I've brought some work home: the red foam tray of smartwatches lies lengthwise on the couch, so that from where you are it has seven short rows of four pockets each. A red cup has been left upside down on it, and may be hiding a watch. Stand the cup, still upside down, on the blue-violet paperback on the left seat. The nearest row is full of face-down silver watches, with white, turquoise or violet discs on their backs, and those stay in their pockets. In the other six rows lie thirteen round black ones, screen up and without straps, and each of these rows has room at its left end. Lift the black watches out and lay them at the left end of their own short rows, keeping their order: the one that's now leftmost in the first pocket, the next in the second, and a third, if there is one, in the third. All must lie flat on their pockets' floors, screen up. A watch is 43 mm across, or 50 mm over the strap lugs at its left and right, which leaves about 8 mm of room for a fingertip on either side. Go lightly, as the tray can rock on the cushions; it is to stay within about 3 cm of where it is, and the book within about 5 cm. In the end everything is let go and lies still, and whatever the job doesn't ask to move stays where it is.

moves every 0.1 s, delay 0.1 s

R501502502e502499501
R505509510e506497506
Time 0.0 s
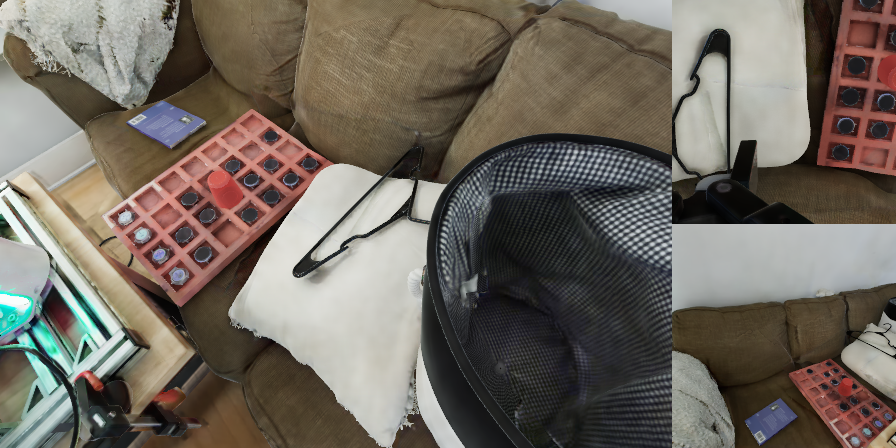C560 R432512329501600493419505558088e332450266

R511519521e513493513
R517532535e523490522
R521547549500499499500e532487531
R523561560e541486541
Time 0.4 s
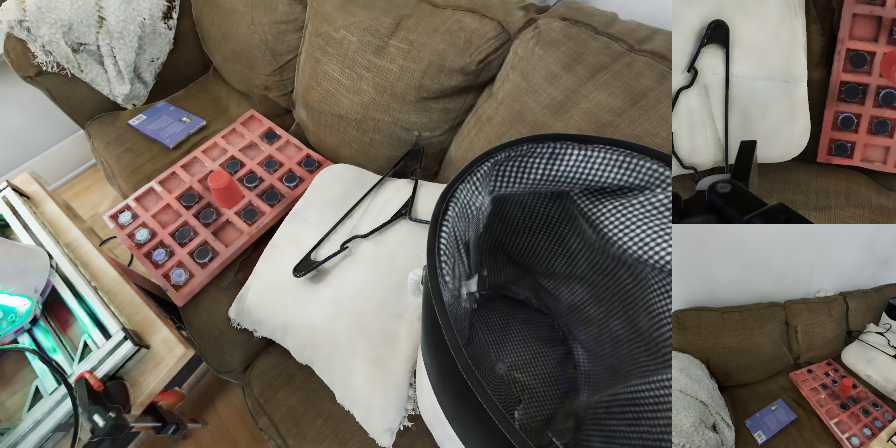C560 R436518335502600493418506557088e337448271

R523575567e548486550
R520588571501501501500e554489558
R515600572e559494564
R509611570502502502500e562501569
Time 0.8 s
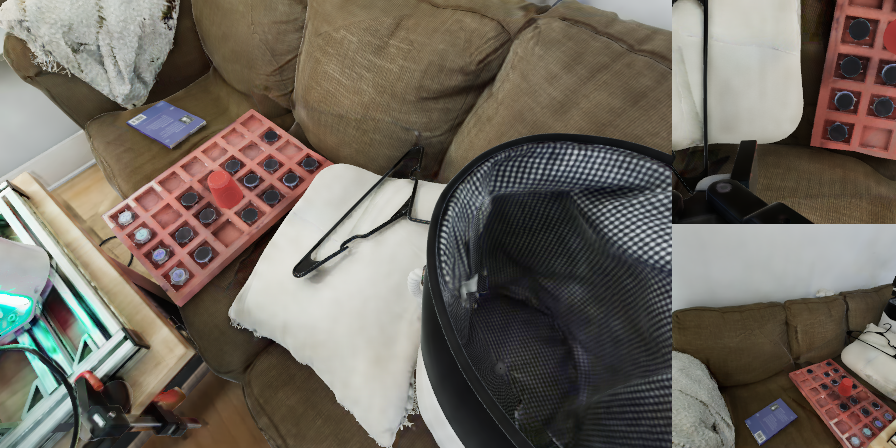C560 R441538352503600493417506556088e348445282

R500619566502503503500e563509573
R491626560502503503500e562517576
R482629551502504503500e561526577
R474630541502505503500e557534575
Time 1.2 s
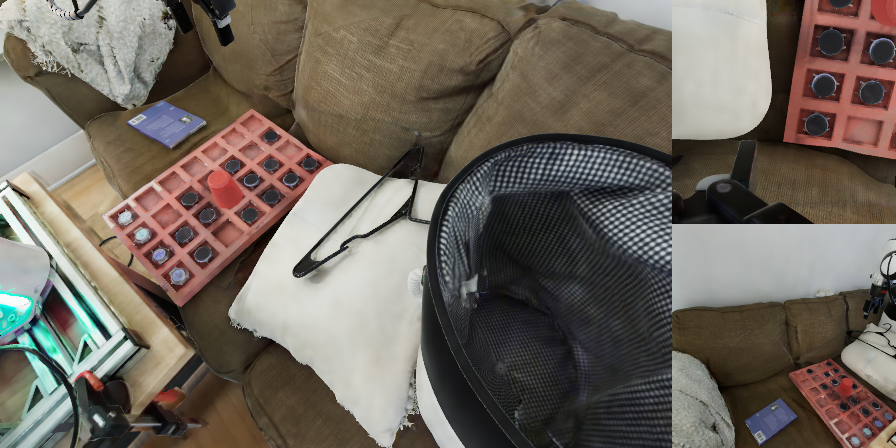C560 R439578372500600495417503556088e367449305

R466627531503506503500e553541573
R459622521503507502500e547547569
R455614511502507502500e541551564
R452604503502507502500e535553558
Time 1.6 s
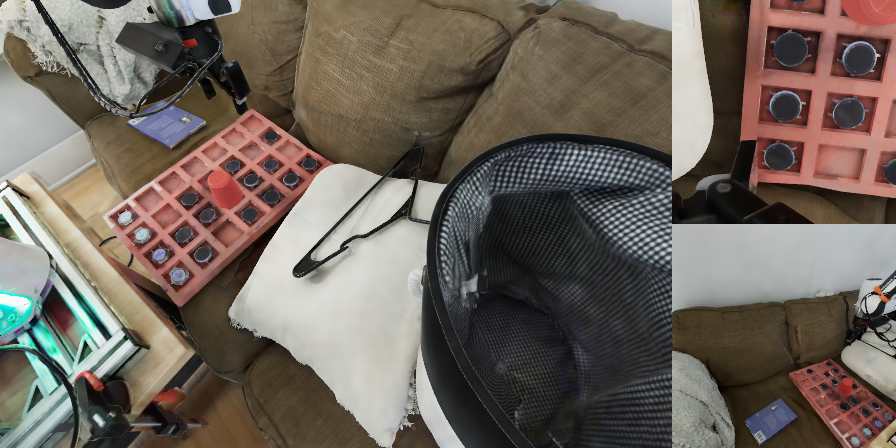C560 R428612378497600496419500559088e380458323

R453593496502507502500e529554551
R456580492502507501500e523551544
R460567489501507500500e518547536
R466553489501506500500e513540529
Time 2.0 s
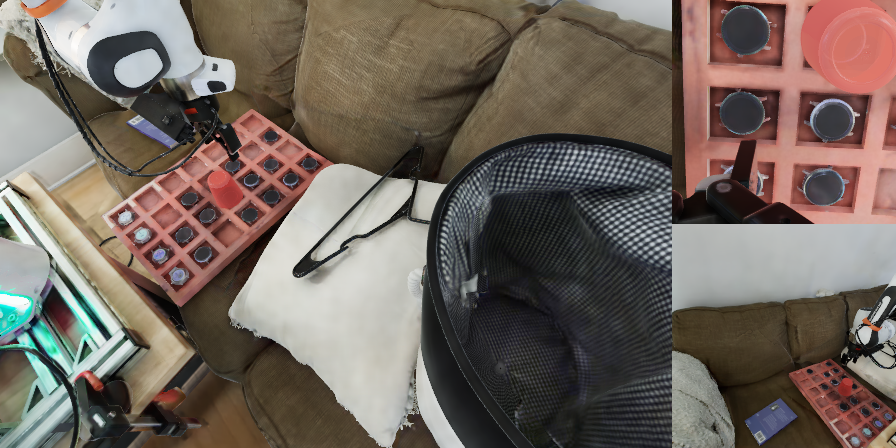C560 R412642375494600497423497563088e390475339

R473539491501505500500e509531521
R483524495501504499500e505521513
R492511499502504499500e502510506
R498502502502503499500
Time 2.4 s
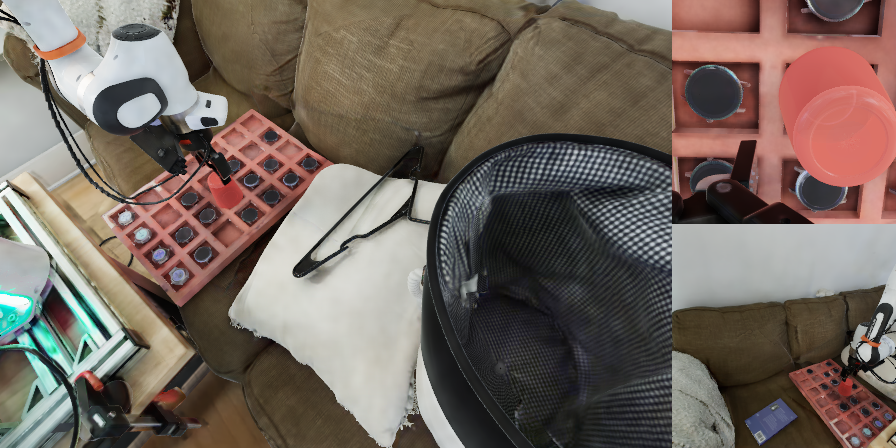C560 R405653372493600497424497566088e392483345

R500498503
R501496503
R501496503
R501497502
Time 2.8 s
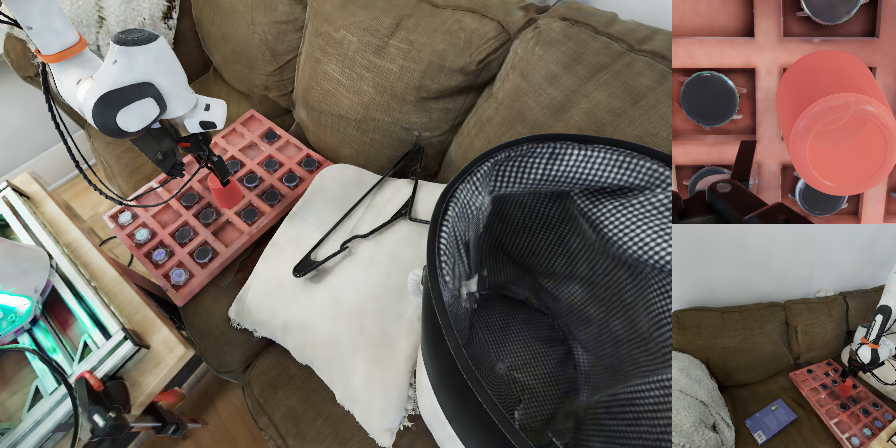C560 R405653372494600498426497567088e393484346

R501497502
R500497500
R500497499
R500498499
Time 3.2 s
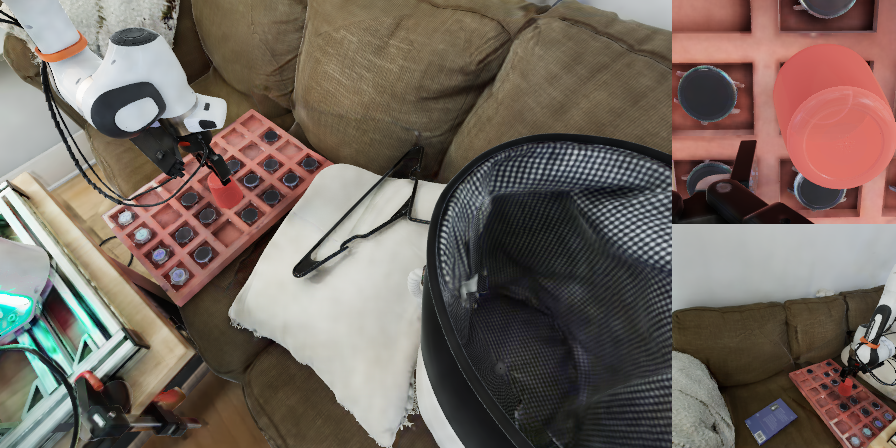C560 R405653373494600498426497567088e392484346

R500498499
R500498499
R500498499
R500498499
R500498500
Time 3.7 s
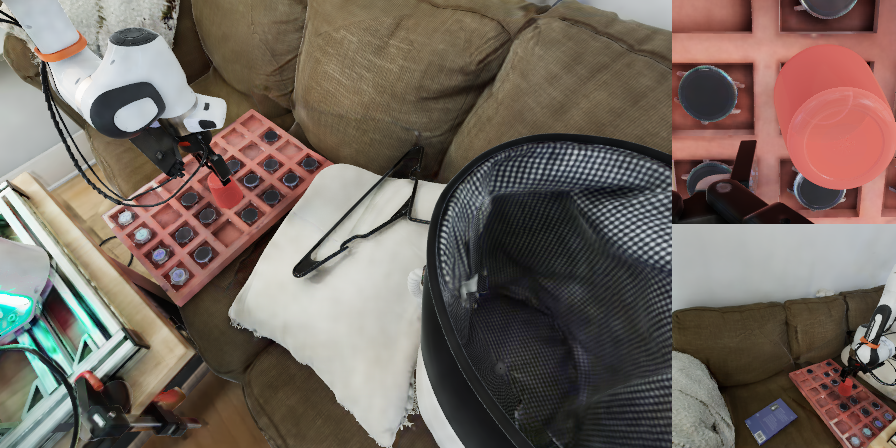C560 R405653373494600498426497567088e392484346

hold
hold
hold
R499512500
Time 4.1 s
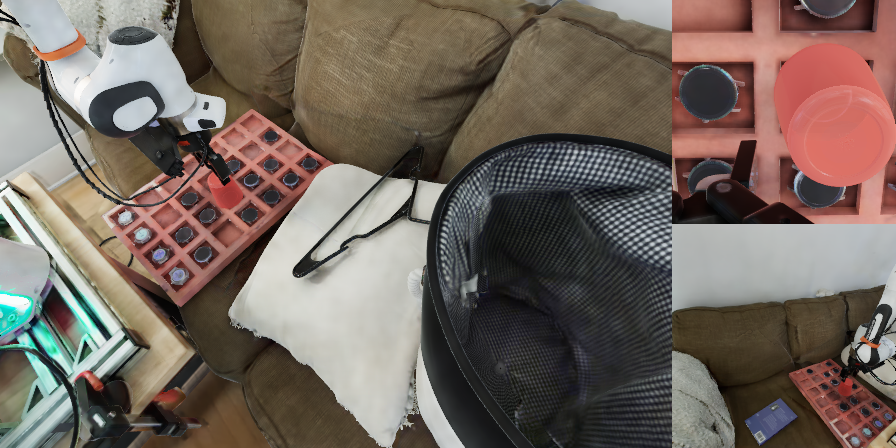C560 R405653373494600499426497567088e393484346

R498523500
R498531500
R499537501
R500536503
R502532504
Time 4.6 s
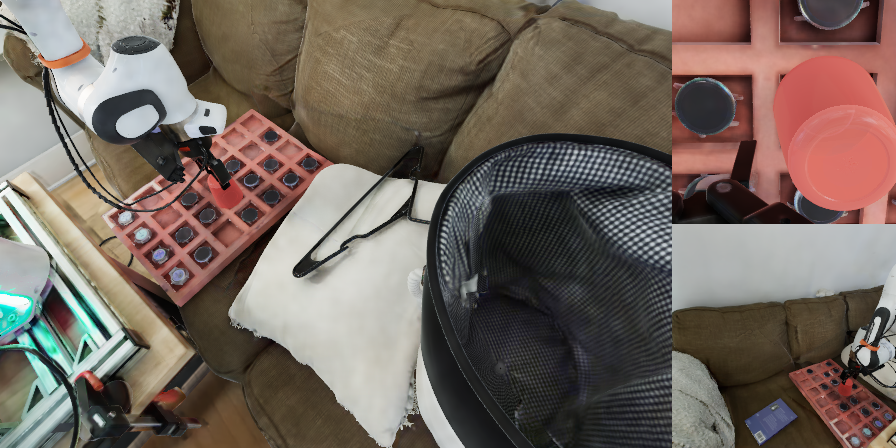C560 R403658372494600498426497567088e394488348

R502525505501500499460
R503519505501500499460
R503514505500500500460
R503511504500500500460
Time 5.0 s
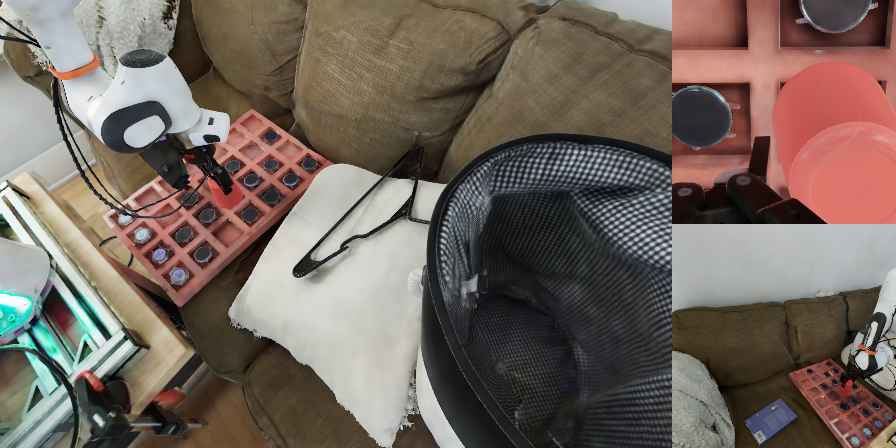C560 R403661372494600498426497567067e395492349

R502510504500500500460
R502511503500500500460
R503496503500500500460
R503481504500500500460
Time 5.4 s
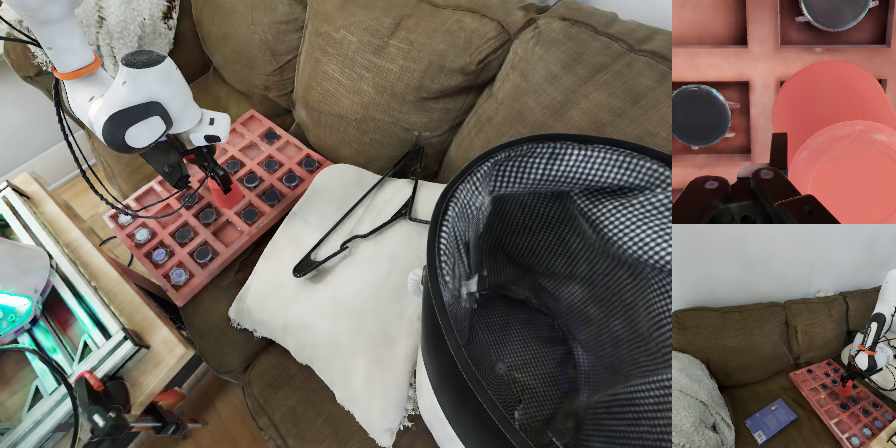C560 R404662372494600499426497567061e395492349

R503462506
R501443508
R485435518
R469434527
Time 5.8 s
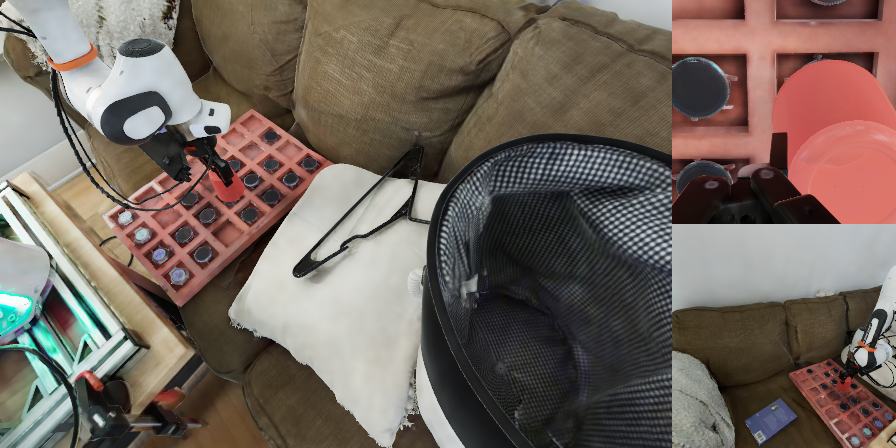C560 R406654377495600501426496567060e392486348

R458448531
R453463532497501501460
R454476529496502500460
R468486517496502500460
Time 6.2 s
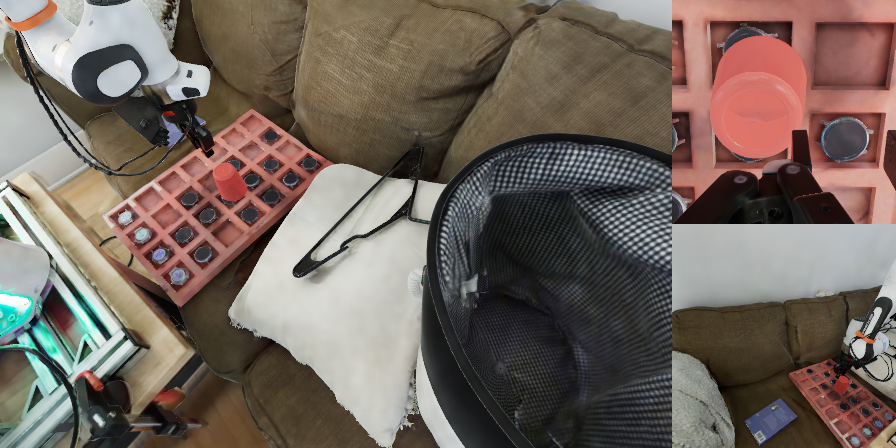C560 R394642389494600501424495565037e382477346

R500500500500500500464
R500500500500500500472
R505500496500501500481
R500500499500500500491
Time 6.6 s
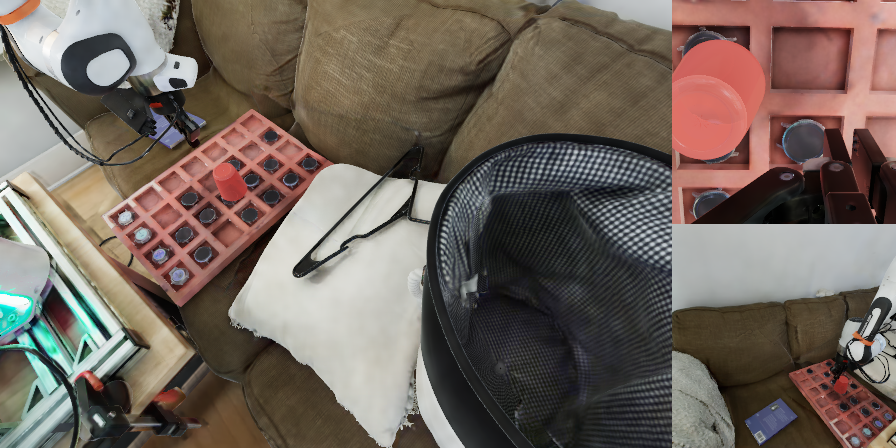C560 R392642391494600501424495565006e378476348

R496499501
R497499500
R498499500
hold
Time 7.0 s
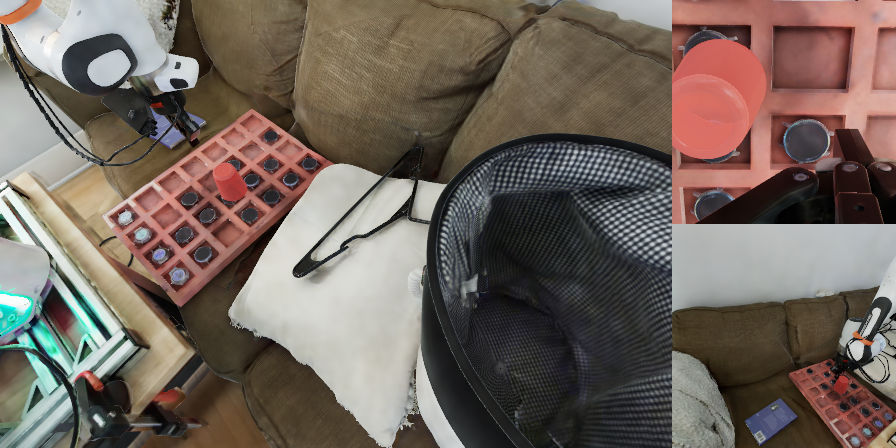C560 R392642391494600501424495565000e379476348

hold
R508503492499500500540
R518506484499500500540
R528510477499501500540
R533512473498501499540
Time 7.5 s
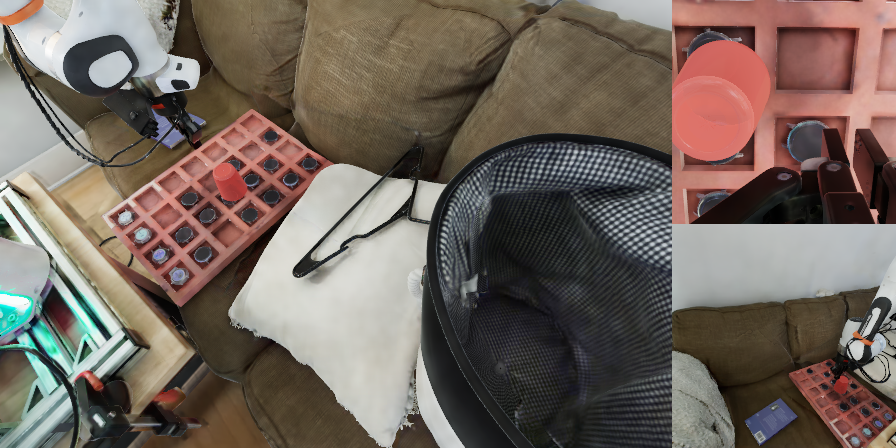C560 R393643390494600500425495565016e380476347

R532512474498501499540
R523509481499500499540
R516510487500500499540
R511511492500500499540
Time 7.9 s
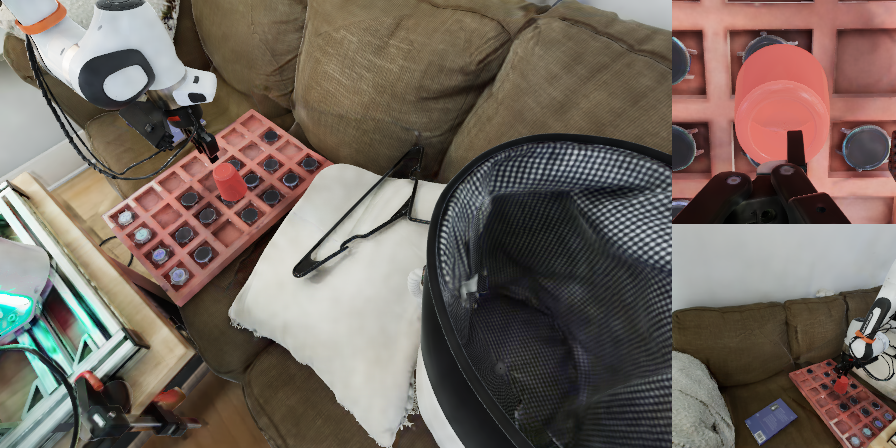C560 R402646382494600499426496567055e386479346

R510512493500499499533
R509513494500499500525
R510512495500499500516
R511511495500499500508
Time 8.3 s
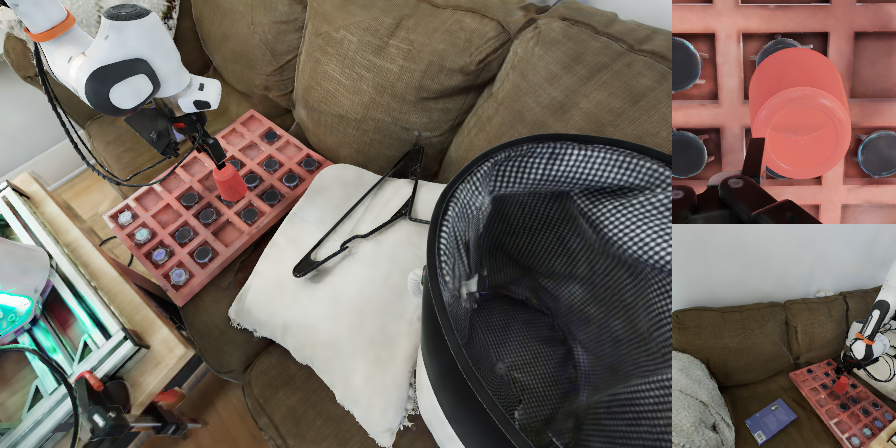C560 R403648381494600499426496567085e387481347

R510510495
R509510496
R508508497
R506505498
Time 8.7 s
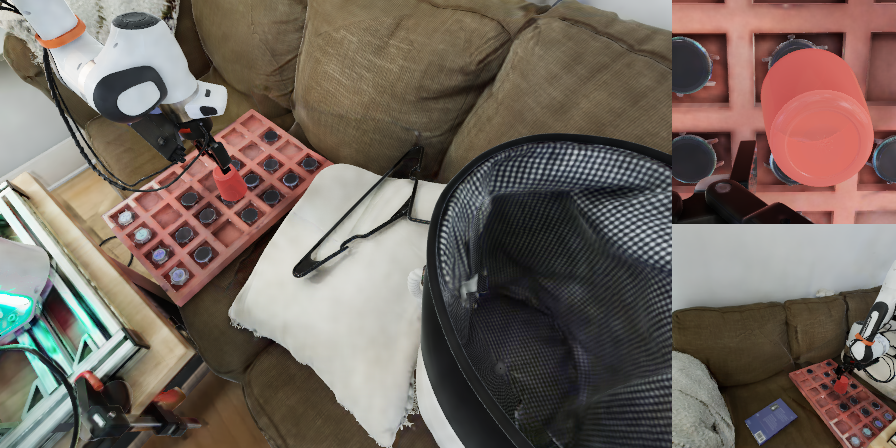C560 R405651379494600498426496567088e390483347

R505503499
R504502499
R504501499
R504501499
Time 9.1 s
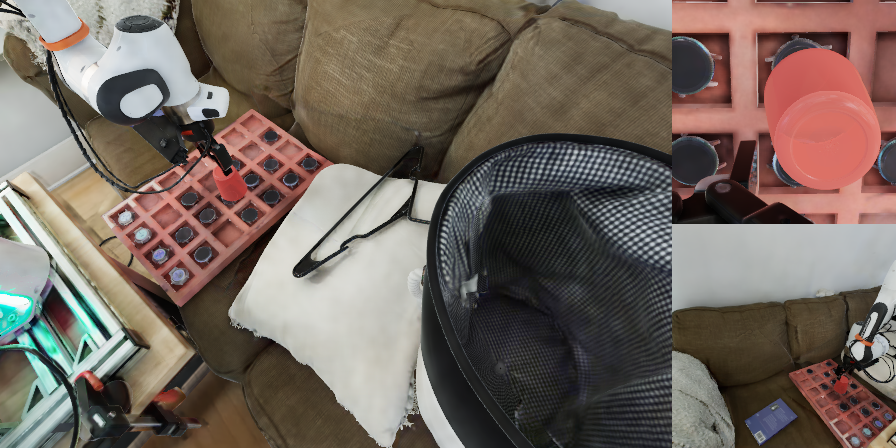C560 R405652379494600498426496567088e390484347

R503501499
R503501499
hold
hold
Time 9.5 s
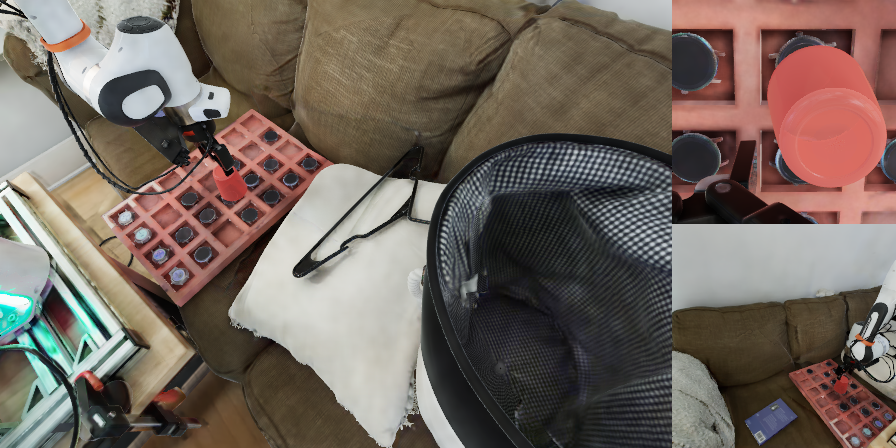C560 R406652379494600499425496566088e391484347

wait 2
R500512499500501499500
R500525498
R500532498
R499534499
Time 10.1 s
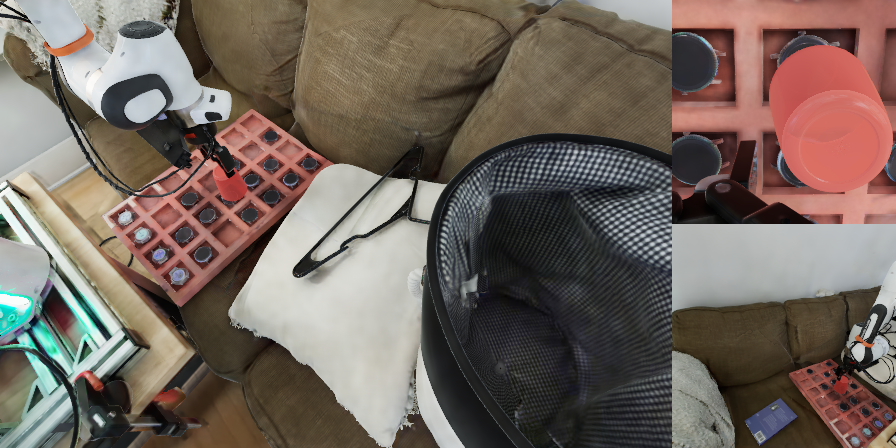C560 R406655379494600499425496567088e392487348

R500529500
R501522502
R501513502499501500460
R502507502499500500460
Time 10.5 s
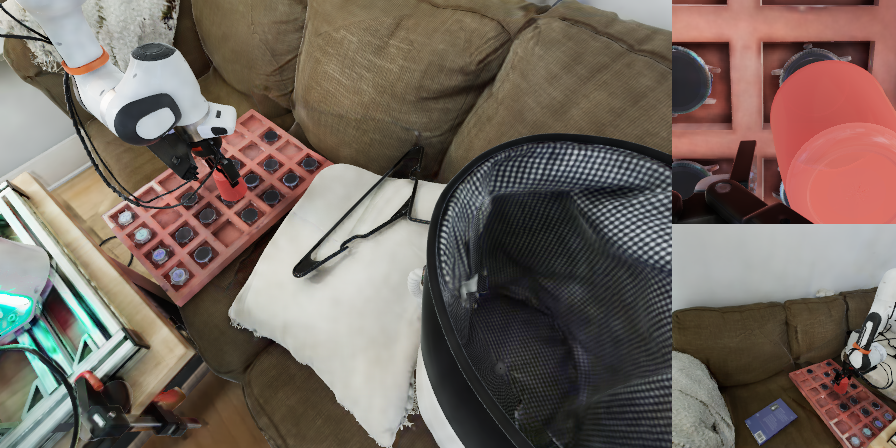C560 R406663378494600499426496567087e394494351

R502502502499500500460
R501499501499500500460
R500499500499500500460
R499500499499500500460
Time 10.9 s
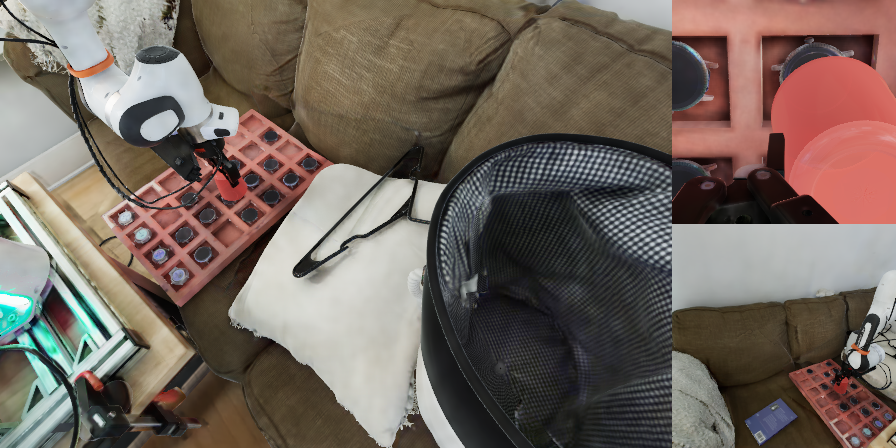C560 R406664379494600499426496567063e395495351

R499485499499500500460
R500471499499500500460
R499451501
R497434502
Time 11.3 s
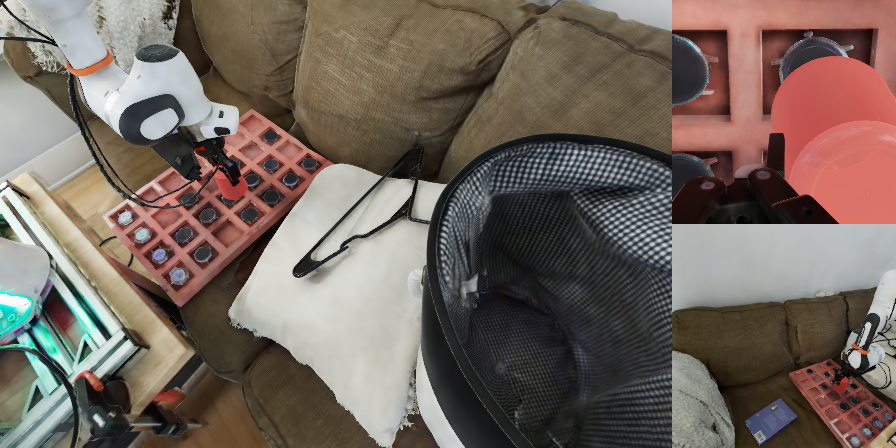C560 R407662380495600500426496567063e393492350

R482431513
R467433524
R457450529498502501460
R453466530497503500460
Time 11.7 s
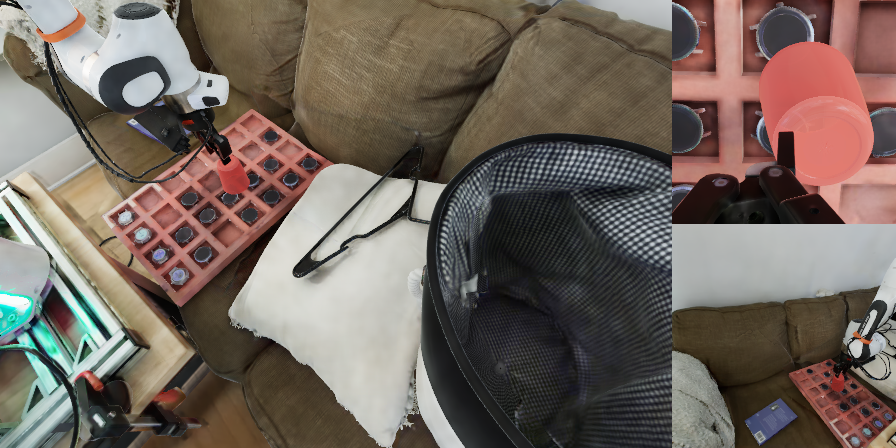C560 R405647387495600500424496565051e387482348

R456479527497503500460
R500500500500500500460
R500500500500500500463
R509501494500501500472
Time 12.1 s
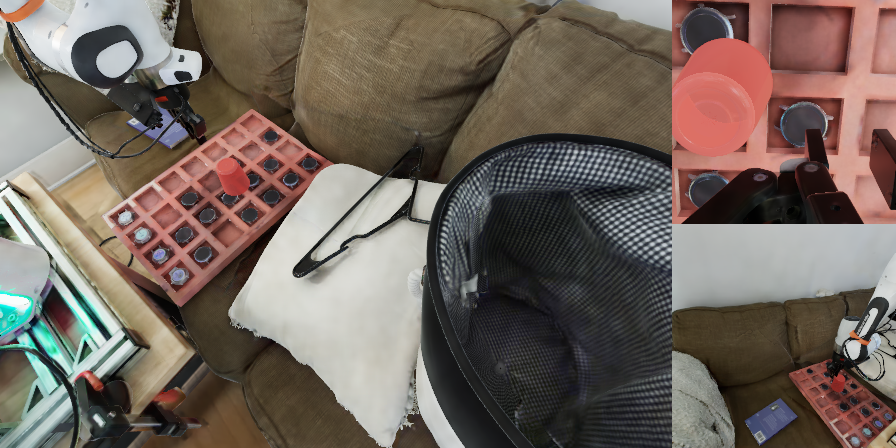C560 R394642394495600499423497564019e377477349

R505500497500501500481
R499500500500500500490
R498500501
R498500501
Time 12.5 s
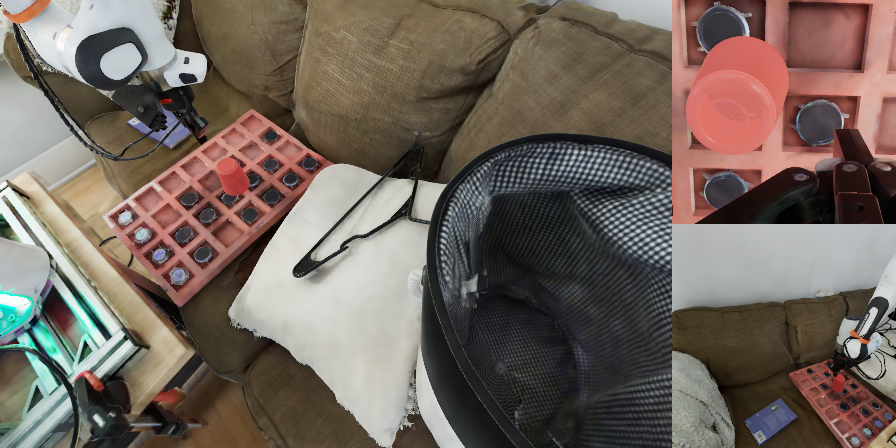C560 R396642393496600499423497564000e378477349

R498500501
R507504493500501501540
R517509486500502501540
R525513480500503501540
R528514478500504501540
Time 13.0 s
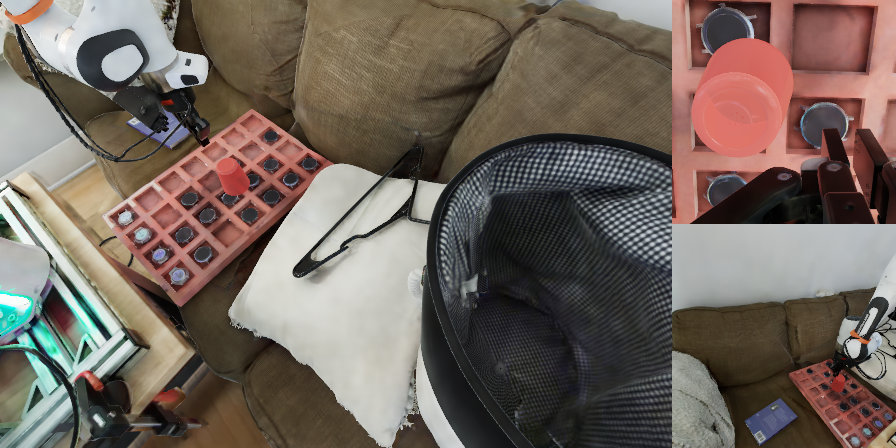C560 R398643392495600498424498564016e379478349

R526514481501504501540
R518510488501503501540
R511511494502502501540
R506511498502501501540
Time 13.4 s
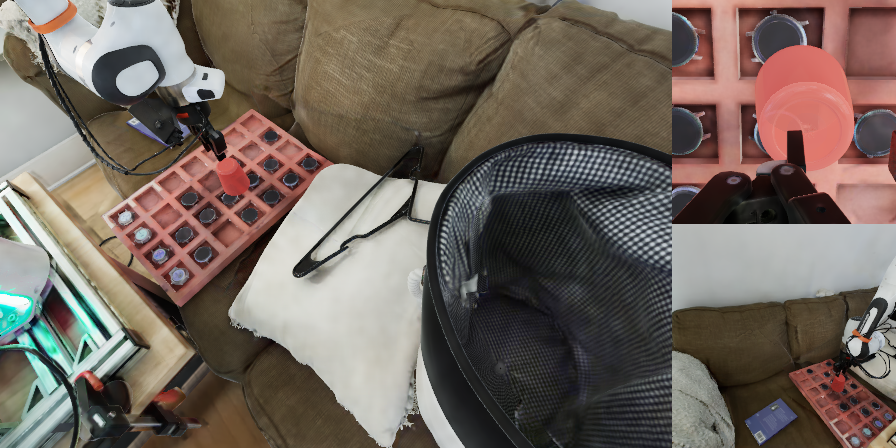C560 R405647385495600497426498567051e385480348

R504512500502500501533
R504512500502500501525
R504511500502501501516
R504510500502501500508
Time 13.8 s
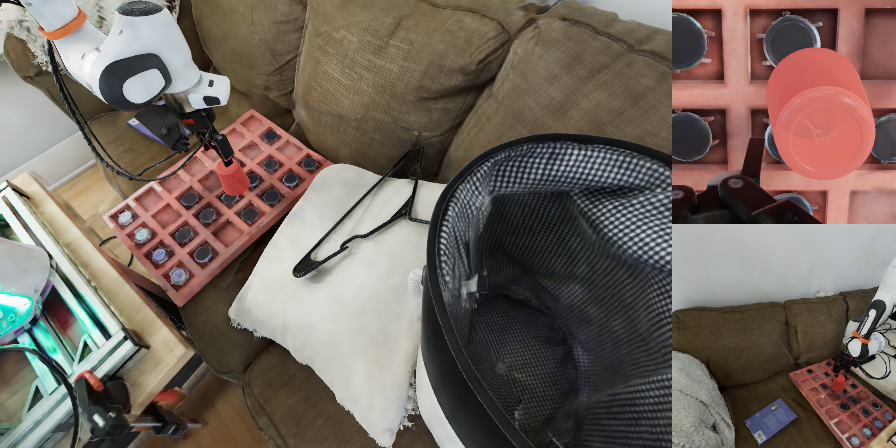C560 R407649384494600497426498567085e387482348

R505510500
R504509501
R503506501
R503504502
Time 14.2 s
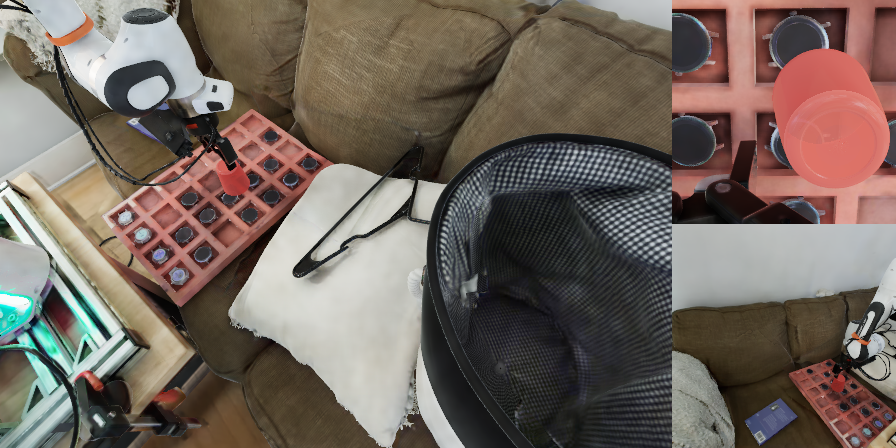C560 R407652383494600497426498567088e389484349

R502502502
R502501503
R502501502
R501501502
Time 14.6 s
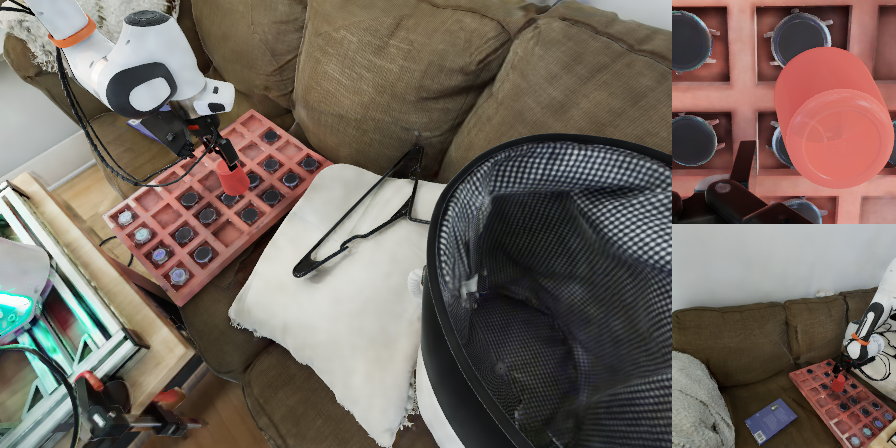C560 R408652383495600498426497567088e389485349

hold
hold
hold
hold
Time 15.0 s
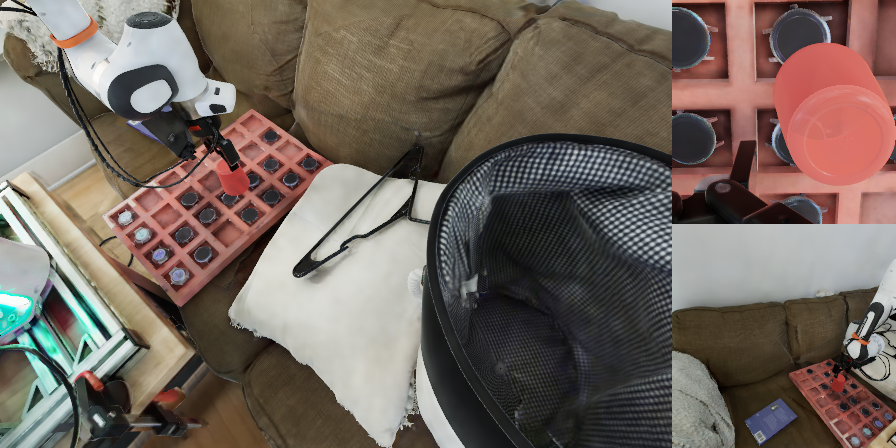C560 R408653383494600499426496568088e391485348

hold
hold
R499513499
R498525499
R498525499
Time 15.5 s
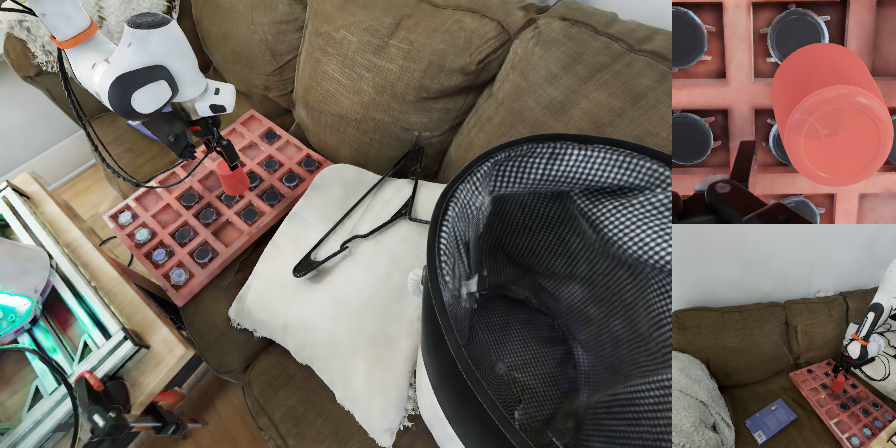C560 R408654383494600499426496567088e391486349

R498529499
R499528500
R500521501
R501516502
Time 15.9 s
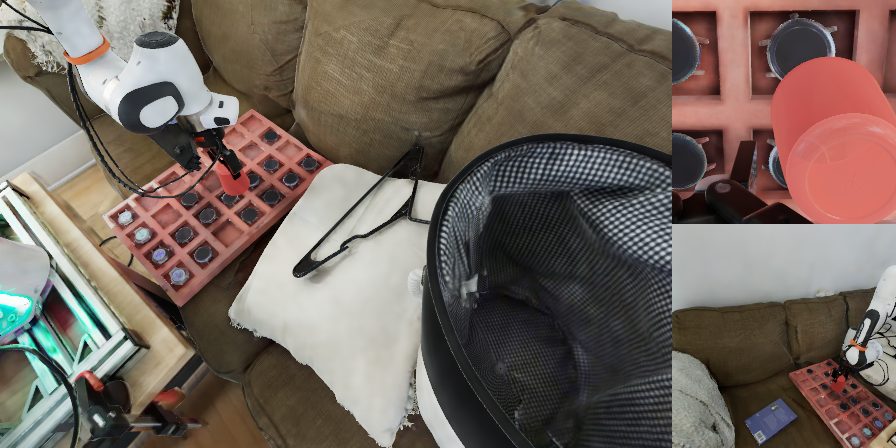C560 R407662383494600499426496567088e393493351

R501513502
R501509502
R501507502
R500504501500500500460
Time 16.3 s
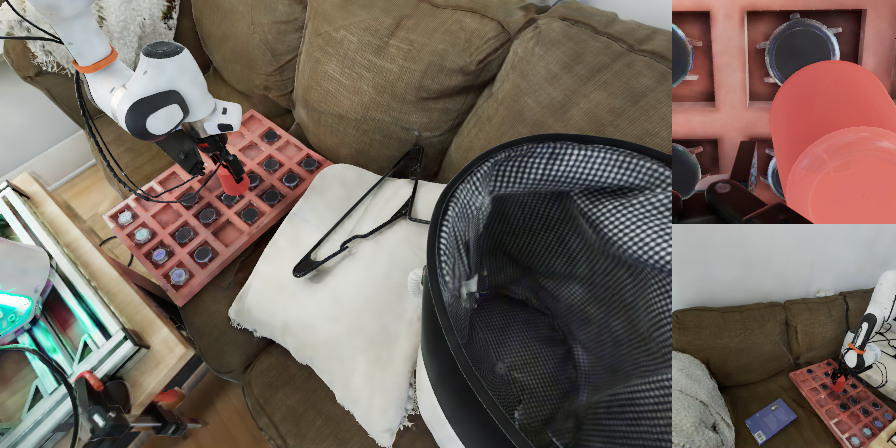C560 R407665383494600499426496567088e394496353

R500502501500500500460
R500501500500500500460
R501500500500500500460
R501500500500500500460
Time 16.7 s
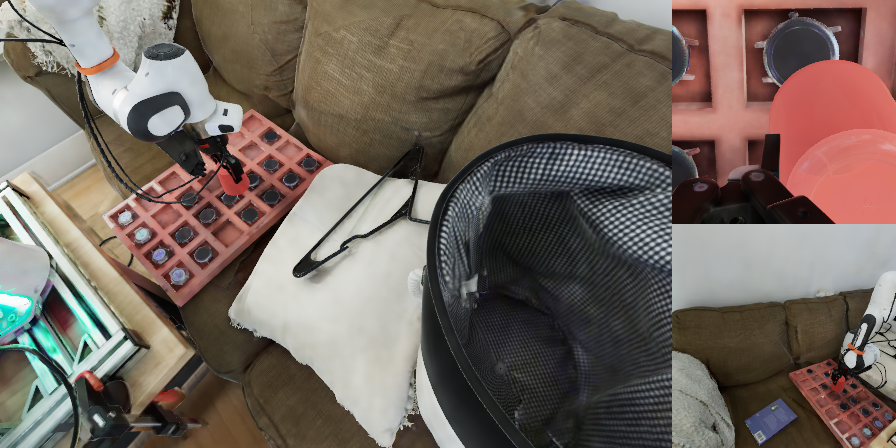C560 R407666383494600499426496567064e394497353

R501500500500500500460
R501500500500500500460
R501500500500500500460
hold
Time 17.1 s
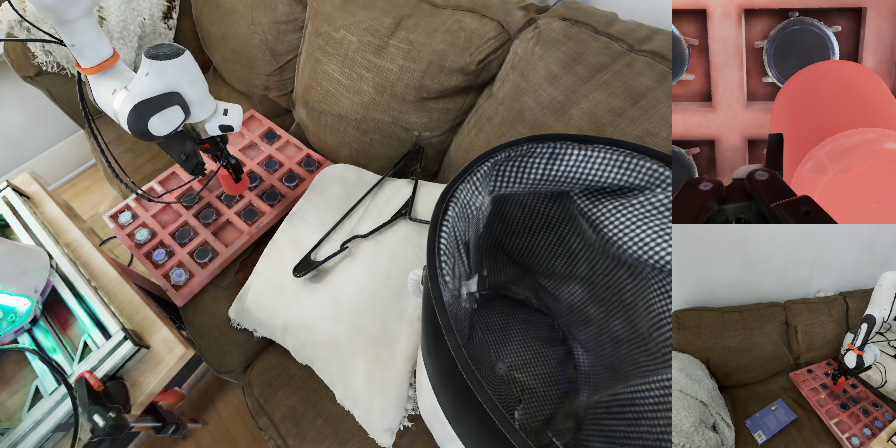C560 R407666383494600499426496567064e394497353

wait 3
R500498499
R500496499
R500492499
R500488499
R501483499
R501478499
R500479498
R497482496
R496485494
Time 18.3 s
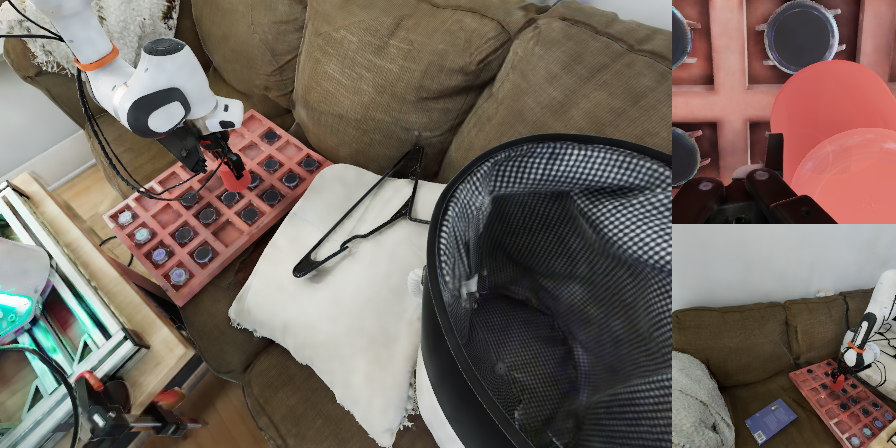C560 R409664385495600500426496567064e394496352

R495488493
R495489493
R495490494
R496490495
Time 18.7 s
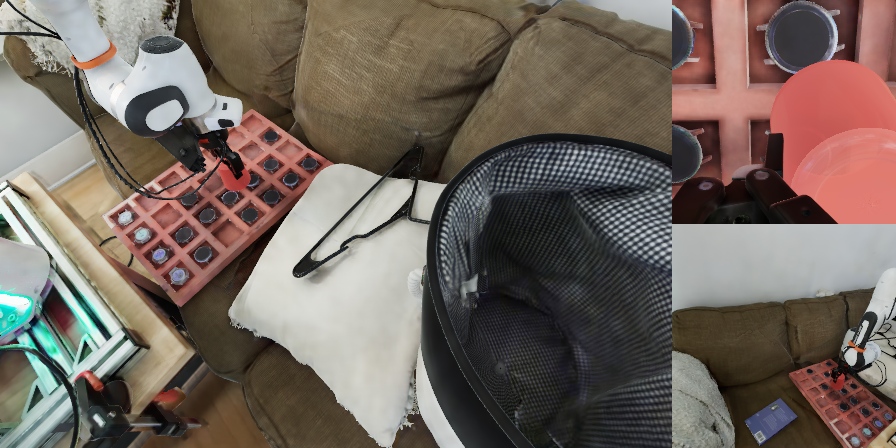C560 R408662384495600500426496567064e393494352

R497492496
R498495498
R499498499
hold
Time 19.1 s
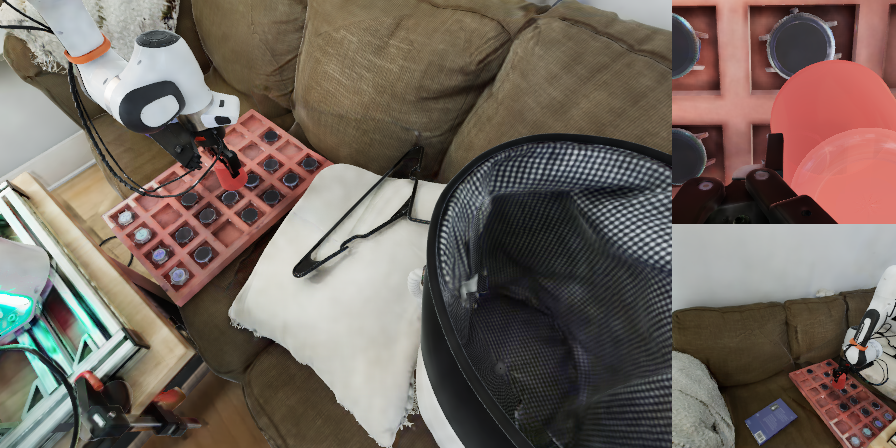C560 R407660383494600499426496567064e393492351

R500503500
R500503501
R500503501
R500503501
R500503501
R500503501
R500503501
R500503501
R501493502
R502483502
R496464509
R490446515
R479446522
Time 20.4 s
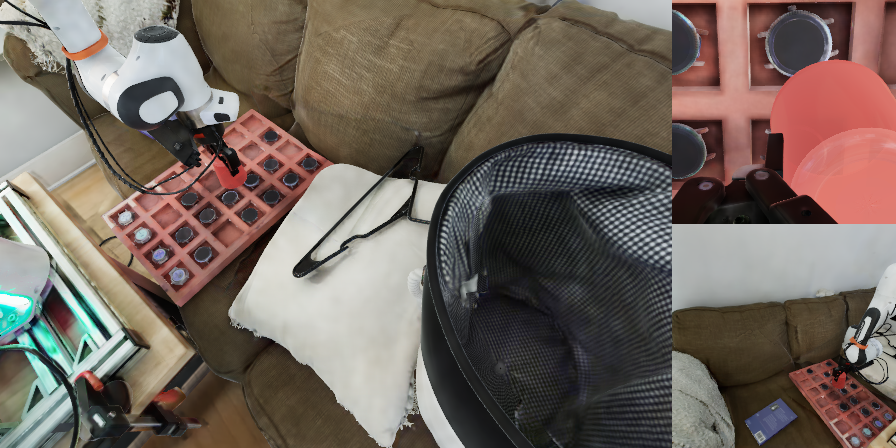C560 R407656385494600499425496566064e390488350

R470452527
R466463527
R463475527498503500490
R464484527498504500490
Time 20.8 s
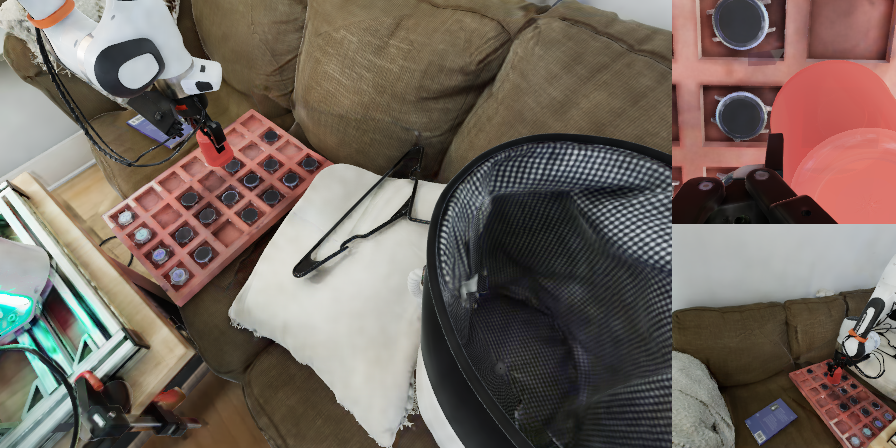C560 R400645394493600500424495565064e383480349

R468488527498504500490
R470491530498504499490
R472492533498504499490
R473494533498504499490
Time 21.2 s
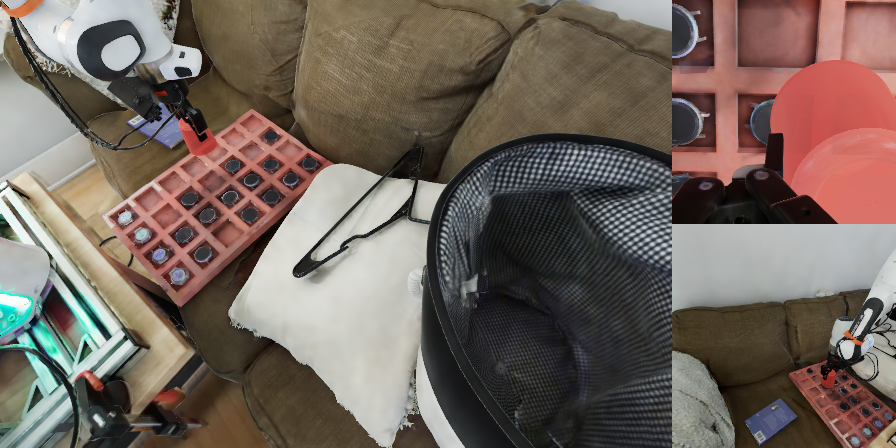C560 R389643402493600498424496565064e375479352

R471496535498504499490
R470498535497504500490
R471501535497504500490
R471503536497503499490
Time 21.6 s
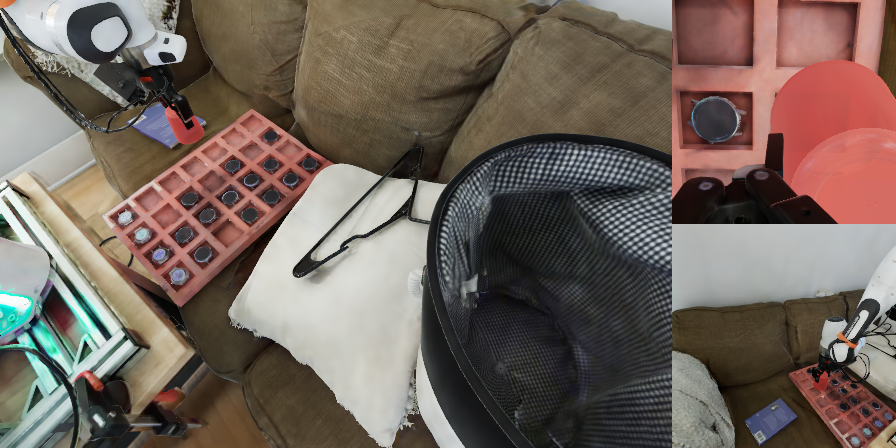C560 R377641412493600496424497565064e367480355

R471505537497503499490
R472506537497503499490
R471507538497504499490
R471508539498504499490
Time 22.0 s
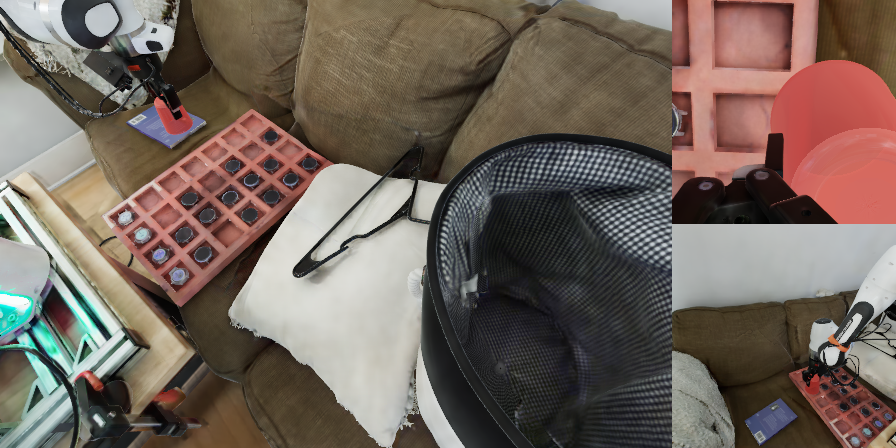C560 R368641420492599494424498565064e361482357

R472508538498503499490
R471508538498503499490
R470508539497503499490
R471508538497503499490
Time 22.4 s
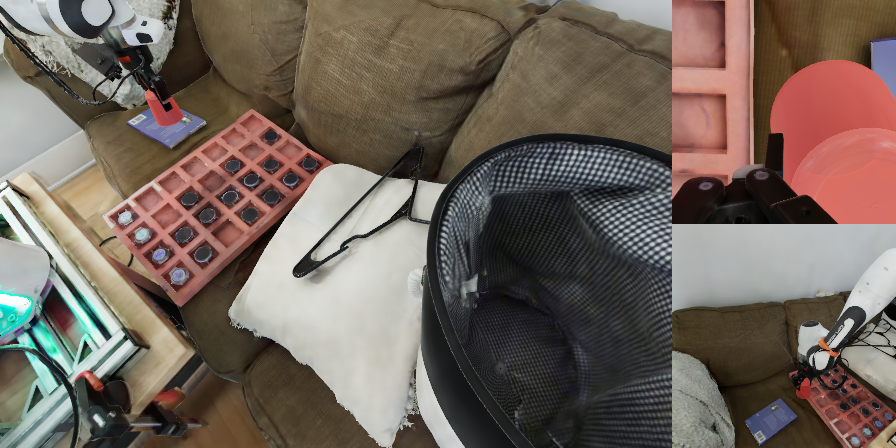C560 R357642431492599492424499565064e355487361

R471509539498503499490
R471510540498503498490
R472510539498503498490
R470511540498502498490
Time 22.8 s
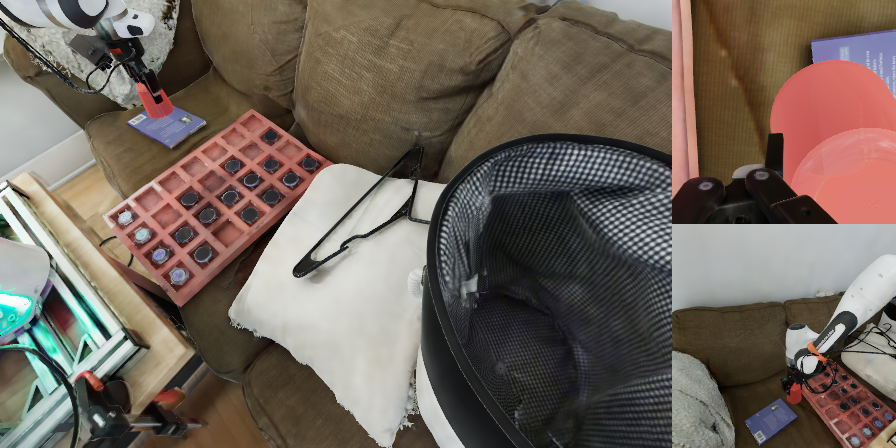C560 R349642439491599490424500565064e351493364

R470511541499502498490
R471511540499502497490
R473511537499502497490
R477511534499502497490
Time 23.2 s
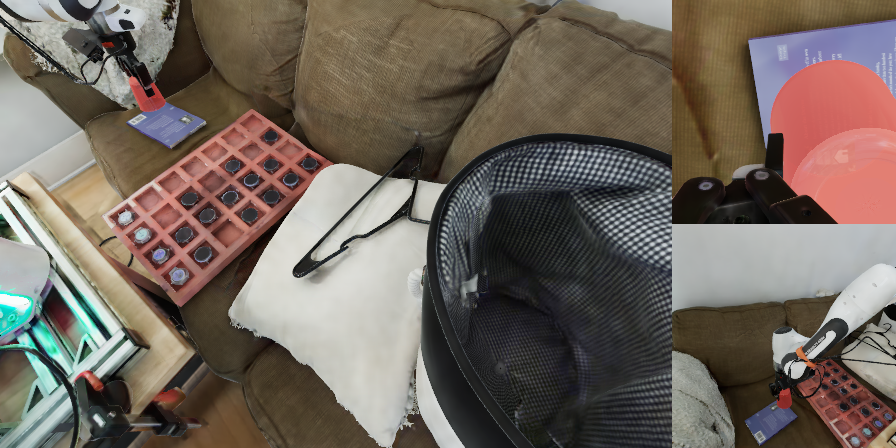C560 R339644449490599489424500565064e347500367

R481511530500502497490
R486510525500503497490
R489509521500503498490
R492508518500502498490
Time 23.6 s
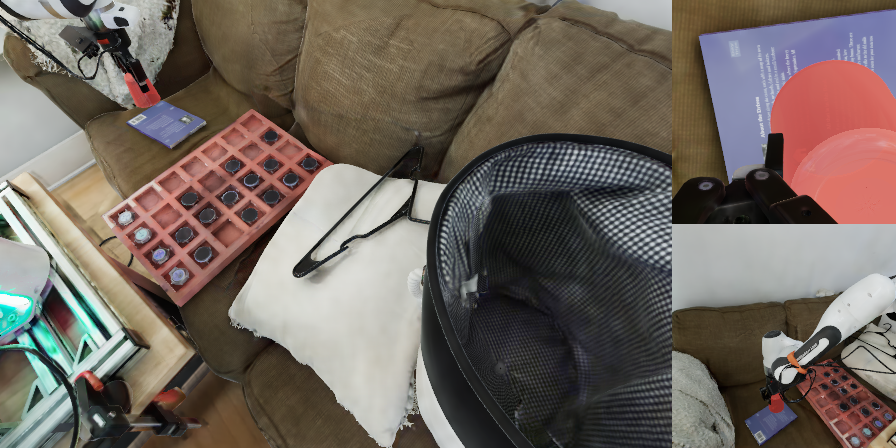C560 R332645456491599489424500565064e344507369

R493506516500502498490
R494506514500502498490
R494505512500502497490
R494506511499502497490
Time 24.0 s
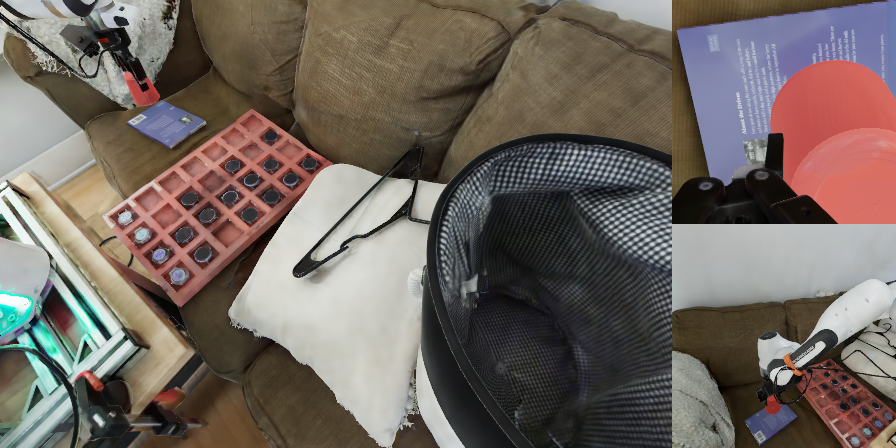C560 R330647460490599489424500565064e343512369

R493506510499502497490
R495506509500502498490
R497505508500502498490
R499504506500502498490
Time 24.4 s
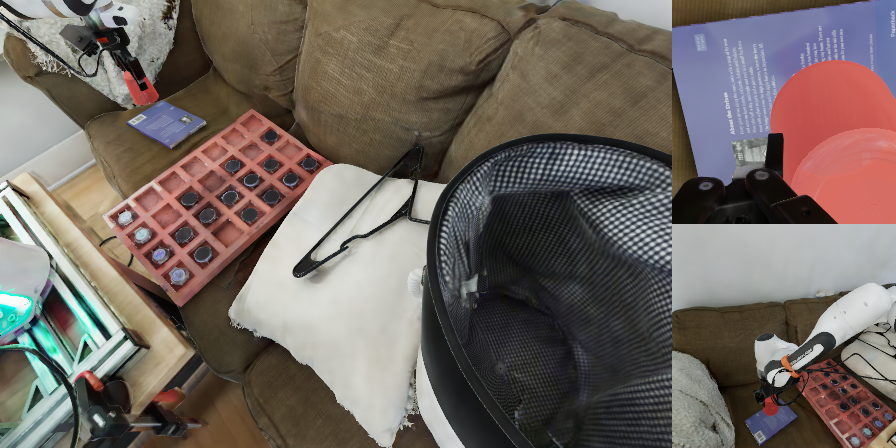C560 R328648461491599489424500565064e343514370

R500503504500502498490
R500502504500502498490
R500502503500502498490
R500502503500502498490
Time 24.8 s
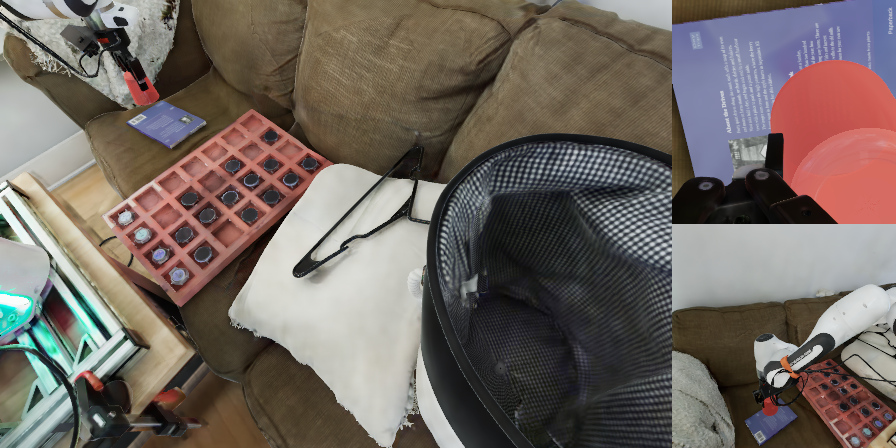C560 R328648462491599489425501566064e342516370

R500502502
hold
hold
hold
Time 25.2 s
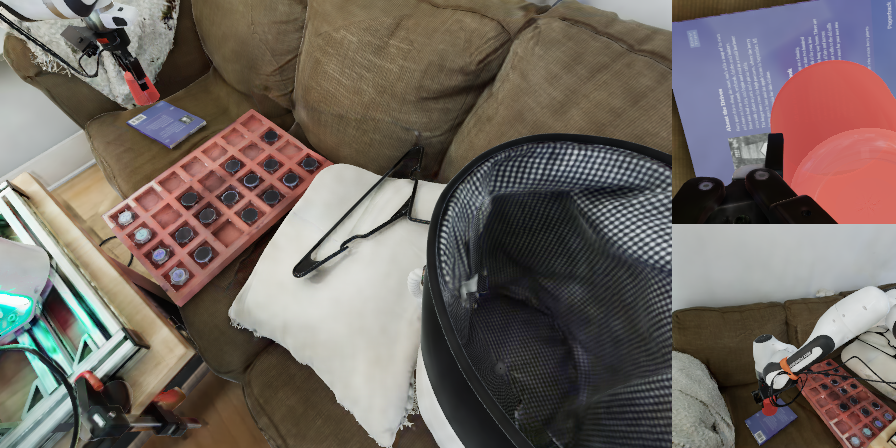C560 R328649462492599489426502567064e342517370

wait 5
R502508499
R505517500499500501490
R506531500
R507539501
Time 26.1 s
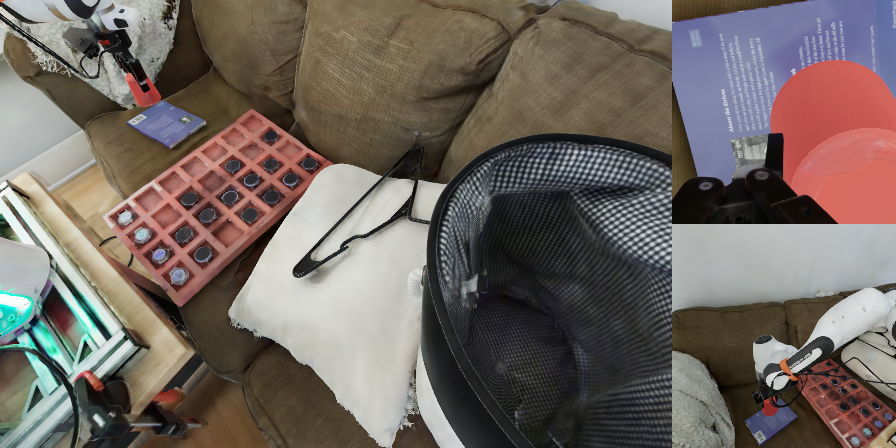C560 R329650462493599488426502567064e342518370

R506537502
R504534503
R502529505
R500524506
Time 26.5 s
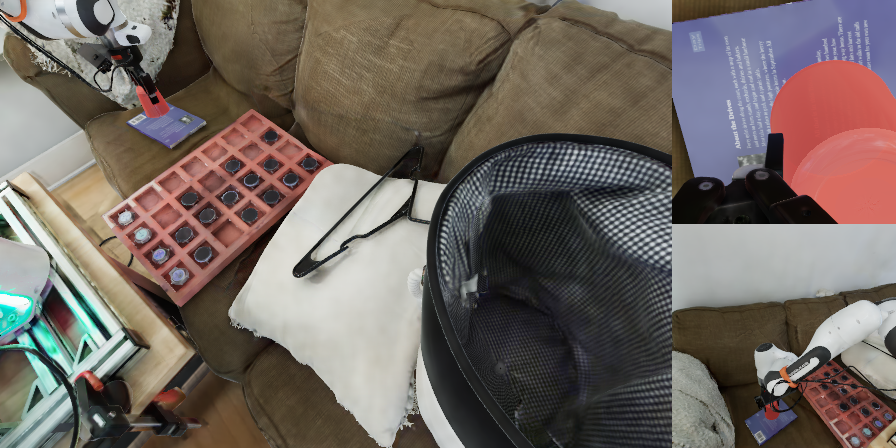C560 R330661460493599487426504567064e342527371

R500517507
R500515506
R500512505
R499512504
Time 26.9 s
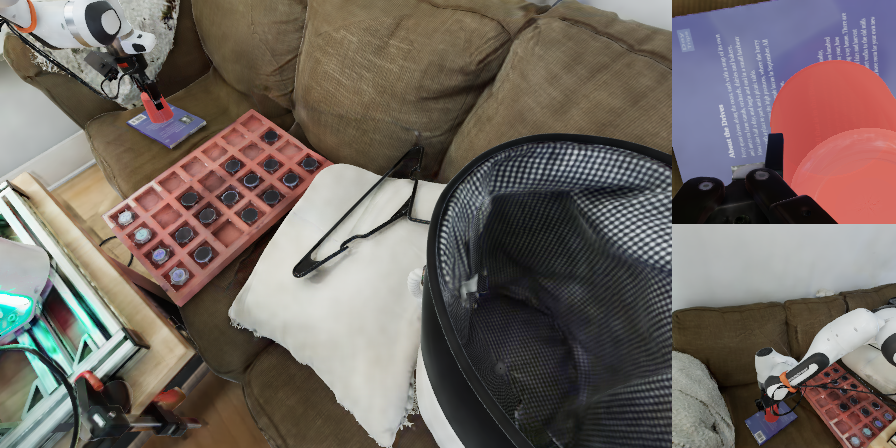C560 R330666460493599487426504567064e342532370

R499511504
R499511504
R499511503
R499509503
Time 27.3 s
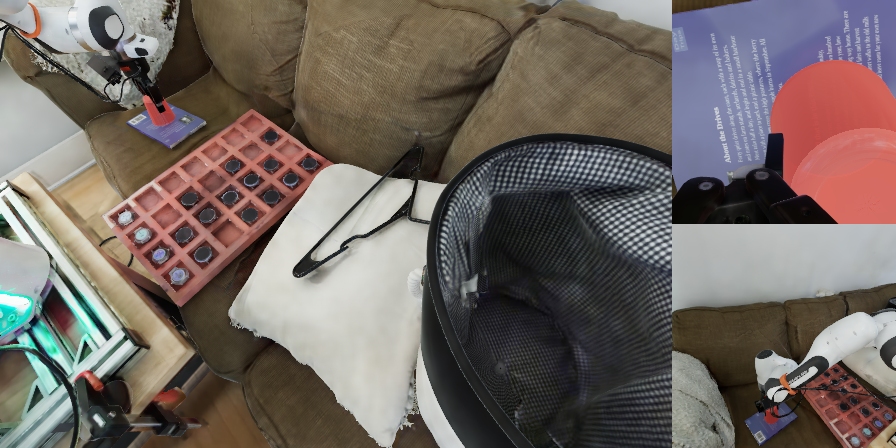C560 R330669461493599487426503567064e342536370

R499507503
R499505503
R499503503
R499502503
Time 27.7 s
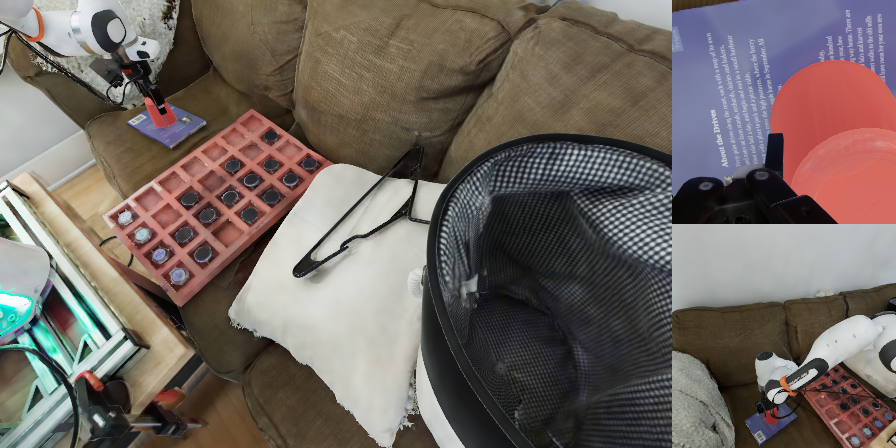C560 R330671461493599487426503567064e342538370

R499501502
R499501502
R499501501
hold
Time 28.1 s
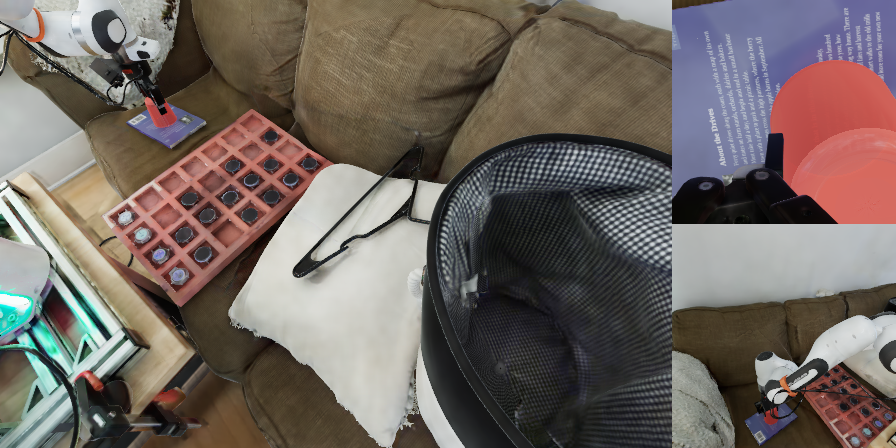C560 R330671461493599488426503567064e343538370

hold
hold
hold
hold
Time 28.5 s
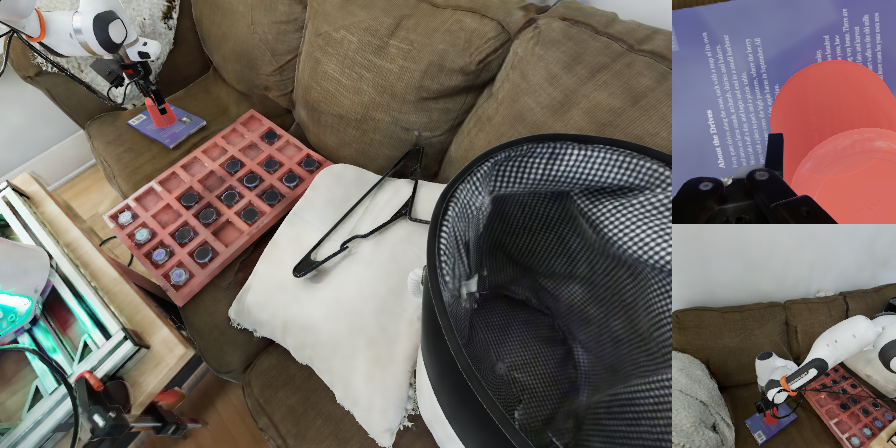C560 R330671461492599488426502567064e343538370

R500501501500499500525
R500501501500500500525
R500501501500500500525
R500500500500500500517
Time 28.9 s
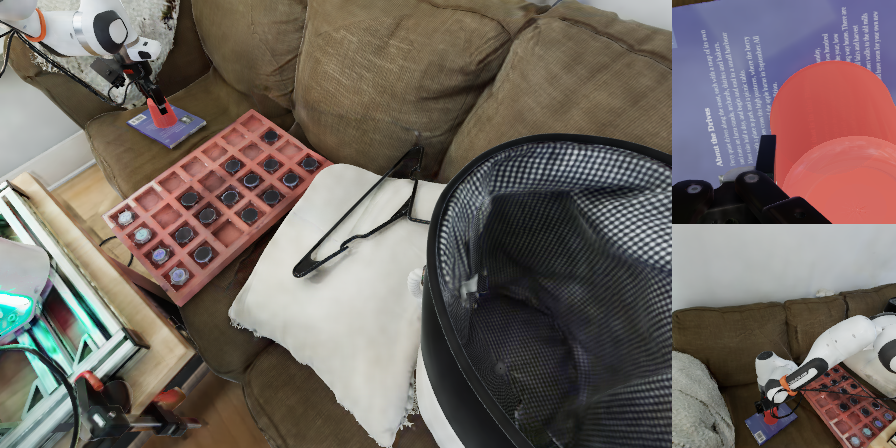C560 R330671461492599488426502567079e343538370

R501485501500500500509
R502470503
R512457501
R522447496
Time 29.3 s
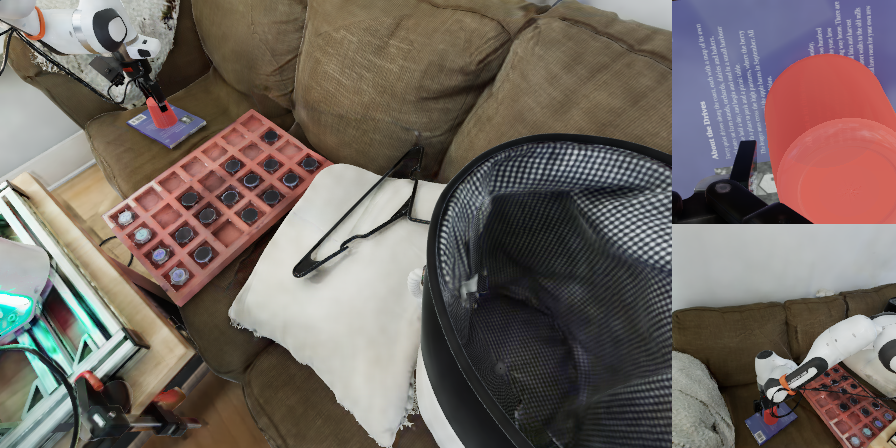C560 R330668464491599490426501567088e344535370

R535451486
R543458478
R547466472
R535477473
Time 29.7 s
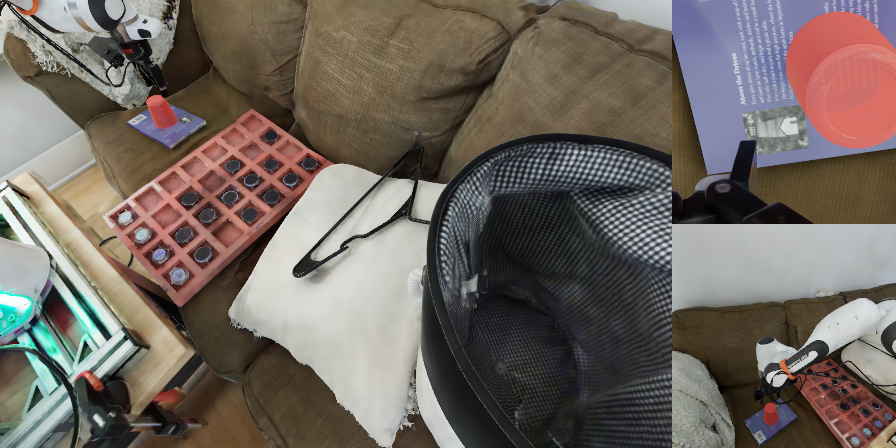C560 R339657464491599490425500567088e347526371

R535482473499500499461
R535484473500500499461
R540484472500500499463
R533485476500500499473
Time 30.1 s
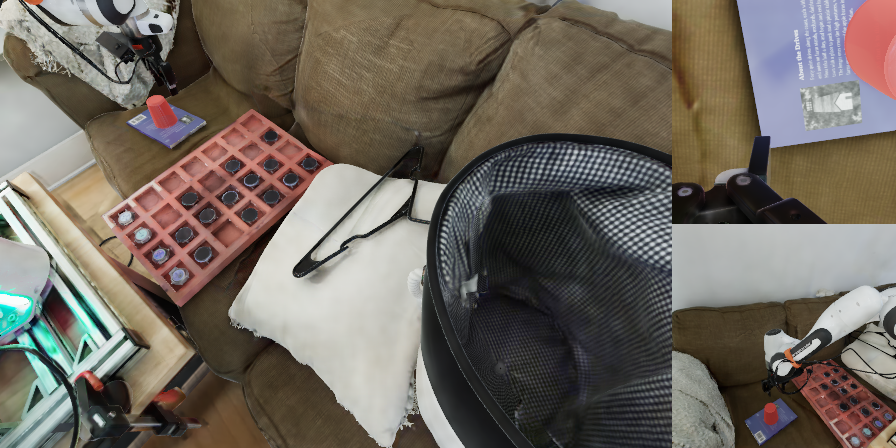C560 R351654460491599489425500566067e353517371

R537485475500501498482
R539486475501501498491
R544487474
R535488476
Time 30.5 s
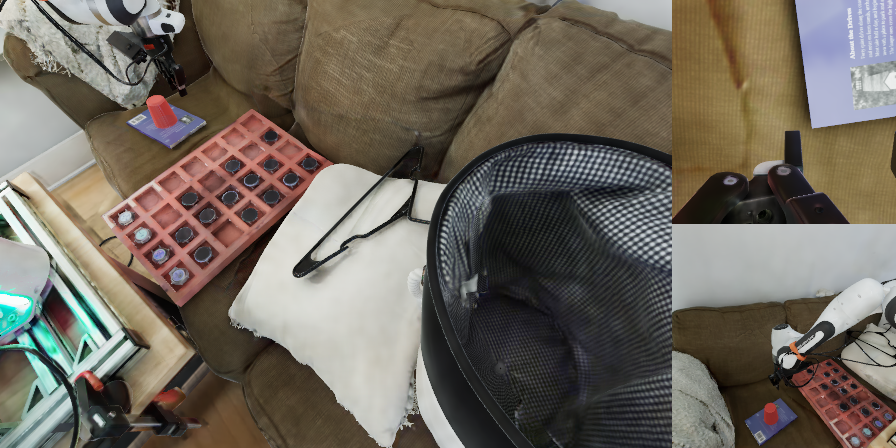C560 R362652456491599490425500567049e357513370

R538489476502500498500
R539489476502500498500
R544490474503500498500
R535490476
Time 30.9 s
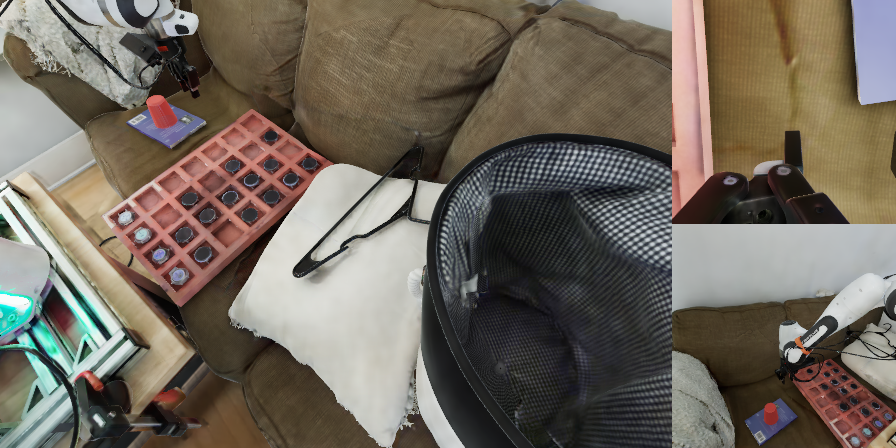C560 R373652452492599492425499566049e362509369

R537491476
R539492475502501498500
R543493475503501498500
R534493477
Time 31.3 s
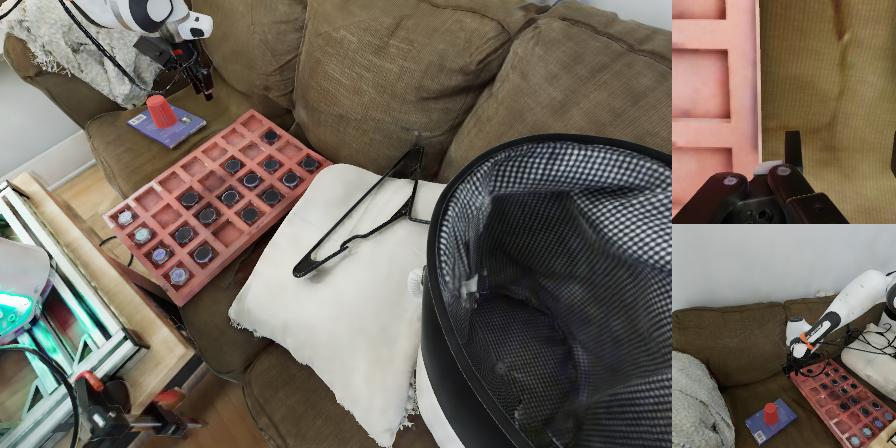C560 R382652449492599493425498566049e367508367

R536495476
R537496476502501499500
R542497475
R533496479
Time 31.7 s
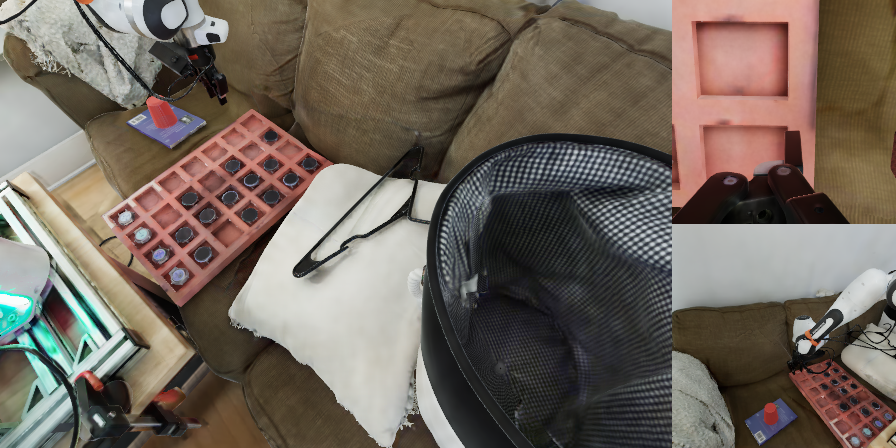C560 R395654444493600496425497567049e373507366

R535498478502501499500
R535501479
R538504478502501498500
R530503481
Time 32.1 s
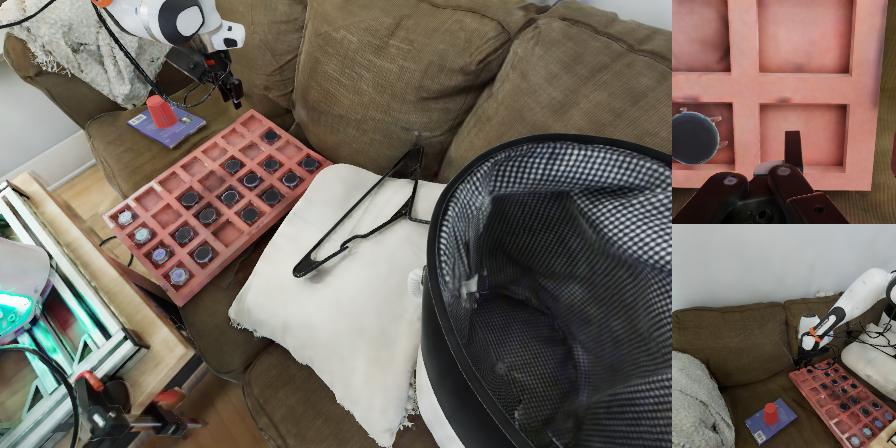C560 R404655440493600497425497567049e378507364

R532509481
R534514481
R537518481
R532516485
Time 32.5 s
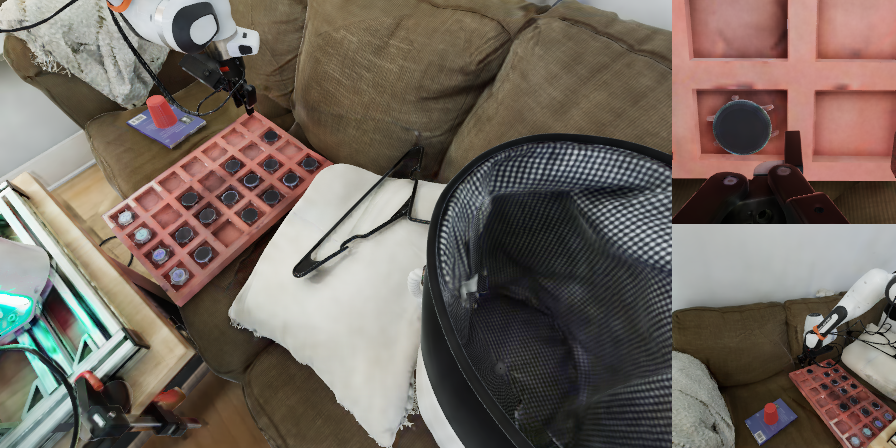C560 R414657435493600497426497567049e382508363

R529518489
R525519492
R521520495
R519519496
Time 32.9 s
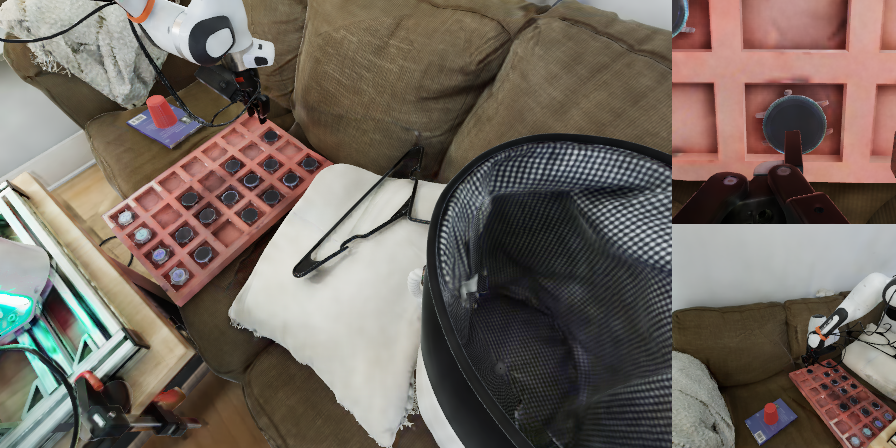C560 R421662431493600497426497567049e387512362

R515517497
R512515498
R510513499
R509511499
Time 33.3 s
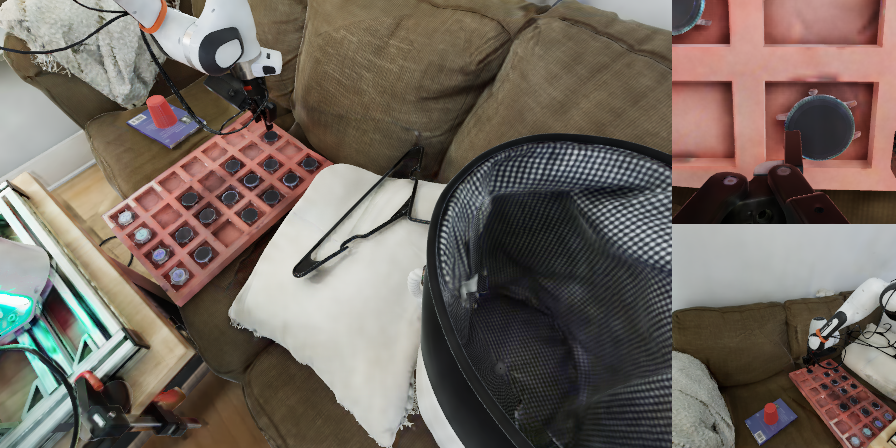C560 R424668430493600497426497567049e389517361

R508509500
R507509500
R507509499
R506508499
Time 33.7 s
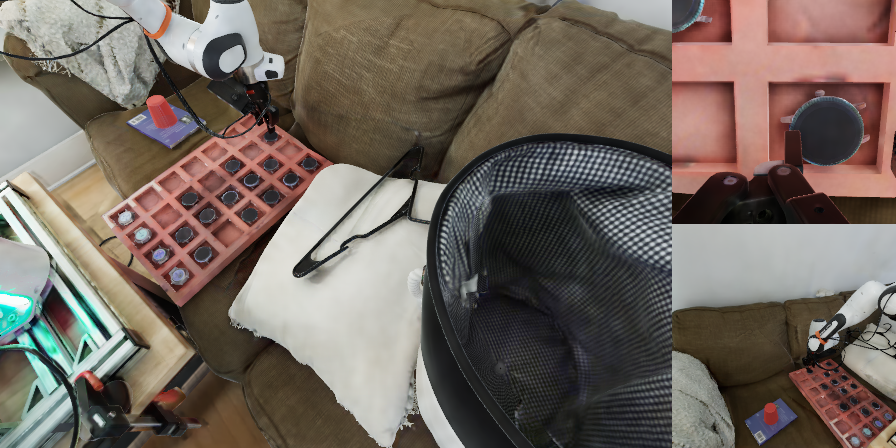C560 R425671430493600497426497567049e389520362

R506505499
R506503499
R506501500
R506500499
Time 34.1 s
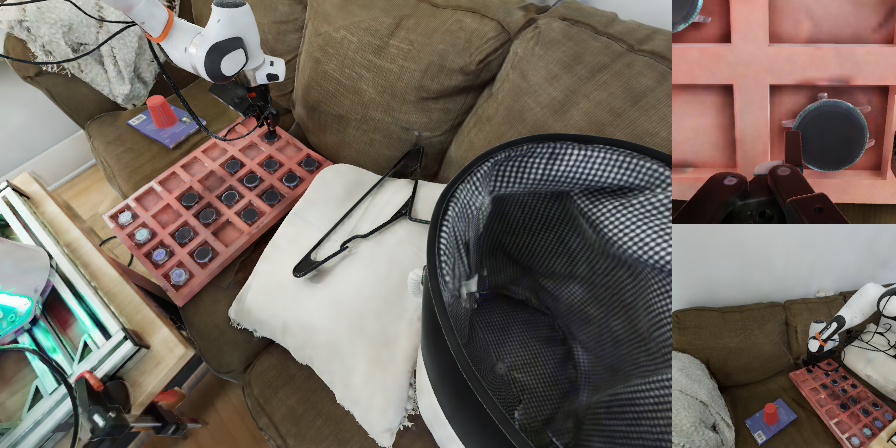C560 R425672430493600497426497567049e389522362

R505500499
R505500498
R503500498
R501500498
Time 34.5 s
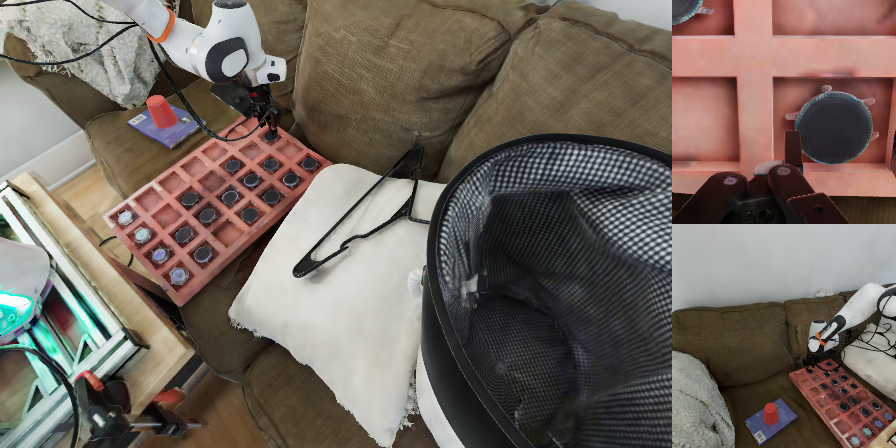C560 R426672430494600498426497567049e389522361

hold
hold
R499499498
R499499498
R499499498
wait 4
R500498500
R500503500
R499507499
R499510499
R500512500
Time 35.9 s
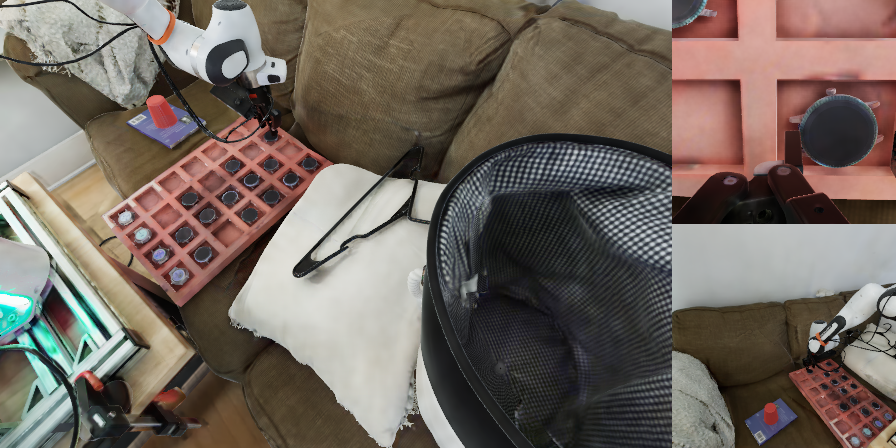C560 R426673430494600498426497567049e389522361

R500514500
R501515502
R502515503
R503515505
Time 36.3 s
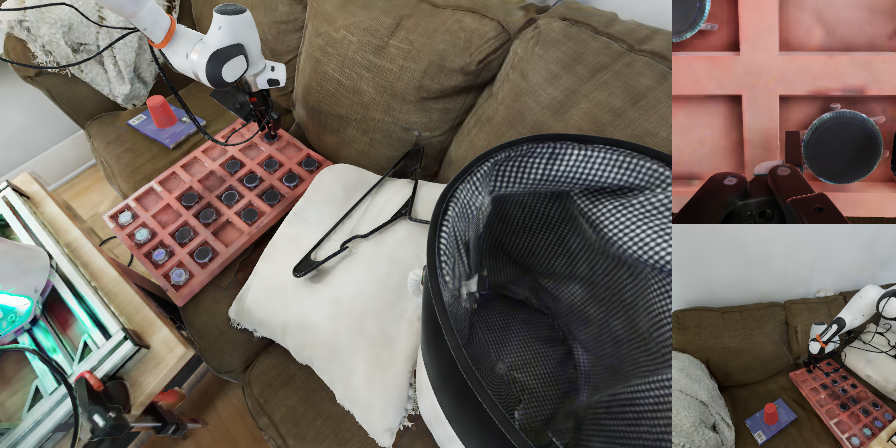C560 R425675428494600497426497567049e389523362

R503512506
R503510507
R503508507
R504507506
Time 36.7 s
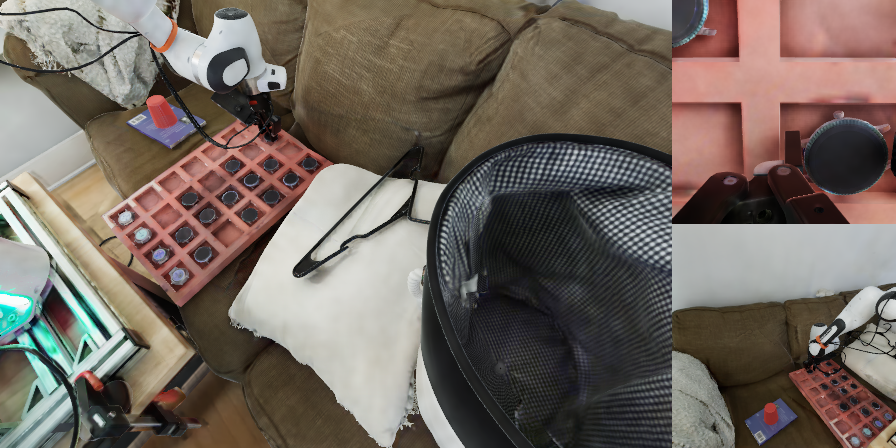C560 R425677428494600497426497567049e389525362

R504507506
R504507506
R503506505
R502505503
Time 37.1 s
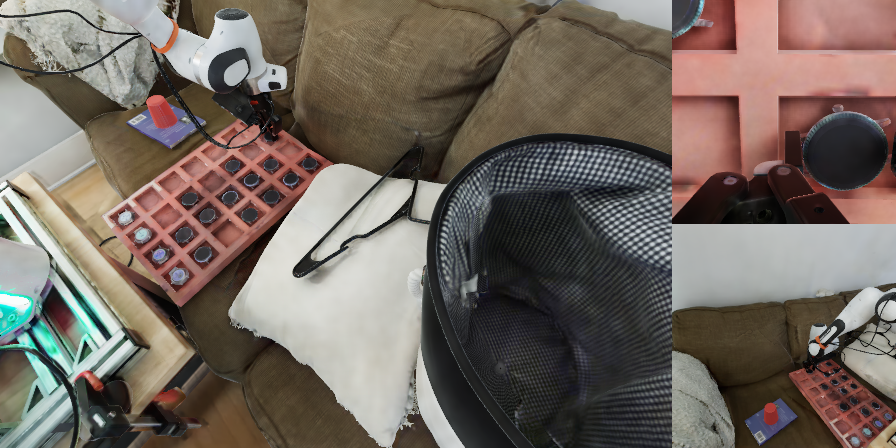C560 R426677429494600498426497567049e389526362

R501503501
hold
hold
hold
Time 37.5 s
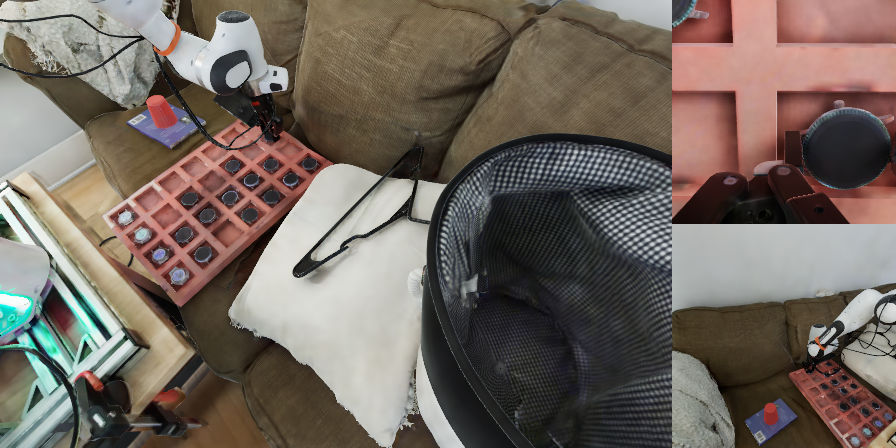C560 R426678430495600498426497567049e389528362

R500499500500500501460
R500500500500500501460
R499499499500500501460
R499499498500500501460
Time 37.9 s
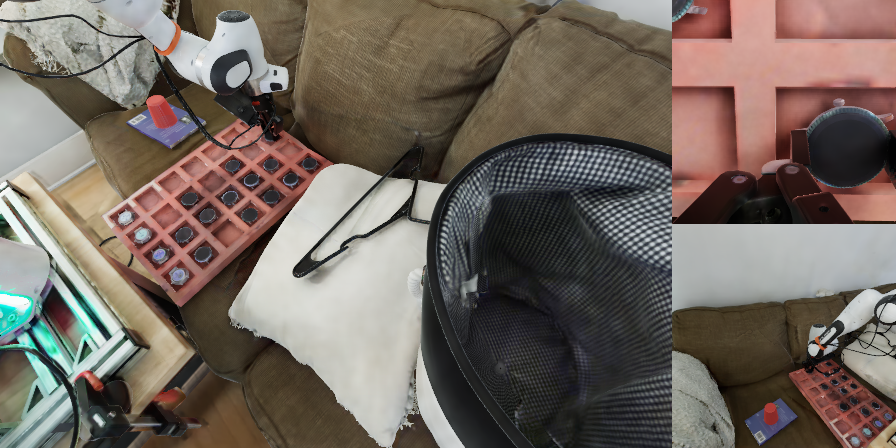C560 R426678430495600499426497567042e389528362

R499487498500500501460
R500475498500500501460
R500468498
R499463496
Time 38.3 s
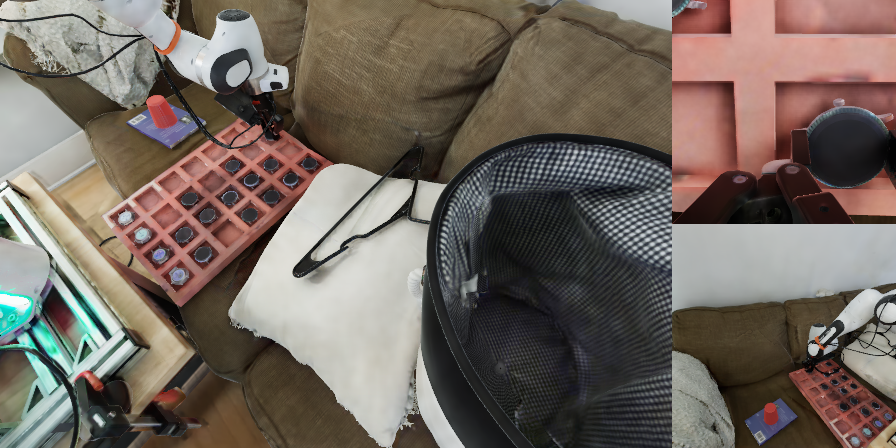C560 R427677431495600499426497567042e389527362

R490467501
R481473505
R469482512
R460489519
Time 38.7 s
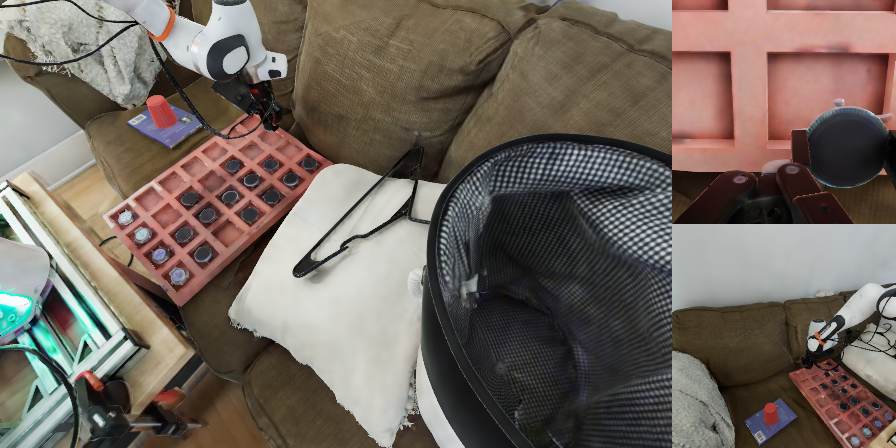C560 R426670434495600500425497566042e388522362

R465493515
R468496516
R473499516
R478501516499503501490
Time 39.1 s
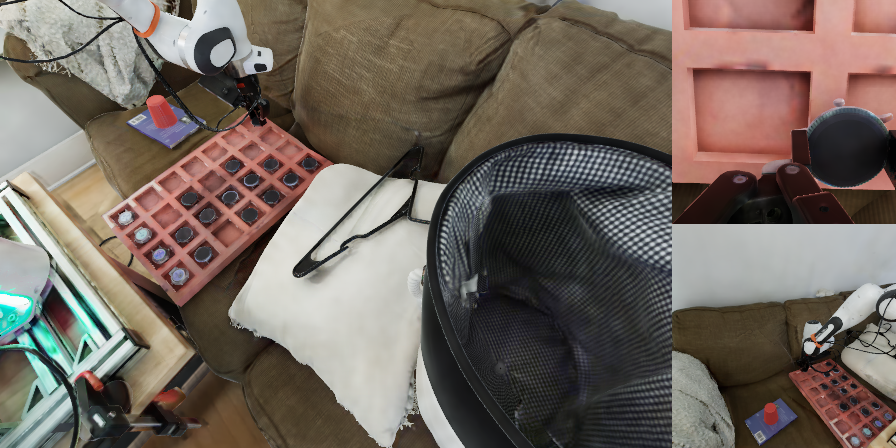C560 R417670439495600499424497565042e384522364

R483502514499503501490
R486506511
R489509509
R493508506
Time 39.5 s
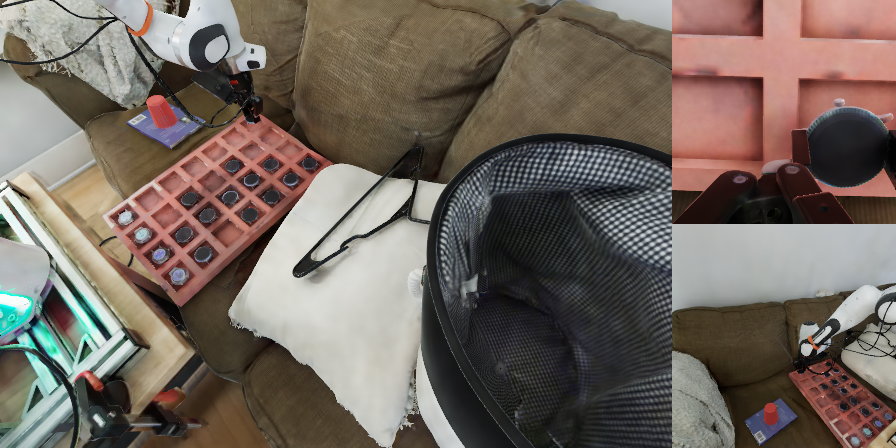C560 R412670442494600498424497565042e381524365

R495508504
R496507503
R497508503
R497508503
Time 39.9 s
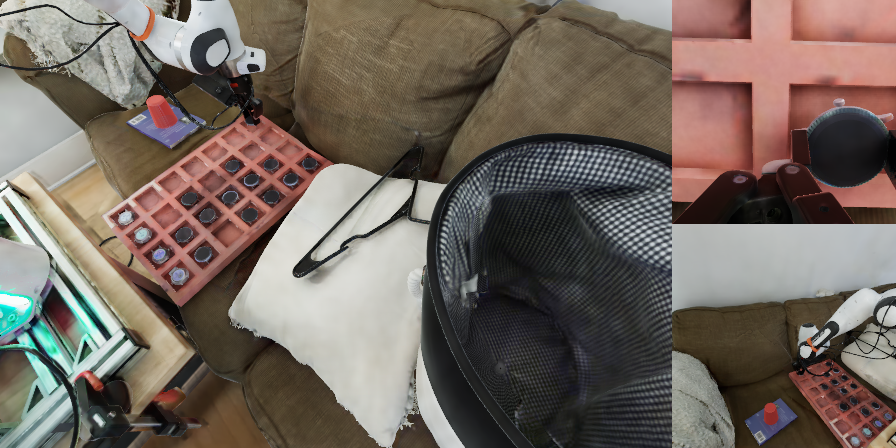C560 R411673443494600498425497566042e381527365

R496509503
R496510502
R496507502
R496504502
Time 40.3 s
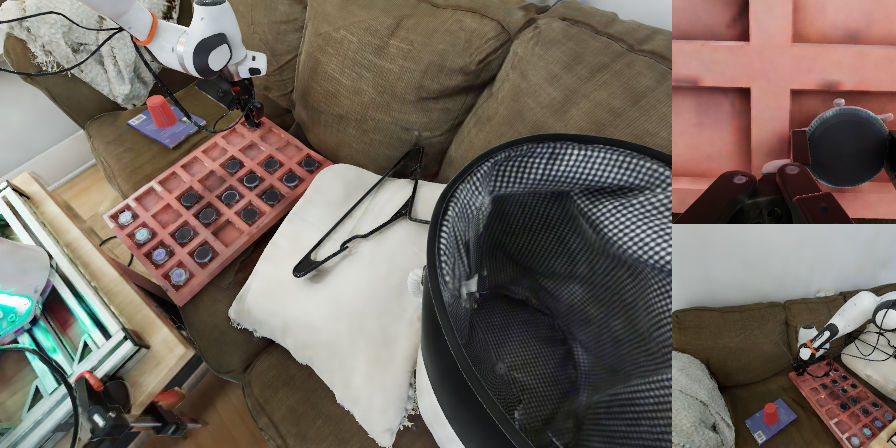C560 R411676443494600498425497566042e381529365

R497501503
R497500503
R497499502
R497499502
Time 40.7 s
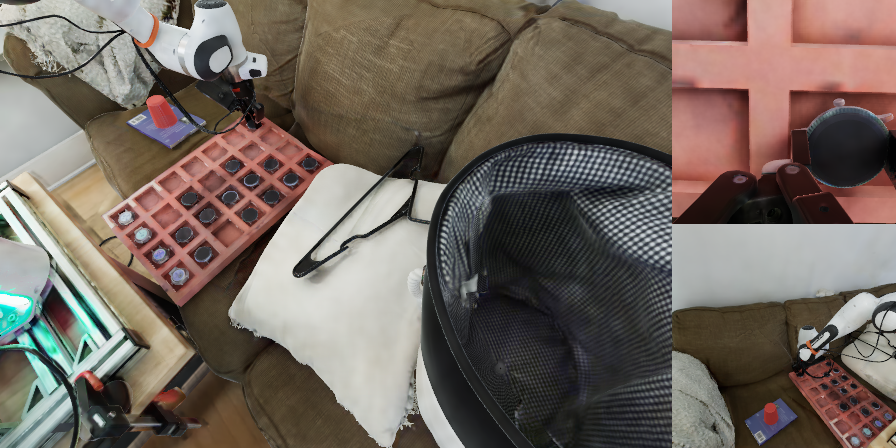C560 R411677443494600498425497566042e381530365

R497499502
R497499501
R498500501
hold
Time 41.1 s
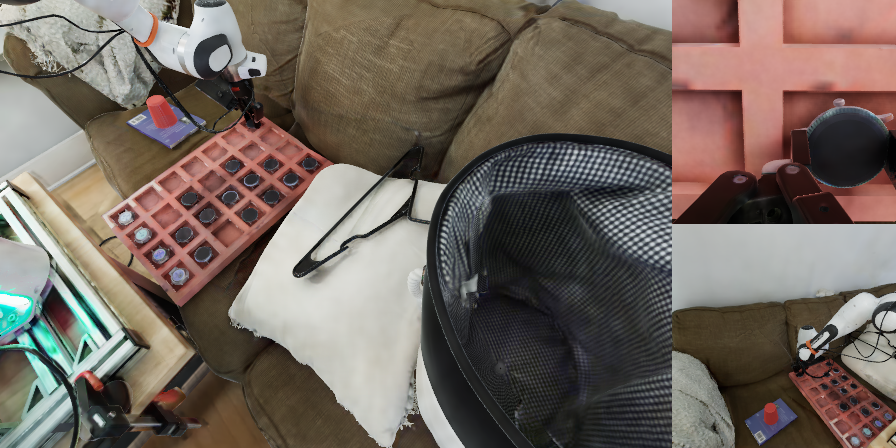C560 R411676443494600498426497567042e381531365

hold
hold
hold
R500499500501500500514
R500499500501500500507
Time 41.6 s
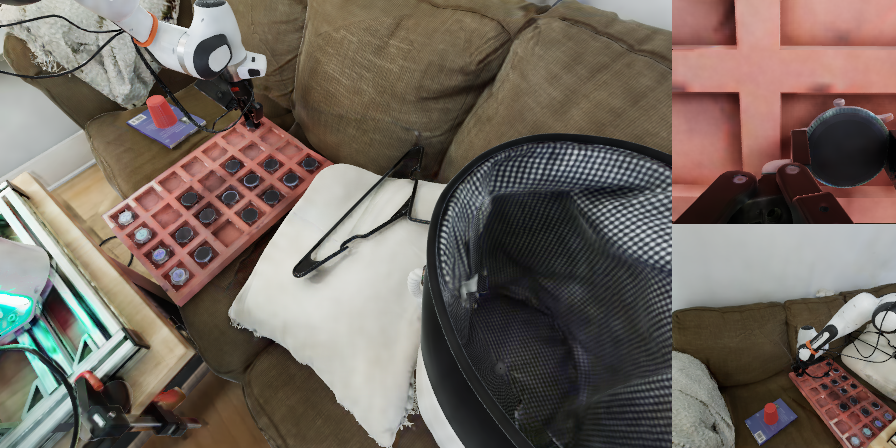C560 R410677443494600498426497567042e380531366

R500490500501500500507
R501482500
R505479496
R508478492
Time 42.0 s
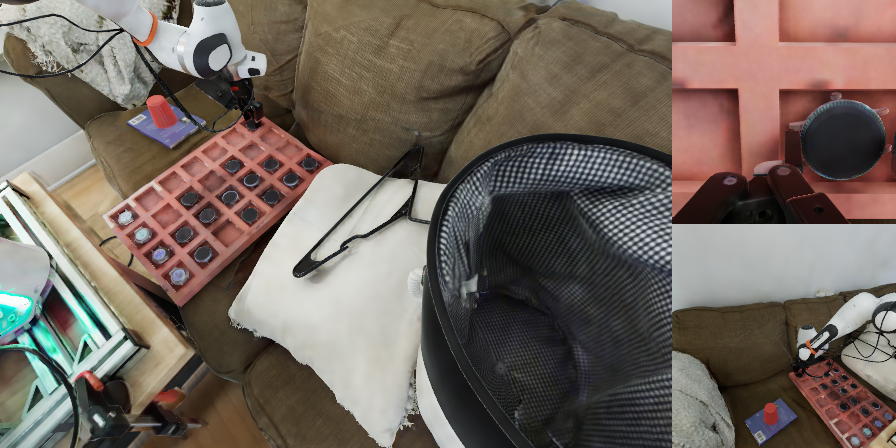C560 R411675445494600499426497567049e381530365

R518483479
R527488468
R531492463
R534494460
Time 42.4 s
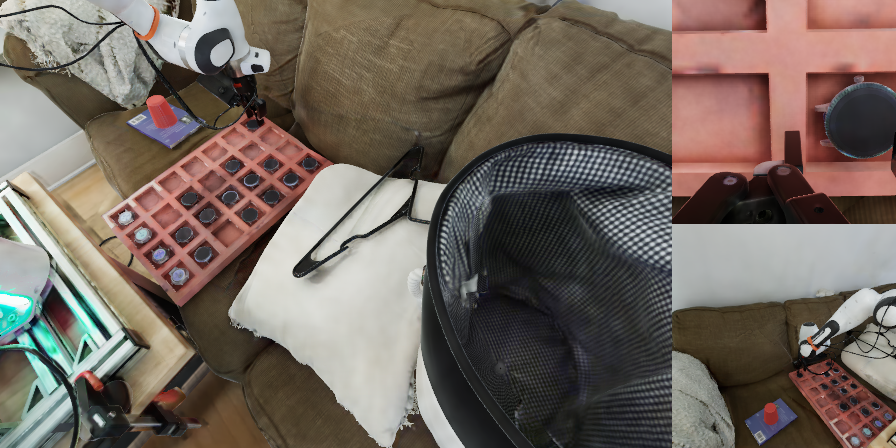C560 R416673441494600498427497569049e383527365

R534494460
R530493463501497500500
R530493464501497500500
R530493464501497500500
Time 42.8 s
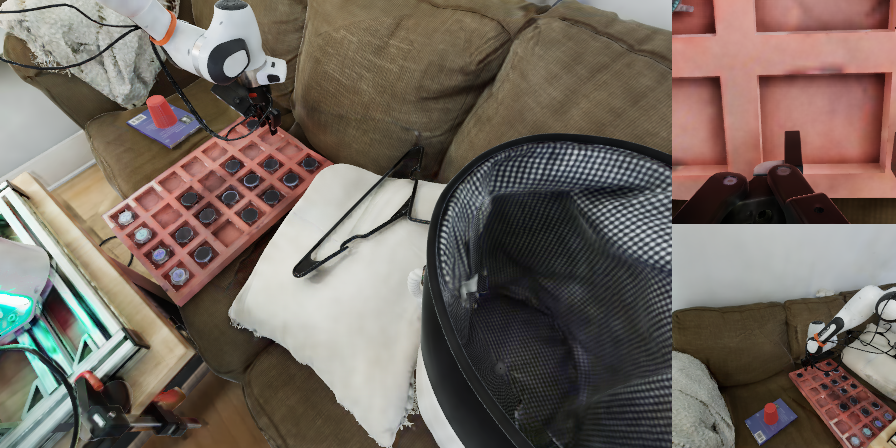C560 R428674430494600497428497569049e390524361

R529493466502497499500
R530494465502497499500
R531494464502496499500
R529494466502496500500
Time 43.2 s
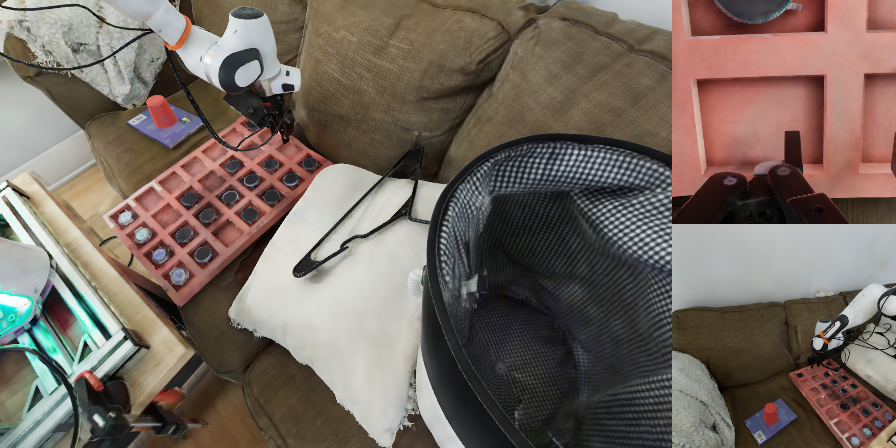C560 R436675422494600498428497569049e395523358

R530494465501496500500
R531495465502497499500
R529495467502497499500
R527496468502497499500
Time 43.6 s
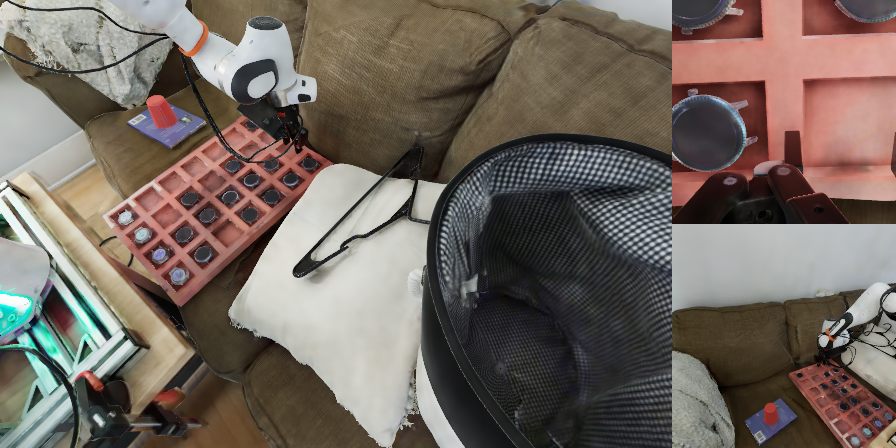C560 R448676411493600498428497570049e401523354

R524496471501496499500
R521495476502496499500
R517496480502496499500
R513496483502496499500
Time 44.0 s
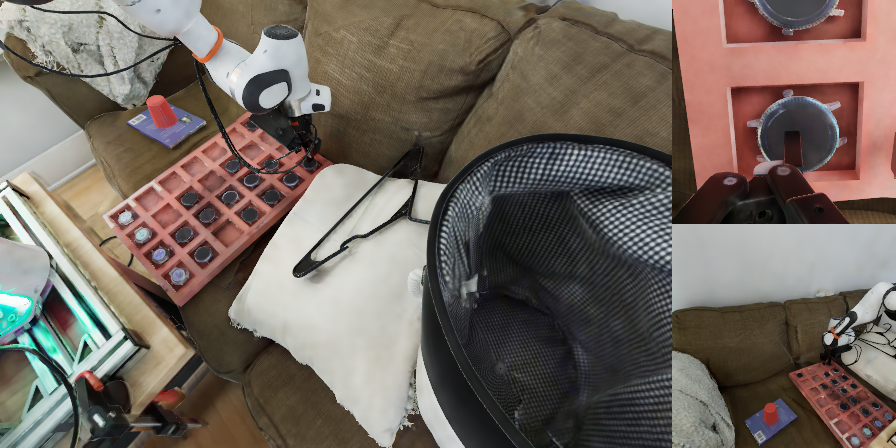C560 R456676404493600498428497569049e406523350

R508496488502496499500
R503500493502497499500
R500503496502497499500
R498503497502497499500
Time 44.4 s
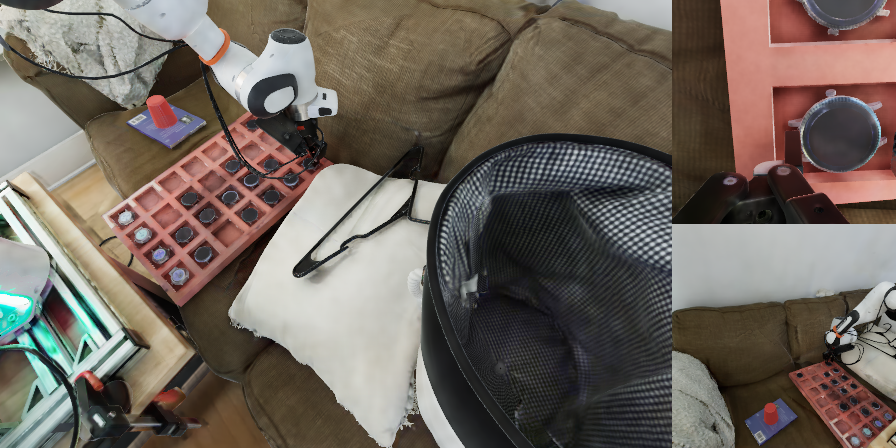C560 R458676401493600498428497569049e407523349

R499503498502497499500
R500503498502497499500
R500502499502497499500
R501502499502497499500
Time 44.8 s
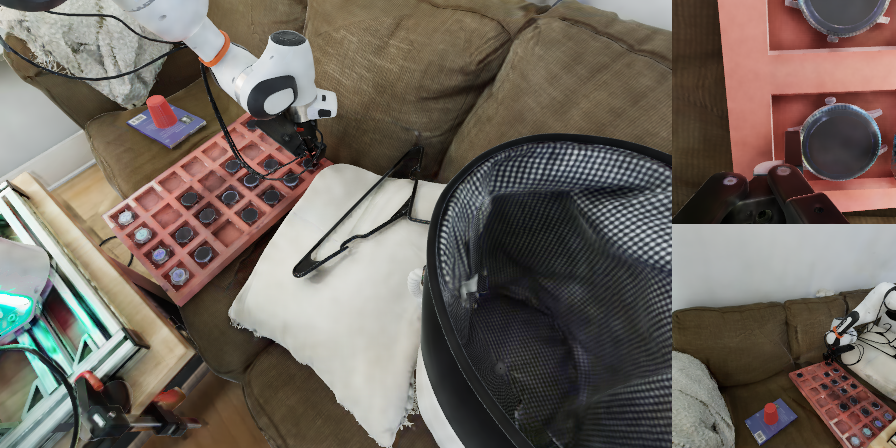C560 R457677401493600497428497569049e407524349

R501502500502497499500
R501502500502497499500
R501505500502497499500
R502508500502497499500
R502510500502497499500
R503508501502497499500
R503505502502498499500
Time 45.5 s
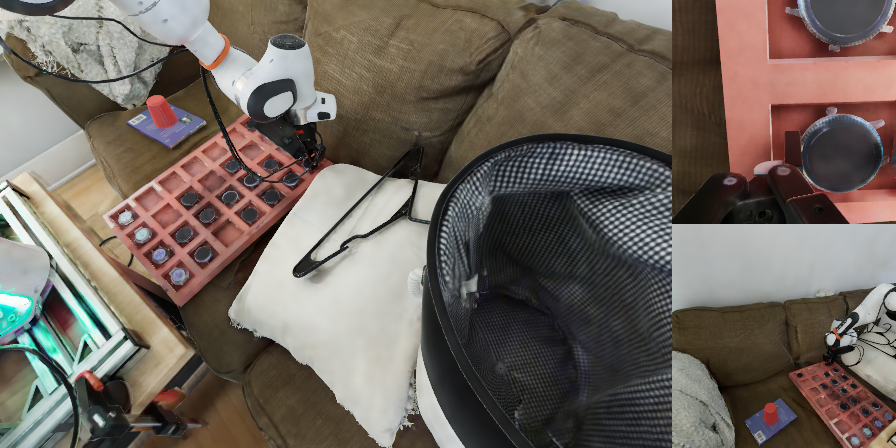C560 R456679400493600497427497569049e407525349

R504503502502498499500
R503502502502498499500
R503502502502498499500
R503502502502498499500
R502502502
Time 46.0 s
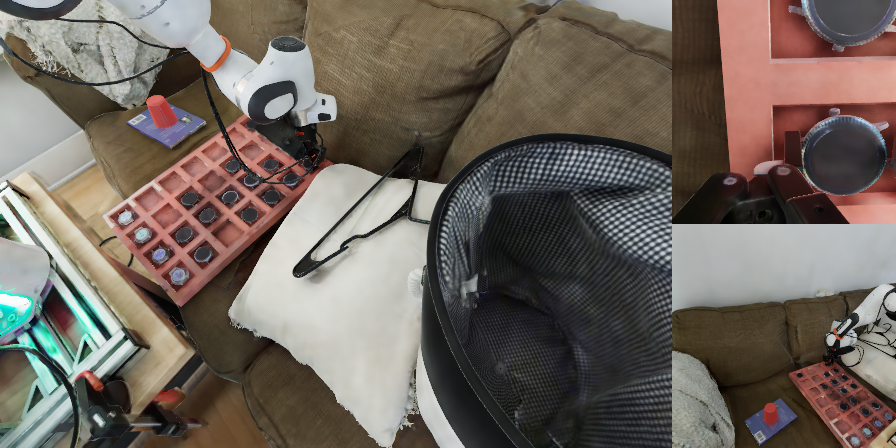C560 R457679400493600497427497568049e407525349

R502501501
hold
hold
hold
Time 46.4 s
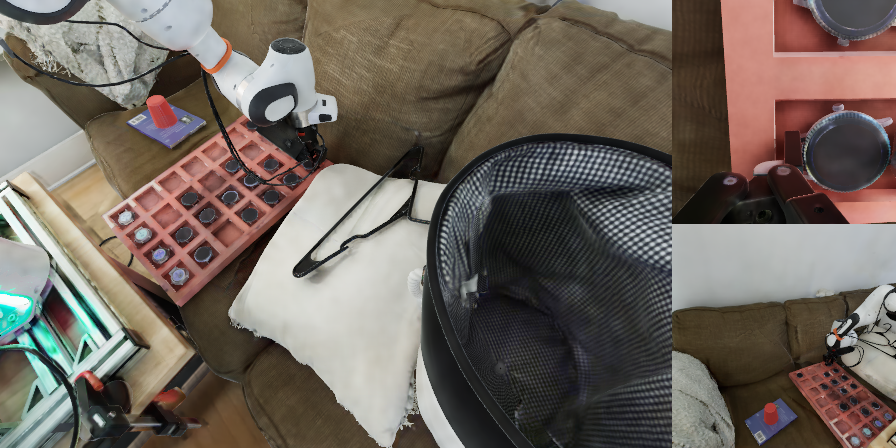C560 R457680401494600499426496567049e408526348

hold
R500500500500500500460
R500501500500500500460
R500500500500500500460
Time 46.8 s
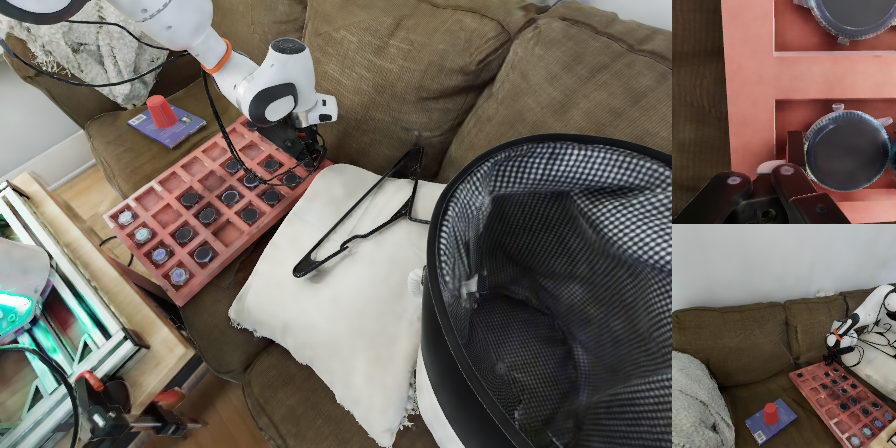C560 R457680401494600499426496567044e408526348

R499500500500500500460
R500488500500500500460
R501476500500500500460
R501469500
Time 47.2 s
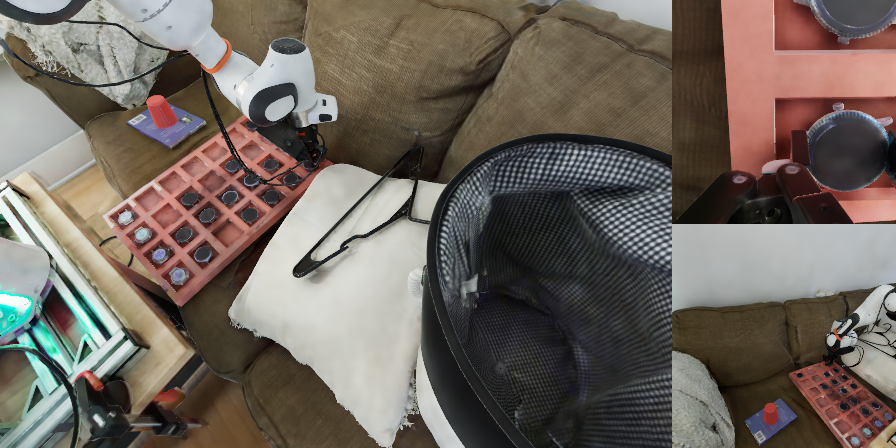C560 R458680401494600499426496567043e408525348

R500464498
R489468501
R478474505
R466482512
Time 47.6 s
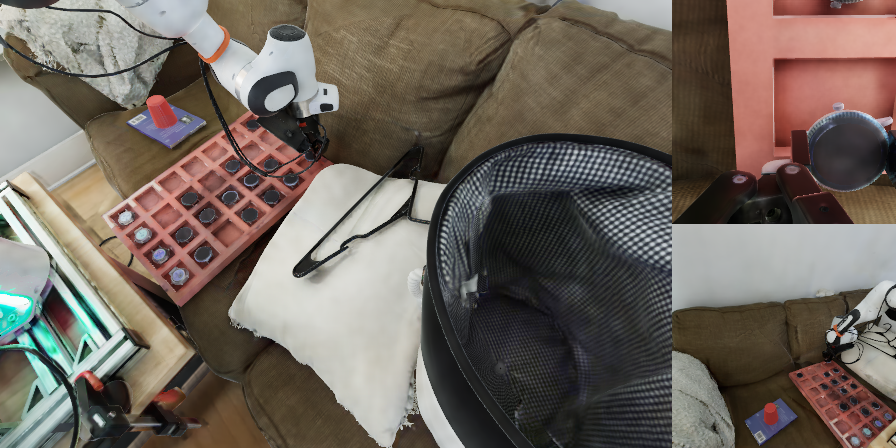C560 R459673404495600501426496567042e407521349

R458486519497500501490
R462489517497501501490
R461490519497502500490
R462490520497503500490
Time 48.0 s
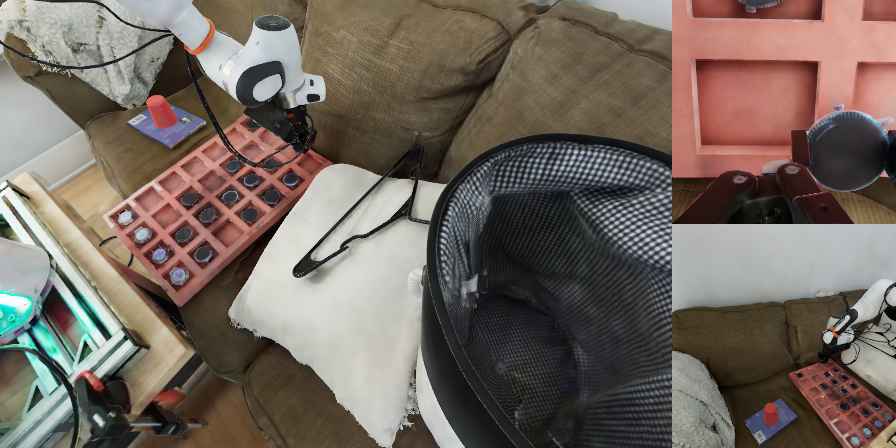C560 R450672411494600501424495565042e404520351

R469490515497504500490
R467491517497504500490
R467492520498504500490
R471492517498503500490
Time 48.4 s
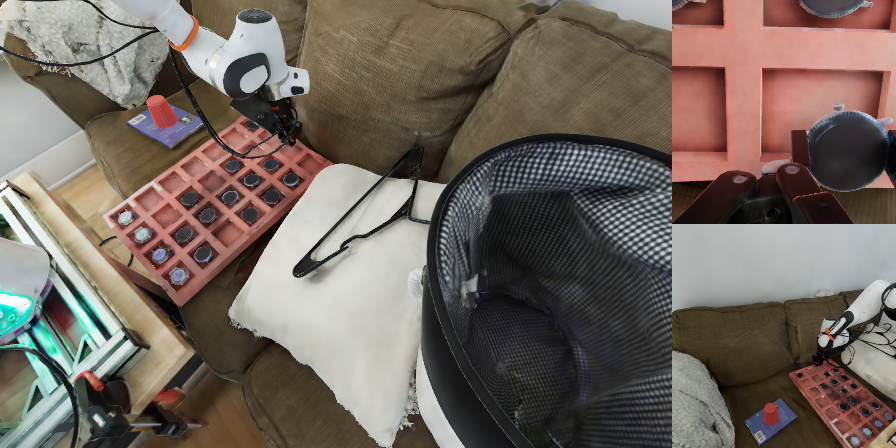C560 R440672418494600501424495565042e399520355

R471493519498503500490
R473494519498504500490
R475496518498504500490
R479497515498504500490
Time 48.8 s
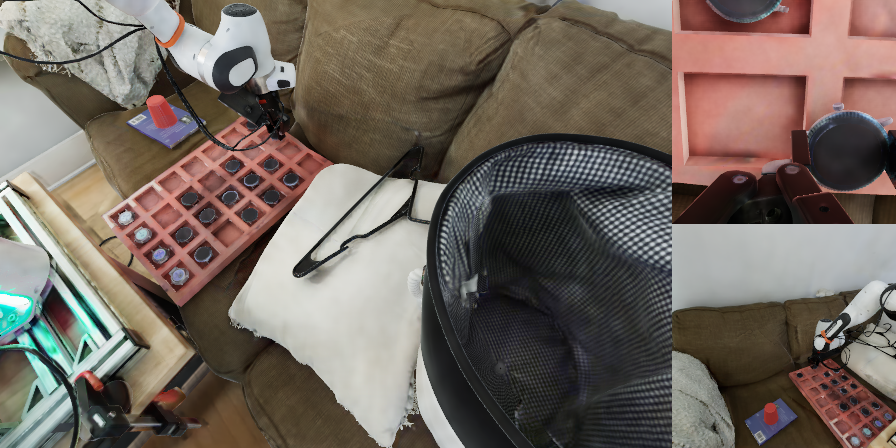C560 R432672425494600501424495564042e395520358

R483502510497504500490
R488506506497504500490
R493506502497504501490
R497507499497504501490
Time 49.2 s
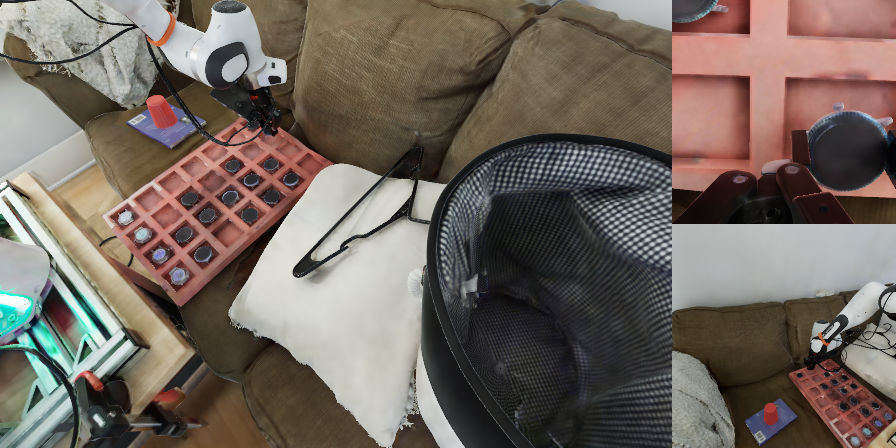C560 R427672429494600501424495565042e392521360

R499507498497504501490
R499507497497504500490
R498508497497503500490
R498508497497503500490
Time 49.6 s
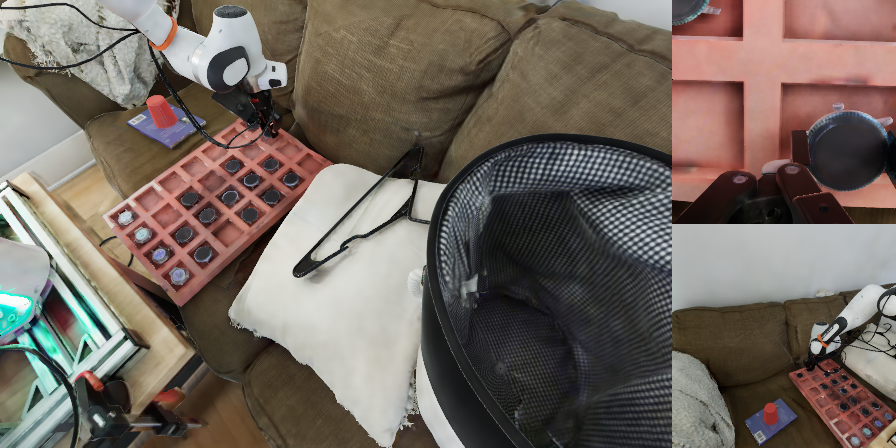C560 R426675429494600501424495565042e391523360

R498509498497503500490
R499506499497503500490
R499504499498503500490
R499501499498503500490
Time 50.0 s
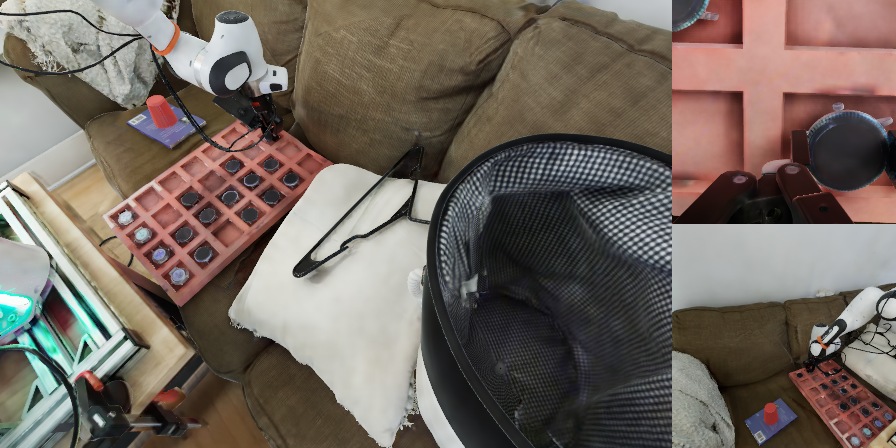C560 R426678429494600501424495565042e391526360

R499499499497503500490
R499498499497503500490
R499498499497503500490
R498498498497503500490
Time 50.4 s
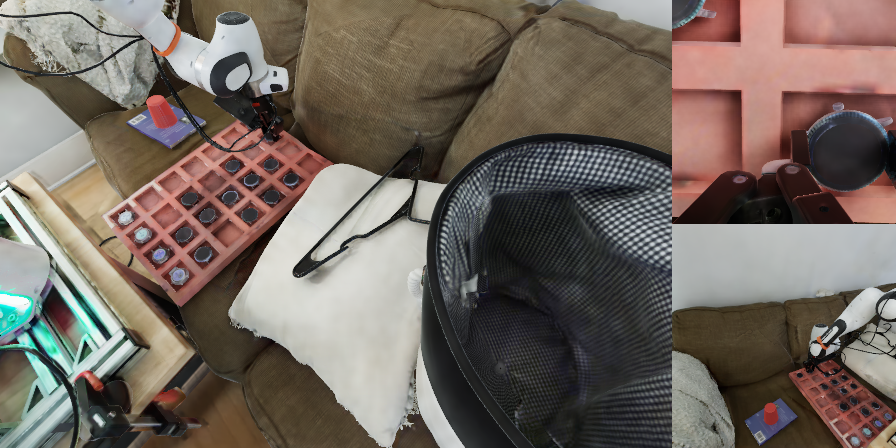C560 R426678429494600500425495566042e391526361

R499499498
R499499498
R500499498
hold
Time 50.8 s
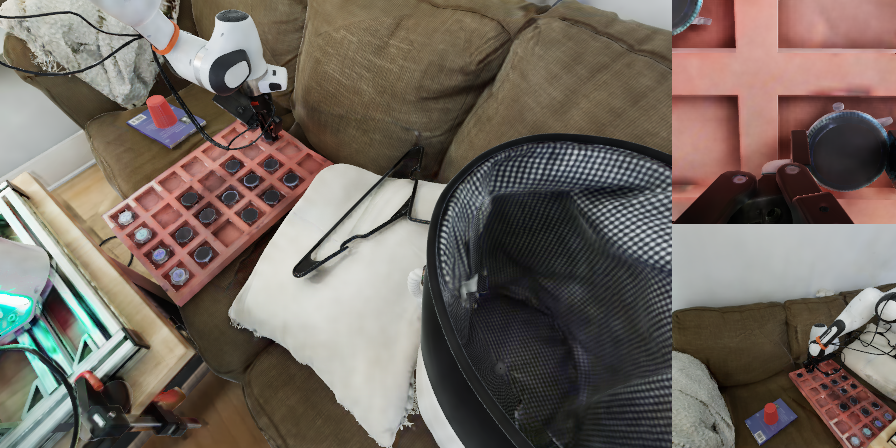C560 R426677429494600499426497567042e390526361

hold
hold
hold
R499499500501500501514
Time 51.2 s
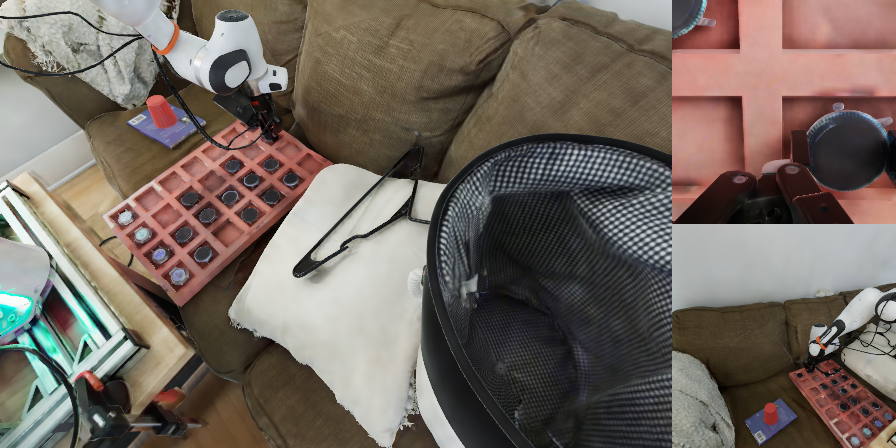C560 R426677429495600498426497567042e390526361

R499498500501500501507
R500489500501500501507
R500481500
R501478494
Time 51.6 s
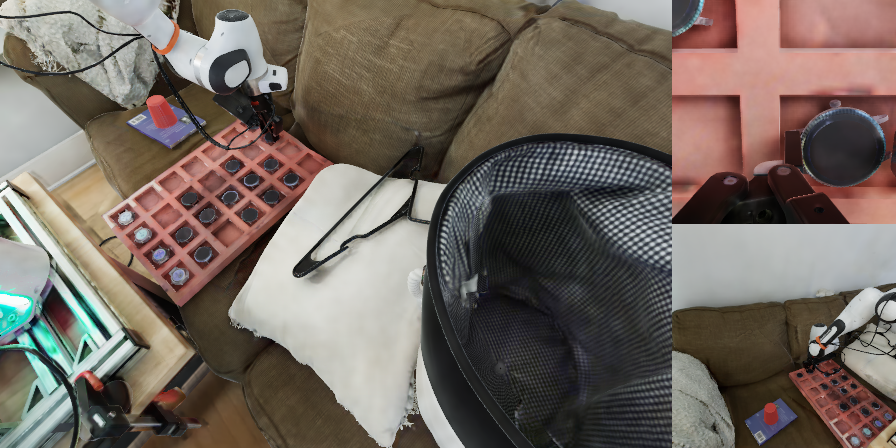C560 R427677429495600499426497567049e390525361

R500478487
R500484470
R501489457
R500493459
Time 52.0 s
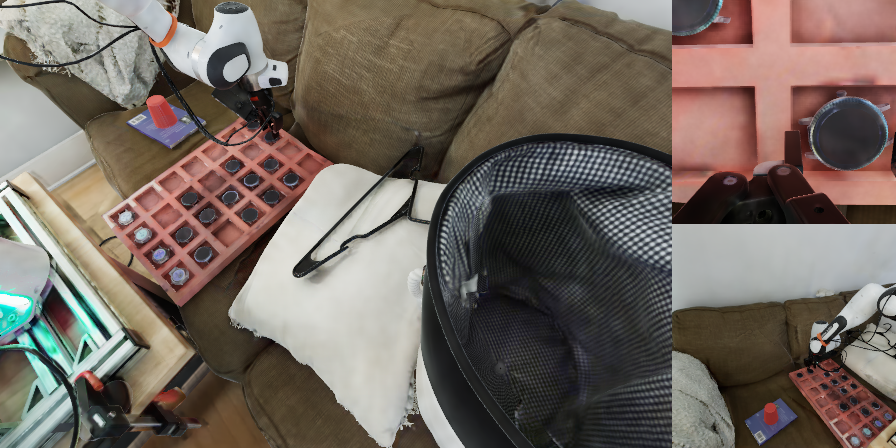C560 R428673426494600498427497568049e391521361

R501495456
R499495455502497500500
R497494463502497500500
R496494465503497500500
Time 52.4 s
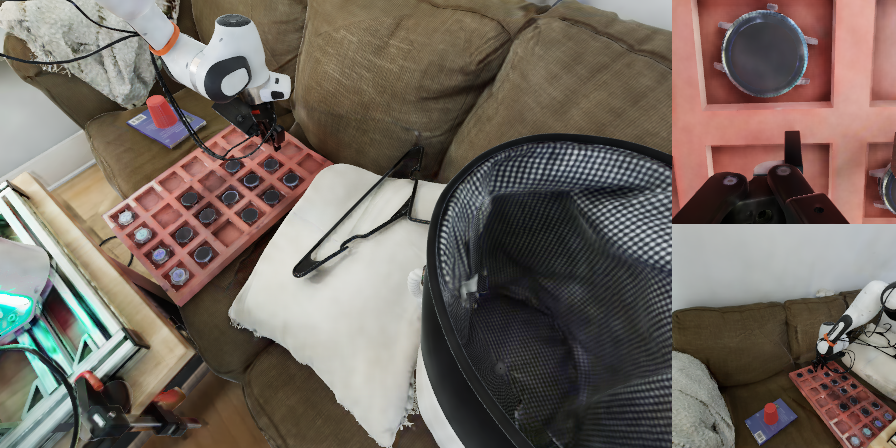C560 R430674414494600497428498569049e394517358

R496494470503497500500
R496494473503497500500
R496494476503497501500
R496494482503497501500
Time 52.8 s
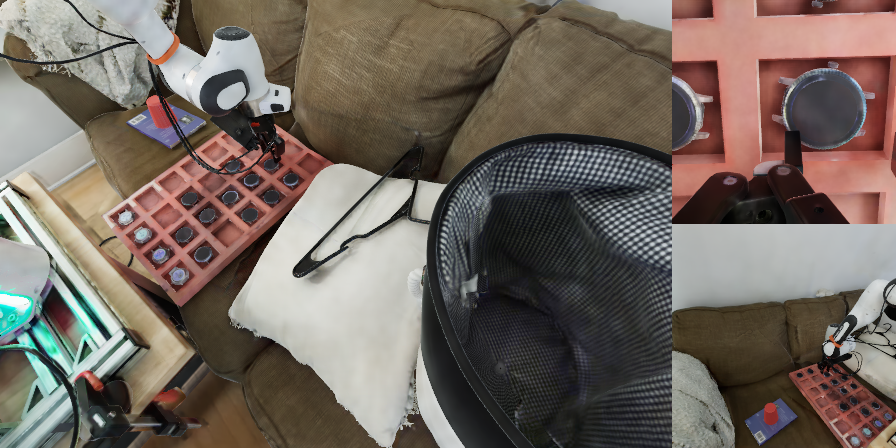C560 R430675403494600496428499569049e397514356

R496497489503497500500
R496499495503497500500
R495500499504497500500
R495499501504497500500
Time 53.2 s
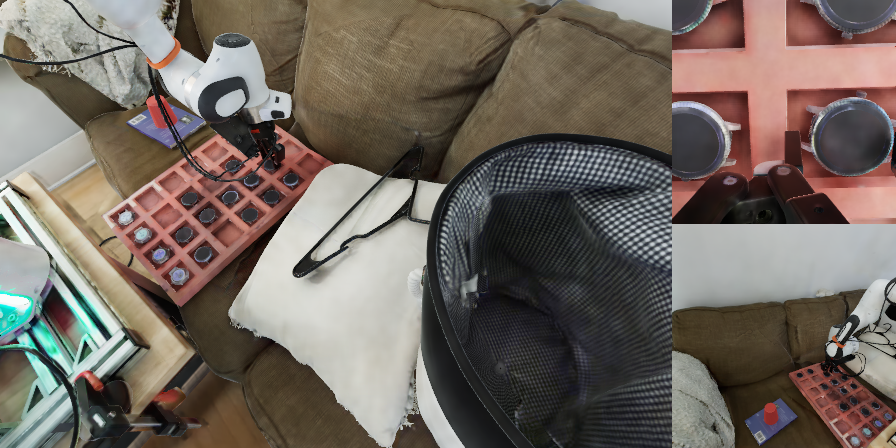C560 R430676400494600496428498569049e398513355

R496499502504497500500
R497500502503497500500
R498500502503497500500
R498500502503497499500
R498501502503497499500
R497504502503497499500
R497507502503497499500
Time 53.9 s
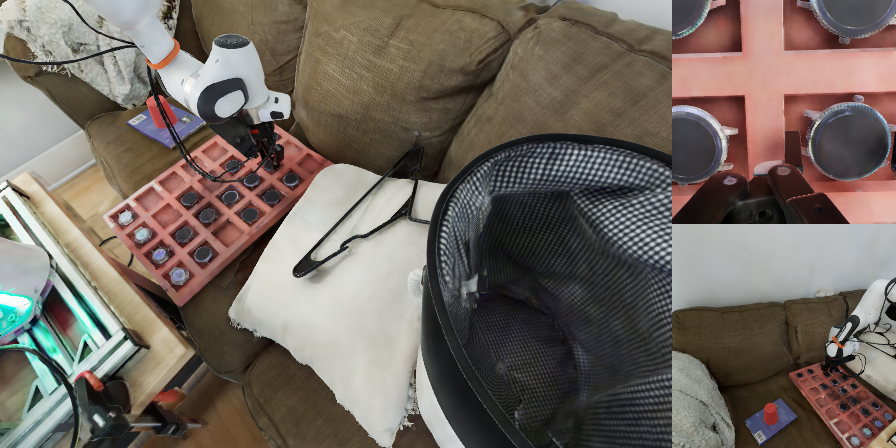C560 R430676400494600496427498568049e398513355

R497509501503498500500
R498508501503498500500
R499506502503498500500
R500504503503498500500
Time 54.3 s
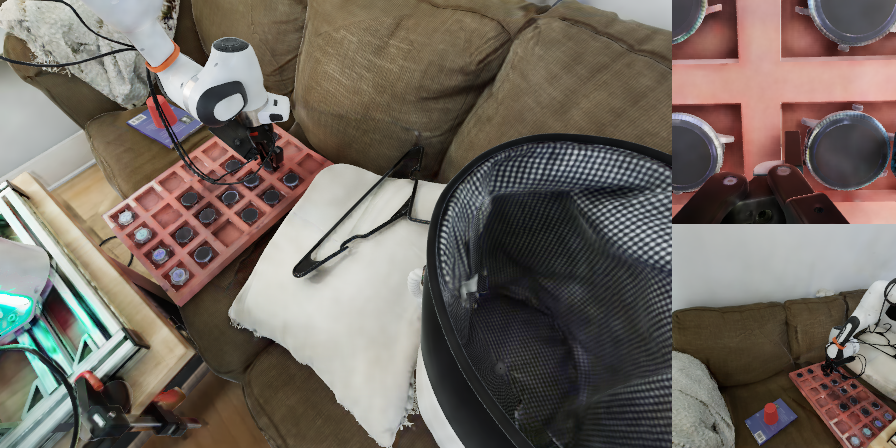C560 R429677400494600497427498568049e398514355

R501503504
R501503504
R501503503
R501503501
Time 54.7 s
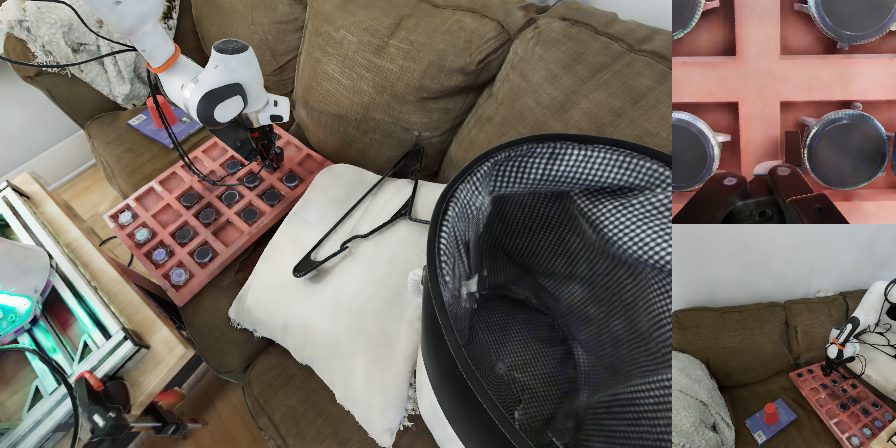C560 R429677400493600498426496567049e399515355

R500502501
hold
hold
hold
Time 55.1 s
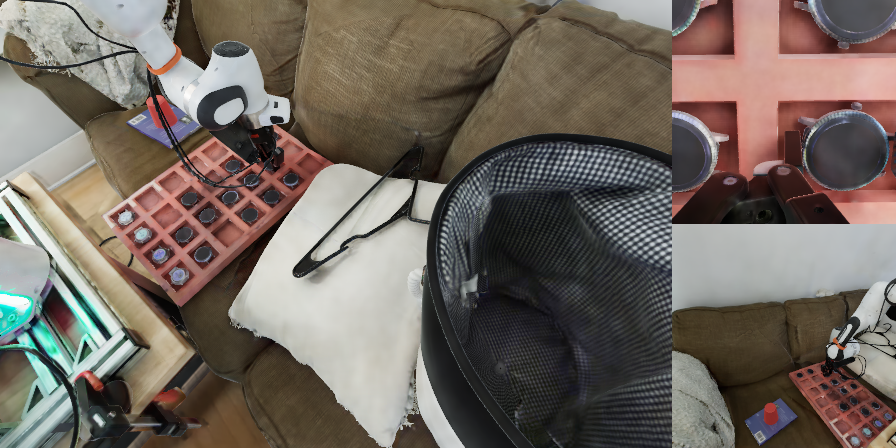C560 R429678401493600499426495567049e399515354

hold
R501500500499501499460
R501501500499501499460
R501500500499501500460
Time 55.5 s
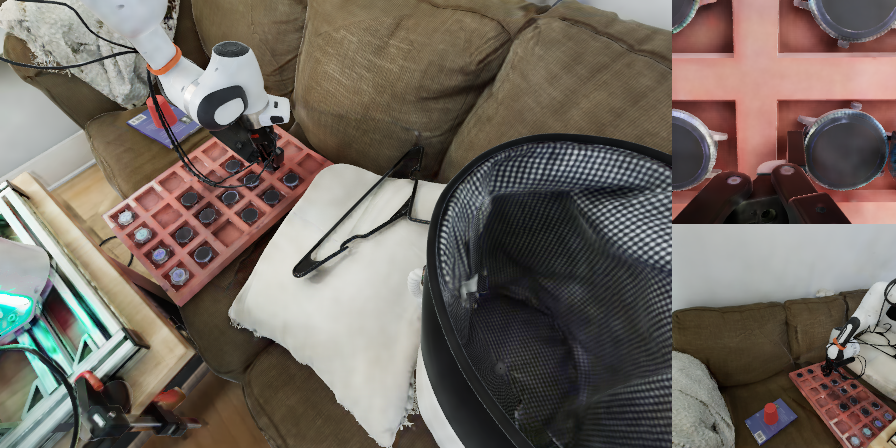C560 R429678401494600499425496567043e399515354

R500500499499501500460
R501488499499501500460
R502476500499501500460
R502469499
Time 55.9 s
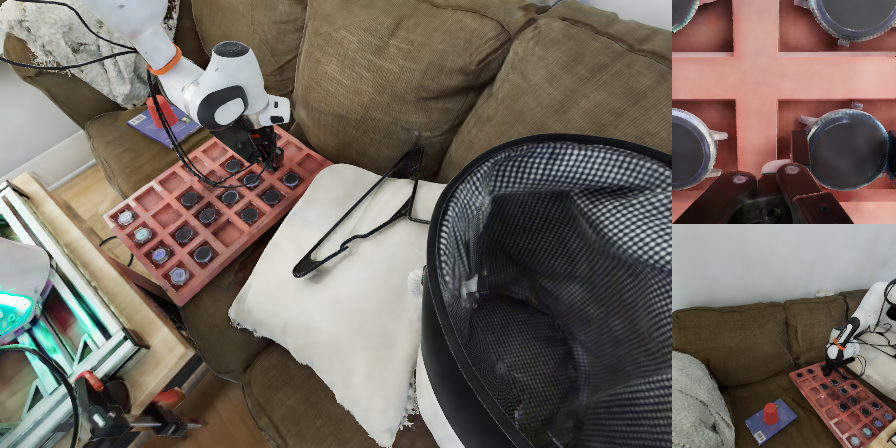C560 R429678401494600500425496567042e399514354

R501464498
R491468500
R480474504
R468481511497501501490
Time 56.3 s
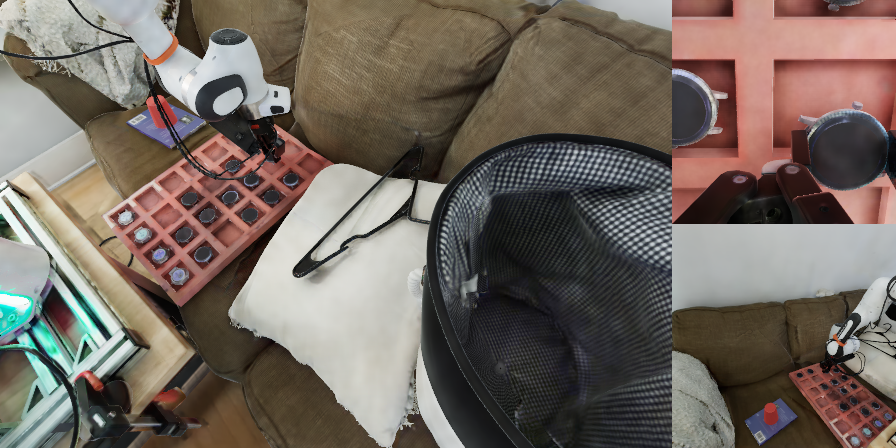C560 R431672404495600501425495567042e398511354

R459485519497501501490
R461488517497501501490
R461489519497501501490
R464490520497501501490
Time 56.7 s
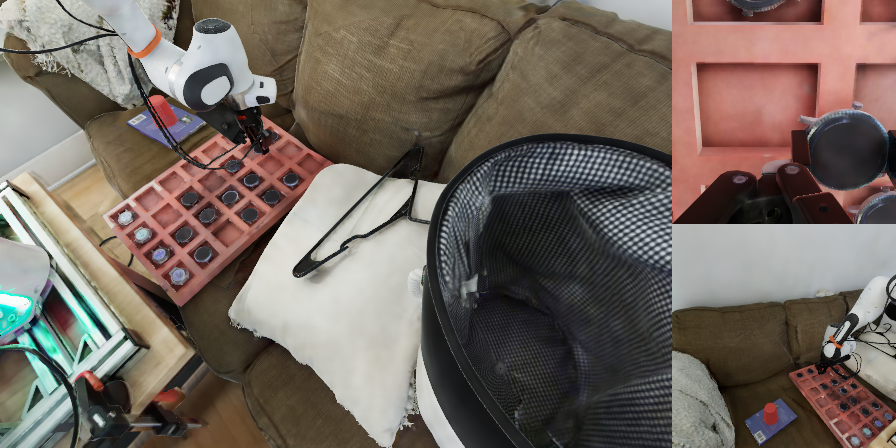C560 R420670412495600501425495566042e392510358

R471490517497502501490
R471492519497502501490
R469494522497502501490
R473495519497502501490
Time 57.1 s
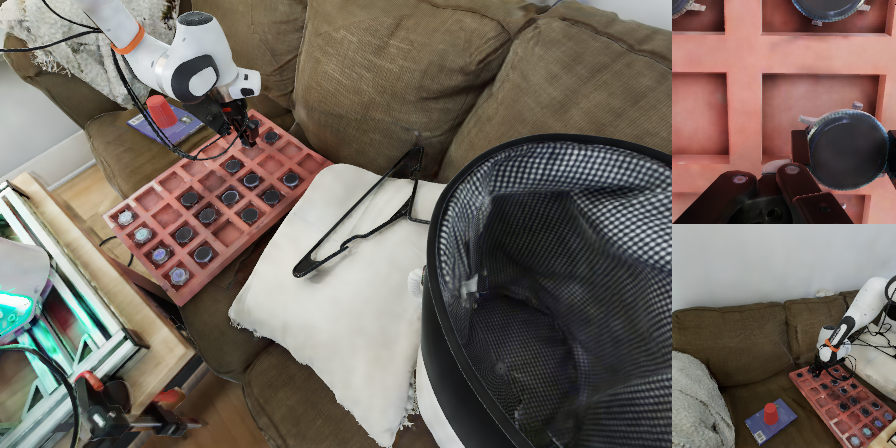C560 R410669419495600501425495566042e386510361

R473497520497502501490
R475500519497502501490
R477502518497502501490
R481503515497502500490
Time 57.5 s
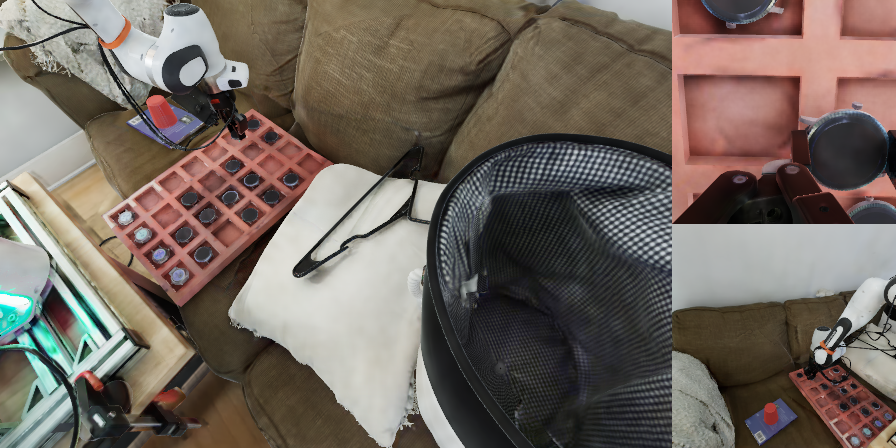C560 R402669426494600501424495565042e381510364

R486506511498503500490
R490509507498503500490
R494508502498503501490
R498508500497502501490
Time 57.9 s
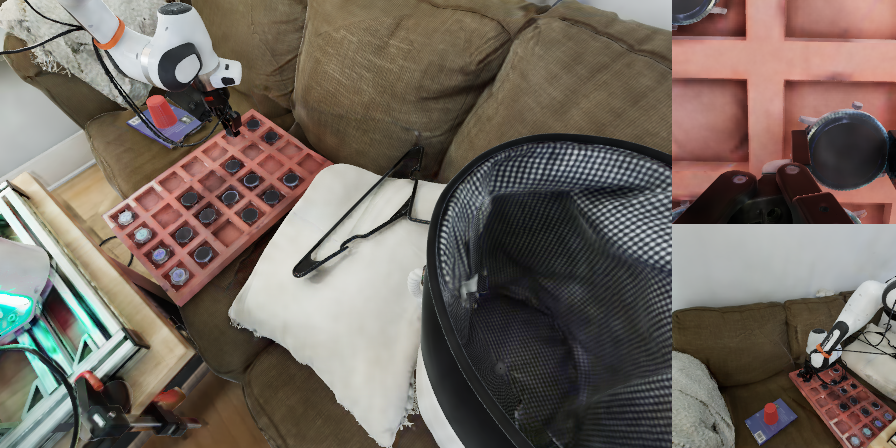C560 R398671429495600501425495566042e378513365

R499507499498502501490
R499507499498502501490
R498508498498502501490
R498509499498502501490
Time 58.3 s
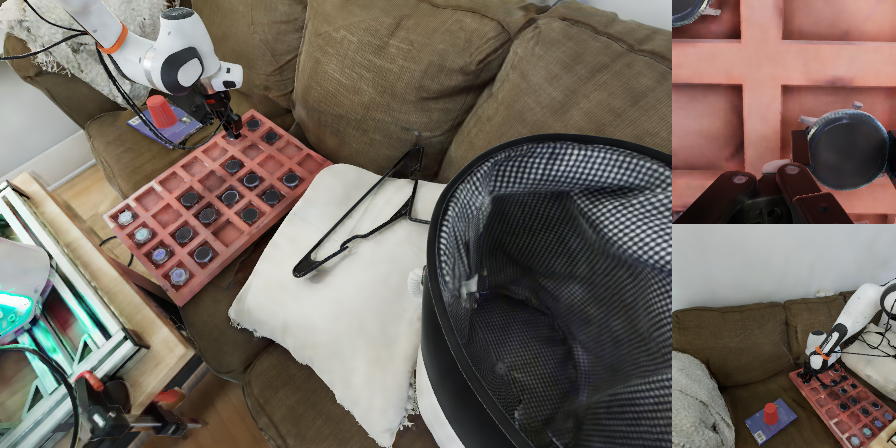C560 R398673429495600501425496566042e378515366

R498509499
R499506499
R499504499
R499501500
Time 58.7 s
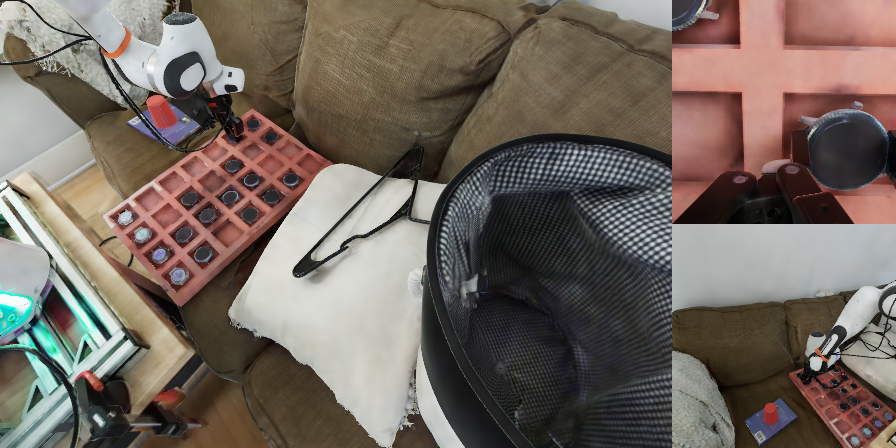C560 R398676429494600500425496566042e378517366

hold
R499498499
R498498499
R498499498
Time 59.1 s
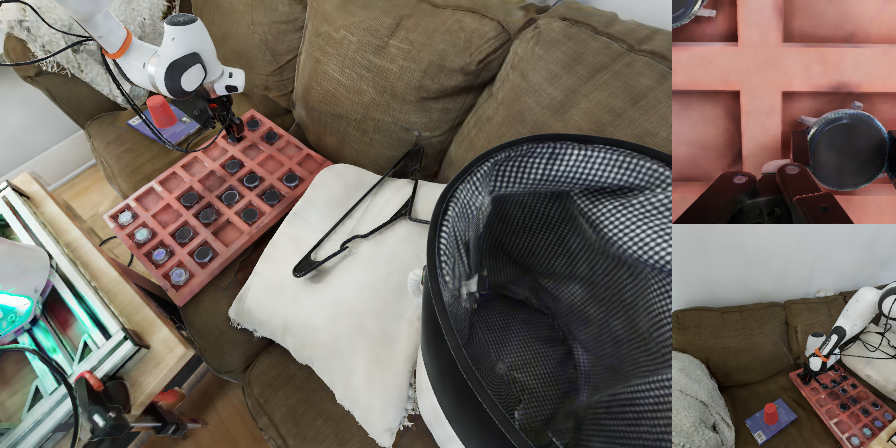C560 R398676429494600500425495566042e378518366

R498499498
R499499499
hold
hold
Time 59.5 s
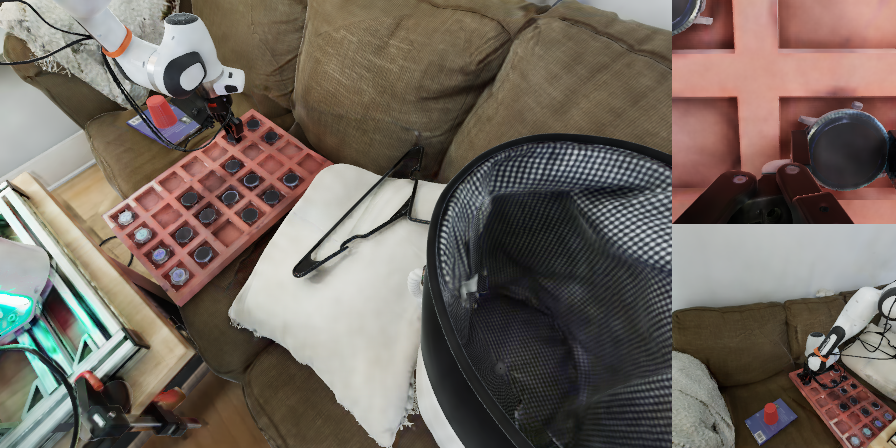C560 R398676429494600499426496567042e378518366

hold
hold
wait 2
R500498499500500500514
R500498499500500500507
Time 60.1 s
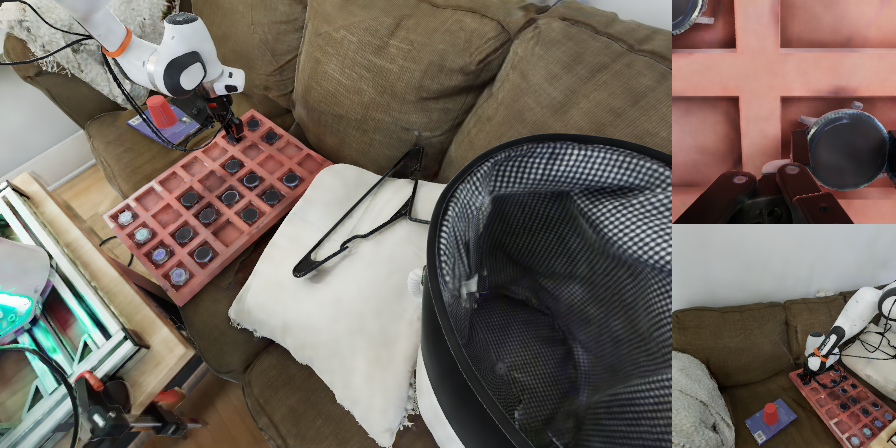C560 R398676429494600499426496567042e377518366

R500489500500500500507
R501481500
R504478496
R507479490
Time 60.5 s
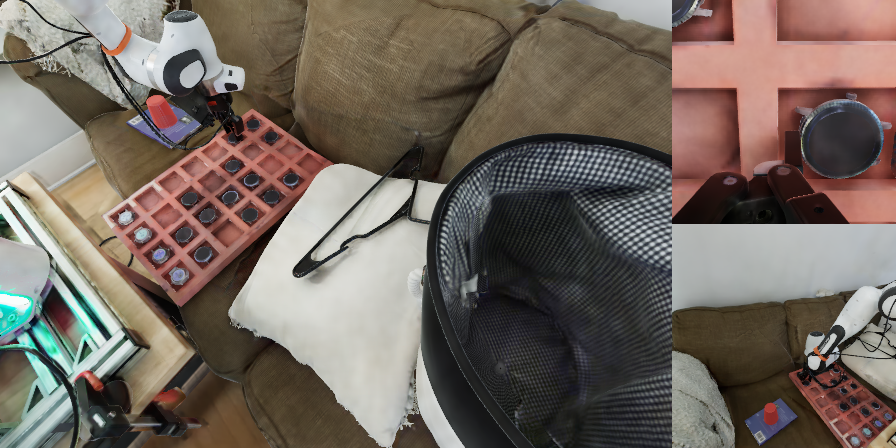C560 R398674431494600500426496567049e378516366

R517485477
R525491468
R529495464
R533497462
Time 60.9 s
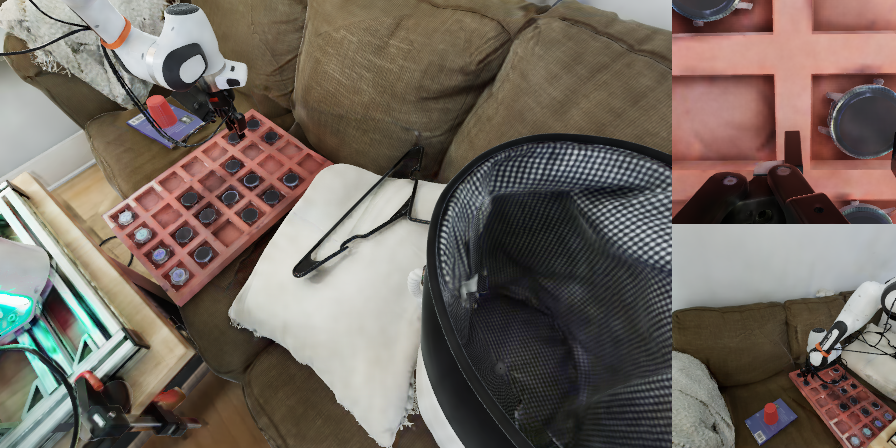C560 R403671426495600498427497568049e379513365

R534498463
R530497468502498500500
R530497469503498500500
R530497469503497500500
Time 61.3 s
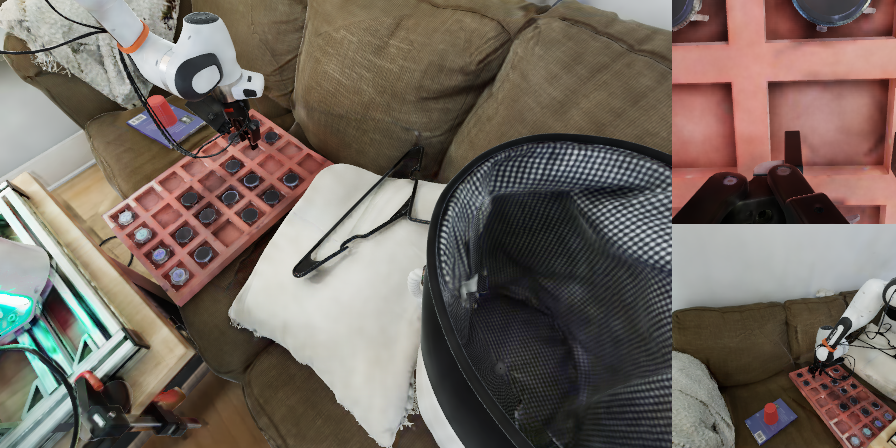C560 R414672415494600496428498569049e387512361

R528497471503497500500
R529498470503497500500
R530498470503497500500
R528499472503497500500
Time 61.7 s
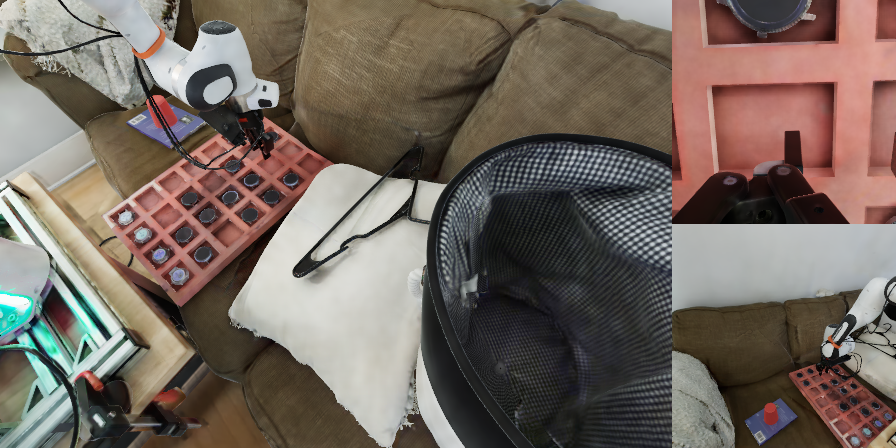C560 R426673405494600496428498569049e394511357

R528499471503497500500
R529499471503497499500
R527500474504497499500
R526500475504497499500
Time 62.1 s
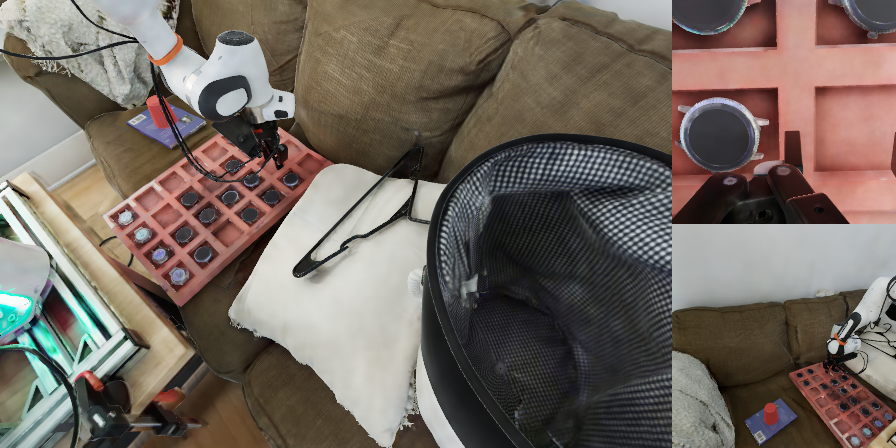C560 R434673397493600496428498569049e400511353

R524501478504497499500
R520501481503497500500
R516501486503497500500
R512502490503497500500
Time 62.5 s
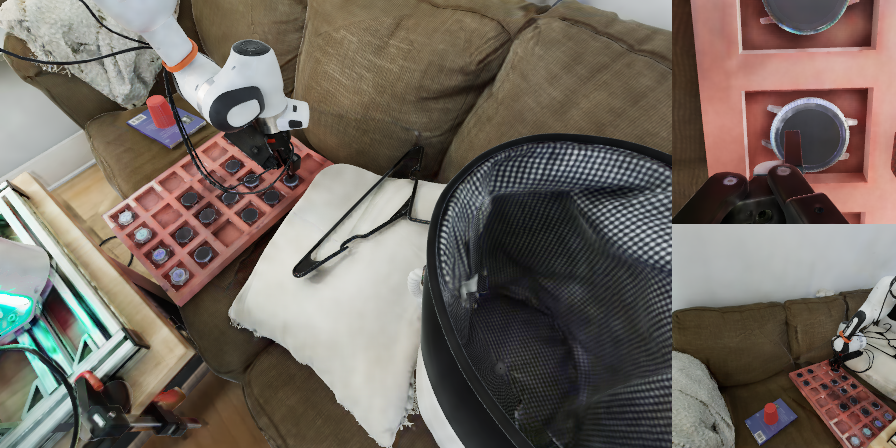C560 R443674389494600496428498569049e405511349

R506502495503497500500
R501505499503497500500
R499508502503497500500
R497509503503497500500
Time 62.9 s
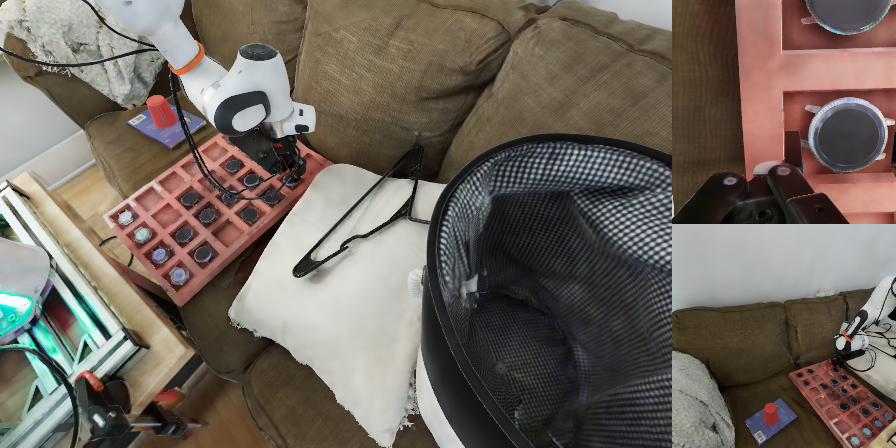C560 R446674386493600496428498569049e407511347

R498509503503497499500
R499508504503497499500
R500508505504497499500
R501507505504498499500
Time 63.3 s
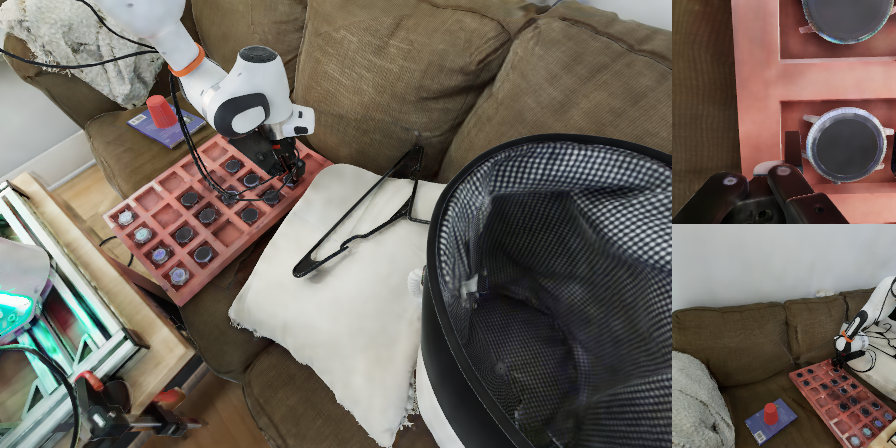C560 R445675385493600496427498569049e407512347

R502507505504498499500
R502507505504498499500
R502510506504498499500
R502513506504498499500
R502515507504497498500
R502513507504497498500
R502511507504497498500
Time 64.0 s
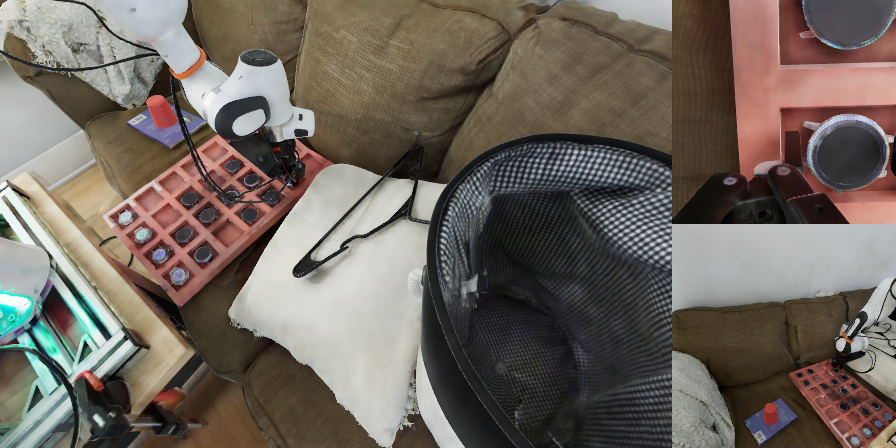C560 R444676385493600496427498569049e407513347

R502509507504498499500
R502507507504498499500
R503506507504498499500
R502505505503498499500
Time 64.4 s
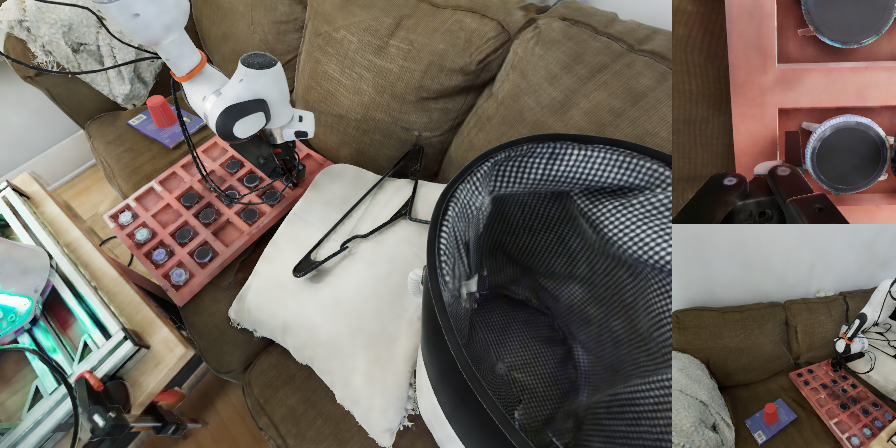C560 R445678386493600497427497568049e408514347

R502504502
R501503501
hold
hold
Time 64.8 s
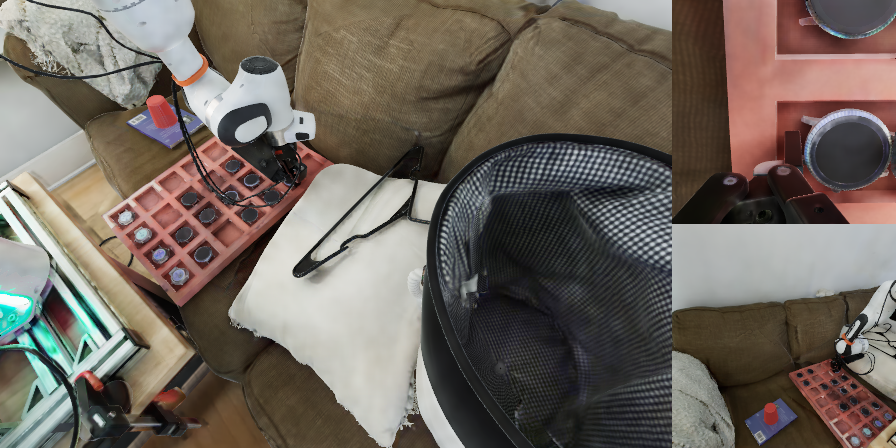C560 R445679387494600499426496567049e409516346

hold
R500500499500500500460
R500500499500500500460
R500500499500500500460
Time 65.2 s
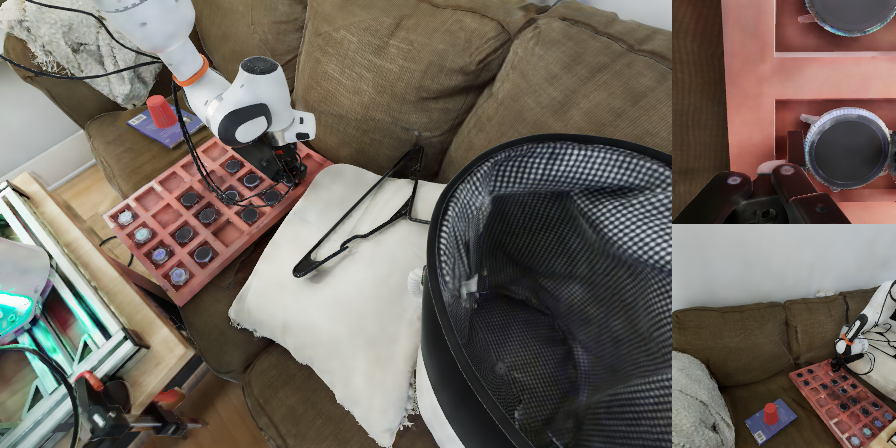C560 R445679387494600499426496567042e409516346

R499499499499500500460
R500487499499500500460
R501475499499500500460
R501468499
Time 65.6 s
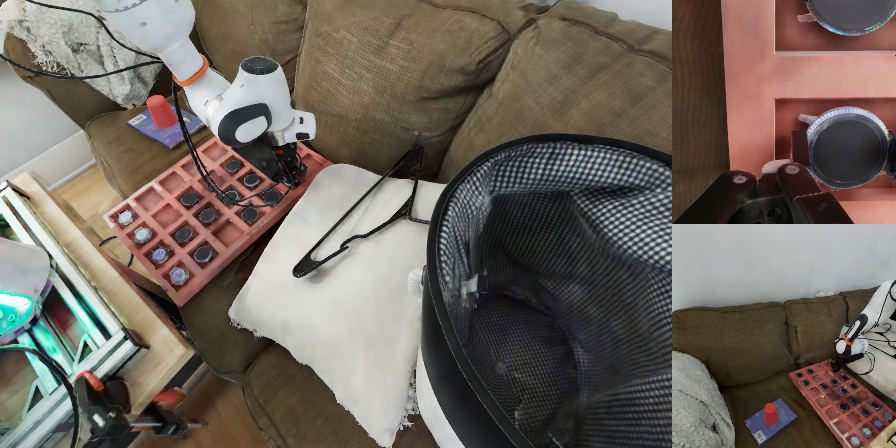C560 R445679387494600499426496567042e409515346

R500463498
R489467501
R479474505
R467481514498500502490
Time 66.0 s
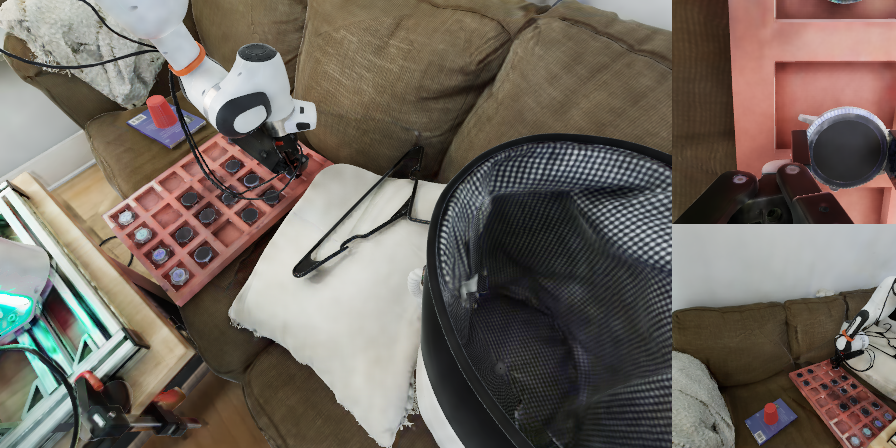C560 R447672390496600501426496567042e408511346

R458486521497501502490
R461488520497502501490
R461489522497502501490
R462489522497503501490
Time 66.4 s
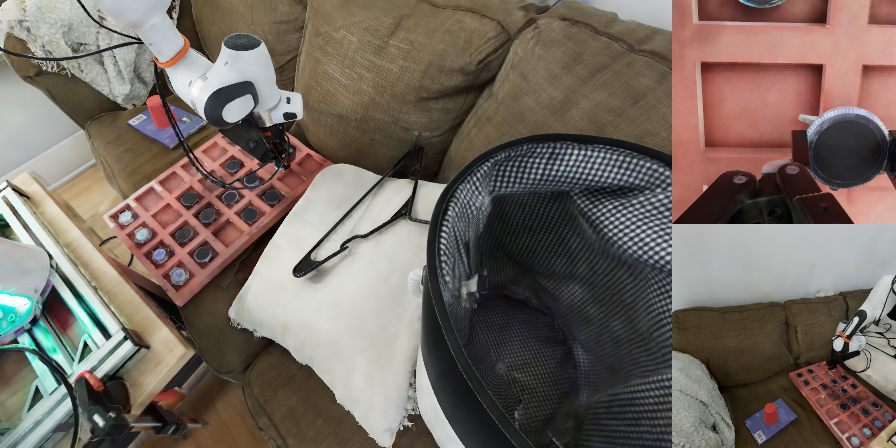C560 R438671397495600501424495565042e404509349

R468489518497504501490
R467490520497504501490
R466491522497504500490
R470492520497504500490
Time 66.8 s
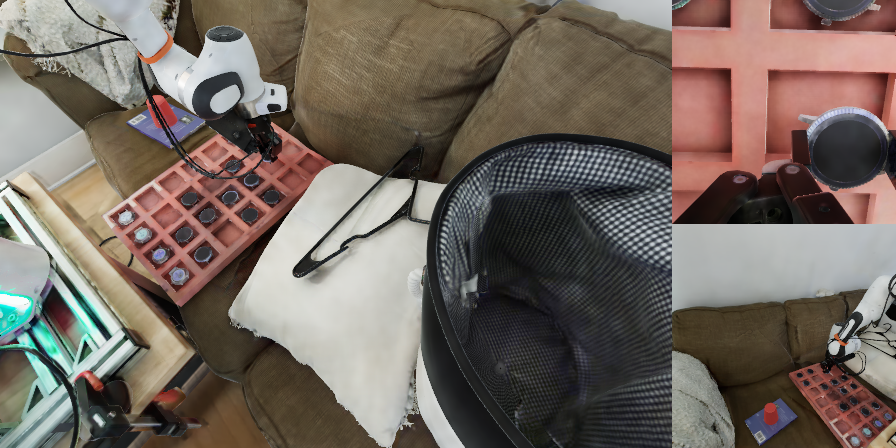C560 R427671405494600501424495564042e398509354

R470493522497504500490
R473495520497504500490
R476496518497504500490
R481498514497504501490
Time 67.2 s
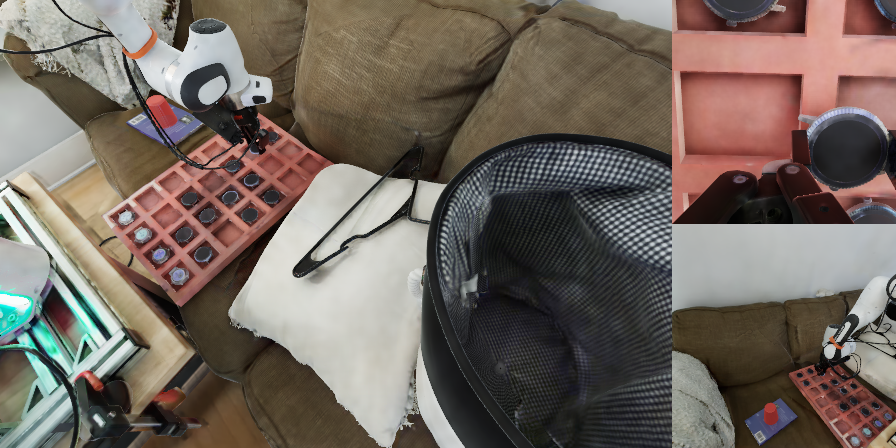C560 R419670411495600501424495564042e393509357

R486502509497504501490
R490506505497504501490
R494507502497504500490
R496508500497504500490
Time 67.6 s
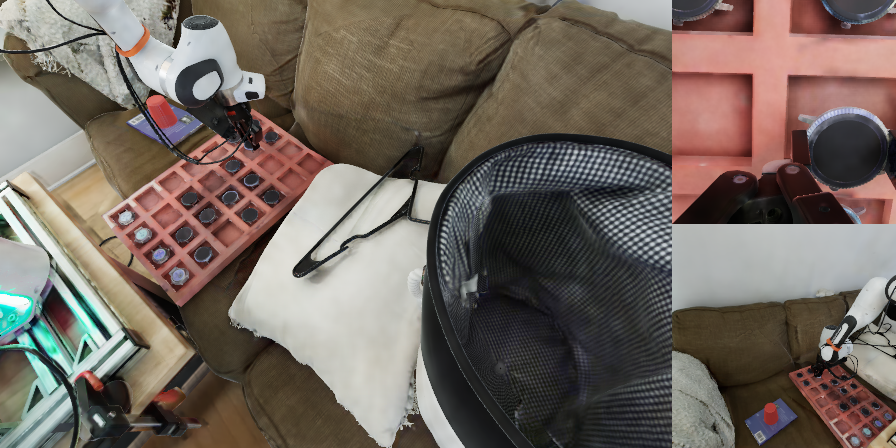C560 R415671415494600501424495564042e390510359

R497508500497504500490
R498508500497504500490
R498508500497504500490
R498509500497504500490
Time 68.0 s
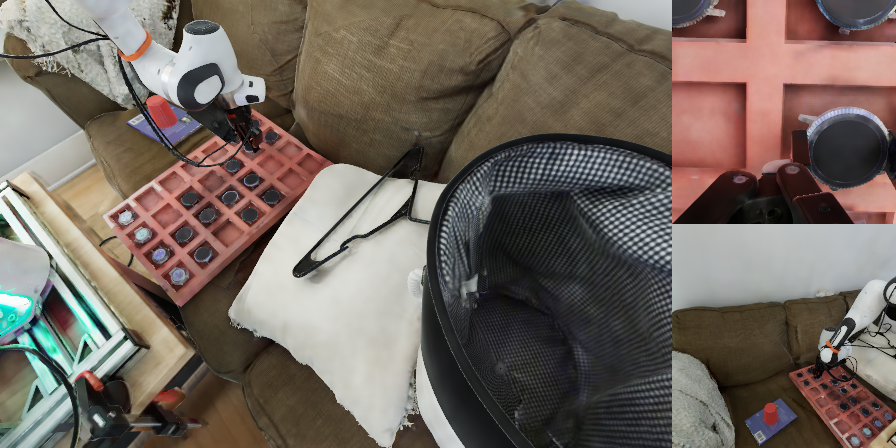C560 R414673415494600501424495565042e390513360

R498509500497504500490
R498507500497504500490
R499504500497503500490
R499502500497503500490
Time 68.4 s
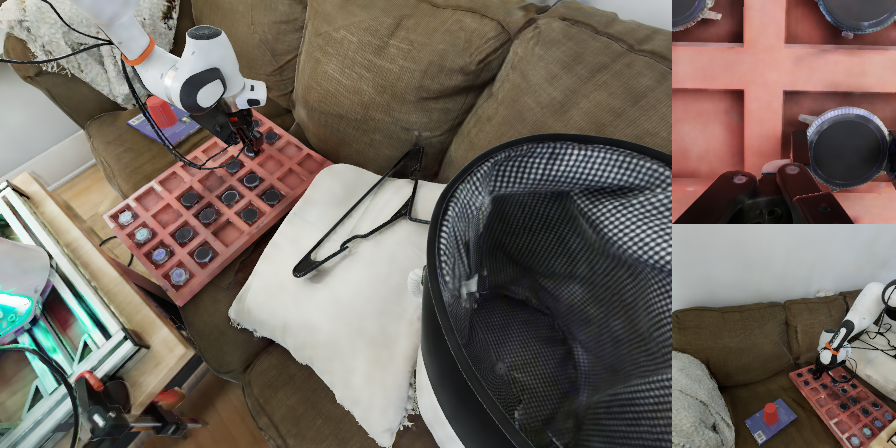C560 R414676415494600501424495565042e390515360

R499500499497503500490
R499499499497503500490
R498499499497503500490
R498499499497503500490
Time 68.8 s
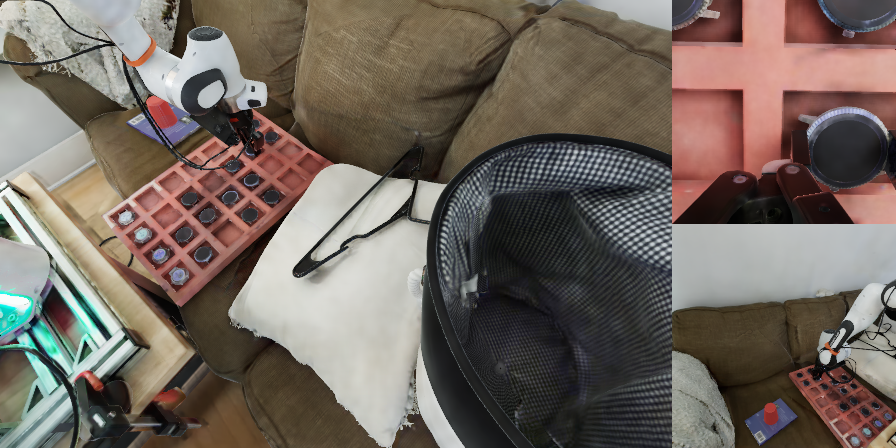C560 R414677415494600501424495565042e390516361

R499499499
hold
hold
R501499498
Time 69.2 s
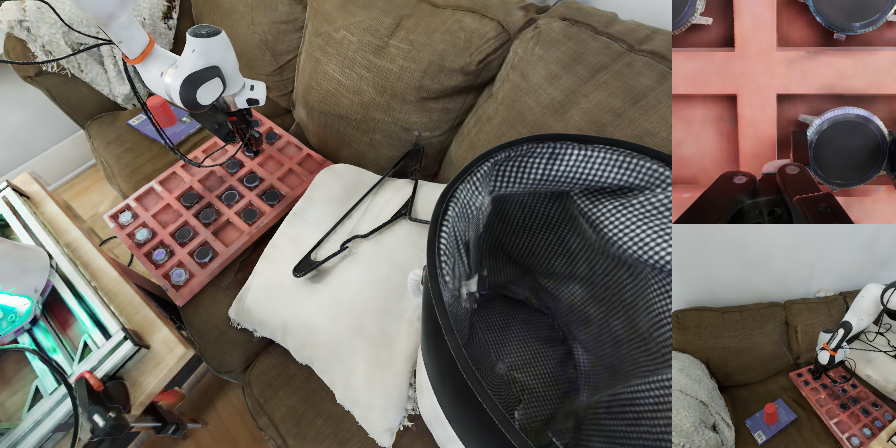C560 R413677415494600498426497567042e388516361

R501499498
hold
hold
hold
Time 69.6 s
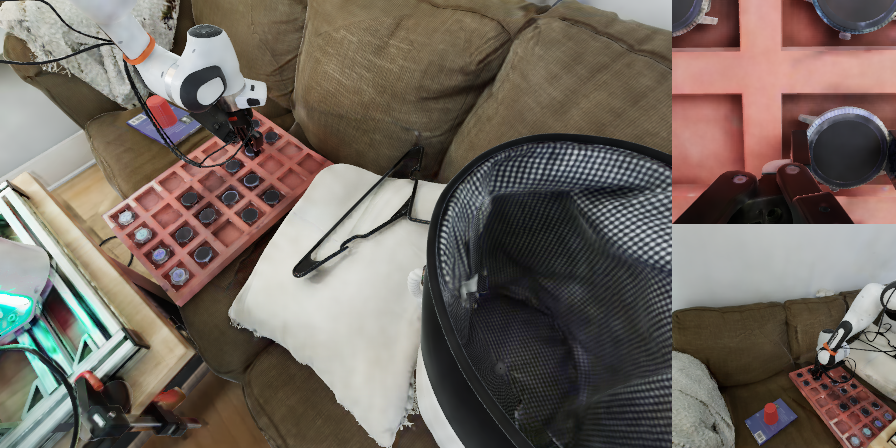C560 R414677415494600498426497567042e388516362

R499498500501500500514
R499498500501500500507
R500489500501500500507
R500480500
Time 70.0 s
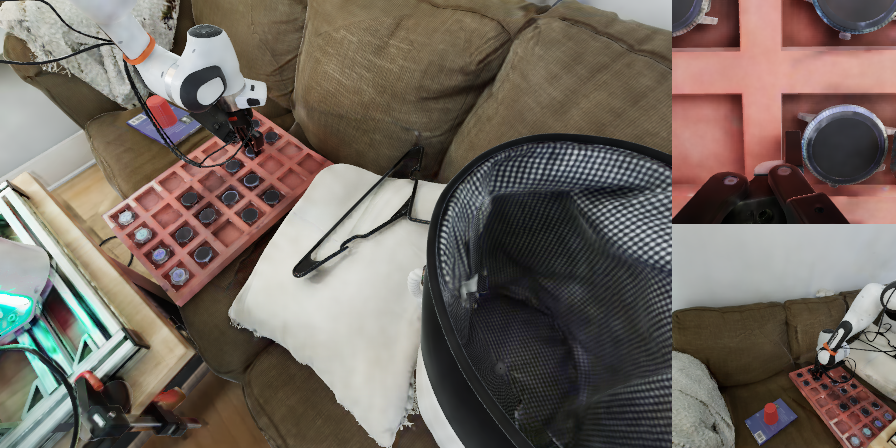C560 R414677415494600498426497567048e388515361

R497477496
R493477491
R482483478
R473489470
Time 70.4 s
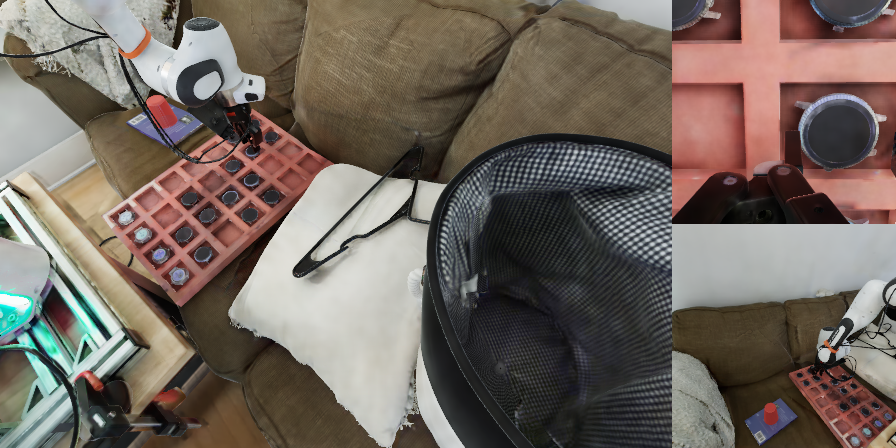C560 R414672415494600498426497567049e388512361

R473493472
R473496473
R476496477
R479496480
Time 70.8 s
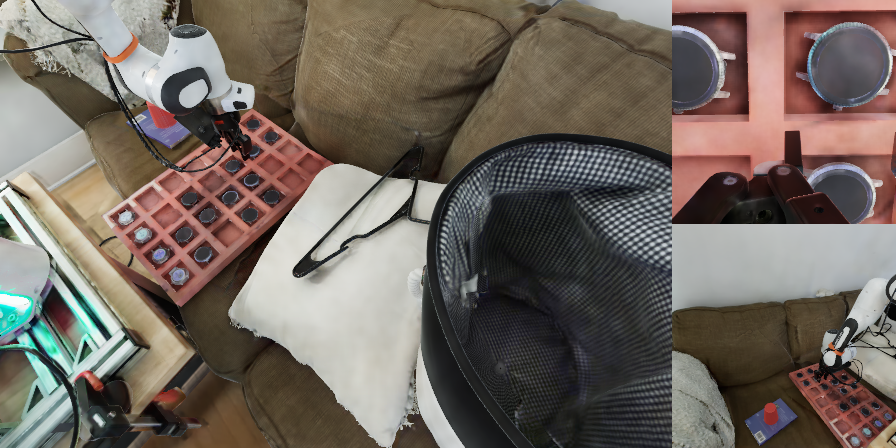C560 R407672407493600497426497567049e387508360

R481496483
R485495488
R490498493
R493500498
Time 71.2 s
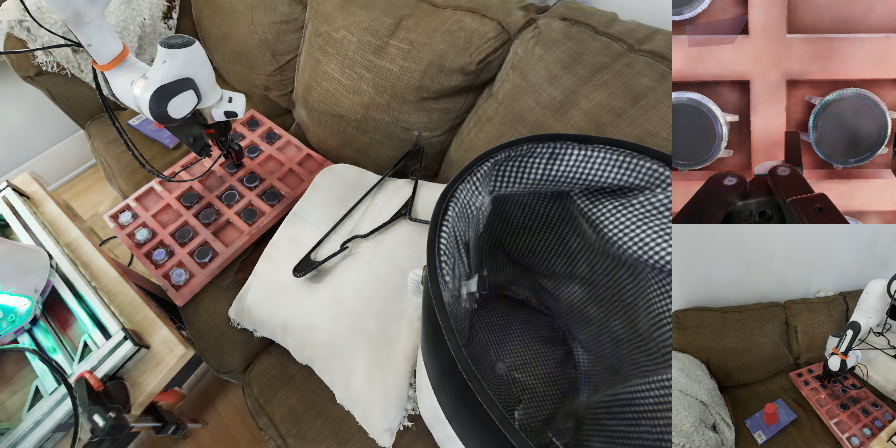C560 R402673401493600497426497567049e387507360

R496500501
R497500502
R497501503
R497501503
R497502503
R497502503
R497503503
R497506503
R497509503
R497511503
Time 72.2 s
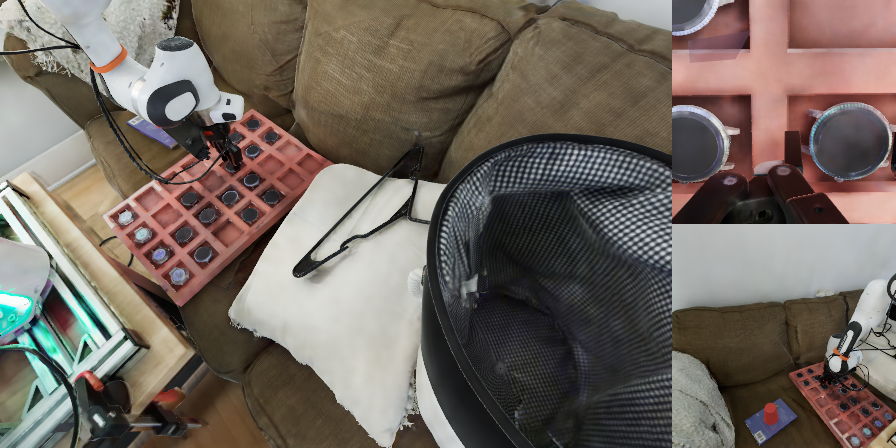C560 R402674400493600497426497567049e387507360

R497510504
R498508505
R499506507
R499505508
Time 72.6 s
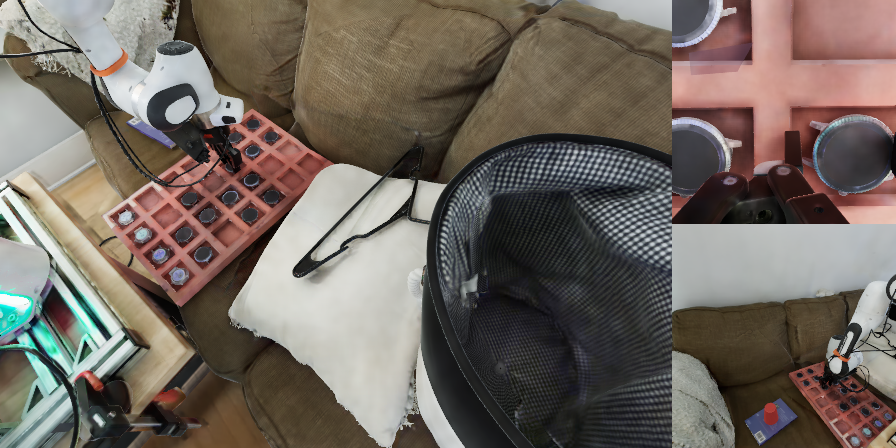C560 R401675399493600497426497567049e387508361

R499505508
R499505508
R499505506
R499504504
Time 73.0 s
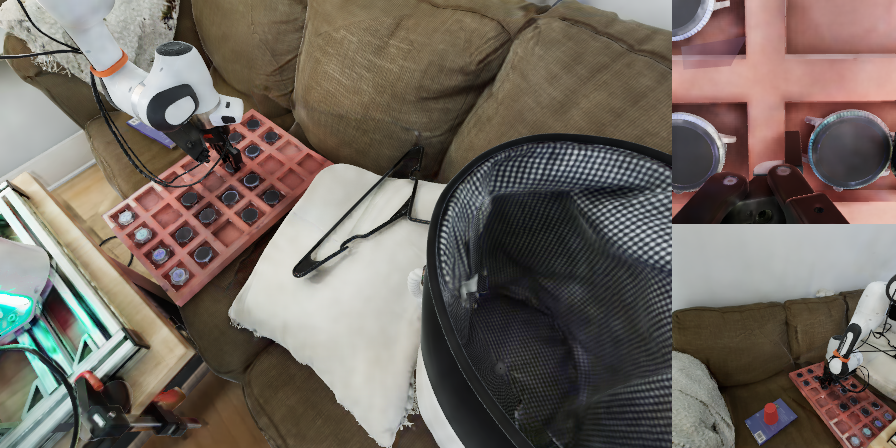C560 R401675400494600498426497567049e386508361

R500503502
hold
hold
hold
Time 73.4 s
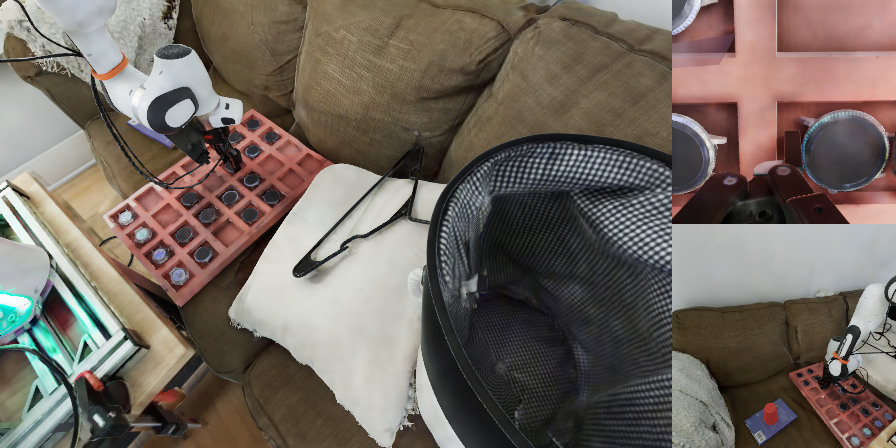C560 R401677401494600499426496567049e386510361

hold
hold
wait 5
R500499499500500500460
R500500499500500500460
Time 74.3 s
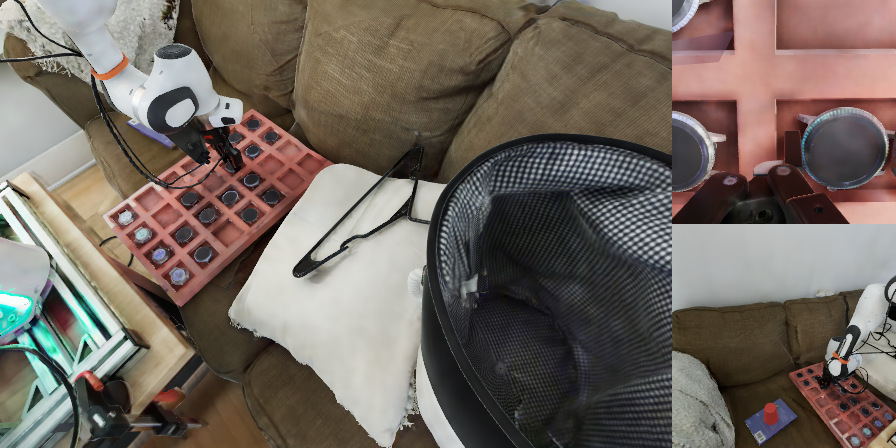C560 R401677401495600499426496567047e386510361

R500499499500500500460
R500499499500500500460
R501487499500500500460
R501475499500500500460
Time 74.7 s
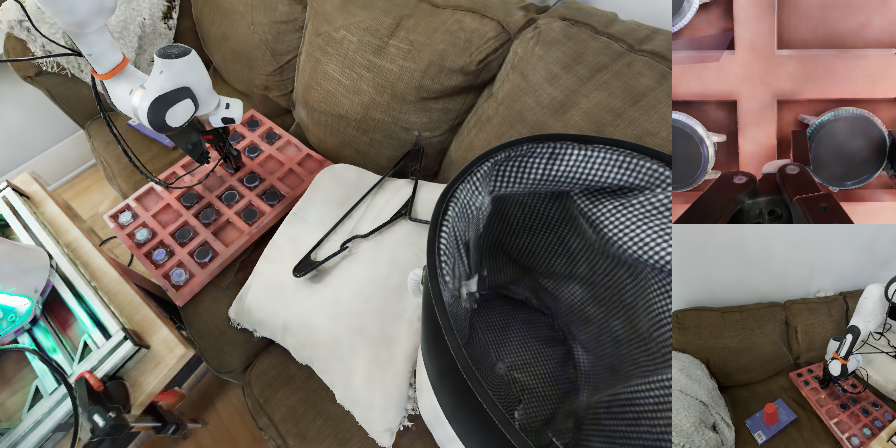C560 R401677401495600499426496567042e386509361

R502468499
R501464498
R493469502
R484476507
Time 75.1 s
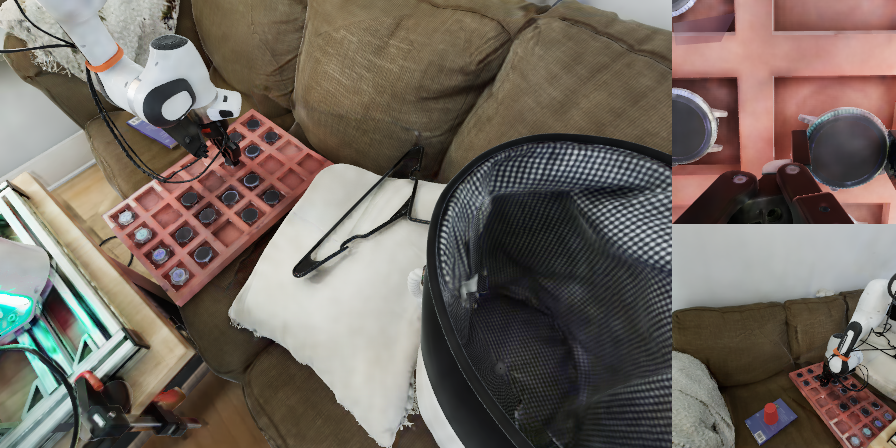C560 R402671403495600501426496567042e385506361

R472485515497500502490
R462492522497500502490
R468495518497500501490
R471499520
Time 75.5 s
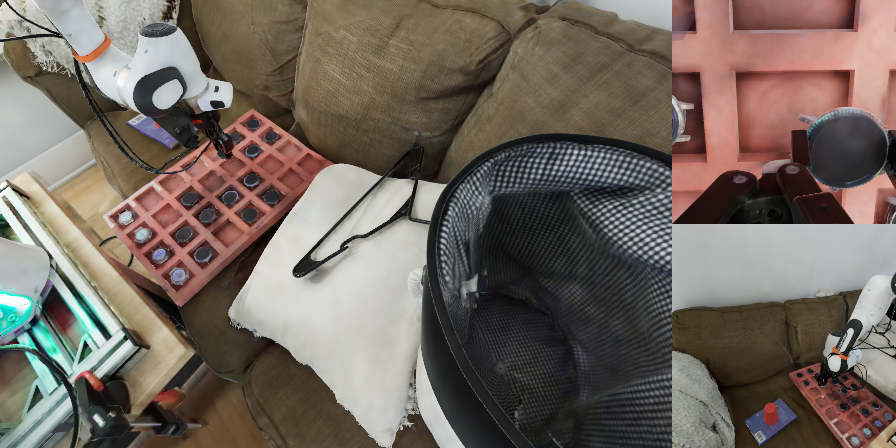C560 R396667407495600501426496567042e382502361

R476502519
R481504518
R487505514
R491510510
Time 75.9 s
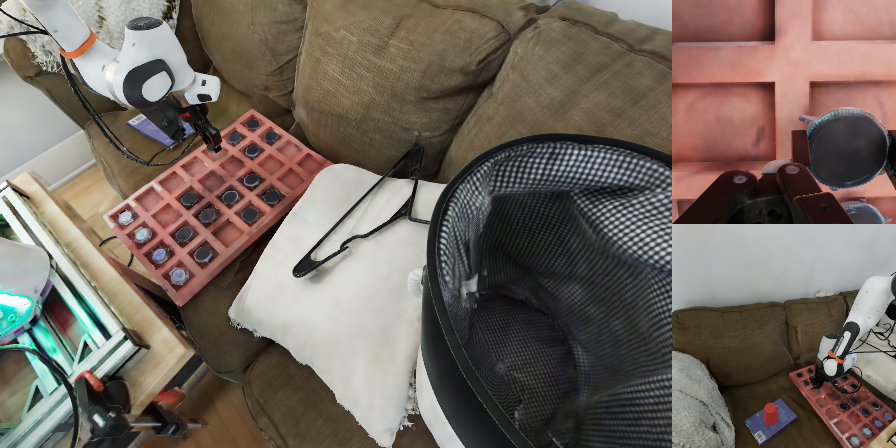C560 R388667413494600501426495567042e376503364

R494513507
R496512505
R498512503
R499512503
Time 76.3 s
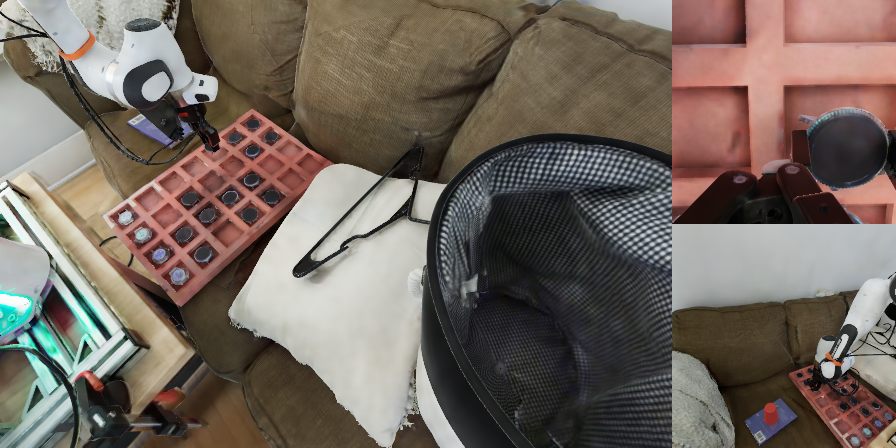C560 R386669415494600501426495567042e374505365

R500512502
R500513502
R500513502
R499514502
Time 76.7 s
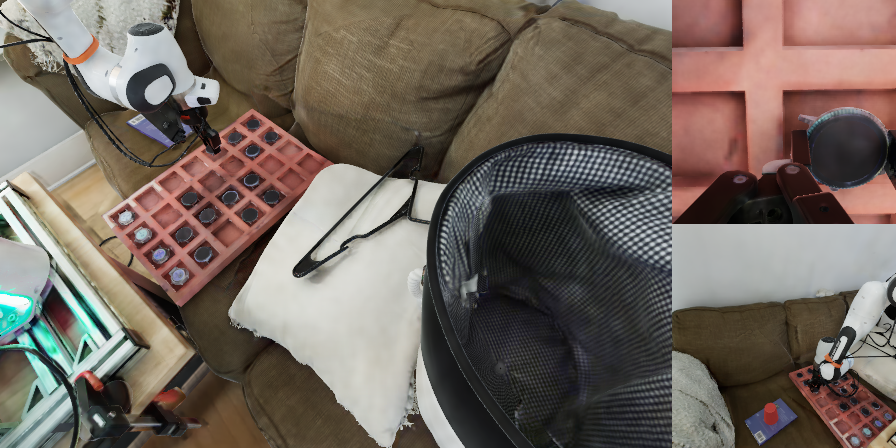C560 R385672415494600500426496568042e374507365

R500511502
R500509502
R500506503
R500504503
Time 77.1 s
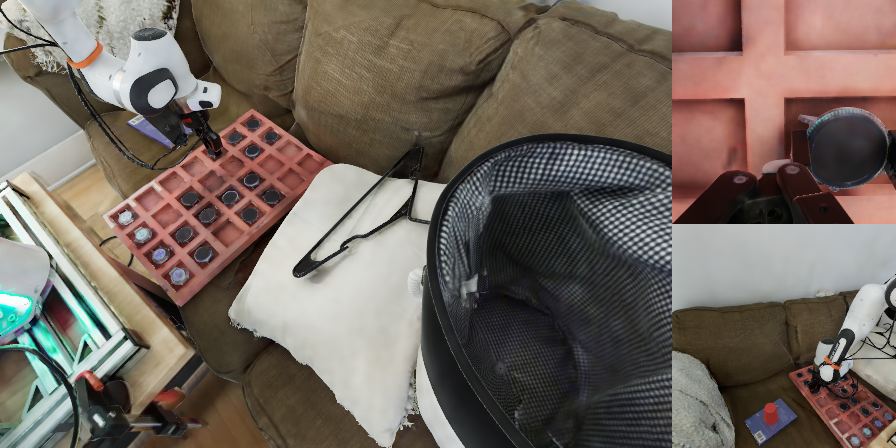C560 R385674414494600500426496568042e374509366

R500503503
R500503502
R499503501
R499502500
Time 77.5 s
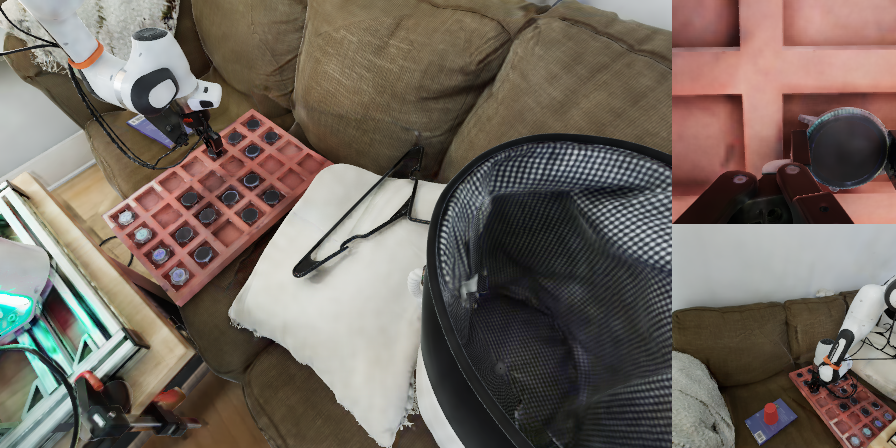C560 R386674415494600500426496567042e374510366

hold
hold
hold
hold
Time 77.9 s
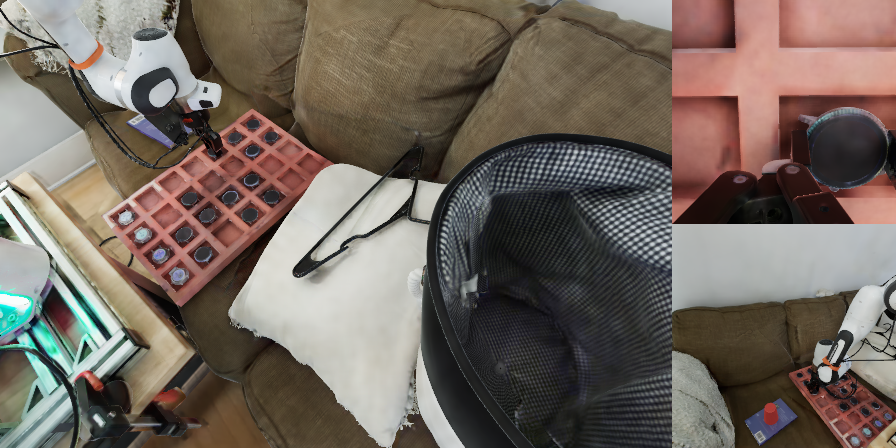C560 R385675415495600499426497567042e373510366

hold
R500499500500500501514
R500499500500500501507
R500490500500500501507
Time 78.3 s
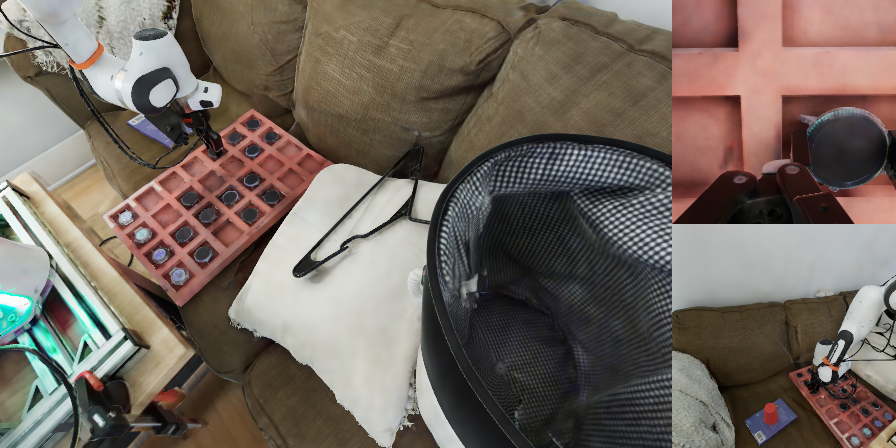C560 R385675415495600498426497567048e373510366

R501481500
R505479496
R508477492
R518482479
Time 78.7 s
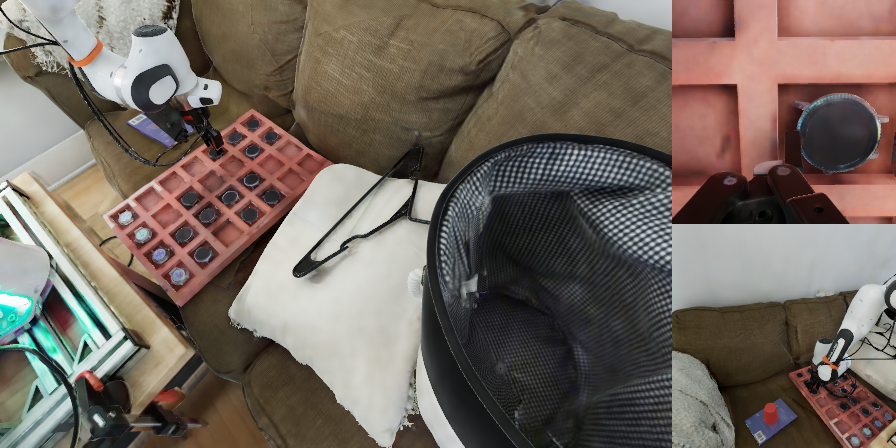C560 R386673416495600499426497568049e373509366

R526487469
R529491465
R532493463501497501500
R533494464502496500500
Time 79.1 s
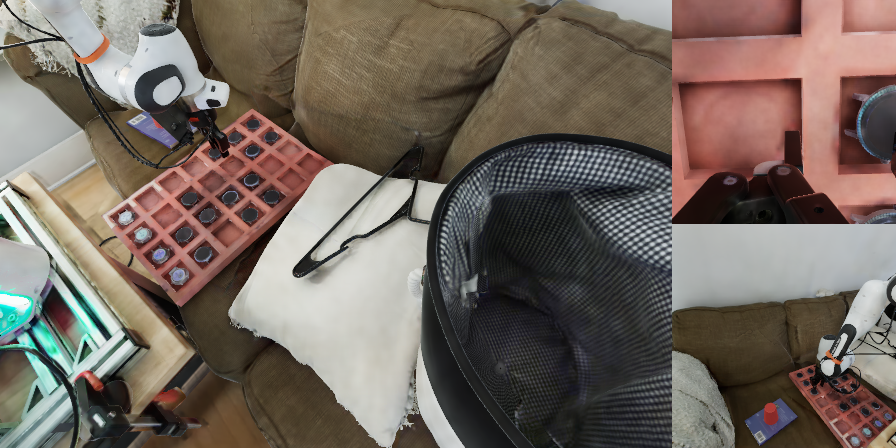C560 R393672410494600497428498570049e378506364

R529493468502496500500
R528494469503496500500
R528494469503496500500
R526494472503496500500
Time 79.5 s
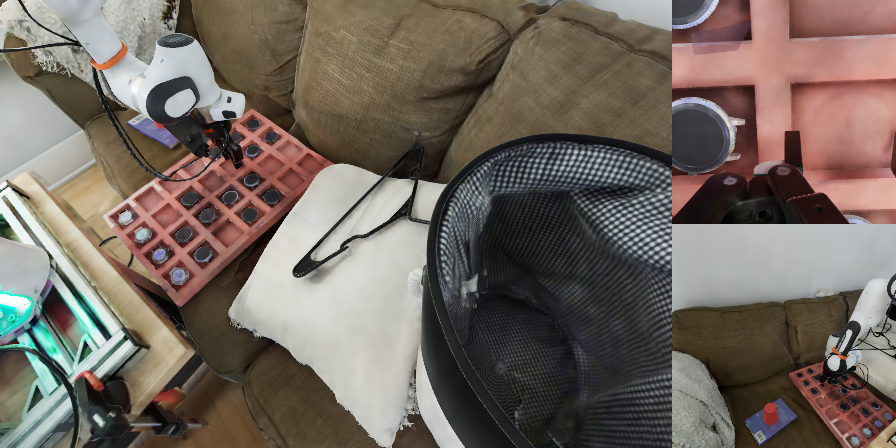C560 R404673400494600496428498570049e386506360

R525495473503496500500
R522495477503496500500
R518495480503496500500
R514495484504496500500
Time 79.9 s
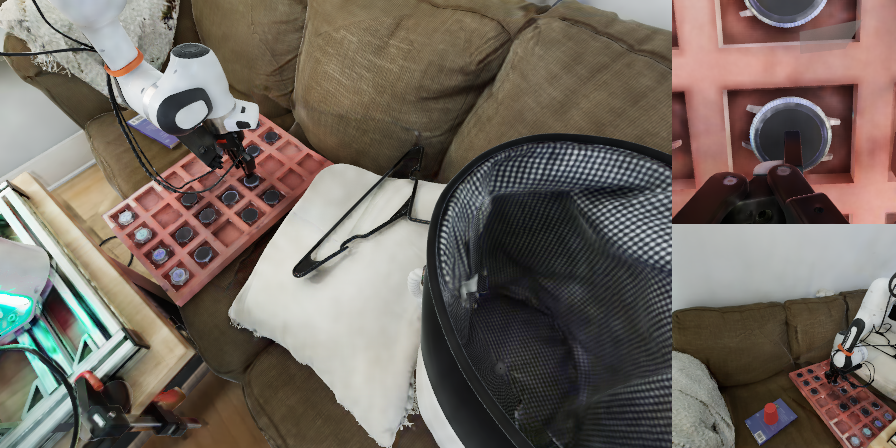C560 R414674390494600496428498570049e393506356

R511495487504496500500
R505495493504496500500
R500499497503496500500
R497501500503496500500
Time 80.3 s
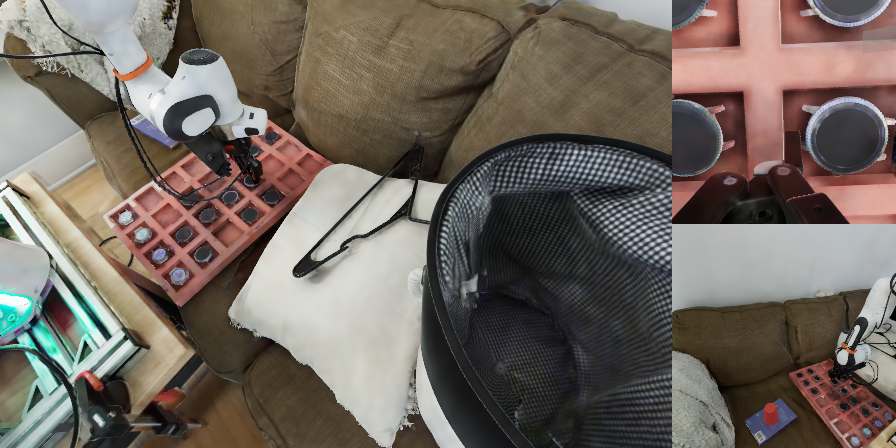C560 R418674387494600496429498570049e397506354

R495502502503496500500
R495502502503496499500
R497502502503496499500
R498502502503496499500
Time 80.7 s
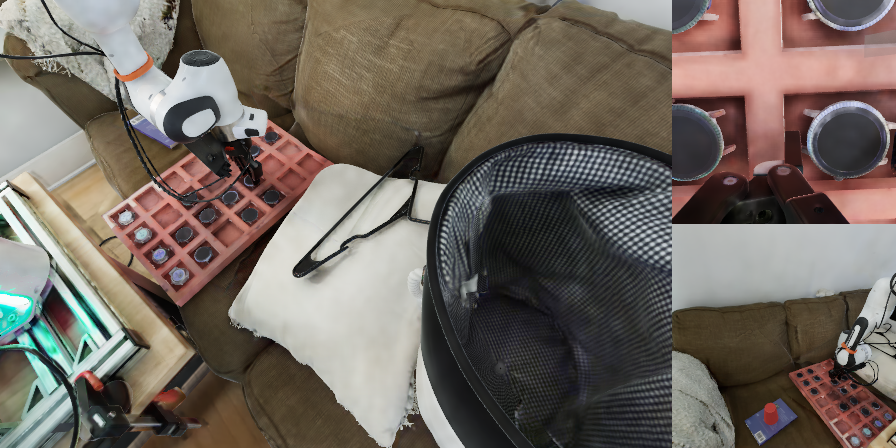C560 R417674386493600496428498570049e397507354

R498502502503496499500
R498502503504496499500
R498502503504496499500
R498505503504496499500
R498507503503496499500
R498509503503496499500
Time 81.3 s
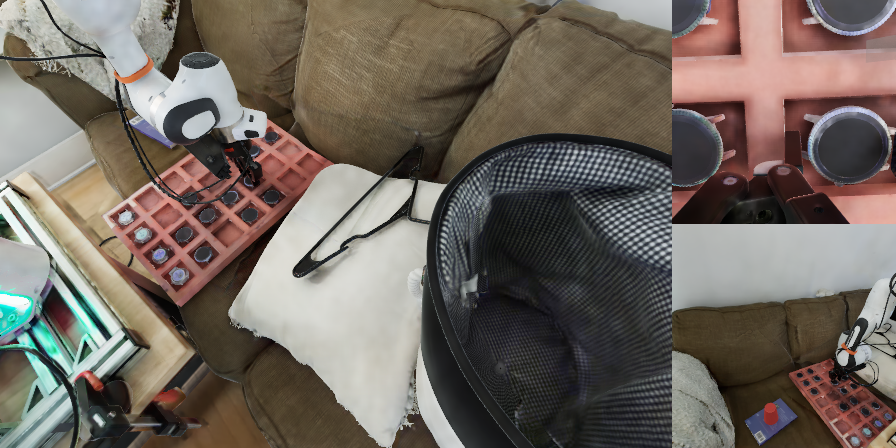C560 R417675386493600496428498570049e397507354

R499508505503496499500
R500506506504496499500
R500504506504496499500
R500503506504496499500
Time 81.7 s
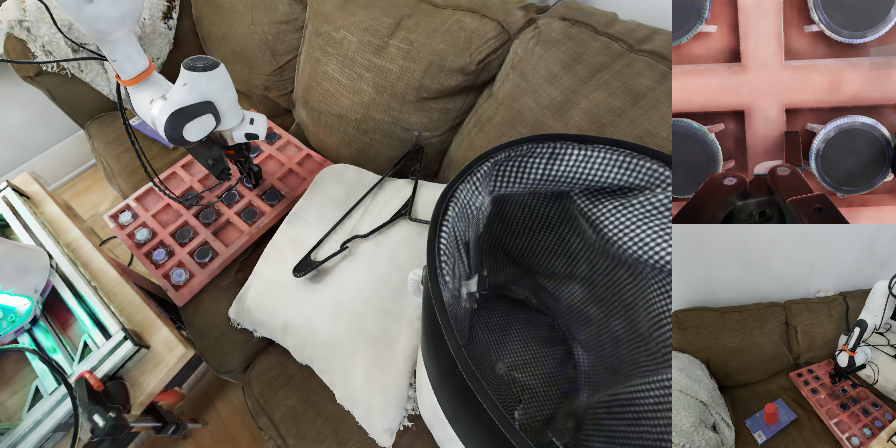C560 R417676386493600496428498570049e397508354

R500503506504496499500
R500503506504496499500
R500503505503497499500
R500503505503497499500
R500503505503498499500
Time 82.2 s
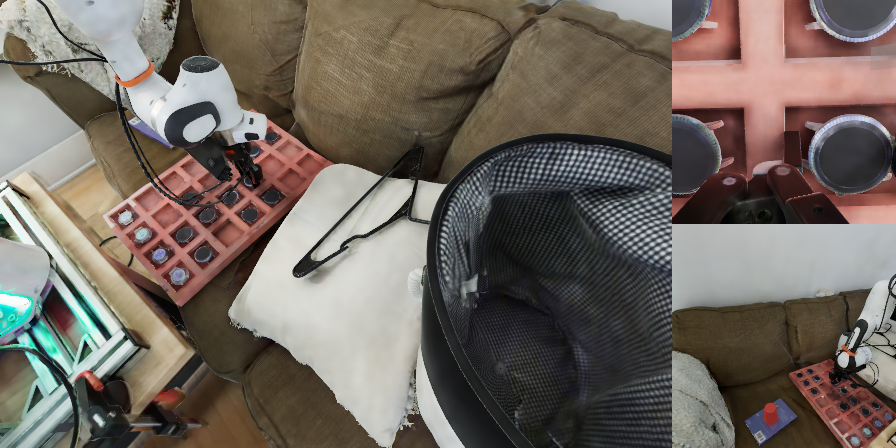C560 R417676386494600496427498569049e398508354

R500503505503498500500
R500502505503498500500
R500502505503498500500
R500502505503498499500
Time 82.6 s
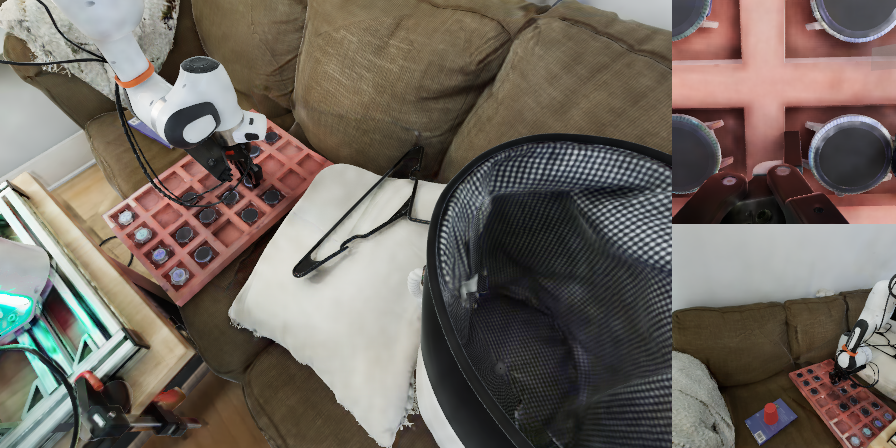C560 R417677386494600497427498568049e398508354

R500502505503498499500
R500494505
R501486506
R501486506
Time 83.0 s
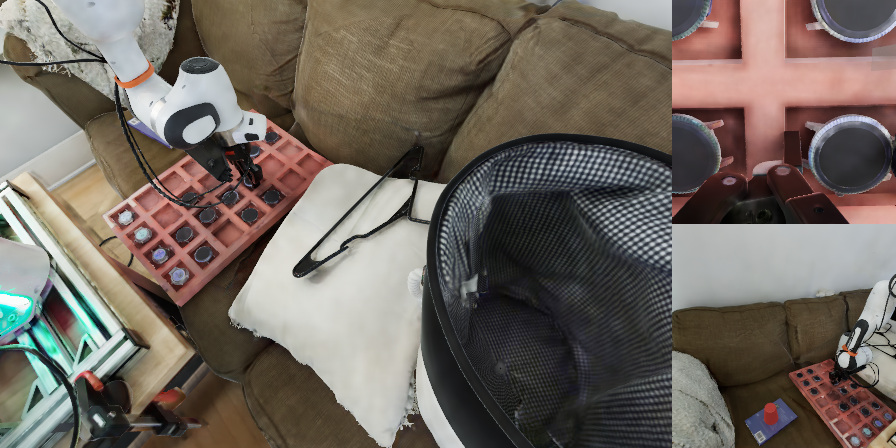C560 R417676386494600497427497568049e398508354

R500486504
R499488501
R499489499
R499490498
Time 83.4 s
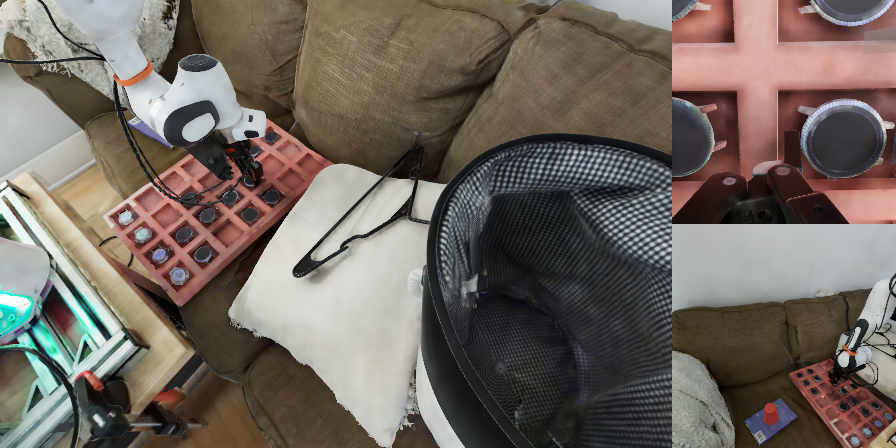C560 R417675388495600499426497568049e398508354

R498490498
R498490497
R498492497
R498495497
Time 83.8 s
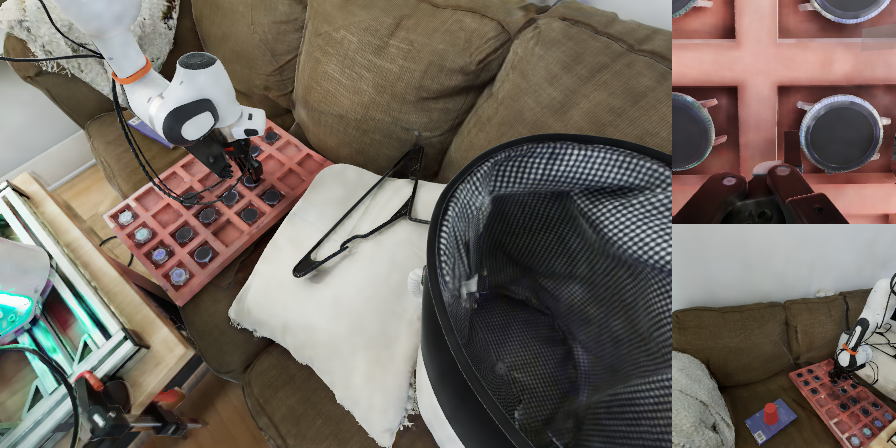C560 R417674388495600499426496567049e398507353

R499498498
hold
hold
R500502501
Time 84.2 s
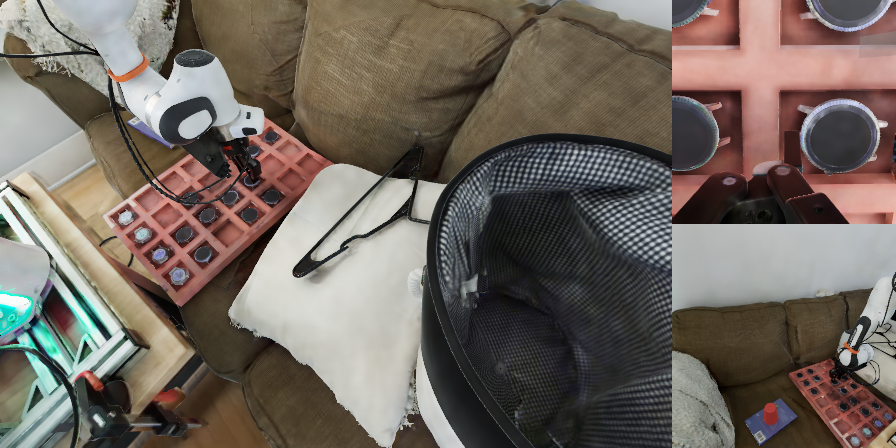C560 R417672387494600499426496567049e398505353

R501502501
R501502501
R501502501
R501502501
R501502501
R501502501
R501502501
R501505501
R501508501
R501511501
R501514502
R501515502
R501515502
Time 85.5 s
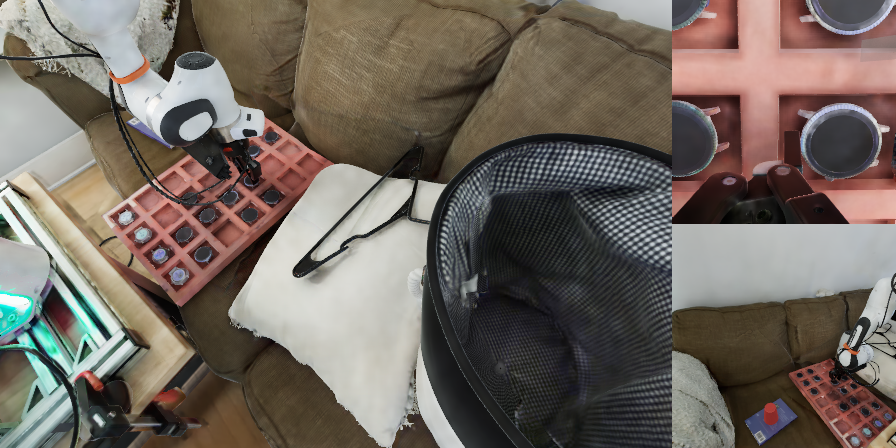C560 R417674387494600499426496567049e398506353

R501512502
R501509502
R501506502
R501505502
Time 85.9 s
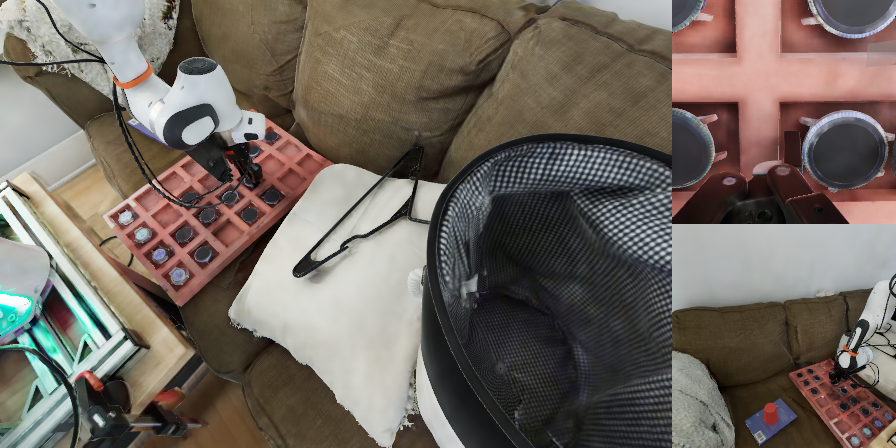C560 R417676387494600499426496567049e399509353

R501504502
R500503501
hold
hold
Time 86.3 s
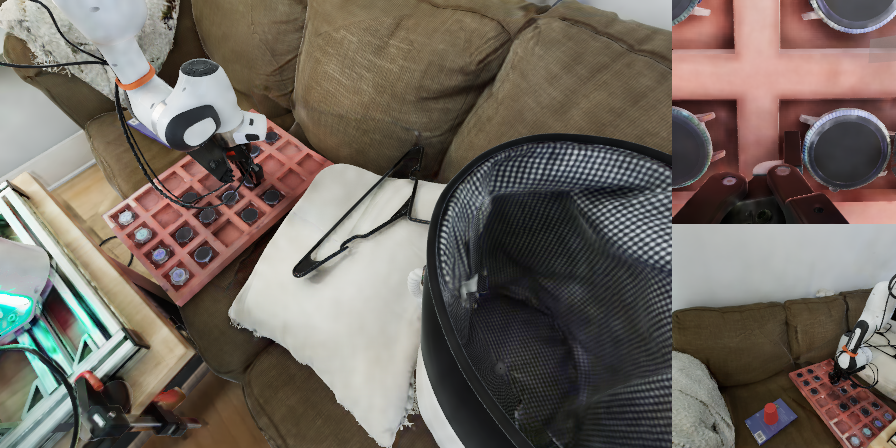C560 R417677387494600499426496567049e399510354

hold
R500501500499500500460
R500501500499500500460
R500501500499500500460
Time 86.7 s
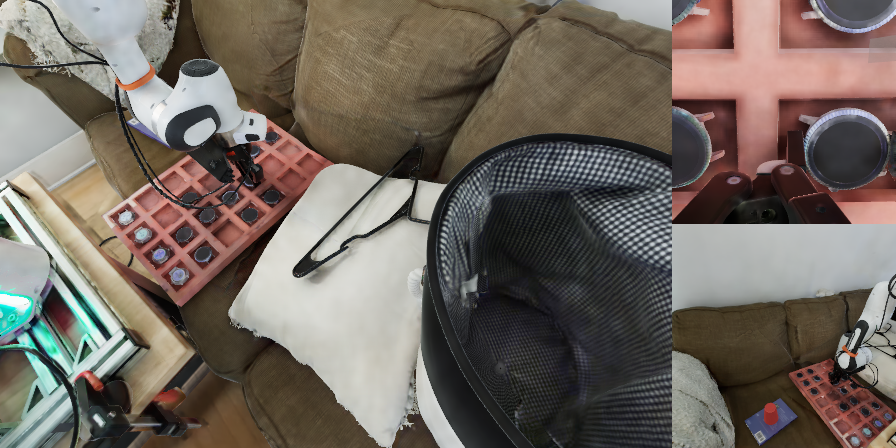C560 R417677387494600499426496567045e399510354

R500500500499500500460
R500488500499500500460
R501476500499500500460
R501469500
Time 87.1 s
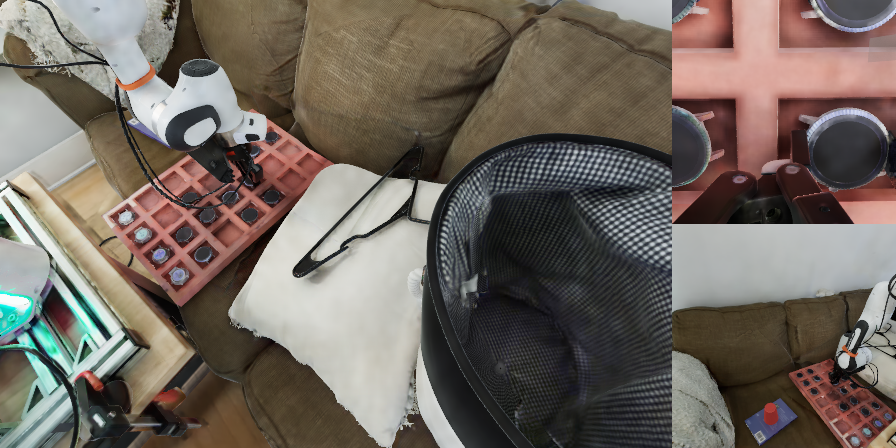C560 R417677387494600500426496567043e399509354

R501463498
R492466501
R484471506
R472479512498501502490
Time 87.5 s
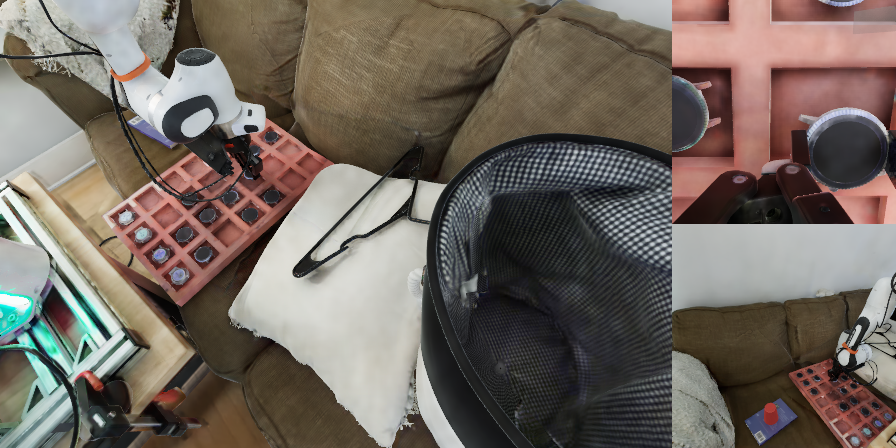C560 R417671391495600501425496566042e397505354

R463485518497502502490
R470488512497503502490
R471492513497503501490
R477494512498504501490
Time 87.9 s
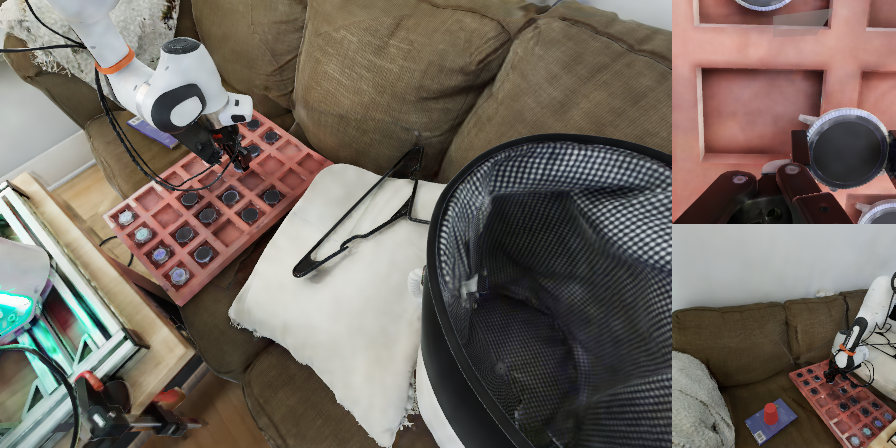C560 R408670397495600501424496564042e391504357

R481496512498504501490
R487497508498504501490
R490501505498504501490
R493505503498504501490
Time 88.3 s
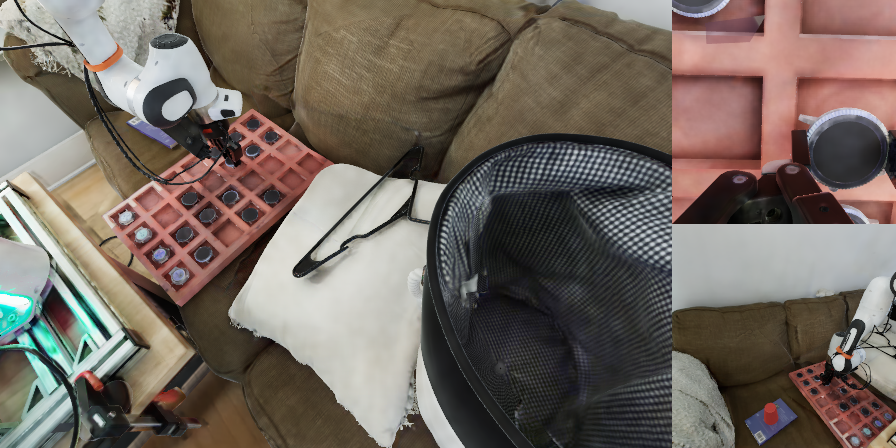C560 R403670401495600501424496564042e387504359

R496505500498504501490
R498506499498504501490
R499506498498504501490
R500506498498504501490
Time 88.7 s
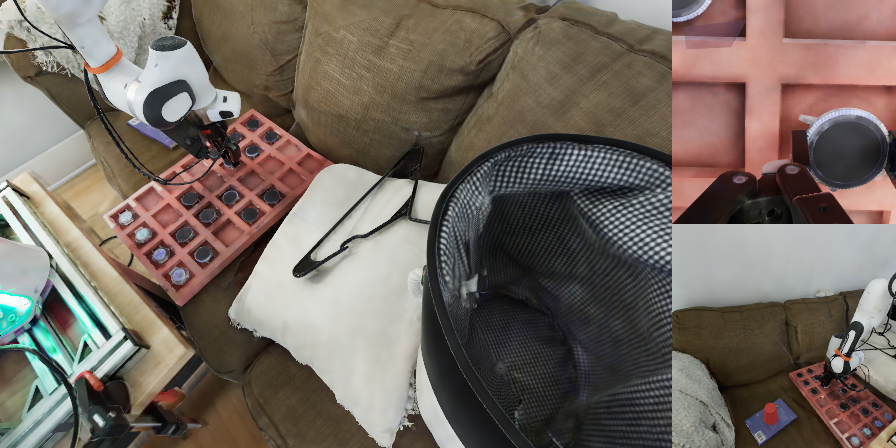C560 R401672401495600500424496564042e387506360

R500507499498504501490
R500507499498504501490
R500508499498504501490
R500506499498504501490
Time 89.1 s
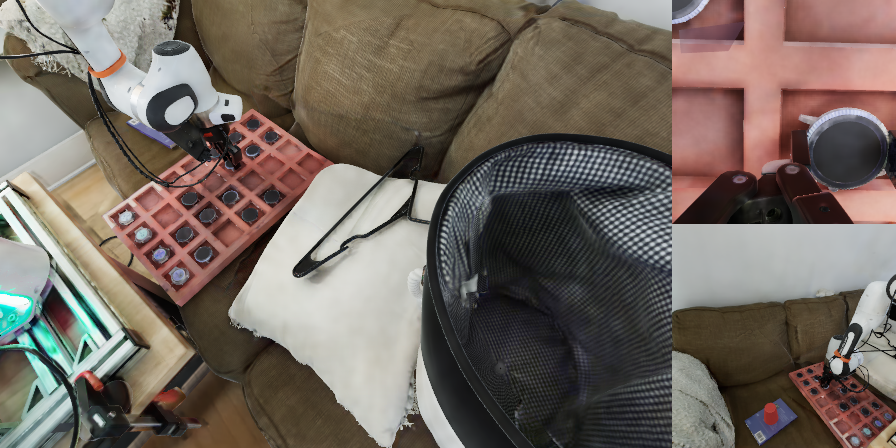C560 R401675401495600500424496565042e387508361

R500503498498504501490
R500500499498504501490
R500498499498504501490
R500497498498504501490
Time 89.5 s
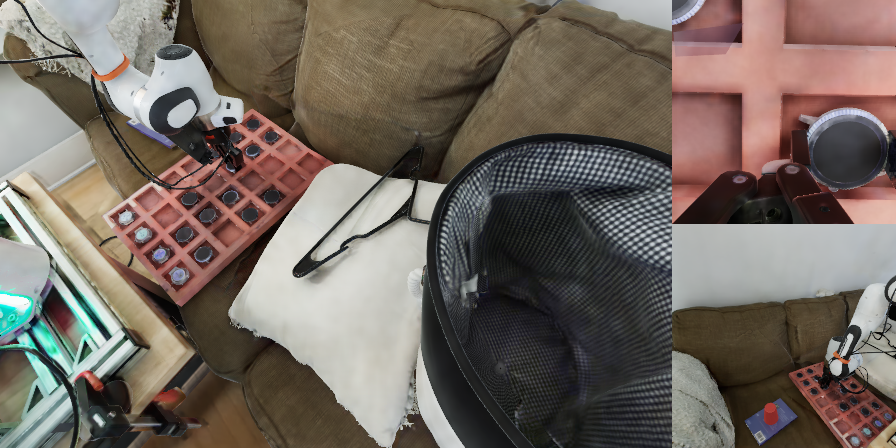C560 R401677402495600500424496565042e387510361

R499497498498504501490
R499497498499503500490
R499496498
R499496498
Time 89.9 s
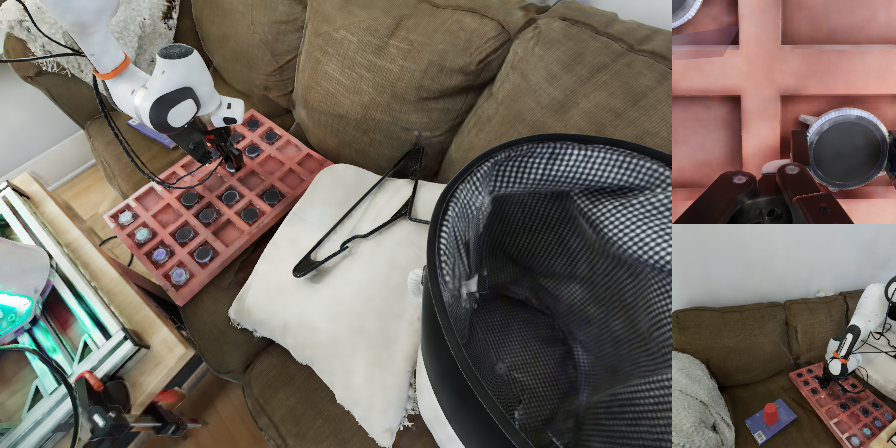C560 R401677401494600500426496567042e387510361

R500496498
R500496498
R500496498
R500497498
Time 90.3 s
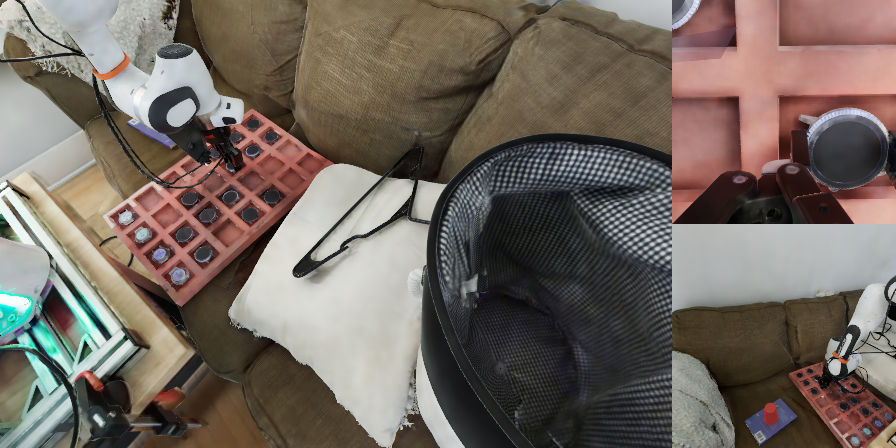C560 R401677402494600499426496567042e386510361

R500497498
R500498498
R500498498
hold
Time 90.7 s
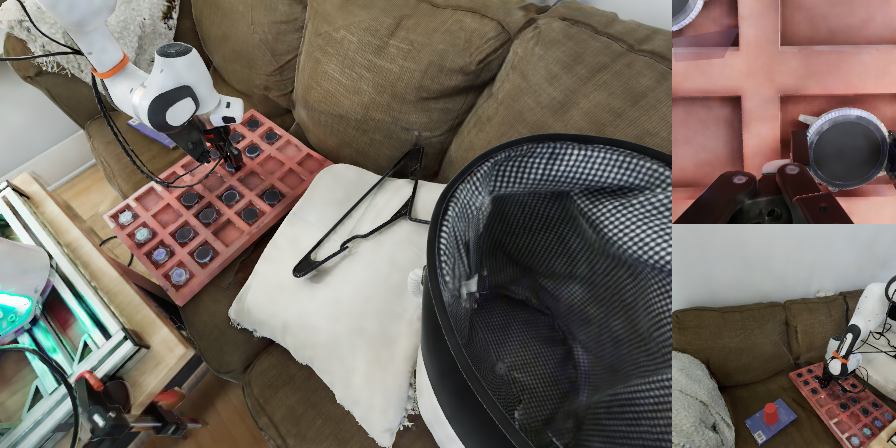C560 R401676401494600499426496567042e386509361

hold
hold
hold
hold
R500501501500500500514
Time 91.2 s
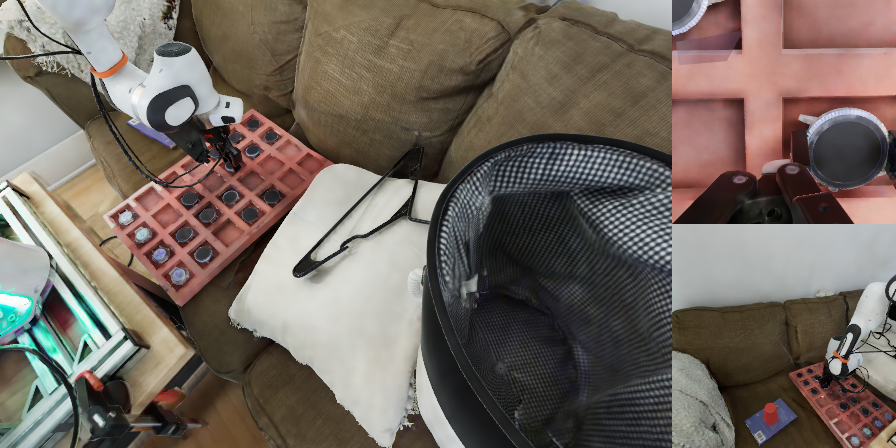C560 R401675401494600499426497567042e386509361

R500500501500500500507
R500491501500500500507
R501482501
R505480497
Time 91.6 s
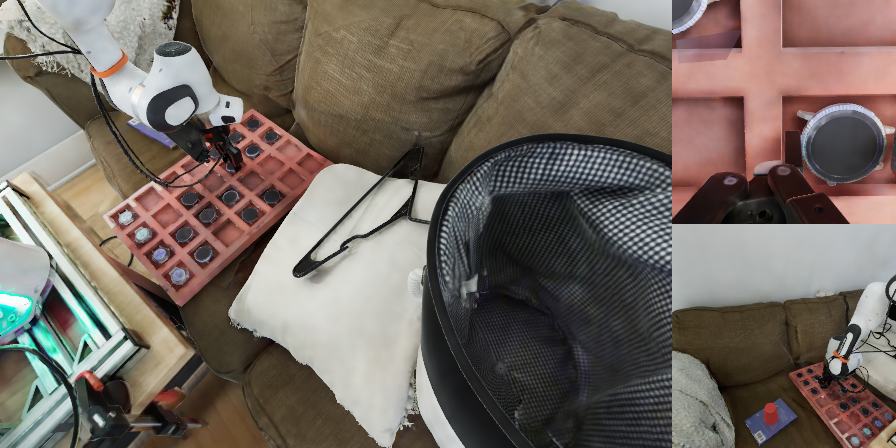C560 R401675401495600499426497567049e386508361

R508481492
R517488481
R526495472
R529499469
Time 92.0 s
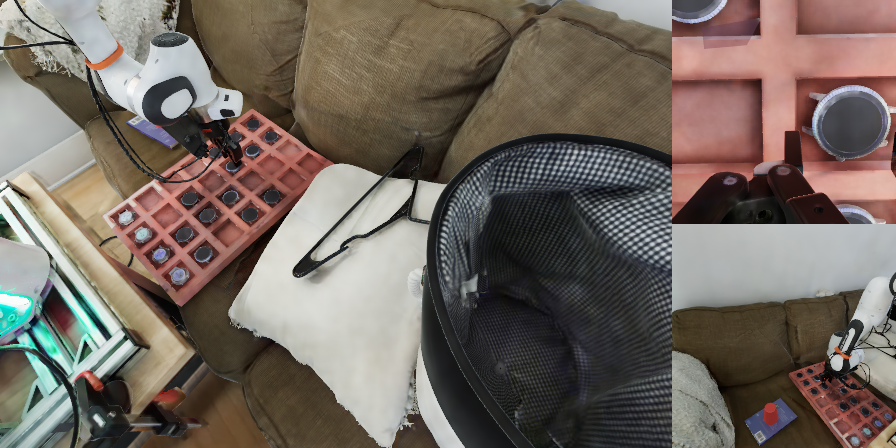C560 R404670399496600499427498568049e387504359

R534502467
R535503468501497501500
R532503472502497501500
R532503472502497501500
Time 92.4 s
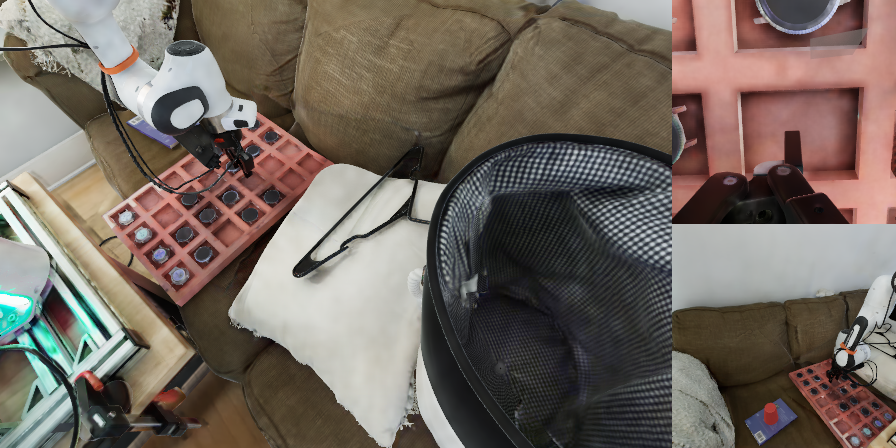C560 R414671389495600497428498569049e394503355

R533504472502497500500
R531505475503497500500
R530506476503496500500
R527507479503496500500
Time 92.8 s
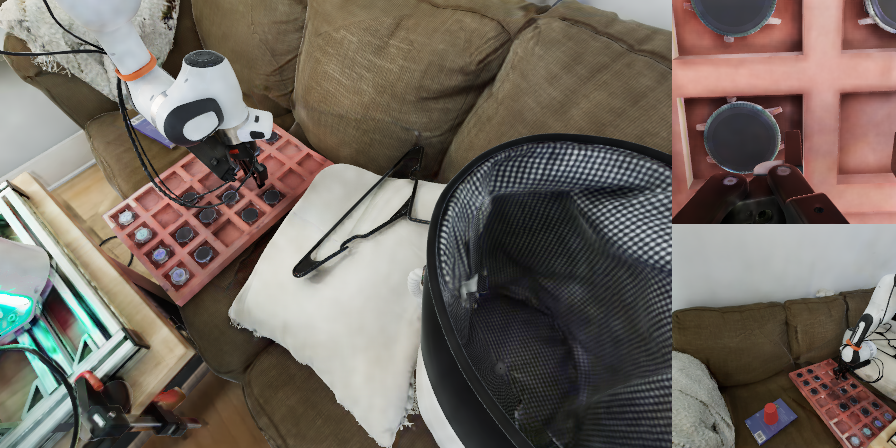C560 R424671380494600496428498569049e401503350

R523507482503497500500
R519508486503497500500
R516509490503497500500
R510509495503497500500
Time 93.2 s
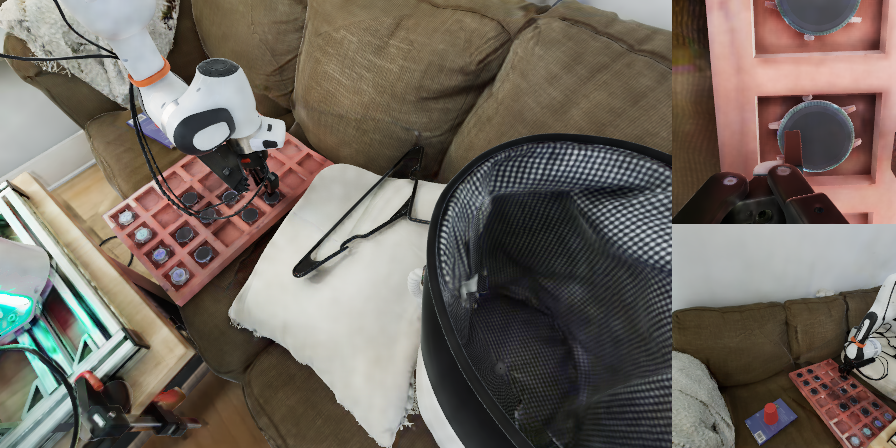C560 R431671373494600497428498569049e406503345

R506513499503497500500
R503515502503497499500
R501516504503496499500
R502515505503496499500
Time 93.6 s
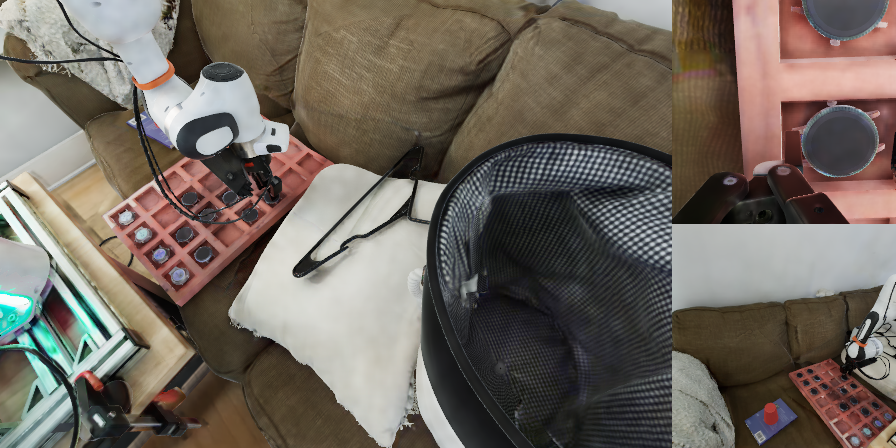C560 R432672371493600496428498569049e408504344

R504514507503497499500
R505513508503497499500
R505512508503497499500
R505512507503497499500
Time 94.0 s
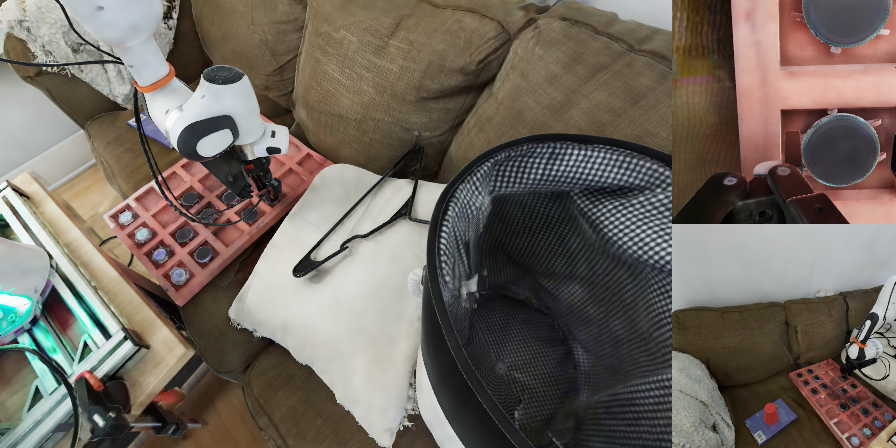C560 R432673371493600496428498569049e408505344

R504512507503497499500
R504515507503497499500
R503517506503498499500
R502517504503499499500
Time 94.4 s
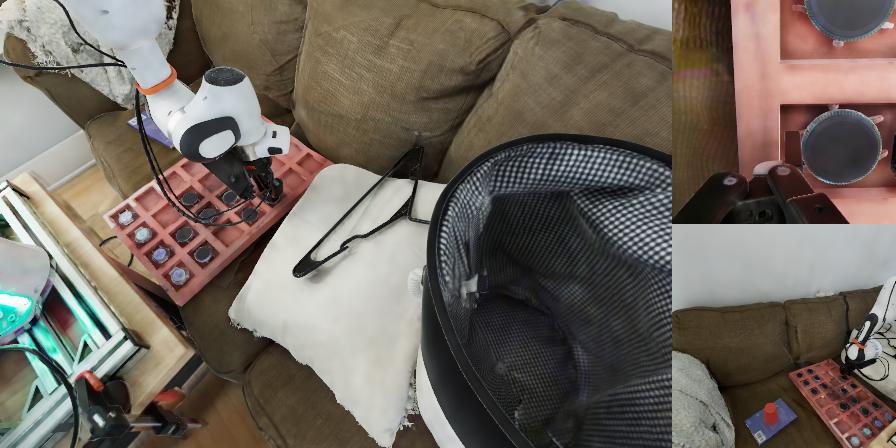C560 R432674372493600497427498568049e408506344

R502512504
R502508504
R502504504
R502502504
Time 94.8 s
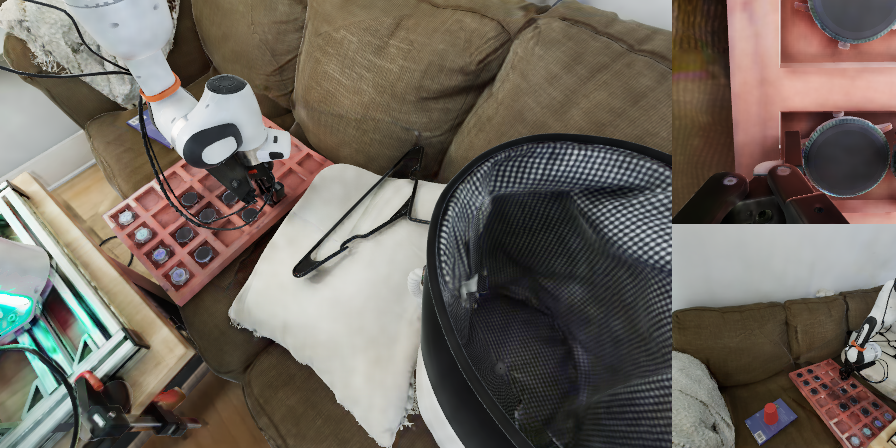C560 R432678372494600497426498568049e409509345

R502502503
R501502503
R501502502
R501502501
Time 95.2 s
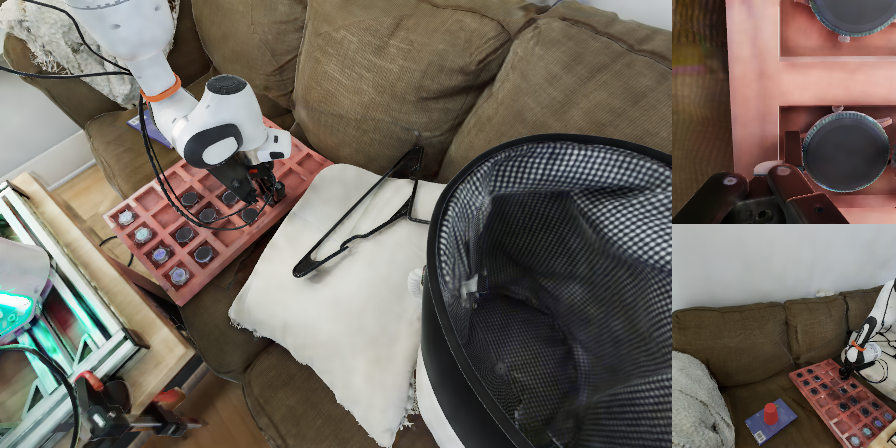C560 R432678372494600498426497567049e409510344

hold
hold
R500501501500500500460
R500502500500500500460
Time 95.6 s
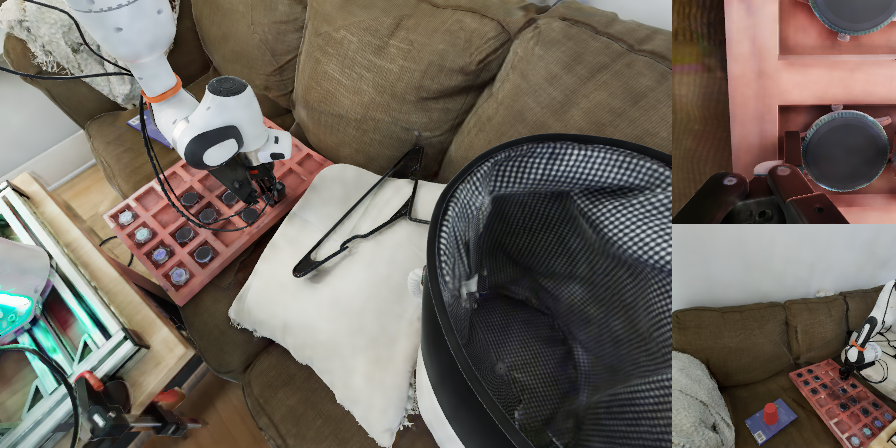C560 R432678372494600499426496567047e410510344

R500501500500500500460
R500500500500500500460
R501488500500500500460
R501476500500500500460
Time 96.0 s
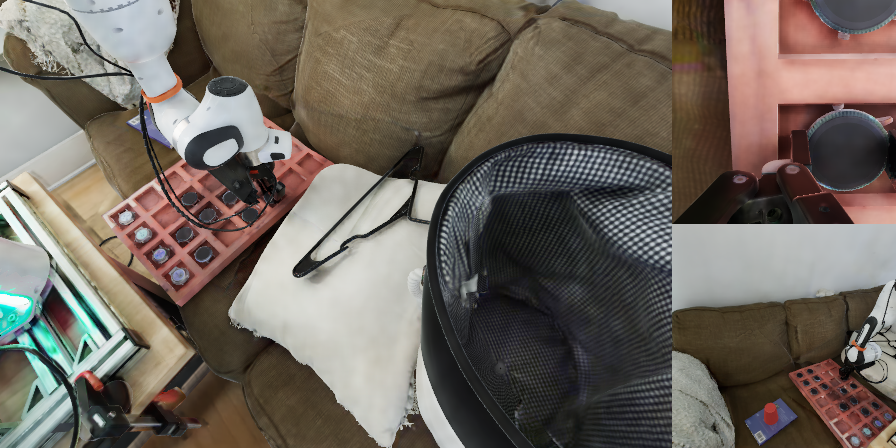C560 R433678373494600499426496567042e410509344

R502469500
R501463499
R490466503
R479472508
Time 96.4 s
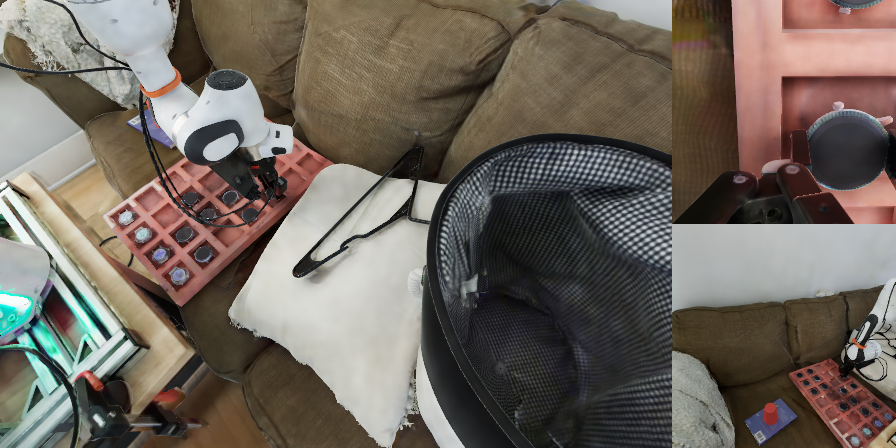C560 R435673375496600501426496567042e409507344

R467479516498500502490
R459485521497500502490
R466488516496501501490
R468491515496502501490
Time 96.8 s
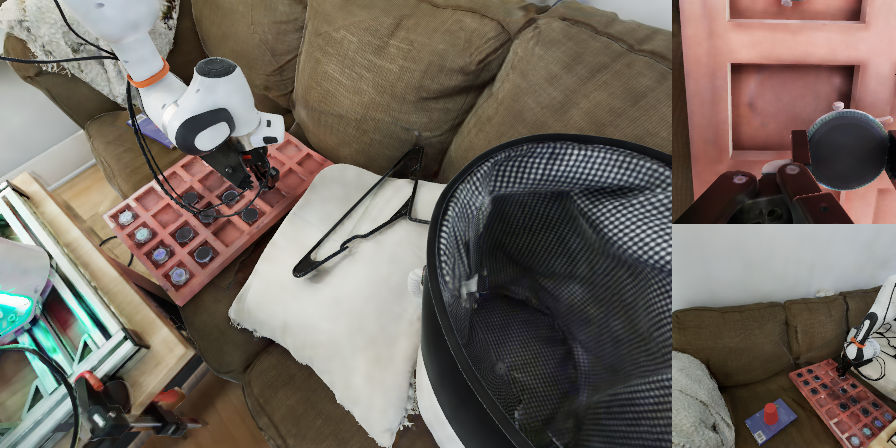C560 R429671380495600502424495565042e407504345

R472493512496503501490
R476495510497504501490
R481495506497504501490
R484499504497504501490
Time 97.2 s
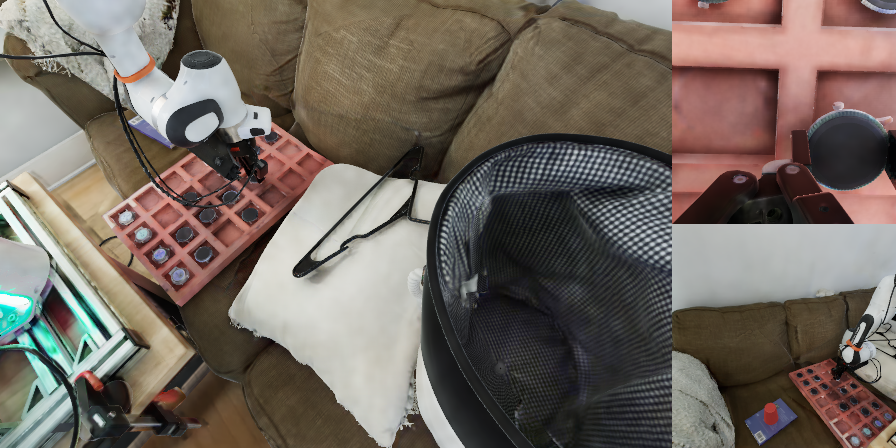C560 R421671386494600501423495564042e402504350

R487503502497504500490
R490503501497504500490
R493504500497504500490
R496505500497504500490
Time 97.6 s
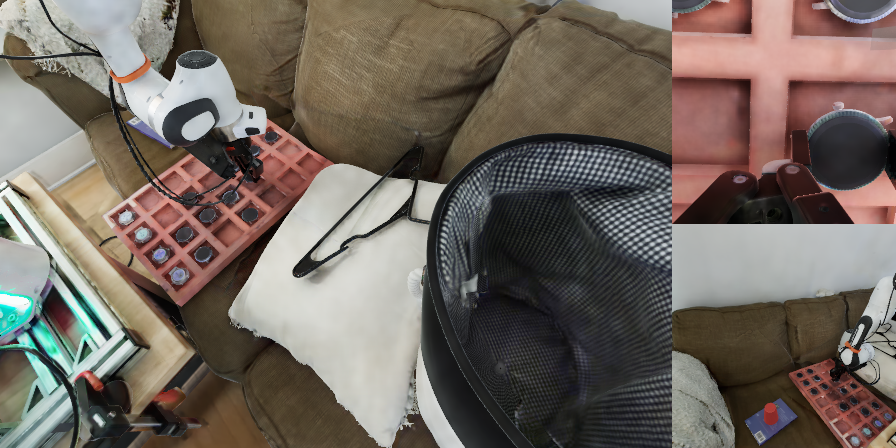C560 R418672387494600501423495564042e400505351

R497506499498504500490
R498507498498504500490
R498508498498504500490
R498508499498504500490
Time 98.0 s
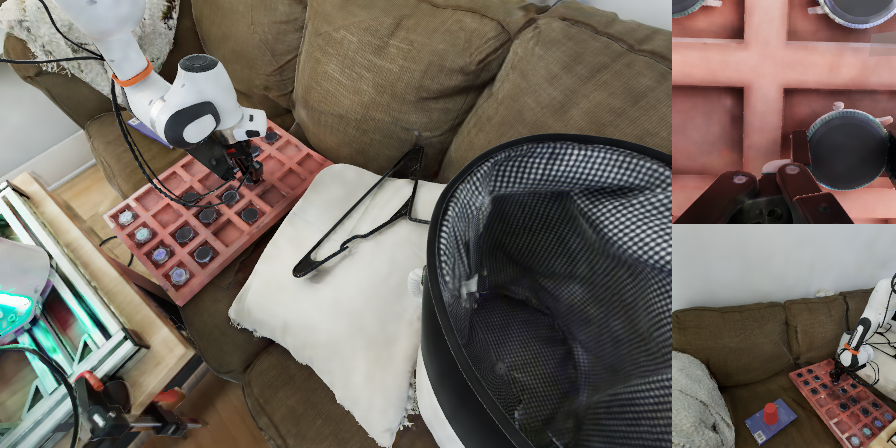C560 R417675387494600500424495564042e400508352

R499505500498504499490
R499502500498504499490
R499499500498504499490
R499498500498504499490
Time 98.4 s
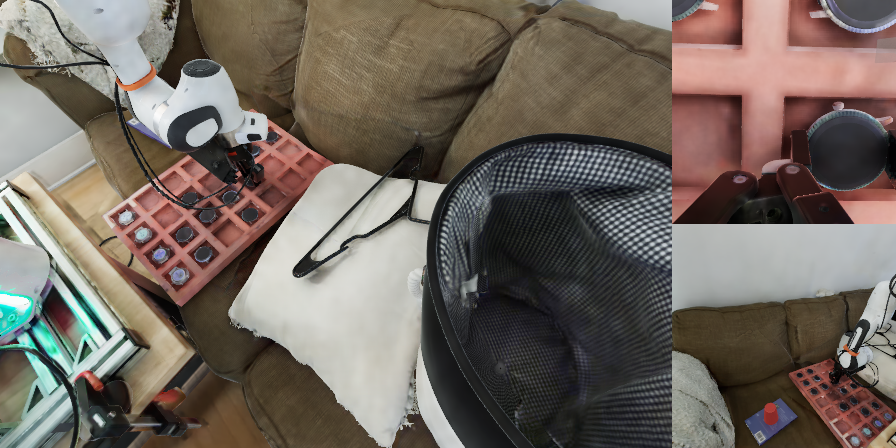C560 R417677387493600500424495564042e401510352

R499497500498504499490
R499497500498504499490
R499497499498503499490
R499497498
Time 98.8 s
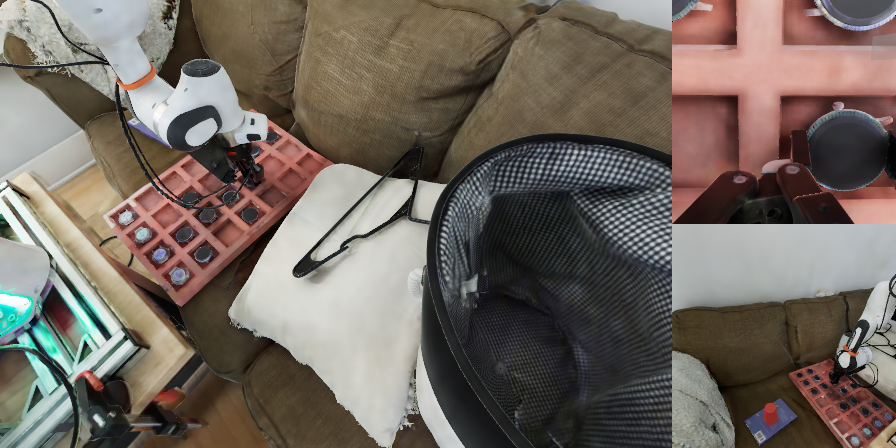C560 R417677388494600500425496566042e400510353

R500497498
R500497498
R500497498
R500497498
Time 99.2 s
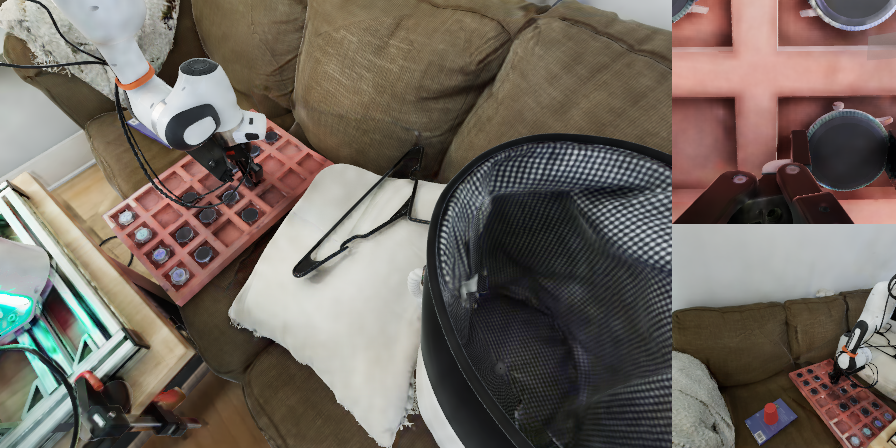C560 R417677388495600499426497567042e398510354

R500497498
R500497498
R499497498
R498498498
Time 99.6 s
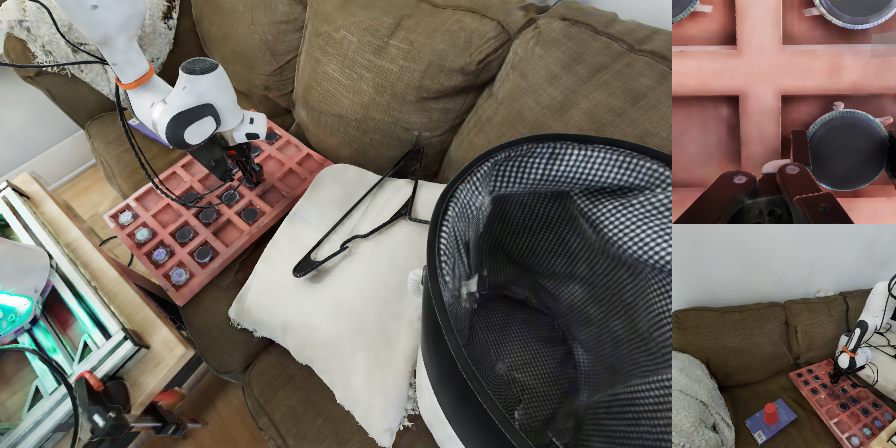C560 R417677387495600499426497567042e398509354

R498498498
R498499498
R499499499
R499499499500500501514
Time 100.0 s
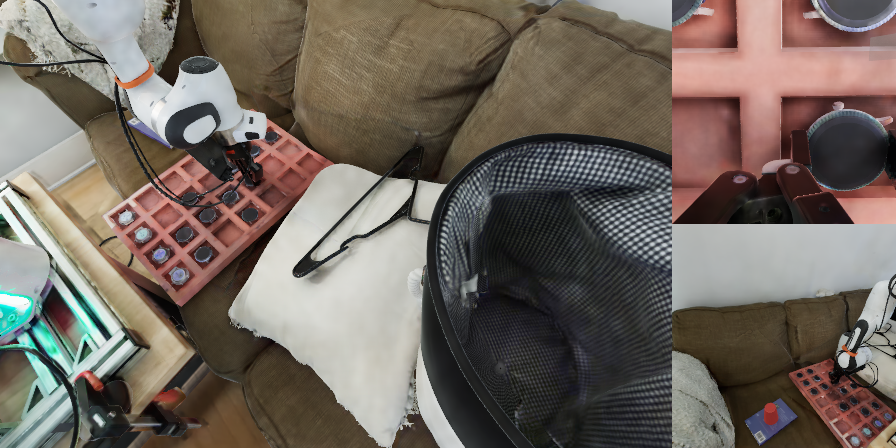C560 R417676387494600498426497567042e398509354

R500499500501500500507
R500490500501500500507
R501481501
R497480498
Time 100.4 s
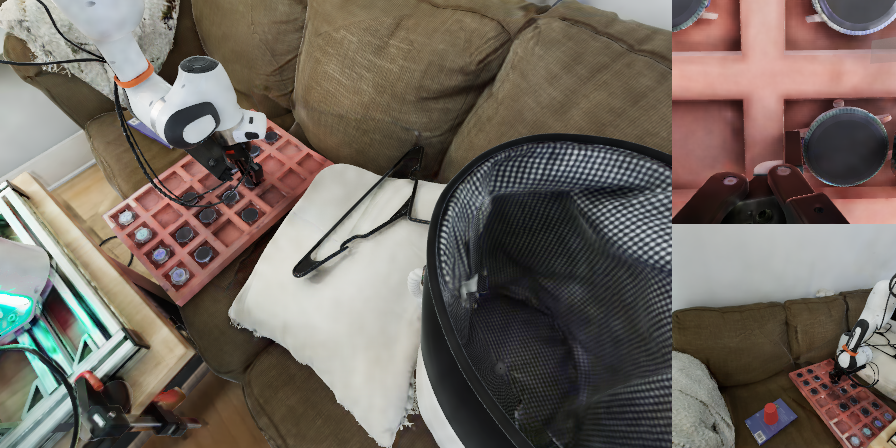C560 R417675387494600498426497568049e398507353

R493480494
R482487483
R473494475
R475498477
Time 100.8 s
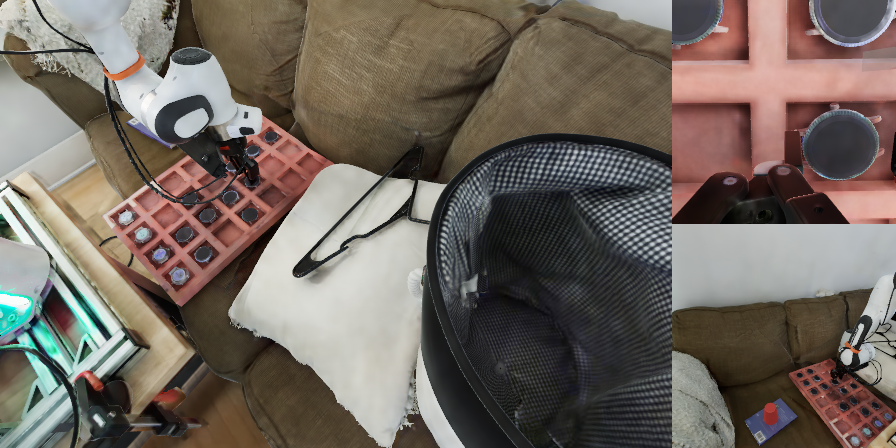C560 R415671384494600498426497567049e398503352

R475501478
R479502482
R482502485
R485502489
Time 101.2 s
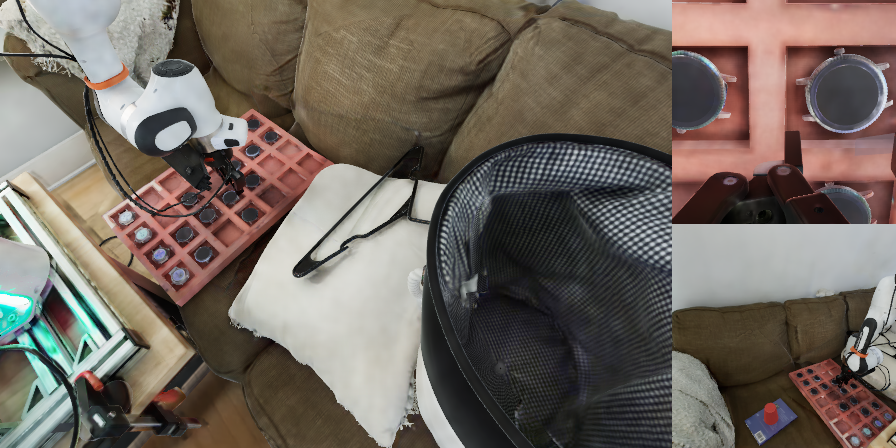C560 R408671376493600497426497567049e397501352

R489502493
R494505498
R497508502503501499500
R500509505503501499500
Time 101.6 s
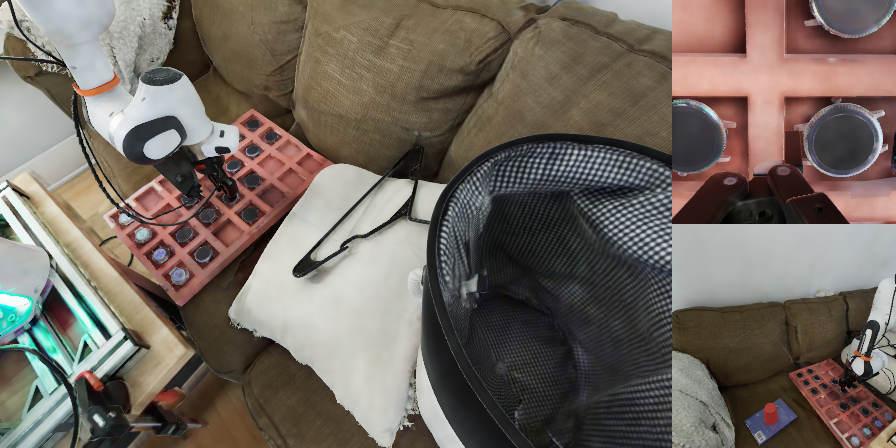C560 R404671372493600496425497567049e397501352

R501509506503501499500
R501510506503501499500
R501510506503501499500
R501510506503501498500
R501511506503500498500
R501511506503500498500
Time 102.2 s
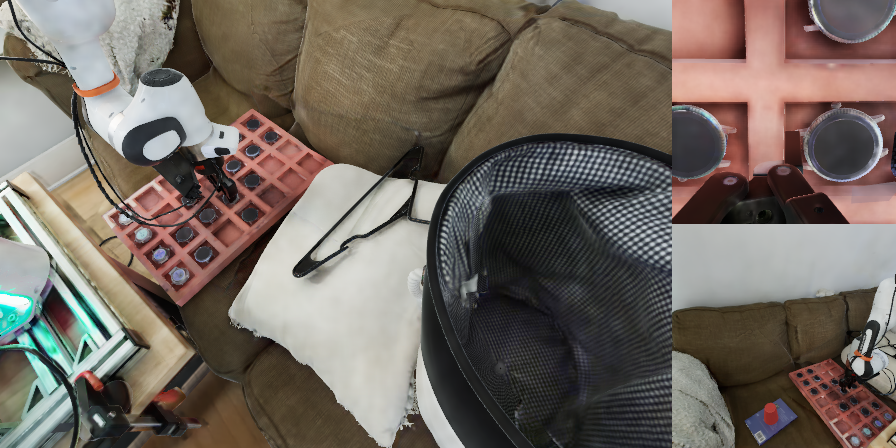C560 R404671371493600497426497567049e397502352

R501513506
R501514505
R502514504
R503510504
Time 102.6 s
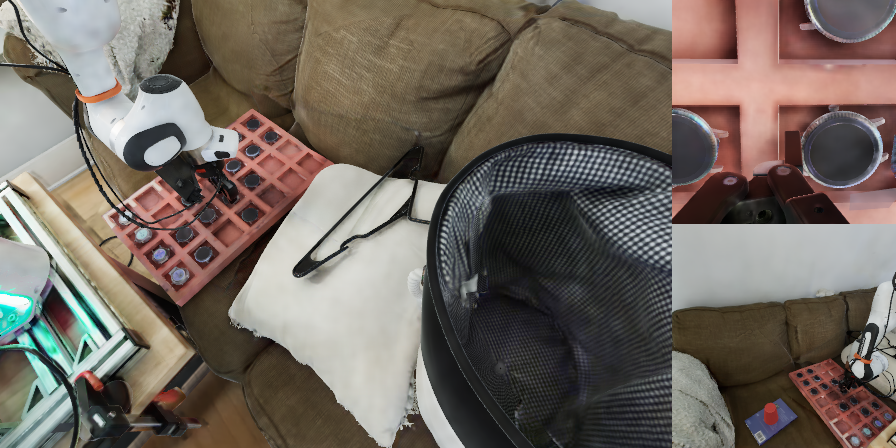C560 R403674372494600498426497567049e398505353

R503506503
R503502503
R503500503
R503500503
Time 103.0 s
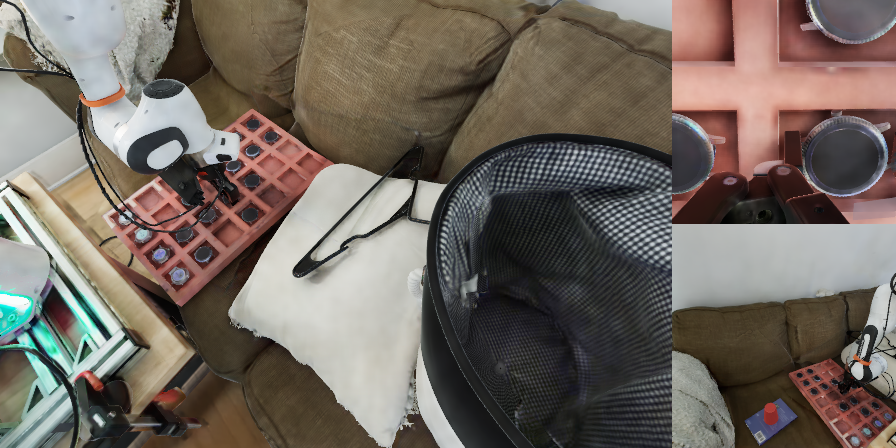C560 R403676372494600499426496567049e398507353

R503500503
R502500502
hold
hold
hold
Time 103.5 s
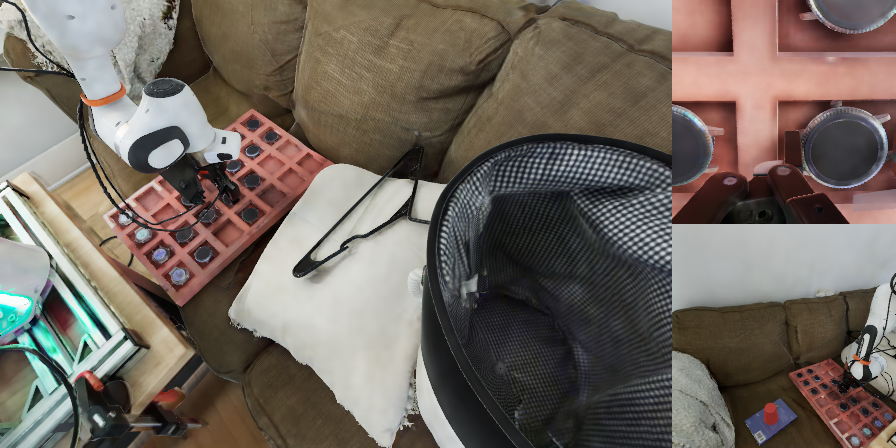C560 R404676373494600499426496567049e398507353

R500501500500500500460
R500501500500500500460
R500501500500500500460
R500500500500500500460
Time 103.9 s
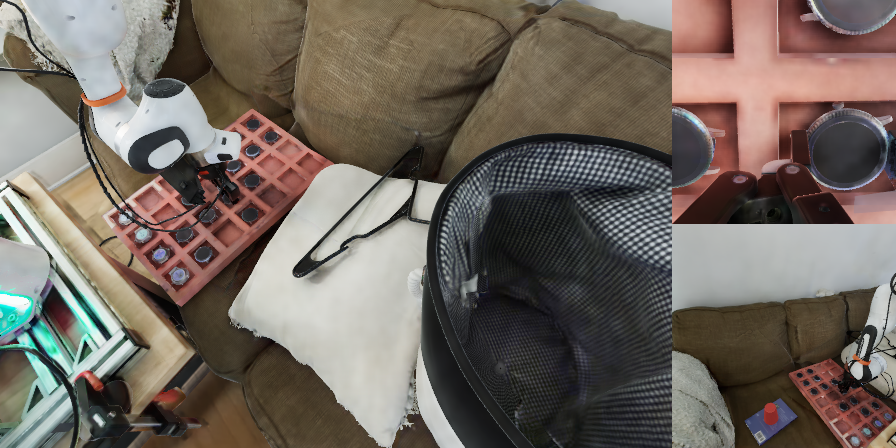C560 R404676373494600499426496567042e398507353

R500488500500500500460
R501476500500500500460
R501469500
R501463499
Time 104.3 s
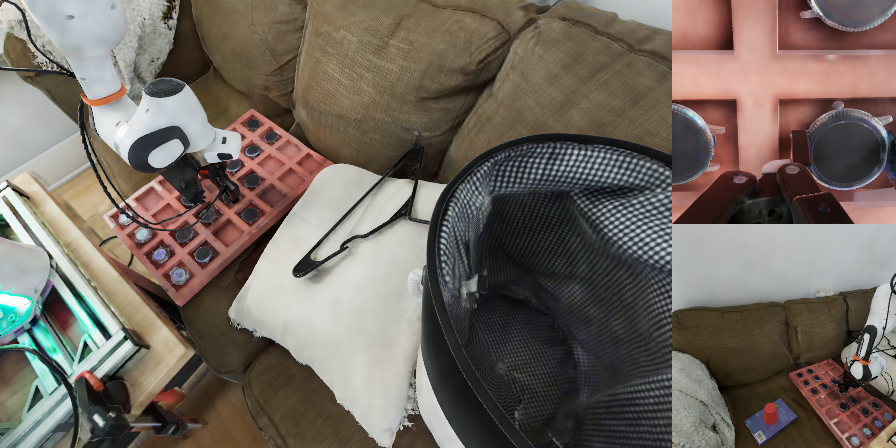C560 R404675373495600499426496567042e398506353

R491466504
R482472508
R470480516
R462485521497499502490
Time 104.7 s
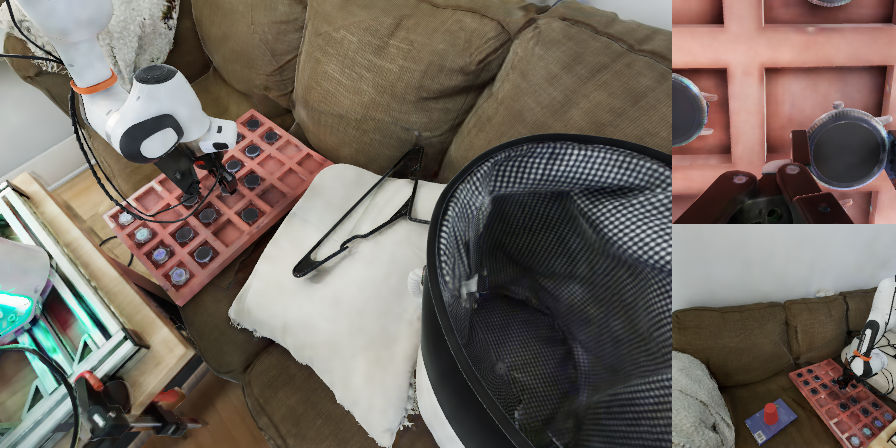C560 R404669377495600502426495567042e396501353

R458488526496500501490
R466489520496501501490
R468491523497501501490
R469492524497502501490
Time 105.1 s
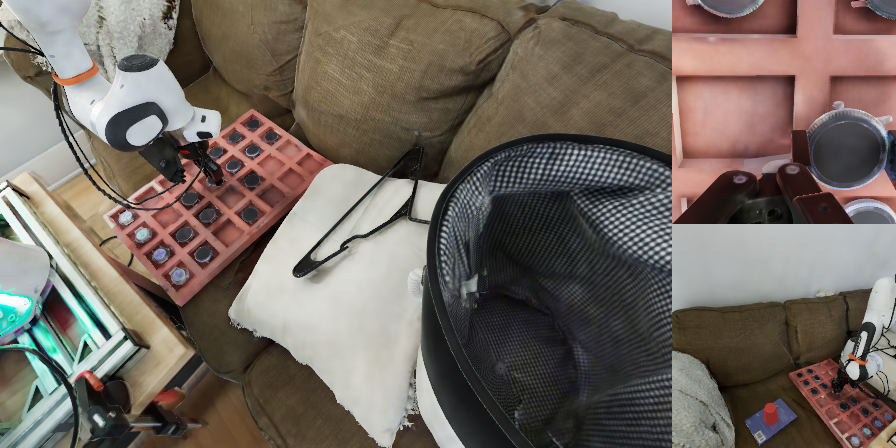C560 R393668384495600501425495566042e388500357

R467493527497502501490
R473494521497502501490
R470496523497502500490
R470497522497502500490
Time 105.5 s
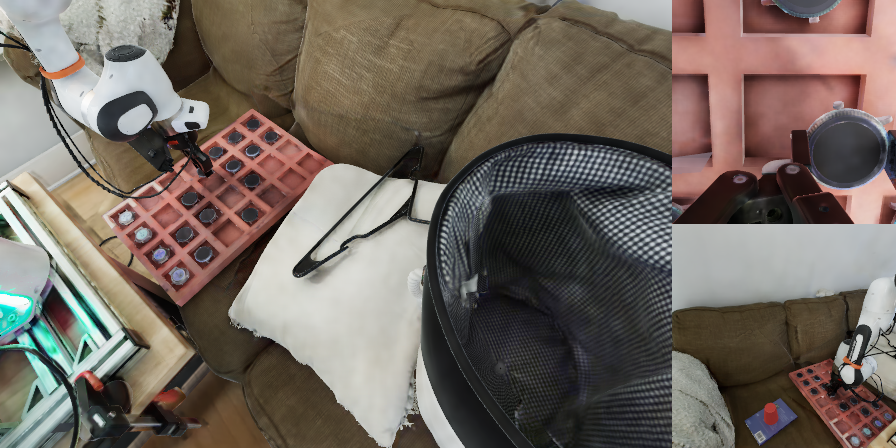C560 R384668392494600502425495566042e381500361

R471498522497502500490
R475500520497502500490
R481501515497502500490
R488505509497502500490
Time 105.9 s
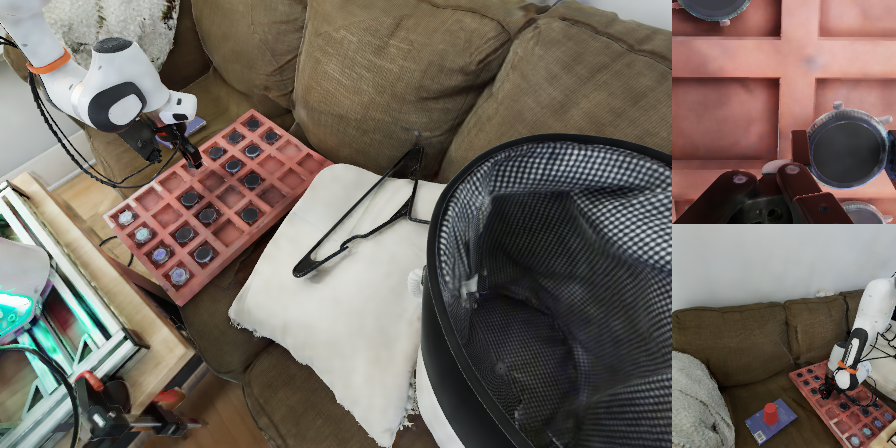C560 R375667400494600502425494566042e373500364

R493508505496502500490
R497508501496502500490
R499508500496502499490
R500508499497502499490
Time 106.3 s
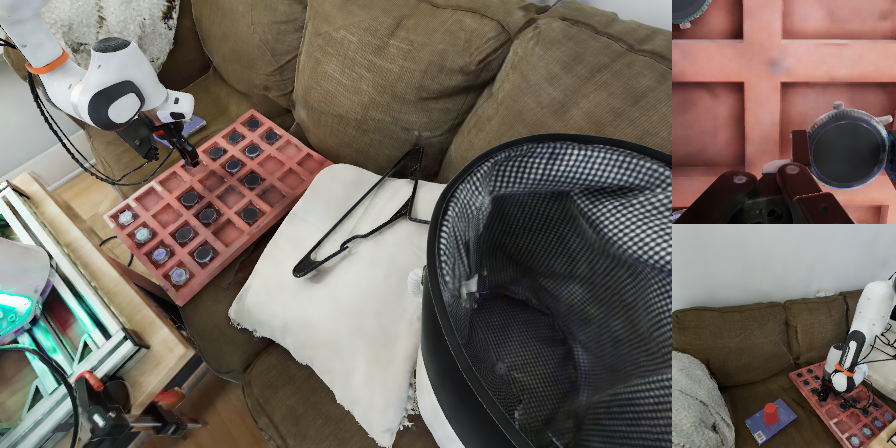C560 R373669401493600501425494566042e371502365

R500509498497501499490
R499509498497501499490
R499510499497501499490
R500510499
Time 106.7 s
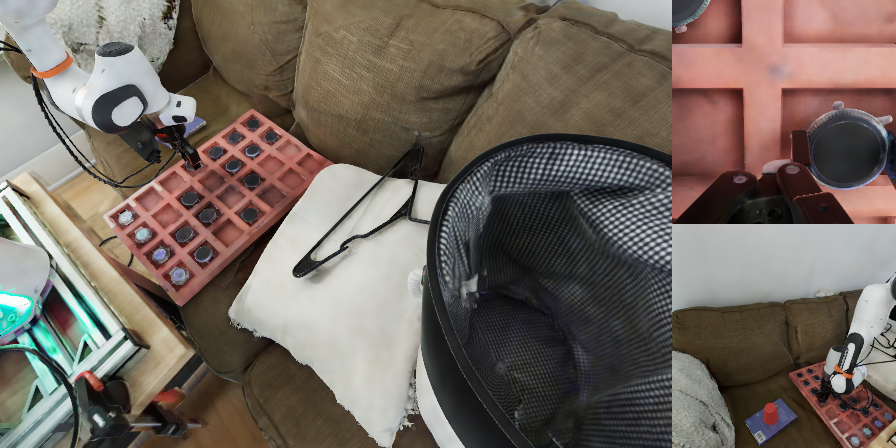C560 R373672401493600501425494566042e371504365

R500507500
R501504500
hold
hold
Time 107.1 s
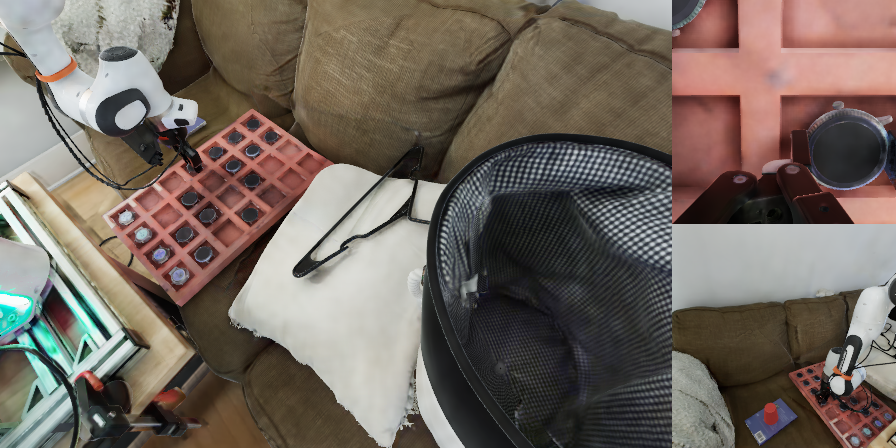C560 R373674401493600501425495566042e371506366

hold
hold
R499499498
R499498498
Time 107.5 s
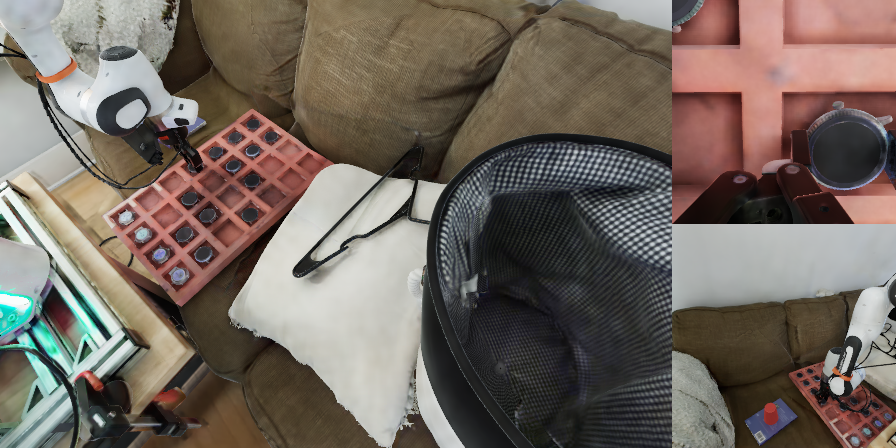C560 R373674401494600499426496567042e370506366

R500498499
R501498499
R501498499
R500498500
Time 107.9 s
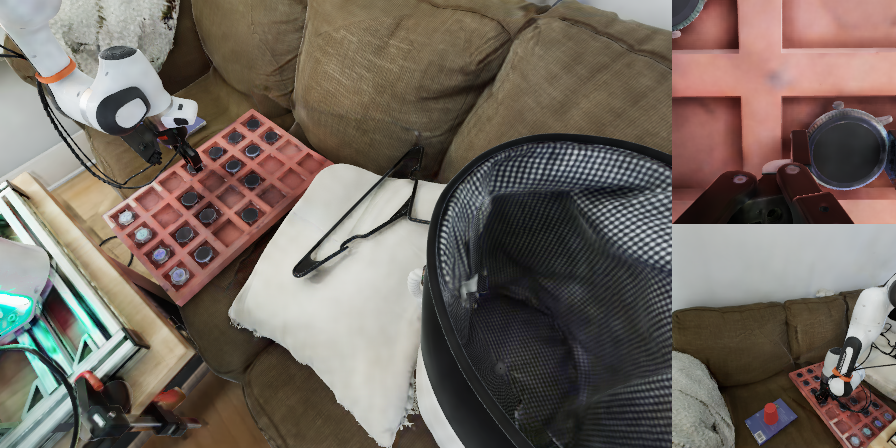C560 R373674401495600499426497567042e369506367

R499498500
R499498500
R499497500500500501514
R500497500500500501507
R500489499500500501507
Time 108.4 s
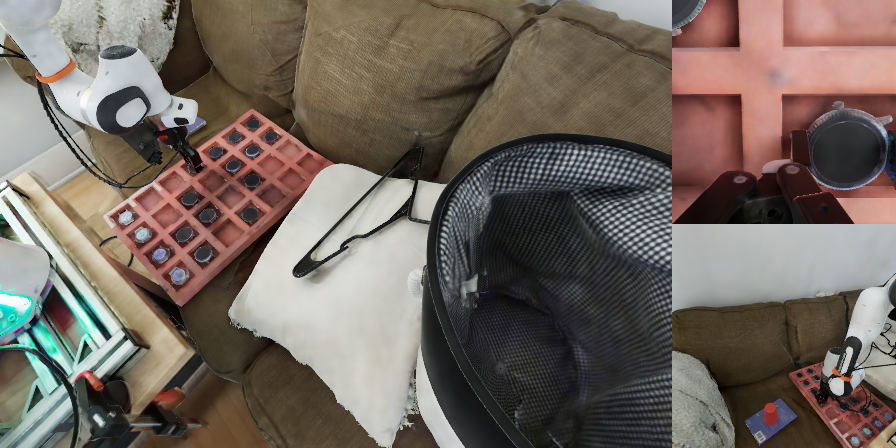C560 R373674401495600498426497567048e369506366

R501481499
R504479494
R507480489
R518487478
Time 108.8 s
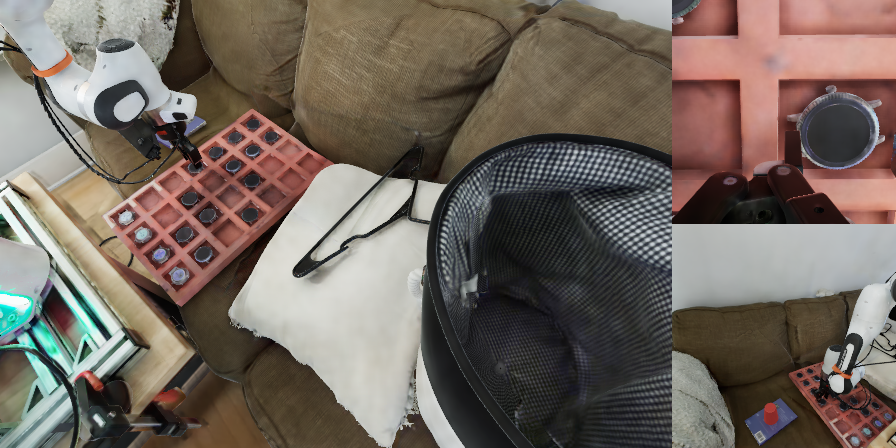C560 R374670402495600499426497567049e370503365

R526493469
R530498466
R534500465
R535500466503498500500
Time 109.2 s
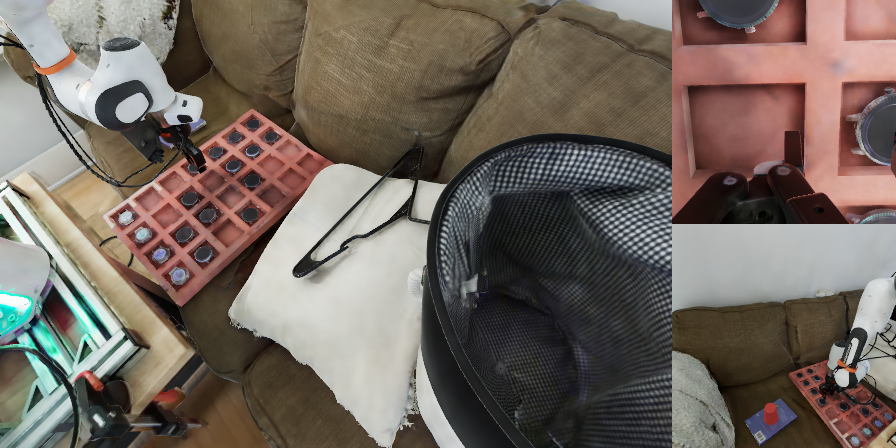C560 R382669393494600496427498569049e376500362

R532500470503498499500
R531500470503498499500
R530500471503497499500
R529500473503497499500
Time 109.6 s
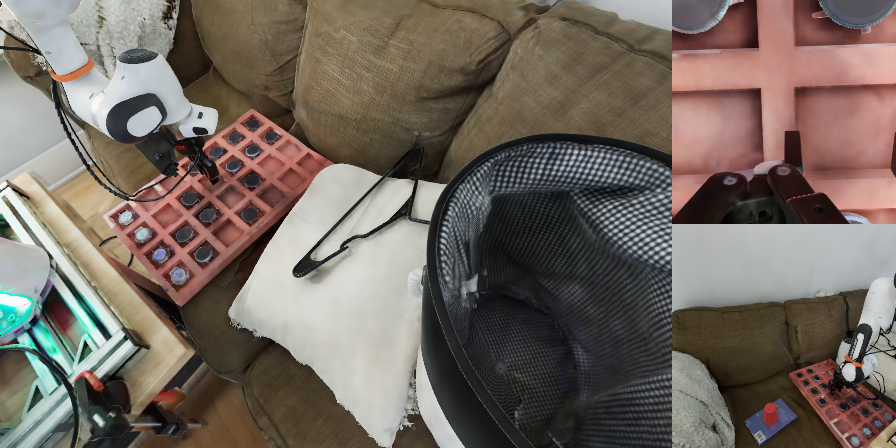C560 R391669385494600496428498569049e385500359

R531501471503497499500
R534502470503497499500
R532502471503497499500
R534503471503497499500
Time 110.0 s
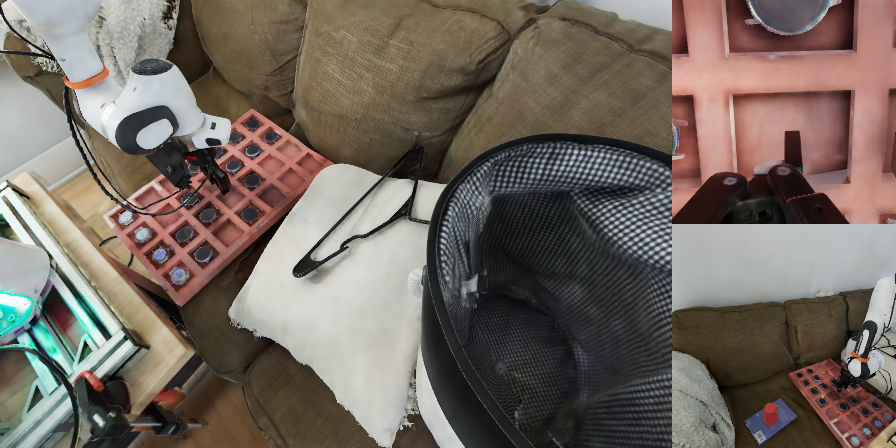C560 R401670374493600496427498569049e394500354

R534504470503497499500
R532505472504497499500
R530506473504497498500
R527507476503497498500
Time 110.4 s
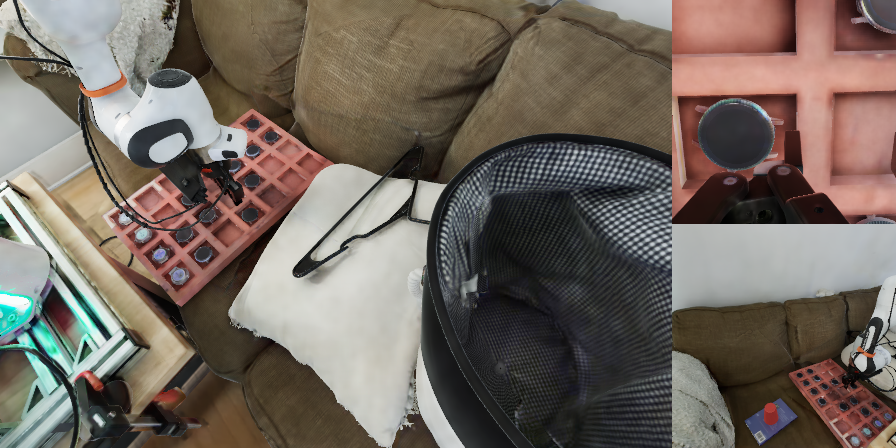C560 R410670367492600496427497569049e401500348

R523508480503497498500
R519508485503497498500
R515508488503497498500
R511508493503497498500
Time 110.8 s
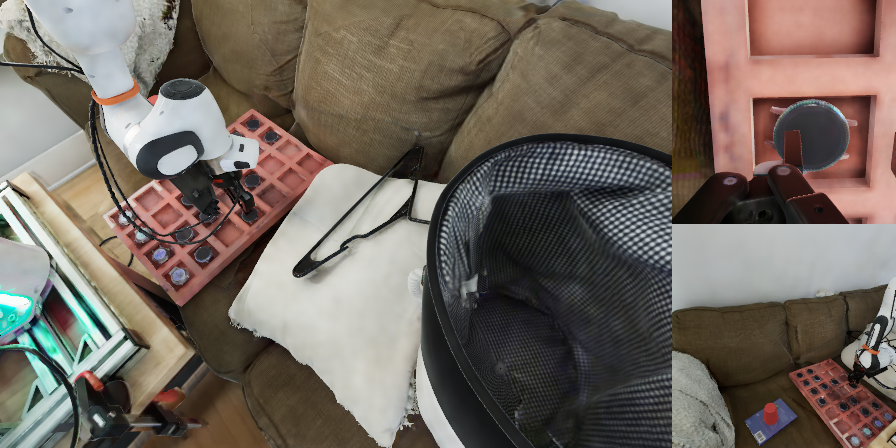C560 R417670360492600496427497569049e407500343

R507511497503497498500
R504514500503498498500
R503515502503498498500
R504514503503497498500
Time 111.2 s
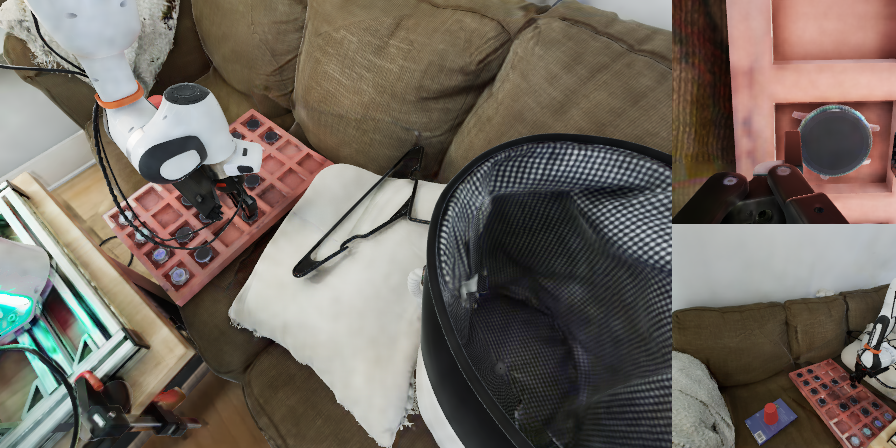C560 R418671358492600496427497569049e409501342

R505513504503497498500
R505511504503497498500
R505511504503498498500
R504511503503498498500
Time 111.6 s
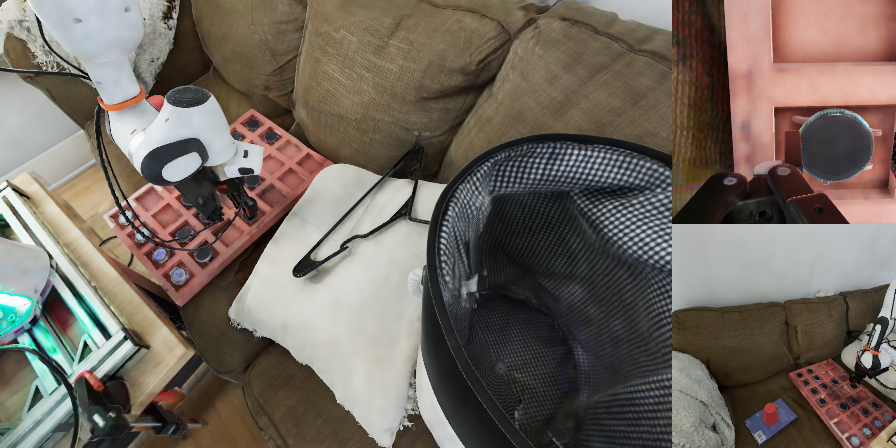C560 R418672358492600496427497569049e409502342

R504511503503498498500
R504513503503498498500
R504515503503498498500
R504517503503498498500
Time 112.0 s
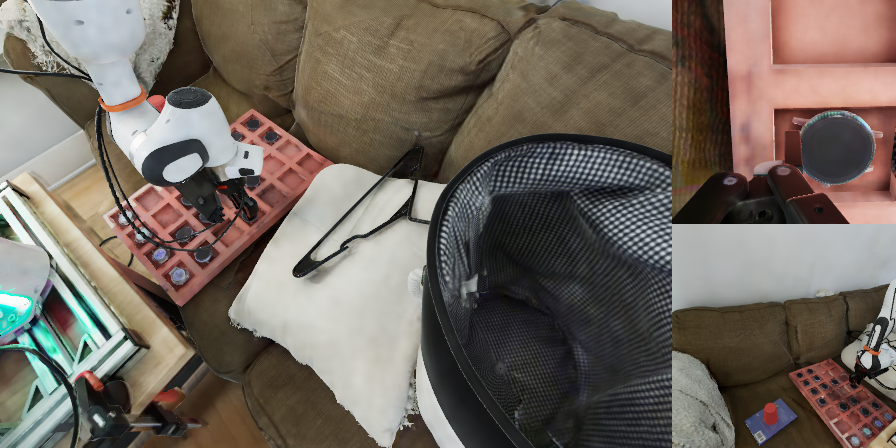C560 R418673357492600496427497569049e409503342

R504516503504498497500
R505514504504498497500
R504511503503498498500
R505510503503498498500
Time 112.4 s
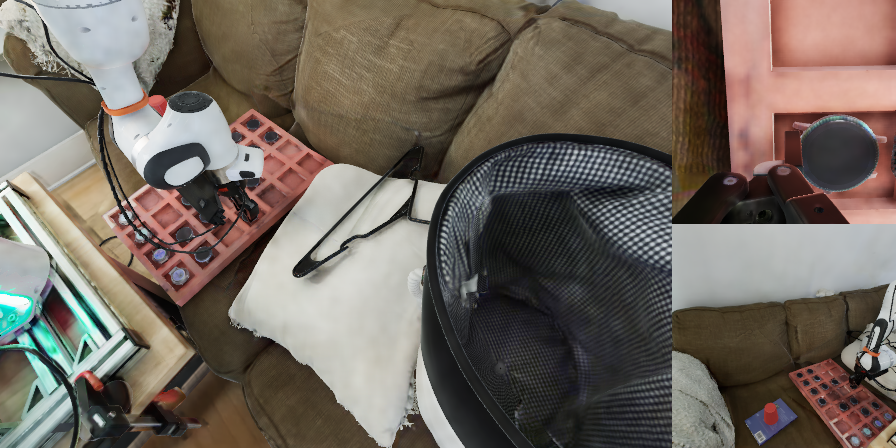C560 R418675357492600496427497569049e409505342

R505508504503498498500
R505508503503498498500
R503508502503498498500
R501507502
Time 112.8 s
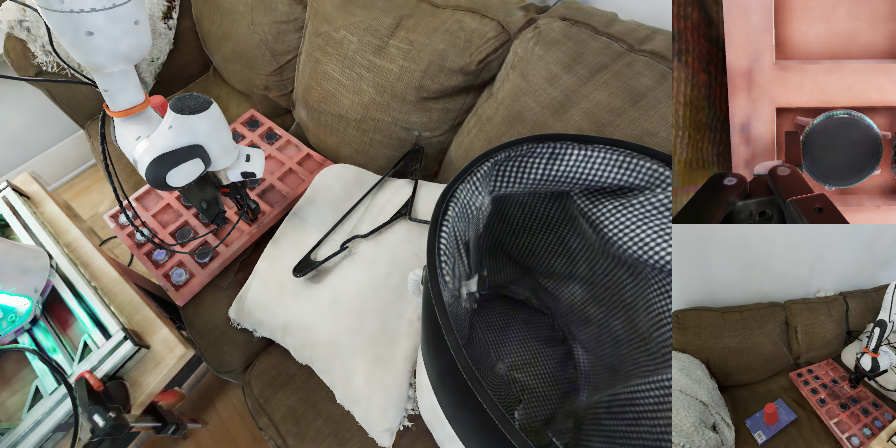C560 R419676358493600498427497568049e410506342

R500504502
R499501503
R500500502
R500499502
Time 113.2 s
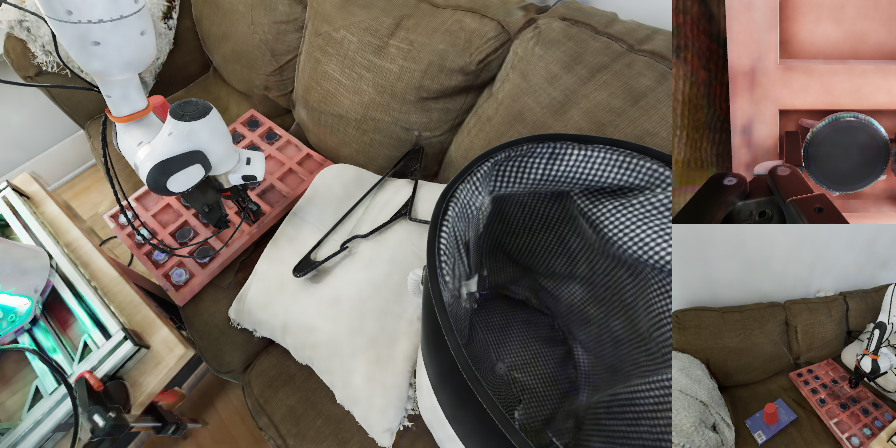C560 R419677358494600499426497567049e411508342

hold
hold
hold
hold
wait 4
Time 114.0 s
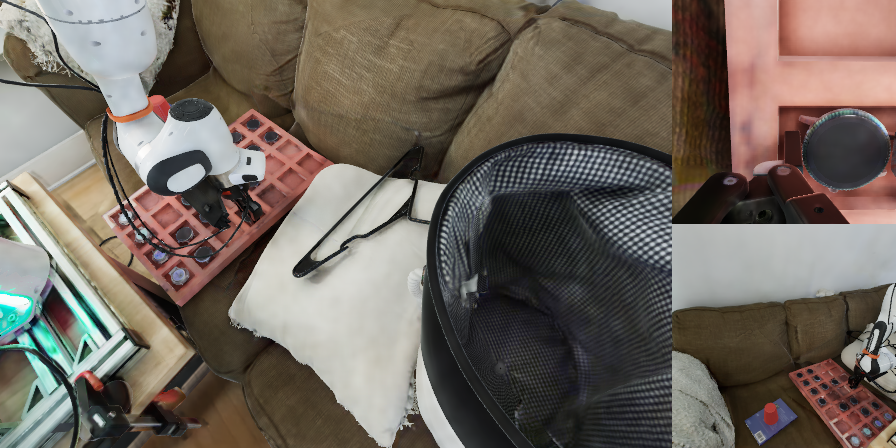C560 R420677358494600499426496567049e411508342

R499499500500500500460
R499500500500500500460
R499499500499500500460
R499499499499500500460
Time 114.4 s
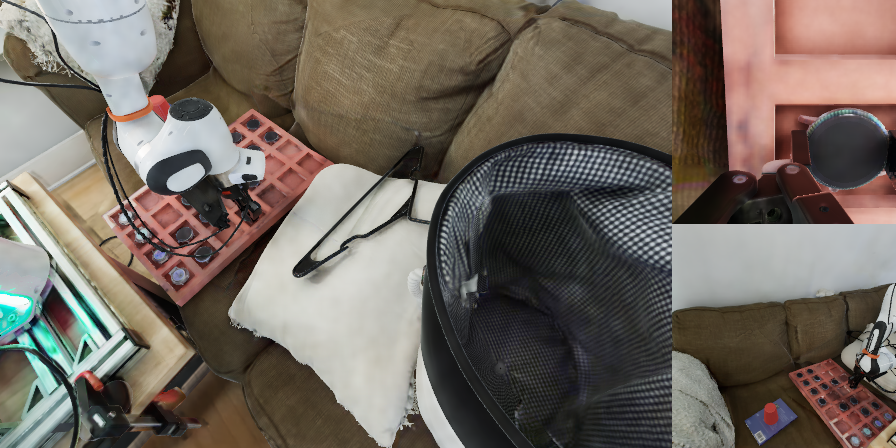C560 R419677359494600500426496567042e411508342

R500487498499500500460
R501475498499499500460
R501468498
R501463497
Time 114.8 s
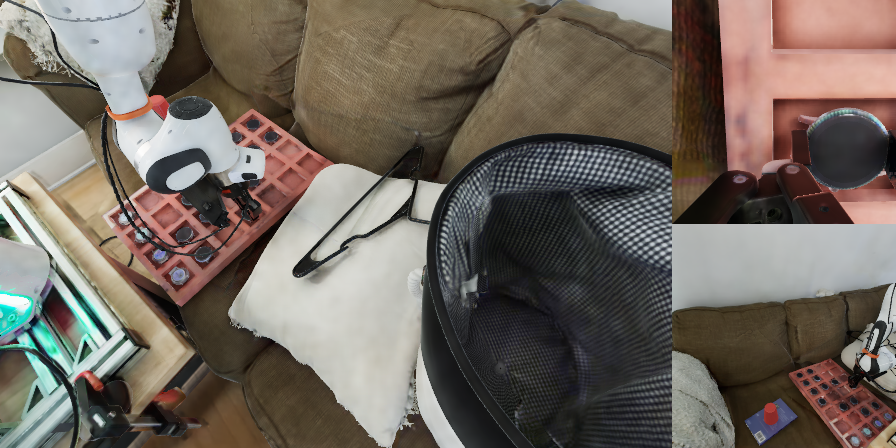C560 R420675360495600500426496567042e410506342

R491468501
R482475506
R471482515498500502490
R464488521497500502490
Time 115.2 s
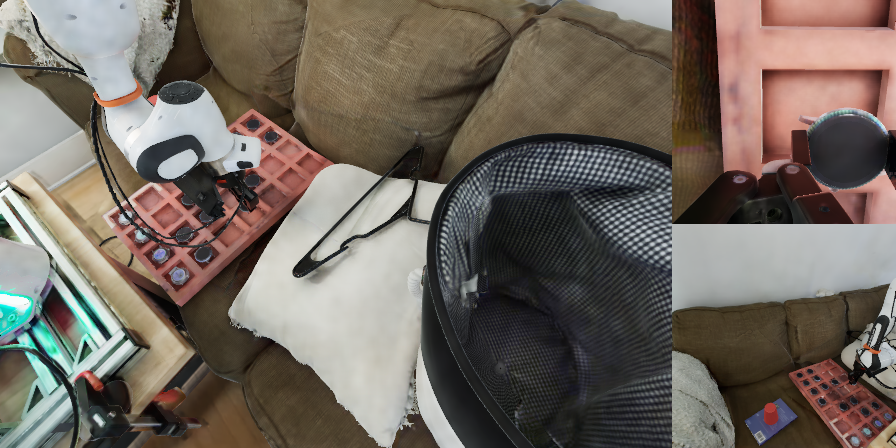C560 R418669363495600502425495566042e407500343

R460491526497501501490
R469492519497502501490
R470493519497502500490
R471493520497503500490
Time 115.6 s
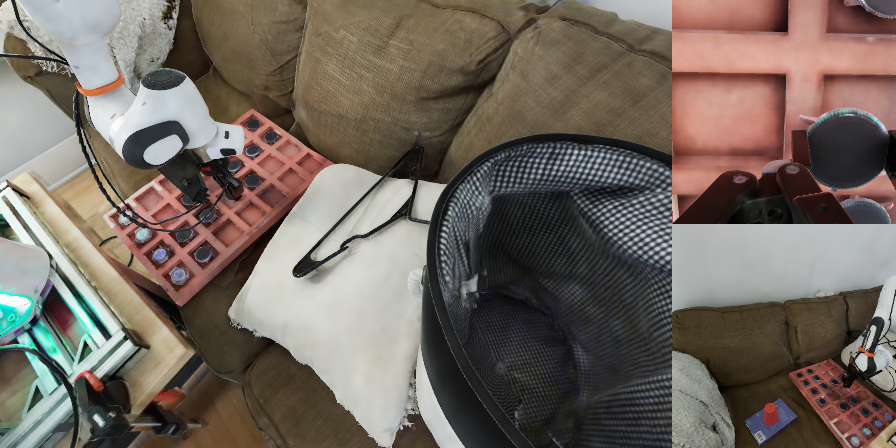C560 R407668372494600501424495565042e400500349

R469494524497503500490
R476495520497503500490
R474496522497502500490
R475498522497502500490
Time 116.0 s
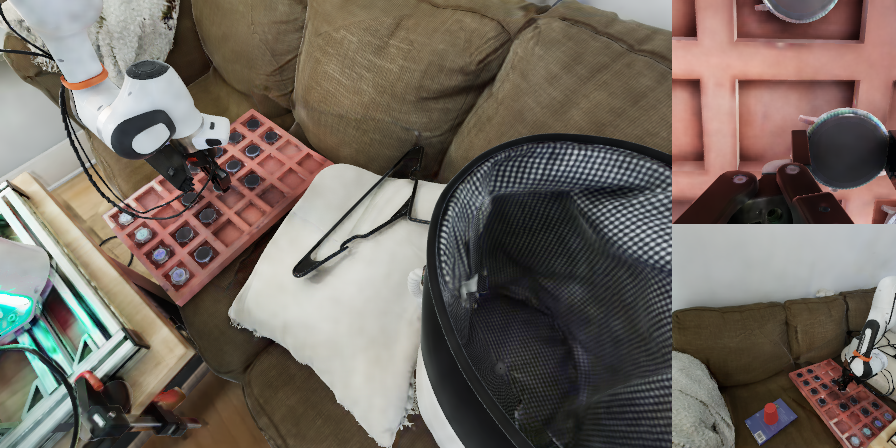C560 R399668378494600501424495565042e394499354

R476499521498503500490
R478499520498503500490
R484500514498503500490
R489505509497503500490
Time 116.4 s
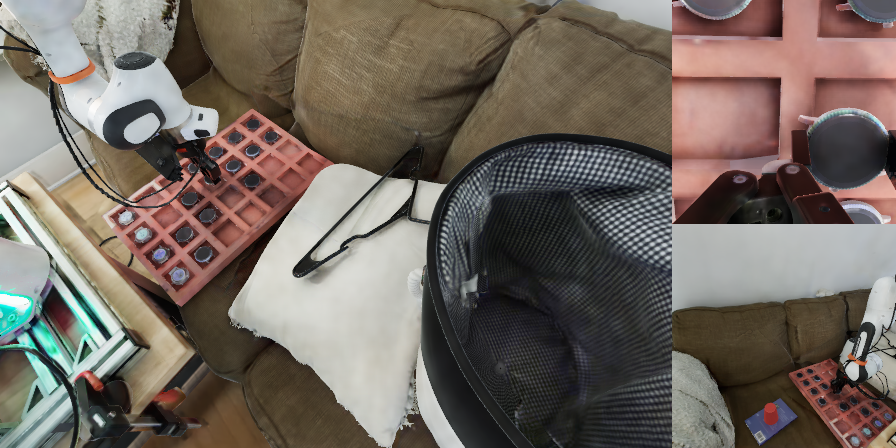C560 R392668385495600501424495565042e387500358

R493508505497503501490
R497509502497502500490
R499510500497502500490
R500511498498502500490
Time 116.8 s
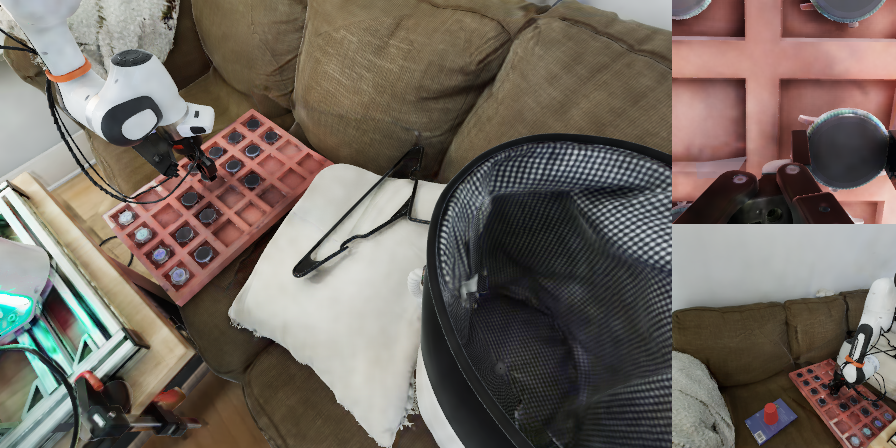C560 R389669388494600501424495565042e385500359

R501512497498503500490
R501513497498503500490
R502513498498503500490
R502513499498502500490
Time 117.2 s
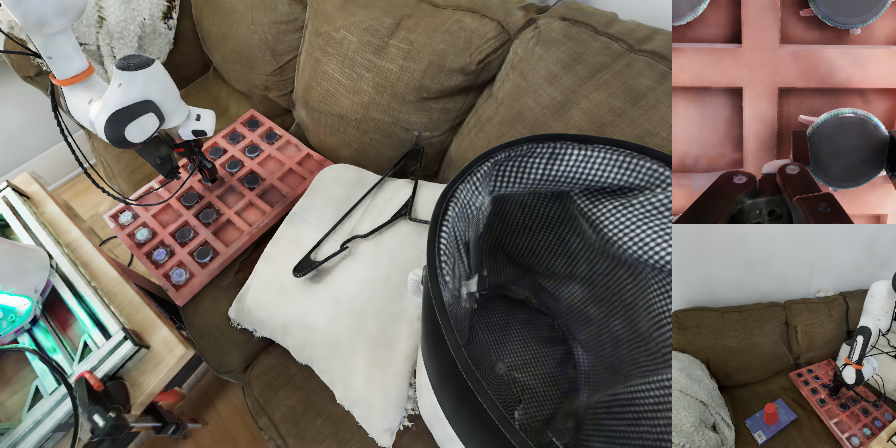C560 R388672387494600500424495565042e385503360

R502511499
R503508499
R503506499
R503504499
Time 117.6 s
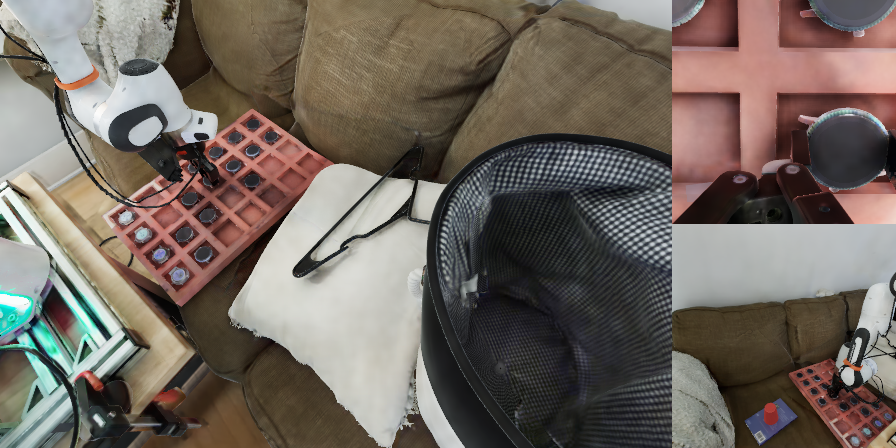C560 R388674387493600500425495565042e385505361

R503503498
R502502498
R502502497
R502502497
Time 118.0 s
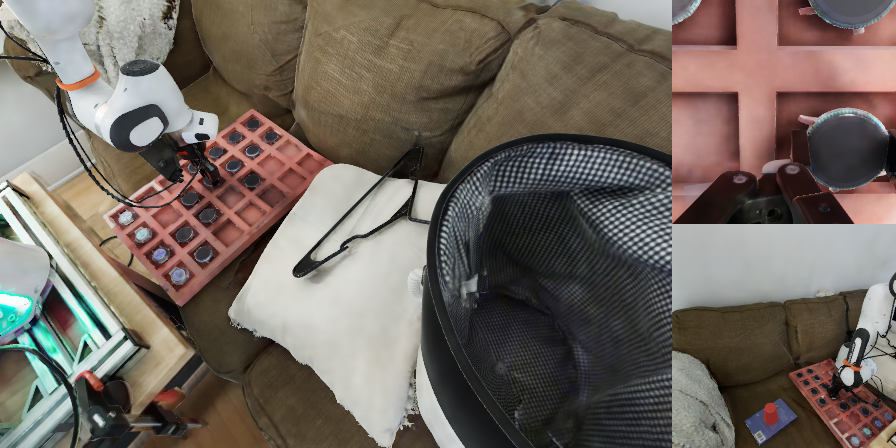C560 R388674387493600500425495566042e385505361

R502501498
hold
hold
hold
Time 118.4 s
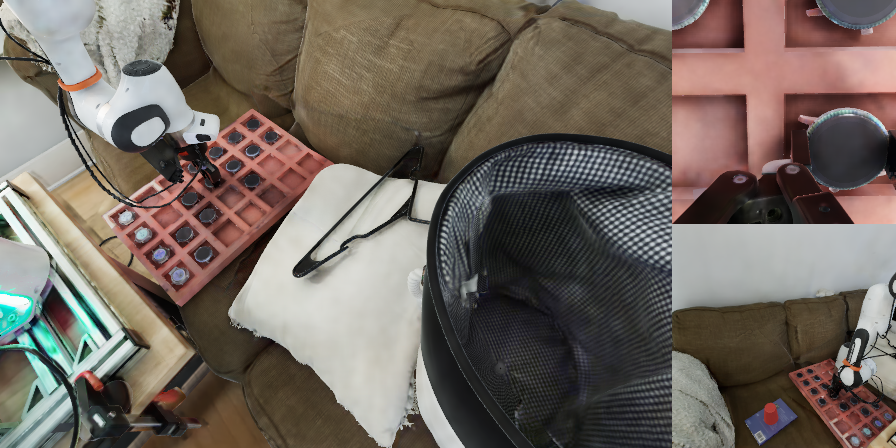C560 R389675387494600499426496567042e385506361

R499499500500500500514
R500499500500500500507
R501490500500500500507
R501482500
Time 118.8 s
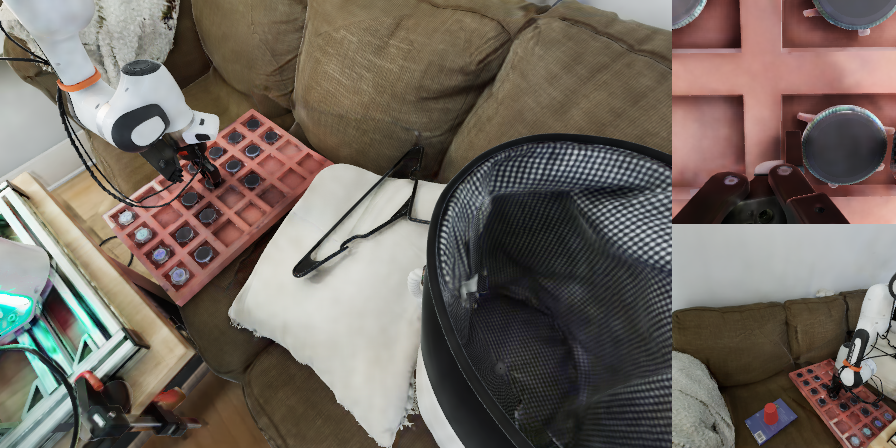C560 R389675387494600499426496567048e384505361

R498479496
R493476492
R482480479
R472484469
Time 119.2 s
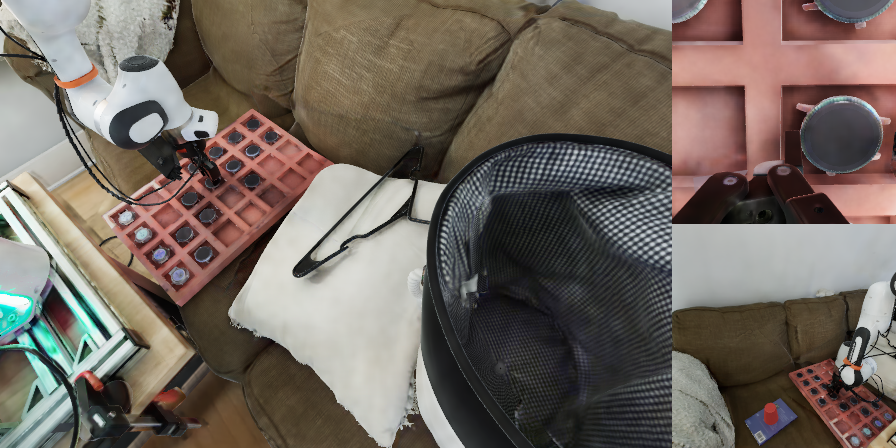C560 R389672387494600499426497567049e384503361

R472487471
R472490473
R476492477
R479493480503501499500
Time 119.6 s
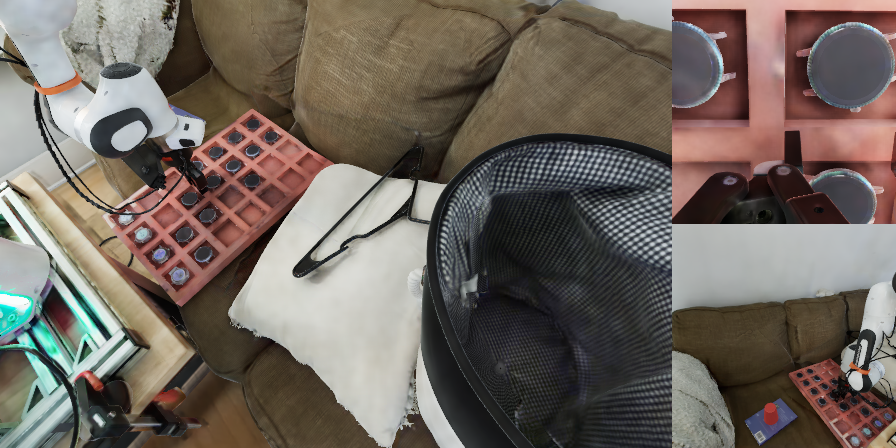C560 R381671378493600496425497566049e382502361

R482494483503501499500
R485495487503501499500
R490500492
R493503496
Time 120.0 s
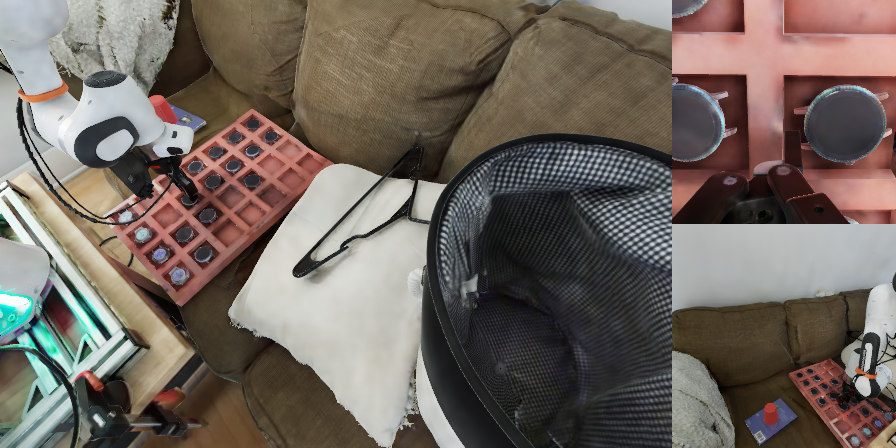C560 R377671373493600497425497566049e382502361

R496504498
R497503500
R497502502
R498501503503501499500
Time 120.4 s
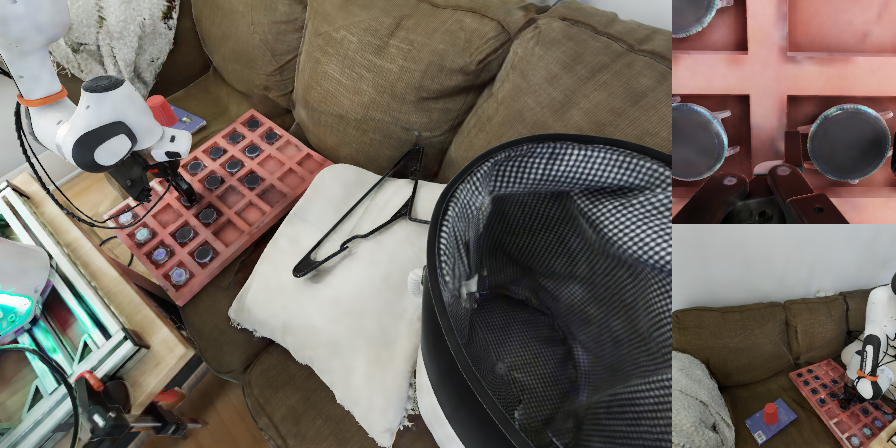C560 R376672372493600496425497566049e382503361

R498501504503501499500
R498501504503501499500
R498501504503501499500
R498504504503501499500
R498506504503501499500
R498508503
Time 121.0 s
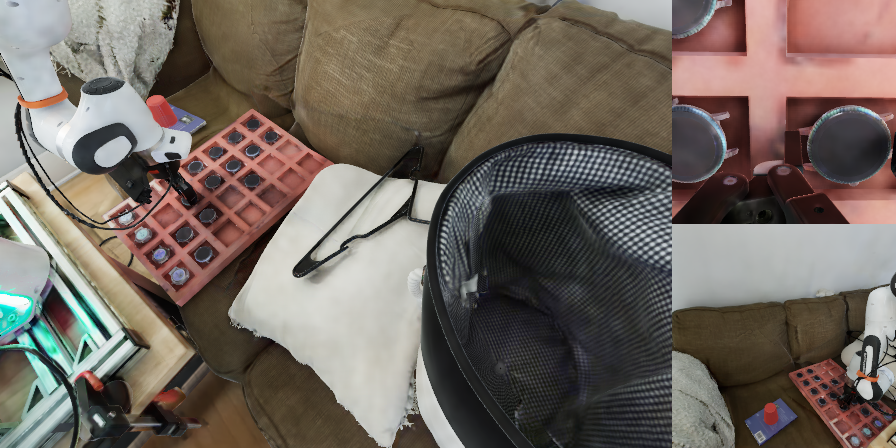C560 R376673372494600497425497566049e382504362

R499507503
R499505503
R499502503
R500501503
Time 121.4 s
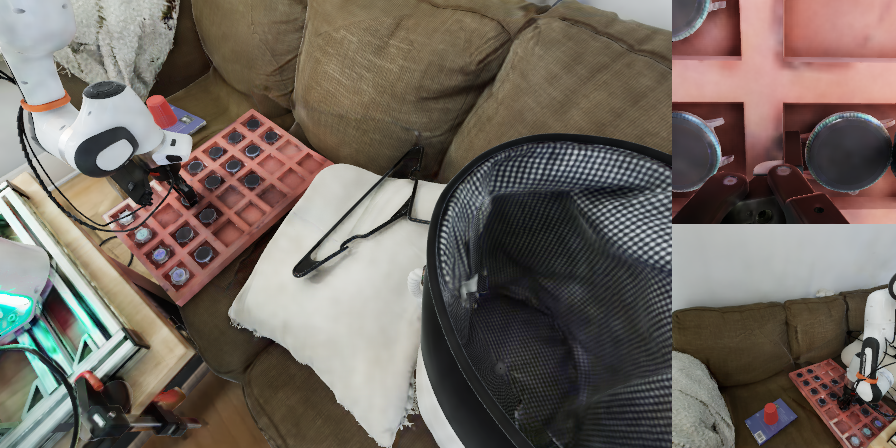C560 R375674372494600498425497567049e382506362

R500501502
R500500502
hold
hold
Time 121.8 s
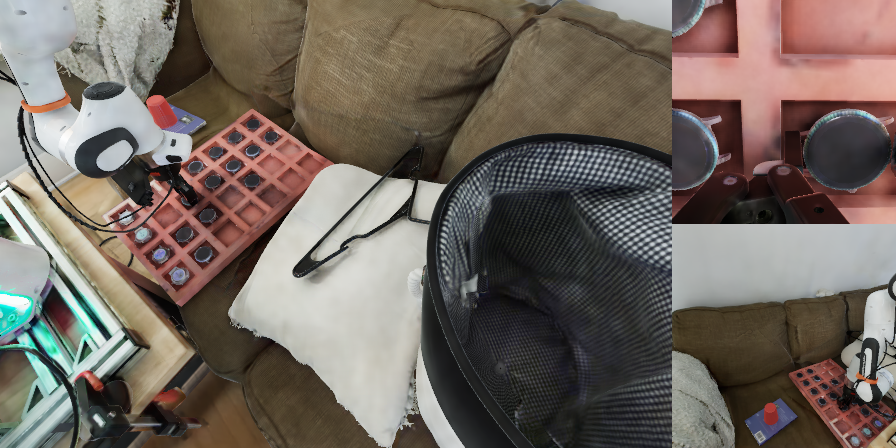C560 R375675372494600499426497567049e382507362

hold
R500500500500500500460
R501500500500500500460
R501500500500499500460
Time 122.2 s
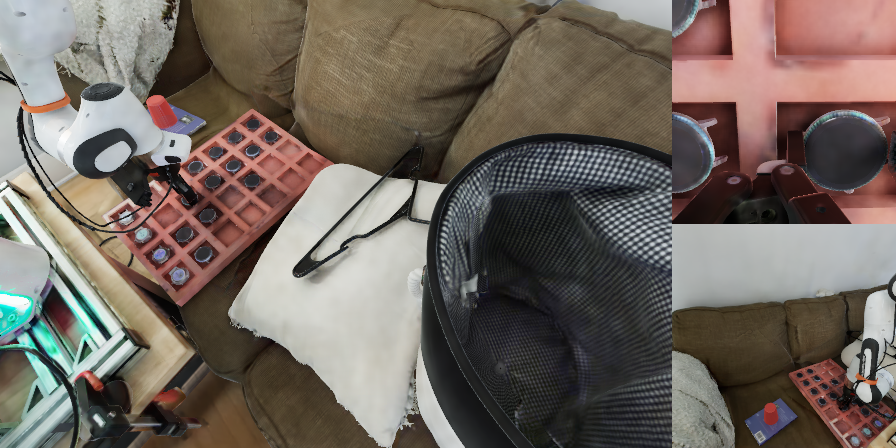C560 R375675373494600499426496568044e382507362

R501499500500499500460
R501488500500499500460
R502476500500499500460
R502469500
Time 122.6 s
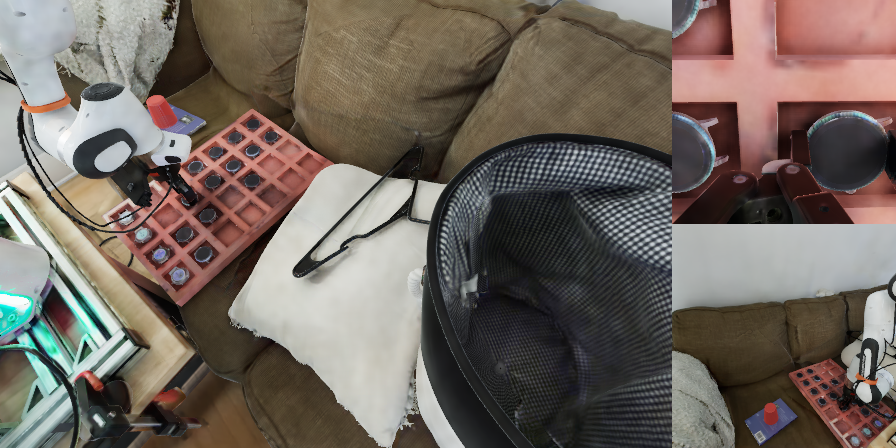C560 R375675373494600499426496568042e382506362

R502463499
R493467503
R485473508
R474482516497499501490
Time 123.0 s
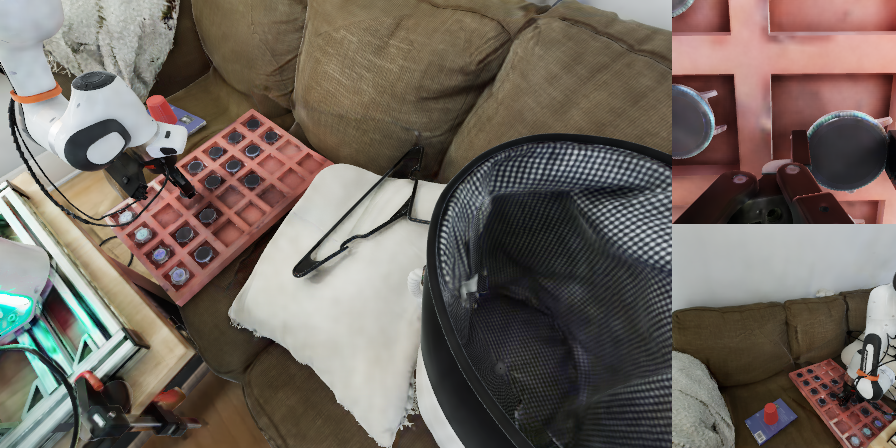C560 R375669375495600501427496568042e381501361

R466489521497499501490
R472492517497499501490
R472497519
R476499517497501500490
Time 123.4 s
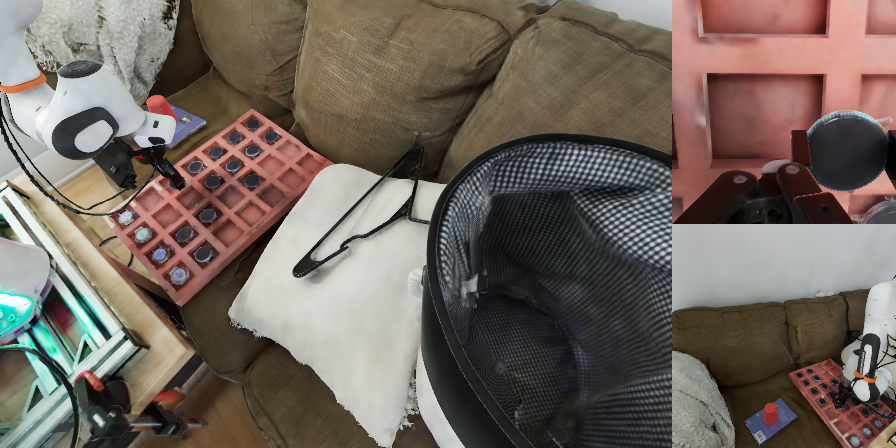C560 R367666382494600501425495566042e374499363

R479501517497502500490
R483501513497502500490
R487505509497501500490
R491509506497501500490
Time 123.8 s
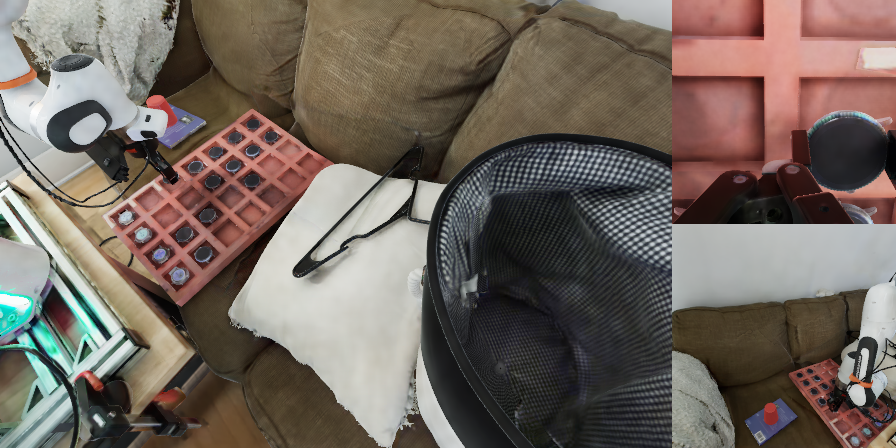C560 R361667387494600501425495566042e369499364

R495509502497502500490
R497510500497502500490
R499510499497502500490
R499510499497501500490
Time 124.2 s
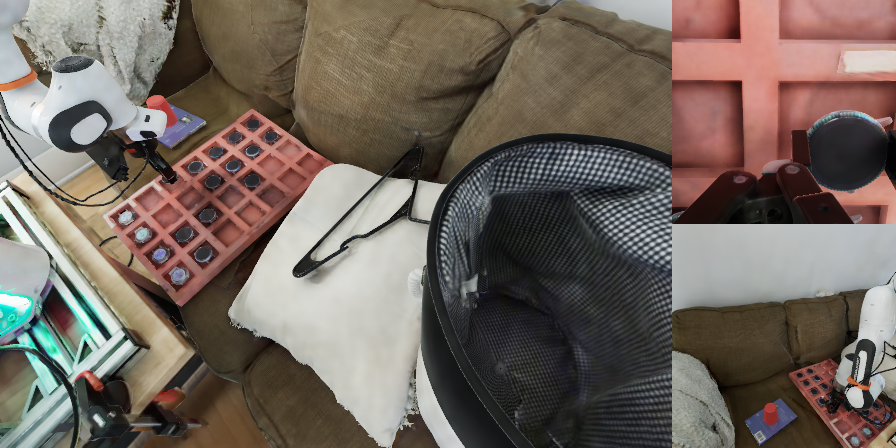C560 R360668387494600501425495566042e367501365

R499511499497501500490
R499512499497501499490
R499512498
R500509498
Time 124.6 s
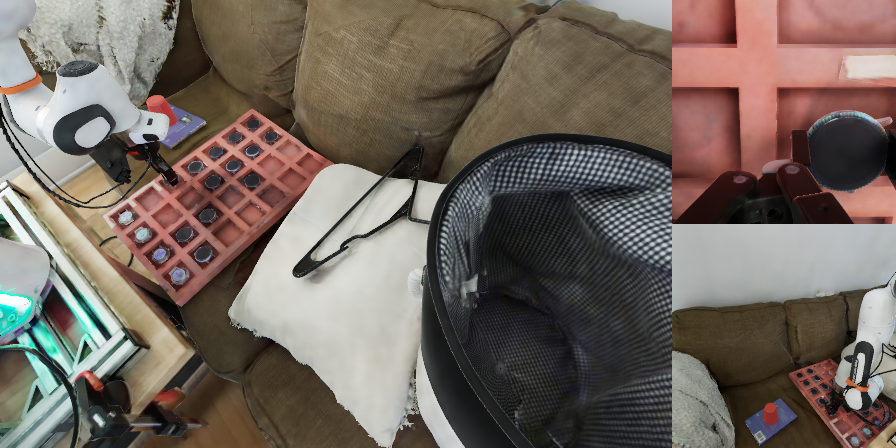C560 R360671387494600501425495566042e368503366

R500506499
R501503499
R501502500
hold
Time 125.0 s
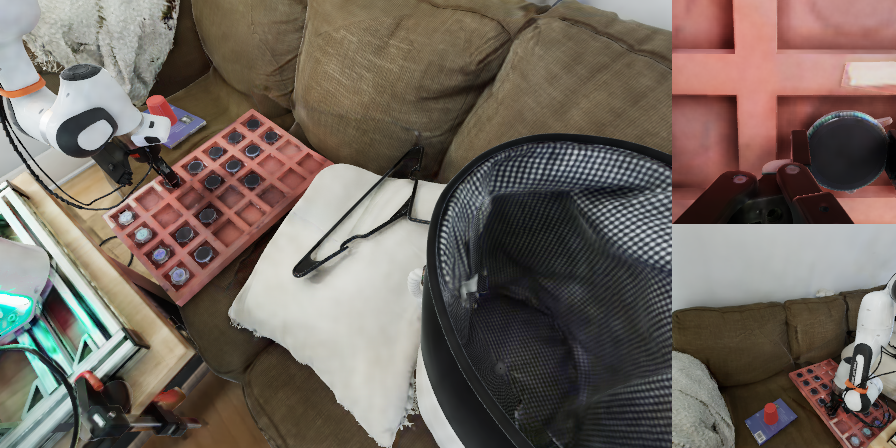C560 R359673387494600500425495566042e367505367

hold
hold
hold
hold
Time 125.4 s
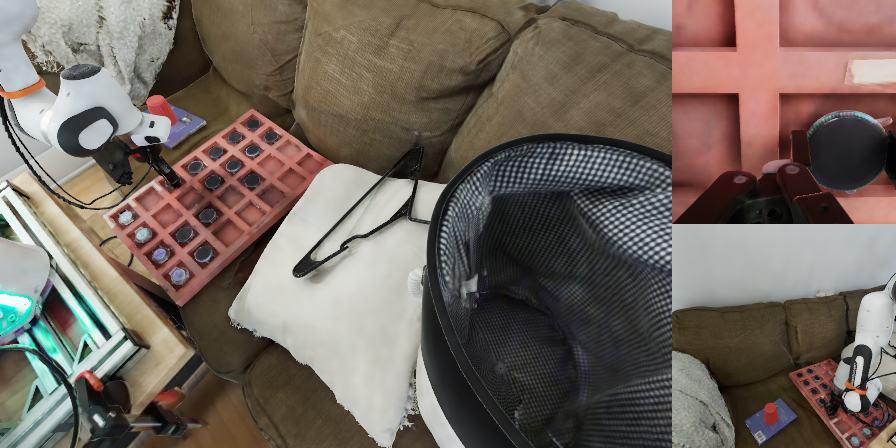C560 R360673387495600499426497567042e365505367

hold
hold
R501498499
hold
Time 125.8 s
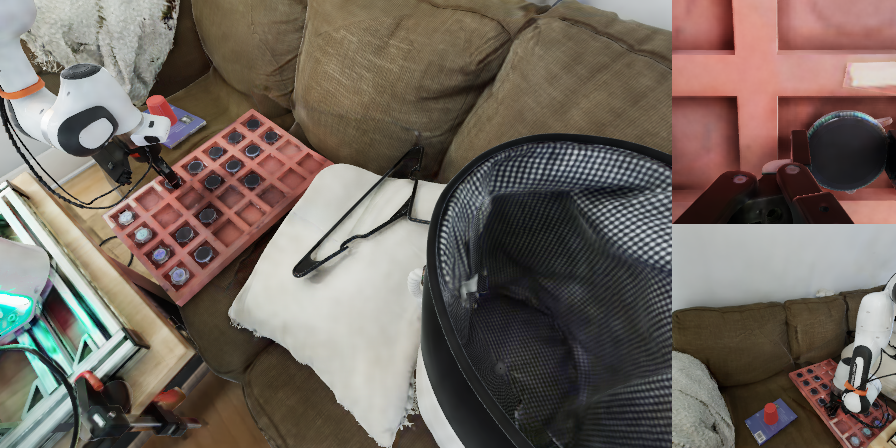C560 R360673387495600498426497567042e364505367

hold
hold
R500498500500500501514
R500497500500500501507
R500488500500500501507
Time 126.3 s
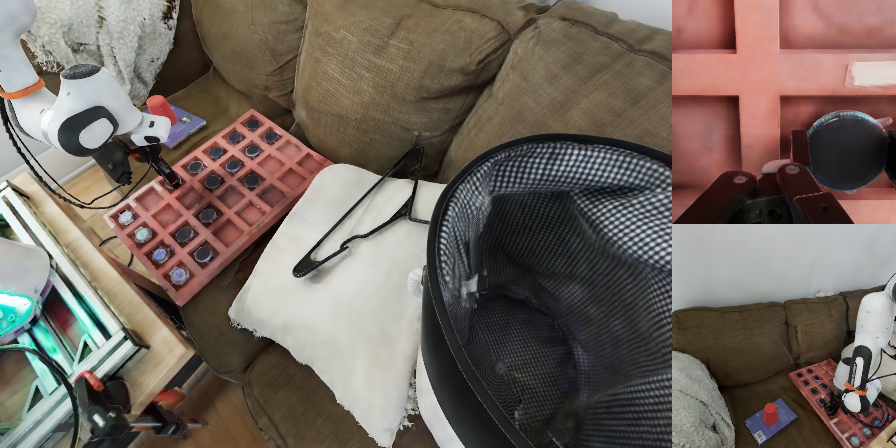C560 R360673387495600498426497567045e364505367

R500480500
R504478496
R507478491
R516485480
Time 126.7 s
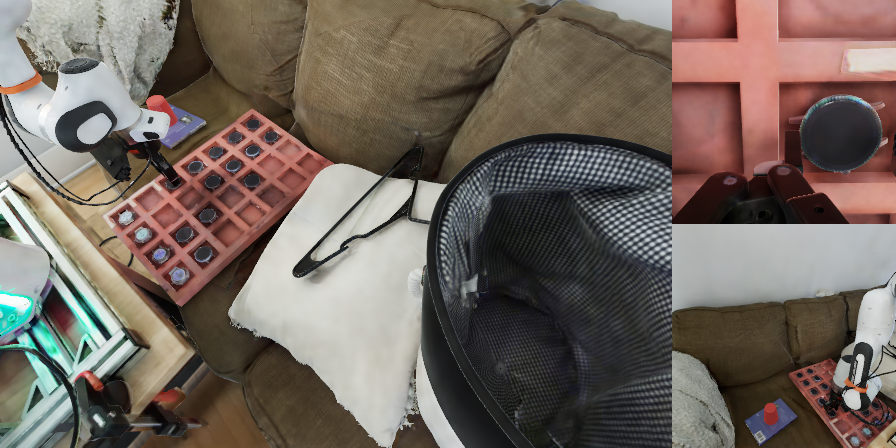C560 R361670388495600499426497567049e365502366

R525491471
R528496468
R533499467
R535500468502498500500
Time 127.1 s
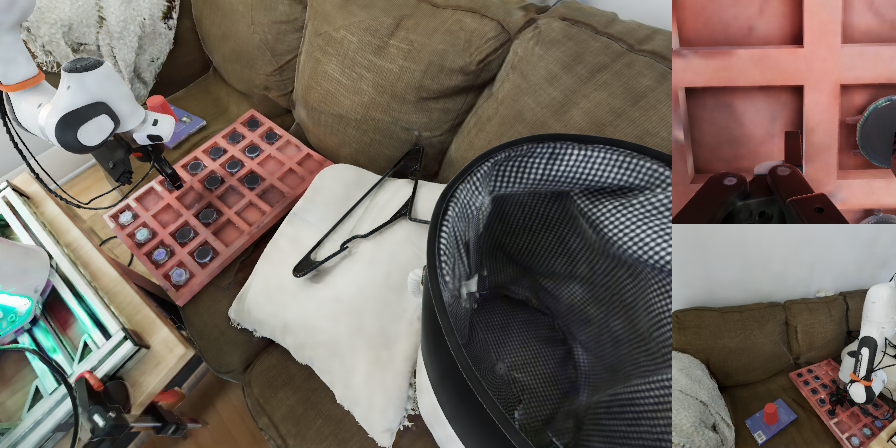C560 R367668380494600497427498569049e372499364

R532500471503497499500
R532502471503497499500
R533504470503497499500
R530505472503497499500
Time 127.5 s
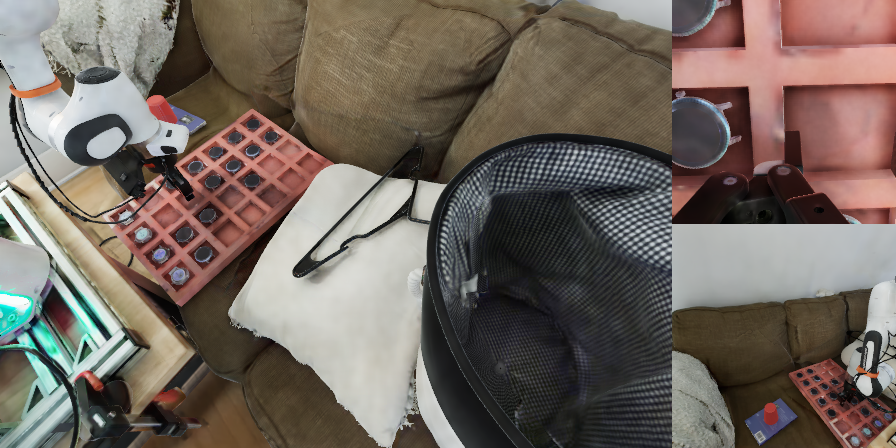C560 R378668370493600496428498569049e384499359

R529507473503497499500
R526507476503497499500
R523508479503497498500
R519507483503497498500
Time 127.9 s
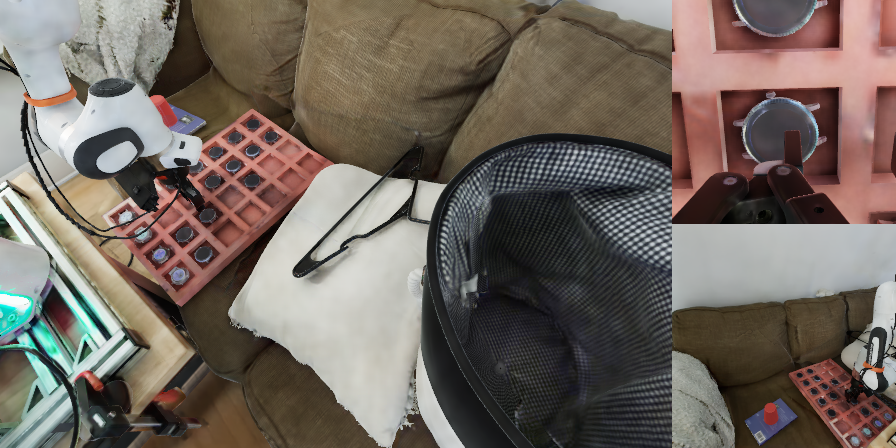C560 R386669363493600496428497569049e392500355

R515507487503497498500
R510506492503497498500
R506509496503497499500
R503511499503497499500
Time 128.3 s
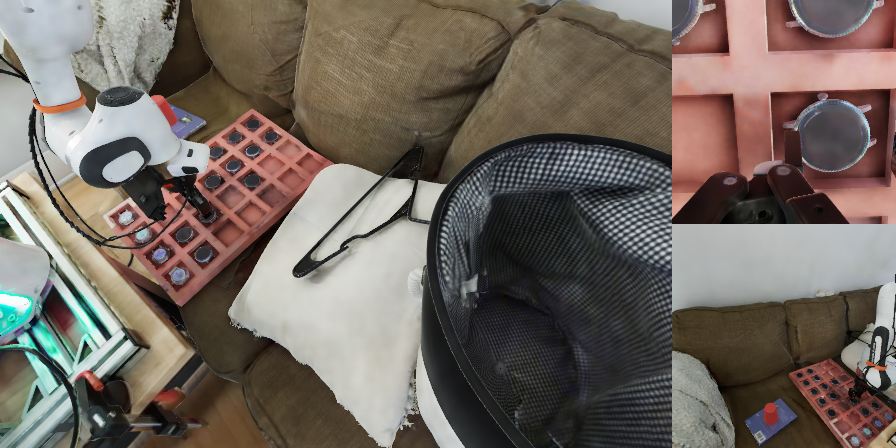C560 R390670359493600497428497569049e396501353

R502511500503497498500
R502510502503497498500
R503510503503497498500
R503509504503497498500
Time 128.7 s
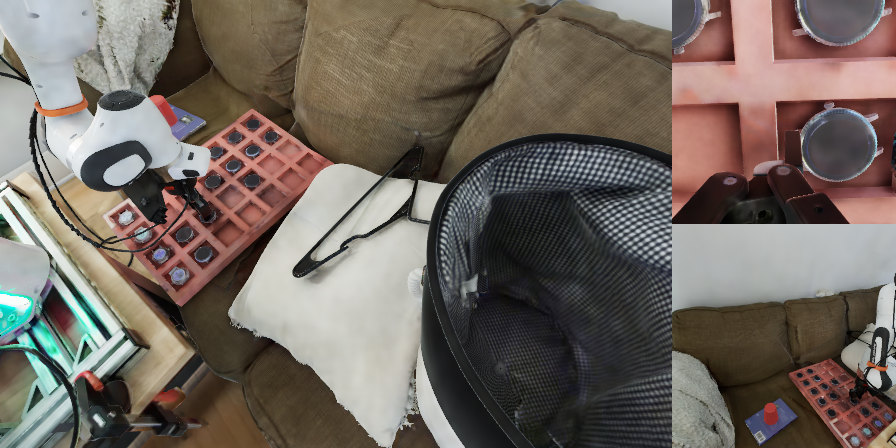C560 R390671358492600497428497569049e397502353

R504509504503497498500
R504508504503497498500
R503508503503497498500
R503511503503497498500
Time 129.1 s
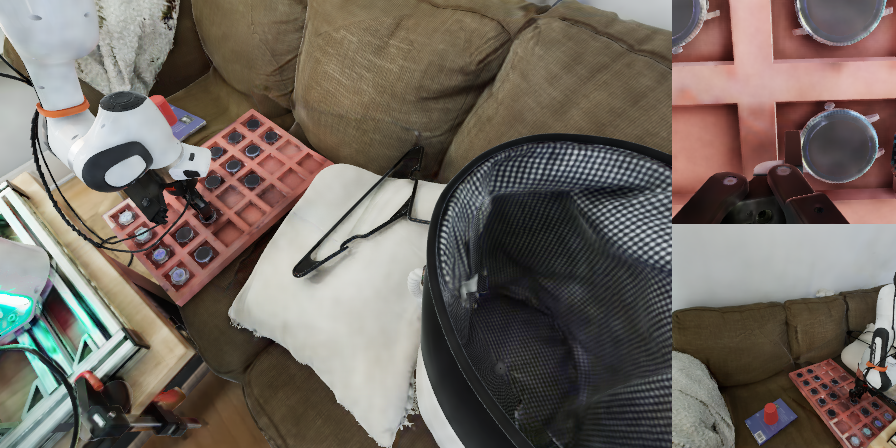C560 R390671358492600497428497569049e397504353

R503514503503497498500
R502515502502497498500
R502513502502498499500
R502509502502498499500
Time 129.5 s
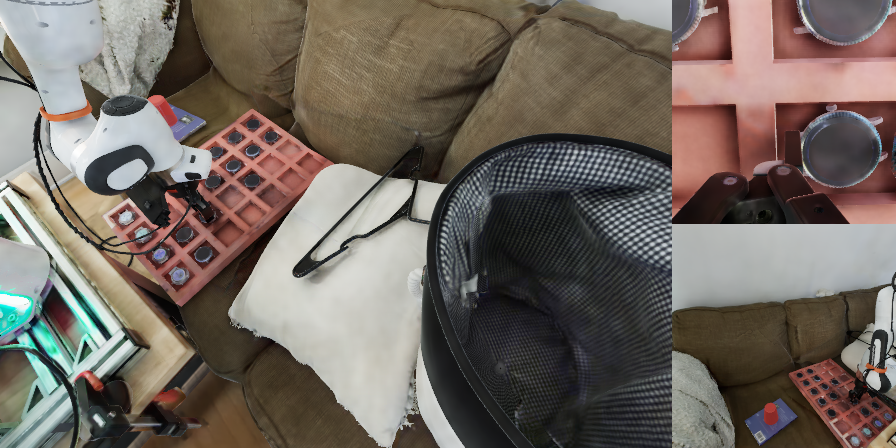C560 R390673358493600497427497568049e397505353

R503506503502498499500
R503505502502498498500
R503504502
R503504502
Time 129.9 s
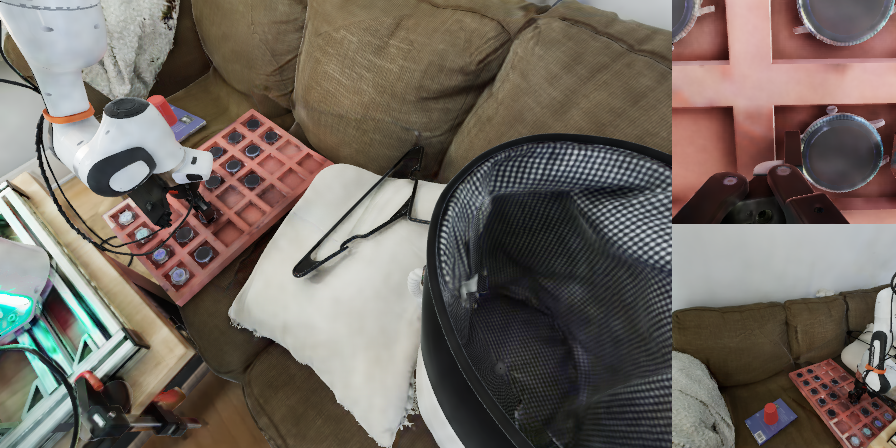C560 R390674358493600498427497568049e398507354

R502504501
R502503500
R501502500
hold
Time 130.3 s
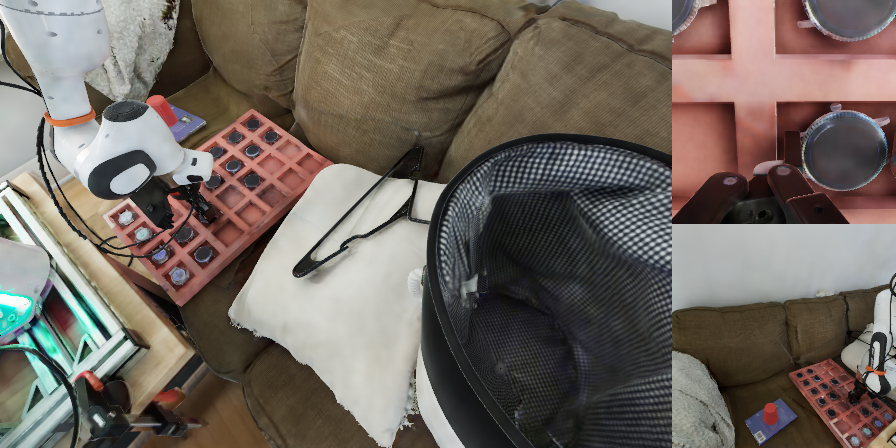C560 R391675358494600499426497567049e398508354

hold
hold
hold
R500500501500500500460
R500500501500500500460
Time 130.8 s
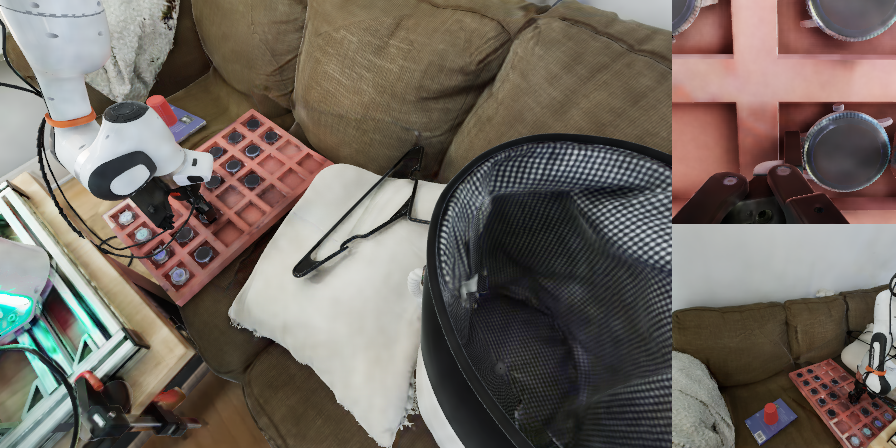C560 R391675358495600499426497567047e398509354

R500500501500500500460
R499499500500500500460
R499487499499500501460
R500475499499500501460
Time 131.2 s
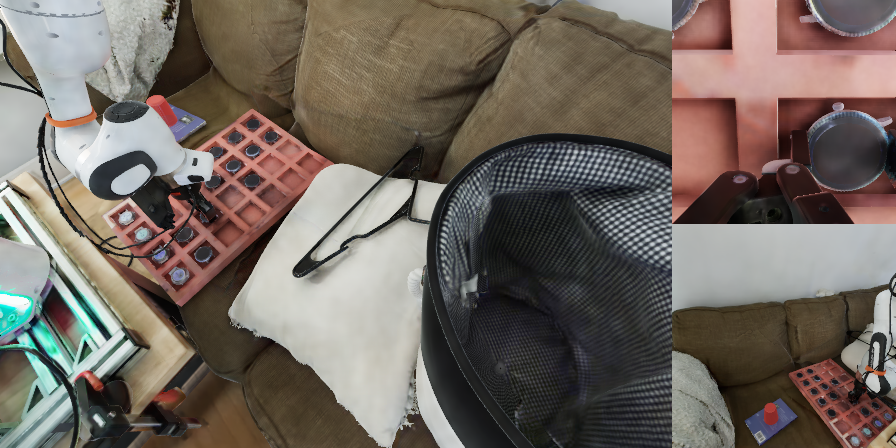C560 R391675359495600499426497567042e398508354

R500468499
R500463498
R491467504
R482473509
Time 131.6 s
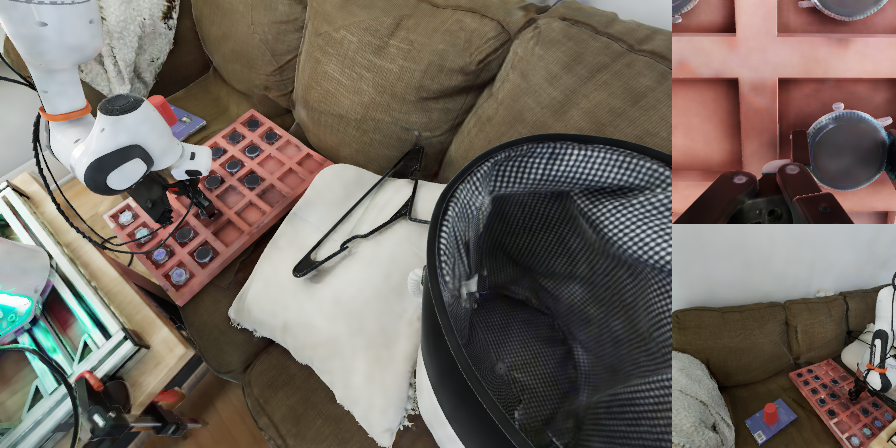C560 R392670360496600501425497567042e396504354

R471481517
R463488523498502502490
R469491517498503501490
R471495517497503501490
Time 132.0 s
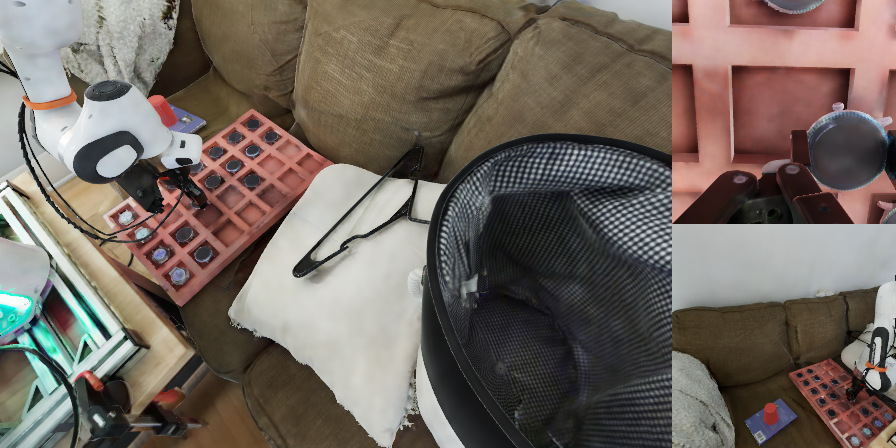C560 R386667365495600501424496565042e392500355

R476498516497503501490
R479500517498504501490
R483500514498504501490
R486504509498504501490
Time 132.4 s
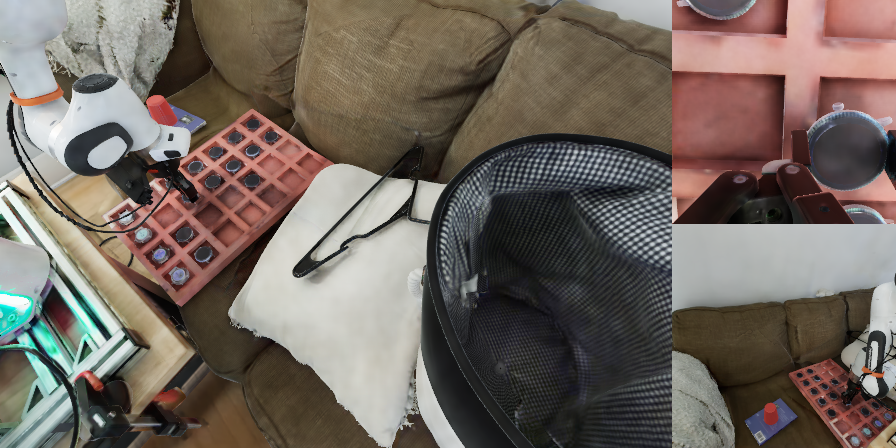C560 R379667371496600501423496564042e385500359

R489507506497504502490
R491507503497504502490
R493508501497505502490
R494508500498505501490
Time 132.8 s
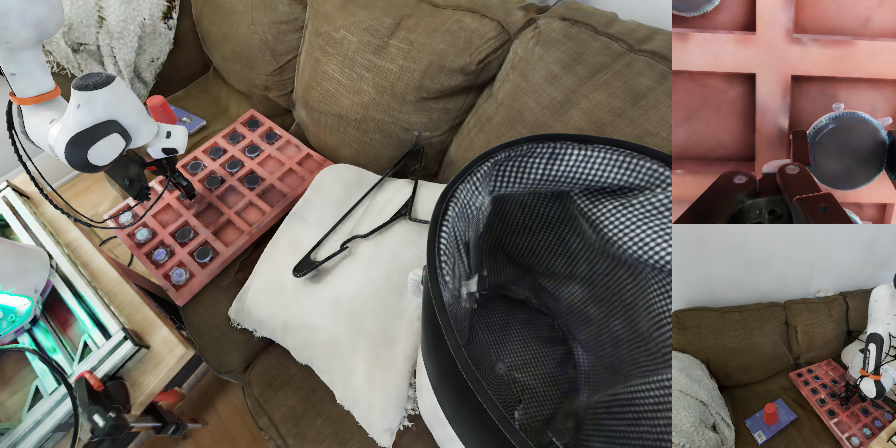C560 R377669373496600501423496564042e382501361

R494510499498504501490
R494510499498504501490
R495511500498504501490
R496511501499504501490
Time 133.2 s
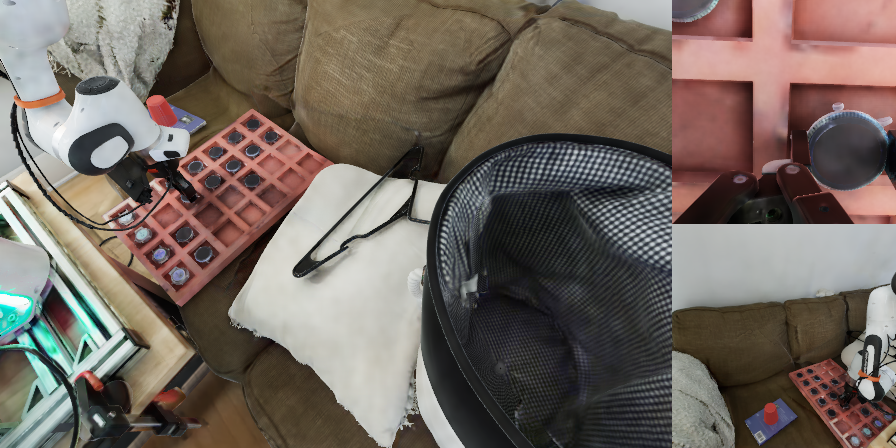C560 R377671372495600500424496564042e383504361

R496509501499504501490
R497506501499504501490
R497503501499504501490
R497501501499504501490
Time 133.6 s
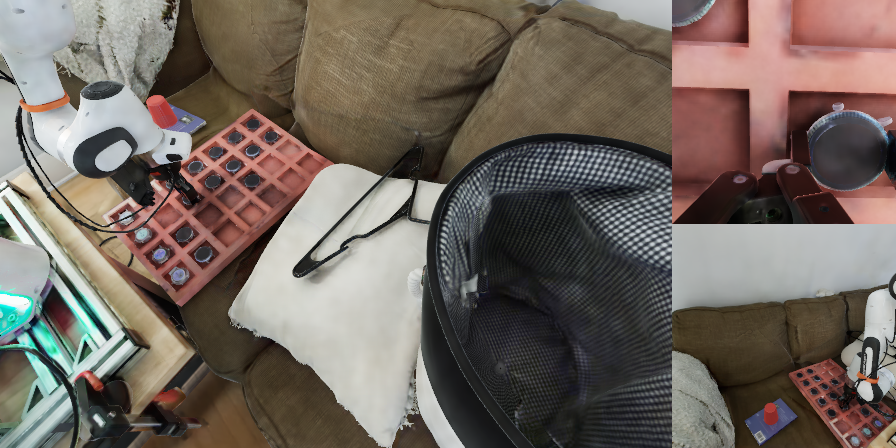C560 R376674373495600500424496565042e383506362

R497500500499504501490
R497499500499504501490
R497499500499503501490
R497499500
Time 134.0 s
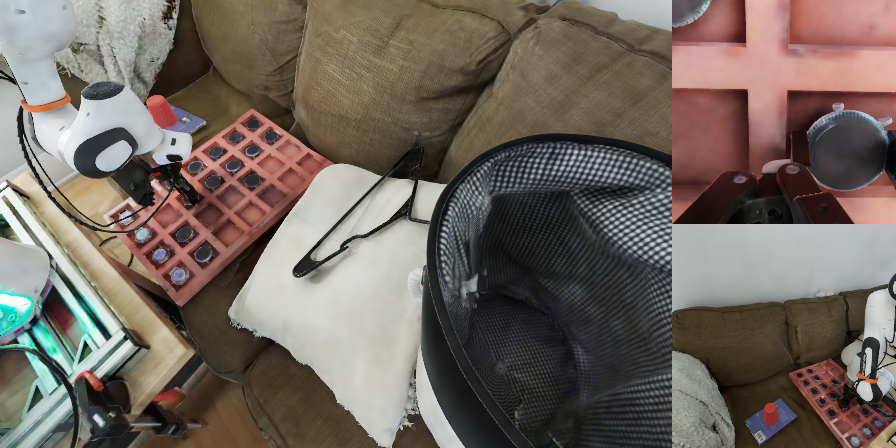C560 R376674373495600500425496566042e383506362

R498499500
hold
hold
hold
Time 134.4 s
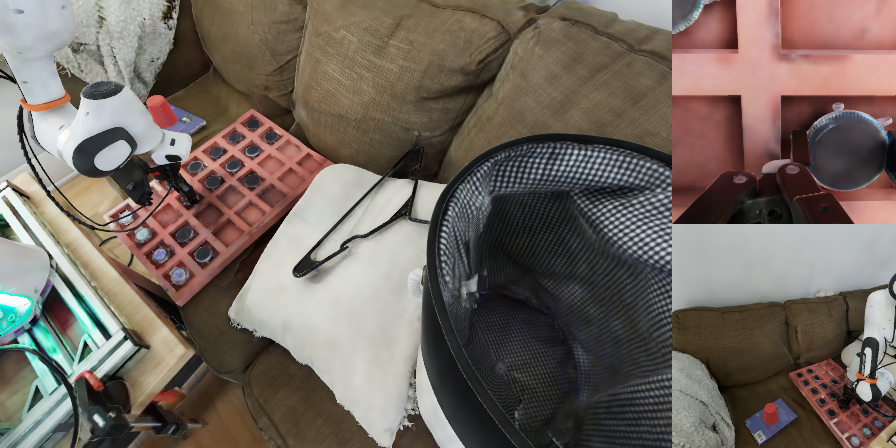C560 R376674373494600499426496567042e383506362

hold
R500498499500500500514
R501498500500500500507
R501489500500500500507
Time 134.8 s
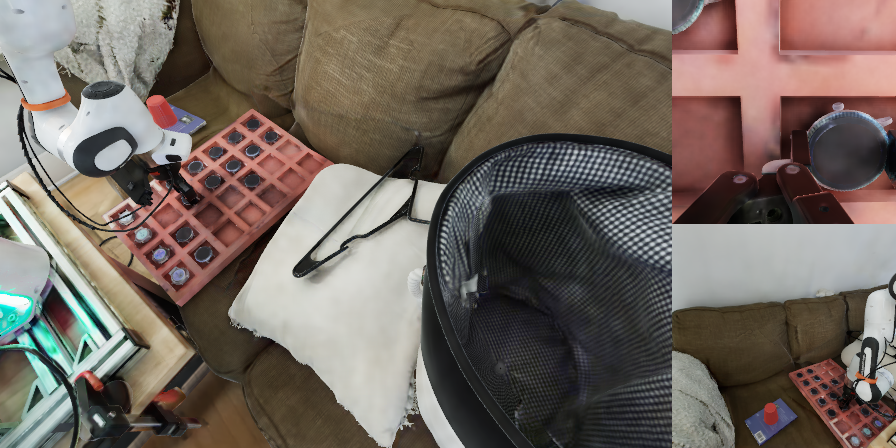C560 R375674373494600499426496567045e383506362

R501480500
R502478494
R501477488
R502483472
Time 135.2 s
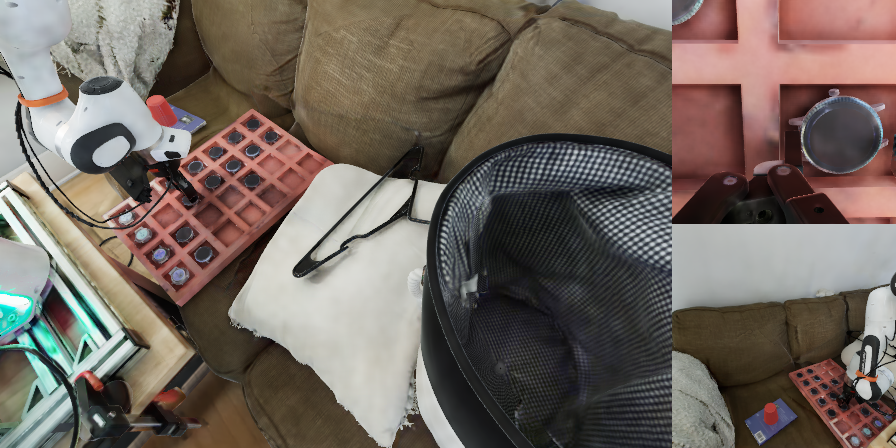C560 R376671373494600499426496567049e383504361

R502489459
R502493462
R503496459
R503498459503497499500
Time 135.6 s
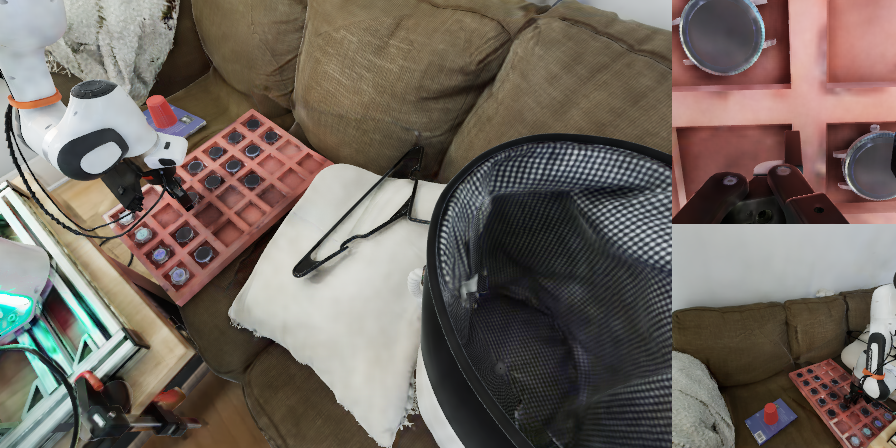C560 R377669363494600497428498569049e386502359

R503500465503496499500
R503503465503496499500
R503504469503496499500
R504505472503496499500
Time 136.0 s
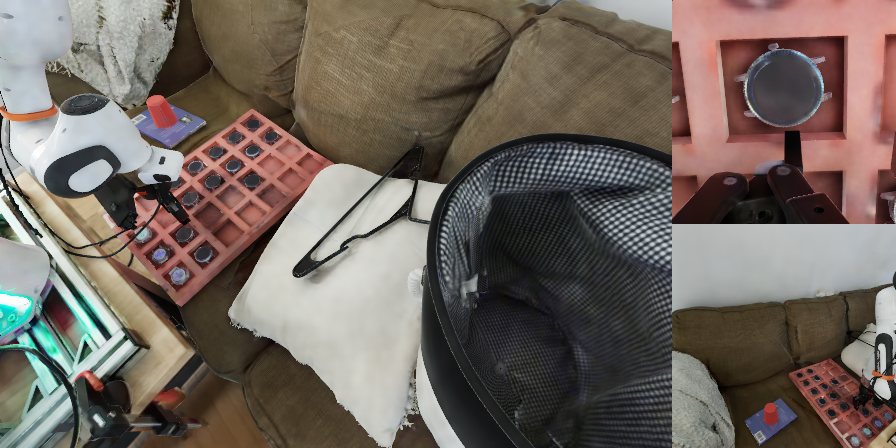C560 R378668353493600497428497570049e392503357

R504505475502496499500
R503504480502496499500
R503507487503496499500
R502508493503496499500
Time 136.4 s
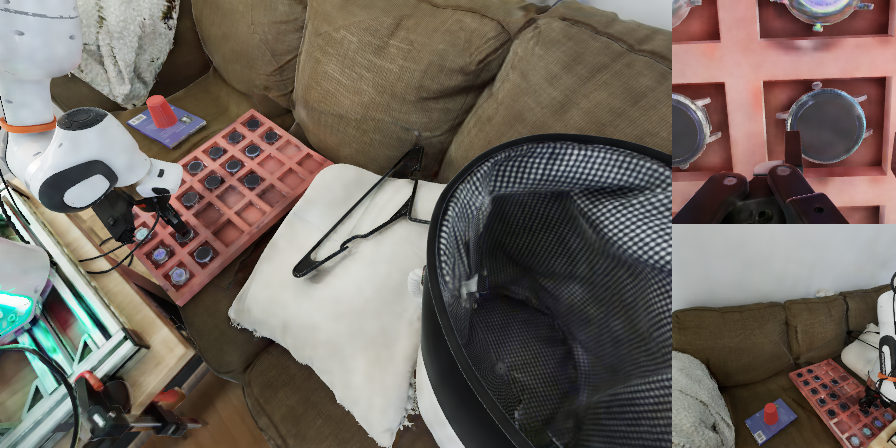C560 R378669346493600496428498570049e395506355

R502508496503496499500
R502507498503496499500
R503507500503496499500
R504506500503496498500
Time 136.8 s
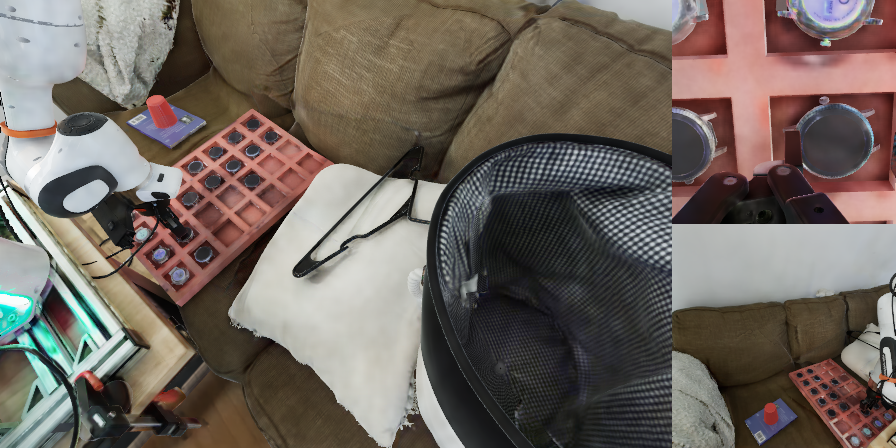C560 R377671345493600496428497570049e396508355

R504506500503496498500
R504506500503496498500
R504506500503496498500
R504509500503496498500
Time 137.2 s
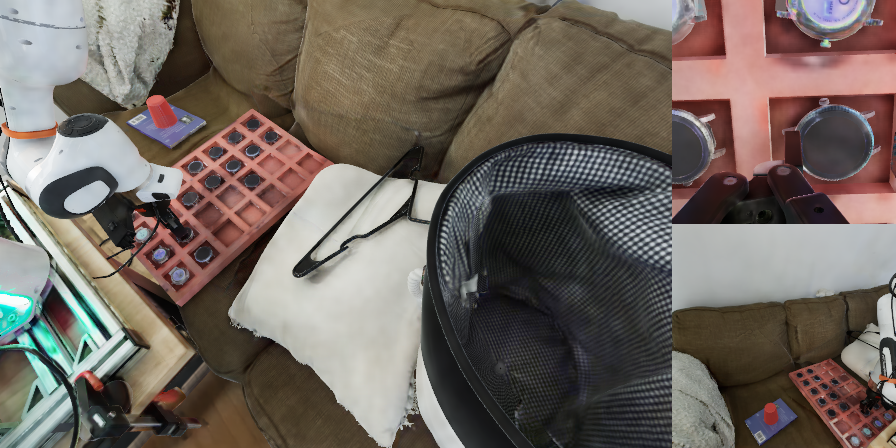C560 R377671345493600497428497570049e396509355

R504511500503496498500
R504513500503496499500
R504511500503496499500
R504509500503496498500e499514504
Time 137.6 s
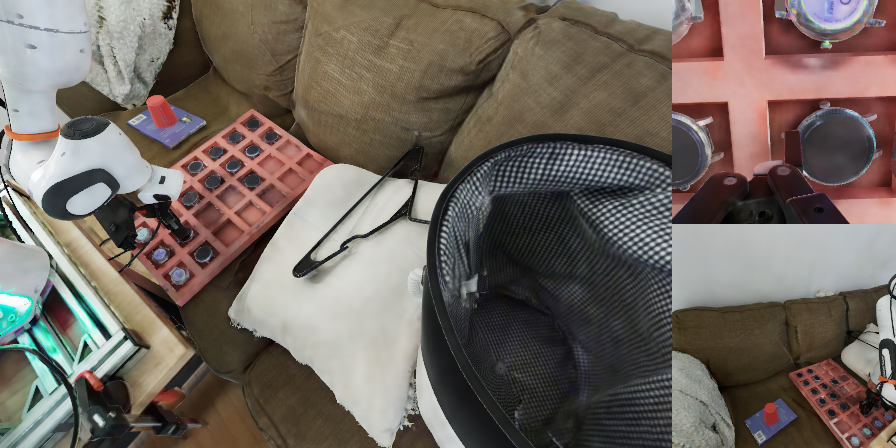C560 R377673345493600497428497570049e397510355

R504507500503496498500e499512503
R504505500503496498500
R504504500503497498500
R504504500503497498500
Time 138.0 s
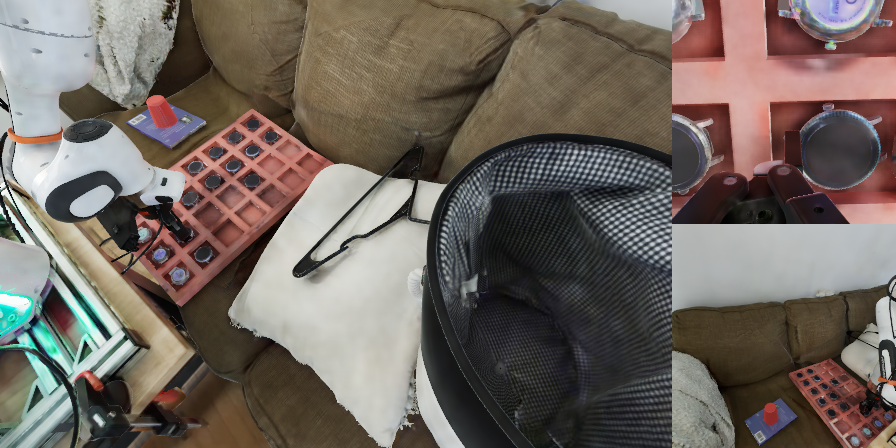C560 R378673345493600497427497569049e397512356

R503504499502498499500
R501504499
R500502500
hold
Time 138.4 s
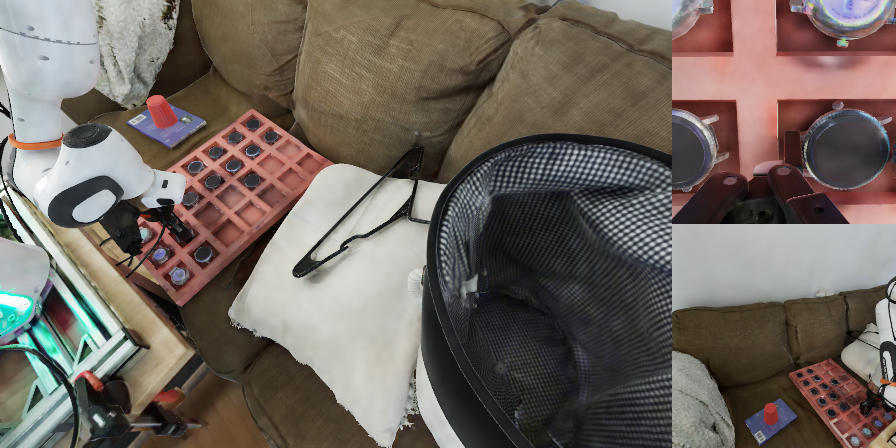C560 R378675344494600499426496567049e397514356

hold
hold
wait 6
R500499501500500500460
R500500501500500500460
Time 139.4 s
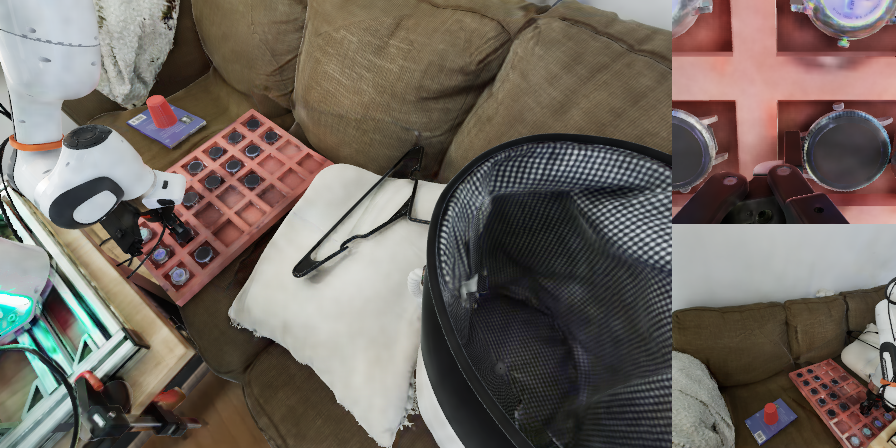C560 R378675344494600499426496567046e397514356

R500499501500500500460
R500499501500500500460
R501486501500500500460
R501474501500500500460
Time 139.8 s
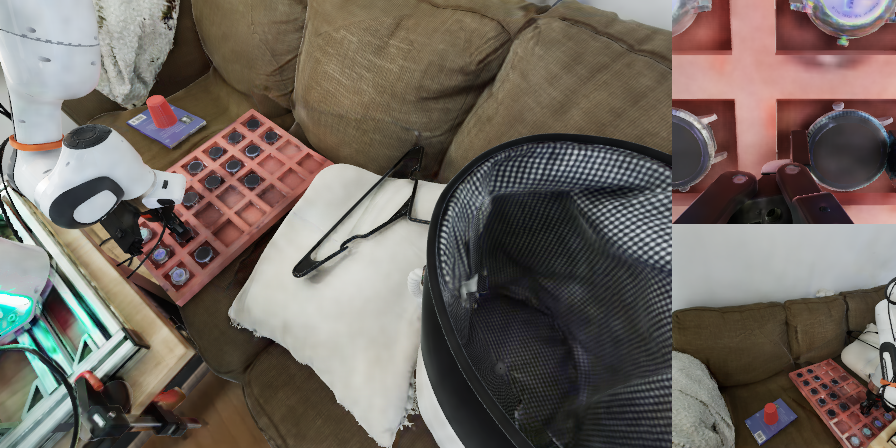C560 R378675345494600499426496567043e397513356

R501468500
R500465497
R490471502
R481478507
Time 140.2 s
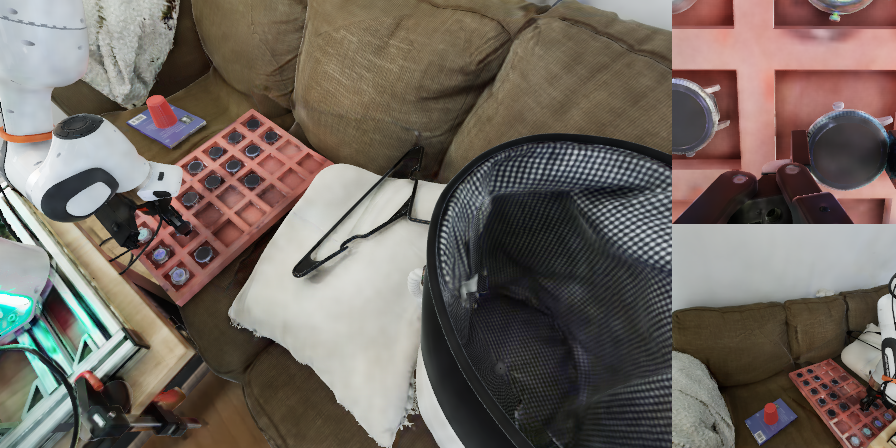C560 R380668347496600501426496567042e395507356

R470486516497500502490
R463491521497500501490
R467494519497500501490
R467496522497501500490
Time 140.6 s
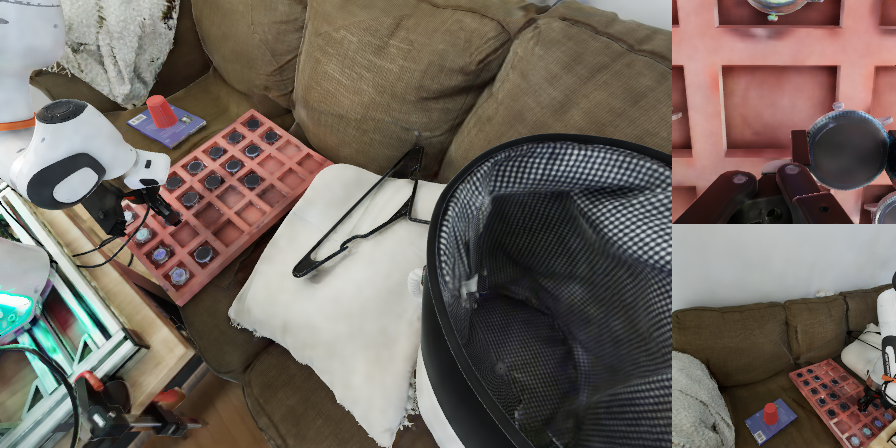C560 R371665353495600501425495566042e388503358

R468499524497501500490
R474500521497501500490
R471501523
R470501524497501501490
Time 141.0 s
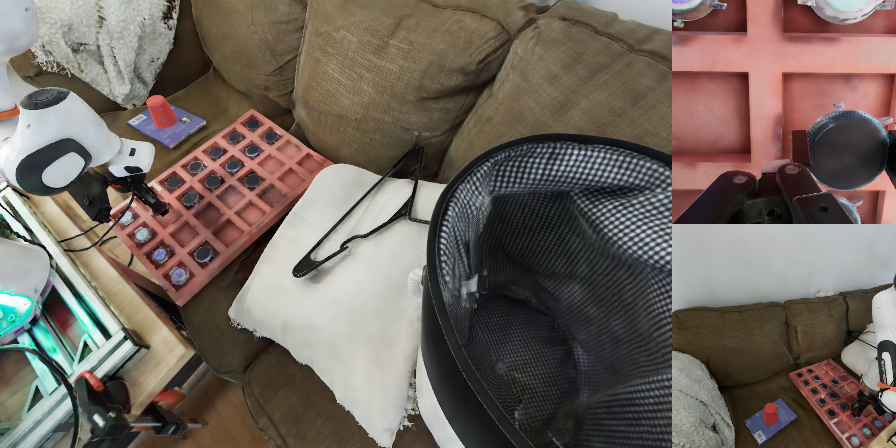C560 R363665360495600501425496566042e378501362

R473501521497502501490
R473502522498502501490
R474502520
R476503518497501501490e472496504
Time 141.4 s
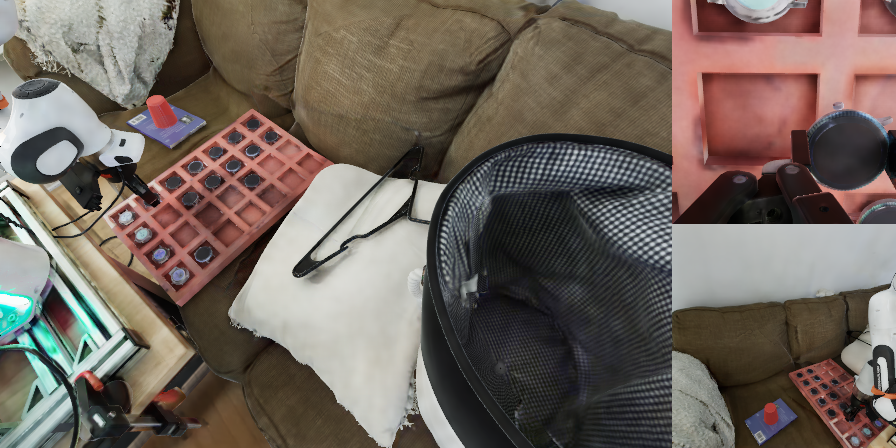C560 R353665368495600501425495566042e368500365

R480503514497501501490
R486505510497501500490
R492508505497501500490
R498508501497502500490
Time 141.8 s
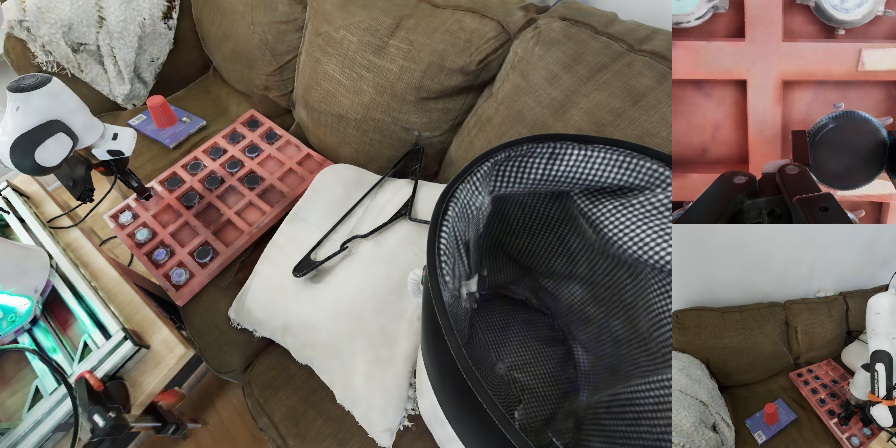C560 R347666373494600501425495566042e362500366

R502509498497502500490
R504511495497502500490
R504514494497502500490
R502516493497501500490
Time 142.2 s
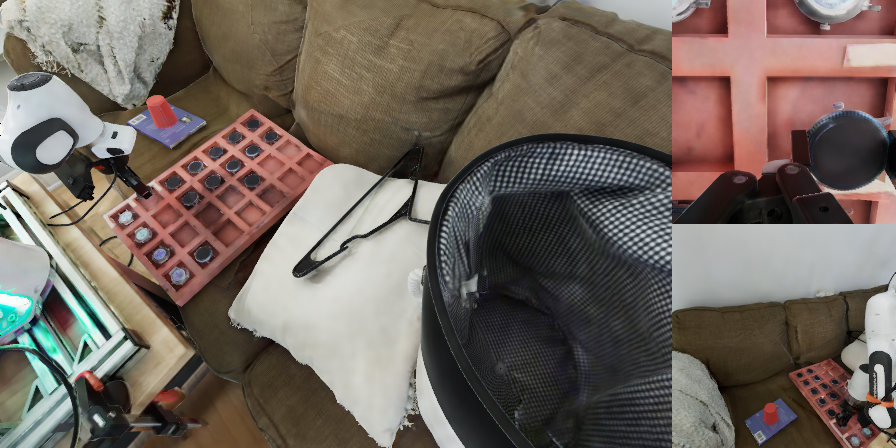C560 R347667374494600501425495566042e361501366

R502518494497501500490
R502518494
R502516495
R502513495
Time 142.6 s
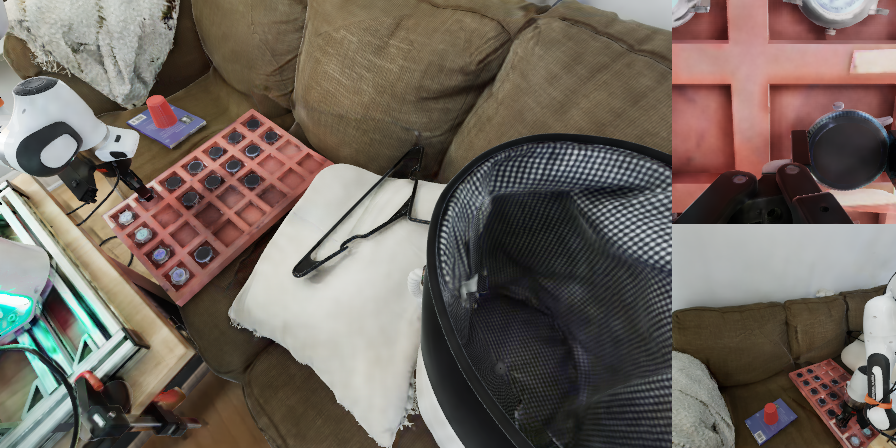C560 R346670374494600500426495567042e361503367

R502510495
R502508495
R503507495
R503506496
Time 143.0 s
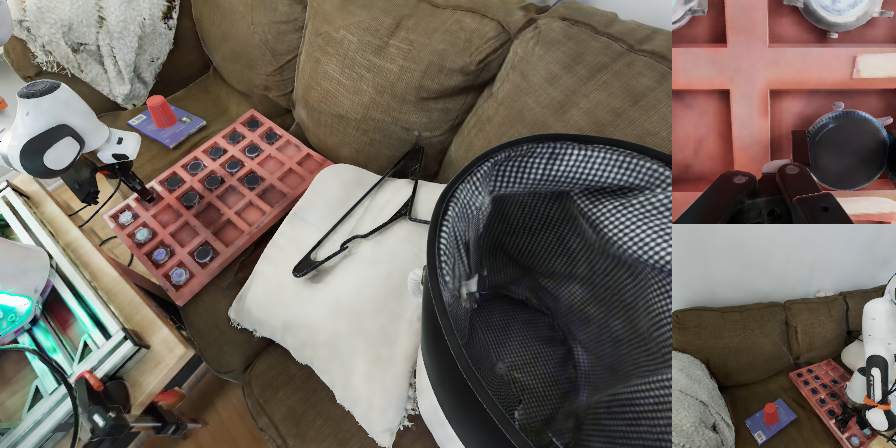C560 R346671374494600500426496567042e361505368

R502505497
R501503498
hold
hold
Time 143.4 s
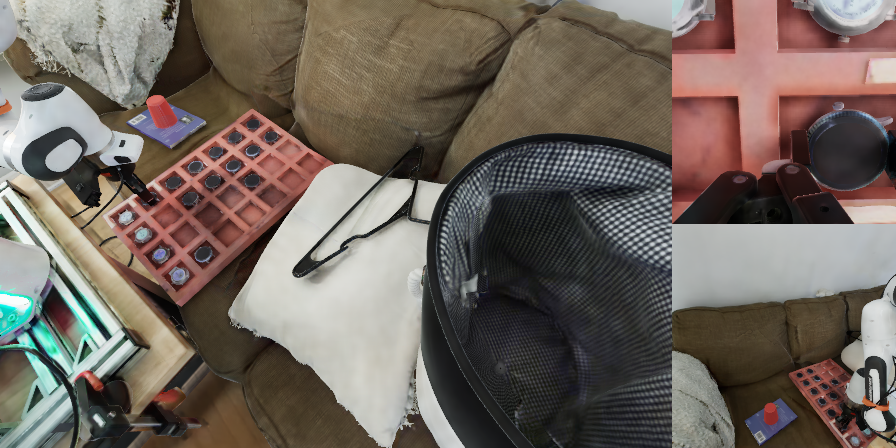C560 R347672373494600499426497567042e361506368

hold
hold
hold
R500498500500500500514
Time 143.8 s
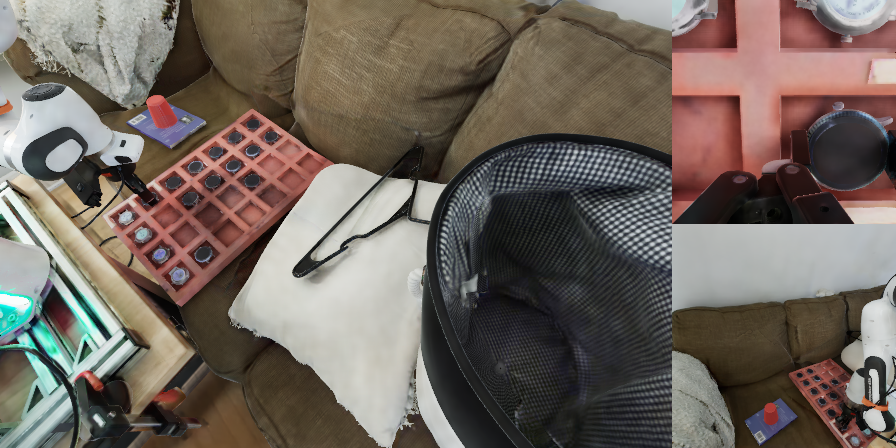C560 R347672373494600499426497567042e361506368

R500498500500500500507
R500489500500500500507
R500480500
R504477497
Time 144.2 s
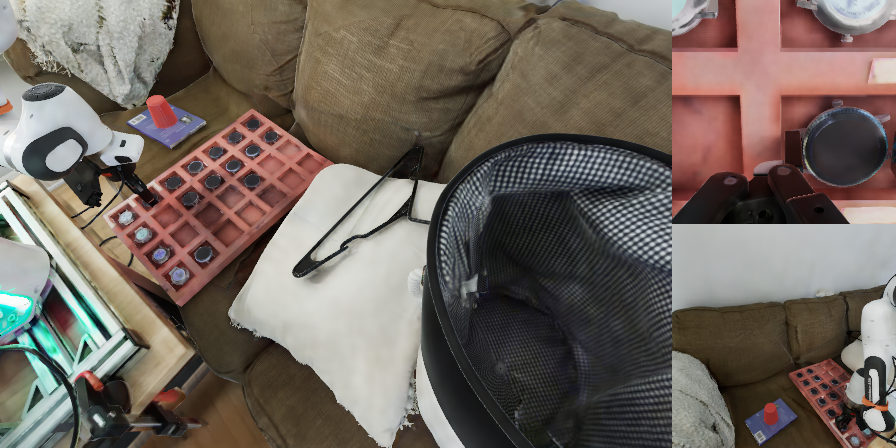C560 R347672373494600499426497567049e361506368

R507476492
R517481481
R527486472
R533491468
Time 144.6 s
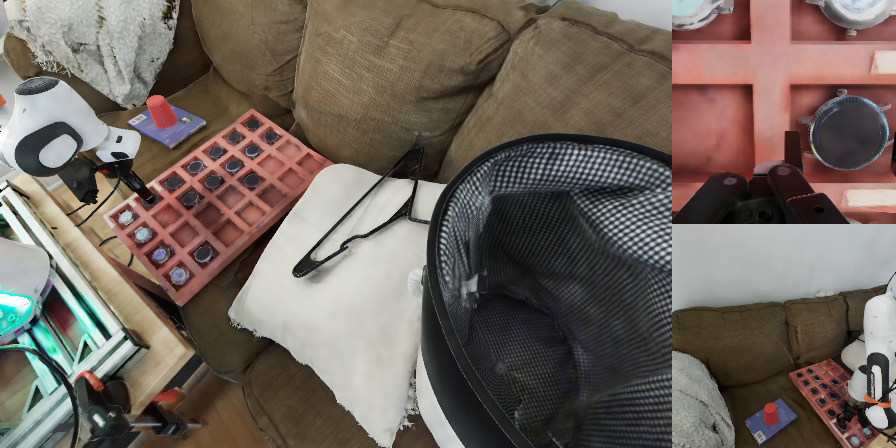C560 R350668370495600498426498567049e364502366

R537493467
R537495467
R533496470503500501500
R532498470503500501500
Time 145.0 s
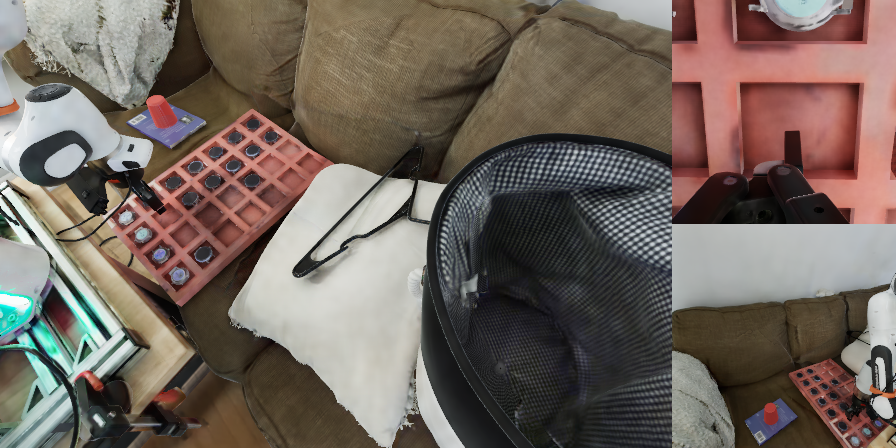C560 R360668361496600496426499567049e372502364

R531500469503500501500
R528501471503500501500
R529501470504500502500
R529501469504500502500
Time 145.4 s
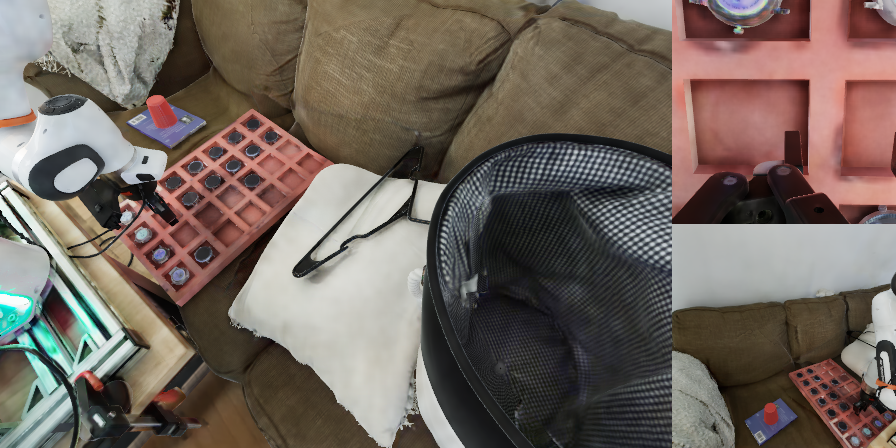C560 R372668351496600496426500567049e385504360

R528501471504500502500e541511480
R529502470504500501500e540511478
R529502470504500501500
R526502473504500501500
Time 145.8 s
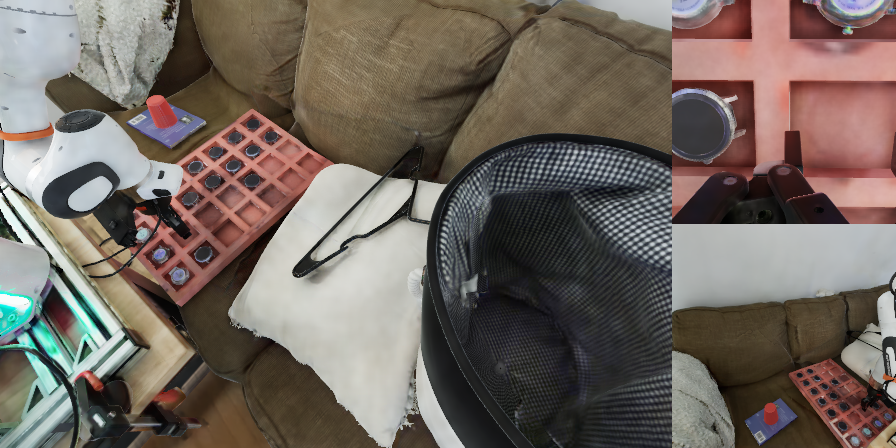C560 R382669343495600496426499567049e394506356

R524502474504500501500
R521502477504500501500
R518502481504500501500
R514502486504500501500
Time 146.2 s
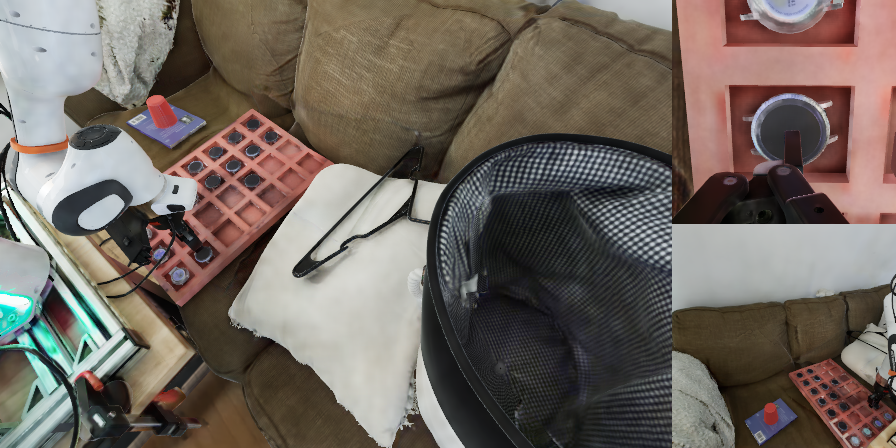C560 R391670333495600495426500567049e403508350

R511502490504500501500
R506502496504500501500
R502505499504500501500
R498508502504500501500e514513489
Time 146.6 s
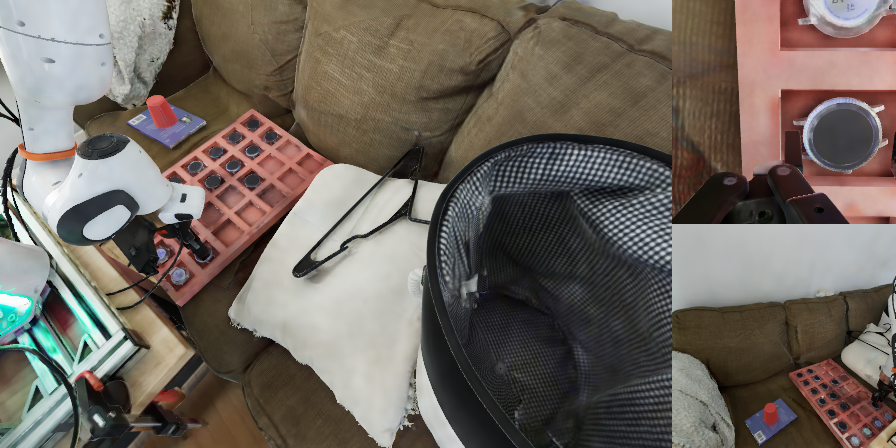C560 R395670330495600495426500567049e407508346

R497508503504500501500
R497508503504500501500
R497506504504501501500
R497505505504501500500
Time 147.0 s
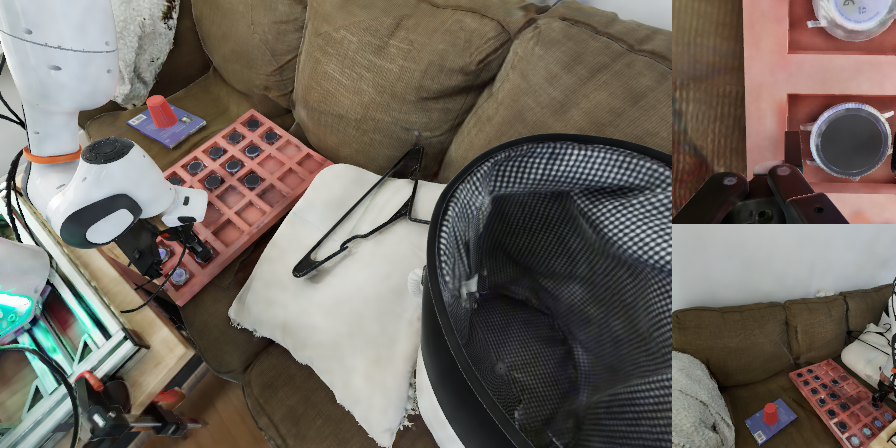C560 R395672329494600495425499566049e408510345

R496504506504502500500
R496503506504502500500
R496503506504502500500
R496505506504502500500
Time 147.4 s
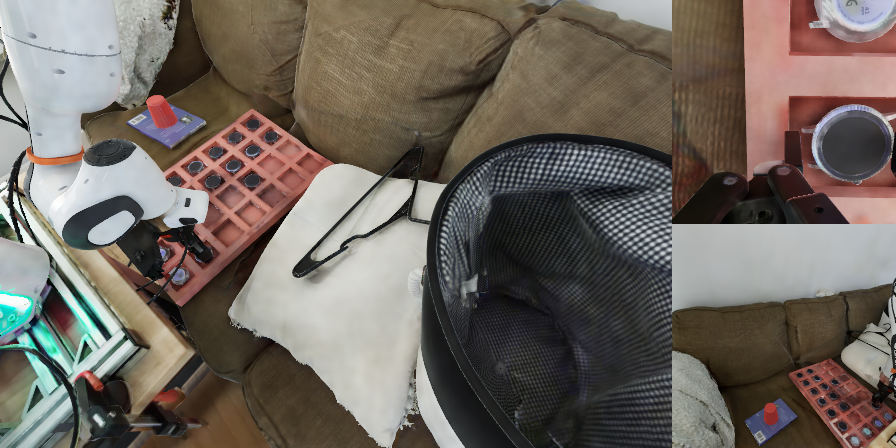C560 R395672329494600495425499566049e409511345

R496508505504502500500
R496510504503501500500
R497509503503501500500
R498506504503501500500e508510494
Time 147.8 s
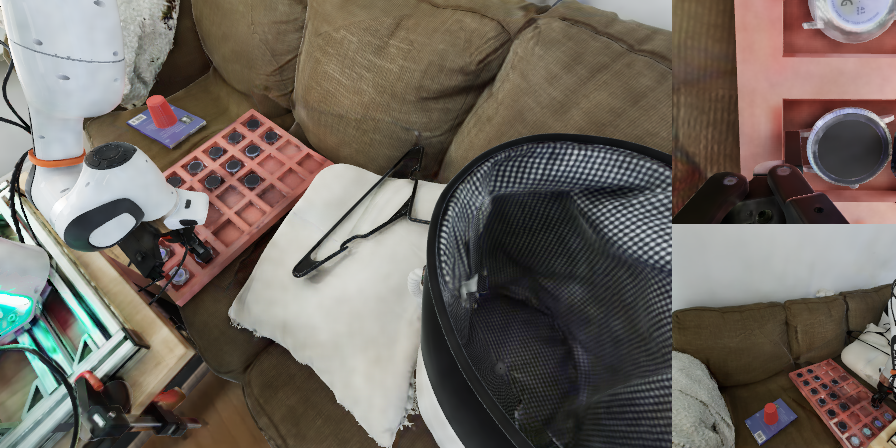C560 R394674329494600496425498566049e409512345

R498503504503501500500
R499501504
R499501503
R499500503
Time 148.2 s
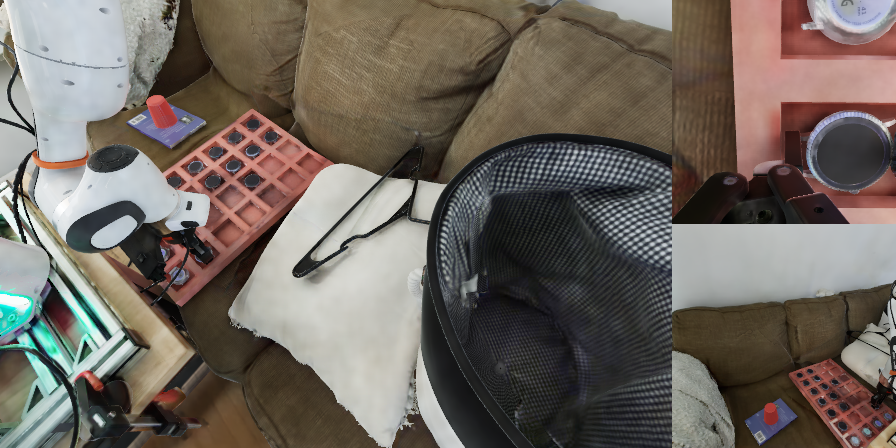C560 R394675330494600497425498567049e410514344

R498501502
R498501501
hold
hold
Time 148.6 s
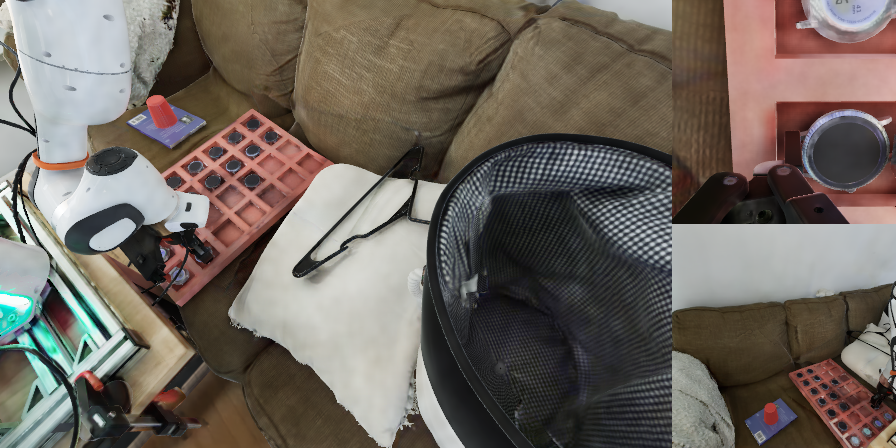C560 R394675330494600499426496567049e411514343

hold
R501499502
R501499502
R501499502
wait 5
R500500500500500500460
R500500500500500500460
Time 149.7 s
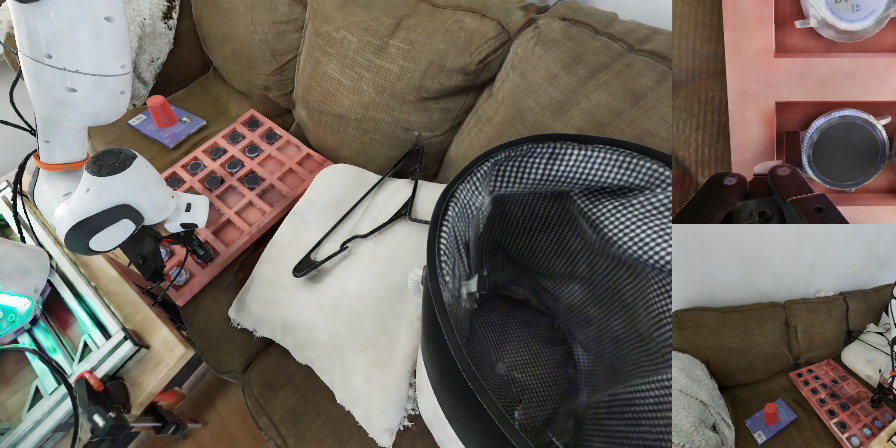C560 R394675330494600499426496567047e412515343

R500500500500500500460
R499499499499500500460
R499487498499500500460
R500475498499500500460
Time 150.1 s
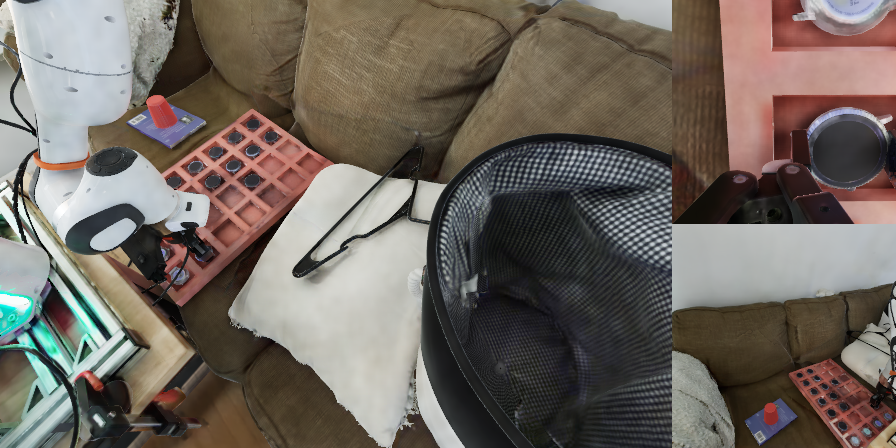C560 R394675331494600500426496567042e411514343

R500468497
R500464497
R491469502
R483476508
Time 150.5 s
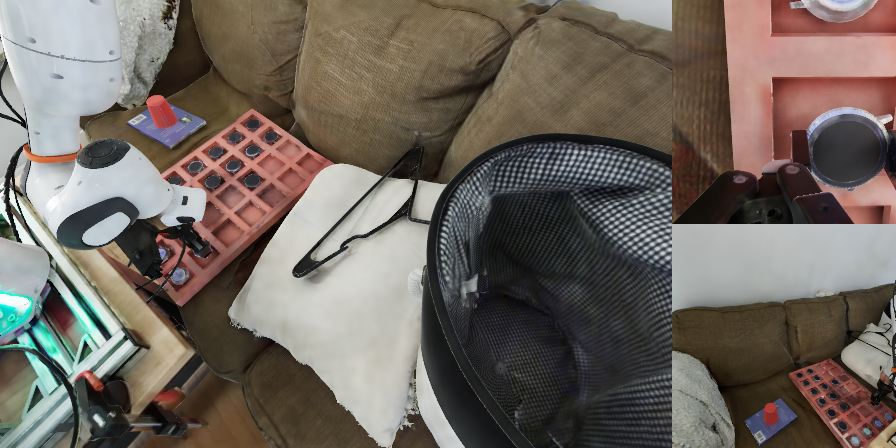C560 R395670332495600501426496567042e410509343

R472484516
R464489523497500501490
R460492527497501501490
R468493520497502501490
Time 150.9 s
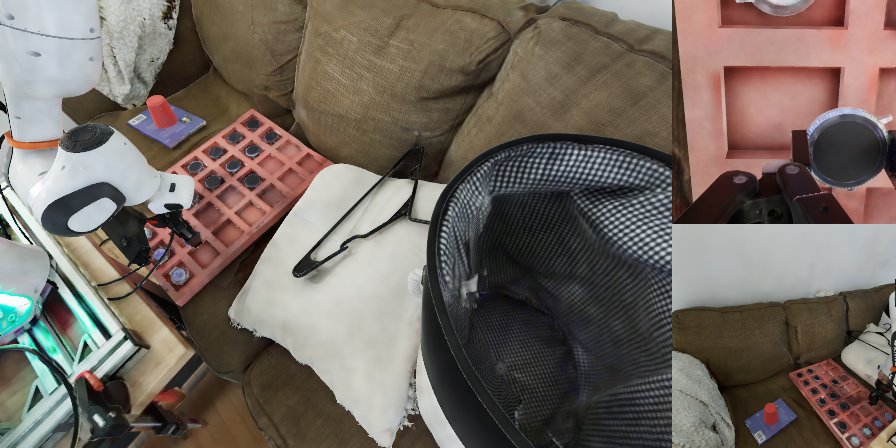C560 R389666338495600501425495566042e406505346

R469495520497502501490
R470496520497502501490
R467497524497503501490
R473498520497503501490
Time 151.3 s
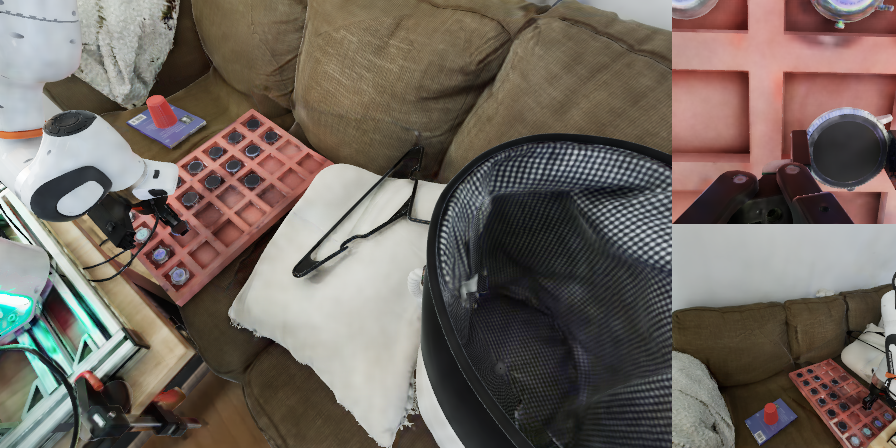C560 R378666347495600502424495565042e396505354

R472499522497503501490
R473500521497503500490
R474501521496503500490
R475501519496502501490
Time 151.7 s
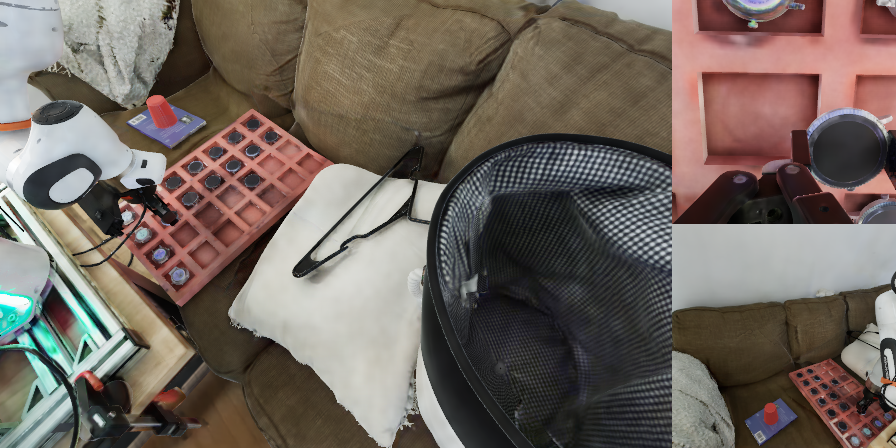C560 R369666354495600502425495565042e387505359

R480501514497502501490
R486504510497502501490
R491506505497503501490
R495507501496503501490
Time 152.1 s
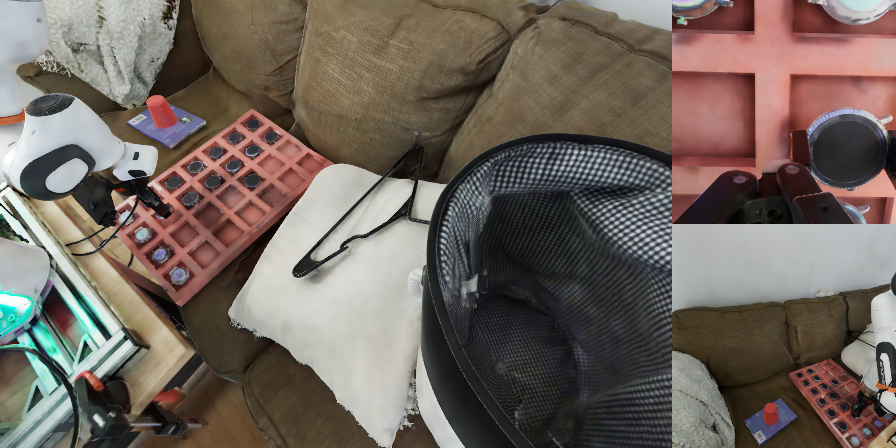C560 R364667359495600502424495565042e381504362

R496508498496503501490
R496510496496503501490
R496512495497503501490
R496514495497503501490
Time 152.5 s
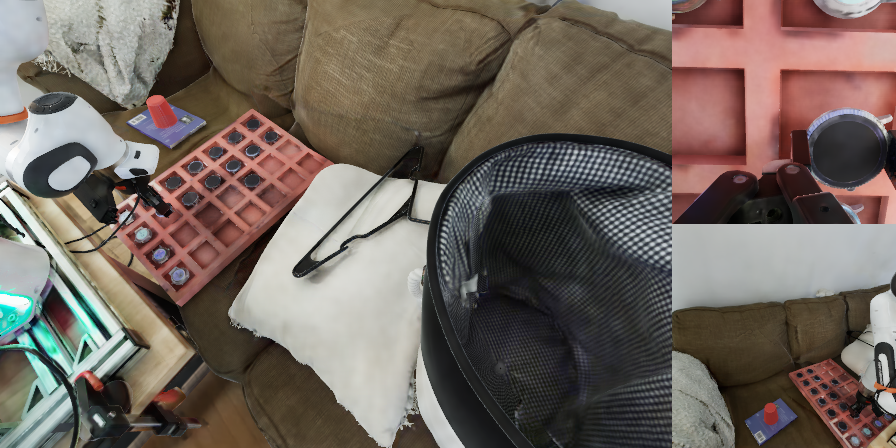C560 R364668360495600501424495565042e381505363

R496516495497503501490
R497516496497503500490
R497514496497503500490
R498510496498502500490
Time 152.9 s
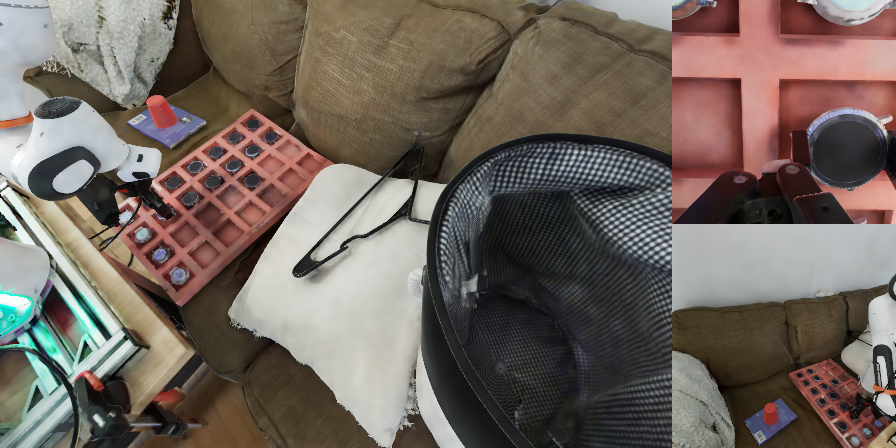C560 R364670360494600501424495565042e381507363

R498508496498502500490
R499505496498502500490
R499505496498502500490
R499504496498502500490
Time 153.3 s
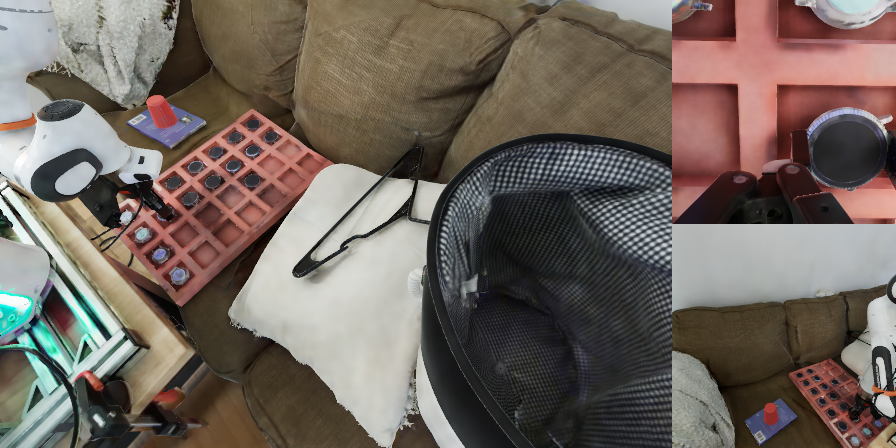C560 R363672360494600501425495566042e381509364

R499504496
R500503497
R501502497
R501501498
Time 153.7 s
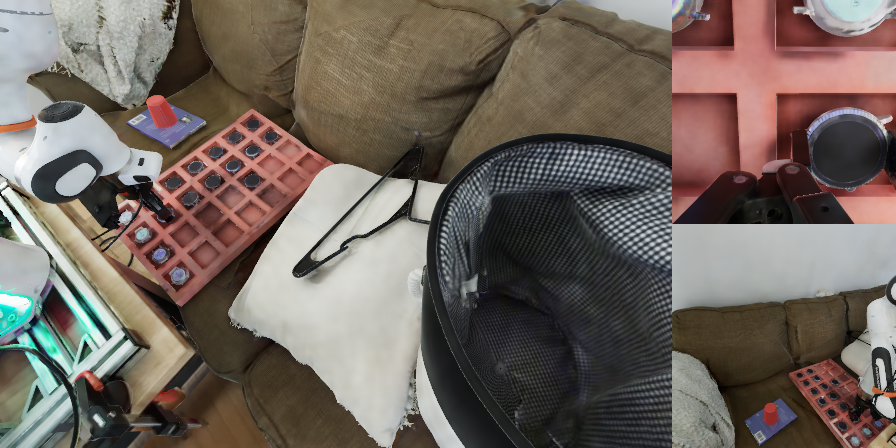C560 R363673359494600500426496567042e380510364

hold
hold
hold
R500498500500500500514
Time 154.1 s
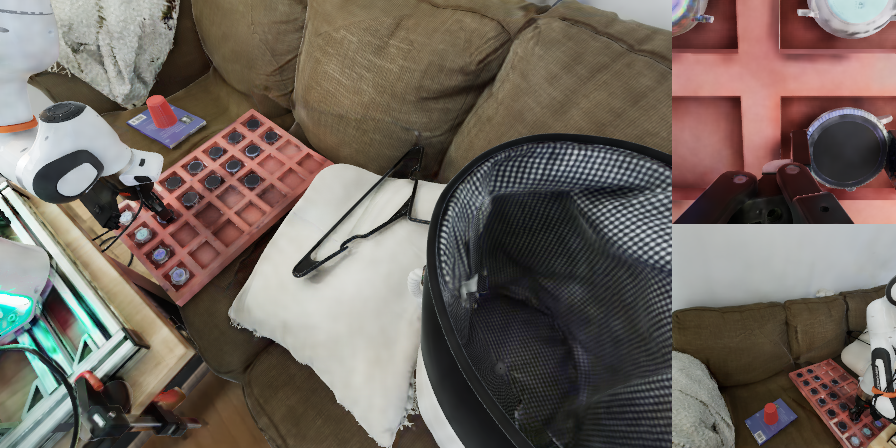C560 R363673358494600499426497567042e380510364

R500498500500500500507
R501486501500500500507
R502474501
R504457503500500500539
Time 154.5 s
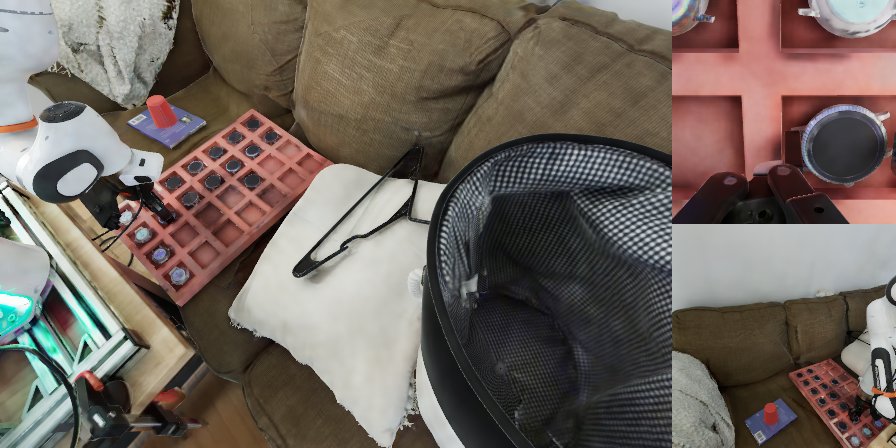C560 R363673359495600499426497567049e380508364

R506443504500500500539
R506431505500500501536
R506423504500500501528
R504427502500500501519
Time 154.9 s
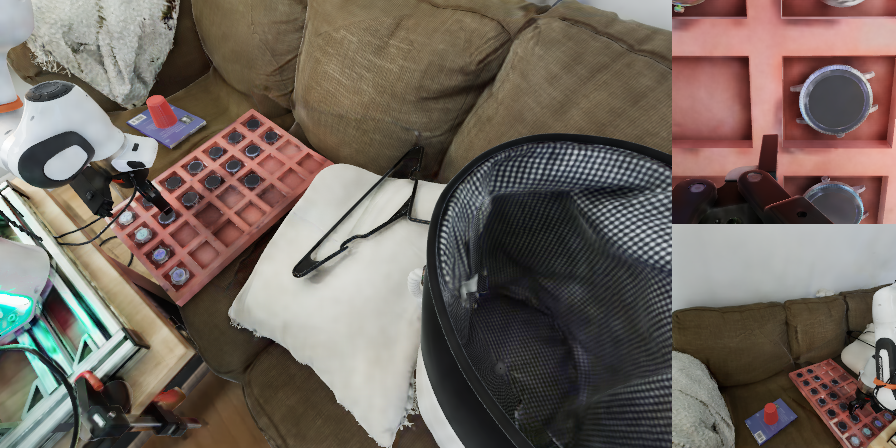C560 R366659362495600499426497567078e377494359

R504433499500500501511
R502447497
R501459495
R500473495
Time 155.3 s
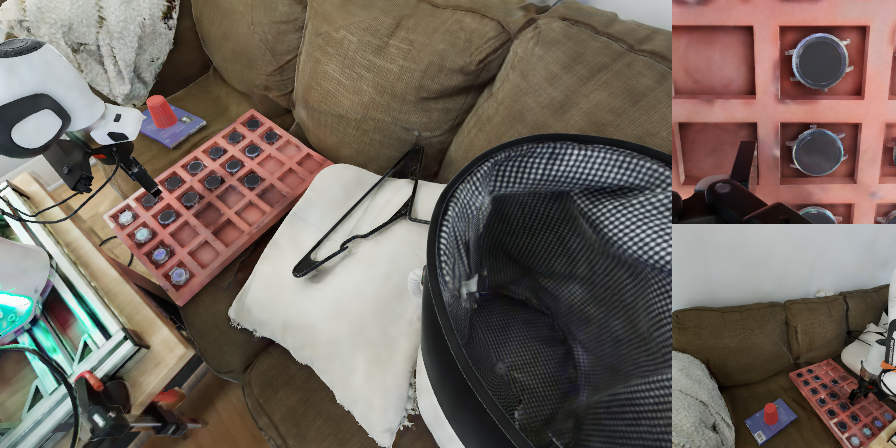C560 R367646363495600499426497567088e374479352

R499483495
R499490496
R498493496
R498494497
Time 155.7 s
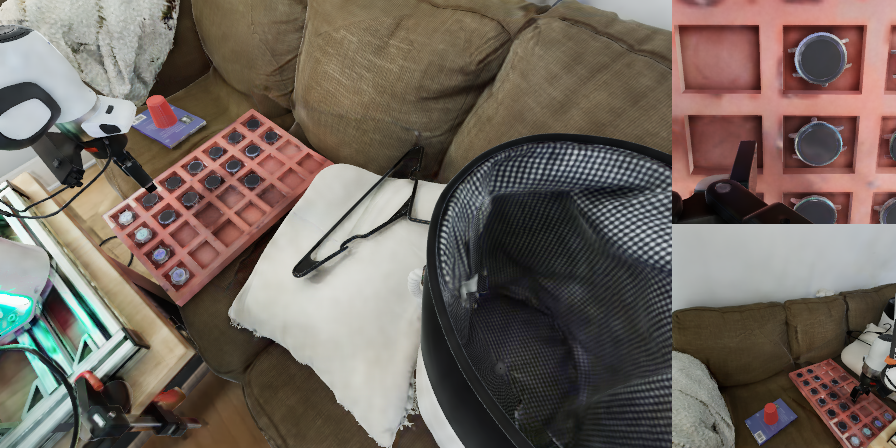C560 R368642362495600499426498567088e373473348

R499494498
R500495500
R501496500
hold
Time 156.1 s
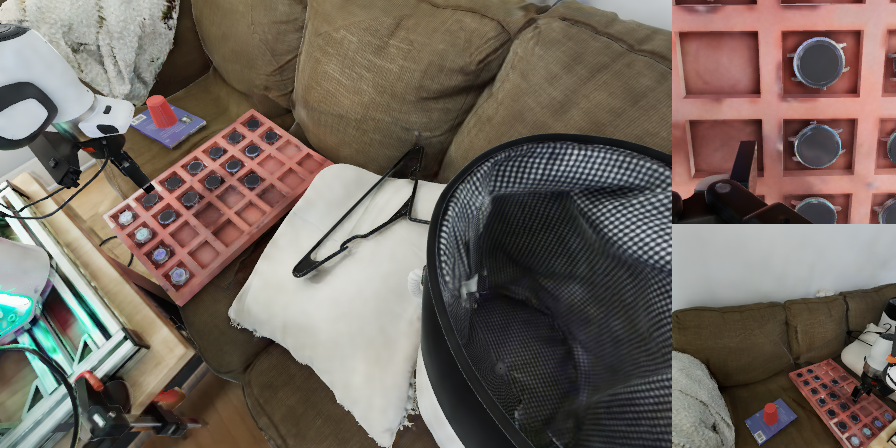C560 R367640362495600499427496568088e373472347

hold
hold
hold
hold
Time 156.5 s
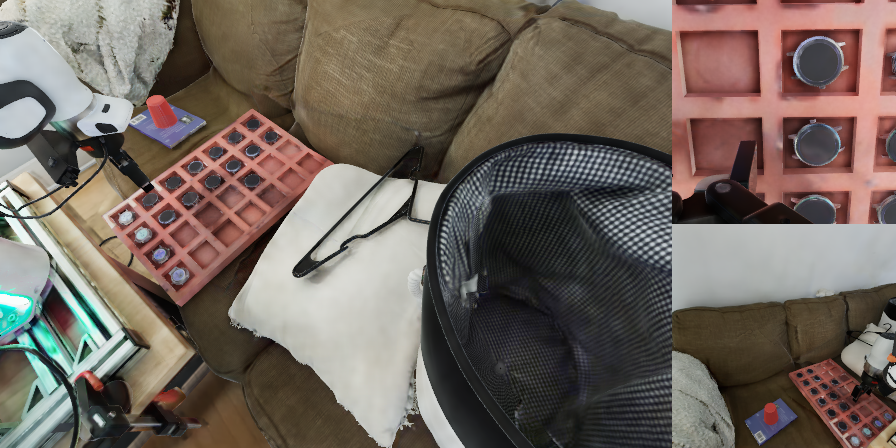C560 R367640361494600499426496568088e373472346

hold
hold
hold
hold
hold
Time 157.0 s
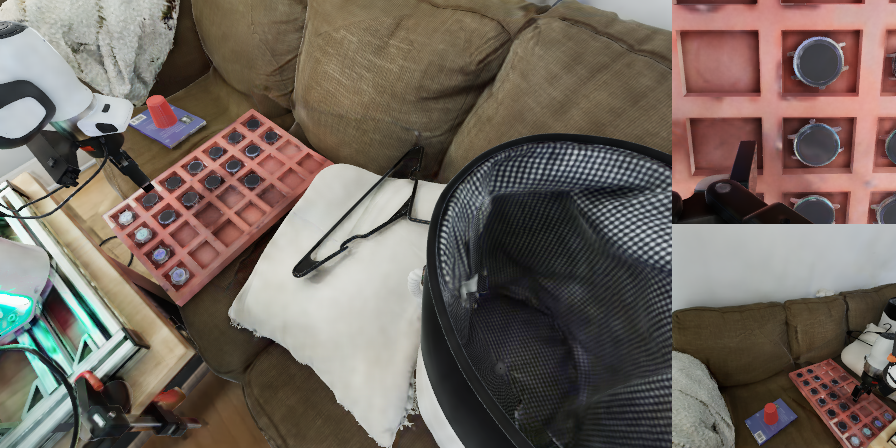C560 R367640361494600499426496567088e373472346

hold
hold
hold
hold
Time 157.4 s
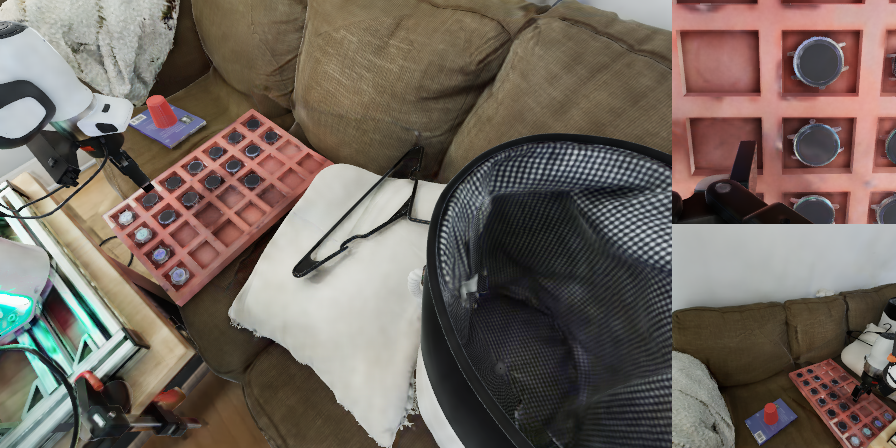C560 R367640361494600499426496567088e373472346

hold
hold
hold
hold
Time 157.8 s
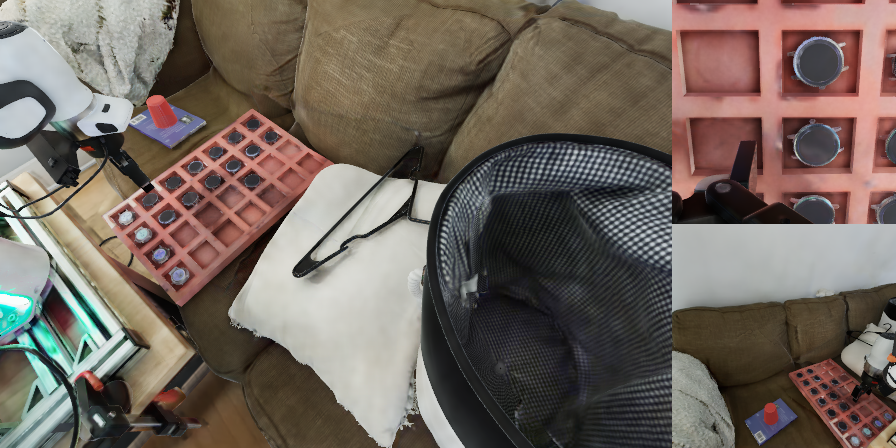C560 R367640361494600499426496567088e373472346

hold
hold
hold
hold
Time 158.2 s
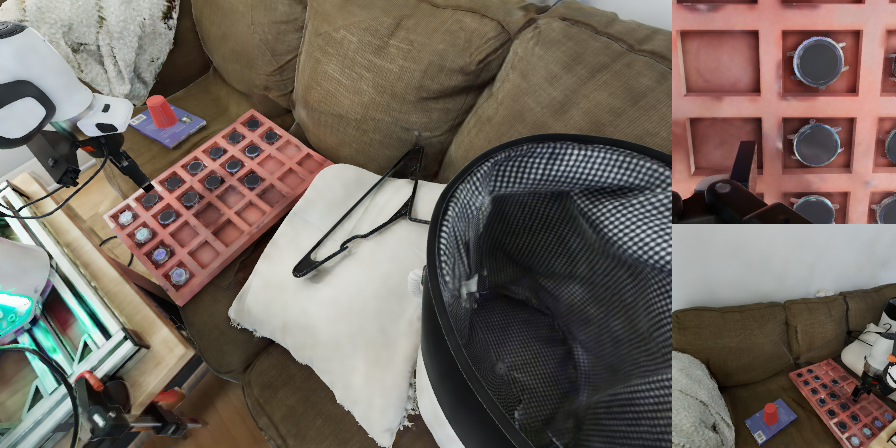C560 R367640361494600499426496567088e373472346

done
